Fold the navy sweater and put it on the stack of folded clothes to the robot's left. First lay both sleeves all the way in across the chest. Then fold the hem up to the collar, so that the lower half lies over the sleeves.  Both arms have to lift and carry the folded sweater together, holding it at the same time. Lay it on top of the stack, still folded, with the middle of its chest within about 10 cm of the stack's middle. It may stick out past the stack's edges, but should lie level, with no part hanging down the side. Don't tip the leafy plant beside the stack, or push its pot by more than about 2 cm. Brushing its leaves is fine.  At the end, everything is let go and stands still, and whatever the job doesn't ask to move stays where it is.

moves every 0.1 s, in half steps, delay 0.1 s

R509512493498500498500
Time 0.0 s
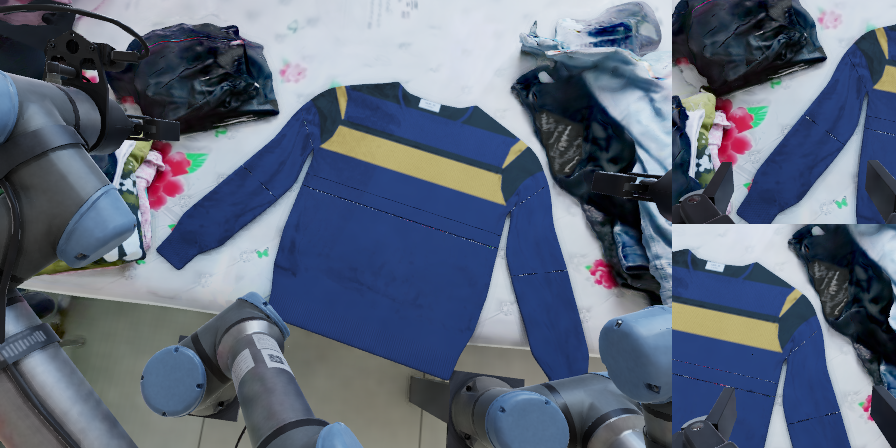C572 R612651311504587548599501490088 L431653334506589546599498490087

R530550470491498493500
R562600435480496489500
R585650398472494486500
R596684362464492485500
R592710330458490488500
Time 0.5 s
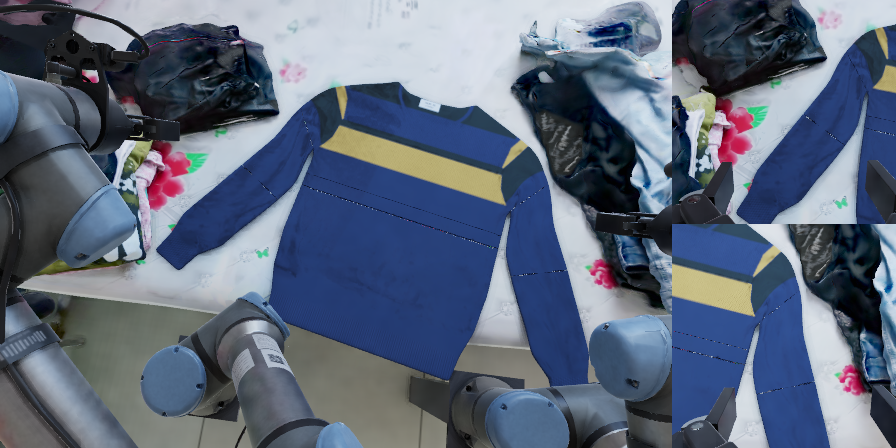C572 R624672297510593536599492493088 L431653334506589546599498490087

R577720304455488494500
R552722289454488502500
R524710287457488508500
R499690300463488513500
R481658327470490514500
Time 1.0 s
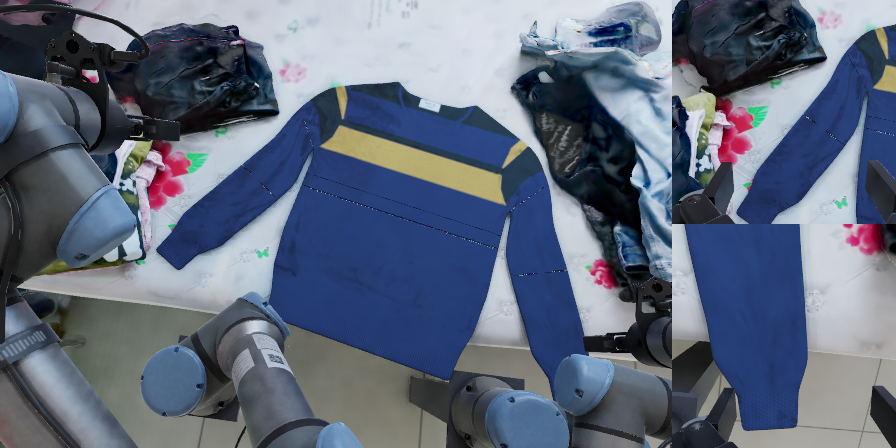C572 R637721252509600503599491506088 L431653334506589546599498490087

R474620366478492515500
R479572418487496510500
R489532465495498505500
R497506494
hold
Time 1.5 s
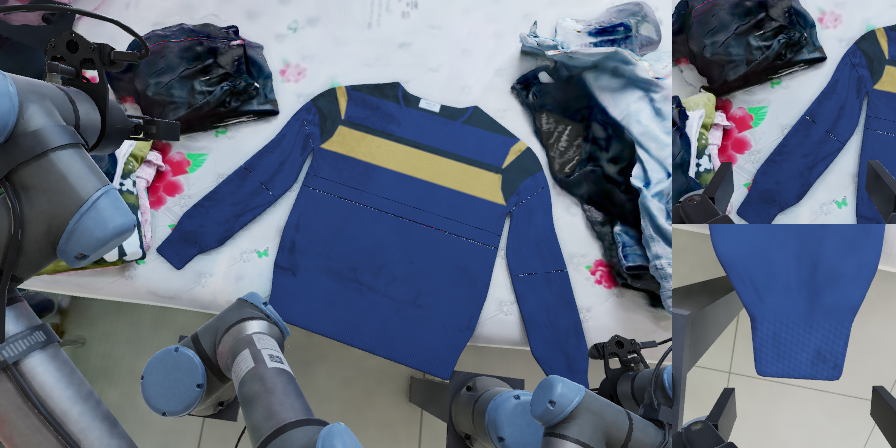C572 R633742229501599490599500511088 L431653334506589546599498490087

hold
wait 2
R500510498498500498500
R499522496494500499500
R499528496490500499500
R499526496490500499500
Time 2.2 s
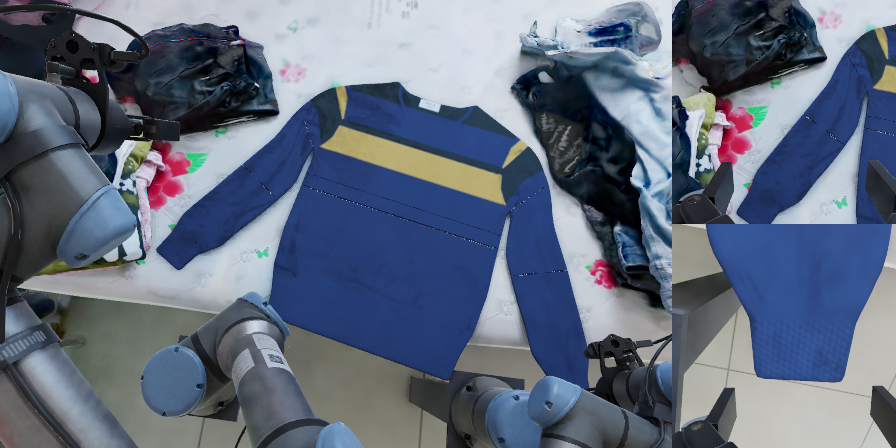C572 R633744229502599487599500511088 L431653334506589546599498490087

R499522496492500499500
R499520496494500499500
R501518496494500499500
R499518496494500499500
R500512498
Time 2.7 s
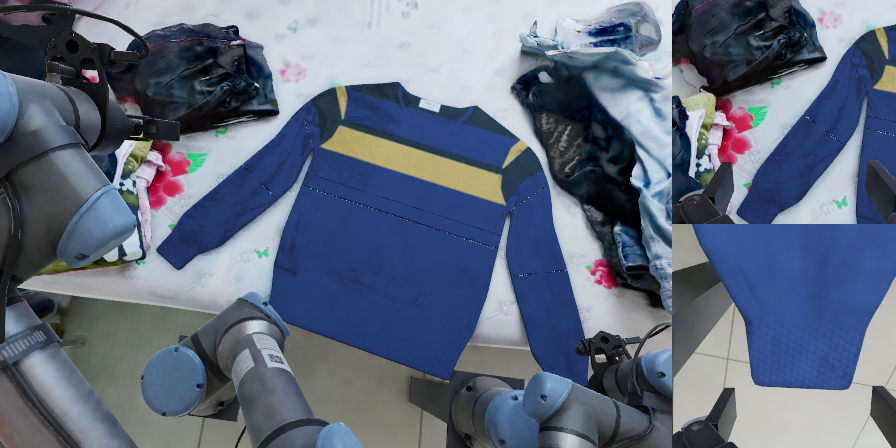C572 R633749228502598481599500511088 L431653334506589546599498490087

R500510498498500500495
R502510498500500500495
R499512496500500500495
R500512498
R500510498
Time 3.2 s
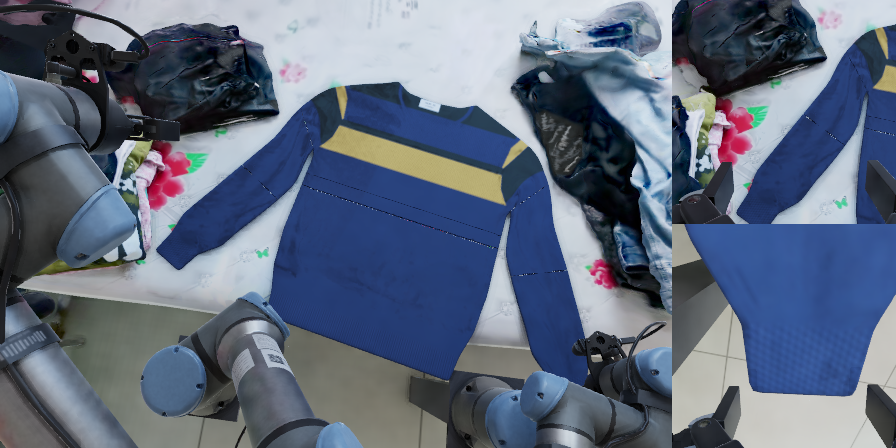C572 R633752227503598480599500511083 L431653334506589546599498490087

R500510498
R499508496
R500508498
R502506498
R502506498
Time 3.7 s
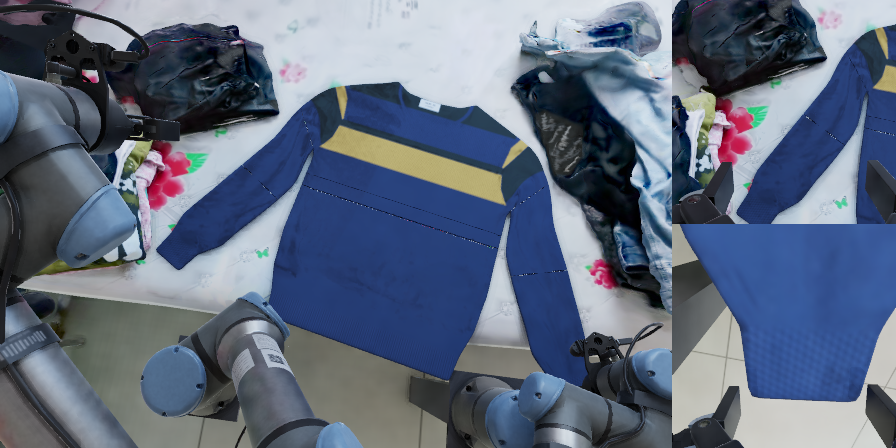C572 R633754227503598480599500511083 L431653334506589546599498490087

R500506498
R500506498
R500506498
R500506498
R500508498
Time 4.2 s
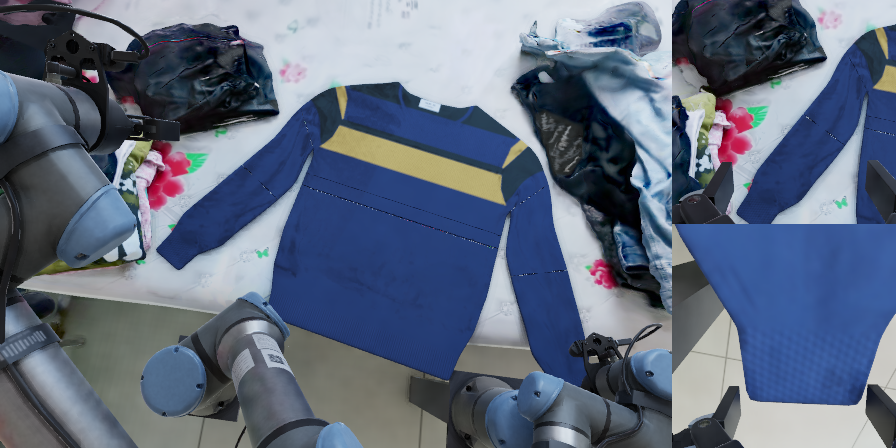C572 R633755227503598480599500511083 L431653334506589546599498490087

R500508498
R500506498
R500506498
R500504498
R500504498498500500460
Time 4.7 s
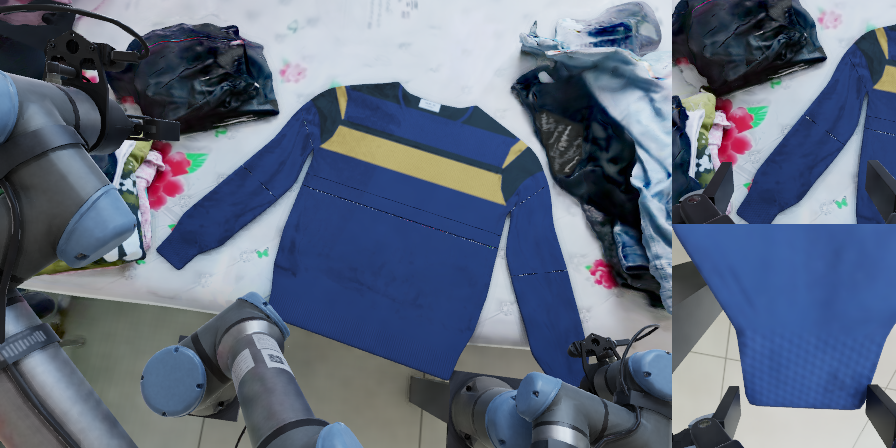C572 R633756227503598480599500511083 L431653334506589546599498490087

R500500498498500500460
R500500498500500500460
R500500500500500500460
R500500500500500500460
R500502500500500500460
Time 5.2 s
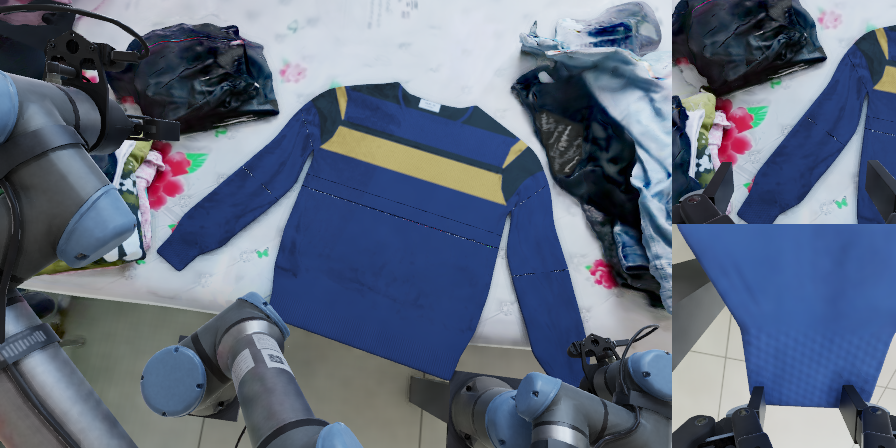C572 R633756226503598479599500511051 L431653334506589546599498490087

R500500500500500500460
R500500500500500500460
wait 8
R508498511500496500490
R515494520500494500490
R518494526500490500490
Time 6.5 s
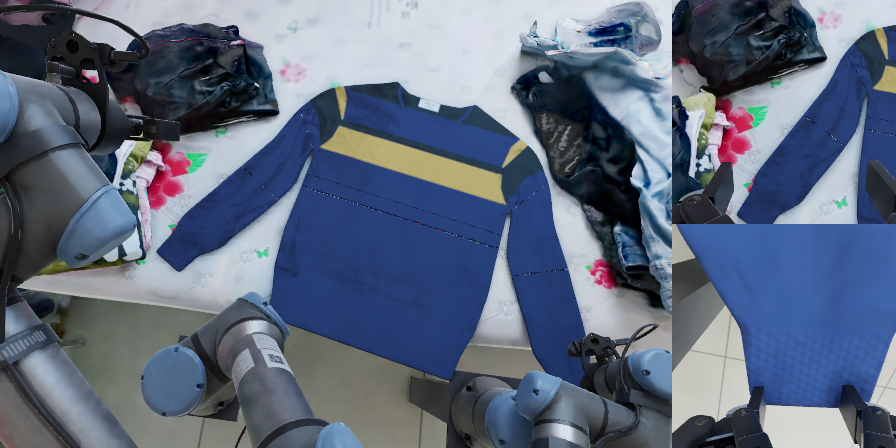C572 R634756227503598479599500512051 L431653334506589546599498490087

R517494524500492500490
R518494526500490500490
R512496517
R512498517500494502490
R513500518500494500490
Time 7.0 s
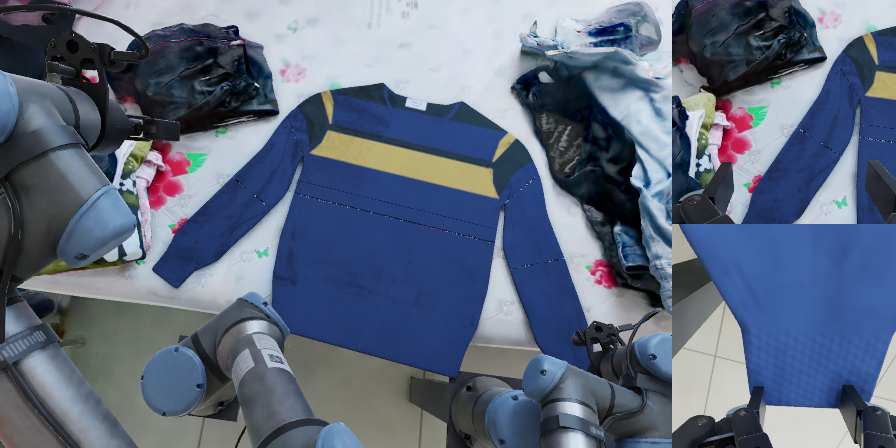C572 R637755233504598480598500519051 L431653334506589546599498490087

R515500522500492500490
R515500520500492500490
R515498518500494500490
R512498517500494500490
R510500513
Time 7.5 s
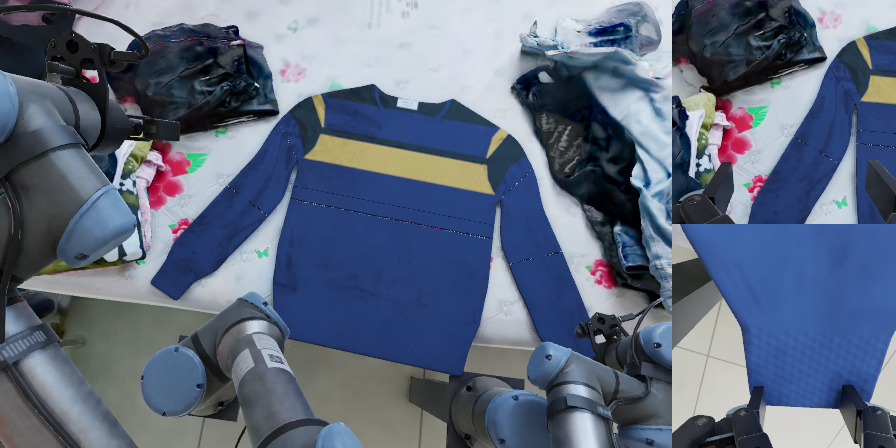C572 R640754237505598480597500524051 L431653334506589546599498490087

R508500513500494500490
R508500511
R508500511500496500490
R507500509500496500490
R507500509
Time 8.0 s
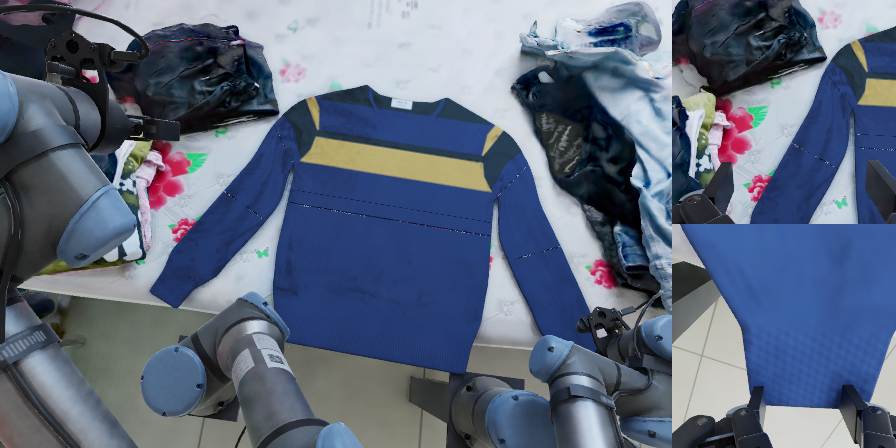C572 R642754240506598480596500527051 L431653334506589546599498490087

R507500507500496500490
R507500507
R505500505
R505500505498498500490
R505500505
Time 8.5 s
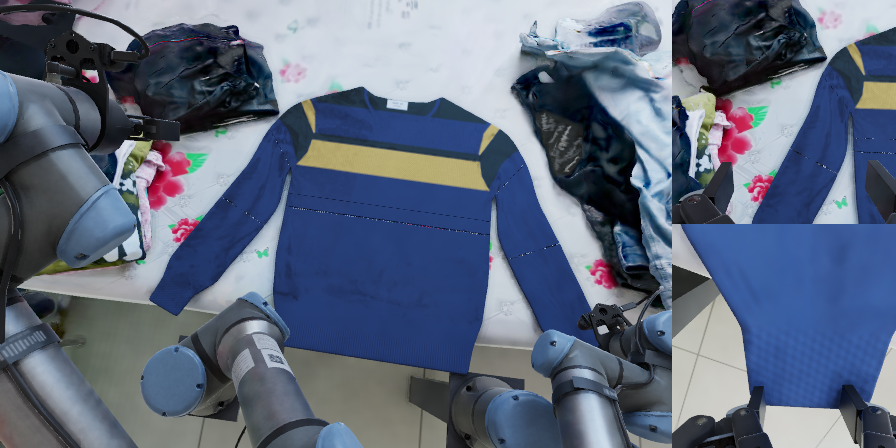C572 R644754242506598480596500530051 L431653334506589546599498490087

R505500505
R503500506
R503500506500498500490
R503500506
R504500503
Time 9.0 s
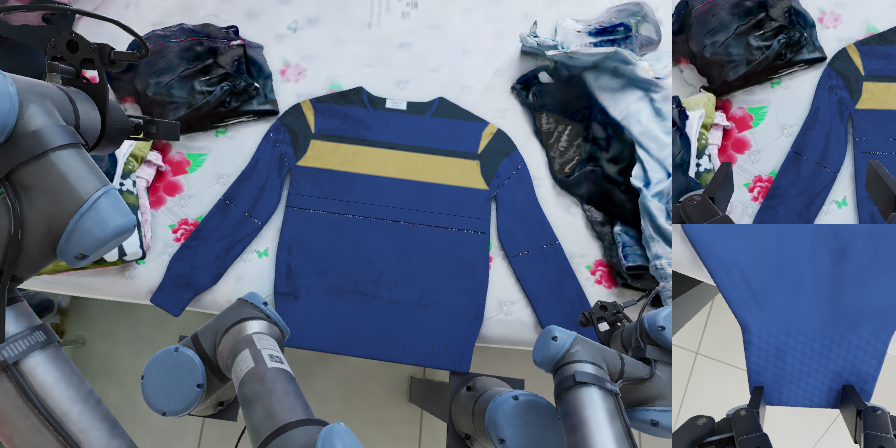C572 R644754243506598480595500531051 L431653334506589546599498490087

R504500503500498500490
R504500503
R503502504
R503502504500498500490
R503500504
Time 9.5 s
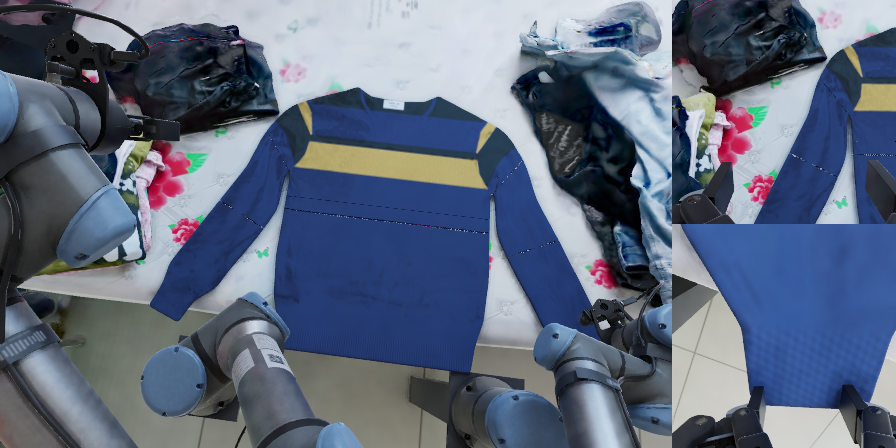C572 R645754244507598480595500532051 L431653334506589546599498490087

R503500504
hold
hold
hold
hold
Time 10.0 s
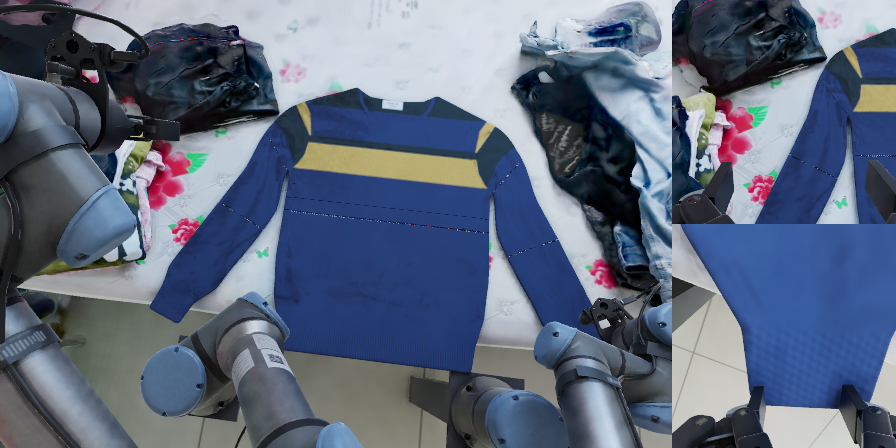C572 R645754245507598480595500533051 L431653334506589546599498490087

R500488500502498498490
R500476502501498496490
R500466502501498494490
R500468502501500492490
R498468500503500492490
R498468500503500492490
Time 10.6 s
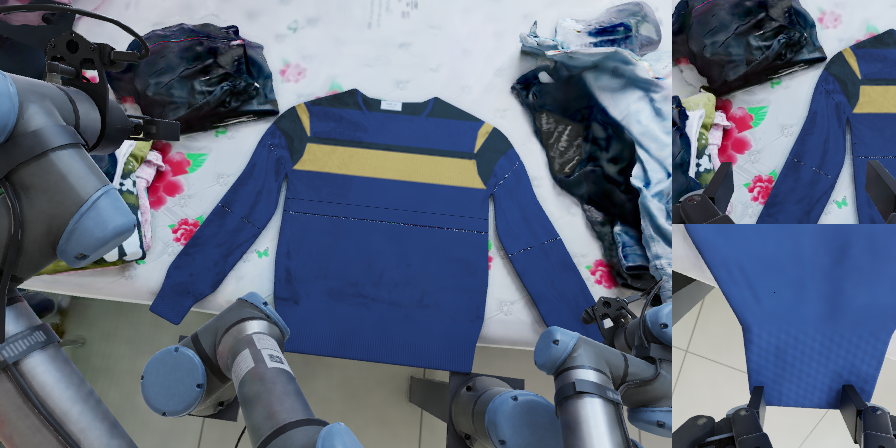C572 R645748245511598481594496533051 L431653334506589546599498490087

R498474500
R498474502501500496490
R499472504501500496490
R497468504503498494490
R497468504501498494490
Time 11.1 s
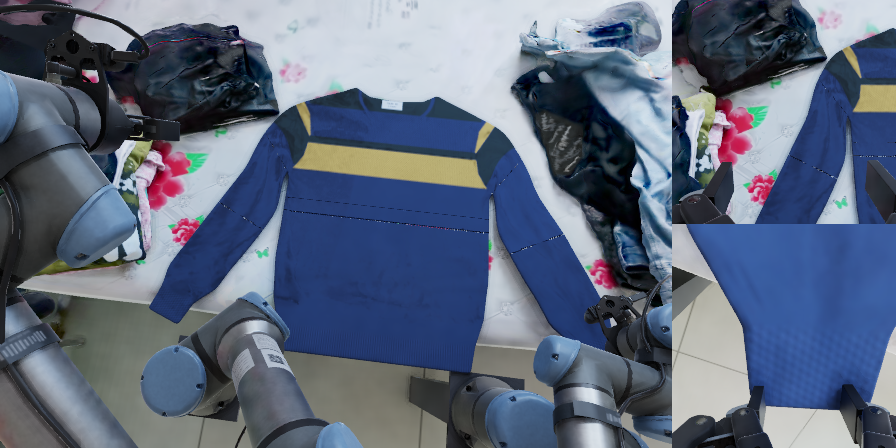C572 R645742246516597483594491534051 L431653334506589546599498490087

R497468504501498494490
R497468504501500494490
R497468504503498494490
R497468504503498494490
R497468504503498496490
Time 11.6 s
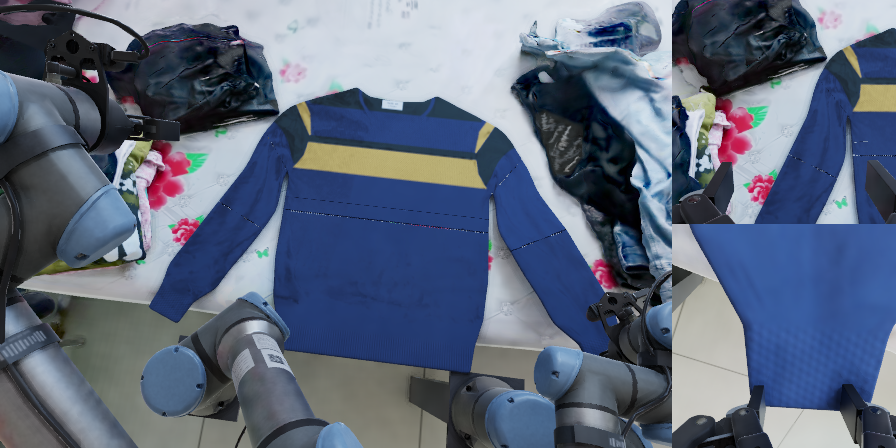C572 R644734247521597485593485535051 L431653334506589546599498490087

R495470507505498495490
R495470507507496495490
R493470509507496495490
R495468507505496495490
R495470509505496495490
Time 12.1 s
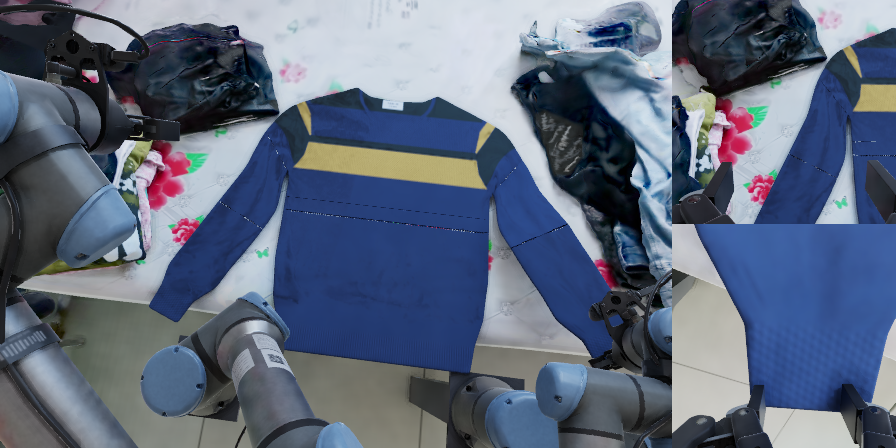C572 R643727248525596490591480536051 L431653334506589546599498490087

R495468509507496495490
R495470509507496495490
R493470509507496495490
R493472511507494495490
R492472513510494497490
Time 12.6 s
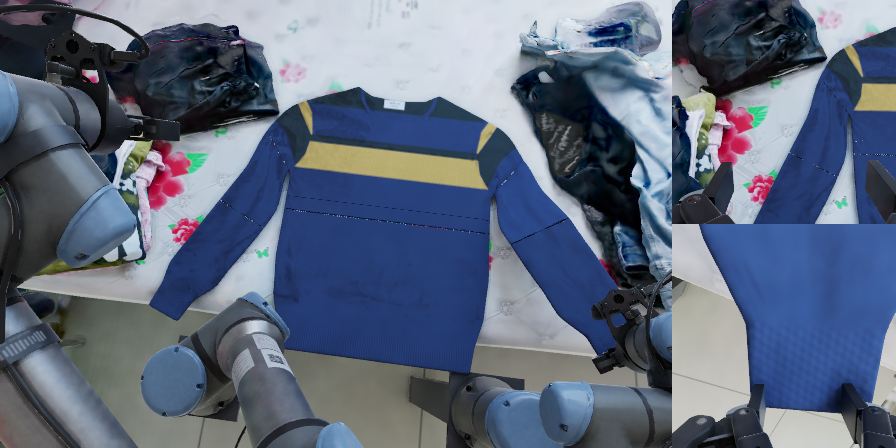C572 R642720251529596496589474538051 L431653334506589546599498490087

R494472513510494497490
R494470513510494497490
R494470513510494497490
R493472511510494497490
R495484507506496497490
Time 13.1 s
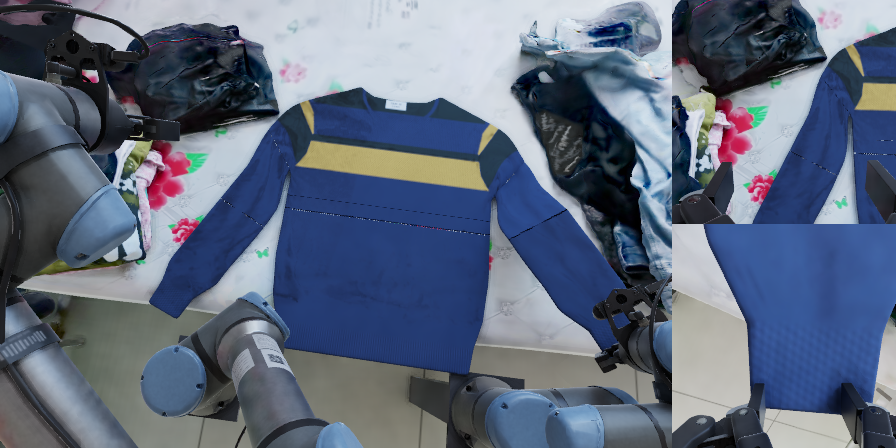C572 R640713254532595505586469540051 L431653334506589546599498490087

R498494502
hold
hold
hold
R497490504502498500490
R493480511506494499490
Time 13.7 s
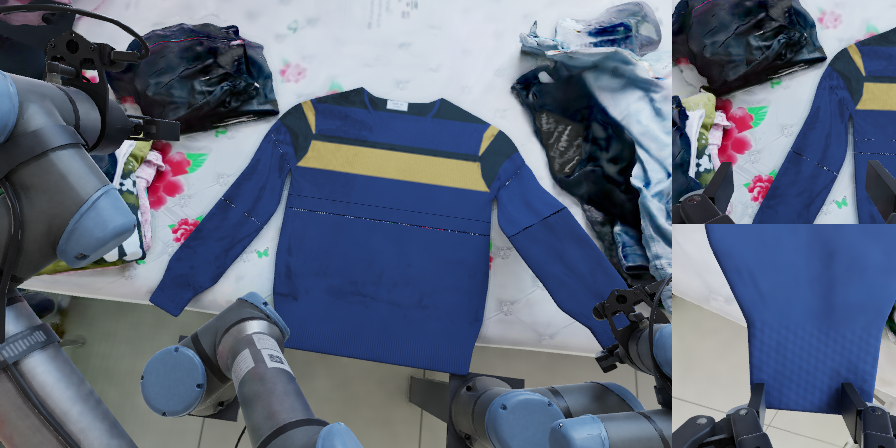C572 R640712255533594507585467541051 L431653334506589546599498490087

R490472517508492497490
R492474517508490497490
R492474517508492497490
R492472517510492497490
R490472517510492497490
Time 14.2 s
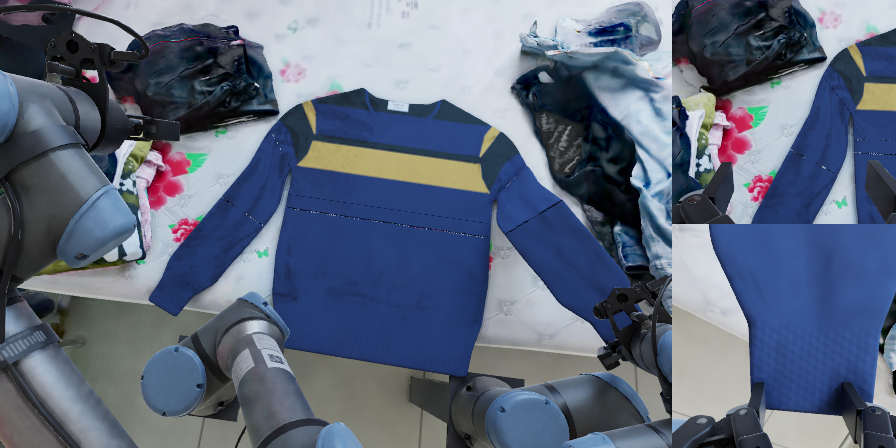C572 R638706258534593515582463544051 L431653334506589546599498490087

R490472517506492497490
R490474515504494497490
R488474518501494496490
R488476518501494496490
R488474518501494496490
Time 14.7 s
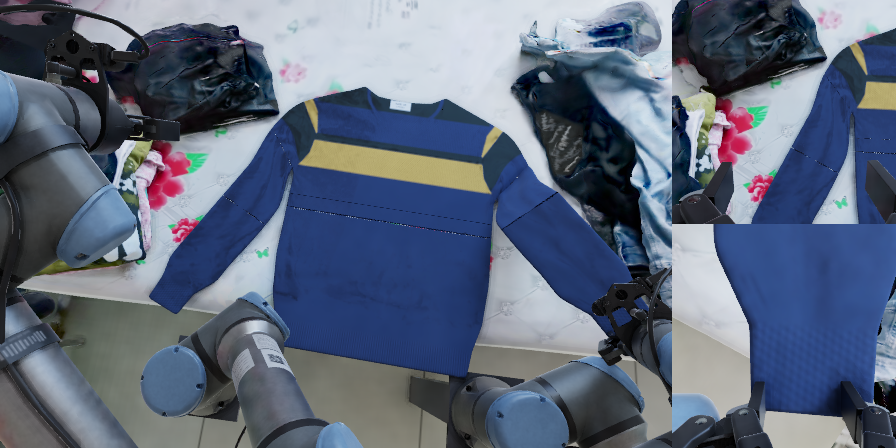C572 R635700262535591520578459547051 L431653334506589546599498490087

R488476516502494498490
R488474518501494496490
R488476518501494496490
R486474518499496494490
R486476516497498494490
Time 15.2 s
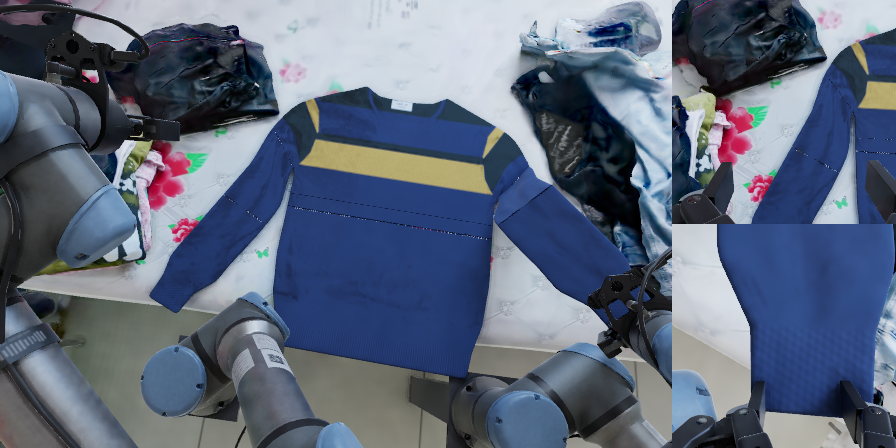C572 R633694266537590523575457551051 L431653334506589546599498490087

R484476516495498495490
R484476516495498495490
R484476516495498493490
R486476516495498493490
R486476516495498493490
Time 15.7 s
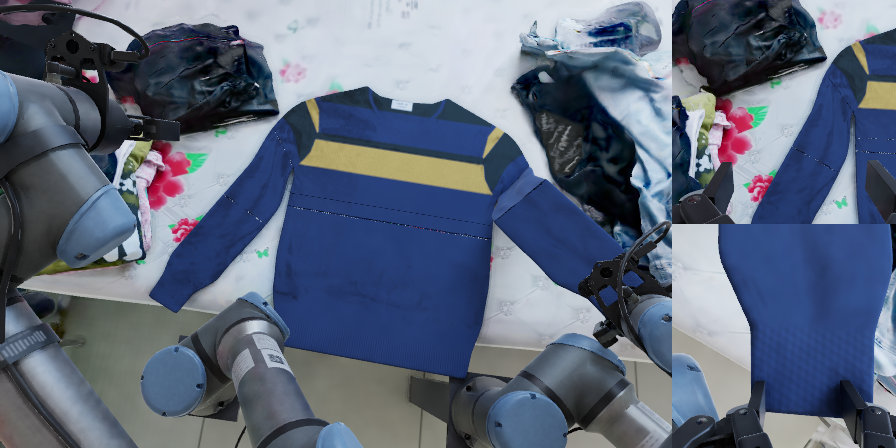C572 R629689269541589521572455553051 L431653334506589546599498490087

R486476516495498495490
R482478517495500493490
R482478517495500493490
R482478517495500493490
R482478517493500493490
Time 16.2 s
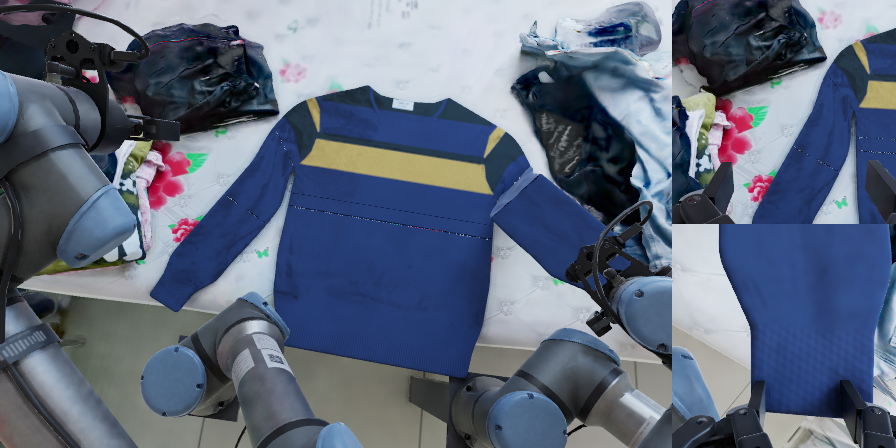C572 R625684273545587517569453556051 L431653334506589546599498490087

R482480517493500493490
R482480517493500491490
R482480517493500493490
R482478517493500493490
R482480517493500493490
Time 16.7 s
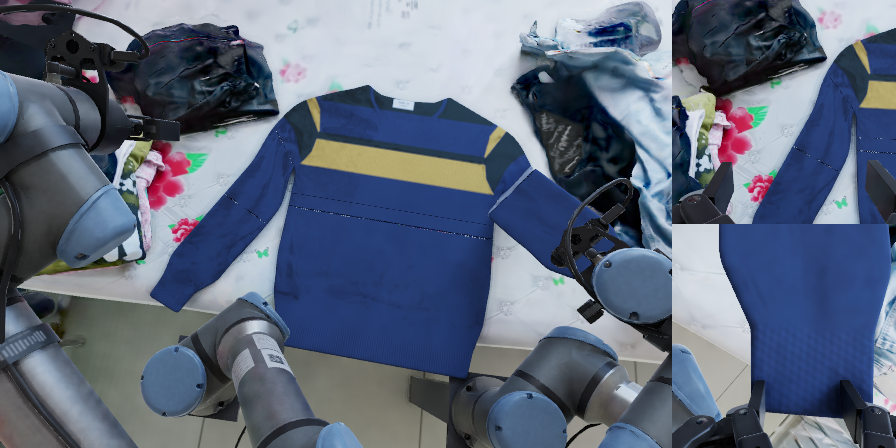C572 R621679277550586513566452558051 L431653334506589546599498490087

R480480517495500493490
R480482519493500493490
R480482519493500493490
R480482519493500491490
R480482517495500491490
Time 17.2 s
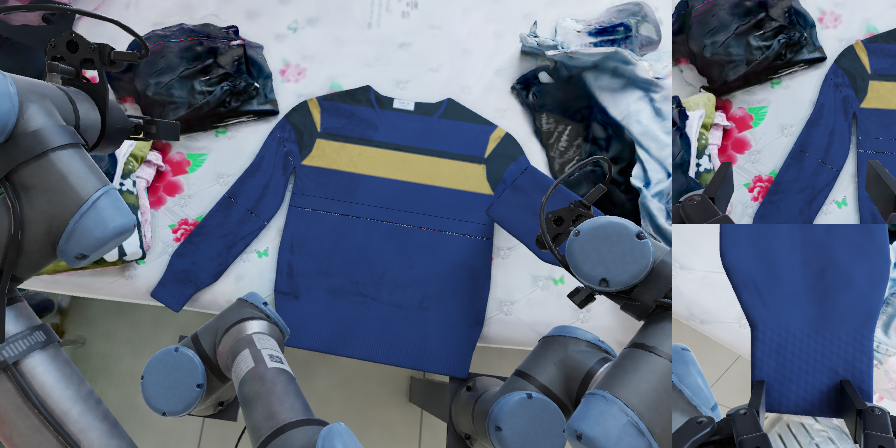C572 R617674281555583508564452561051 L431653334506589546599498490087

R480482517493500493490
R480482517493500493490
R480484517493500493490
R480484519495500491490
R478484519493500493490
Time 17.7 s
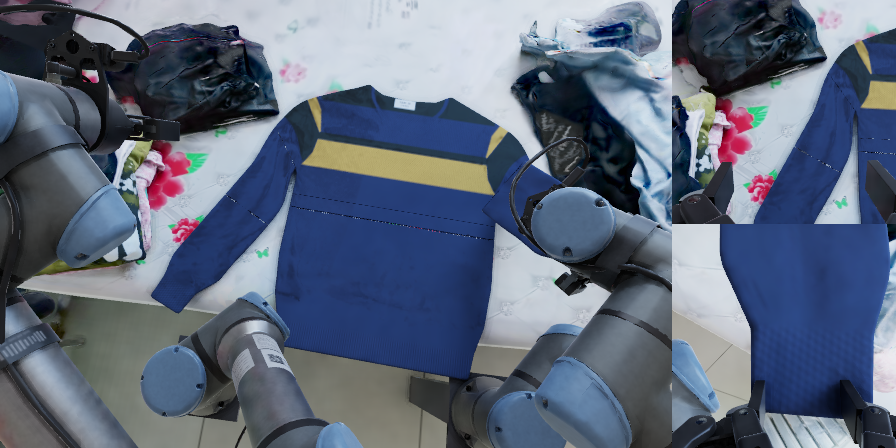C572 R612670285560580504561451563051 L431653334506589546599498490087

R479484521493500493490
R478486519493500493490
R478486519493500493490
R478486519493500491490
R478486519493500493490
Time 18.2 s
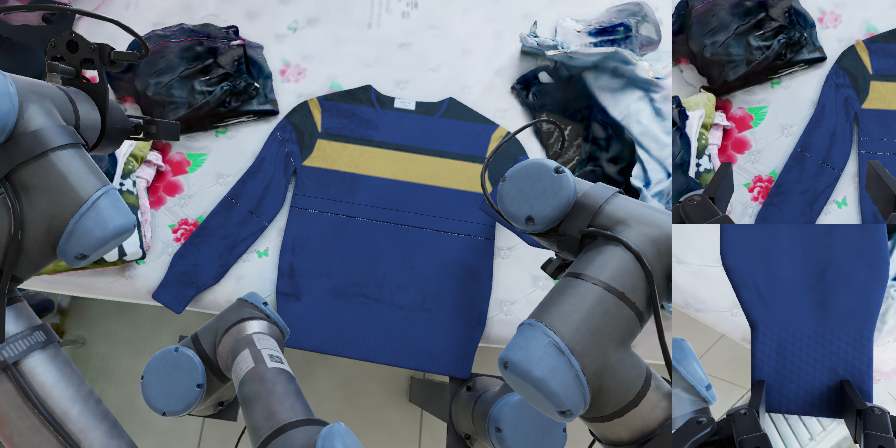C572 R607667289564577500558451566051 L431653334506589546599498490087

R478486519495500493490
R478486519495500493490
R478488519493500491490
R479490521493500491490
R477490521493500493490
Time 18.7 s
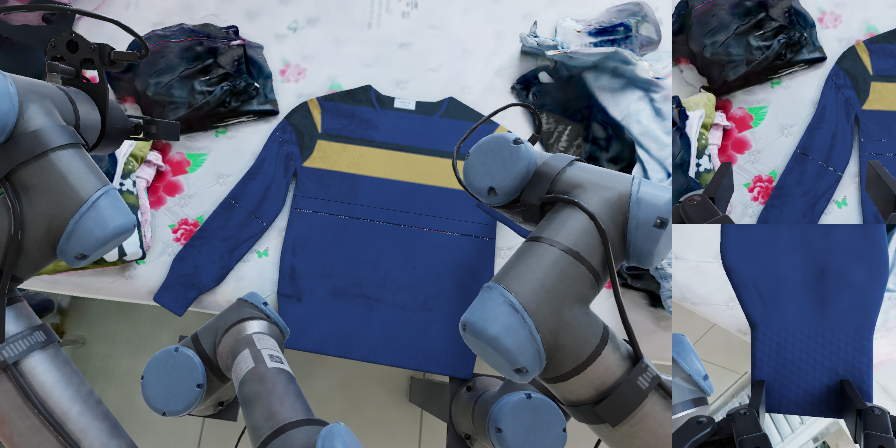C572 R602664294569572496555451568051 L431653334506589546599498490087

R477488521493500493490
R476488519493500493490
R478488519493500493490
R476490519495500493490
R477492521495500493490
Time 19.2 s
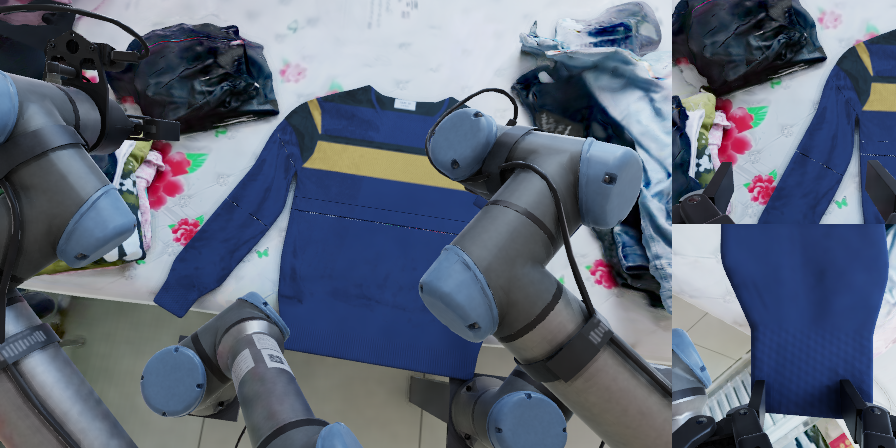C572 R597661298573568492552452570051 L431653334506589546599498490087

R477494521495500493490
R477492521493500493490
R477492521493500493490
R477492521493500493490
R476494519493500493490
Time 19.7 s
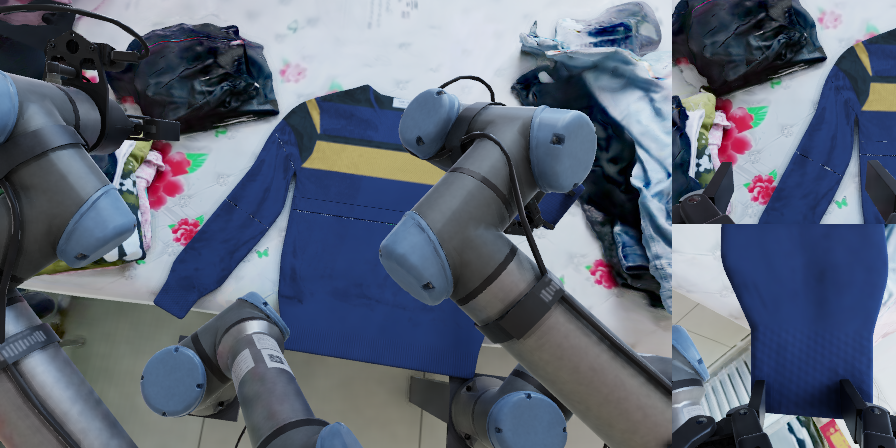C572 R592659303577563489550452573051 L431653334506589546599498490087

R476492519493500493490
R476494519495498495490
R475496522495498495490
R475498522496498497490
R475496522495498495490
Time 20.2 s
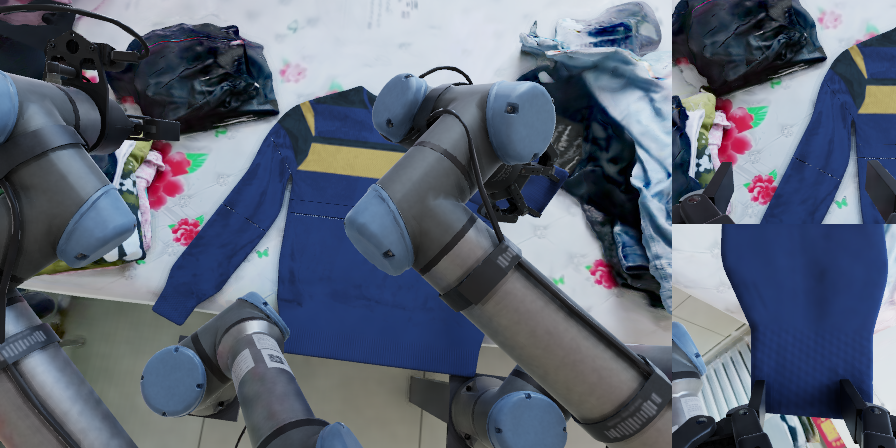C572 R586658308579559487547453575051 L431653334506589546599498490087

R477496521496498497490
R475496522495498495490
R475498524496498497490
R477498521496498497490
R477498521496496499490
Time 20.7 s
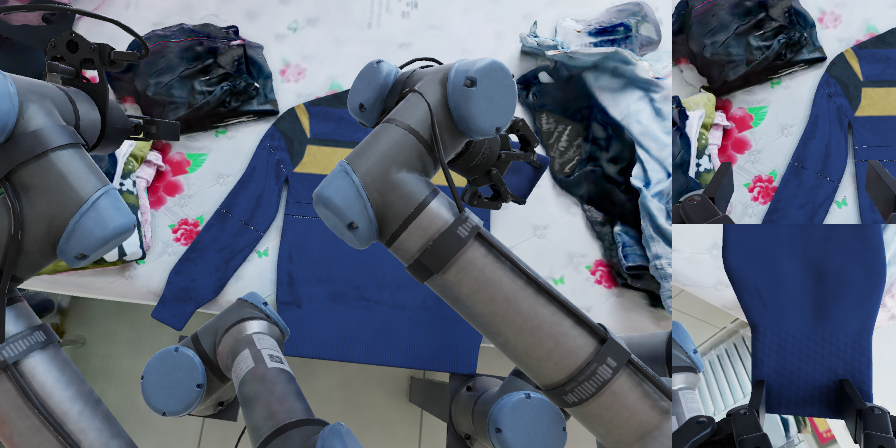C572 R581657313581556486545455577051 L431653334506589546599498490087

R475498522
R475500522498496500490
R475502524498496500490
R475502524498494500490
R473502524498494500490
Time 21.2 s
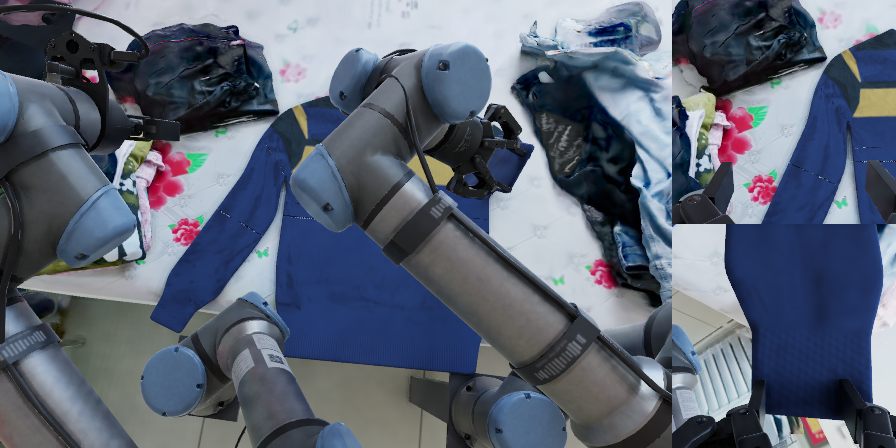C572 R575657318582556487542456579051 L431653334506589546599498490087

R473502522
R475502522498496502490
R475502522498496502490
R475504524497494504490
R473506524499494504490
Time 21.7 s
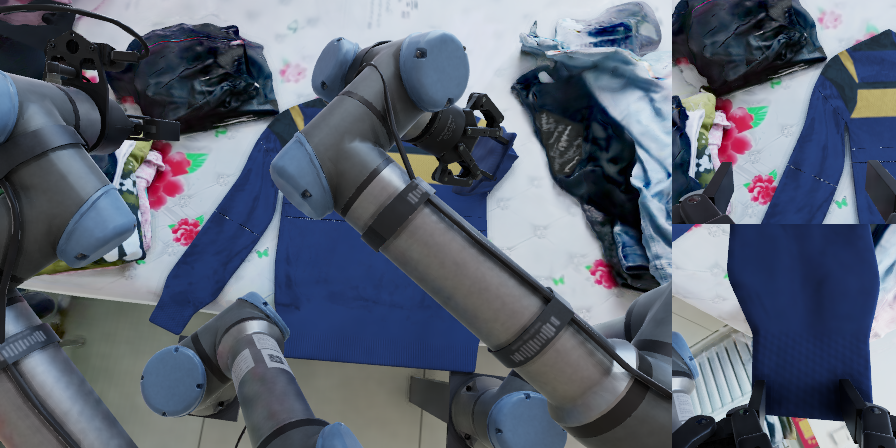C572 R570657323581557489540458582051 L431653334506589546599498490087

R475506524499494504490
R475506522499494504490
R475504522499494504490
R473504522499494504490
R475504522499494504490
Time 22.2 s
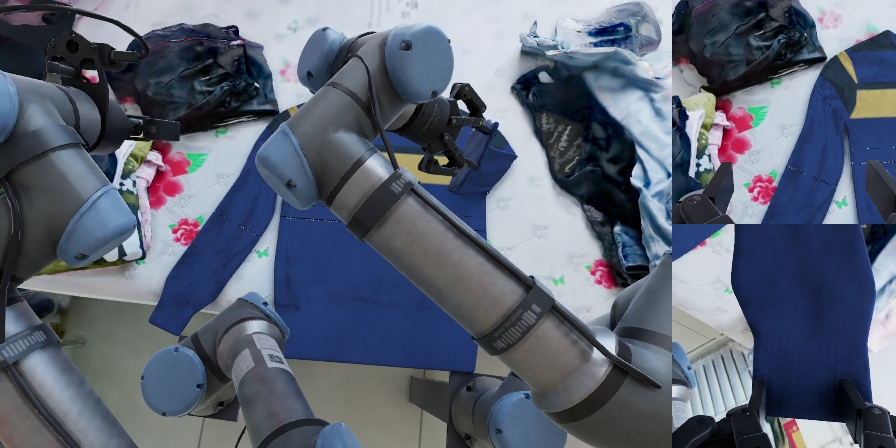C572 R564658328580560492538461584051 L431653334506589546599498490087

R475508524499494506490
R475508522499494506490
R473510522499496506490
R475510522499496506490
R475510522499494506490
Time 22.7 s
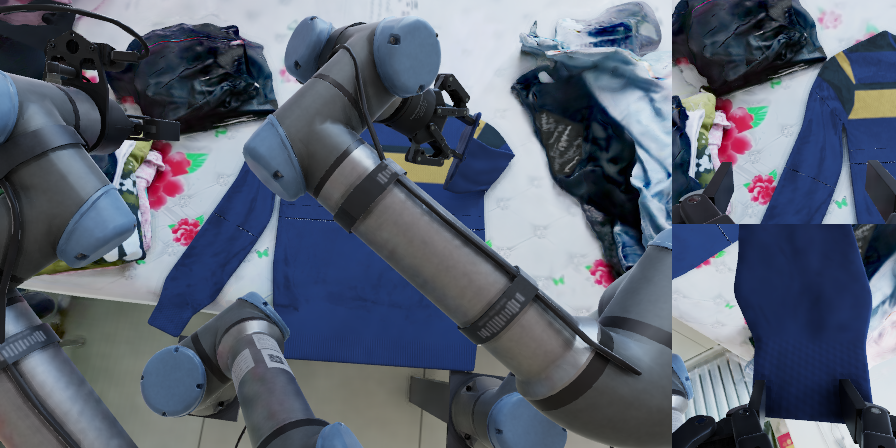C572 R559660333577563495536463586051 L431653334506589546599498490087

R477510521499494506490
R475508522499494504490
R473508524499496506490
R475510522499496506490
R475512522499496506490
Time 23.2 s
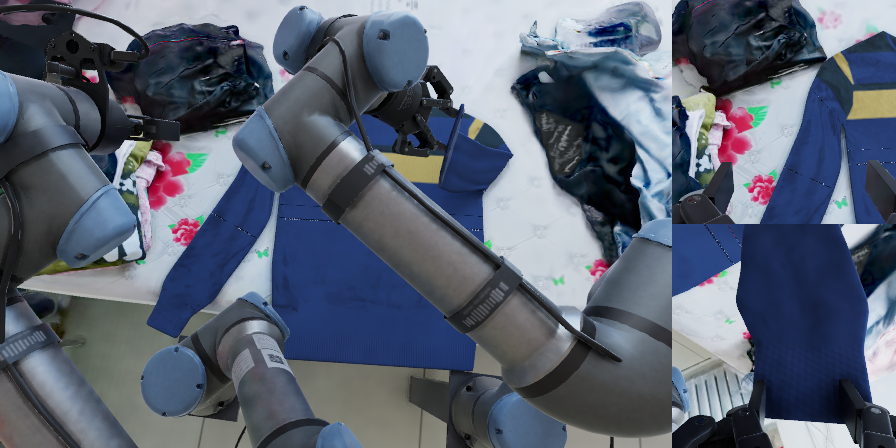C572 R553662338574567498534466588051 L431653334506589546599498490087

R476514519499494506490
R475512522499494506490
R477512521497494506490
R477514521497496506490
R477514521497496506490
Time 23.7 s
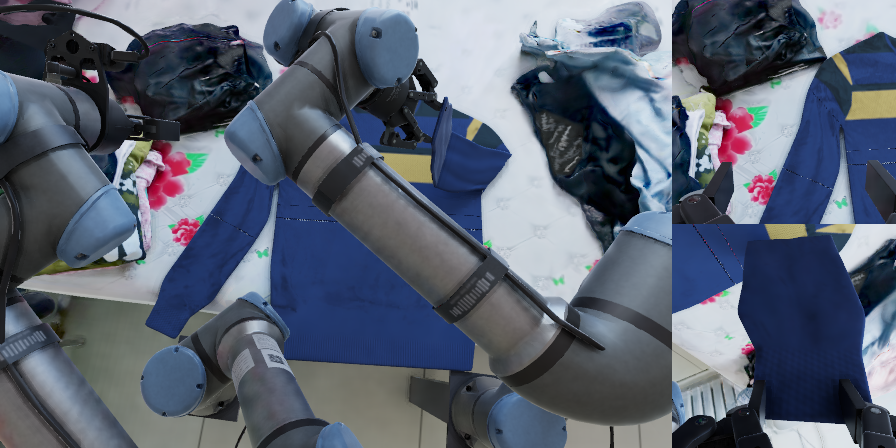C572 R548664342571571500532468589051 L431653334506589546599498490087

R476514519499496506490
R477514521499496506490
R477514521499496506490
R477516521497496506490
R478516519497496506490
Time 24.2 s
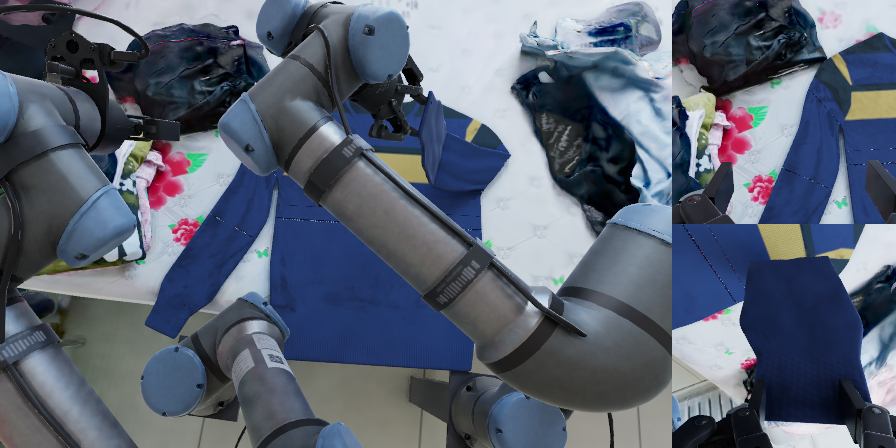C572 R542667347567574501530471591051 L431653334506589546599498490087

R478516519497496506490
R476516519499498506490
R477516521499496506490
R477516521499496506490
R479518521497496506490
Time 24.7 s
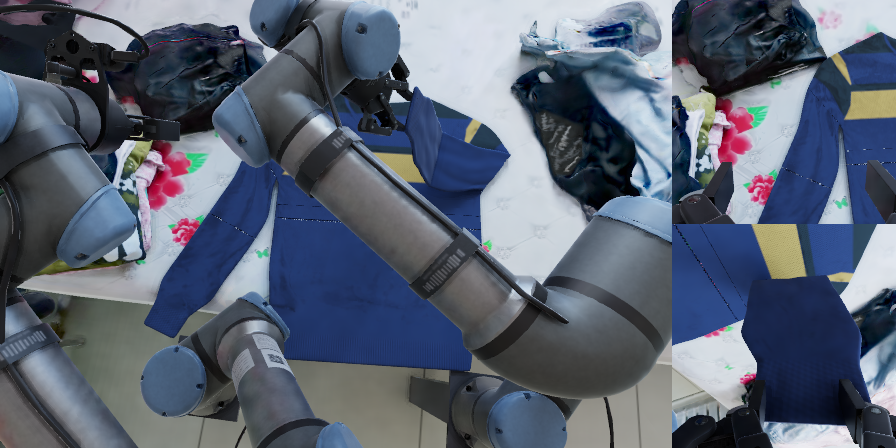C572 R537670351563578502529474592051 L431653334506589546599498490087

R478520519497498506490
R480520519497498506490
R478520519497498504490
R478520519497498504490
R478520519497498504490
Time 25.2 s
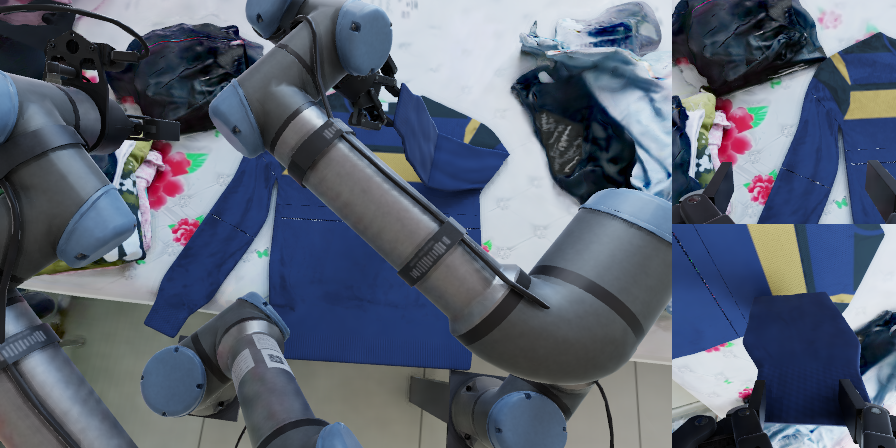C572 R532674356559581502528478594051 L431653334506589546599498490087

R480520519497498506490
R480520519497498506490
R480520519499498506490
R480522517499498504490
R480522517497498504490
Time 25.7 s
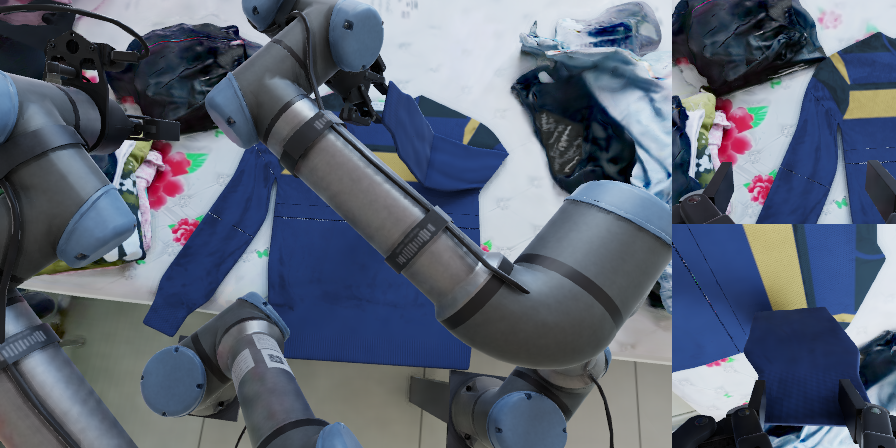C572 R527678360555583501527481594051 L431653334506589546599498490087

R480524517
R480524519497498504490
R480524519496498503490
R482522519497498504490
R482522517497498504490
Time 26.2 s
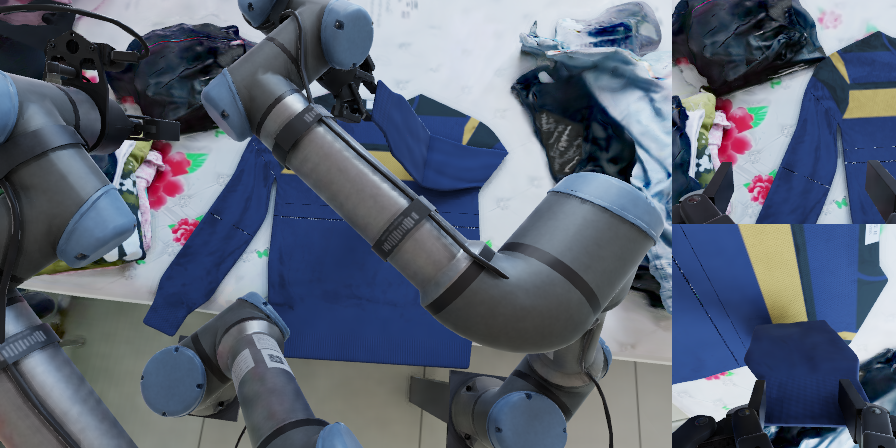C572 R523683364553585500526484595051 L431653334506589546599498490087

R482524515
R482526517496498503490
R482526517496500503490
R484526516494500503490
R484526514496500503490
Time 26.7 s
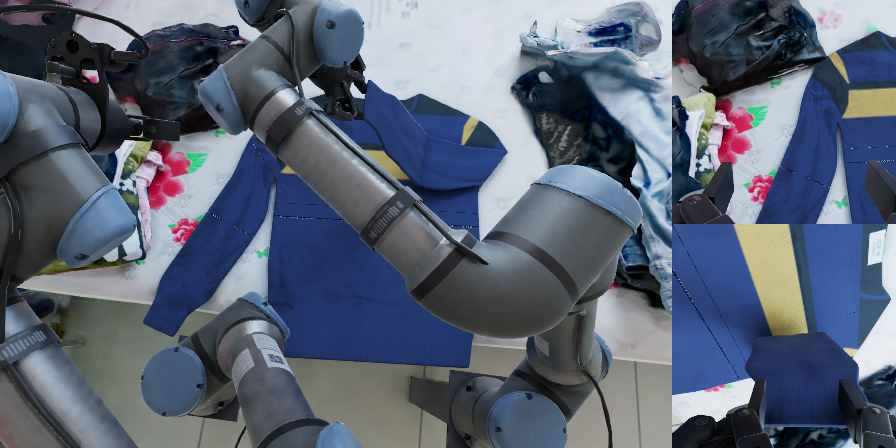C572 R519688367550587498525487596051 L431653334506589546599498490087

R484528514496498503490
R482528515497498504490
R482526517
R484526514496500503490
R486528514496500503490
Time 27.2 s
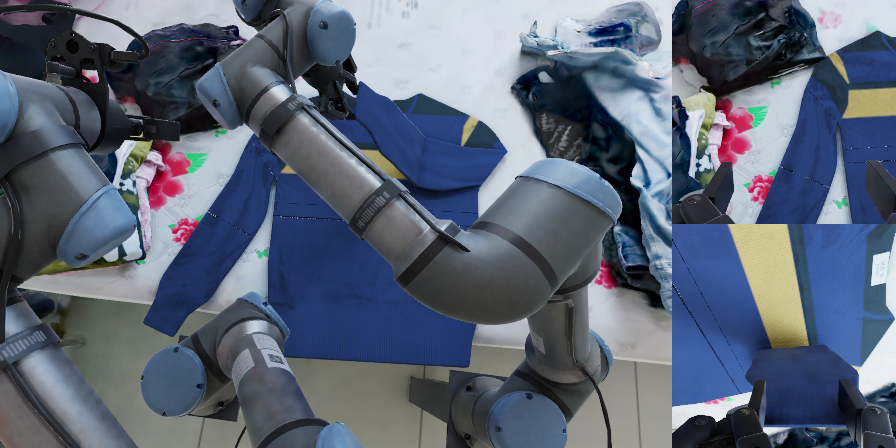C572 R515694370548588496524491597051 L431653334506589546599498490087

R488530514495500505490
R486530514
R486530514496500503490
R485530512496500503490
R486528514
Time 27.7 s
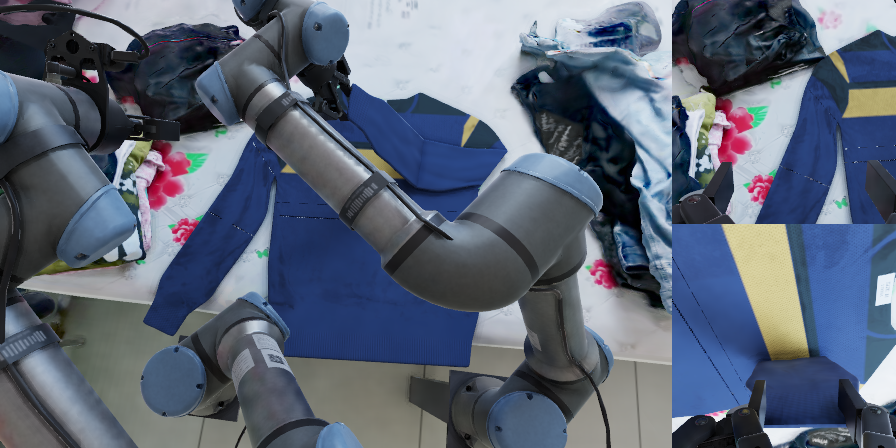C572 R512700373546589494524494597051 L431653334506589546599498490087

R486528514496500503490
R485530512496500503490
R487532512494500503490
R489532510
R489532512496500503490
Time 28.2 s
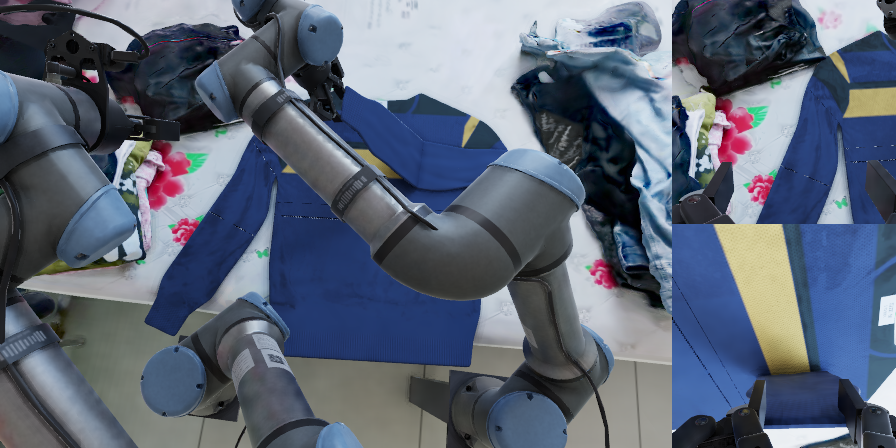C572 R509706376544590491524498597051 L431653334506589546599498490087

R489532510497500504490
R489534510
R489532510496500503490
R489532510496500503490
R489534510
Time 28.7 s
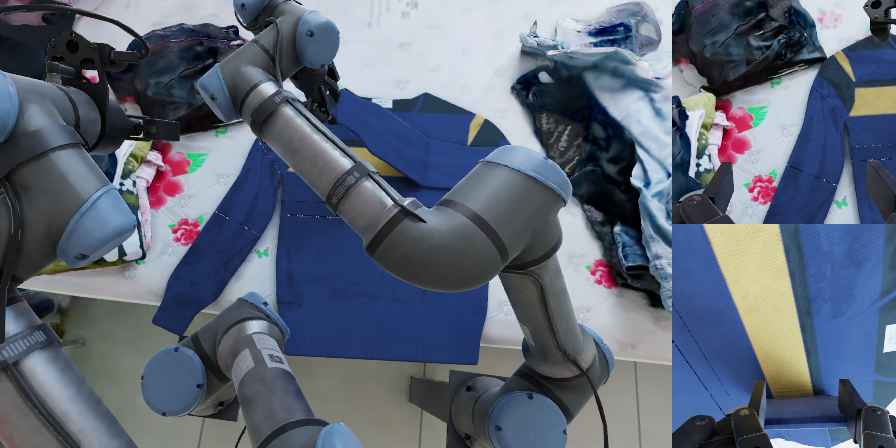C572 R506713378541590489524500597051 L431653334506589546599498490087

R491534507496500501490
R491534507
R491534507496500501490
R491534507
R491534507496502503490
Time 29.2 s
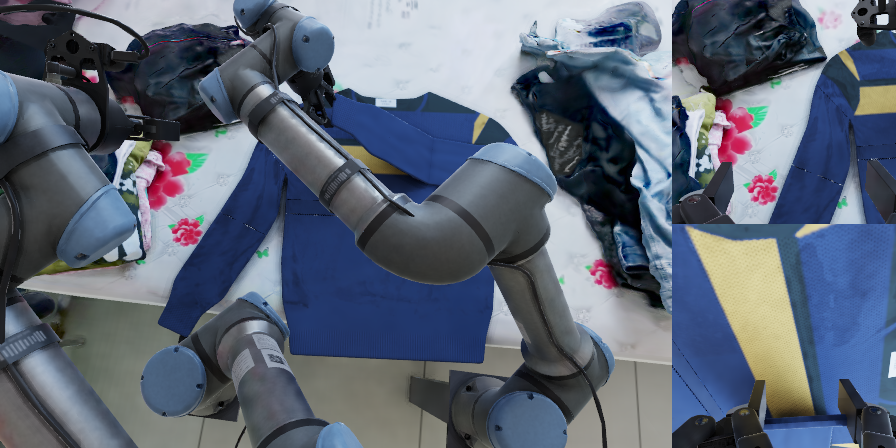C572 R503719380540591487524503597051 L431653334506589546599498490087

R491534505
R491534505
R493536505
R493536505
R494536503
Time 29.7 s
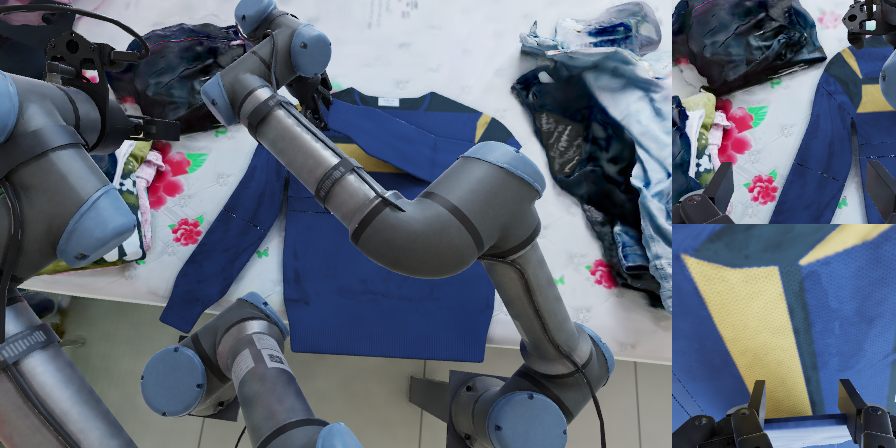C572 R501726382539591486525504597051 L431653334506589546599498490087

R494536501498500500490
R494538501
R492538501
R494538503
R494536503
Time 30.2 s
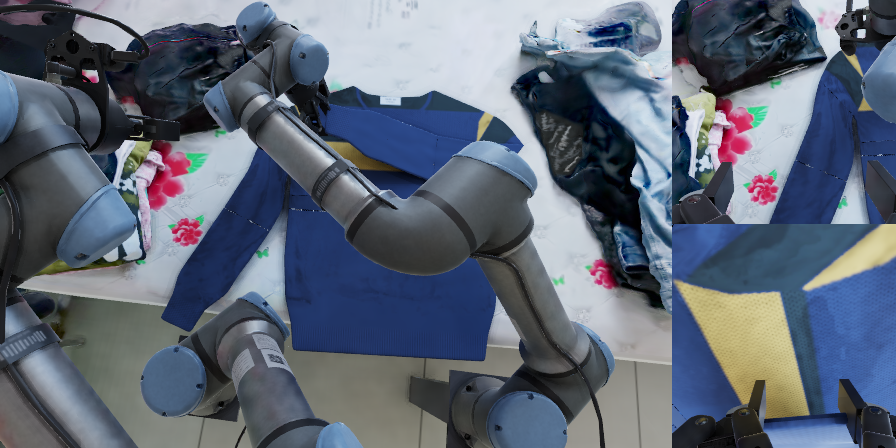C572 R500734382539591486525505597051 L431653334506589546599498490087

R496526501
R498522500
R498524498
R498528500
R500526498498502500490
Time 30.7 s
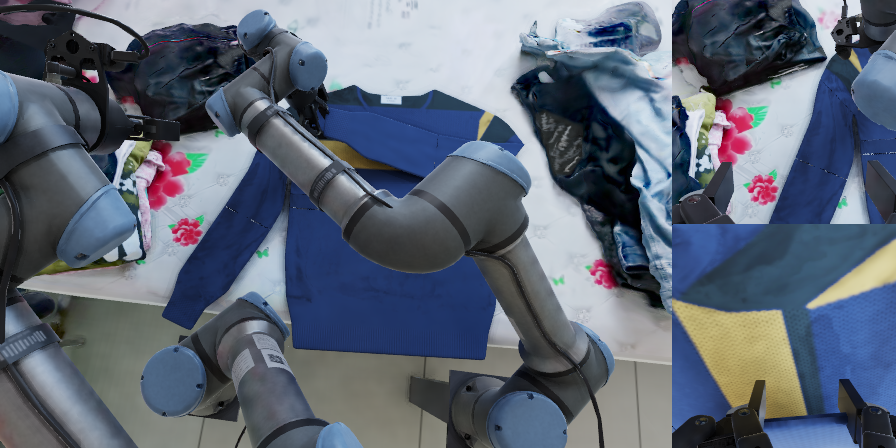C572 R499739383539591486525505597051 L431653334506589546599498490087

R500524500
R500522500
R502522500
R502518500
R502518500
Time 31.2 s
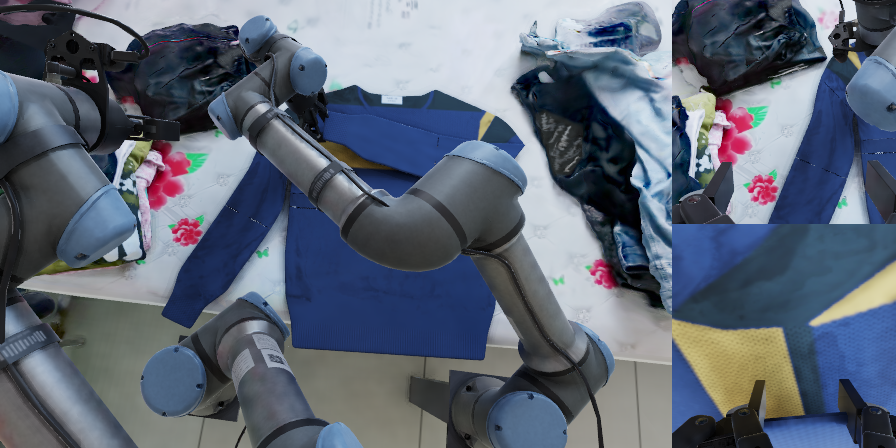C572 R499743383538591485526505597051 L431653334506589546599498490087

R500516500
R502516500
R502514500
R502514500
R502512500
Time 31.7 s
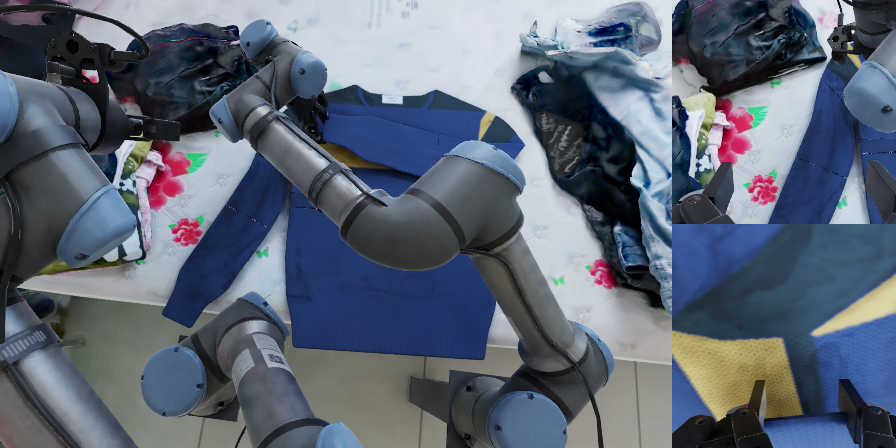C572 R499745383538591485526505597051 L431653334506589546599498490087

R502512500
R502512500
R502512500
R502510500
R502510500
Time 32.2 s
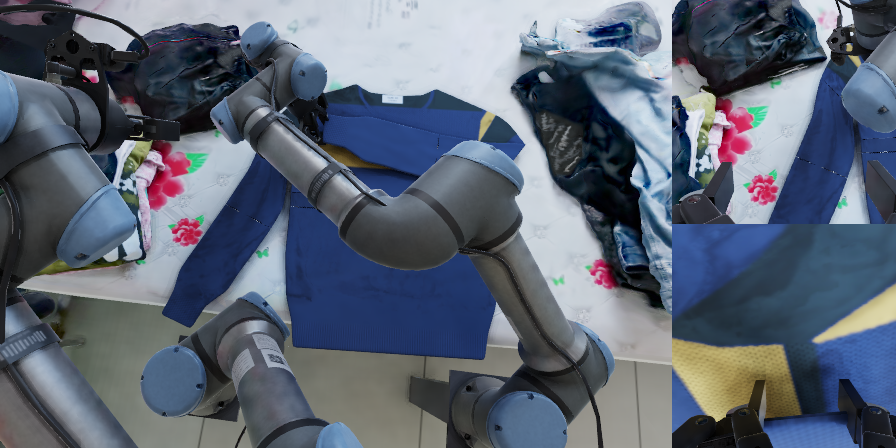C572 R499747383538591485526505597051 L431653334506589546599498490087

R502512500
R502512500
R502510500
R502510500
R502512500
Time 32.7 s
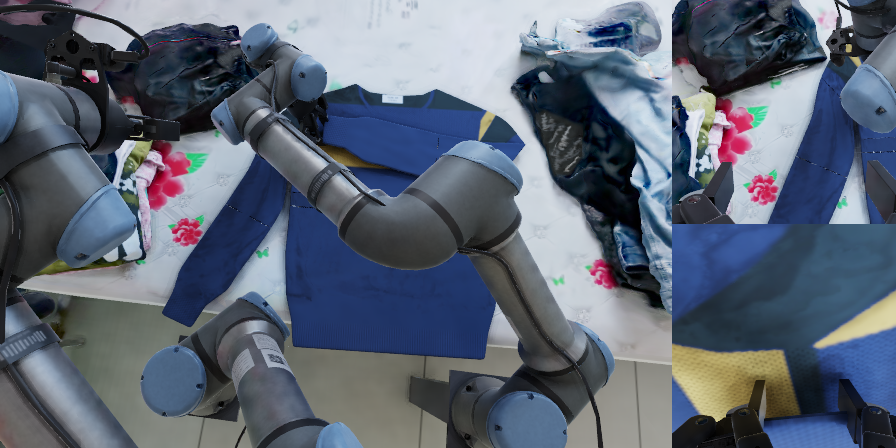C572 R499748383538591485526505597051 L431653334506589546599498490087

R502510500
R502506500
R502504500
R502504500
R502504500
R502504500
hold
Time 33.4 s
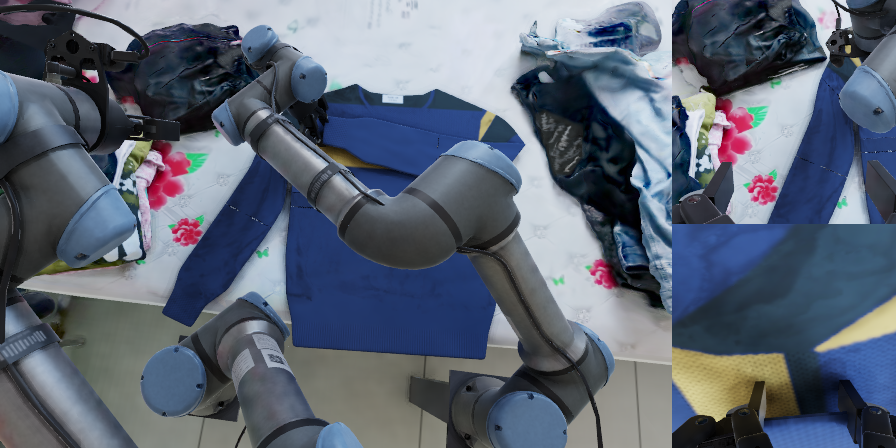C572 R499749384539591485526505597051 L431653334506589546599498490087

hold
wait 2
R500500498500500500520
R500500498500500500520
R500500498500500500520
R498498500500500502515
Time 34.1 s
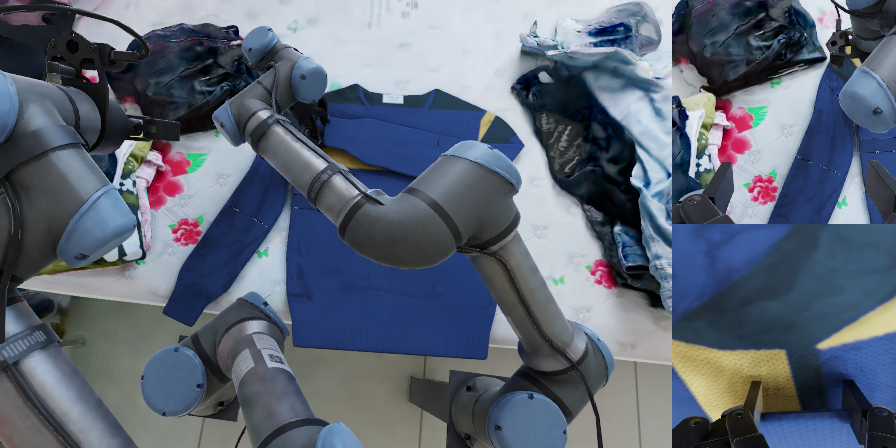C572 R499750383539591484526506596062 L431653334506589546599498490087

hold
hold
R500496502
R500496502
hold
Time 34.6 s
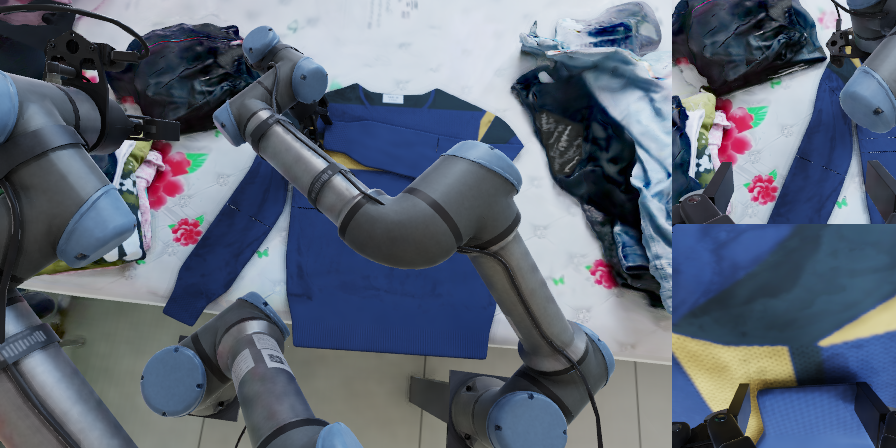C572 R499750383538591484526506596071 L431653334506589546599498490087

hold
hold
hold
R500488500500500500517
R500476500500500500517
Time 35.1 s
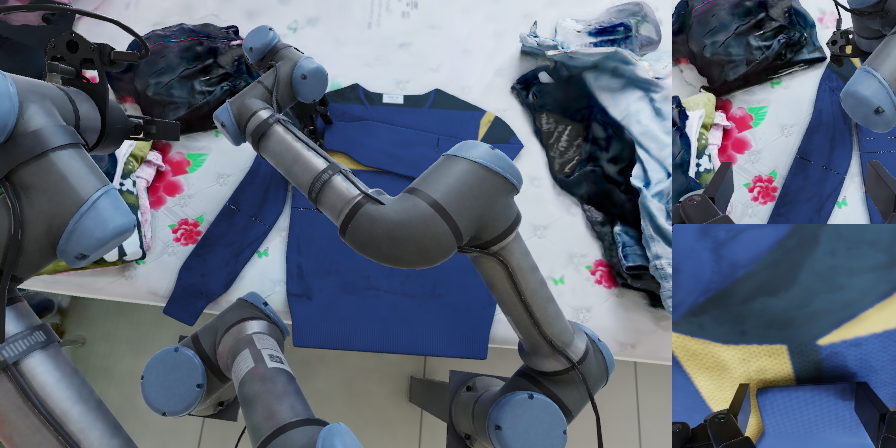C572 R499749383538591485526506596071 L431653334506589546599498490087

R500466500500500500517
R500466500500500500505
R500466500
R500468500
R500468500
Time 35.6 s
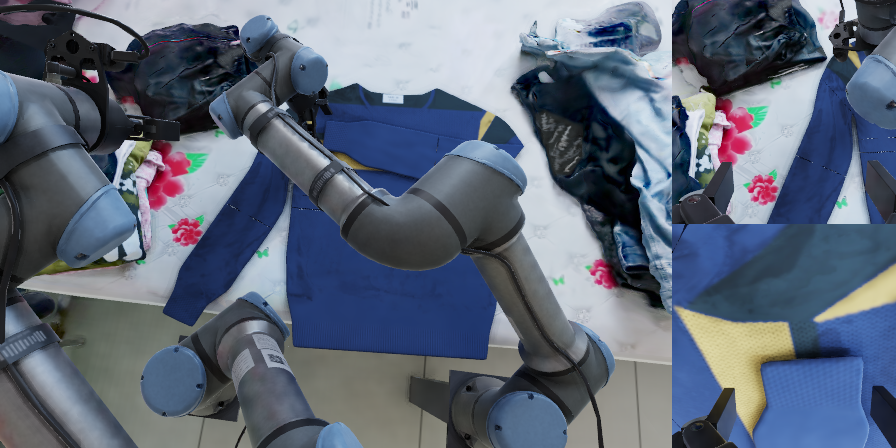C572 R499742384538591485526506596088 L431653334506589546599498490087

R500474500
R500484498
R500496498
hold
hold
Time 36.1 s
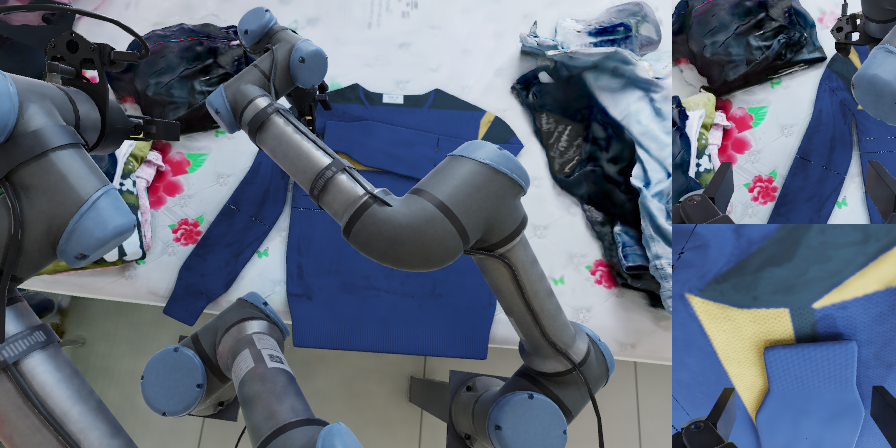C572 R499738384538591485526506596088 L431653334506589546599498490087

hold
R501494496
R510476487500504500500
R520450471500510500500
R534424455500518500500
R548400439498522500500
R562382421498526500500
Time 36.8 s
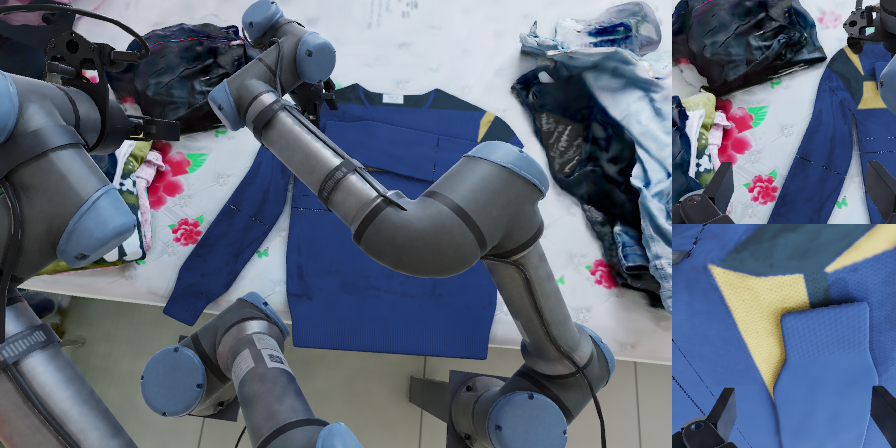C572 R503728378537591482533506594088 L431653334506589546599498490087

R573368401498530500500
R587360383498534500500
R599356364498538498500
R610358346496540499500
R618366329496542497500
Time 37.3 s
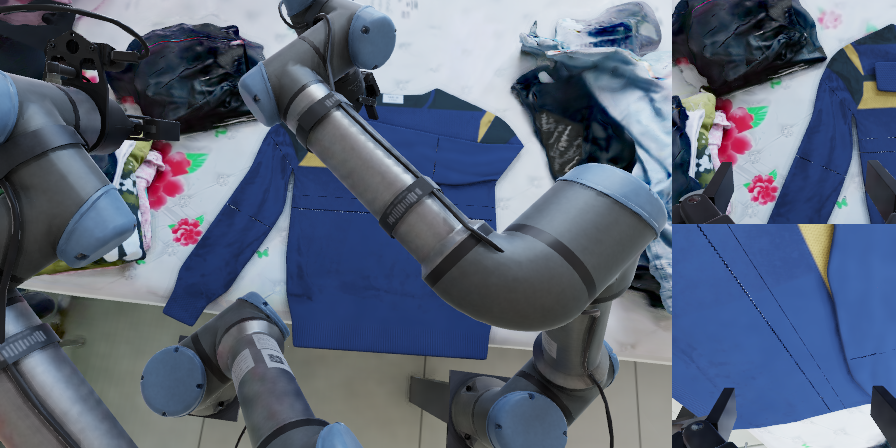C572 R522697352531591471556507582088 L431653334506589546599498490087

R625378316496544497500
R629394305495544495500
R632410297495546495500
R629430291493546495500
R625452289493546493500
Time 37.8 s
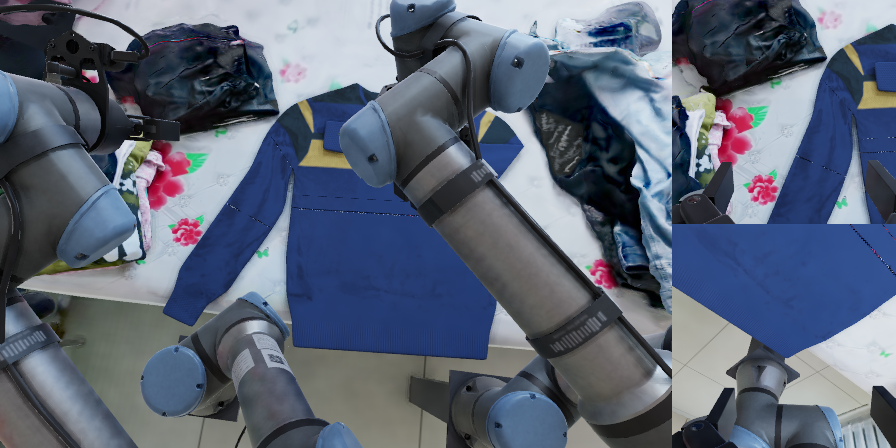C572 R552671308521588458582507557088 L431653334506589546599498490087

R620474294493544493500
R612492301493542491500
R602508313491540491500
R590522326491538491500
R576534342491536491500
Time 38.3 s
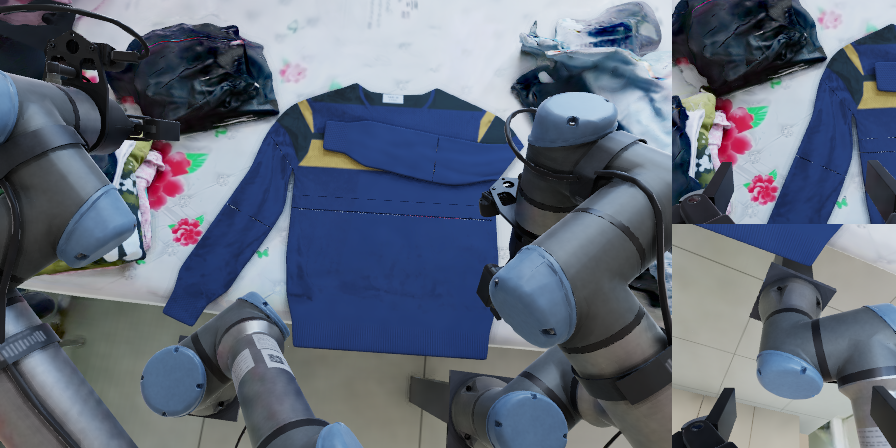C572 R578668261511585448596504526088 L431653334506589546599498490087

R564540360493532491500
R552544380491528493500
R543542401493524493500
R532536423493520495500
R523528444495514495500
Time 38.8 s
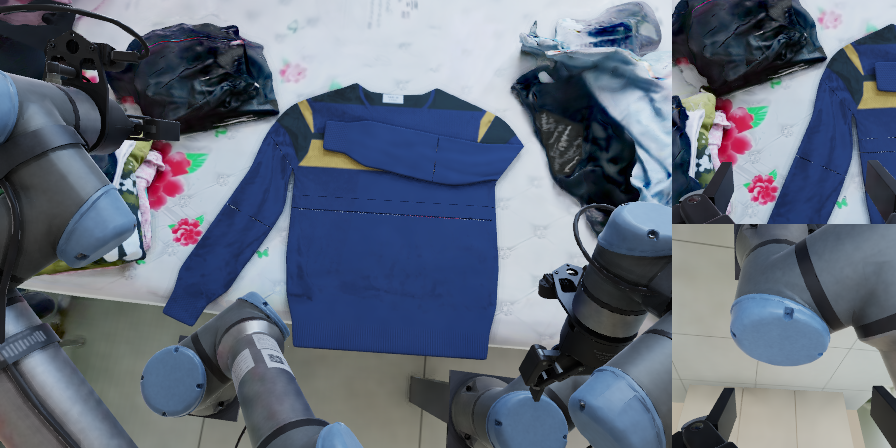C572 R591677232502581441600499503088 L431653334506589546599498490087

R514518468498508498500
R506508487
hold
hold
hold
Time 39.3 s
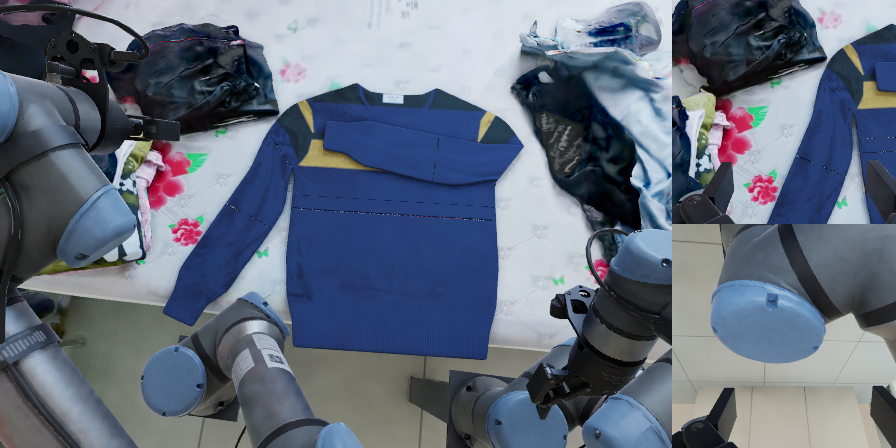C572 R594680227500580440600498498088 L431653334506589546599498490087

hold
L496518497496500503500
L481568482487502506500
L465636462471506512500
L453698434456512516500
L450736402444518522500
L456754369438522522500
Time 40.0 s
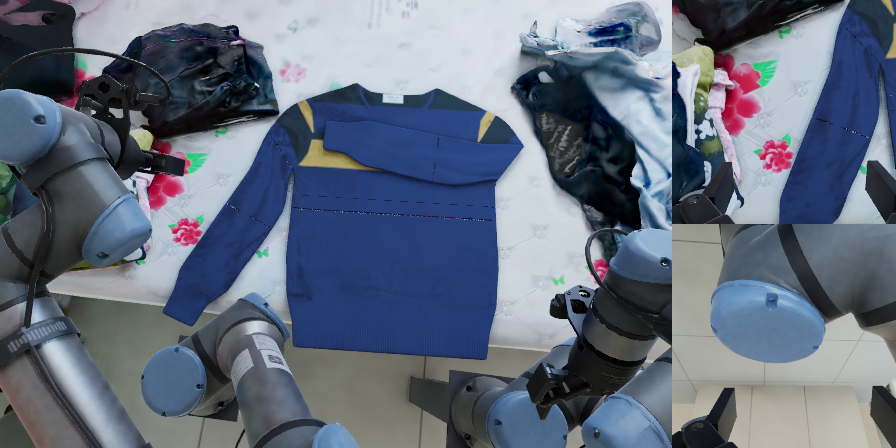C572 R594680227500580440600498498088 L425680325500596527599504485087

L467748343434528521500
L481726327434530517500
L492692323437532514500
L500650337445528511500
L502606368457524508500
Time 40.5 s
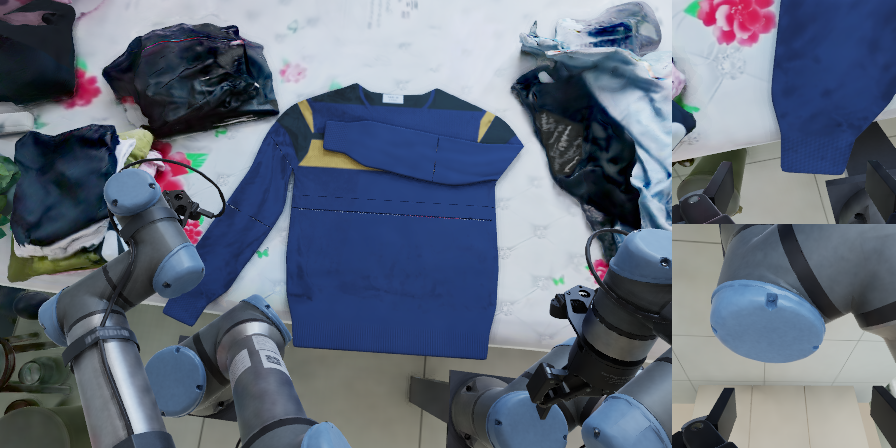C572 R594680227500580440600498498088 L419732289486597478592504460087

L503562417472516504500
L501526464488508502500
L501506490
hold
hold
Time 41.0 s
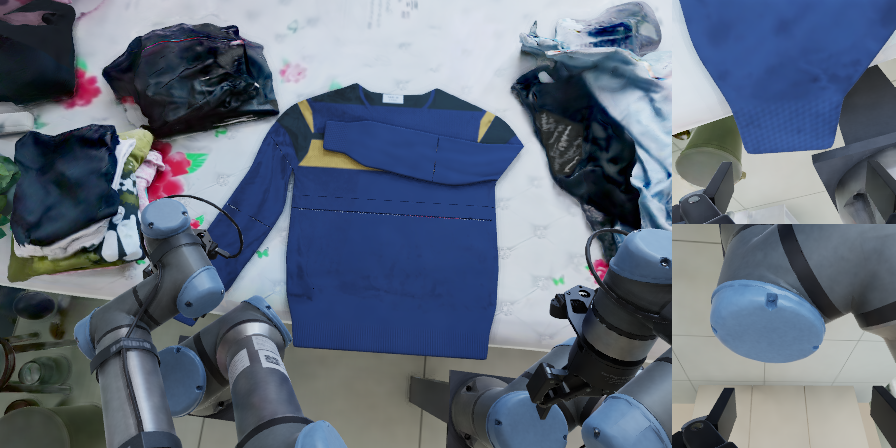C572 R594680227500580440600498498088 L419743274481591464588500452087

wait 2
L497510496502500500500
L493516495504500497500
L491520495506500497500
L491518495
L493518495504502499500
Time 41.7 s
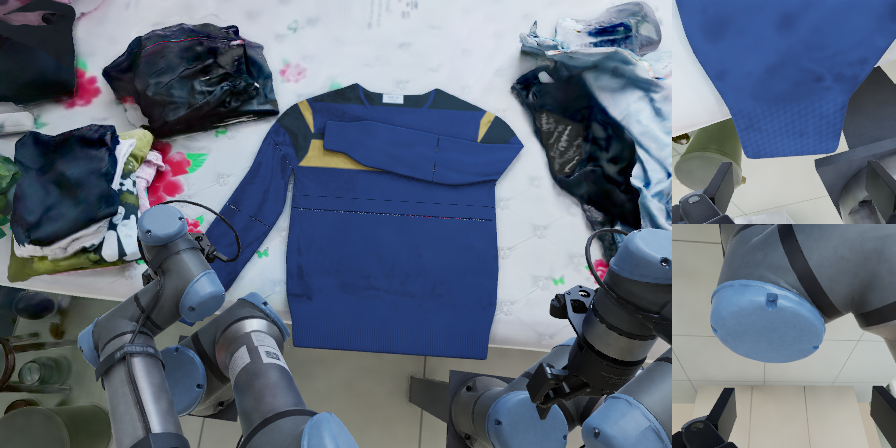C572 R594680227500580440600498498088 L418745273482592466587500452087

L494516497504502497500
L496514497
L496510499
L498510498
L498510498
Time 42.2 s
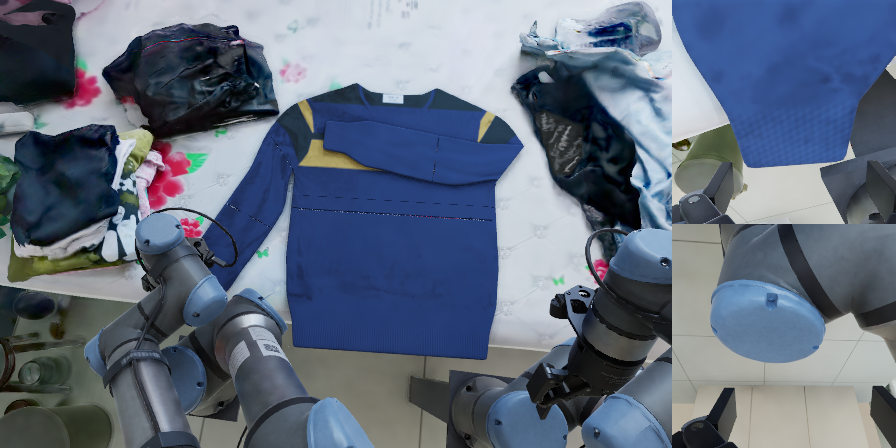C572 R594680227500580440600498498088 L417749272482593468587500451087

L497510496
L497508496
L497508496
L500508498
L498508498
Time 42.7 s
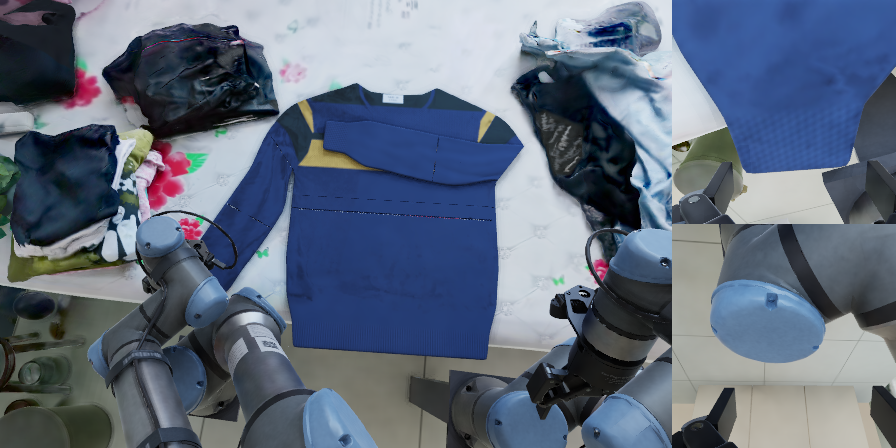C572 R594680227500580440600498498088 L417751272482593468587500451087

L500506498
L498506498
L500504498
L498504498
L500504498
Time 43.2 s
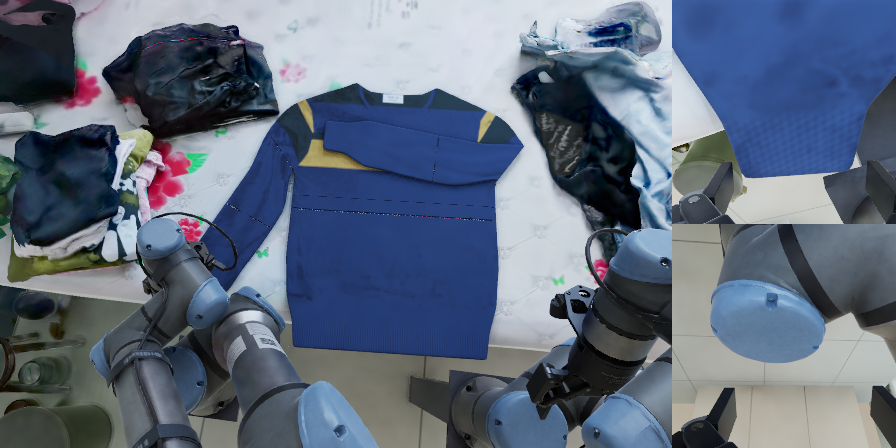C572 R594680227500580440600498498088 L417752271482593468587500451087

L498506498
L498506498
L498506498
L500506498
L500506498
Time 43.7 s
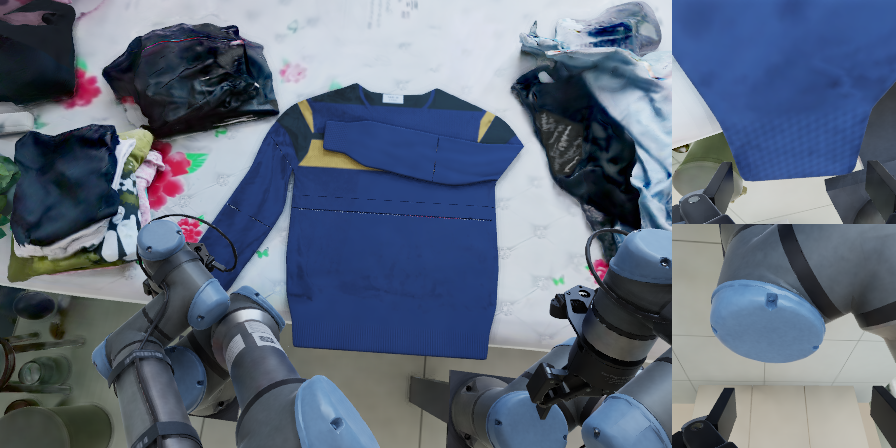C572 R594680227500580440600498498088 L416753271482593468587500451087

L500504498
hold
hold
hold
hold
L498500500502500500460
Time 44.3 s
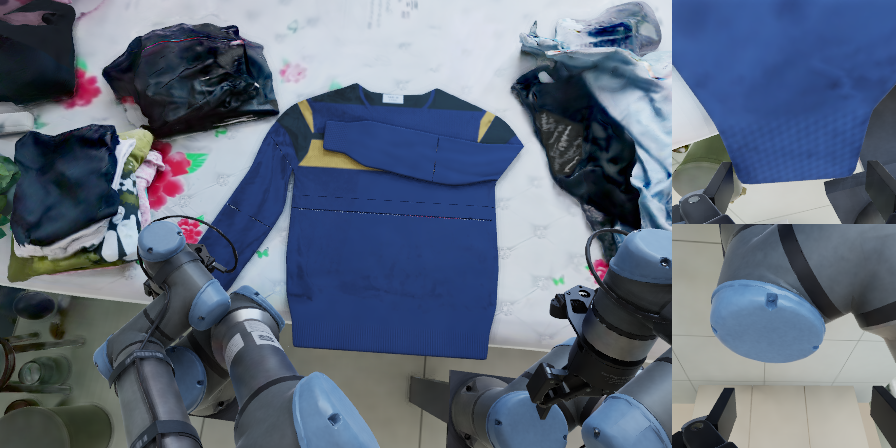C572 R594680227500580440600498498088 L416754271482593468587500451087

L498500500502500500460
L500500502502500500460
L502500502500500500460
L500500502500500500460
L498500500500500500460
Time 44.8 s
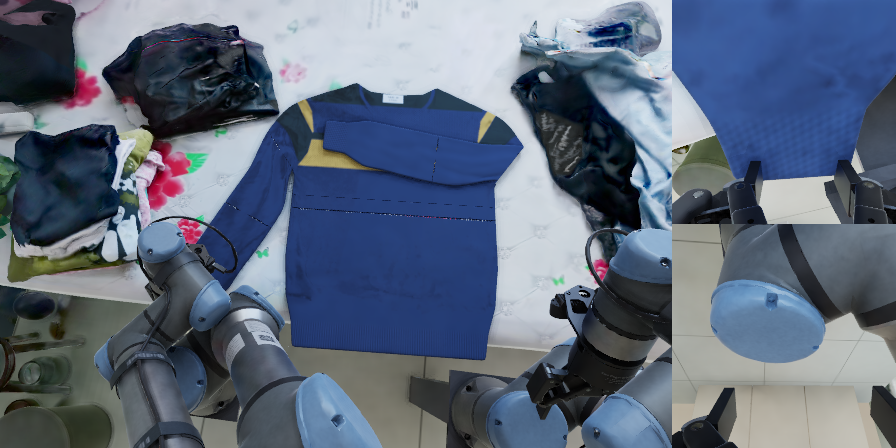C572 R594680227500580440600498498088 L416754271482593469587500451051

L498500500500500500460
L500498500500500500460
hold
hold
hold
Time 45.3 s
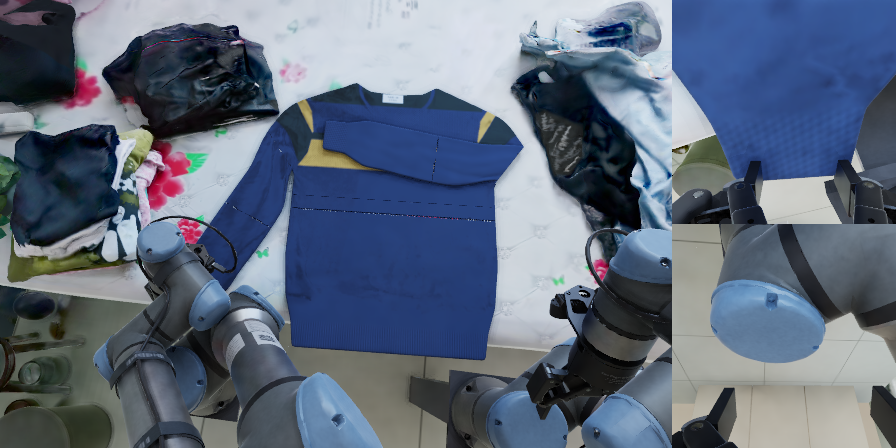C572 R594680227500580440600498498088 L416754271482593469587500451051

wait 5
L500488500502500502490
L500476502503500504490
L500468502503500506490
L500468502501500506490
L500468500503500506490
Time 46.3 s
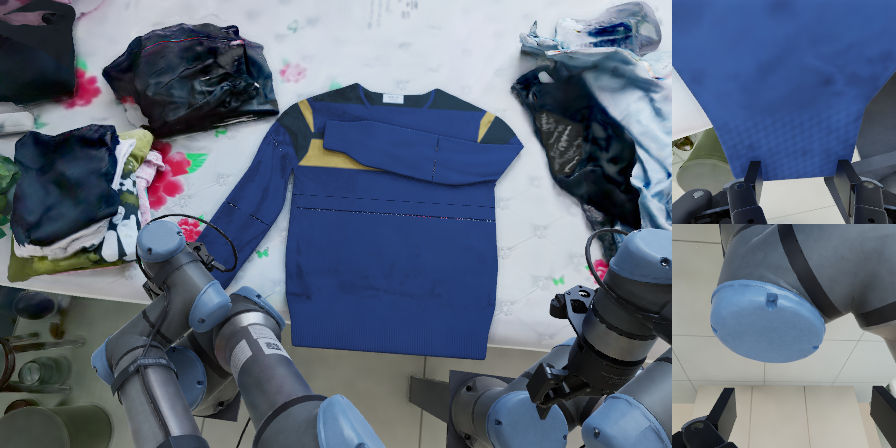C572 R594680227500580440600498498088 L416750271480593470587502451051

L500468502503500506490
L500468502503500508490
L500468502503500508490
L502468502503500506490
L502468502503500506490
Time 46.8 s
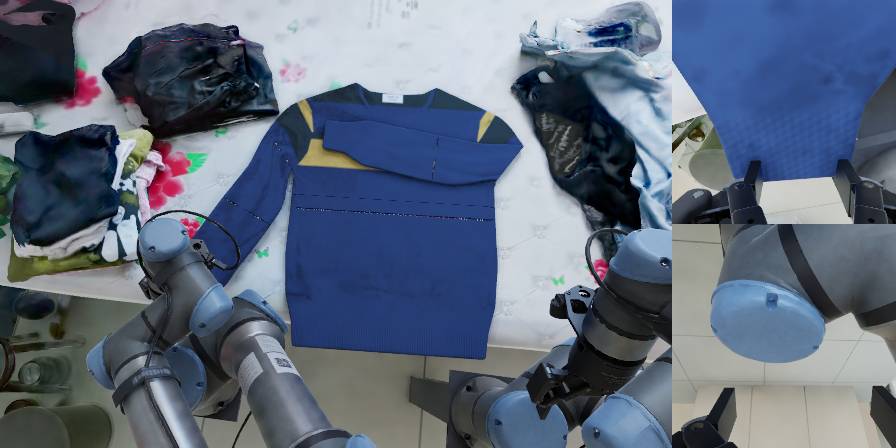C572 R594680227500580440600498498088 L417742271476593472587508451051

L504468503503502506490
L504468503503502506490
L504468503503502506490
L504468503503500506490
L503466504505502505490
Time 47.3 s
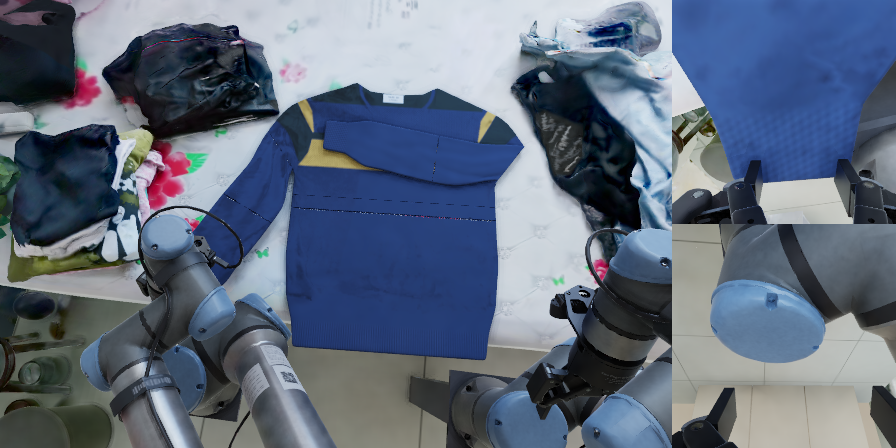C572 R594680227500580440600498498088 L418735272471592474586512450051

L503468504505502505490
L505468505505502505490
L507470507505502505490
L507468507506504503490
L507470507506504503490
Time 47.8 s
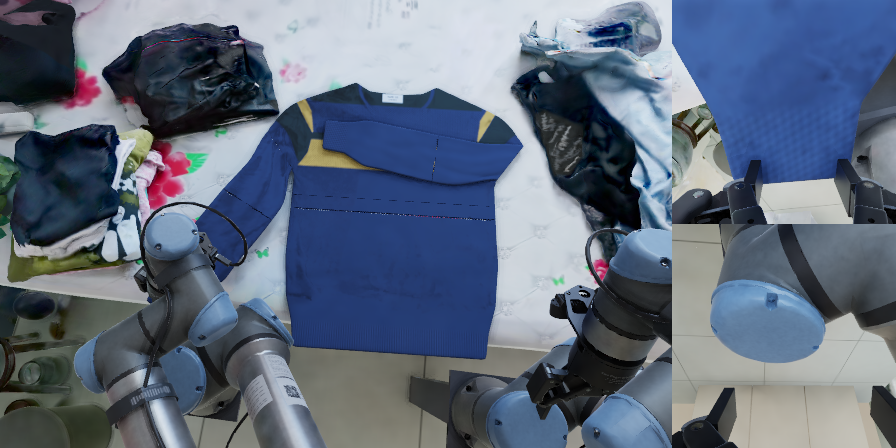C572 R594680227500580440600498498088 L419728273467592478584518449051

L507468507506504503490
L507470507507502505490
L507468507509504505490
L507470507509504505490
L507470509508504503490
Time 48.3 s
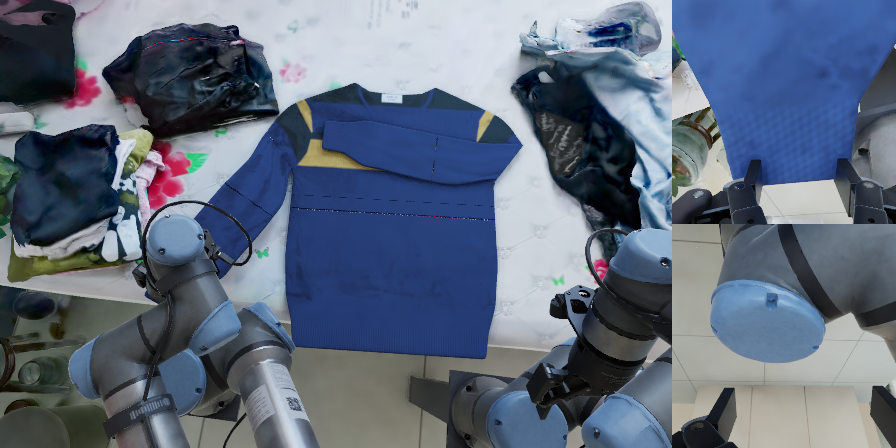C572 R594680227500580440600498498088 L420721275464592484582523448051

L510472511508506501490
L510472511508506501490
L510472511510508503490
L510472511510506503490
L510470513510506503490
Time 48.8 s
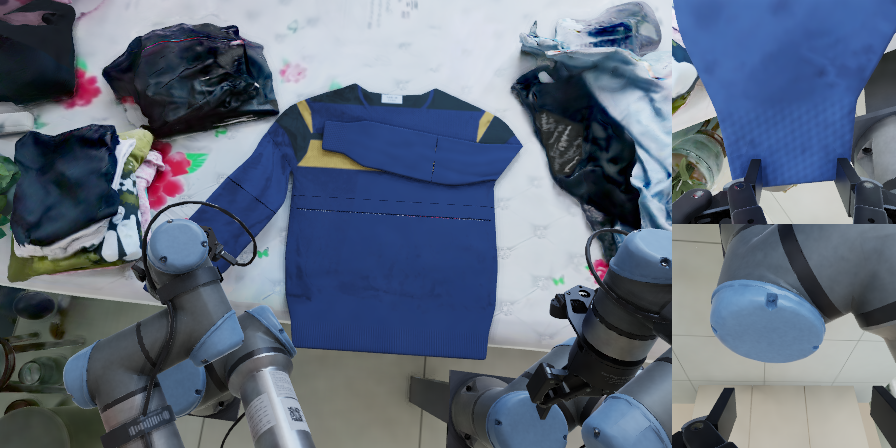C572 R594680227500580440600498498088 L422714277462592493579529446051

L512470513508506503490
L507480507506504501490
L503492504
hold
hold
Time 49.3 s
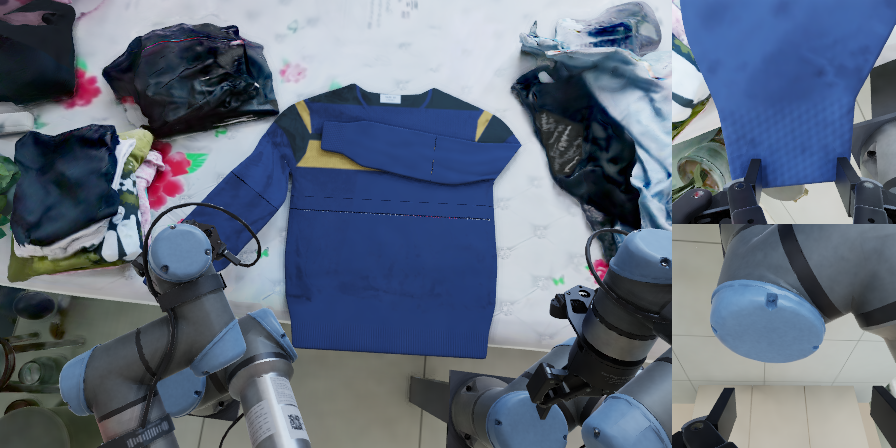C572 R594680227500580440600498498088 L424710279461592498577532445051

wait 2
L505490505502504502490
L510480511506506501490
L512472515508508501490
L512474515508508501490
L512472515508510501490
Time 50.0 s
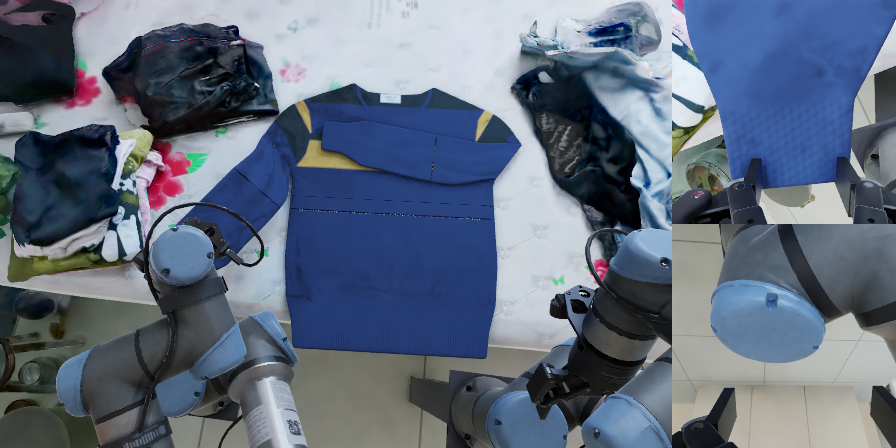C572 R594680227500580440600498498088 L425706281460592503575535443051

L512472515508508503490
L512472515508508503490
L509482509506506501490
L507482509504506501490
L512480511
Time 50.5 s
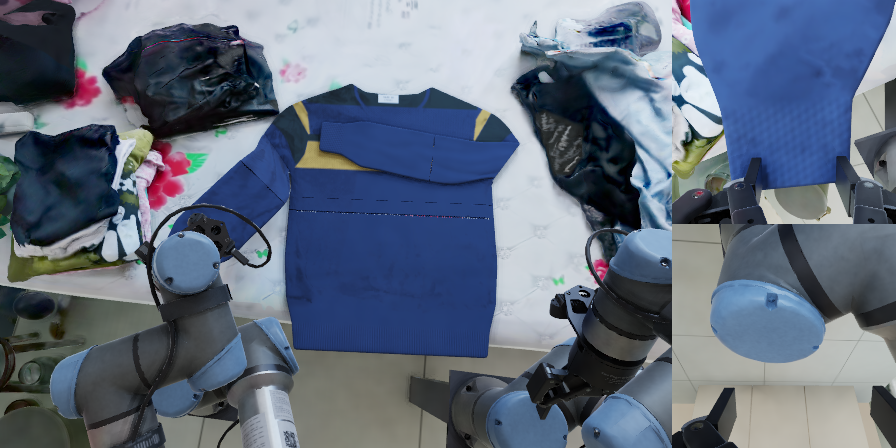C572 R594680227500580440600498498088 L428701284459591511571539441051

L514474516501506504490
L514474514501506504490
L514476514503508504490
L514476514503506504490
L514476514503506504490
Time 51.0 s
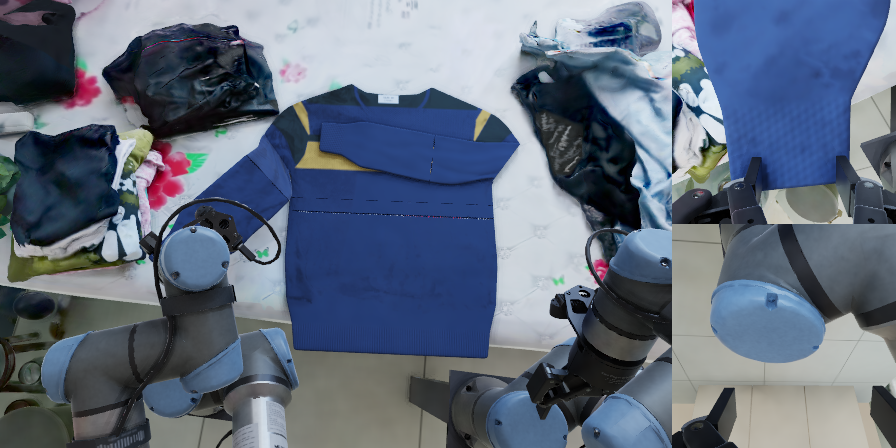C572 R594680227500580440600498498088 L431695287458589515567542439051

L514474514503504504490
L516474512501504506490
L516476512497502506490
L518476512495502507490
L518478512495502507490
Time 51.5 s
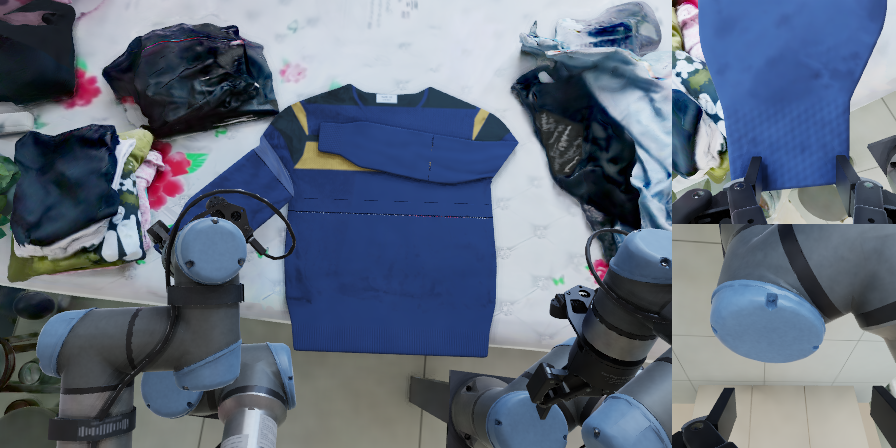C572 R594680227500580440600498498088 L435690290455588516563544437051

L518476514497502508490
L518478512497502508490
L516476512497502506490
L516478512497502506490
L518478512495500507490
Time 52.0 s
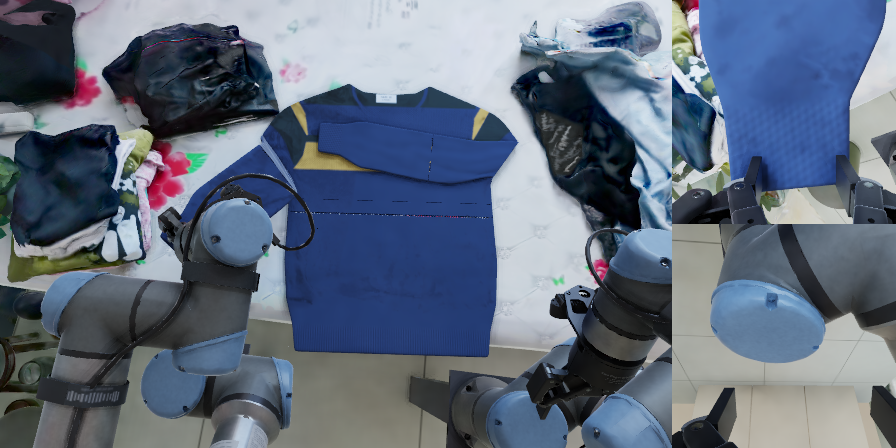C572 R594680227500580440600498498088 L439684293450586515560546434051

L520478511495500509490
L520478513495500509490
L520478513495500509490
L520478513495500509490
L520478511495500509490
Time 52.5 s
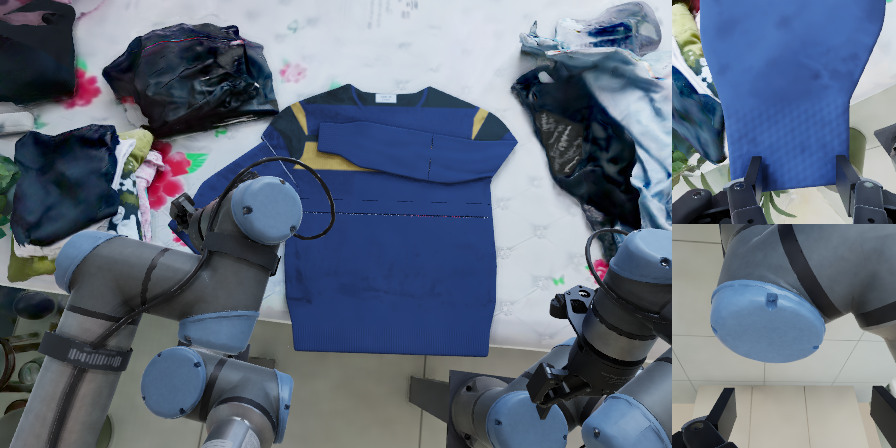C572 R594680227500580440600498498088 L444679296445583511557547433051

L520480511495500509490
L518480512495500509490
L520480513495500509490
L520480513495500509490
L522480513495500509490
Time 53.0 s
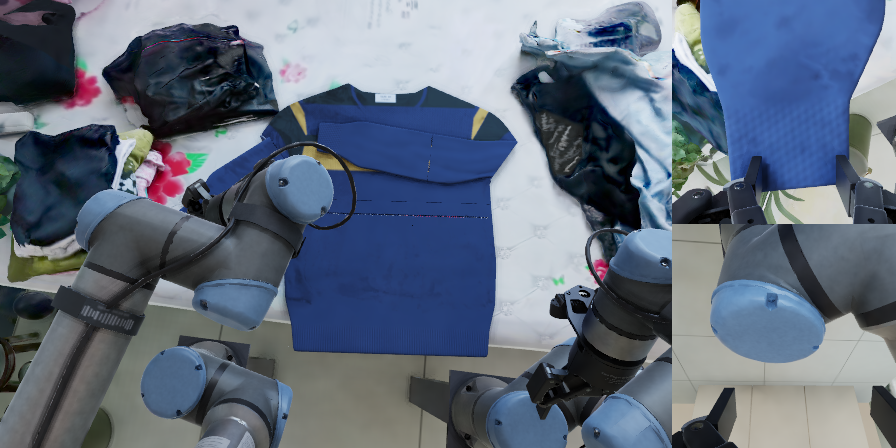C572 R594680227500580440600498498088 L449675299440579508554548431051

L522482513495500509490
L522482515495500509490
L522482515495500509490
L522482513495500509490
L522482513495500509490
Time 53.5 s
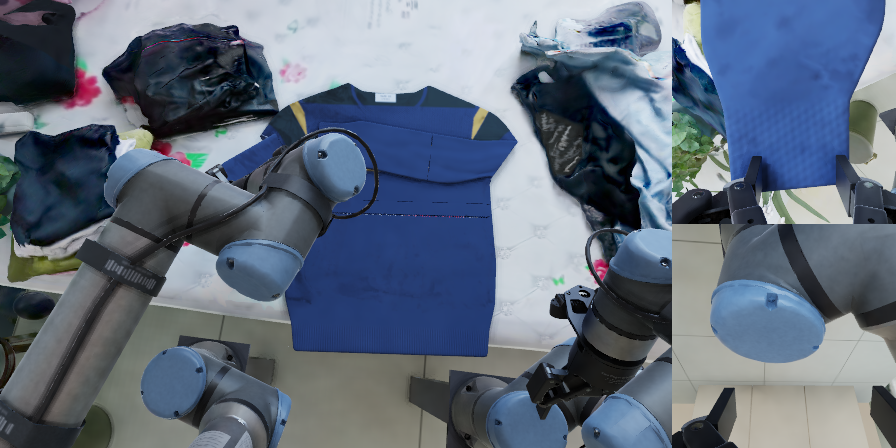C572 R594680227500580440600498498088 L454671302435575505551549429051

L522482513495500509490
L522484515495500509490
L522484515495500509490
L522484515495500509490
L524484515495500509490
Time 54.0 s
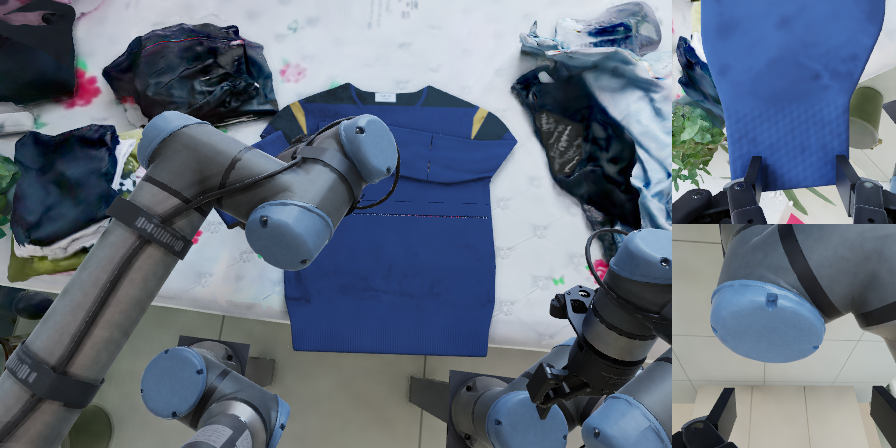C572 R594680227500580440600498498088 L459667306430571502548549427051

L524484515495500509490
L524484515495500509490
L522484515495500509490
L522486515495500509490
L524488515495500509490
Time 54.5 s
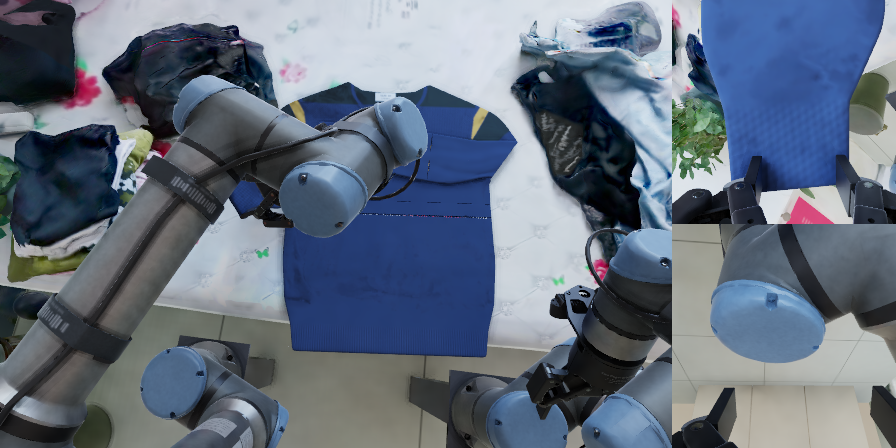C572 R594680227500580440600498498088 L465663309425566499545549425051

L524488517495502509490
L524488517495502509490
L524488517495500509490
L526488515495500509490
L526488515495500509490
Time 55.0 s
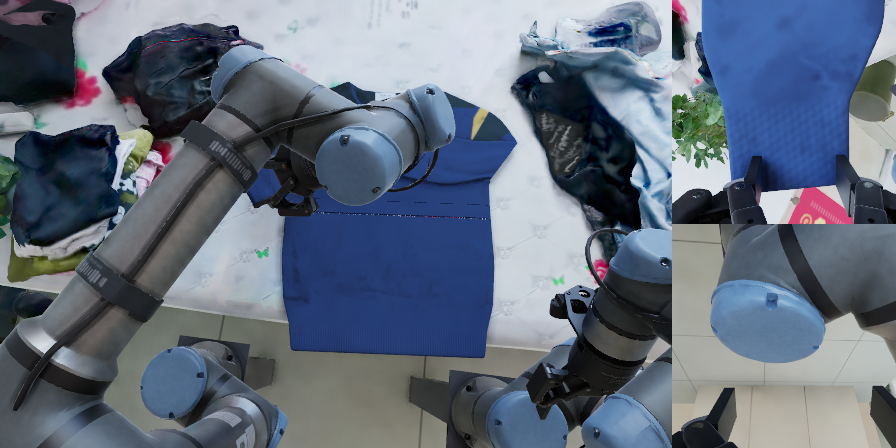C572 R594680227500580440600498498088 L471661313421561497541549423051

L524490515493500509490
L524490517495500509490
L526492517495500507490
L526492517495500507490
L526492517495500507490
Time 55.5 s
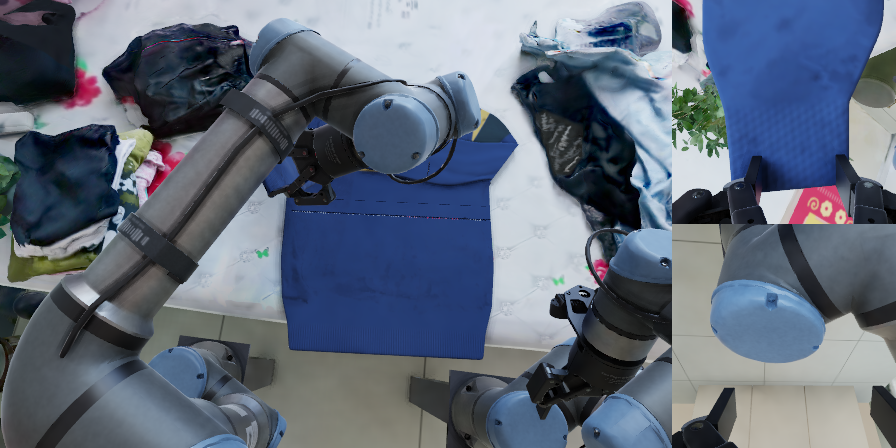C572 R594680227500580440600498498088 L477658316417556494538549421051

L526492515495502509490
L526492515495502509490
L526492517495500509490
L526492517495500507490
L526494517495500507490
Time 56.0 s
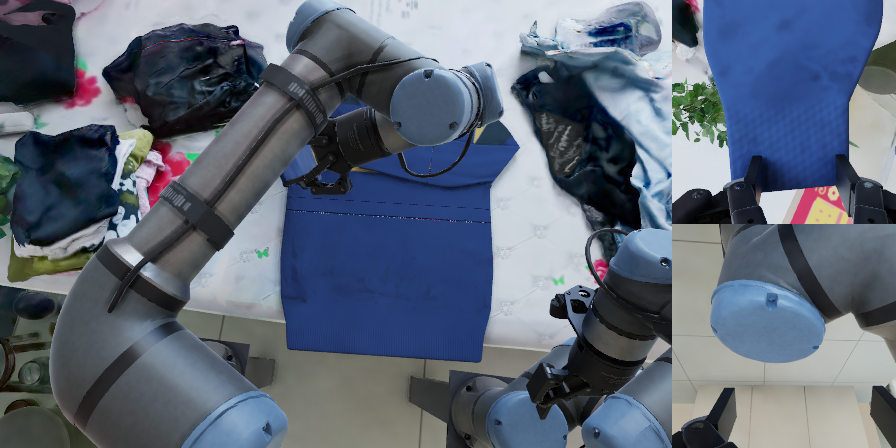C572 R594680227500580440600498498088 L483657320414550492535548419051

L526496515495502507490
L526496517497502504490
L526496517497502504490
L527496519497502504490
L528498516497502506490
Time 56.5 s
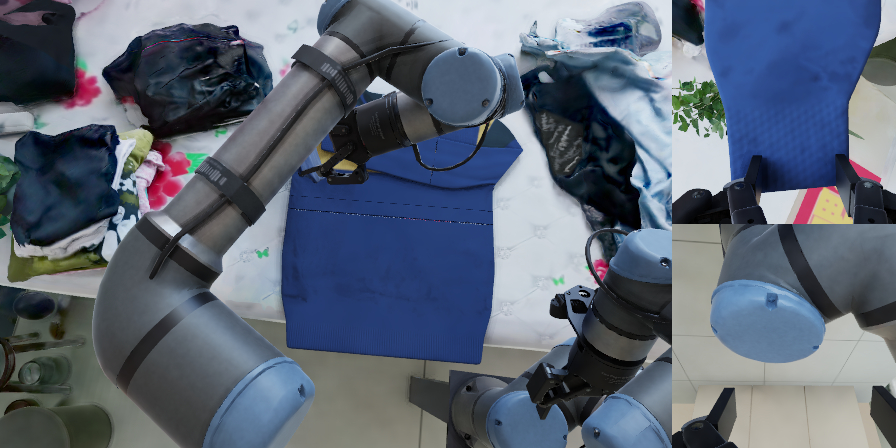C572 R594680227500580440600498498088 L489655324412546492532547418051

L528498516497502504490
L526496517497502504490
L526498517496504503490
L526500517
L528500516496506501490
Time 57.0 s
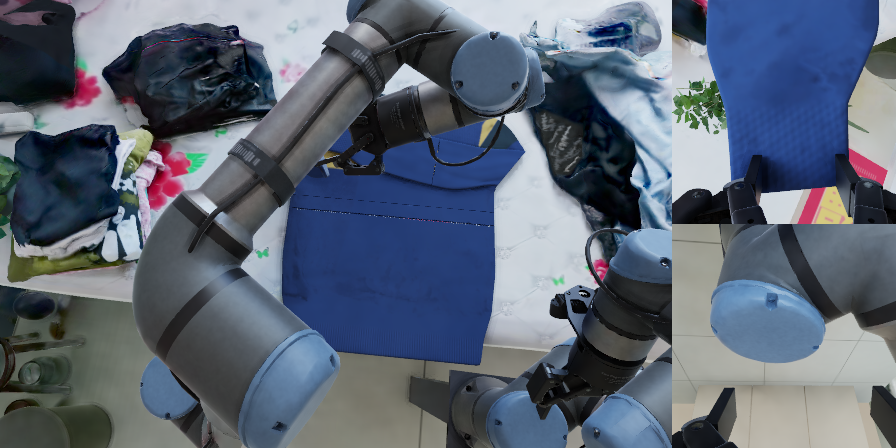C572 R594680227500580440600498498088 L495655328410544492529546416051

L528500516
L528500516496506499490
L527500519
L527500519498506498490
L526502517
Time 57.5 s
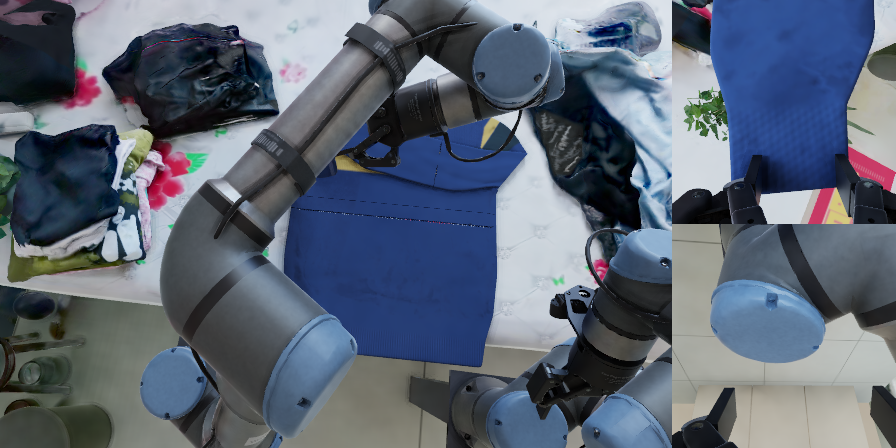C572 R594680227500580440600498498088 L502655332410544495527544414051

L528502516498506498490
L528504516497506496490
L528504516497506494490
L526506517497506494490
L529506518497506494490
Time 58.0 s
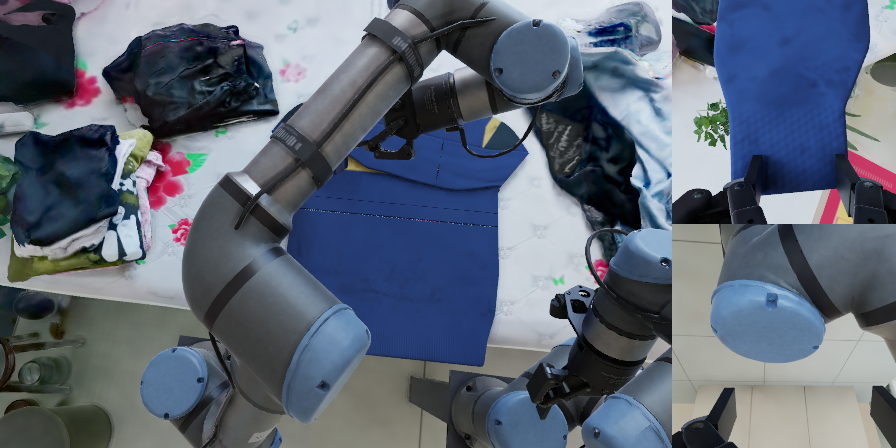C572 R594680227500580440600498498088 L508655335412547498524542412051

L528506516497508494490
L528504516499506494490
L526504517499506494490
L527506519499506494490
L528508516497506494490
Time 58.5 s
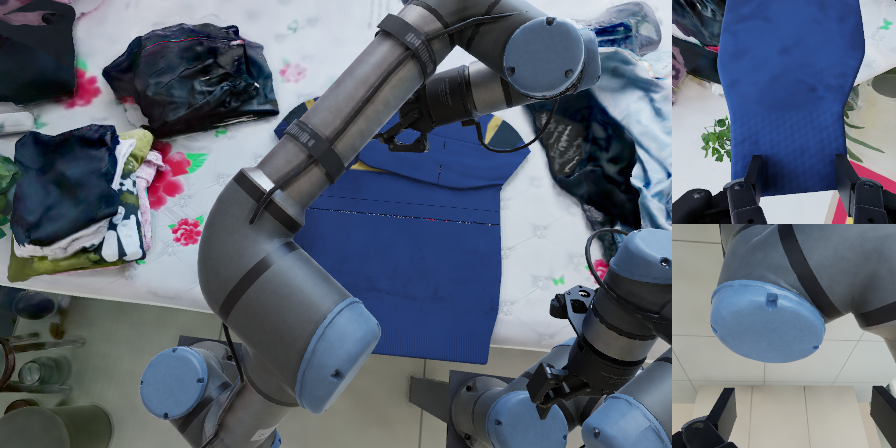C572 R594680227500580440600498498088 L514656339414551502522540411051

L528508516497506494490
L528508516497506492490
L526508517497508492490
L526508517497506492490
L528508516497506494490
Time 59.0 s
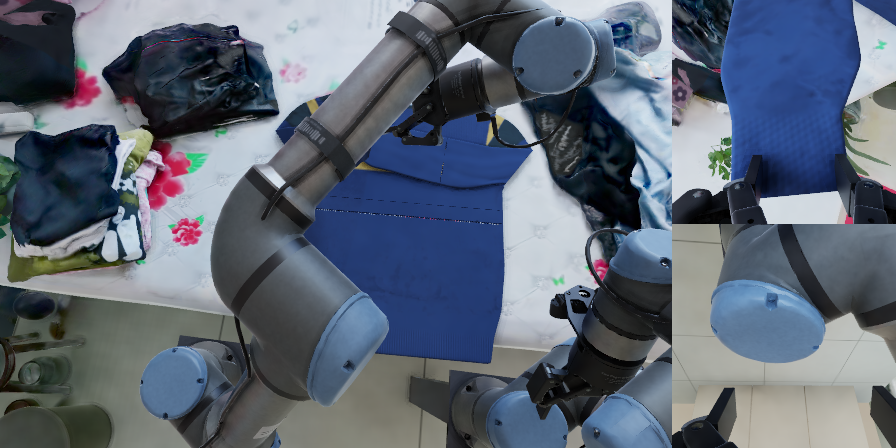C572 R594680227500580440600498498088 L521658343417556505519537409051

L528508516497506494490
L528510516497506492490
L526512517497506492490
L526512517497506492490
L526512515497506492490
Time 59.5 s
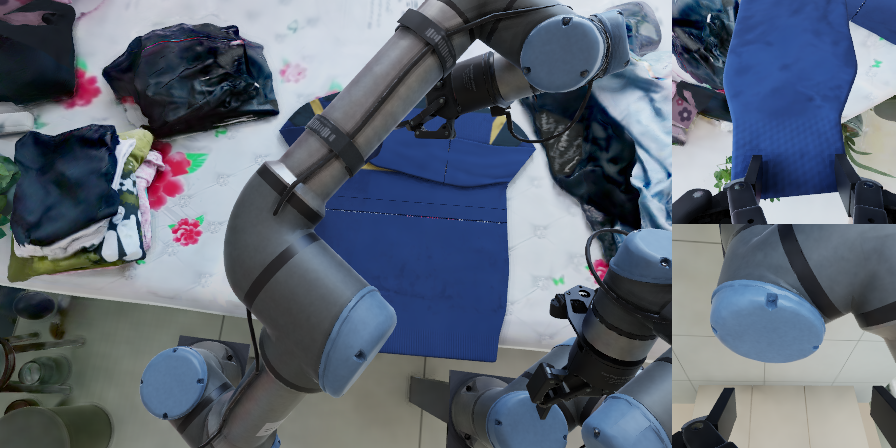C572 R594680227500580440600498498088 L527660347421560507517534408051

L526512515497506492490
L526512515497506492490
L526512517497506492490
L528512516499506492490
L526514515497504492490
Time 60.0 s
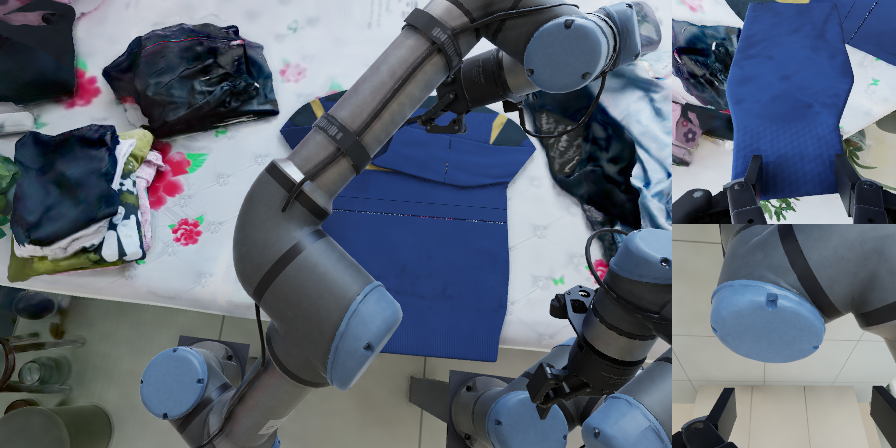C572 R594680227500580440600498498088 L533663351425566510515531406051

L526514515497504492490
L526516515497504492490
L524516517497506492490
L524516517497506492490
L526514515497506492490
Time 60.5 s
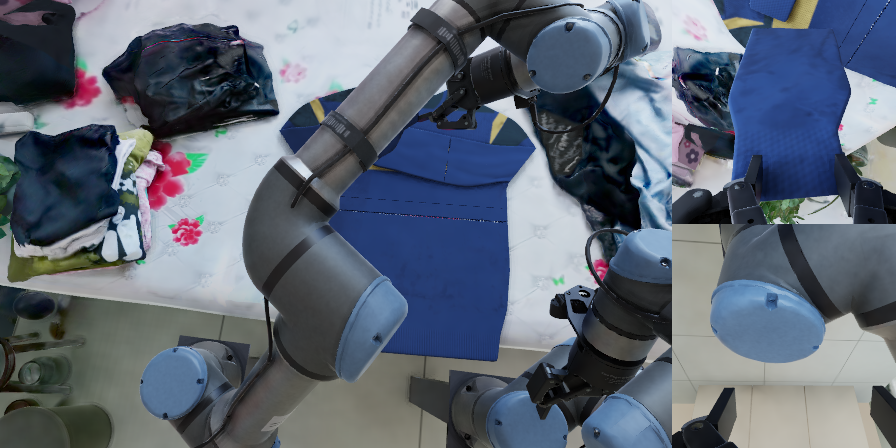C572 R594680227500580440600498498088 L539666354430570511514529405051

L526514515497504492490
L524514515497504492490
L524518515497504492490
L522518515497504492490
L524520517495504493490
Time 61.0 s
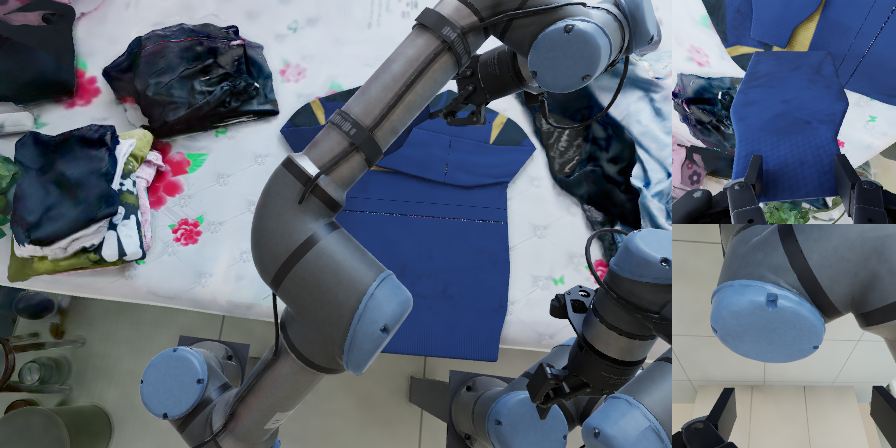C572 R594680227500580440600498498088 L545669357435575512512526404051

L524518515495504493490
L524520515495504493490
L522518515497504492490
L522518515497504492490
L522518515497504492490
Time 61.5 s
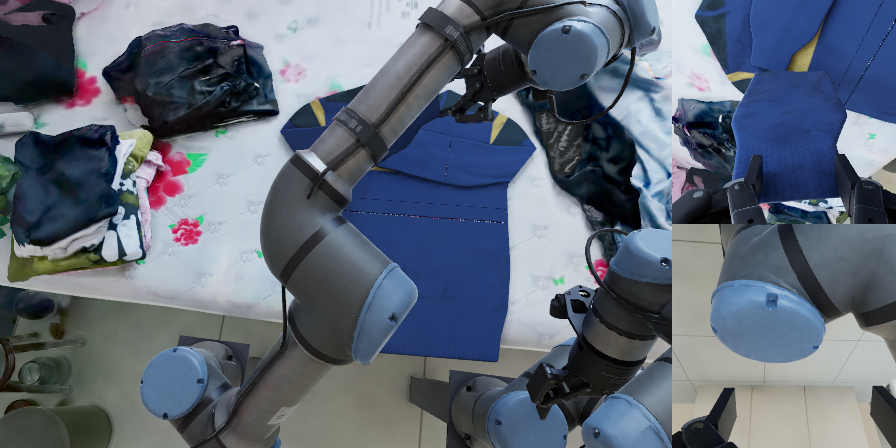C572 R594680227500580440600498498088 L551673361440579512510522403051

L522520513497504492490
L522522513495504493490
L522522513495502493490
L522524513495502493490
L522522513497502492490
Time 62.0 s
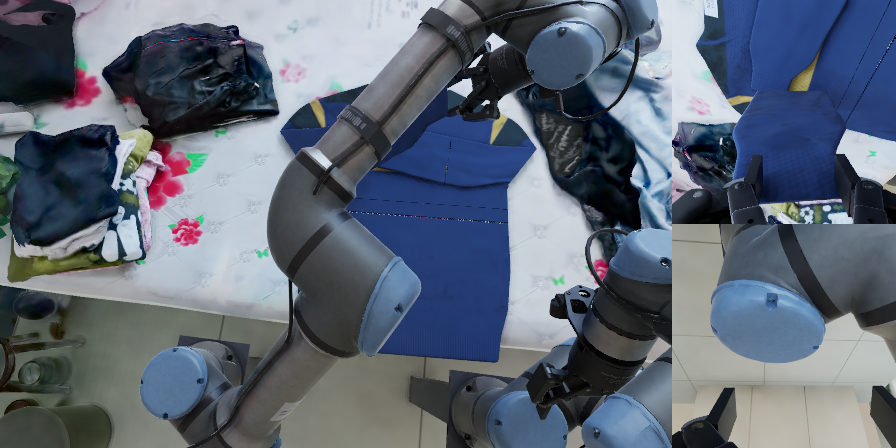C572 R594680227500580440600498498088 L556678363446583511509519402051

L520522513497504492490
L520524513495504493490
L520522513495504493490
L522524511495502495490
L520524511497502494490
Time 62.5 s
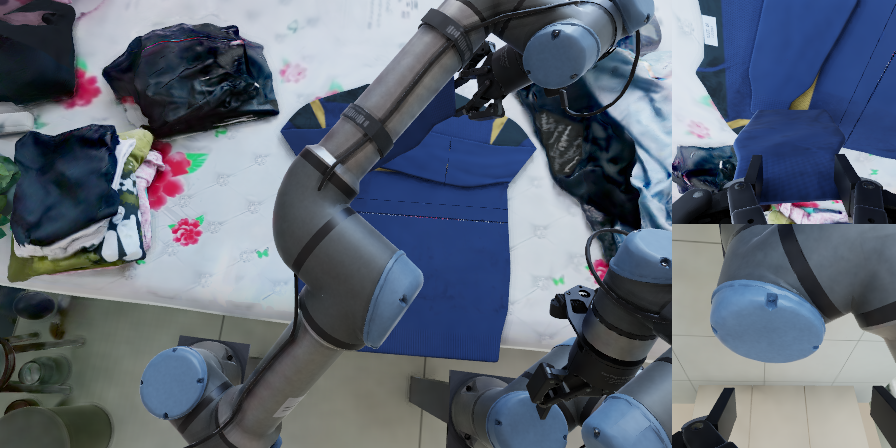C572 R594680227500580440600498498088 L561683366451587510508515401051

L519526509497502494490
L519526509495502493490
L519526509495502493490
L520526511495502493490
L518526512497502492490
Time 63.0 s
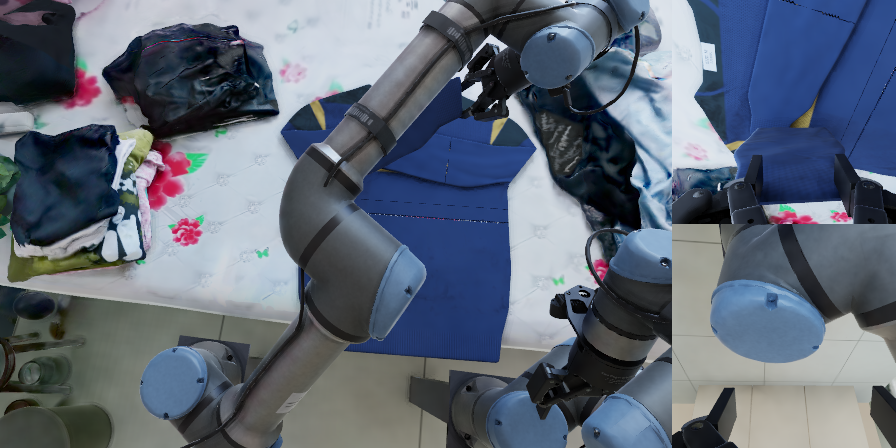C572 R594680227500580440600498498088 L566688368456590508507512401051

L518526512495502495490
L517526510495502495490
L517526508495502493490
L517528508495502493490
L515528508495502493490
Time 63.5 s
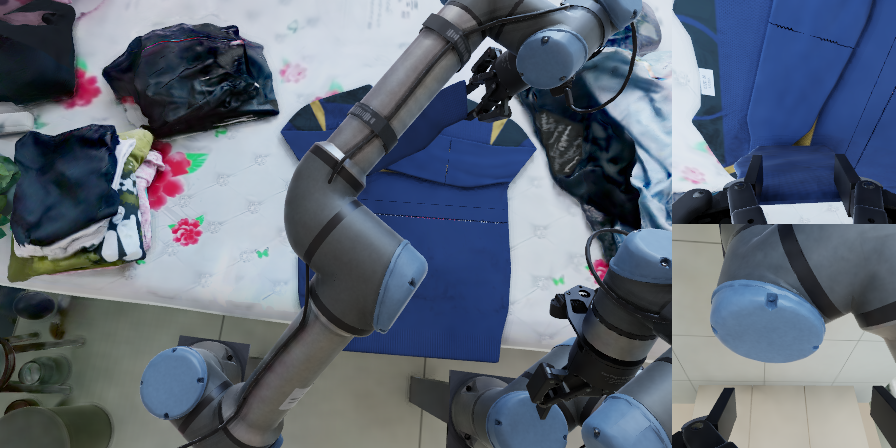C572 R594680227500580440600498498088 L570694371461592506506509401051

L517526510497502494490
L515528508497502492490
L515528508495502493490
L515528508495502493490
L515526508495500495490
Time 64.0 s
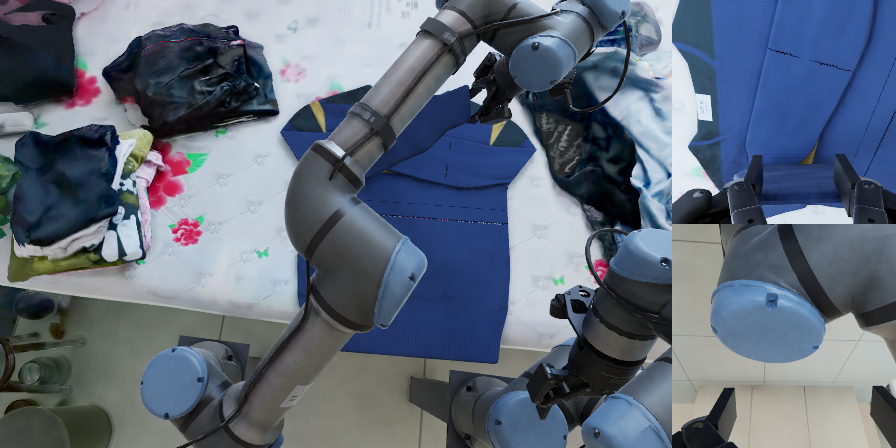C572 R594680227500580440600498498088 L574700372467594503505505400051

L515530506497500494490
L513532506495500495490
L513532506495502493490
L513528506495502493490
L513532506495502493490
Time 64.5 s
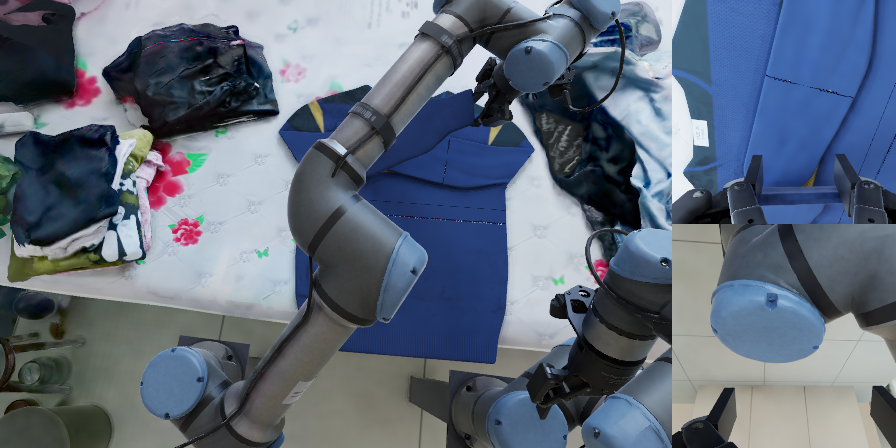C572 R594680227500580440600498498088 L578706374472596501505502400051

L513530506495500495490
L511532507495500495490
L511532505497500494490
L510532503497500494490
L510530501497500494490
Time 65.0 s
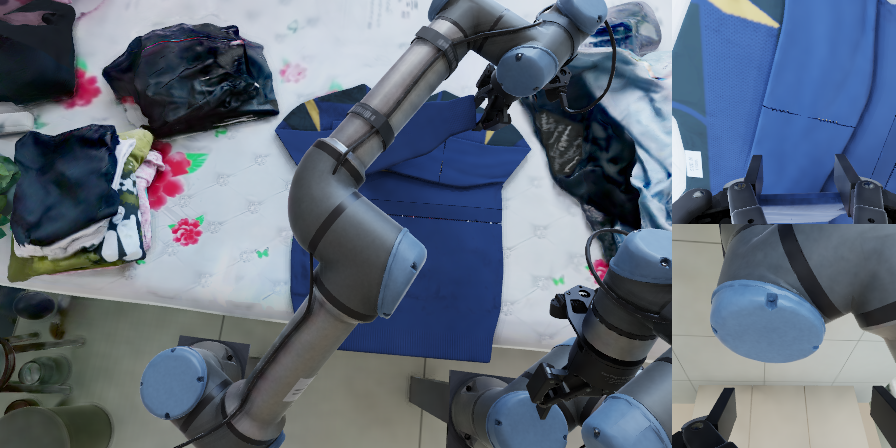C572 R594680227500580440600498498088 L581713375477597498504499400051

L510530503497500494490
L510534501497502494490
L510530503497500494490
L508532501495500495490
L508528503
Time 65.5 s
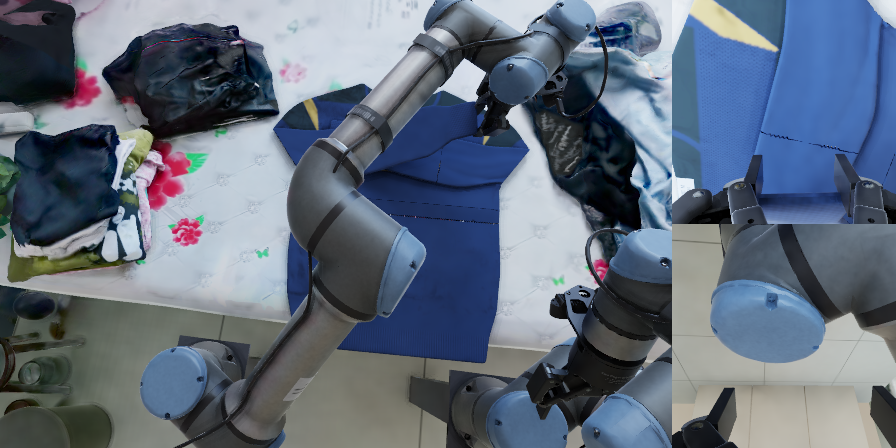C572 R594680227500580440600498498088 L584720375482598497504497400051

L508534501497502496490
L508536499
L508534497499502496490
L508528497
L507530495499500496490
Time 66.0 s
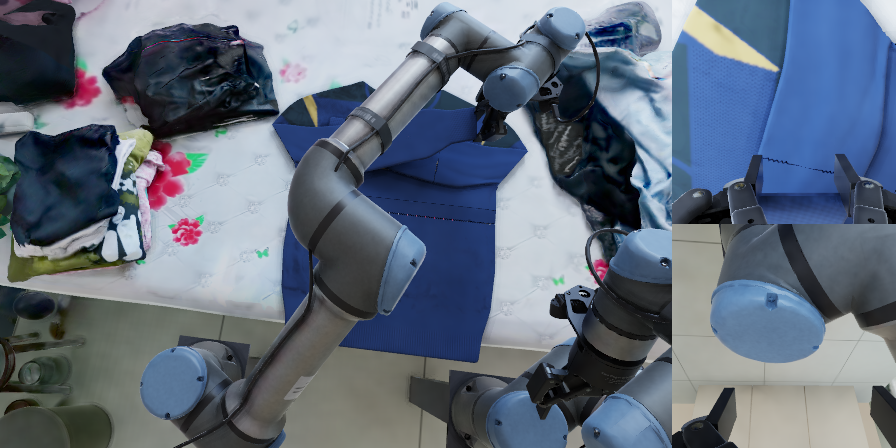C572 R594680227500580440600498498088 L586727375485599496503496400051

L509530495499500496490
L507534493497500496490
L508528497
L506520497498500498490
L504522497500502498490
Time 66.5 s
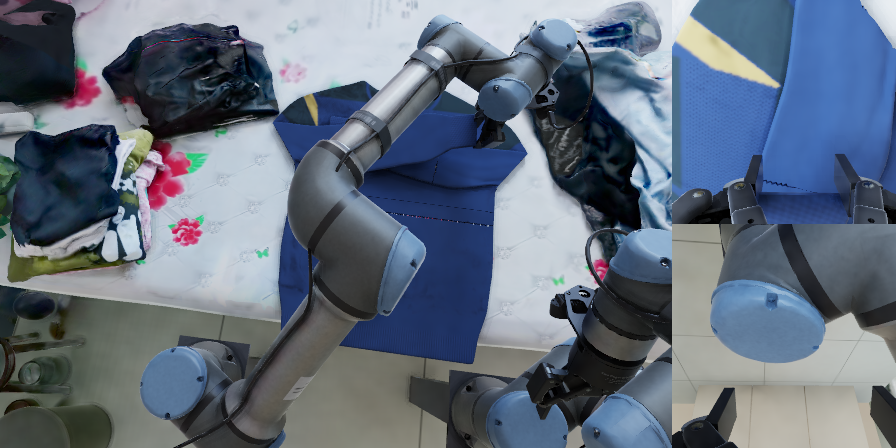C572 R594680227500580440600498498088 L588733375488599495504495400051

L501524496
L499526496500502498490
L501518496
L501516496499500496490
L501514496
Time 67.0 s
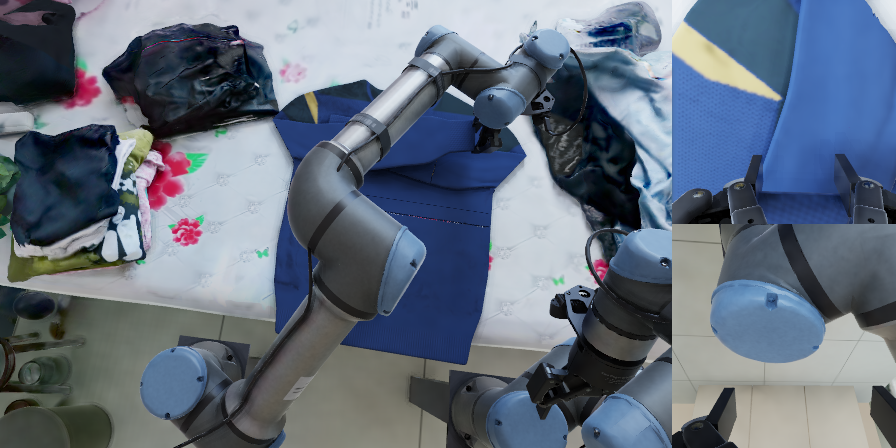C572 R594680227500580440600498498088 L589739374489599495503495400051

L501514496
L500512498
L500512498
L500514498
L500514498498500498490
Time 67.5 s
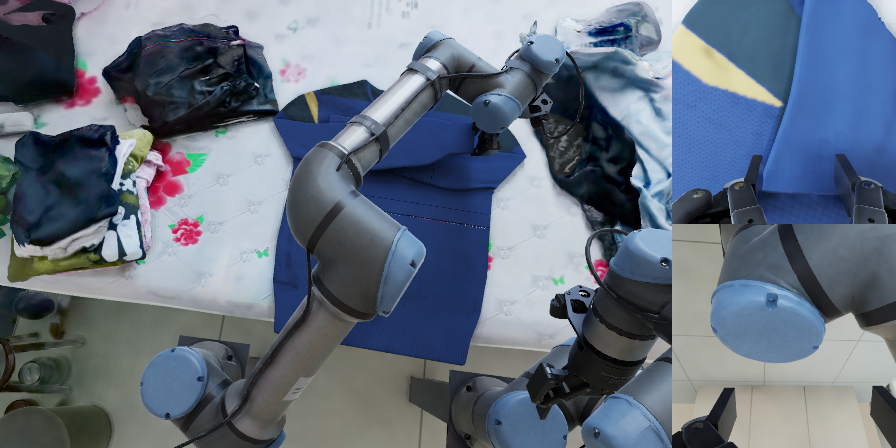C572 R594680227500580440600498498088 L589741374491599495503496400051

L499514496
L499512496
L500508498
L500508500
L500510498
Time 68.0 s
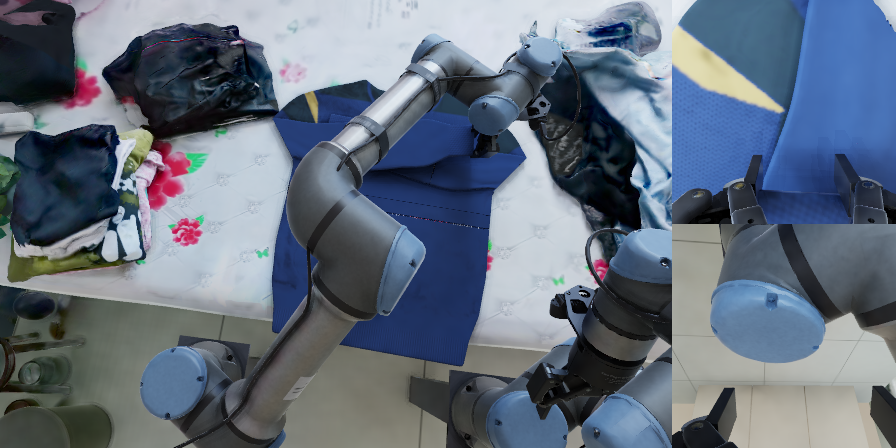C572 R594680227500580440600498498088 L590743374491599495503495400051

L500510498
L500508498
L500508498
L500508498500502498490
L500508498
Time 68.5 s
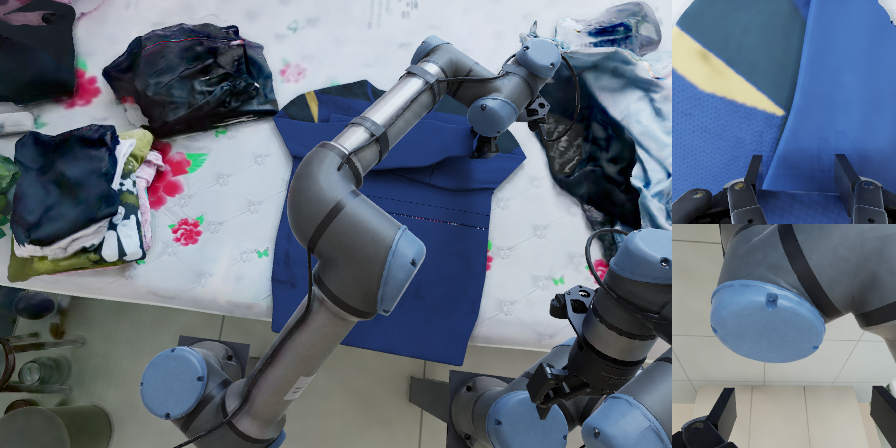C572 R594680227500580440600498498088 L590744374492600495503495400051

L499508496
L498504500
L498504498
L500504498
hold
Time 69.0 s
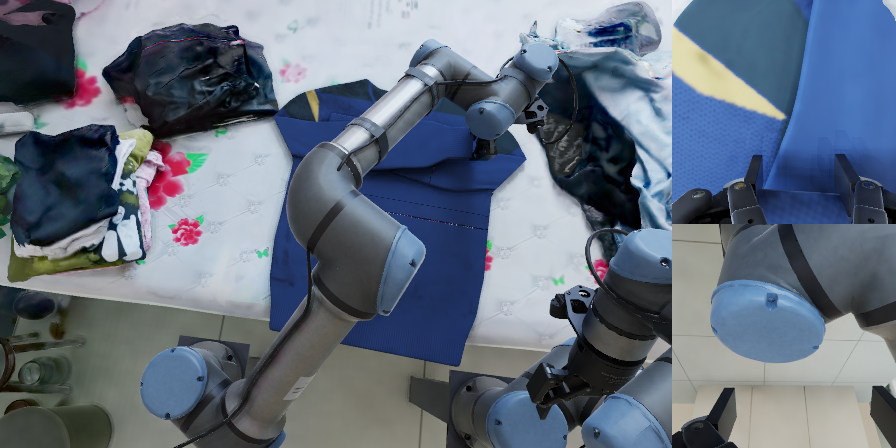C572 R594680227500580440600498498088 L590746373492600495502495400051

hold
hold
hold
L500502500500500500520
L500502500500500500520
L500502500500500500520
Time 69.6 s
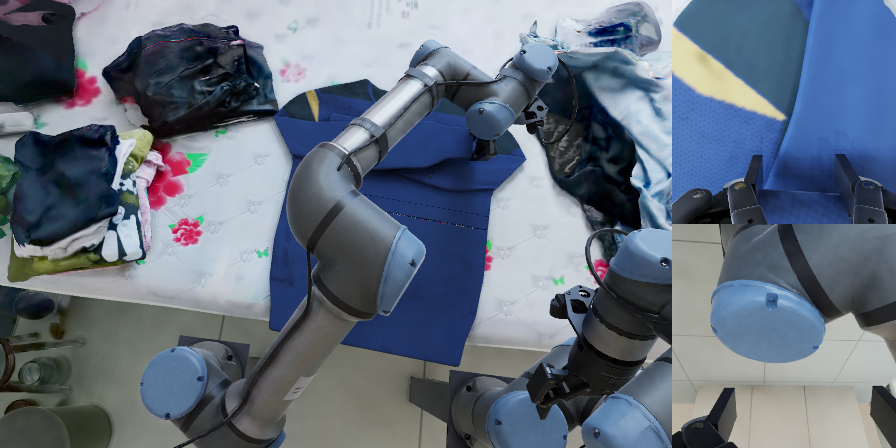C572 R594680227500580440600498498088 L590746373492600495502495400053

L498502500500500500514
hold
hold
hold
hold
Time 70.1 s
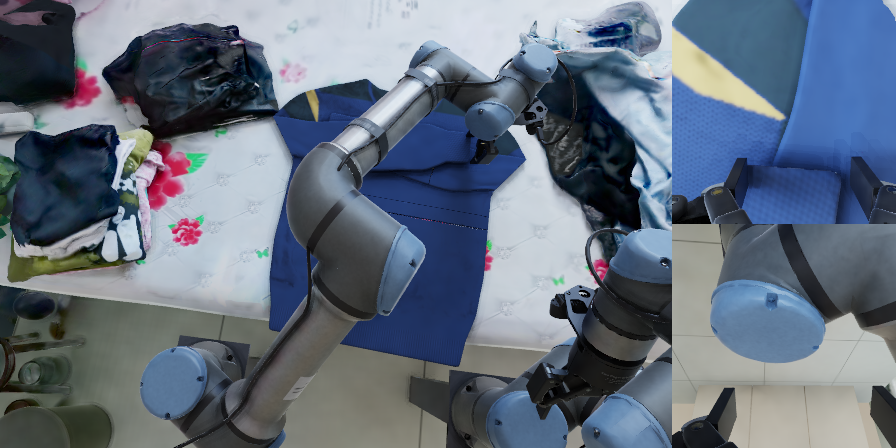C572 R594680227500580440600498498088 L590747373492600495502495400070

hold
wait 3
L500486500500500500490
L500474500500500500490
L500466500500500500491
L502466500
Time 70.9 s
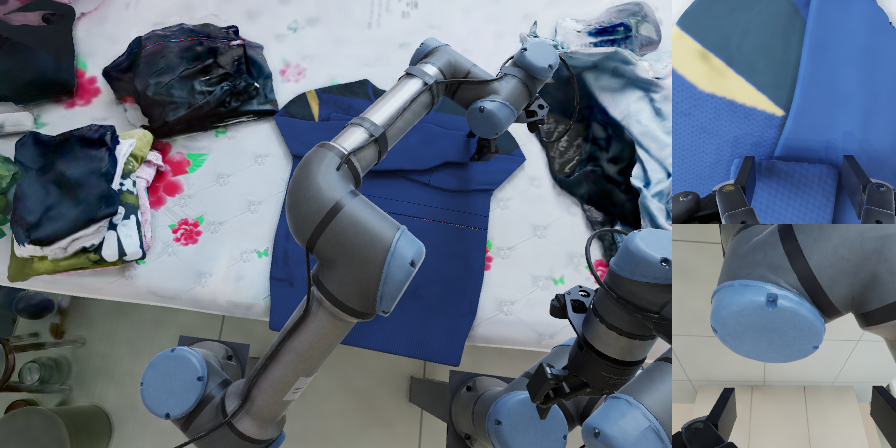C572 R594680227500580440600498498088 L590744373492600495502495400060

L502466500
L502464500
L500464500
L500472500
L500484500
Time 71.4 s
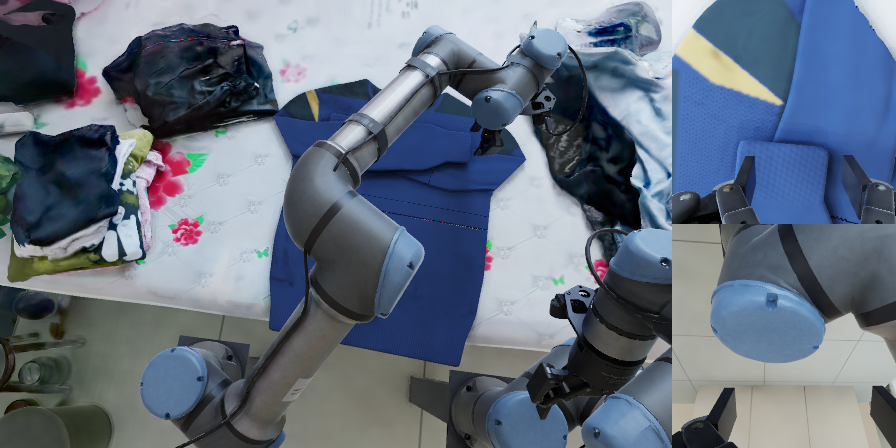C572 R594680227500580440600498498088 L590736373492600495502495400061

L502494502
hold
hold
L500504498
L500504498
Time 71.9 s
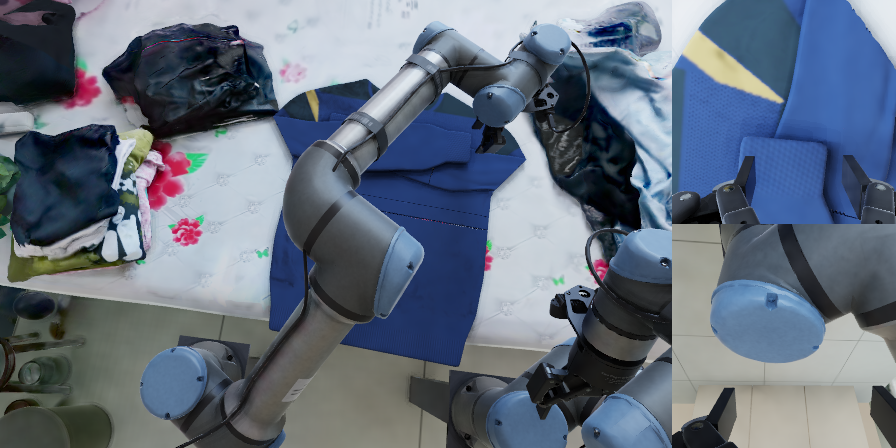C572 R594680227500580440600498498088 L590735373493600495502495400061

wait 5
L500498498
L495492495502502500500
L490480489504502499500
L485464482508504497500
L480454474512506496500
L473448465514508496500
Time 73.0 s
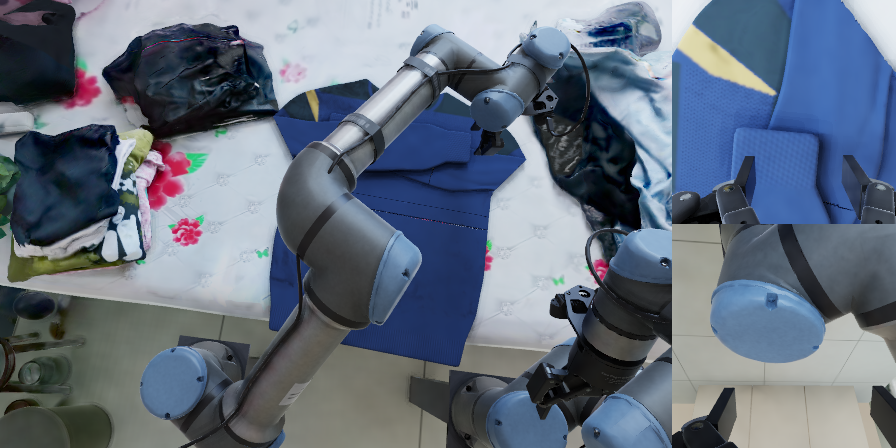C572 R594680227500580440600498498088 L588732371493600498501498400061

L466442458516508496500
L457438449518508496500
L447438438520508495500
L438440430520508495500
L429446423520508495500
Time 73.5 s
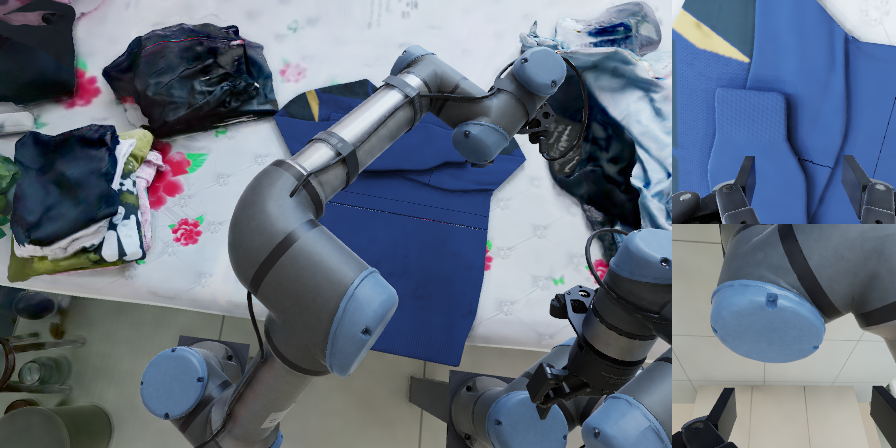C572 R594680227500580440600498498088 L578720359497599511494511401061

L420450416522510495500
L413458409522510495500
L409464405522510495500
L404474402522508495500
L400482402522508495500
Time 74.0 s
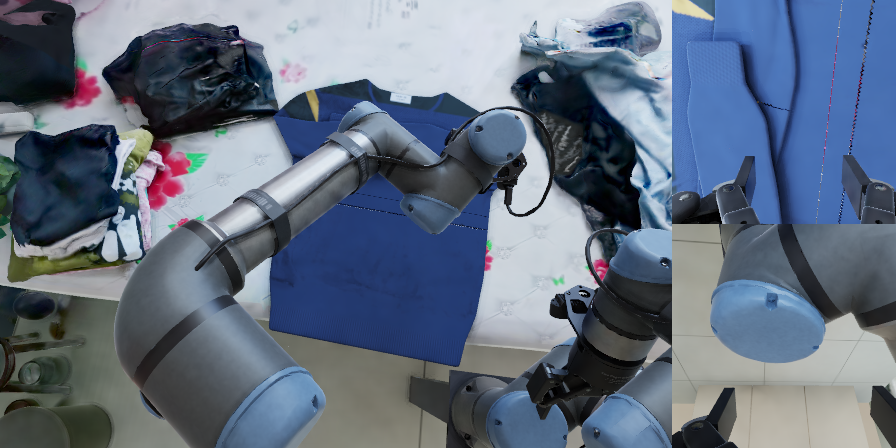C572 R594680227500580440600498498088 L559711339502596527488527404061

L398492403522506495500
L401500406520506495500
L405506412518506496500
L412510419516506496500
L420514430514504496500
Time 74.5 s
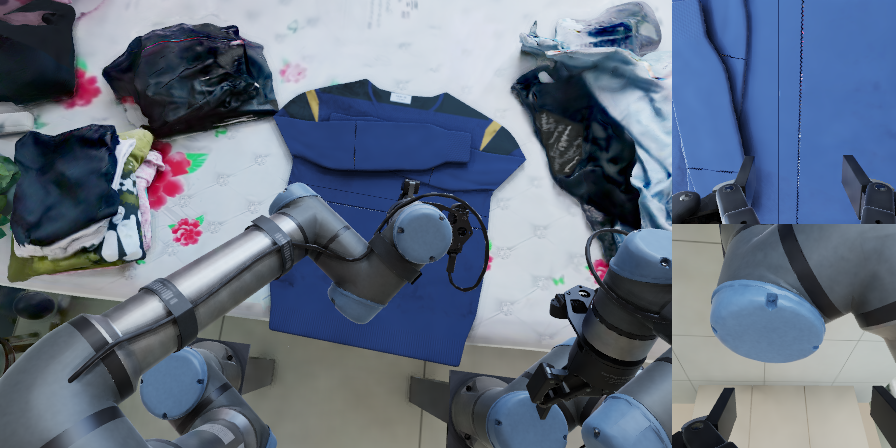C572 R594680227500580440600498498088 L536711317507591541485542410061

L431514439514502498500
L443514451510502499500
L459510463508502499500
L475506479
L489500491
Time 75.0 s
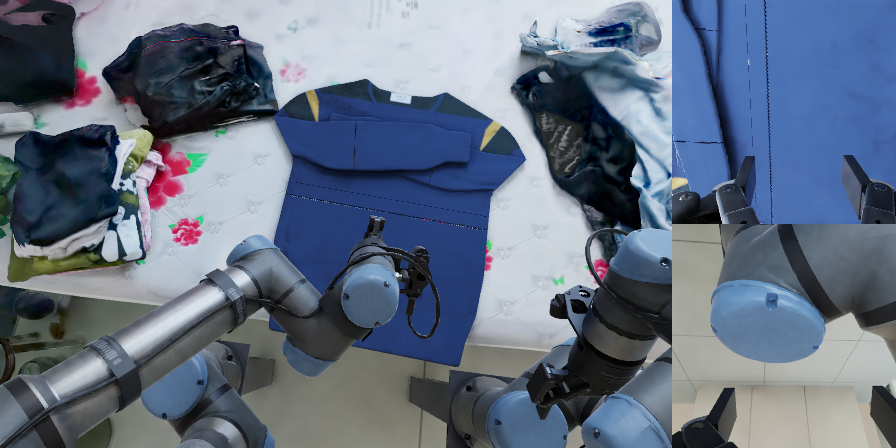C572 R594680227500580440600498498088 L522714305509587548484549414061

hold
hold
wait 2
L501506492
L508524471502498502500
L518546439507496505500
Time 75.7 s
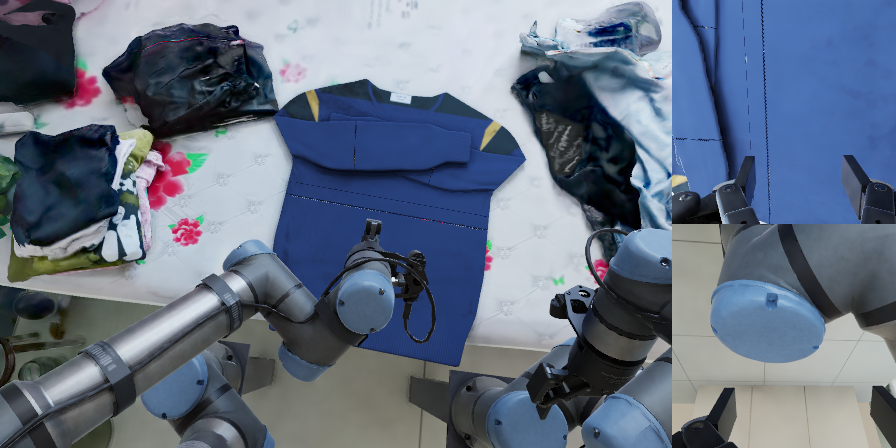C572 R594680227500580440600498498088 L522715303509587549484550415061

L522566408511496507500
L517574385517496506500
L507576372522498501500
L496568367528498498500
L487556373529502494500
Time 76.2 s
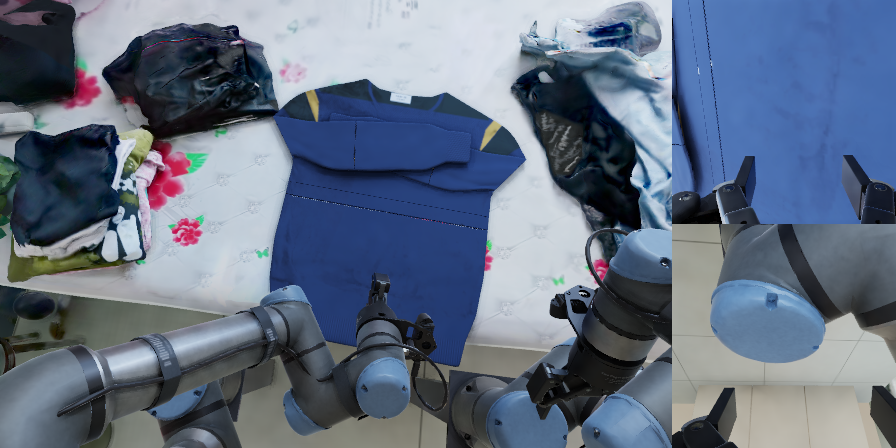C572 R594680227500580440600498498088 L525730280505580560484559421061

L481542386529504490500
L477530404526506486500
L478518428520506487500
L484510456513506490500
L493504481505502495500
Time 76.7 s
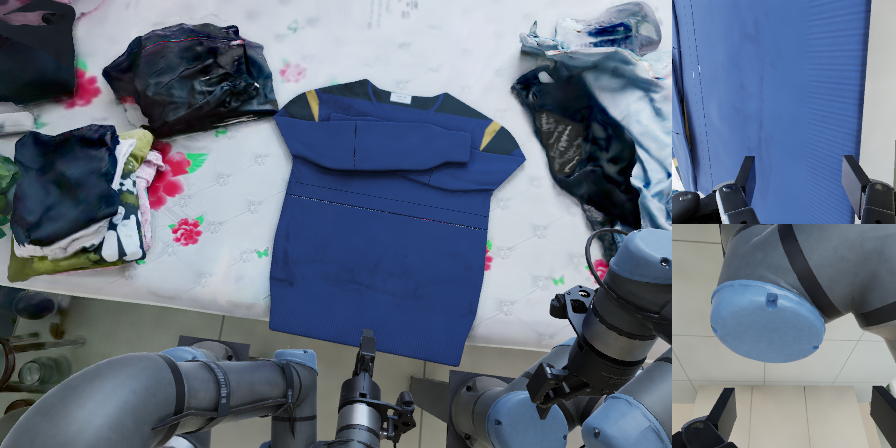C572 R594680227500580440600498498088 L520738257513566574487575435061

L499502496
hold
hold
hold
L502510502
L502522502
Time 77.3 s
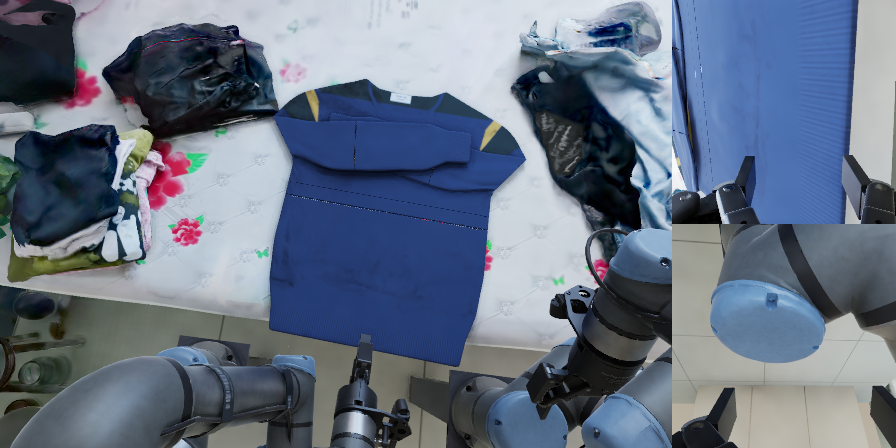C572 R594680227500580440600498498088 L520739255514564575488576437061

L501532504
L499534504
L499534504
L498534502
L498532502
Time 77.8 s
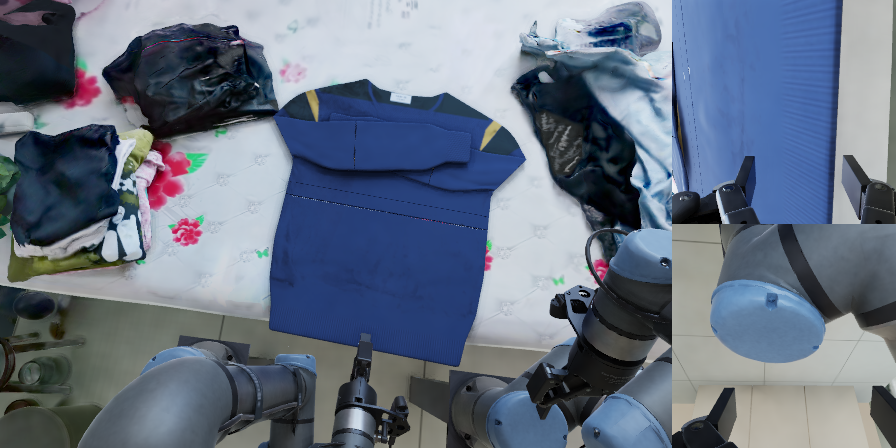C572 R594680227500580440600498498088 L520745256514564575488577437061

L498532502
L502526512
L503522522
L504518528
L503520526
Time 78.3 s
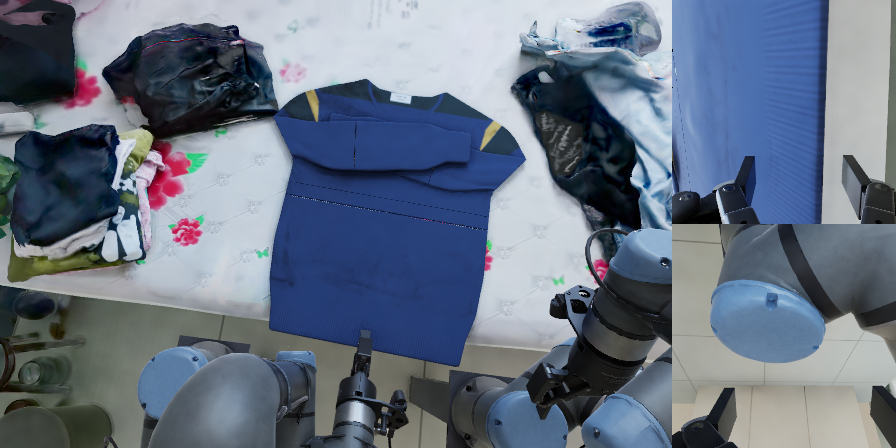C572 R594680227500580440600498498088 L521751259514564575488577437061

L503520526
L503520526
L501514522
L500496512
L499478504
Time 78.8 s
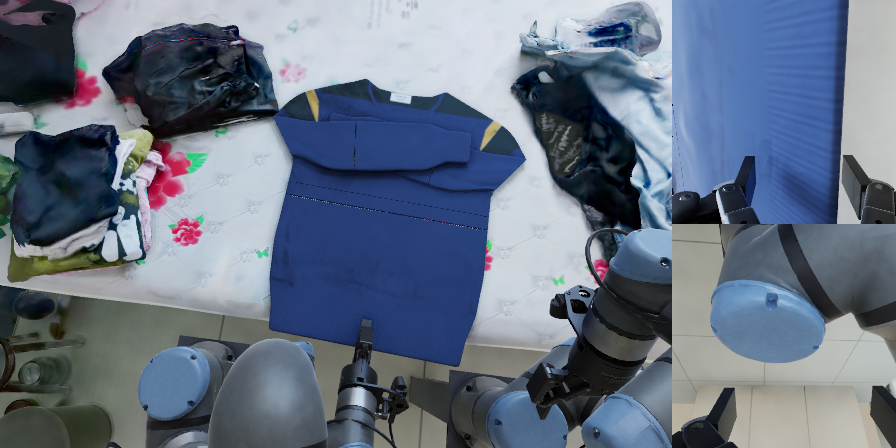C572 R594680227500580440600498498088 L522755265514564575488577437061

L500468500
L500468500
L500468500
L500468500
L500478500
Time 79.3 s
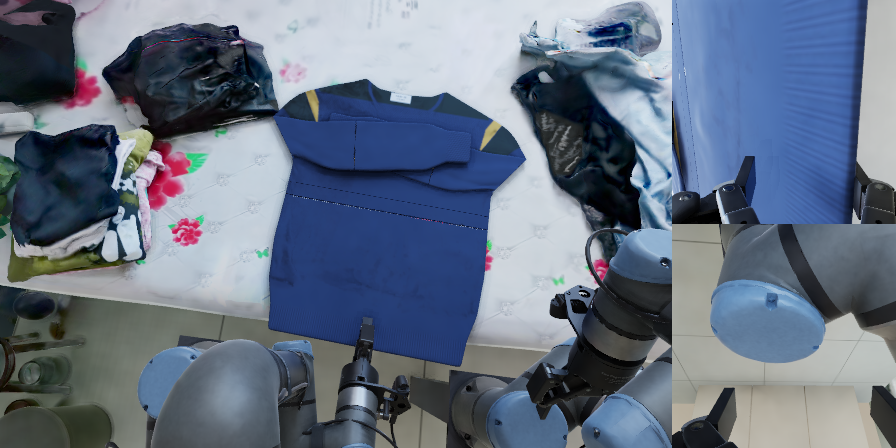C572 R594680227500580440600498498088 L522748265514564575488577437061

L500478502
L501474504
L503466506
L503468506
L503468506
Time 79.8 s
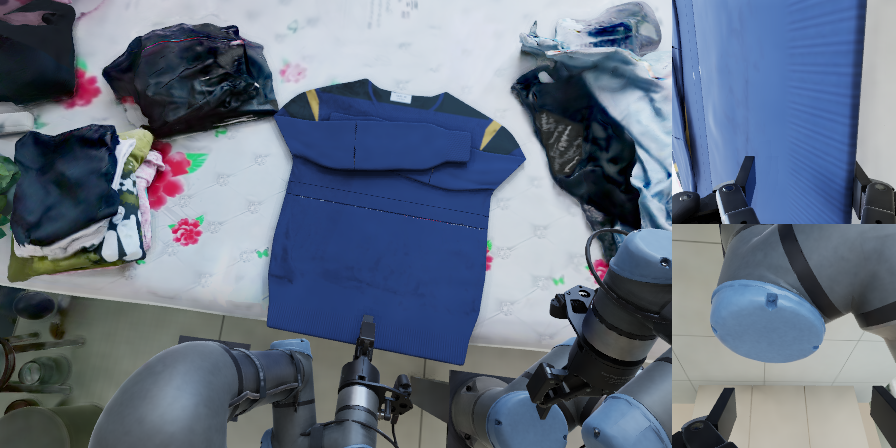C572 R594680227500580440600498498088 L522742266514564575488576437061

L501468504
L503472504
L503472504
L503470506
L503466508
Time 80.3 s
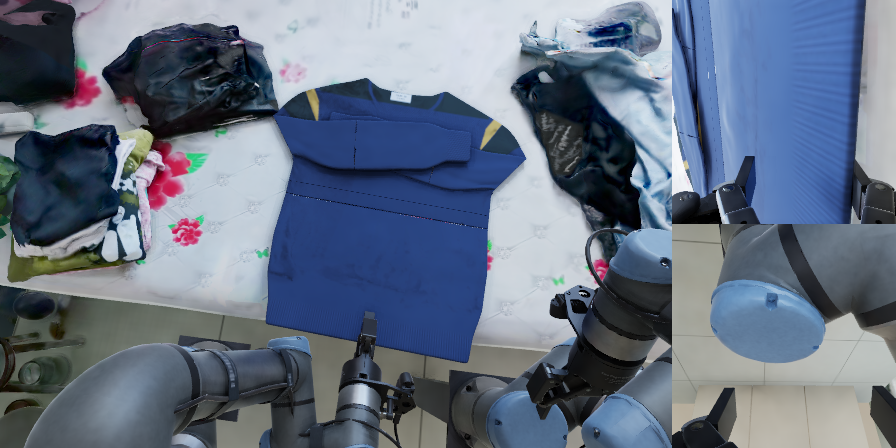C572 R594680227500580440600498498088 L522735267514564575488576437061

L503468508
L503468508
L501468508
L501474506
L503476506500500500486
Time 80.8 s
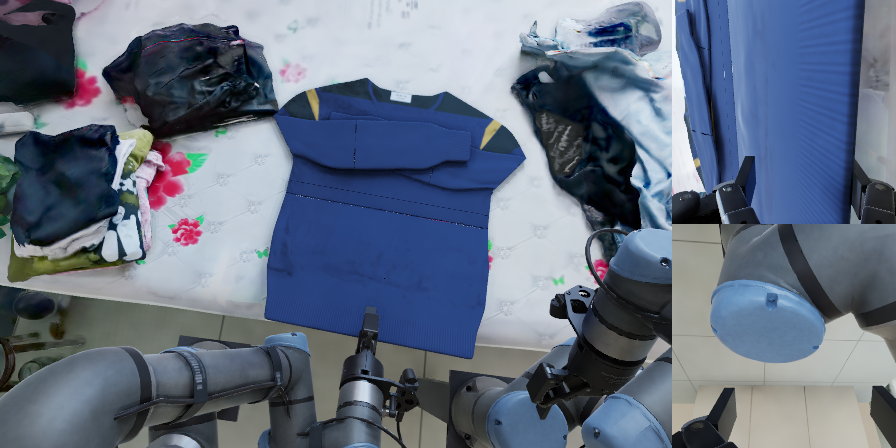C572 R594680227500580440600498498088 L522728268514564575488577437061

L503474508500500500486
L503468510500500500486
L503468510
L503468510
L503468510
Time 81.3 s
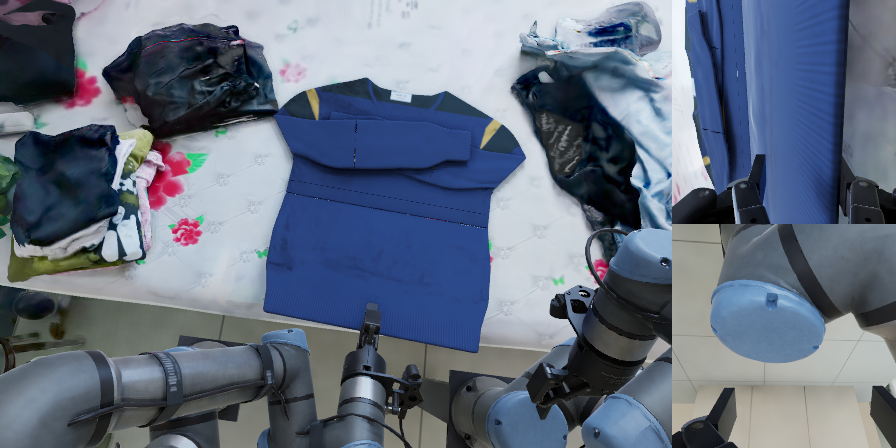C572 R594680227500580440600498498088 L522722270514564575488577437047

L504470512500500500490
L504470512500500500490
L504470514500500500490
L504468514
L504470514
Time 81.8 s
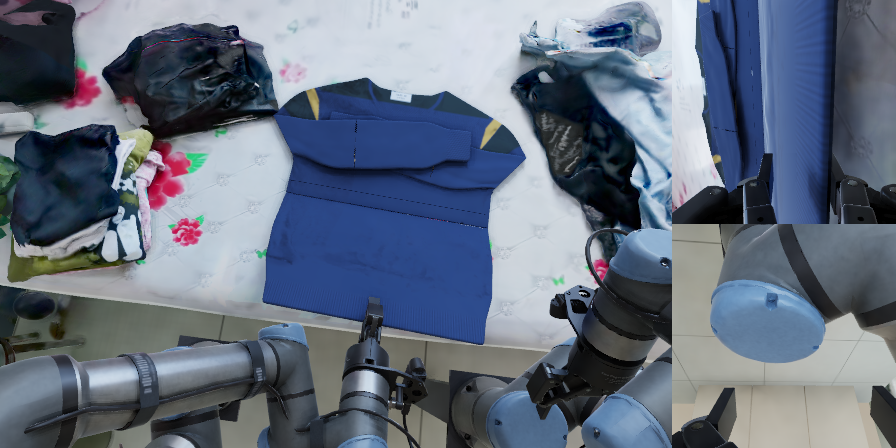C572 R594680227500580440600498498088 L523715273514564575488577437036

L502472514
L502474514500500498486
L504472516500500498486
L504472518500500500487
L505472520
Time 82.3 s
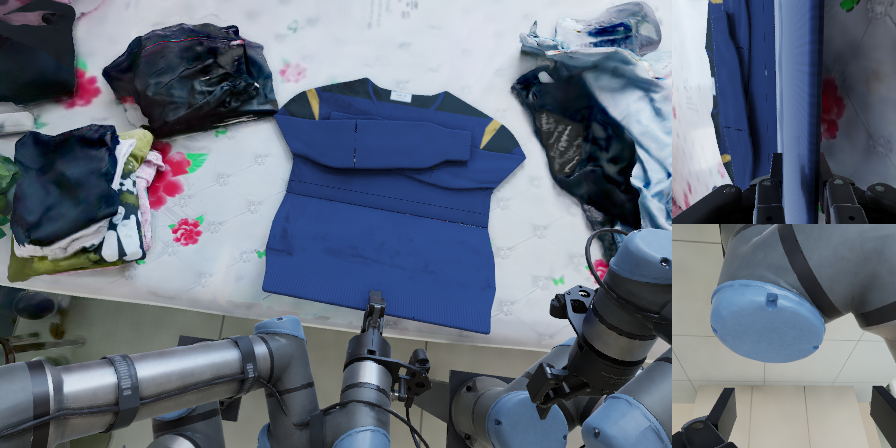C572 R594680227500580440600498498088 L524709276514564575488577437023

L504472518
L504478514
L503486508500502498478
L500496502500502498478
L500498500500500500479
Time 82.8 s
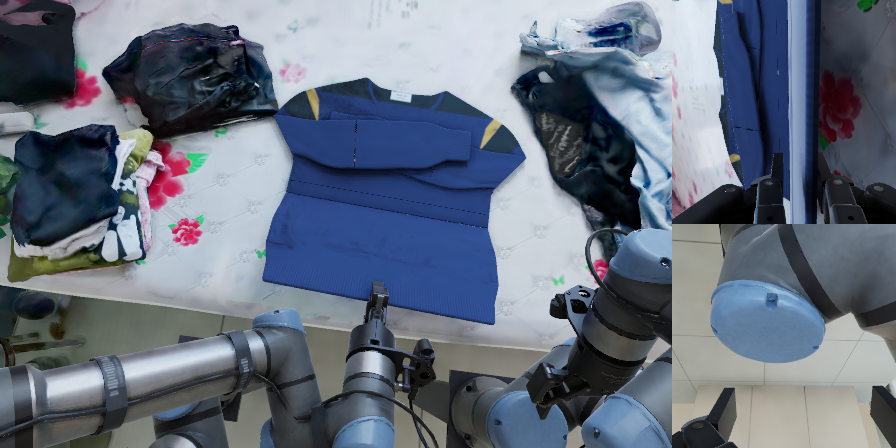C572 R594680227500580440600498498088 L524704280514564575488577437015

L500502500500500500493
L500500500500500500494
L500500500500500500494
hold
hold
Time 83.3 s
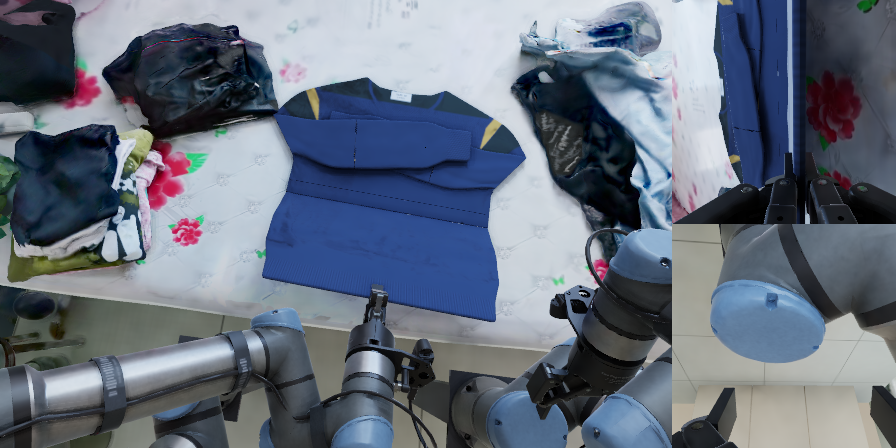C572 R594680227500580440600498498088 L524704280514564575488577437006

hold
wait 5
L497490494494500501494
L492480489490502501494
L490472487486502502494
L488472487486502502494
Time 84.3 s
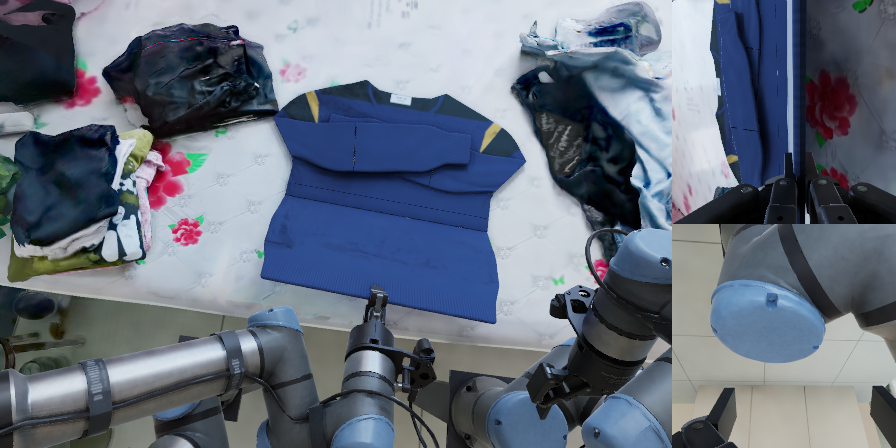C572 R594680227500580440600498498088 L524702278514567573487574434006

L488472487486502502494
L488472487486502502494
L491480491490500501494
L493478493490500501494
L491476495490502501494
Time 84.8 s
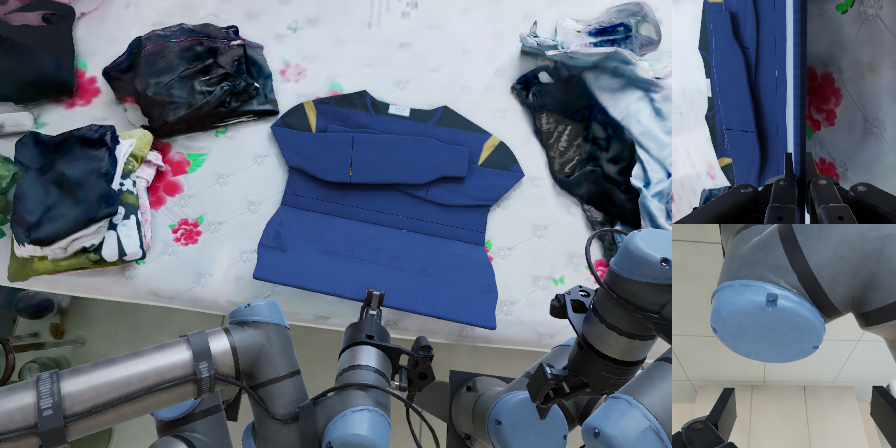C572 R594680227500580440600498498088 L521696276514574565485567427006

L491468495486502502494
L489470495486502504494
L491470493486502504494
L491472493486502504494
L492470499484502502494
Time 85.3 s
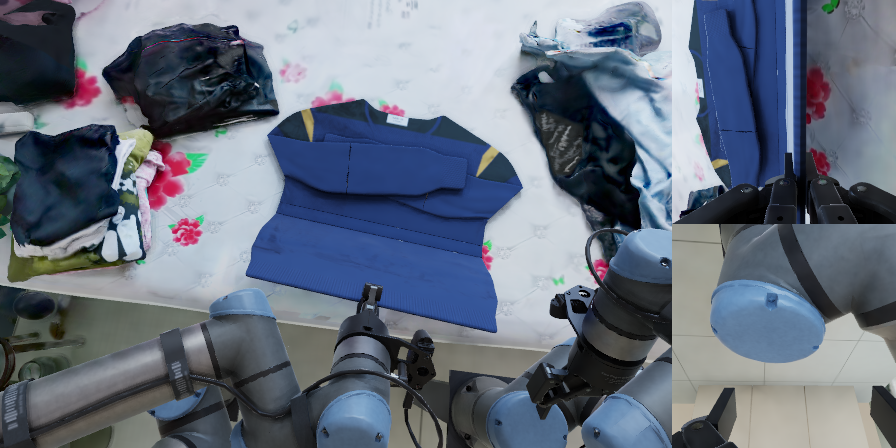C572 R594680227500580440600498498088 L519689274513581557482559421006

L492470503484502502494
L495468505482502502494
L494470503482502504494
L495470505482500504494
L497474510484500504494
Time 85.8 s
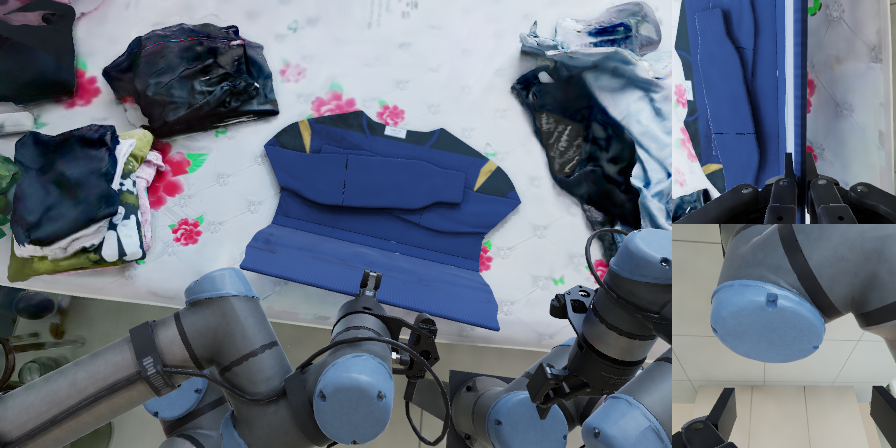C572 R594680227500580440600498498088 L518682275511588546479547414006

L500474518486500502494
L503478522484502504494
L501478522484502504494
L503478522484502504494
L502482518488500502494
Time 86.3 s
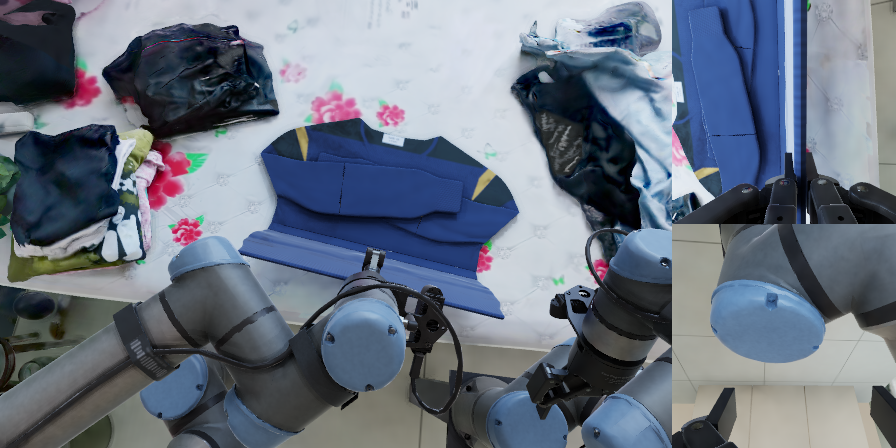C572 R594680227500580440600498498088 L518677279508594534477535409006

L505484520488500502494
L503486522486500504494
L503484526484500504494
L503484526484500504494
L505484526484502504494
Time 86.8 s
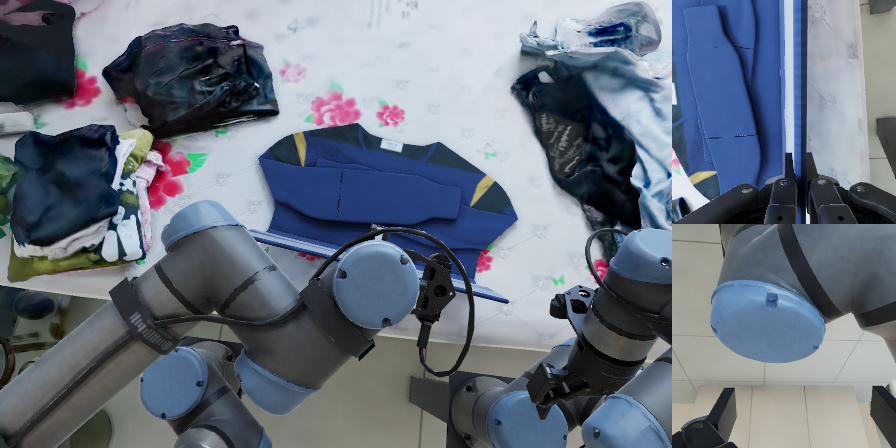C572 R594680227500580440600498498088 L518673284506597524476525406006

L505486522488502504494
L505488522488502502494
L503488524486500502494
L506488527484500504494
L506488527484500504494
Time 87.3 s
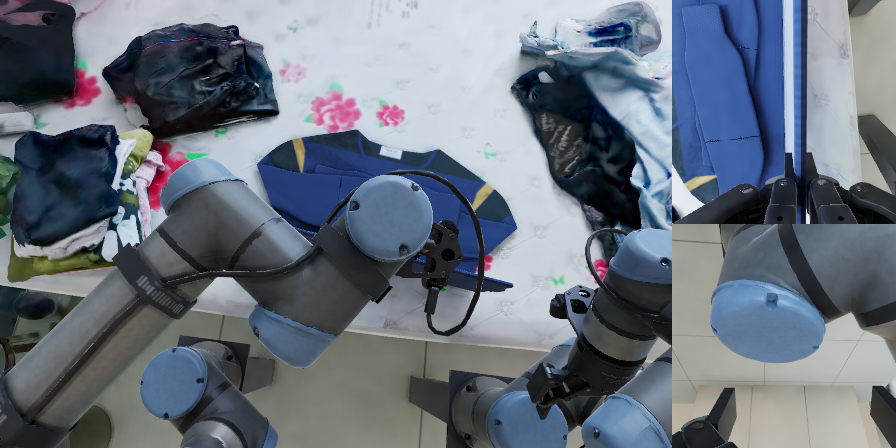C572 R594680227500580440600498498088 L519670289504599513474514404006

L506488527484500504494
L503490522488500502494
L505492522488500504494
L505492524486500504494
L508490529484500504494
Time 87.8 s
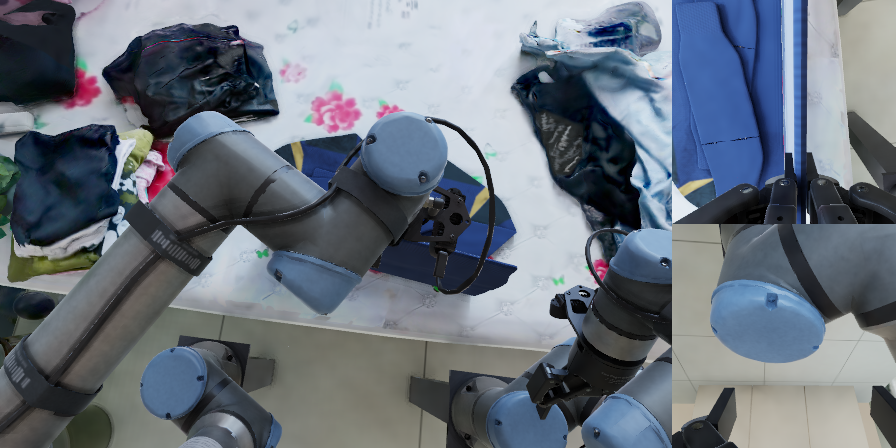C572 R594680227500580440600498498088 L521667295500600503474503403006

L508492529484500502494
L508492529486502504494
L505494526488502504494
L505494524488500504494
L505494526486500502494
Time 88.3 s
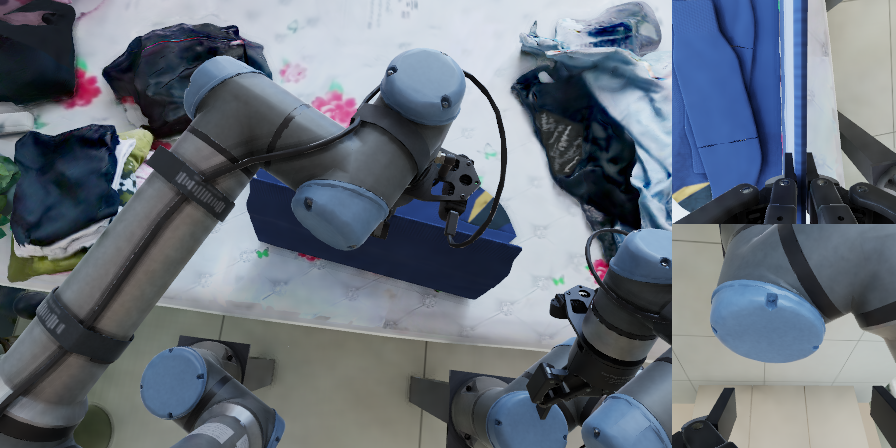C572 R594680227500580440600498498088 L522665301497600492473491404006

L508494529484500504494
L508496531484500504494
L508496531484500504494
L508496527486500502494
L507496525486500502494
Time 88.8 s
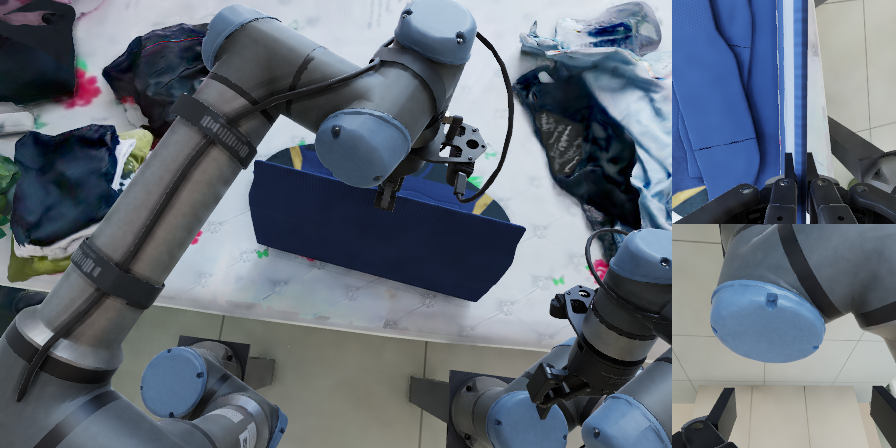C572 R594680227500580440600498498088 L524664308494598480474479406006

L508498527486500504494
L508500531484500504494
L508500531484500504494
L508500529484500504494
L505500524488500504494
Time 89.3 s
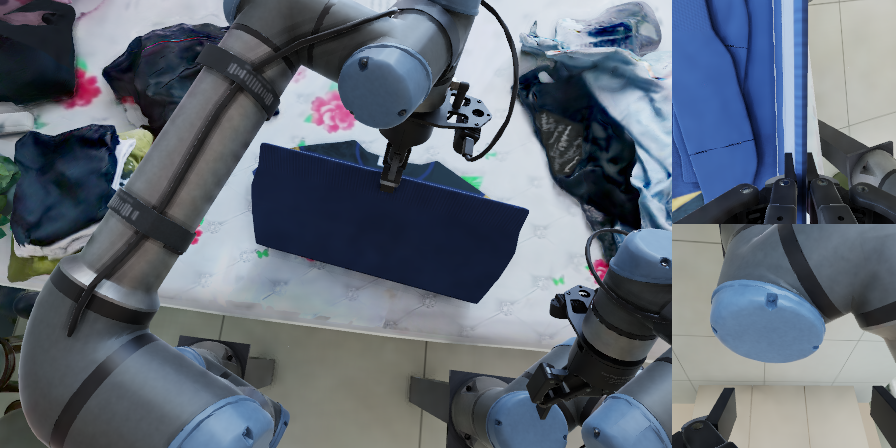C572 R594680227500580440600498498088 L526664314491595469474468409006

L507502523488500504494
L507502525488500504494
L510504531486500504494
L508504531484500504494
L508504531484500502494
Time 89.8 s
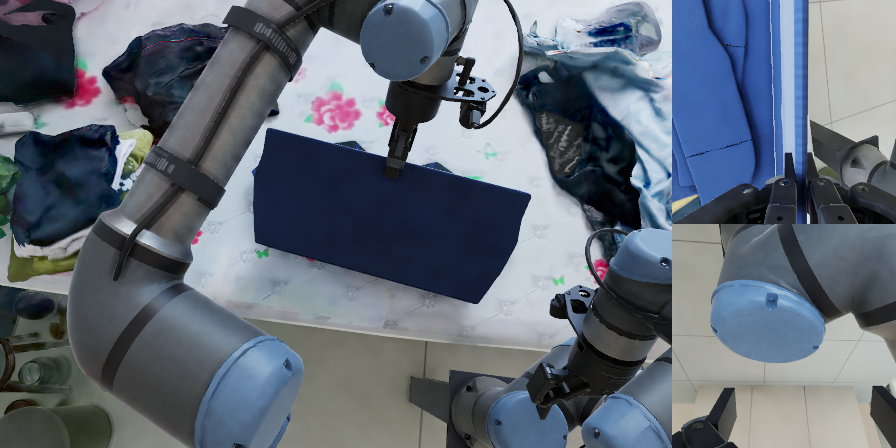C572 R594680227500580440600498498088 L528664320488591460475458413006

L508504529486500502494
L508506527486500504494
L508506527486500504494
L508508529486498504494
L508508529488498504494
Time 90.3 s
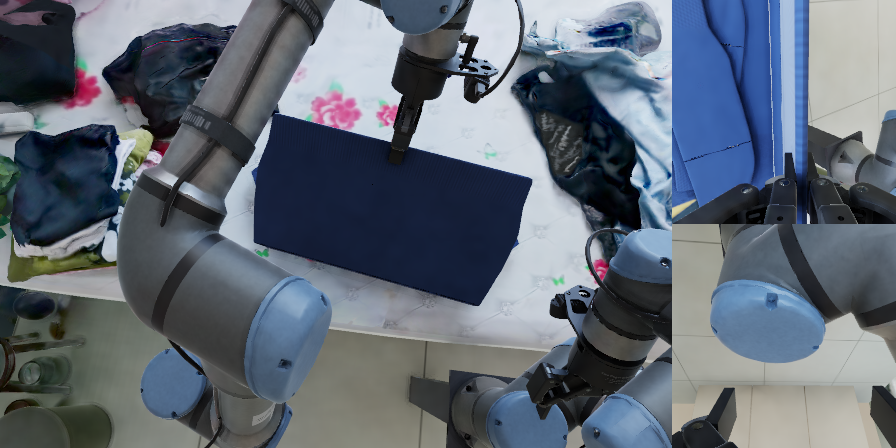C572 R594680227500580440600498498088 L529665327485585450476448418006

L508508527488500504494
L505506526488500504494
L505506522488500502494
L504504514492498501494
L504504512494500501494
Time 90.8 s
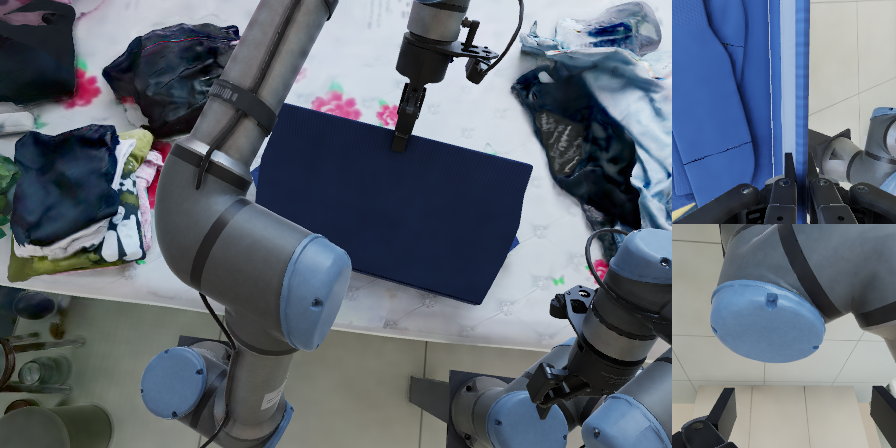C572 R594680227500580440600498498088 L531666333483580443478440423006

L502504514494500501494
L502506516492500503494
L502506514492498503494
L504506512494498503494
L504506512494500501494
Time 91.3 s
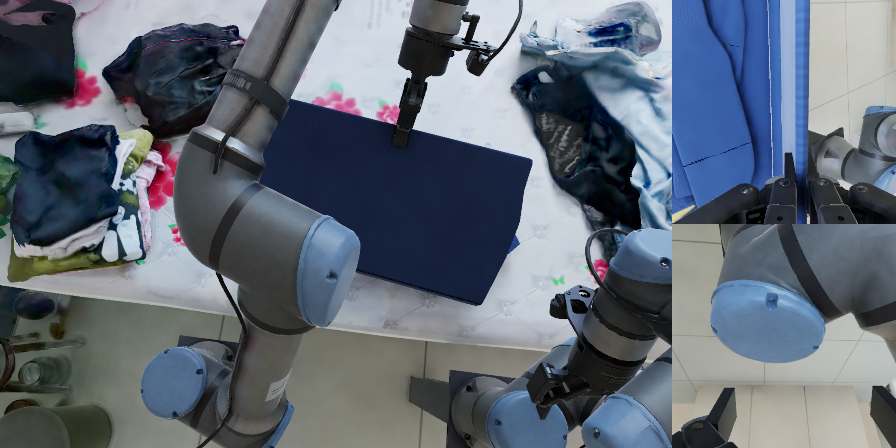C572 R594680227500580440600498498088 L532667336482577439479436426006

L503504510
L501504510494500501494
L501504508
L501504508
L501502506496500501494
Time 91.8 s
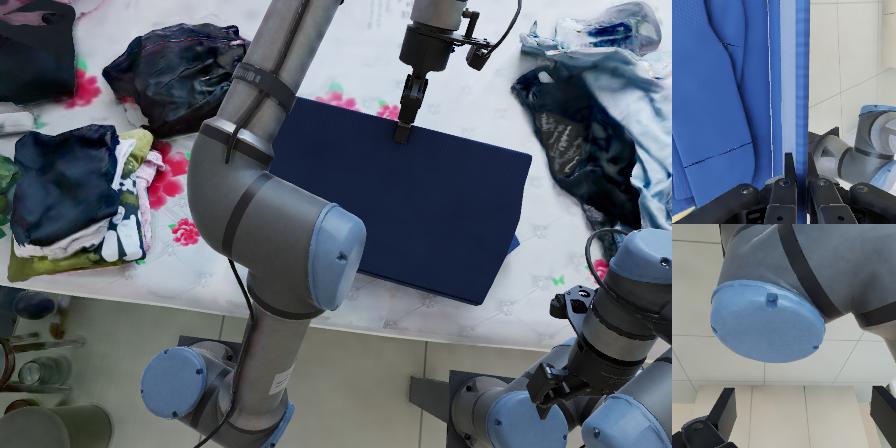C572 R594680227500580440600498498088 L532668338481575436479433428006

L501502508
L501502506
L501502506498498500494
L501502504
L501504506496498501494
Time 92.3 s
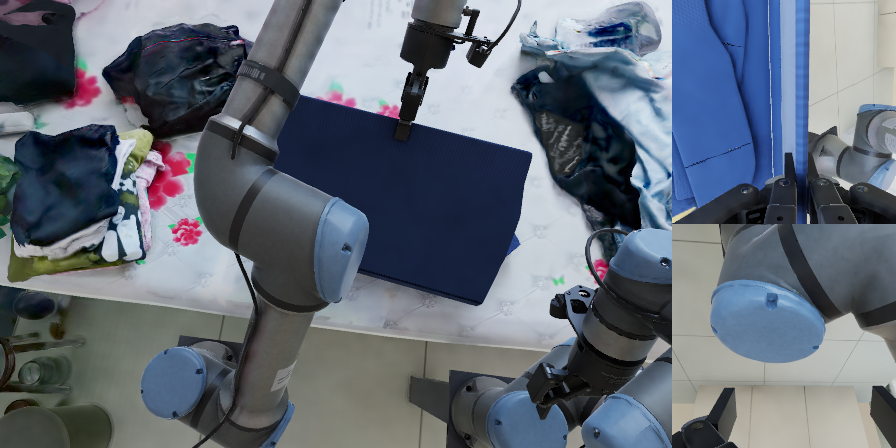C572 R594680227500580440600498498088 L533669339481573435480432430006

L501504506
L501502506496500501494
L501502506
L501502506496500501494
L501504506
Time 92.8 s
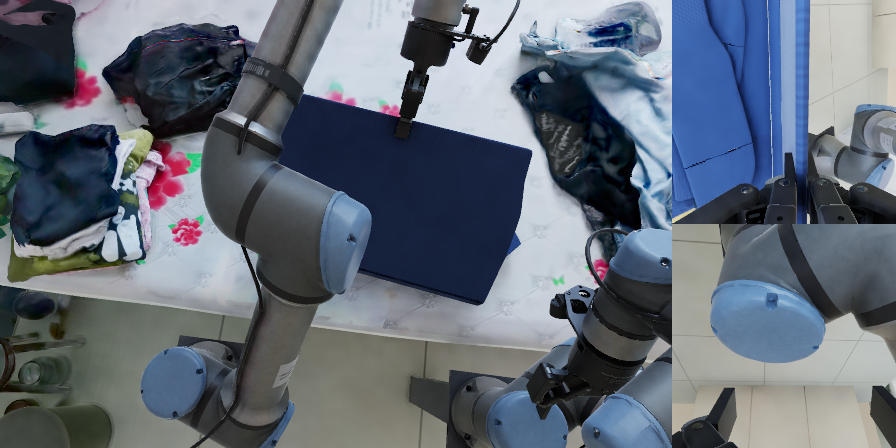C572 R594680227500580440600498498088 L533669340481572433480430431006

L501502504
hold
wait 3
R500502502500500498500
R504510512499494492500
R508520527498488482500
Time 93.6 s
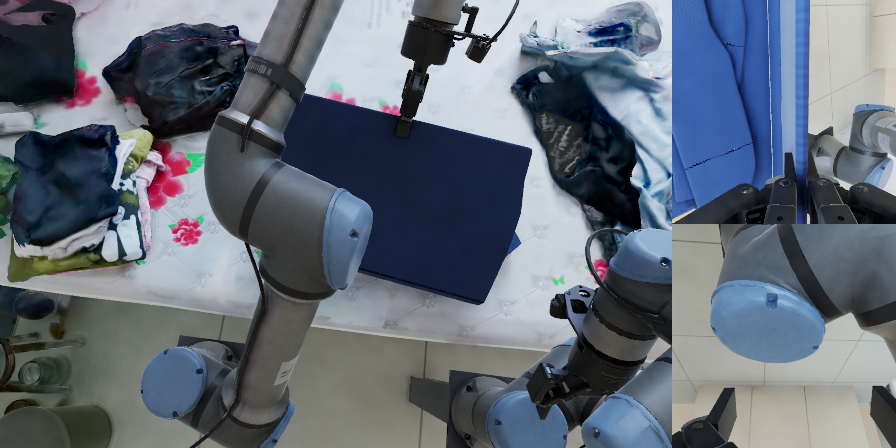C572 R594680227501580440600497498088 L533669341481571432480430432006

R510532545498480472500
R510542559501472464500
R508550574504466457500
R503556584509460450500
R494562594515454448500
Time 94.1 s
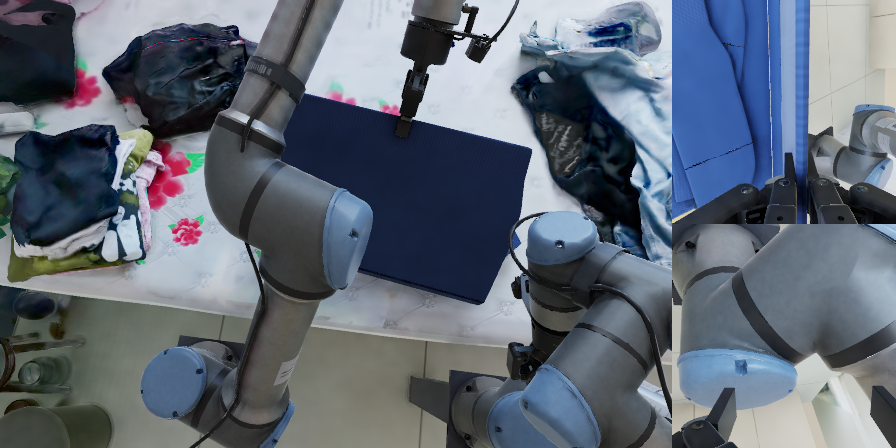C572 R596689239533576444594471517088 L533669341481571432480430432006

R483566601521446447500
R468566607527442446500
R452564607535436449500
R434564606540432454500
R417562600545426460500
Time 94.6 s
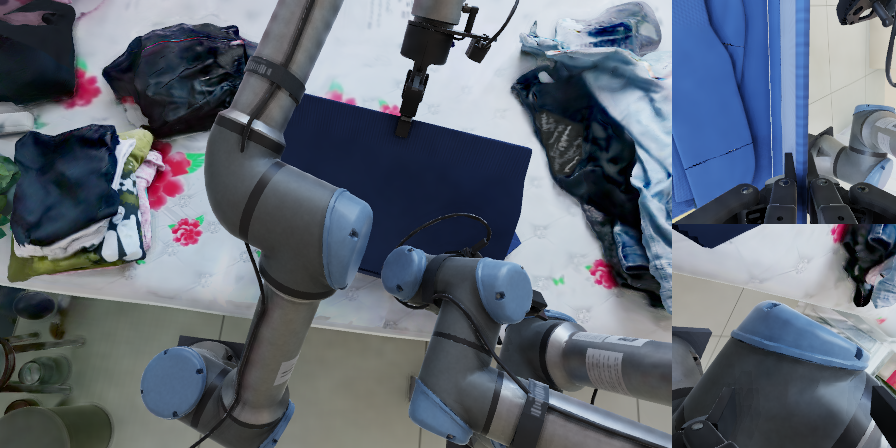C572 R589703263580559486559430542088 L533669341481571432480430432006

R401560590548424467500
R387554576549422473500
R377550561546424482500
R371546544543424488500
R372542527540426495500
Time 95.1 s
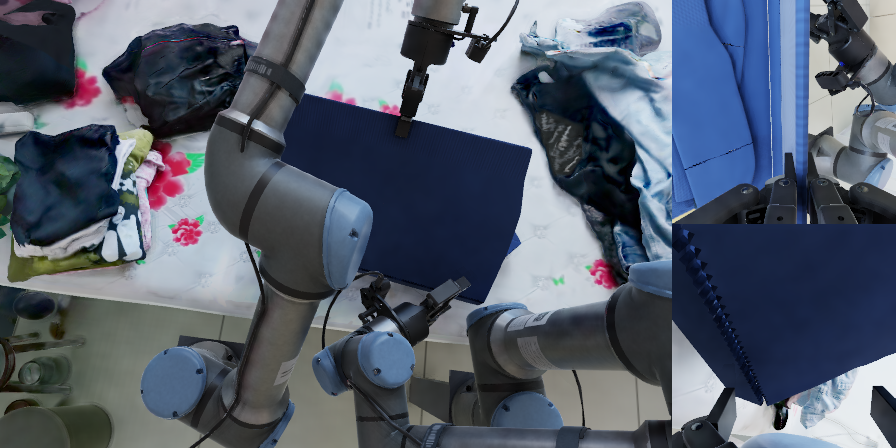C572 R564716282578532554516407532088 L533669341481571432480430432006

R377538513534430497500
R387532501528436500500
R400528491522444501500
R419522487518454502500
R440516488512466502500
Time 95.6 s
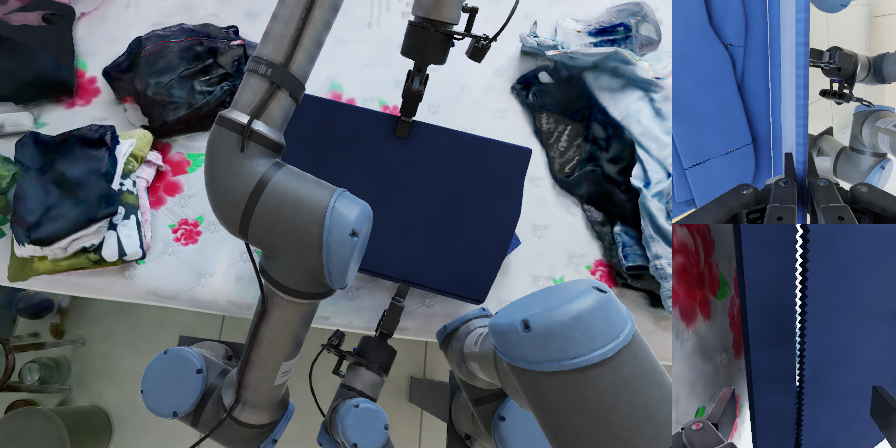C572 R538724283539513591503401513088 L533669341481571432480430432006

R464508491506480501500
R485504496502492502500
hold
hold
hold
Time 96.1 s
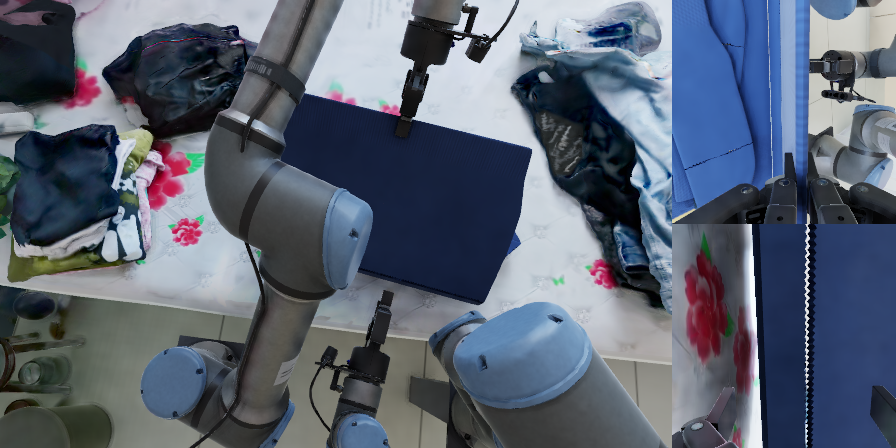C572 R532726282527509596503400509088 L533669341481571432480430432006

hold
R502500512506500497500
R505502524510500497500
R508502529512502496500
R508502527510502499500
R507500525508502497500
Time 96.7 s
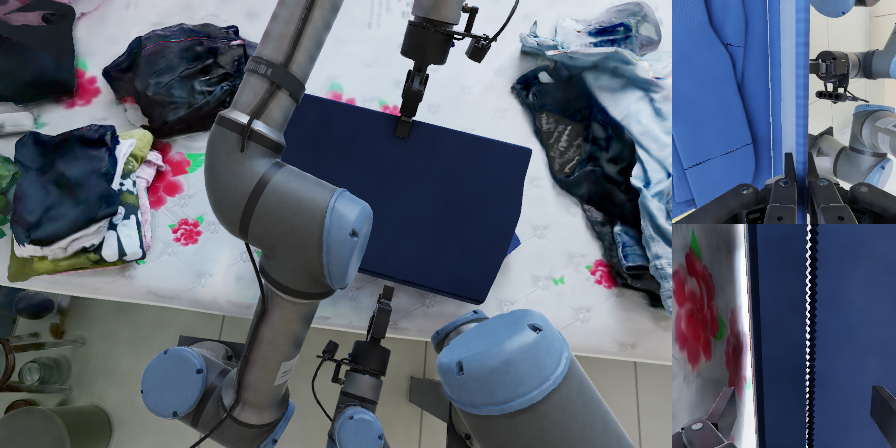C572 R533726286528503596501400503088 L533669341481571432480430432006

R505500524508500497500
R504500518506500497500
R502502516506500499500
R502502514506502499500
R502500514506502499500
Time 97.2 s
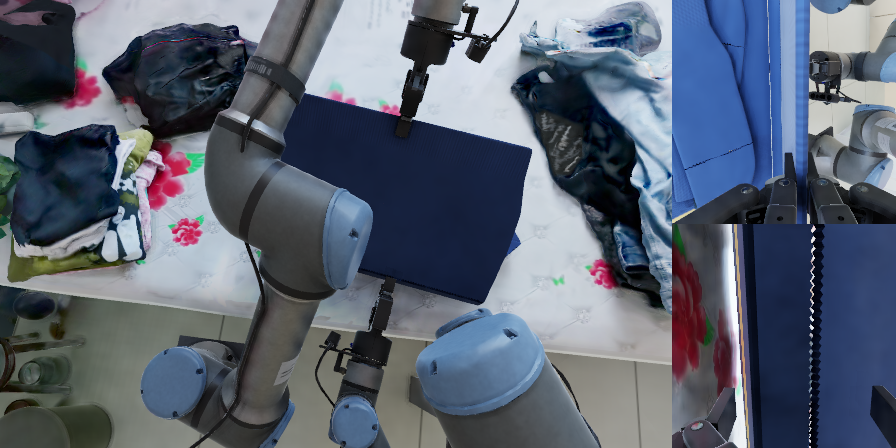C572 R534726290528498596499400498088 L533669341481571432480430432006

R504500514506500497500
R504500514
R504500512504500499500
R503500510504502499500
R503500508
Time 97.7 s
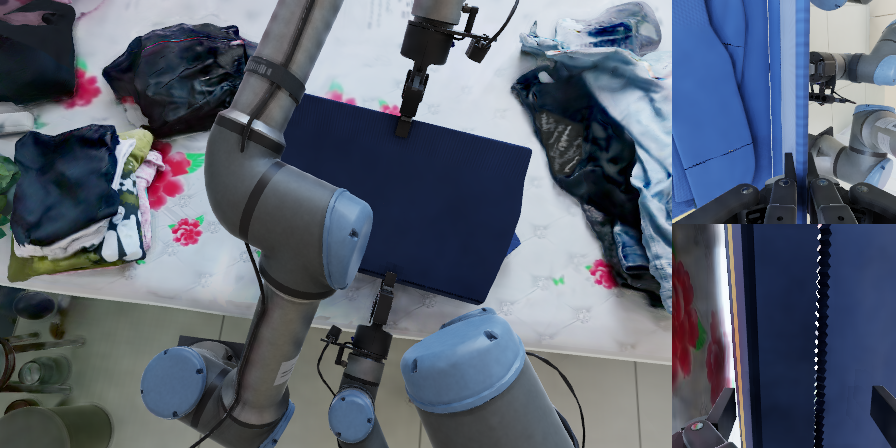C572 R534727293528494596498400494088 L533669341481571432480430432006

R501500508504500497500
R501500508
R501500508
R501500506502502500500
R503500506
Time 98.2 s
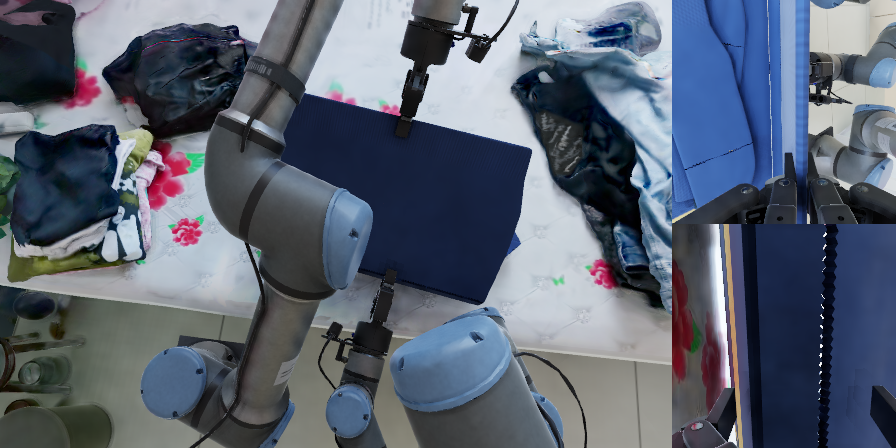C572 R535727295528492596497400492088 L533669341481571432480430432006

R501500506
R501500506502500500500
R501500506
R503500504
R503500504502500500500
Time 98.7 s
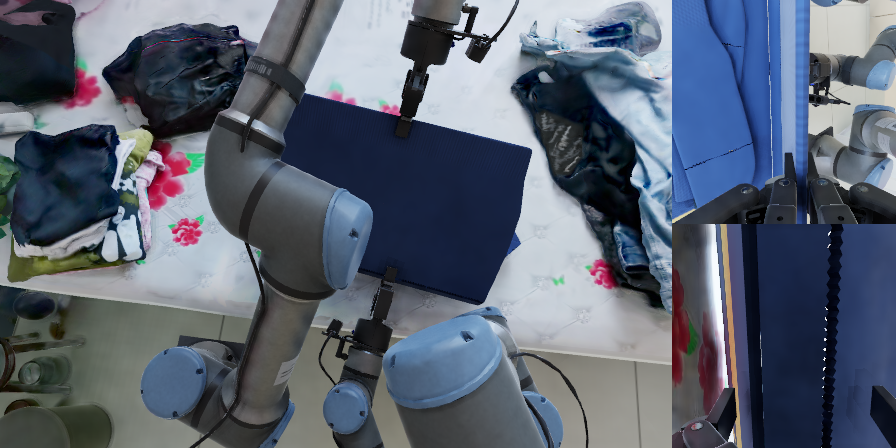C572 R535727296529490595497401490088 L533669341481571432480430432006

R503500506
R501500506504500499500
R501500506
hold
hold
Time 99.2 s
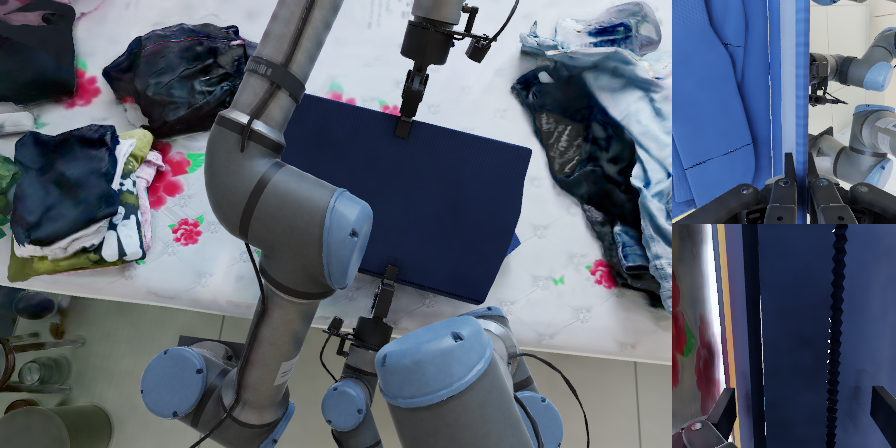C572 R535727297529488595497401489088 L533669341481571432480430432006

hold
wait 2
R500498500 L503510508498500500520
R500496500 L504518516498502500520
R500494500 L507524521500502500520
R500494500 L507522521500502500509
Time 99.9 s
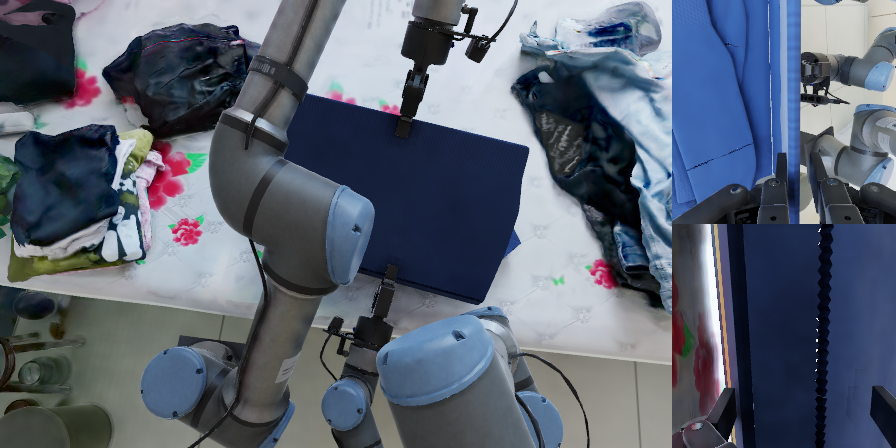C572 R536726297529488595496401489088 L534672342480570432480429432022

R500494502498500500500 L507524521
R500496502 L507524521
R500494502 L505524522
L506518517
R500498500496500501500 L504518516502502500518
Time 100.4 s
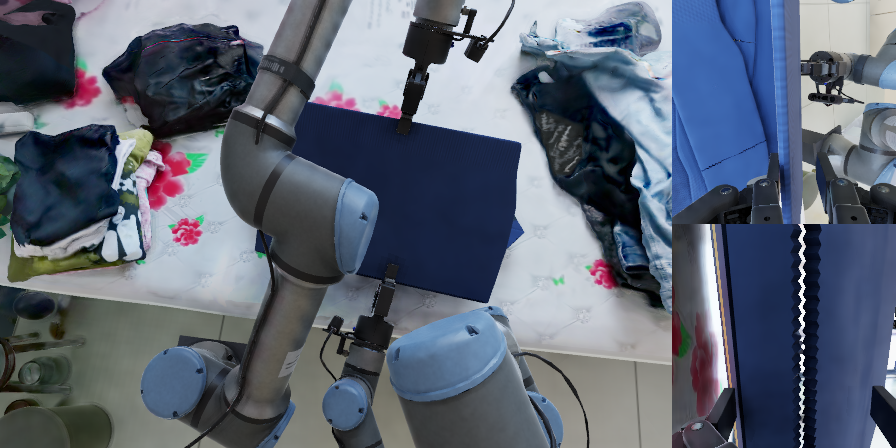C572 R536725297529489595497401489088 L535677347480570432480429433026

R500500502494500503500 L504522516502502500518
R500500502492500503500 L504528516500502500517
R500500502494500503500 L506530513500500500505
R500500502494500501500 L506530515
R500500502494500501500 L506528515
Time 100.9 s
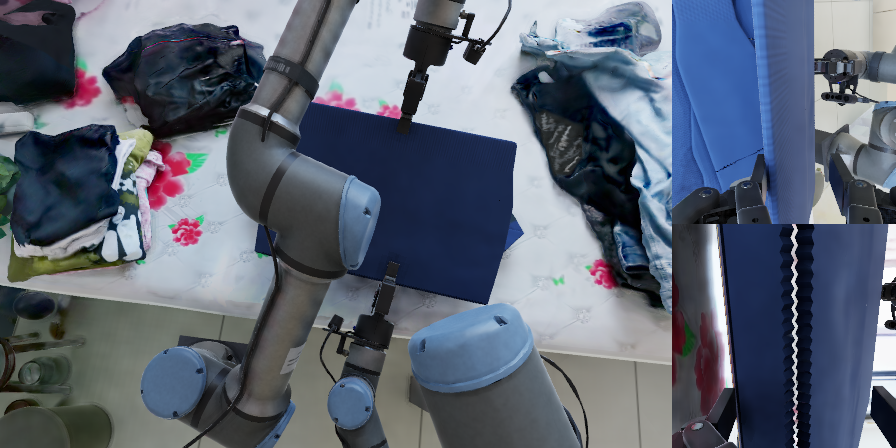C572 R536725298529493595498400494088 L536683351479571432479429432044

R500500502494500501500 L504526516
L504520514
R502500502496500503500 L504522512500500500510
R503502504494500503500 L504524512500500500510
R501502504492500503500 L504530512500500500510
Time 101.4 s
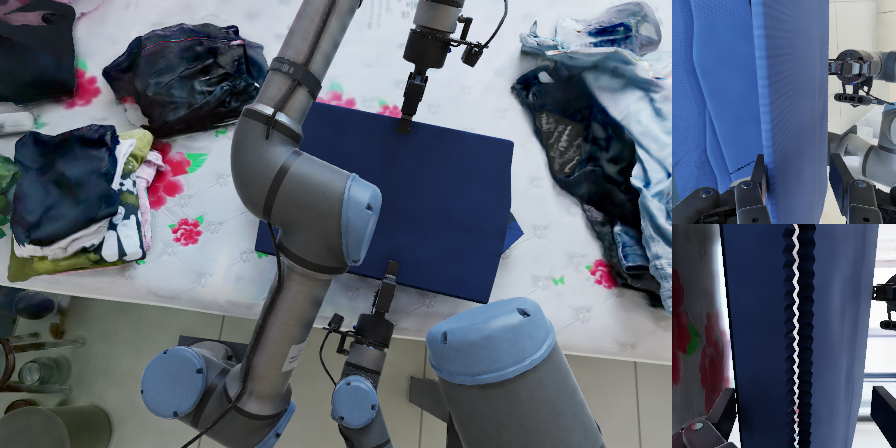C572 R536725298529497596499400497088 L537688353479571432479429432049

R501502504492500501500 L504532514
R500500502492500503500 L504532512
R502500502492500503500 L504530512
R500500502492500503500 L504530512
L503524510
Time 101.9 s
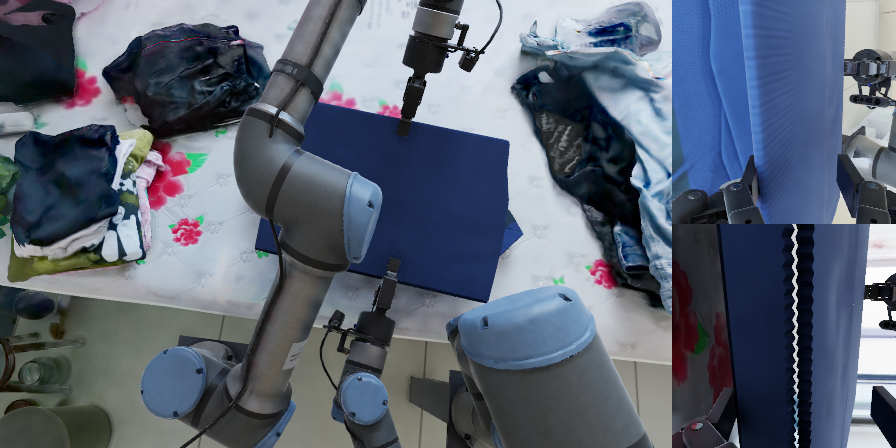C572 R536725299529504596501400503088 L538695356480571432479429432054

R501500504494500501500 L501526508500500500508
R501502504494500501500 L501528506500500500508
R503502504492500503500 L501532508500500500508
R500502502494500503500 L503530508
R502500502492500503500 L503532508
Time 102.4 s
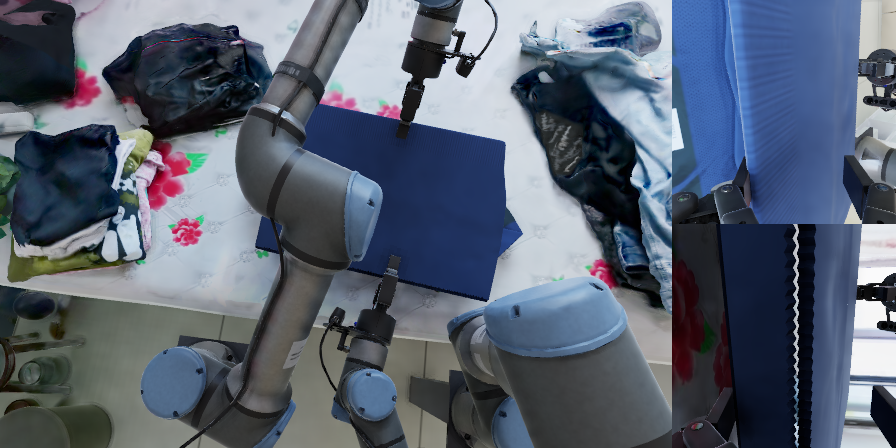C572 R536726299529509595503400508088 L539701358480571432480429432062

R500500502492500501500 L501532508
R501500504492500501500 L501532508
L501524506
R500502502494500503500 L503526504500502500507
R502502502494500503500 L500528502500502500507
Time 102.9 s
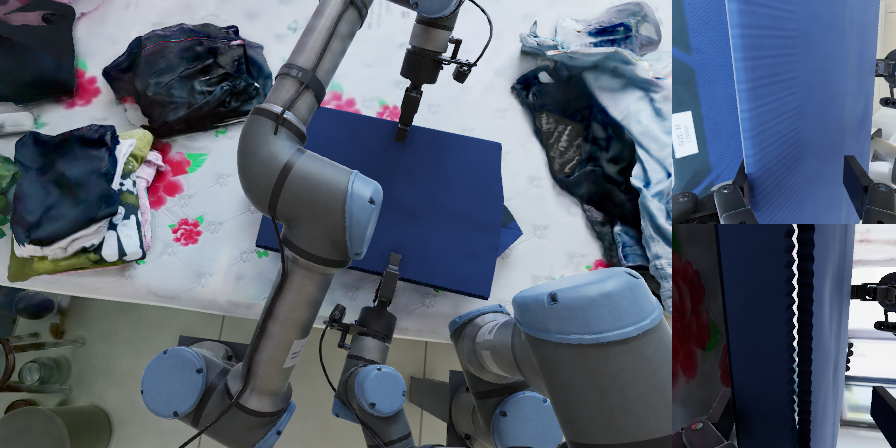C572 R536726300529514595504401513088 L539708360480571432480429432062

R502502502492500503500 L500534502500500500507
R503500504492500501500 L502532500
R500500502492500503500 L502528502
R501502504492500503500 L502528502
R500502502494500503500 L502528502
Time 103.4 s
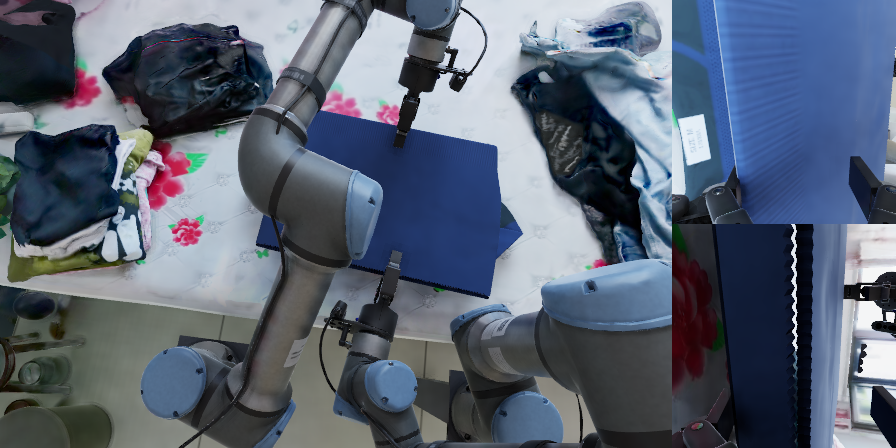C572 R536726301529520594506402519088 L539715360479571432479429432069

L502524502
R500502498498500500479 L502524502
R499504496498500500479 L500528502
R499506494498500500479 L500534500
R497506494500500500494 L500534500
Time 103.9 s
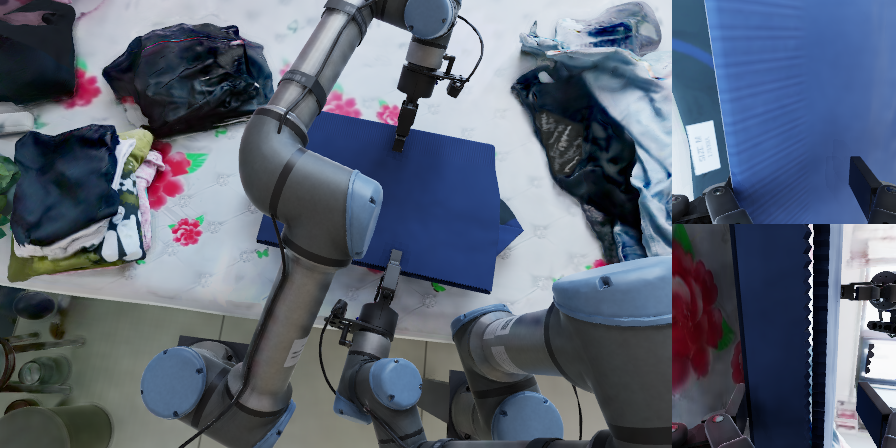C572 R536727300529522593507403521070 L539722361479571433479429432069

R497506494 L502534502
R497506492 L502532502
R497504492 L502534502
R497504494 L502524500
R497502496500500500460 L500526498
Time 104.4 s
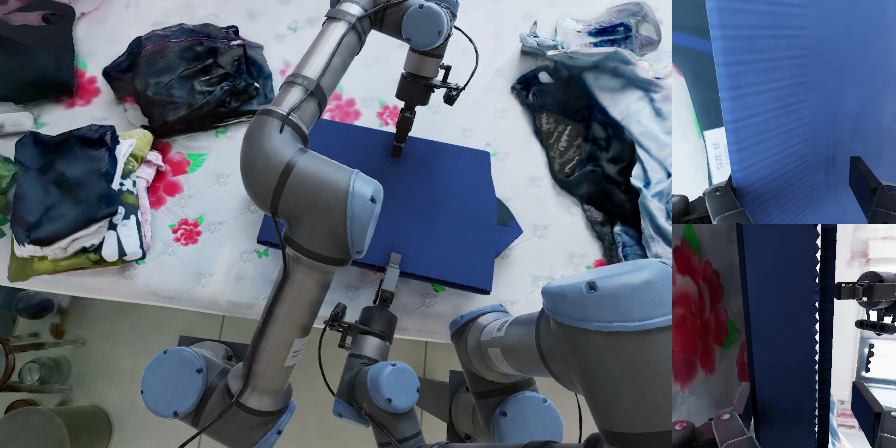C572 R536728299529522593507403521067 L540729361479571433479429432069

R497504494500500500460 L499528496
R497504494500500500460 L499532496
R497504494500498500460 L502530498
R497502496498498500460 L502532498
R497502496498500500460 L499534496
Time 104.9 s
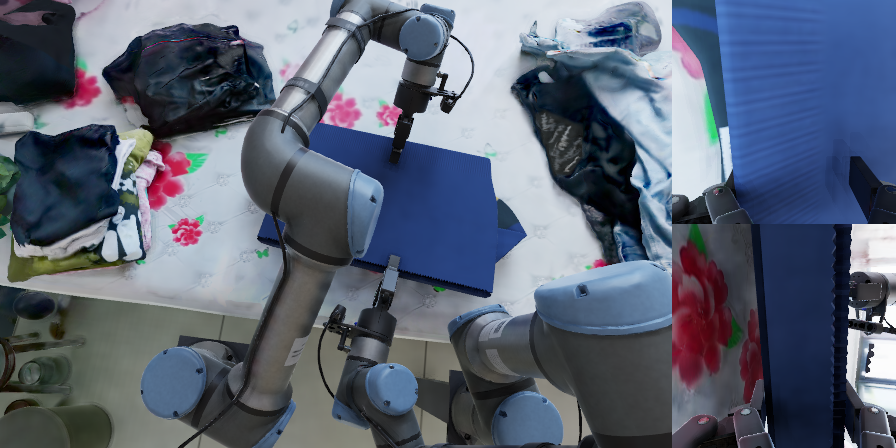C572 R536729298528522593507402521049 L539735361480571433479429432069

R497502496500500500460 L499532496
R497502496 L501524496
L505512509
L509504521
L512502531
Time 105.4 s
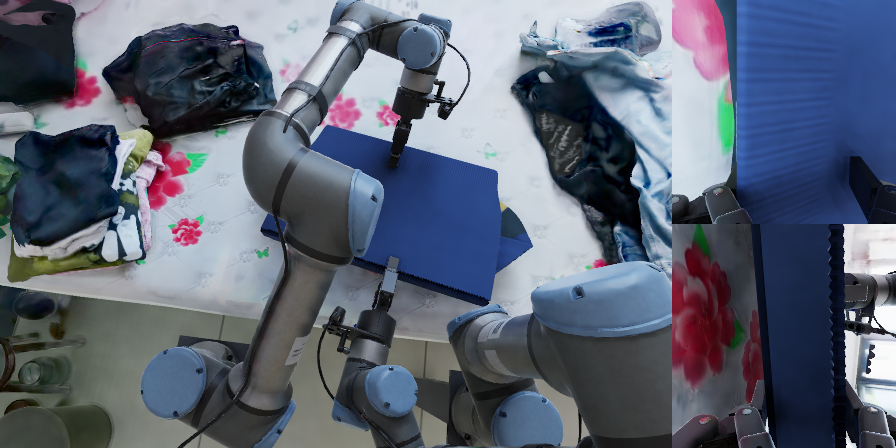C572 R535729298528522593507403521048 L540741361479571432480429432069

L510502531
L507500523
L504488518500502500506
L502478512500502500506
L504470512500500500506
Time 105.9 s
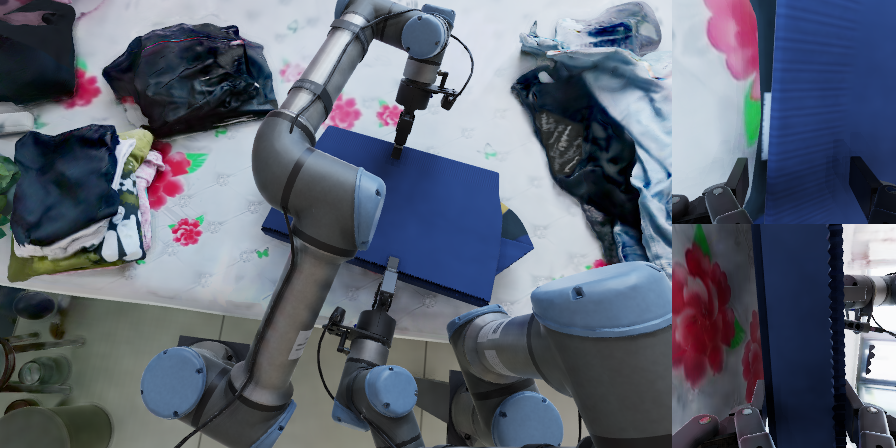C572 R535729297528522593507403521048 L541740366479571432479429432072

L503470510
L504470512
L504470512
L504474512
R505500505500502502490 L499474506510500497500
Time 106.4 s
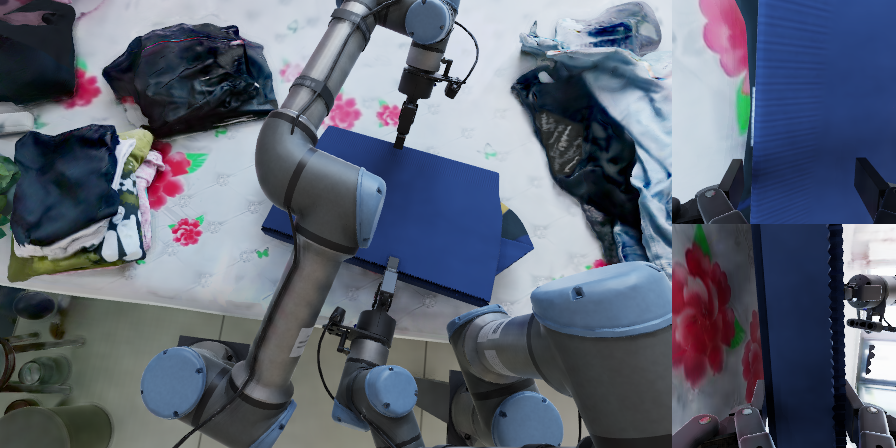C572 R535729297528522593506403521048 L542733369479571432479429432076

R507498509501506504490 L494474503519500493500
R512496515501508506490 L490466501527500492500
R507496509501506506490 L492472503520500495500
R507496509501504506490 L492474501520500495500
R506496511503504506490 L492474501521500493500
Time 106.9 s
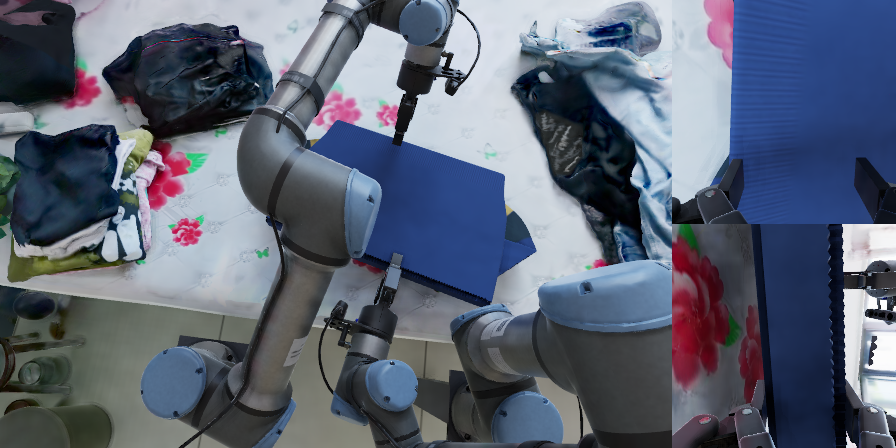C572 R537729299531523592510403521048 L541728370482580443477440423076

R508496515503506506490 L490466501527500490500
R505498509501504504490 L492474503519500493500
R507498509501504504490 L492474501520500495500
R507498509501504506490 L492474501520500495500
R510496513503506506490 L492468501523500493500
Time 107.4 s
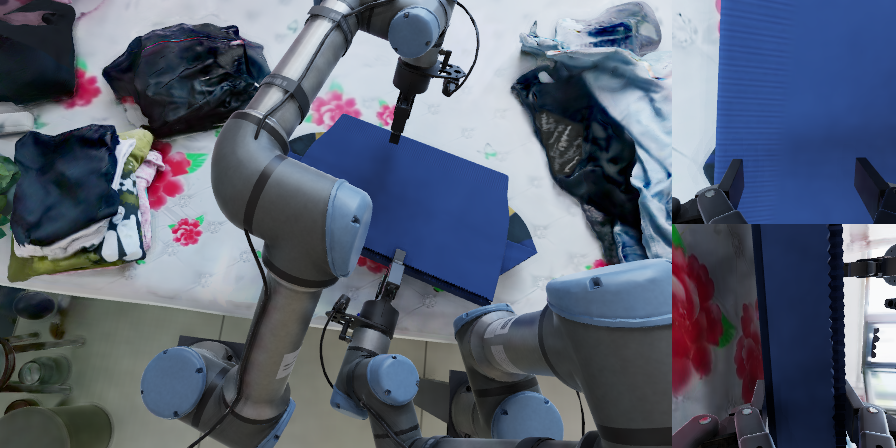C572 R539728302533523592514403519048 L539722370487589457474455415076

R507496509501506506490 L494474501519500493500
R505496509501504504490 L494476501519500493500
R505498507501504504490 L494478501518500496500
R503498508 L494478501516500496500
R503498508501504504490 L494480501514500496500
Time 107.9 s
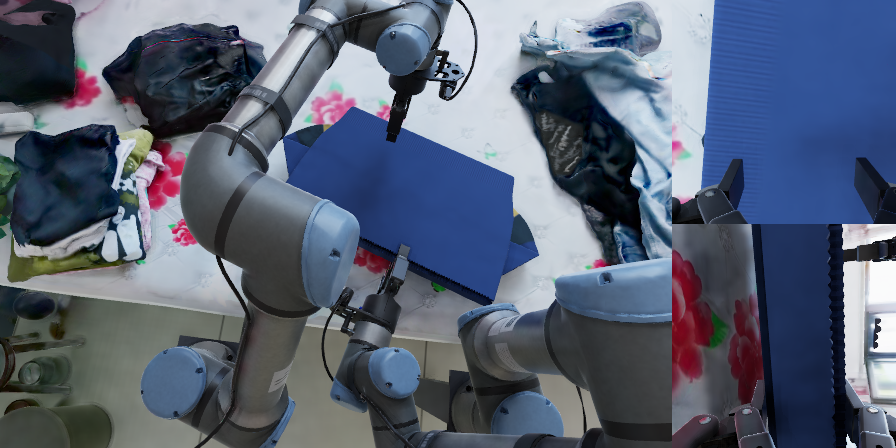C572 R541727304536523590517403518048 L537717370491595471472469409076

R503498508 L496482501514500496500
R503498506501504504490 L496484501512500496500
R503498504 L498488500510500497500
R503498504503502504490 L498488500508500497500
R503498506 L498488500508500497500
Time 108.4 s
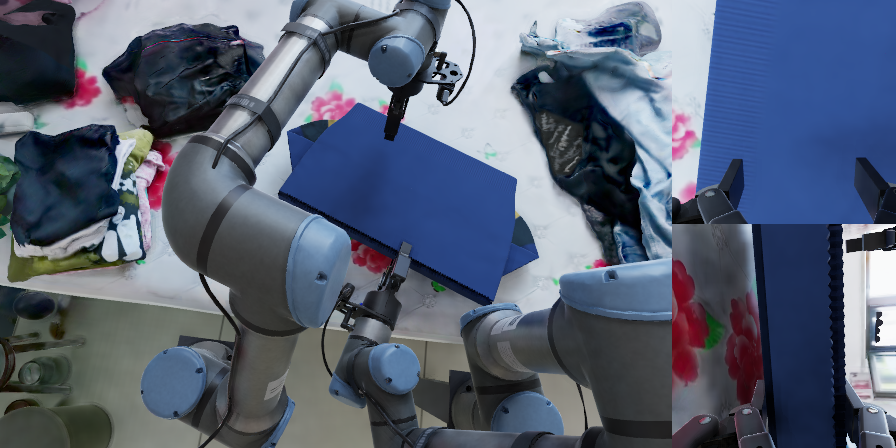C572 R541727305537523590520403517048 L536714370494598479472478407076

R503498506501502504490 L498488500508500497500
R505498505 L498488500508500497500
R503500504 L496488503508500499500
R503500504 L496490503506500499500
R503500504502502502490 L498492500506500499500
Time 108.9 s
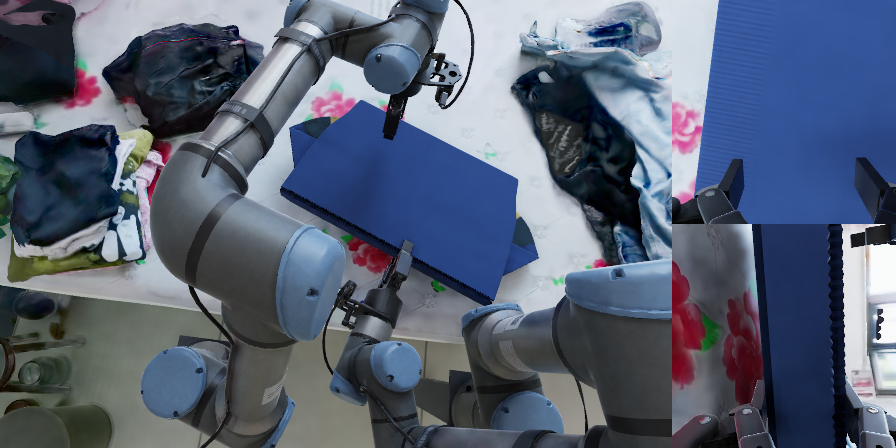C572 R542727306538523590521404516048 L536712370495599485471484406076

L500492498506500497500
L500490500506500497500
R500498502 L500490500
R501498504 L500492500504500499500
R503498504500502502490 L498492500506500499500
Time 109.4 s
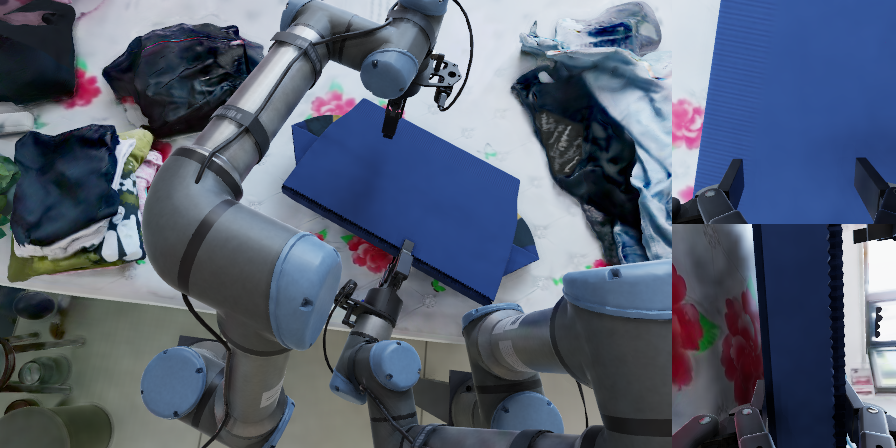C572 R543727306538523589522404515048 L535711370497599488471487405076

L498492500506500499500
R500500502 L500492500506502497500
R500500502 L500492498
R500498502500502502490 L500492500506500497500
R502498502 L500492500
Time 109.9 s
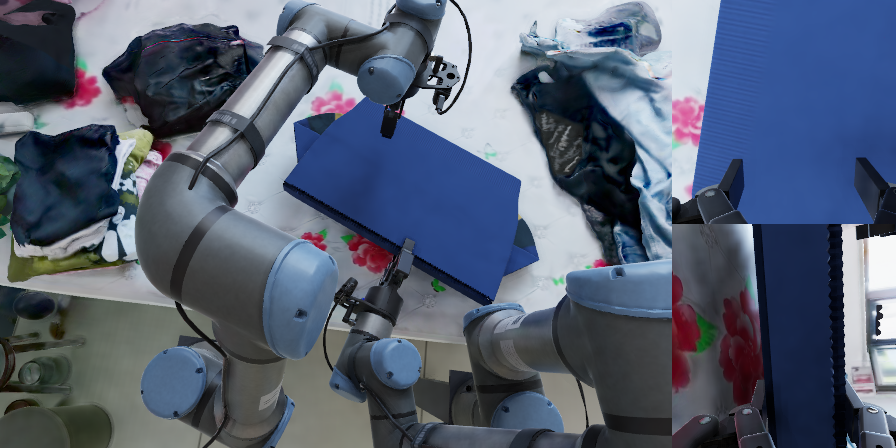C572 R543727307539523589523404515048 L535710370498600492471491405076

L500494500
L500496500
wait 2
L496498499
L488500500498494502500
L476500499494484503500
L464502499493474505500
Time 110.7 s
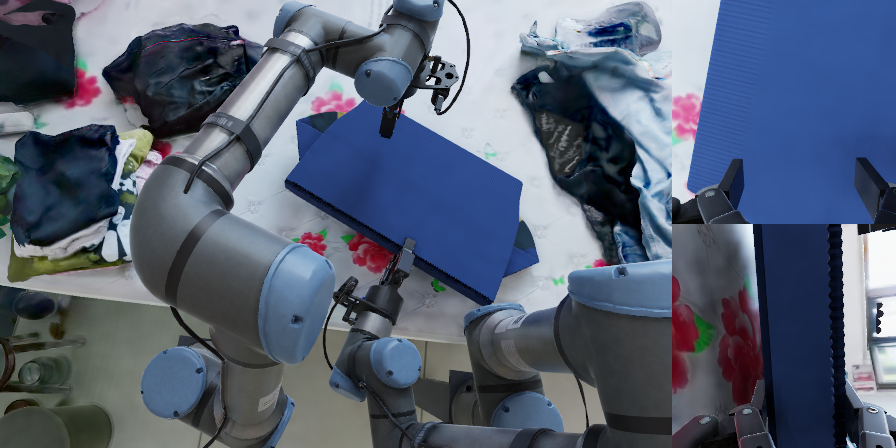C572 R543726307540523589523404515048 L534709370498600492473492404076

L451504498489466506500
L441502496487458506500
L430502493485450508500
L424500490483444510500
L419500485480438513500
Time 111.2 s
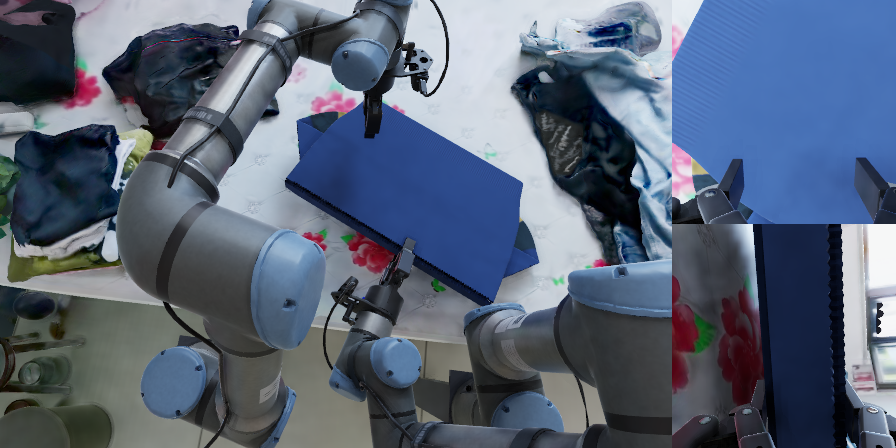C572 R543726307540523589523404515048 L521710369497598481505482402076

L415496481478434513500
L410492478478430515500
L407490472476428519500
L407488468475424522500
L411486466473422524500
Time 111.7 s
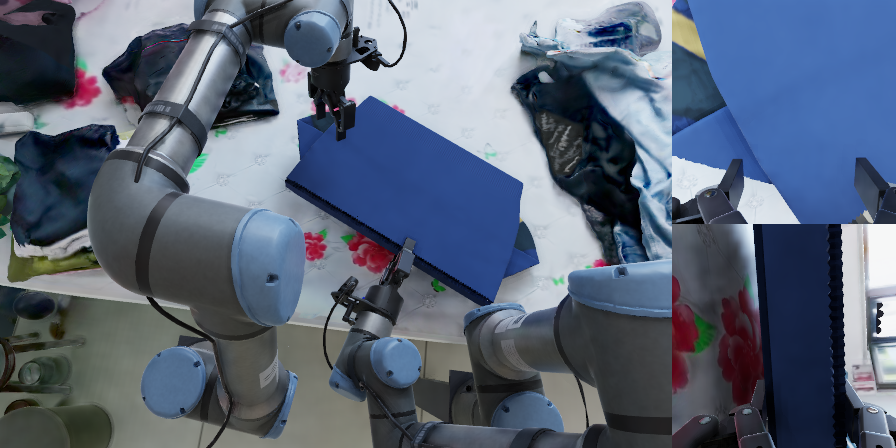C572 R543726307540523589523404515048 L500709364500593463558470425076

L412482463471422524500
L416480459467422527500
L419476456468424529500
L425472456466424531500
L430470457466428531500
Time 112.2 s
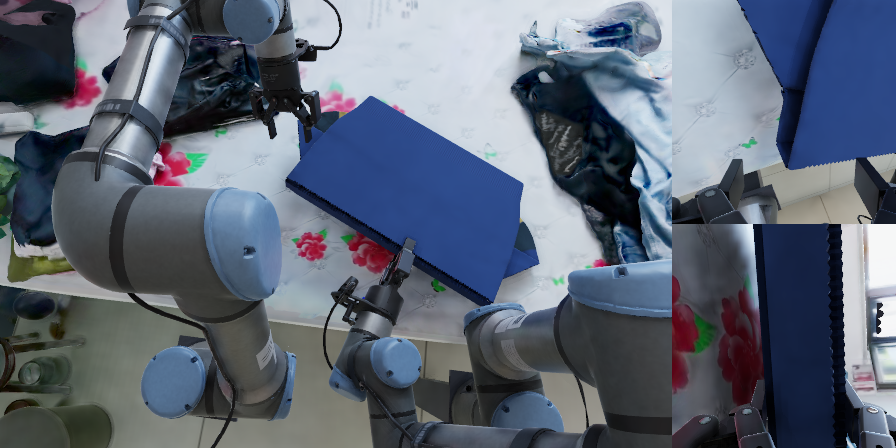C572 R543726307540523589523404515048 L480704355511582443595475482076

L436468456464430529500
L440466458464434529500
L446466459464438529500
L453466462466442529500
L459466465465448527500
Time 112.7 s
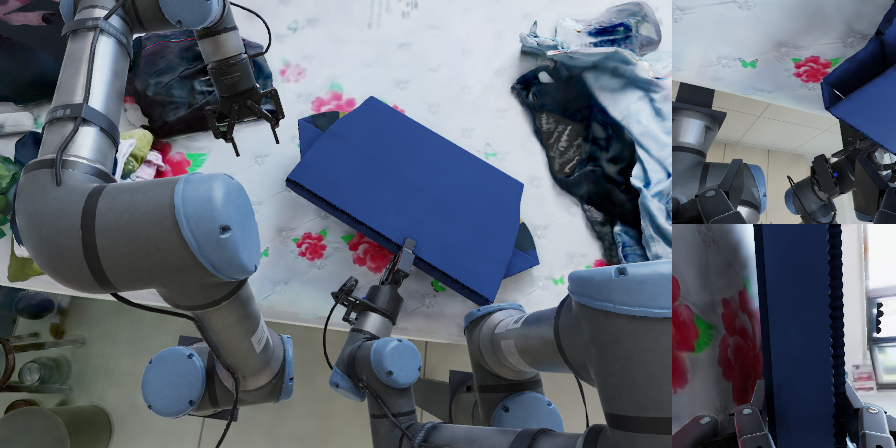C572 R543726307540523589523404515048 L466697345527568431592502538076

L463466469467452525500
L468470472469458522500
L472474475472464520500
L479476481476472515500
L484480484480478513500
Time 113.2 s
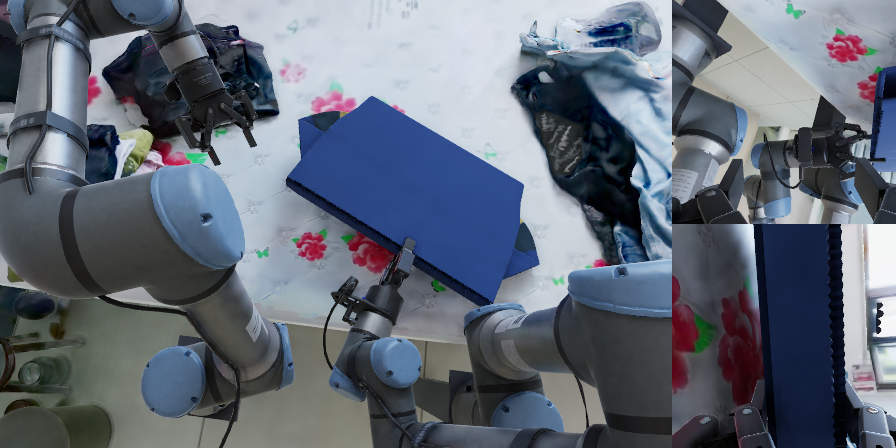C572 R543726307540523589523404515048 L458690338540556427571531563076

L488486489485482510500
L493492495493488507500
L498496498
hold
hold
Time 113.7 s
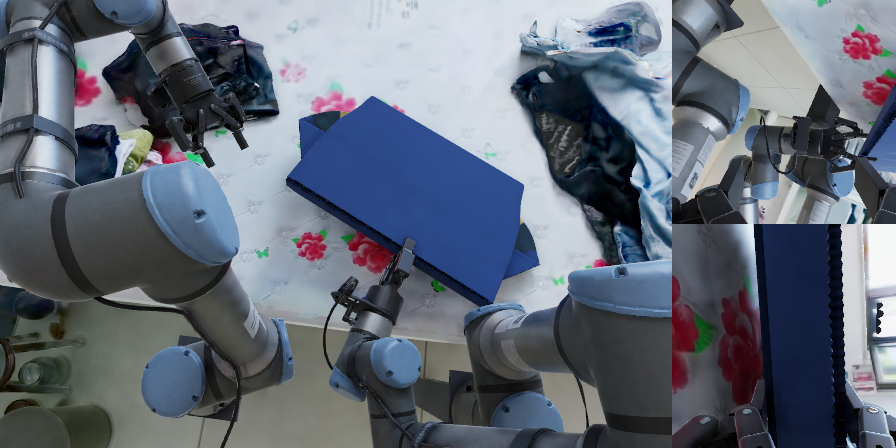C572 R543726307540523589523404515048 L456687337544552427562540567076

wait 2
L500502500498498500500
L504508501492494503500
L508518501485486508500
L512528502478476513500
L515534504470470518500
L519540508463464523500
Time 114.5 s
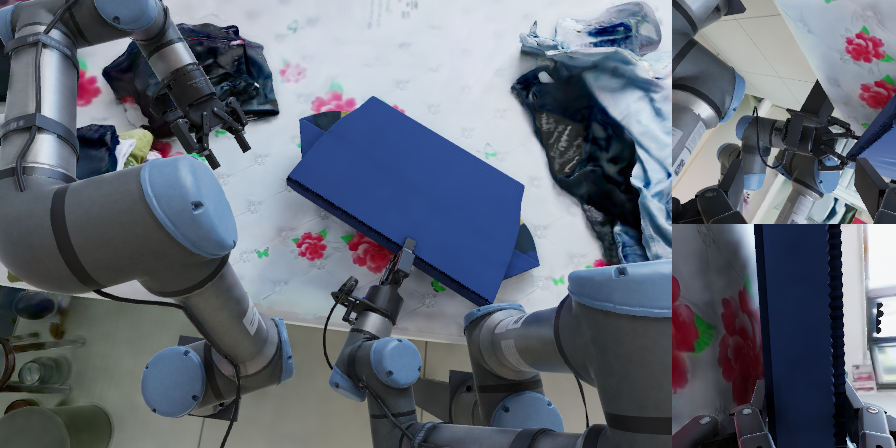C572 R543726307540523589523404515048 L457690337549548427552551568076

L521544507455462526500
L523548507451458529500
L523550507447458529500
L525552507443460530500
L525550507441462528500
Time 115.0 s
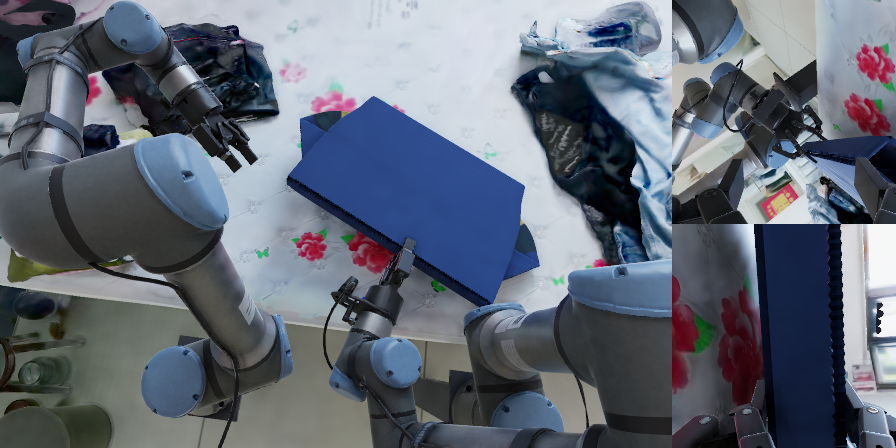C572 R543726307540523589523404515048 L462701338563533430517582555076

L523548507439464528500
L521546507441466526500
L521544505443470526500
L519538506447474523500
L517532504452478519500
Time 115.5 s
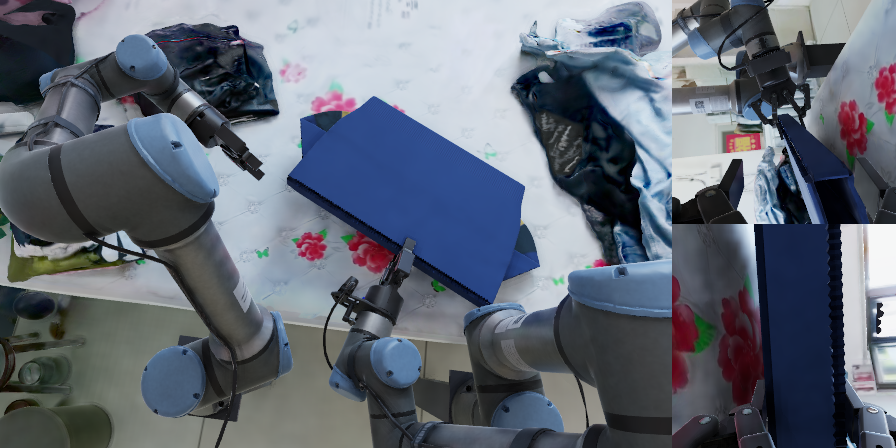C572 R543726307540523589523404515048 L468711340576517437487599512076

L513528504459482514500
L508522501469486510500
L504514501481492507500
L502506500492498503500
hold
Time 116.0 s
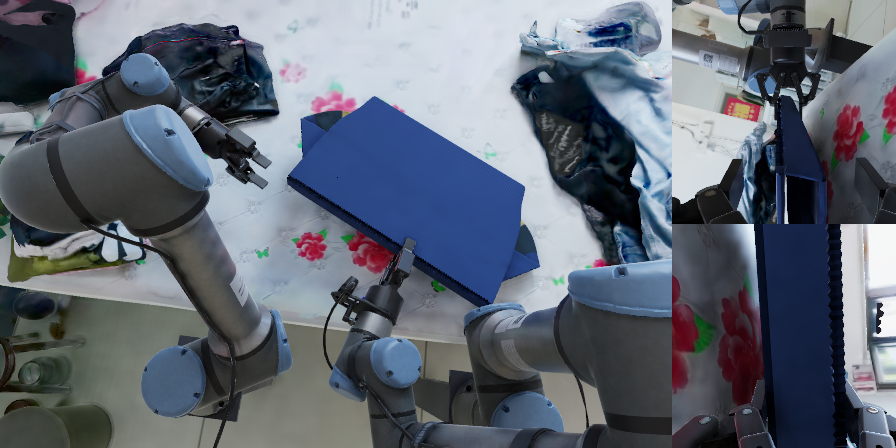C572 R543726307540523589523404515048 L470716341582509443478596484076

hold
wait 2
L509504507
L518508512498504498500
L526512517
L526512517498506498500
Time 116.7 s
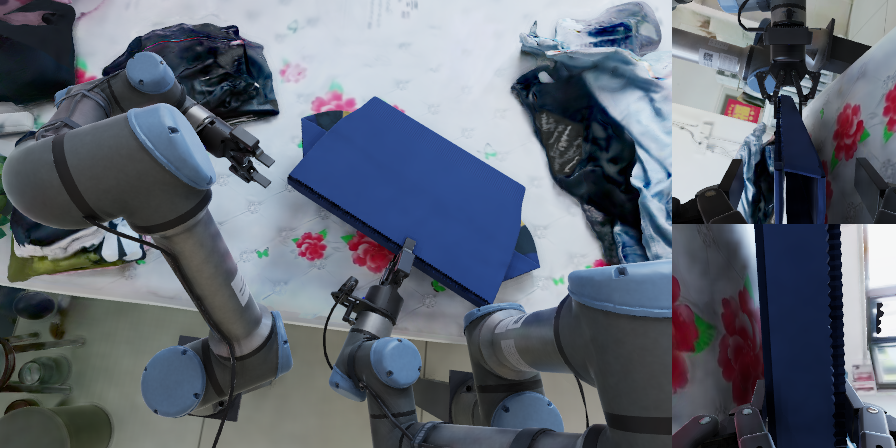C572 R543726307540523589523404515048 L472717342581508442478596483075

L526510517
L524510517498506498500
L524510517
L526512517497506496500
L526512517
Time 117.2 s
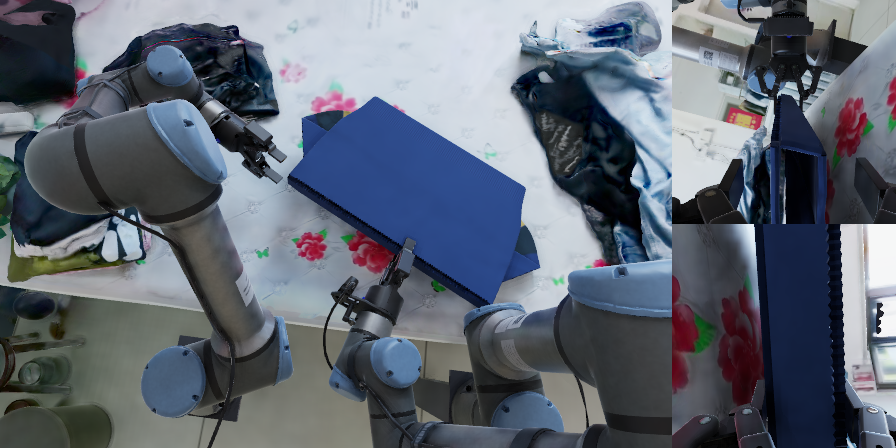C572 R543726307540523589523404515048 L478719346579507439479596483075

L526512517499506496500
L522510515
L522508513500506498500
L515506510
L516504502
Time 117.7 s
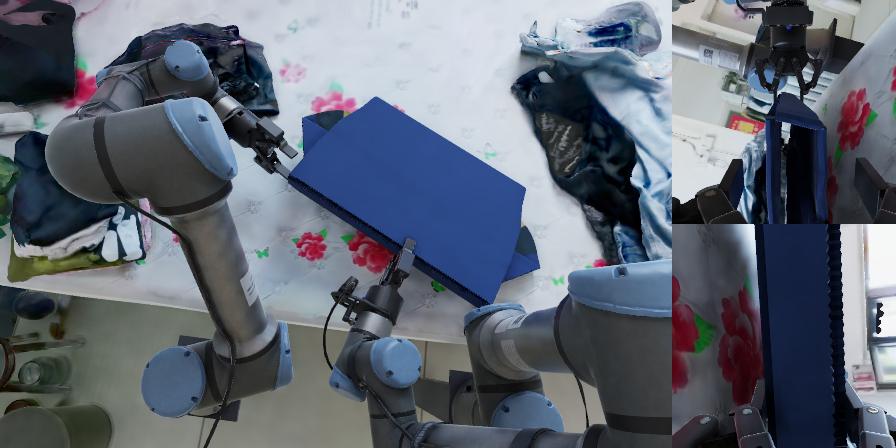C572 R543726307540523589523404515048 L483722349576505436480596483075

L513502492
L515502488
L513500488
L513500490
L511500490
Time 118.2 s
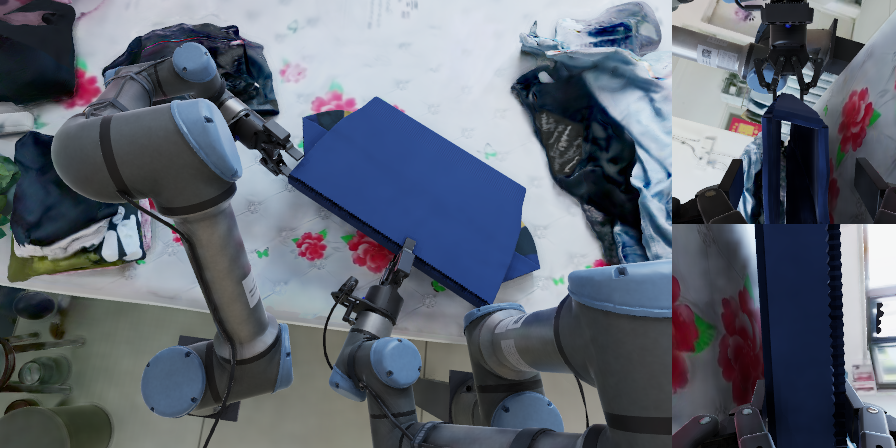C572 R543726307540523589523404515048 L486722347576504435480596483075

L511498492
L509498493
L509498493
L507500493
L507500495
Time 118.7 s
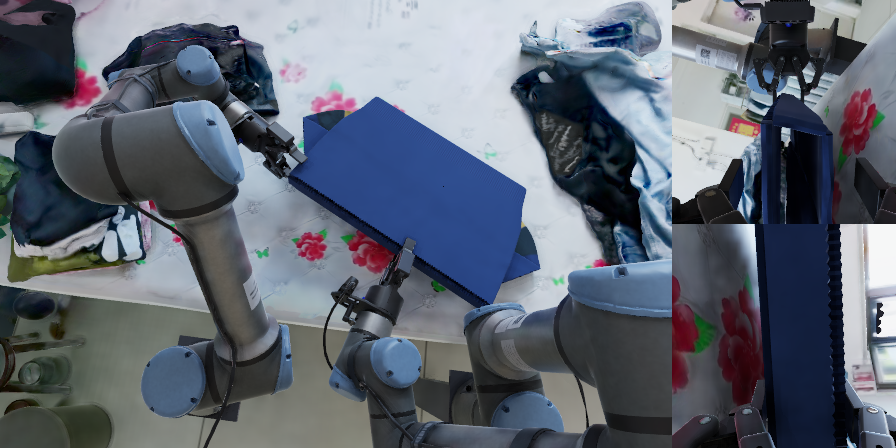C572 R543726307540523589523404515048 L488722346576504435480596483075

L505500495
L505500495
L505498495
L506498497
L506498497
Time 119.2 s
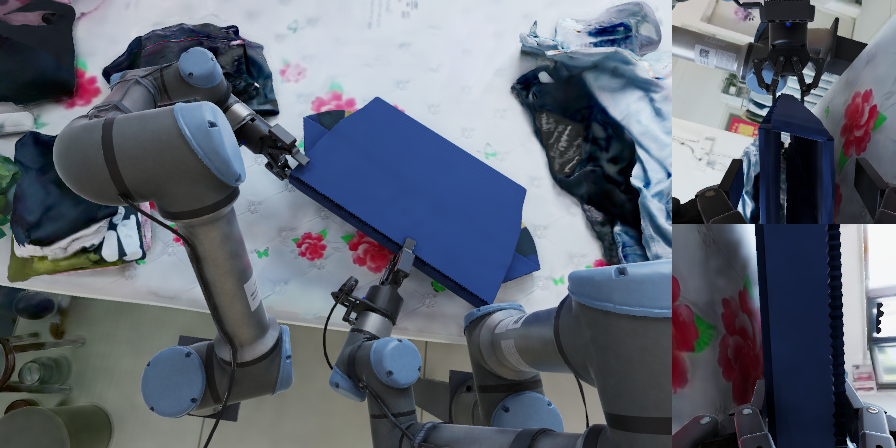C572 R543726307540523589523404515048 L489722345576504435480596483075

L505500495
L505500495
L505500495
L506500497
L505500495
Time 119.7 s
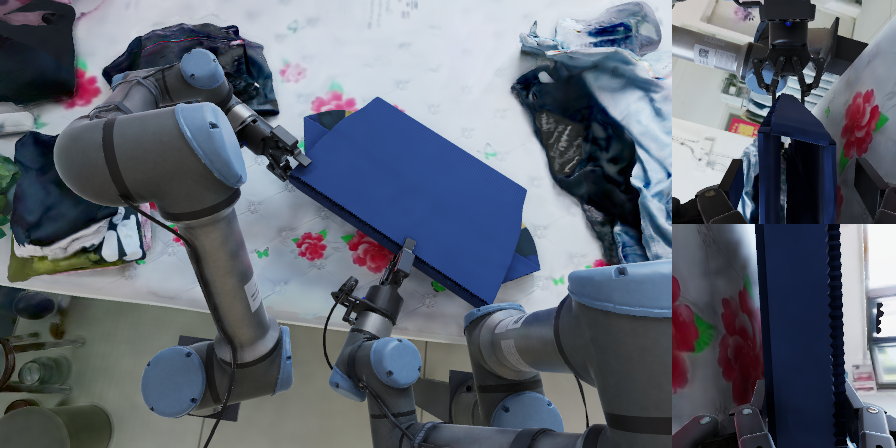C572 R543726307540523589523404515048 L490722344576504435480596483075

L505498495
L503498496
L504498499500500500460
L502500500500500500460
L502500500500500500460
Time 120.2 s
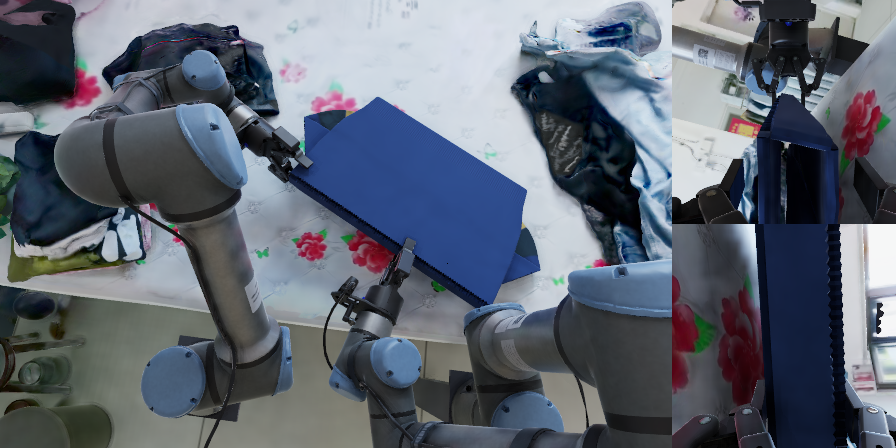C572 R543726307540523589523404515048 L491722343576504435480596483067

L500500500500500500460
L500500500500500500460
L500500500500500500460
L500500500500500500460
hold
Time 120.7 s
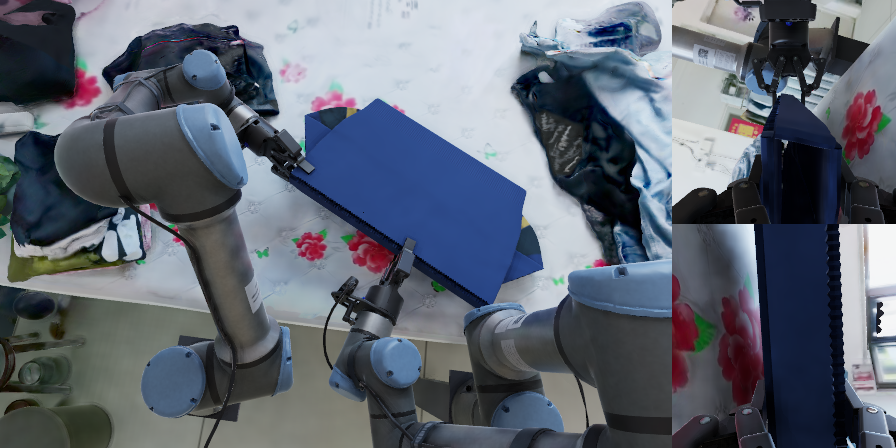C572 R543726307540523589523404515048 L491722343576504435480596483047

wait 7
R496488503502500498490 L498490500502500498490
R494476503503500494490 L494480503503500494490
R490468503505500491490 L492472503505500491490
R490468503505498491490 L492472503505500491490
R493468505505500493490 L492472503505500491490
R493468505505500493490 L492470503505500491490
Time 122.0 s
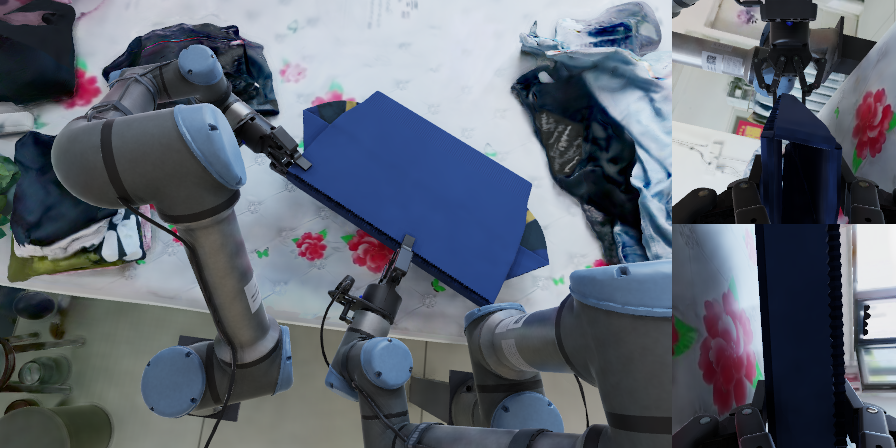C572 R542721308541518589518402512048 L490718344576502435485598486046

R490468503507500493490 L492470503507500491490
R492472503505498493490 L494474503505500493490
R490472503505498491490 L493476505505500493490
R489470506503500492490 L491476505505498493490
R489468506505500491490 L488474504505498491490
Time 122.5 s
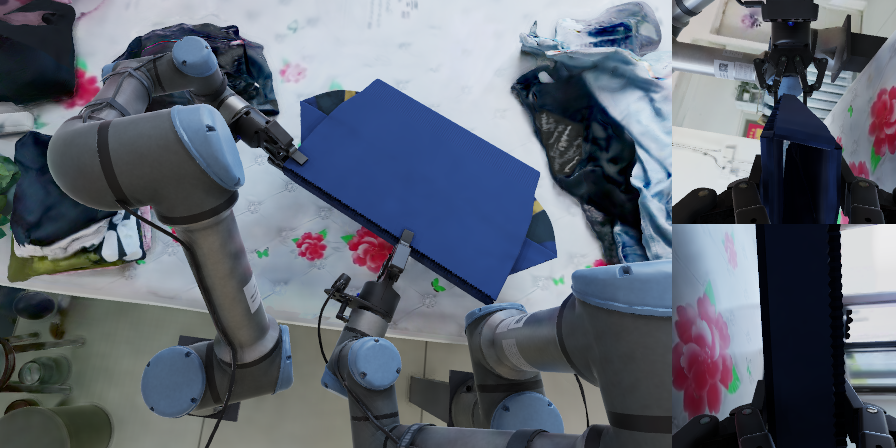C572 R541714309541512590512401508048 L488713345576500435491599489046

R491468505505500493490 L490474503505500491490
R489470506505498493490 L490474503505500491490
R489470506505500493490 L489474506505500493490
R489470506505498493490 L488476504505500493490
R490472503505500493490 L490478503505500493490
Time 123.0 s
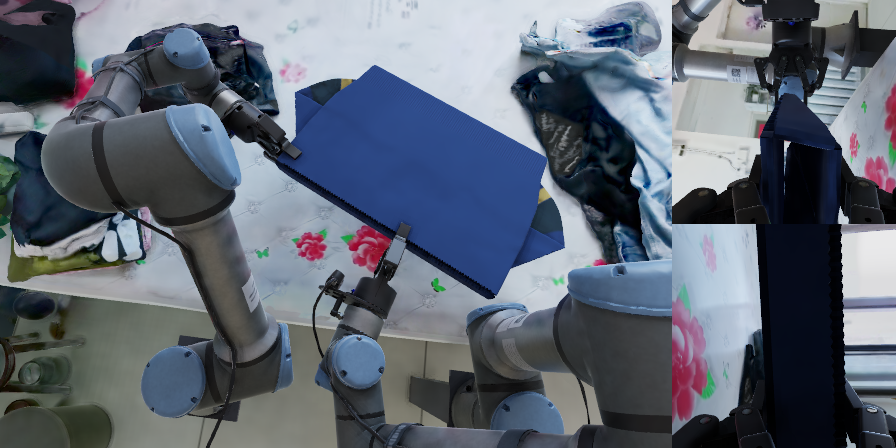C572 R539707310542506591506400504048 L486707346577498436497600493047

R487474506503498496490 L486478504503498494490
R481476509 L480478505
R477476509502498498490 L476476505502498498490
R477476509502498498490 L476478505504498497490
R477476509501496496490 L476478505
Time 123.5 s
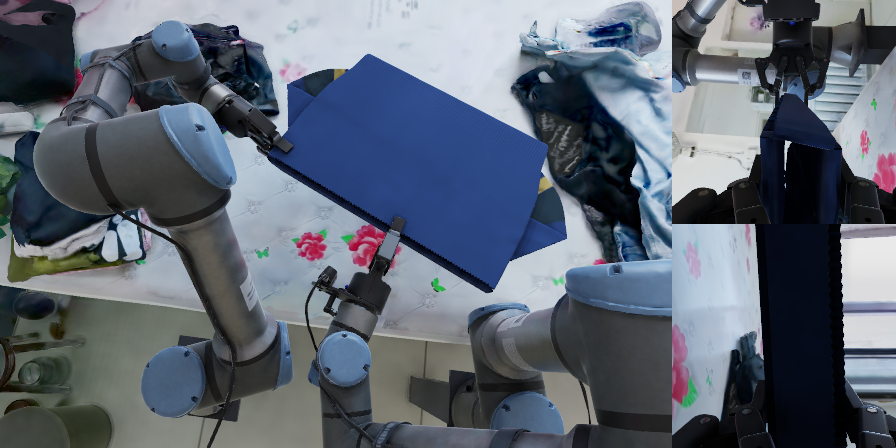C572 R535701311541503591503400502048 L482702347577496437501600495047

R479476509 L476478505504498497490
R479476509502496498490 L476476503502498498490
R483480508 L480480503501498496490
R481482509 L478480503502498498490
R477484509500498498490 L474482503502496498490
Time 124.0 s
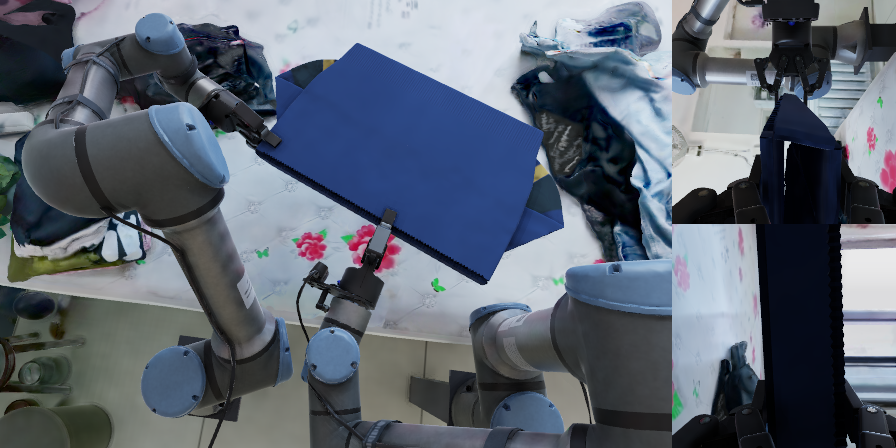C572 R531696314539501592501400501048 L477698348578496438503600497047

R475482509 L470482504
R475484509500496498490 L472482504500496500490
R477484509 L472480504
R475484509502496500490 L472480502500496500490
R475482511502496500490 L472480502
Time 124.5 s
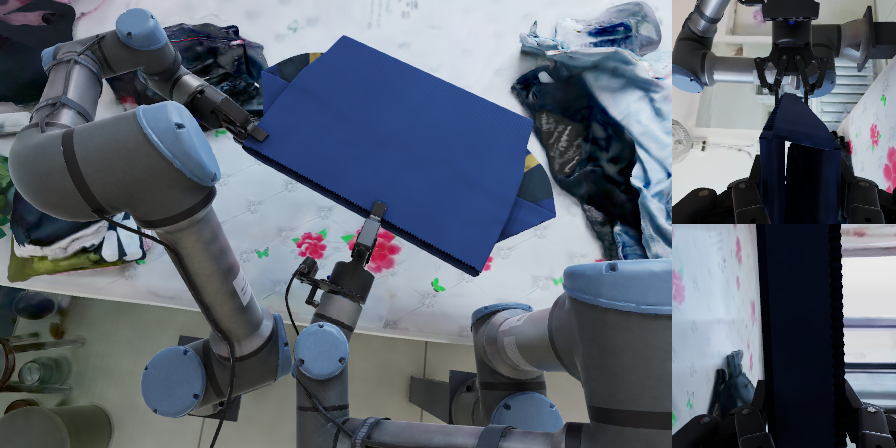C572 R525692316537501593500400500048 L471694349580495440503600497046

R479484509 L474482501502496500490
R479486509500496500490 L474486501500496500490
R477490509500494500490 L472488500502494500490
R475490509500494500490 L469488498500494500490
R475488509500494500490 L469486496500494500490
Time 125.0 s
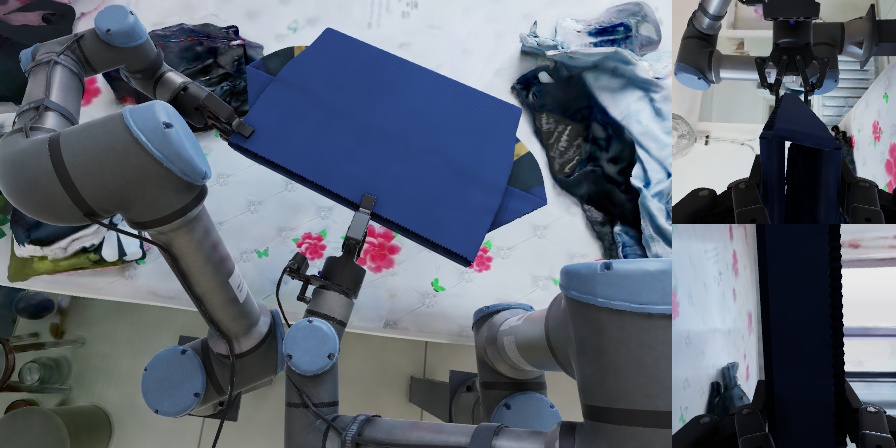C572 R520688318533500594500400500048 L465691349582495443504600497046

R477488509500494498490 L469486496500494500490
R477488511500494498490 L469486496500494500490
R477488511500494500490 L469486496500494500490
R479490509 L473488498
R479494509500494500490 L473492496500494500490
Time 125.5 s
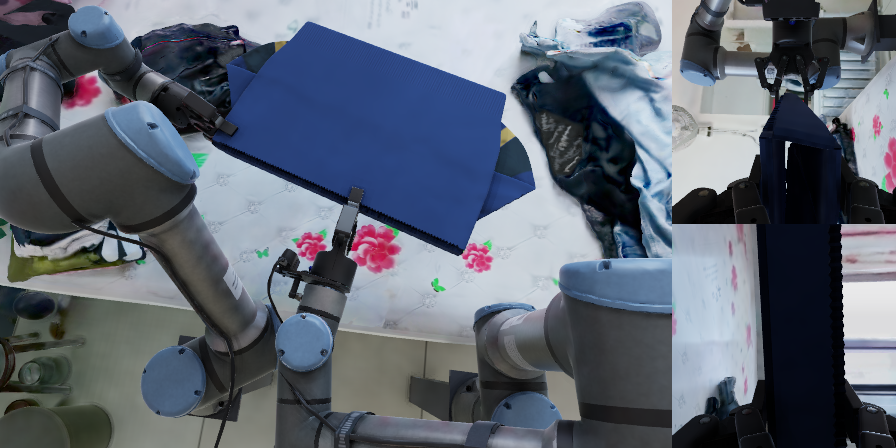C572 R515686320528500596500400500048 L458688348585495447504600498046

R479496509500492500490 L473494494500492500490
R477496511500490500490 L468494490500490500490
R477494511500490500490 L470494490500490500490
R477494511500490500490 L468494490500490500490
R477496511500490500490 L470494490500490500490
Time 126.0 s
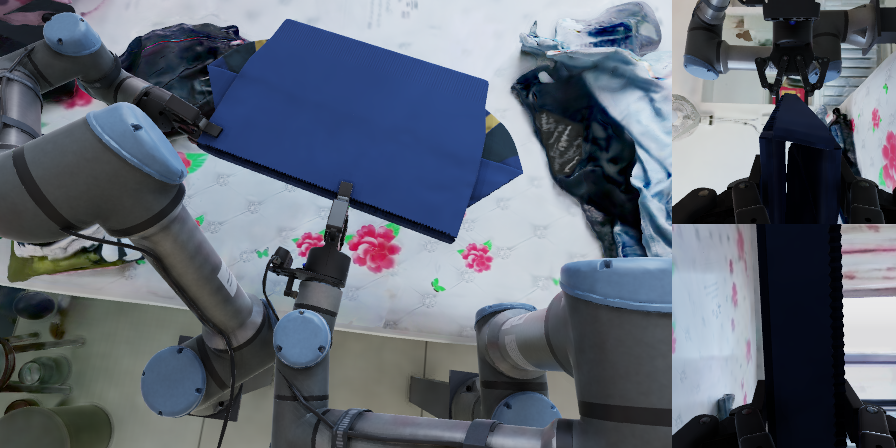C572 R510685323522500598500400500048 L451687347588495453504600498046

R477496511500492500490 L471494492500490500490
R479496509500494500490 L473494492500492500490
R477496509500492498490 L473494492500492500490
R477498511500490498490 L472496490500490500490
R476498513500488498490 L470496488500490500490
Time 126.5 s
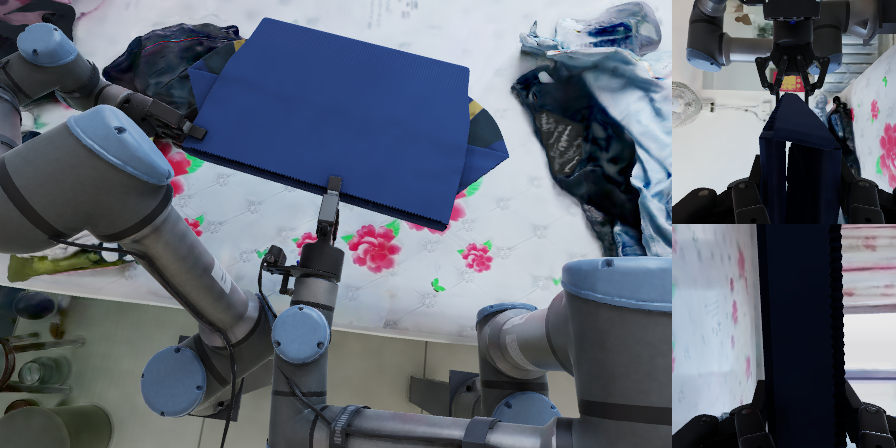C572 R505684325515500599500400500048 L445686345591495459504600498046

R478498513500488500490 L470496488500490500490
R476498513500488500490 L470496488500490500490
R476498513500490500490 L470498488500488500490
R476498513500490500490 L470498488500488500490
R479500511500492500490 L474498489500490500490
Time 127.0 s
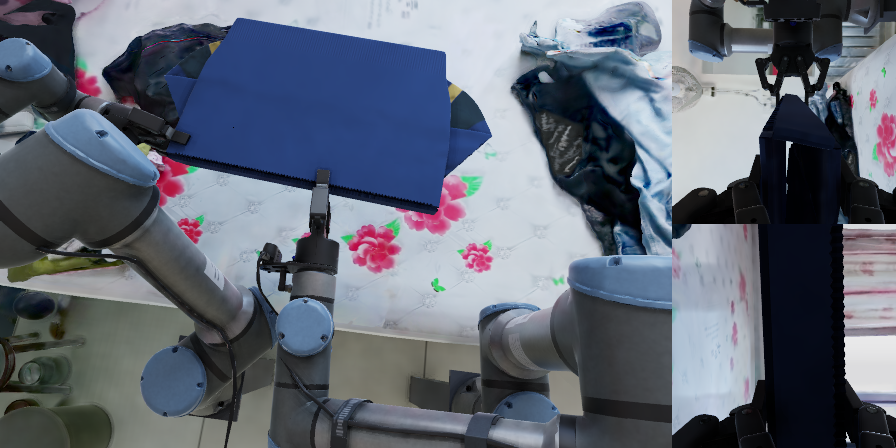C572 R499683328506500600500400500048 L437685343594495467504600498046

R477500511500490500490 L474498489500490500490
R478500513500490500490 L474498489500490500490
R474500516500488500490 L470498488500488500490
R474500516500488500490 L470498488500488500490
R472500514500488500490 L470498488500488500490
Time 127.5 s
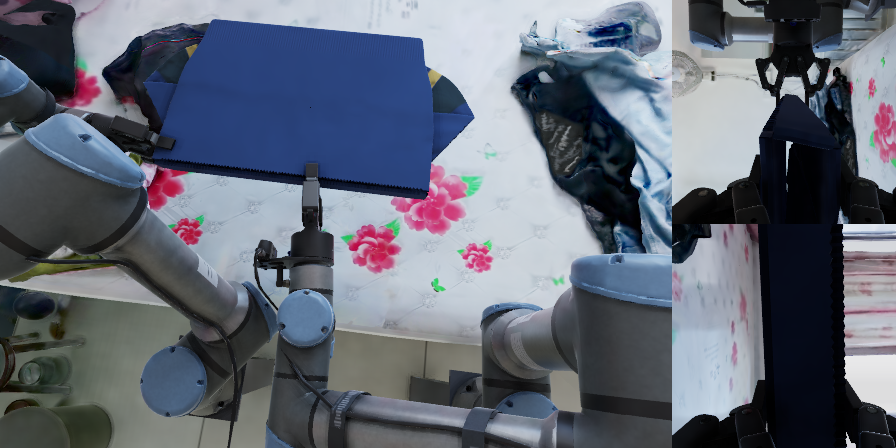C572 R494683331498500600500400500048 L431685340597495476505600499046

R474498514500488500490 L472498490500488502490
R474500516500488500490 L470498490500488502490
R481500511500492500490 L481498492500492500490
R481500511500492500490 L481498491502490500490
R479500511500492500490 L478498489502490500490
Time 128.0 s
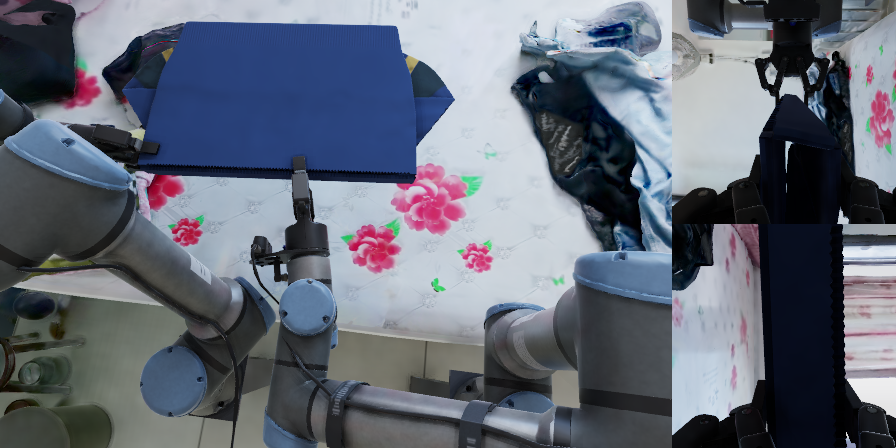C572 R489683334489500599500400500048 L425685338599496484504600499046

R470500516500488500490 L470498486500486500490
R470500514500488500490 L470500488500488500490
R470500516500488500490 L472498486500486500490
R472500514500488500490 L472498486500488500490
R474500514500488500490 L474498487500488500490
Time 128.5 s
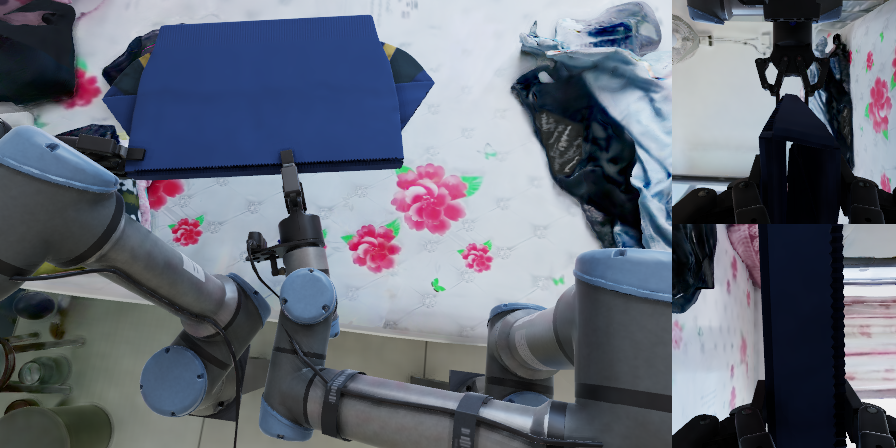C572 R482683337480500598500400500048 L419685335600496494504600500046

R473500510500488500490 L476500485500490500490
R473500510500490500490 L476500483500488500490
R471500510500490500490 L473500481500488500490
R469500510500488500490 L473500481500488500490
R469502510500488500490 L473500481500488500490
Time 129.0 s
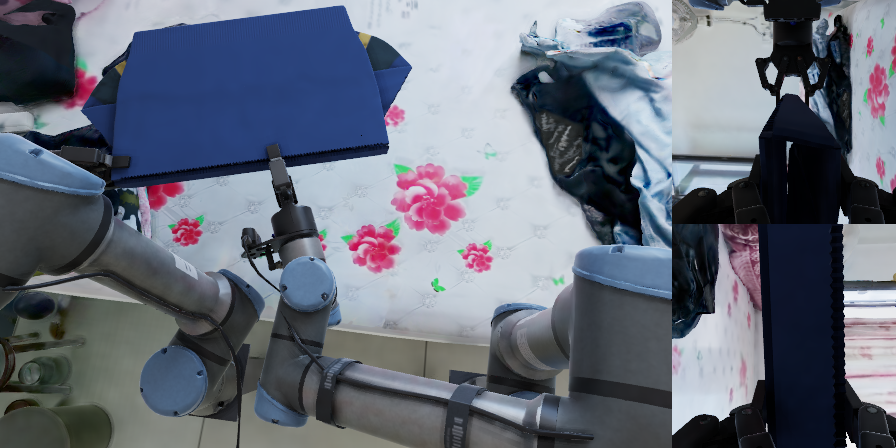C572 R476683340470500596500400500048 L413685332600495503505600500046

R469502508500488500490 L475500481500488500490
R471500508500490500490 L475498481500488500490
R480500505500492500490 L484498486500492500490
R480500505500492500490 L484498486500492500490
R476502505500492500490 L481500482500490500490
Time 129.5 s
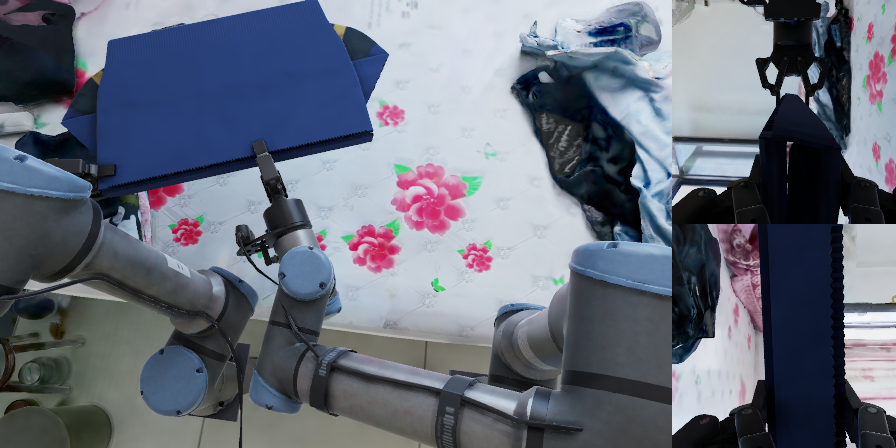C572 R470683341462500593500400500048 L408685328599495511505600500046

R468502504500490500490 L477500477500488500490
R468502504500490498490 L477500477500488500490
R468502504500488498490 L477500479500490500490
R468502504500488498490 L477500479500490502490
R468504504500488500490 L477500477500488502490
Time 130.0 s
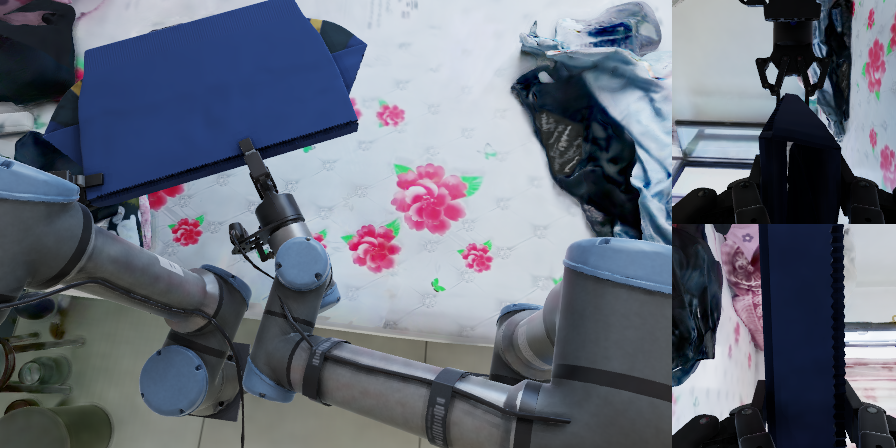C572 R463683342455500589500400500048 L402685323598495520505600501046

R476502503500492500490 L481500482500490500490
R474502503500492500490 L481502482500490500490
R474502503500492500490 L481500482500492500490
R468502504500488500490 L479502479500488500490
R468502504500488500490 L479500479500488500490
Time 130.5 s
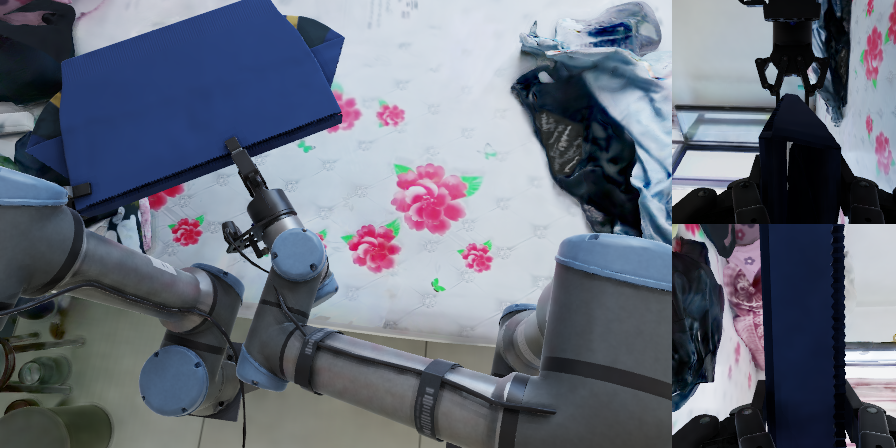C572 R456683343447500585500400500048 L398685319596496528504600501046

R466502505500488500490 L477500479500488500490
R466502505500490500490 L477500479500488500490
R466502505500490500490 L477502479500488500490
R476502503500492500490 L484500484500492500490
R476502503500492500490 L486500486500492500490
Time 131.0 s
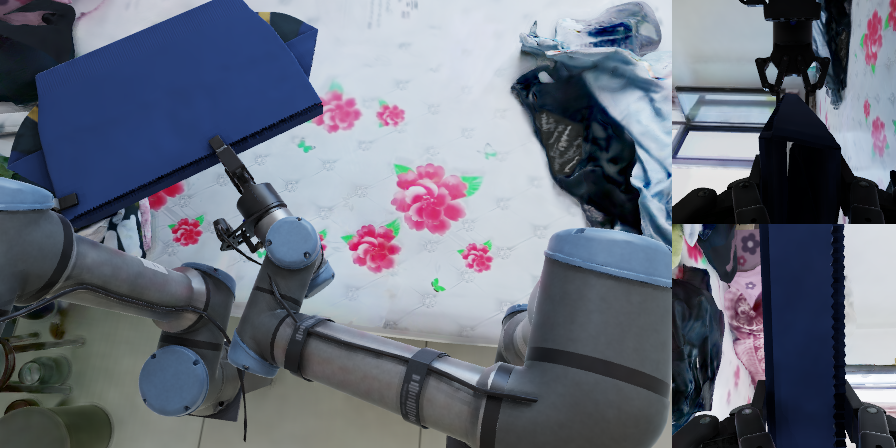C572 R449683343440500580500400500048 L392685315593496537504600501046

R474502503500492500490 L486500484500492500490
R466502505500490500490 L481502478500488500490
R466504505500488500490 L481502480500488500490
R466504505500488500490 L481502480500488500490
R466502505500488500490 L481500480500488500490
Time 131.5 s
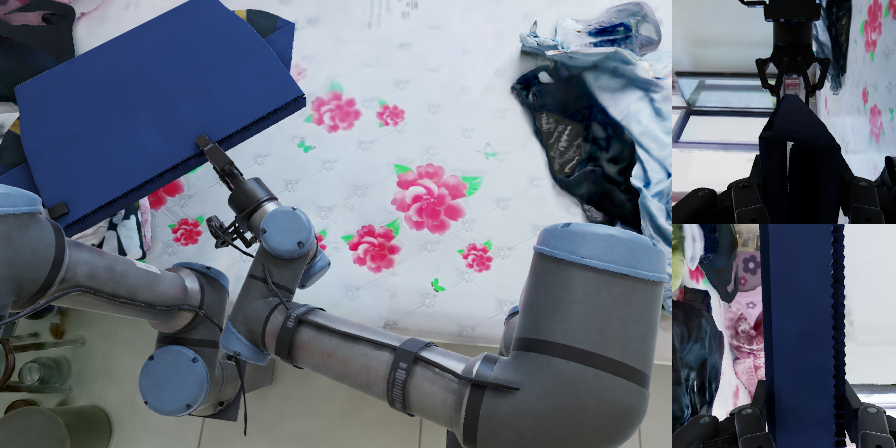C572 R442684344433500575500400500048 L388686311590496544504600502046

R466502503500490500490 L481500480500488500490
R474502503500492500490 L486500484500490500490
R474504501500492500490 L486502484500490500490
R472504500500490500490 L485502482500490500490
R468504500500488500490 L485502478500488500490
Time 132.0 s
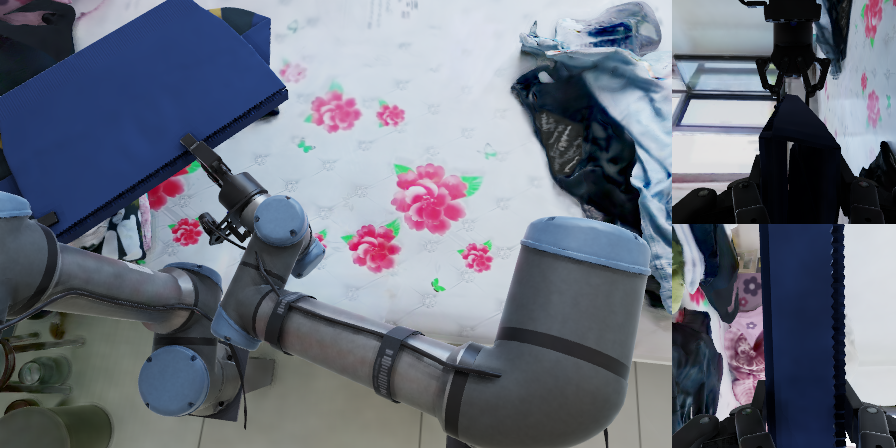C572 R435684344428500569500400500048 L385686306586496552504600502046

R468504500500488500490 L485502476500488502490
R468506500500488500490 L487502476500488502490
R467506498500488498490 L485504476500488500490
R470506500500488498490 L487504478500488500490
R469506498500488498490 L487504476500488500490
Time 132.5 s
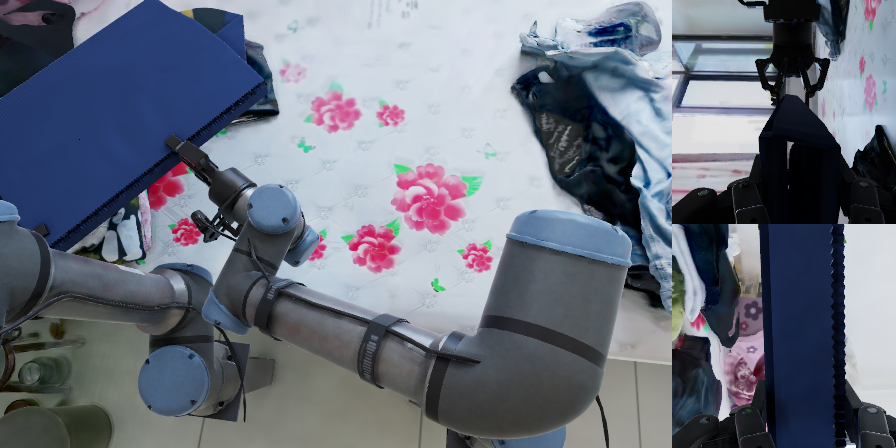C572 R428685344421500561500400500048 L381687301580496560504600502046

R469508498500488500490 L489504475500488502490
R469508496500488500490 L490504473500488500490
R469508496500488500490 L490504473500486500490
R469506496500488500490 L490504473500486500490
R467506496500488500490 L488504473500486500490
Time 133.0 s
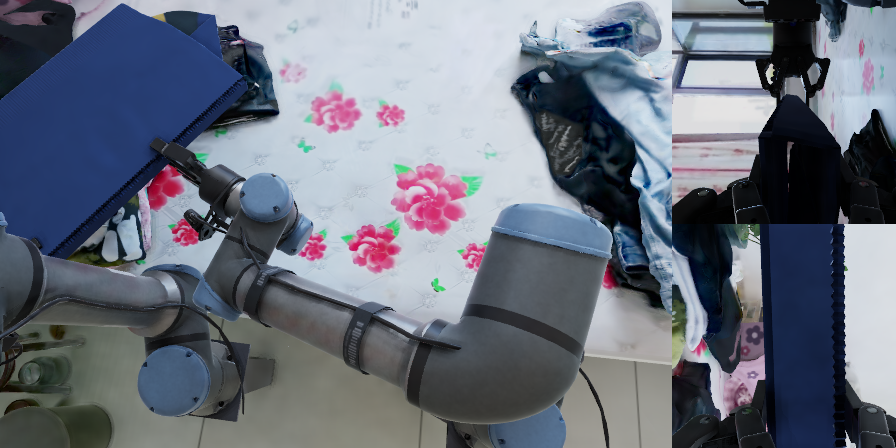C572 R421686342415500553500400500048 L378688295574496567503600503046

R473506498500490500490 L491504477500490500490
R473508498500492500490 L491506479500490500490
R473508498500490500490 L493506479500490500490
R469508496500490500490 L491506477500488500490
R469508496500488500490 L491506477500488500490
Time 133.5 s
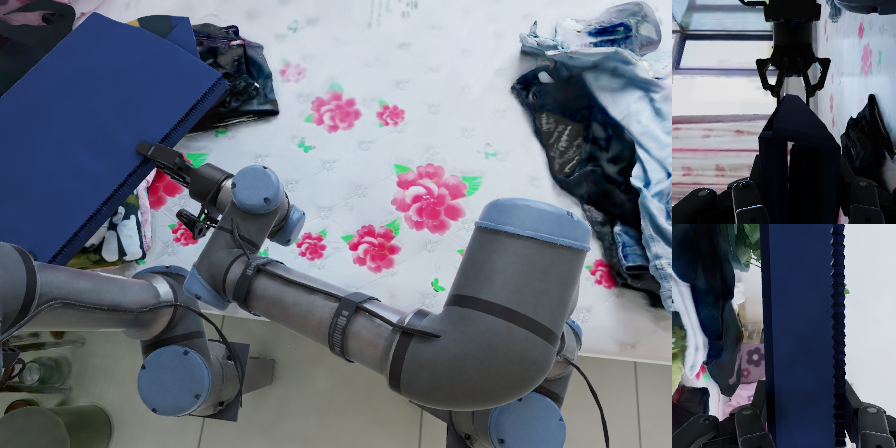C572 R414687341411500545500400500048 L376689290567496574503600503046

R469508496500490500490 L491506477500488500490
R467508496500488500490 L491506477500488500490
R469508496500488500490 L491506477500488500490
R480506499500492500490 L496504486500492502490
R484512500500494500490 L496508488500492502490
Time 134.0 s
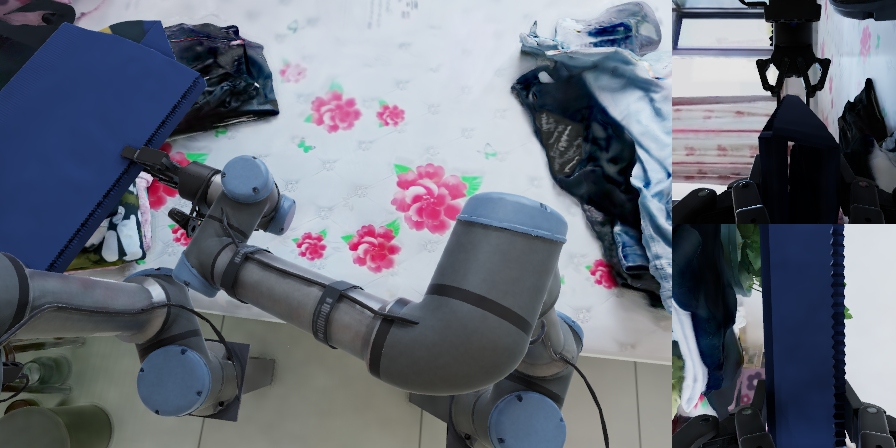C572 R406688339407500536500400500048 L374690285560496580503600503046

R482518500500496498490 L494514489500492500490
R475522497500492498490 L492520485500490500490
R475524497500492498490 L492522485500492500490
R475524497500492500490 L492522485500492500490
R475524497500492500490 L492522485500492500490
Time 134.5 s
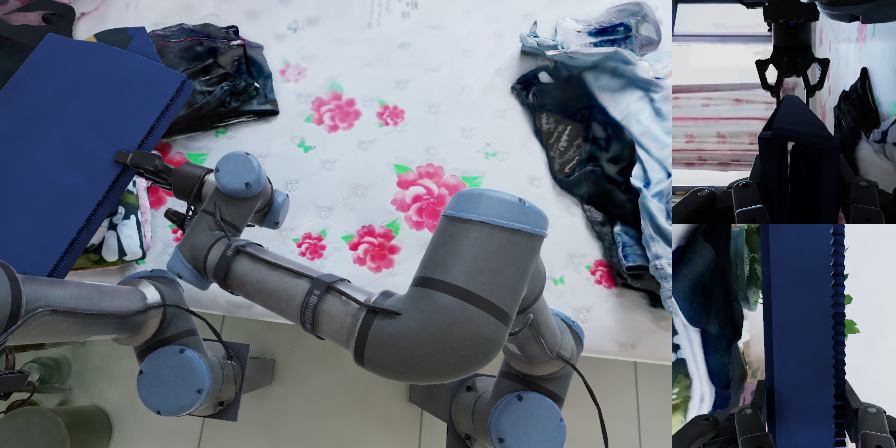C572 R402692338405501530499400500048 L372694282555496583502600503046

R478522499500492500490 L492520487500490500490
R482518500 L494516489500492500490
R488520502 L495518493
R494522503 L497520494
R496524503 L497522496
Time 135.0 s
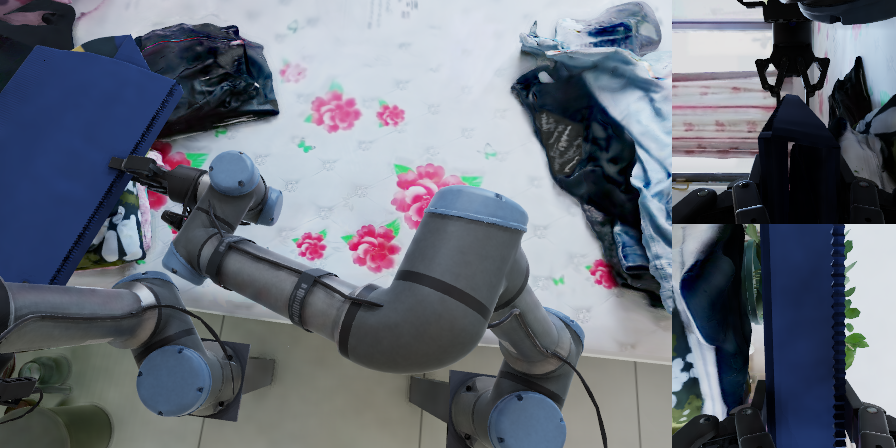C572 R397696337403501525499400500048 L371698280550496586502600503046

R498522502500500500490 L499520496
R498520502 L500518498
R498518502 L500516498
R498518502 L500516498500498500490
R498516502 L500514498
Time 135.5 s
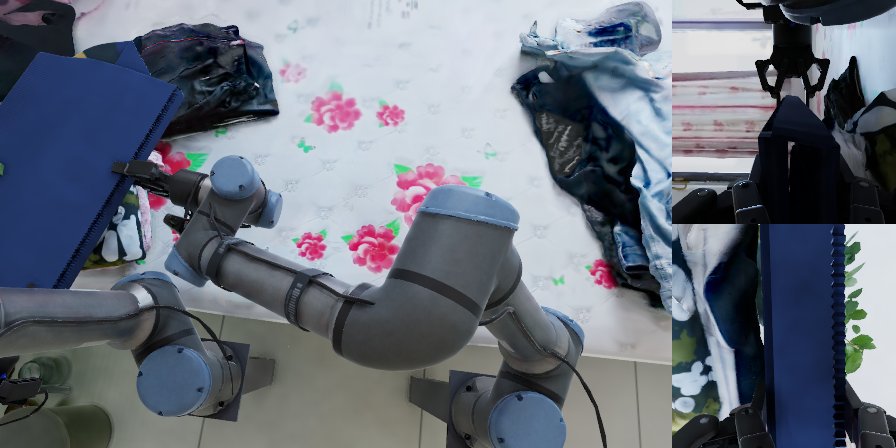C572 R397701337403501525499400500048 L371702280550496586502600503046

R498514502 L498512498
R498514502 L498510498
R498512502500500500490 L498510498
R501512504 L500510498
R500510502 L500508498
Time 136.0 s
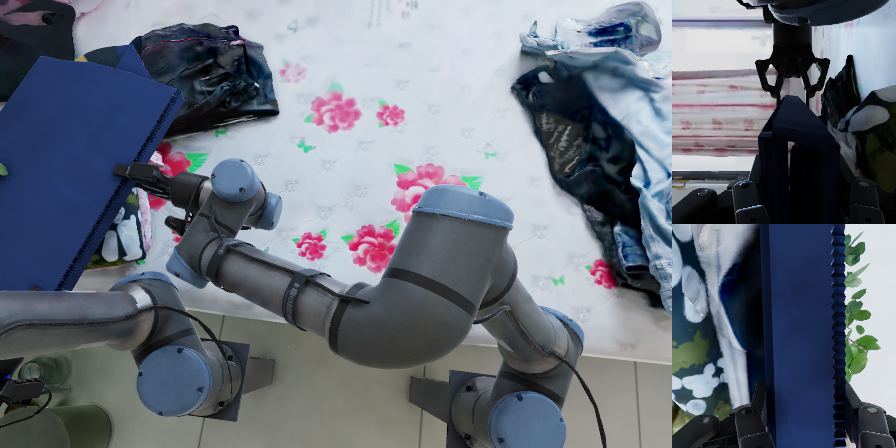C572 R396703337403501525499400500048 L371705279550496587502600503046

R501510504 L500508498
R499510504 L500508498
R499510504 L500508498
R501508504 L500506498
R501506504 L500504498
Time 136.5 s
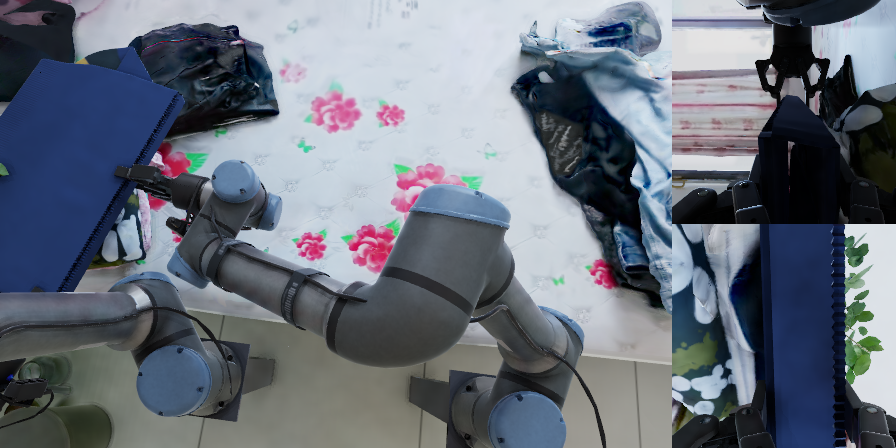C572 R396705337403501524499400500048 L370707279550496587502600503046

R501508504 L500506498
R499508504 L500506498
R501508504 L500506498
R501508504 L500506498502498500490
R501508504500500500490 L500506498
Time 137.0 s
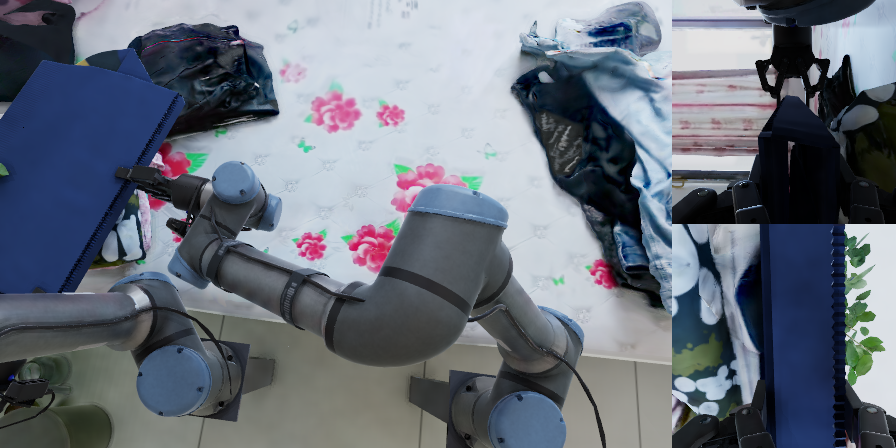C572 R396706337403501524499400500048 L370708279550496587502600503046

R499508504 L500506498
R501508504 L498504500
R501506504
R501504504
R501504504
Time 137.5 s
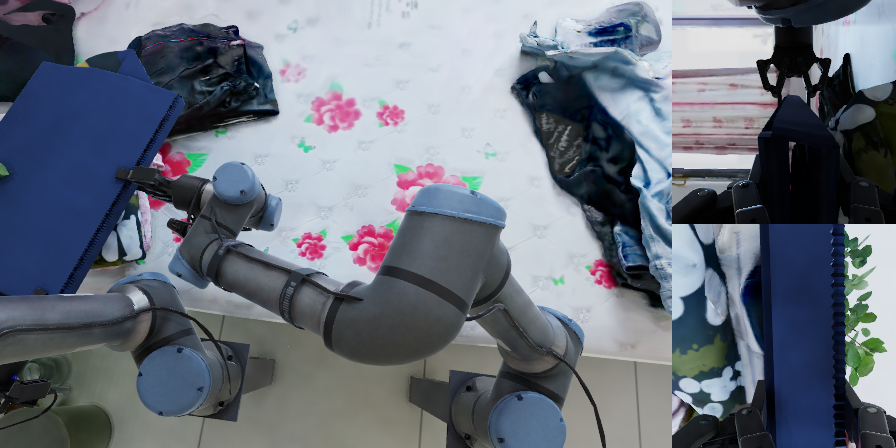C572 R396707336403501524499400500048 L370709279549495587502600504047

R501504504
R501502504
R501502504
R501502504
R503502504
R503502504
R503502504
R503502504
R503502504
R501502504
R501502504500500500540 L500500500500500500536
R503502504500500500540 L500500500500500500536
R503502504500500500540 L500500498500500500536
R500502500500500500534 L500500498500500500528
R500502498500500500521 L500500500500500500517
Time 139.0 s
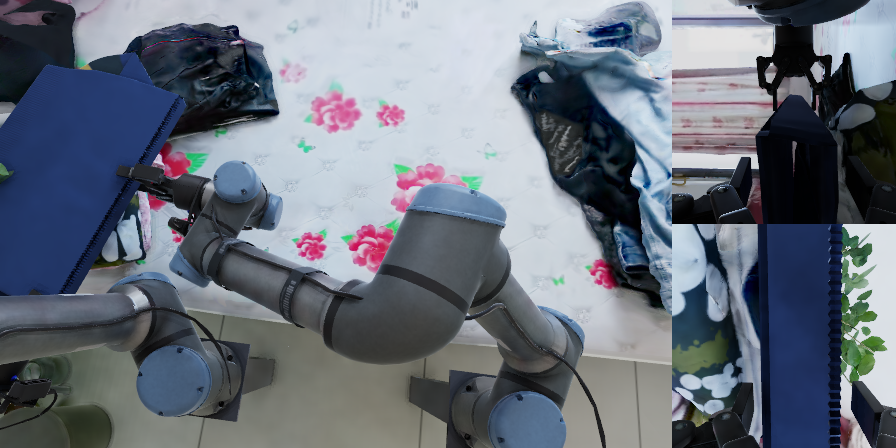C572 R396707337403501524500400500073 L370709279549495587502600504072

R500502498500500500509 L500500500500500500505
hold
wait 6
R512500498 L494502489
R522500495 L489502479
R531498494 L484502472
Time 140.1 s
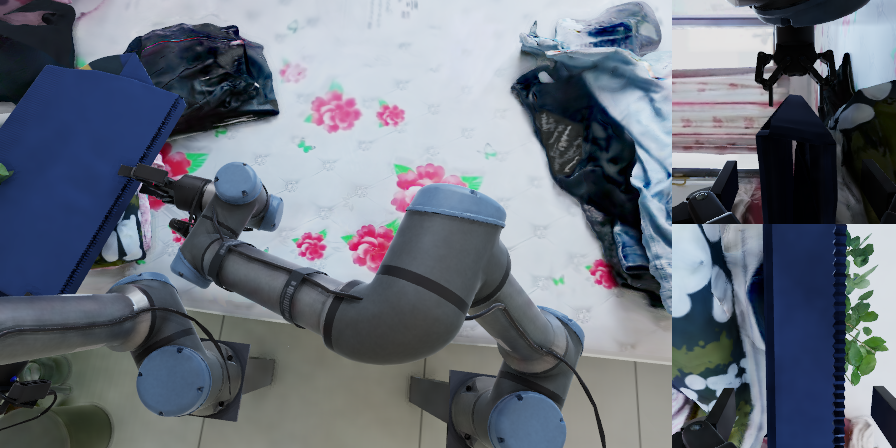C572 R397708336403501524499400501088 L370709278549495587502600504082

R532492496 L484502472
R534494495 L484504470
R533494493 L484504470
R531494494 L486502472
R530492496 L487502476
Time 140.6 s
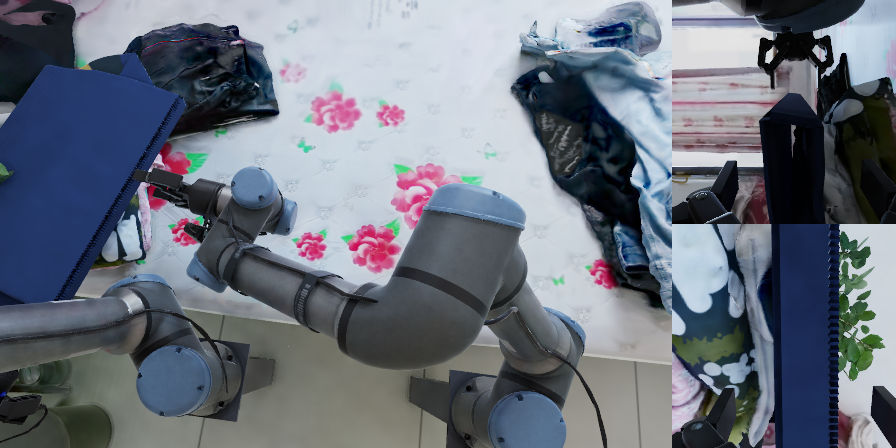C572 R404709335403501524499400501088 L366710271549495587502600504082

R522492499 L489502481
R520490499 L490498483
R518488498 L492494483
R520486497 L492494483
R518488498 L492496485
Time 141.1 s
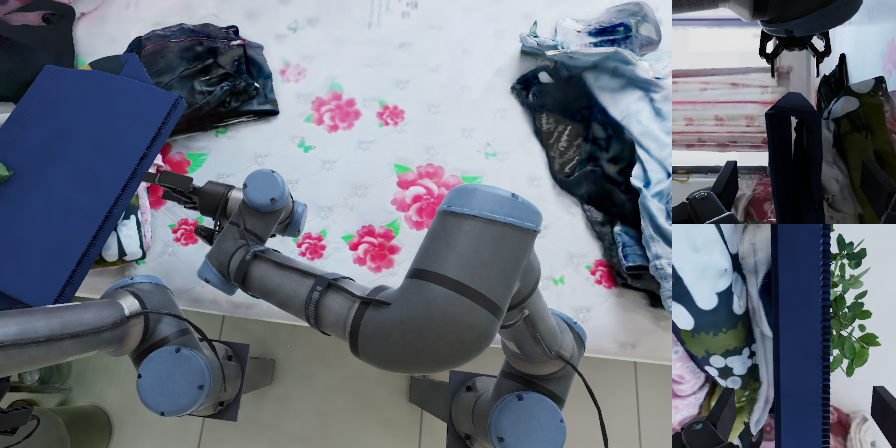C572 R409708333403501524499400501088 L364709267549495587502600504082

R518488498 L492496487
R516488500 L494496487
R514488500 L494496489
R512488500 L494496489
R512490498 L495496491
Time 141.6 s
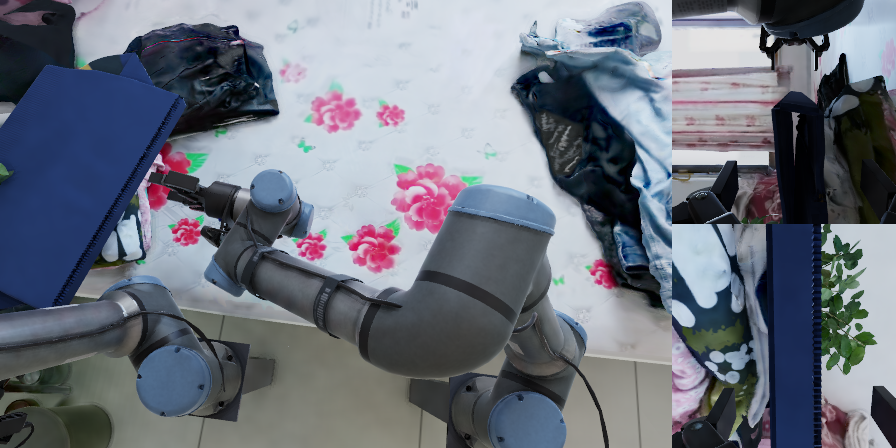C572 R412707333403501524499400501088 L362708264549495587502600504082

R512490500 L497496490
R510490501 L497498492
R508490501 L497498492
R508490501 L495498493
R508492501 L497498492
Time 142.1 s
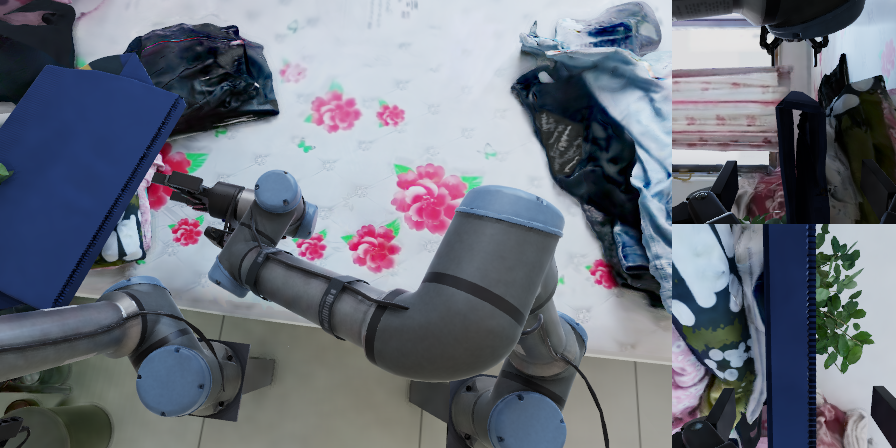C572 R414706332403501524499400501088 L361708262549495587502600504082

R508492501 L497498494
R506492501 L497498496
R506492501 L497498494
R506492501 L497498494
R508492501 L499498494
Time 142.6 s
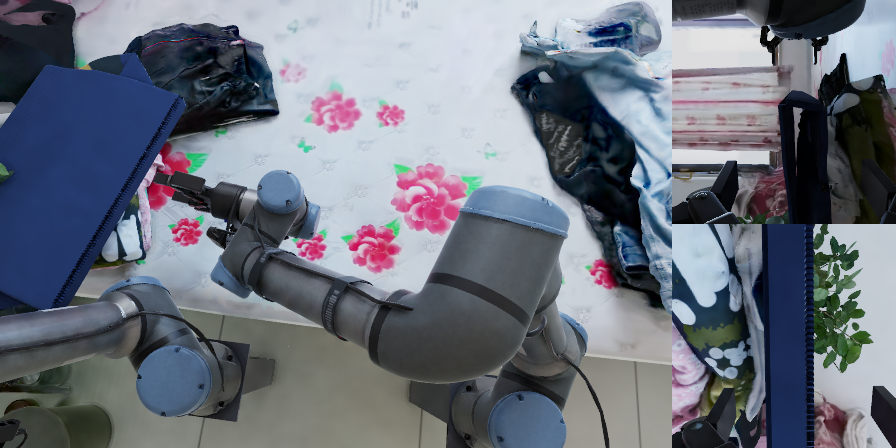C572 R415706332403501524499400501088 L360707261549495587502600504082

R506490501 L497498496
R506490501 L497500494
R506492501 L497500494
R508494501 L497498494
R506492501 L497498496
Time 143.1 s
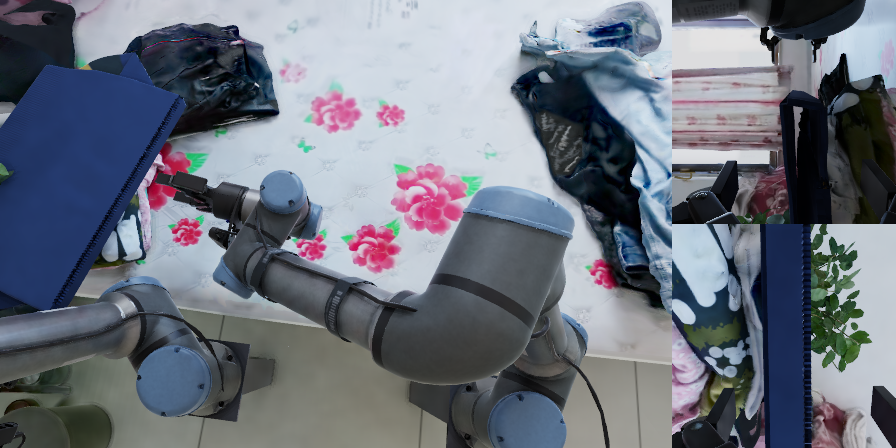C572 R416705331403501524499400501088 L360707260549495587502600504082

R504492501
R502492502
R502494502
R502494502
R502496502
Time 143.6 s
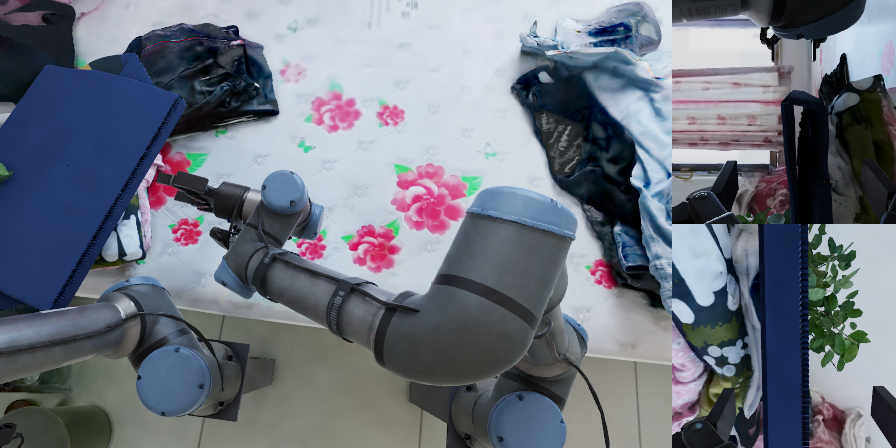C572 R417704331403501524499400501088 L359707260549495587502600504082

hold
hold
hold
hold
hold
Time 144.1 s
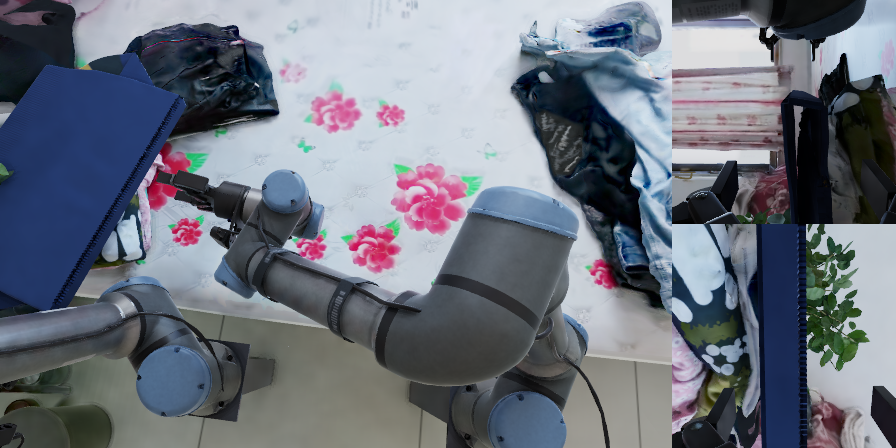C572 R417704332403501524500400500088 L359707260549495587502600504082

hold
hold
hold
hold
hold
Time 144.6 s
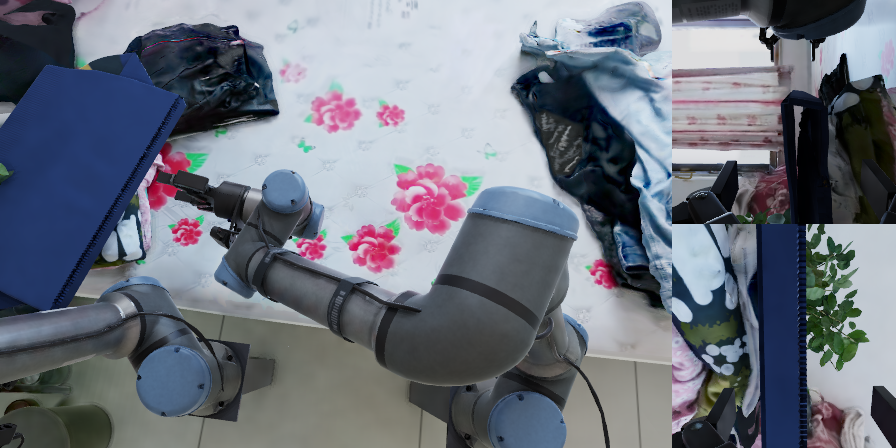C572 R417704332403501524500400500088 L359707260549495587502600504082

hold
hold
hold
hold
hold
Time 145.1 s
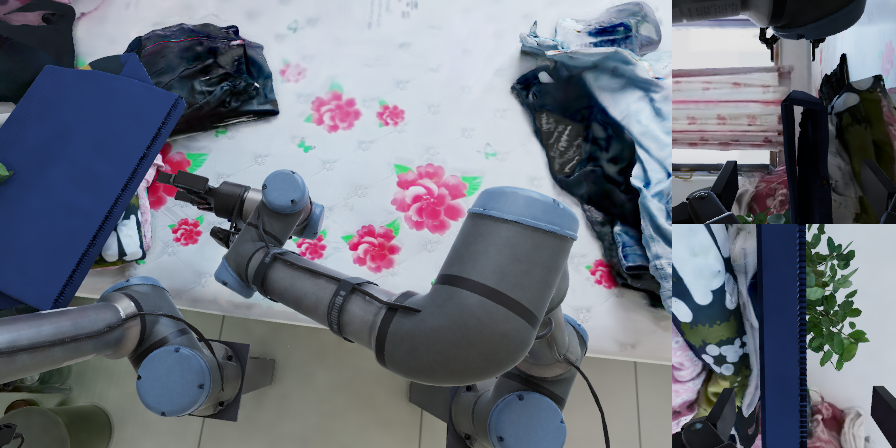C572 R417704332403501524500400500088 L359707260549495587502600504082

done
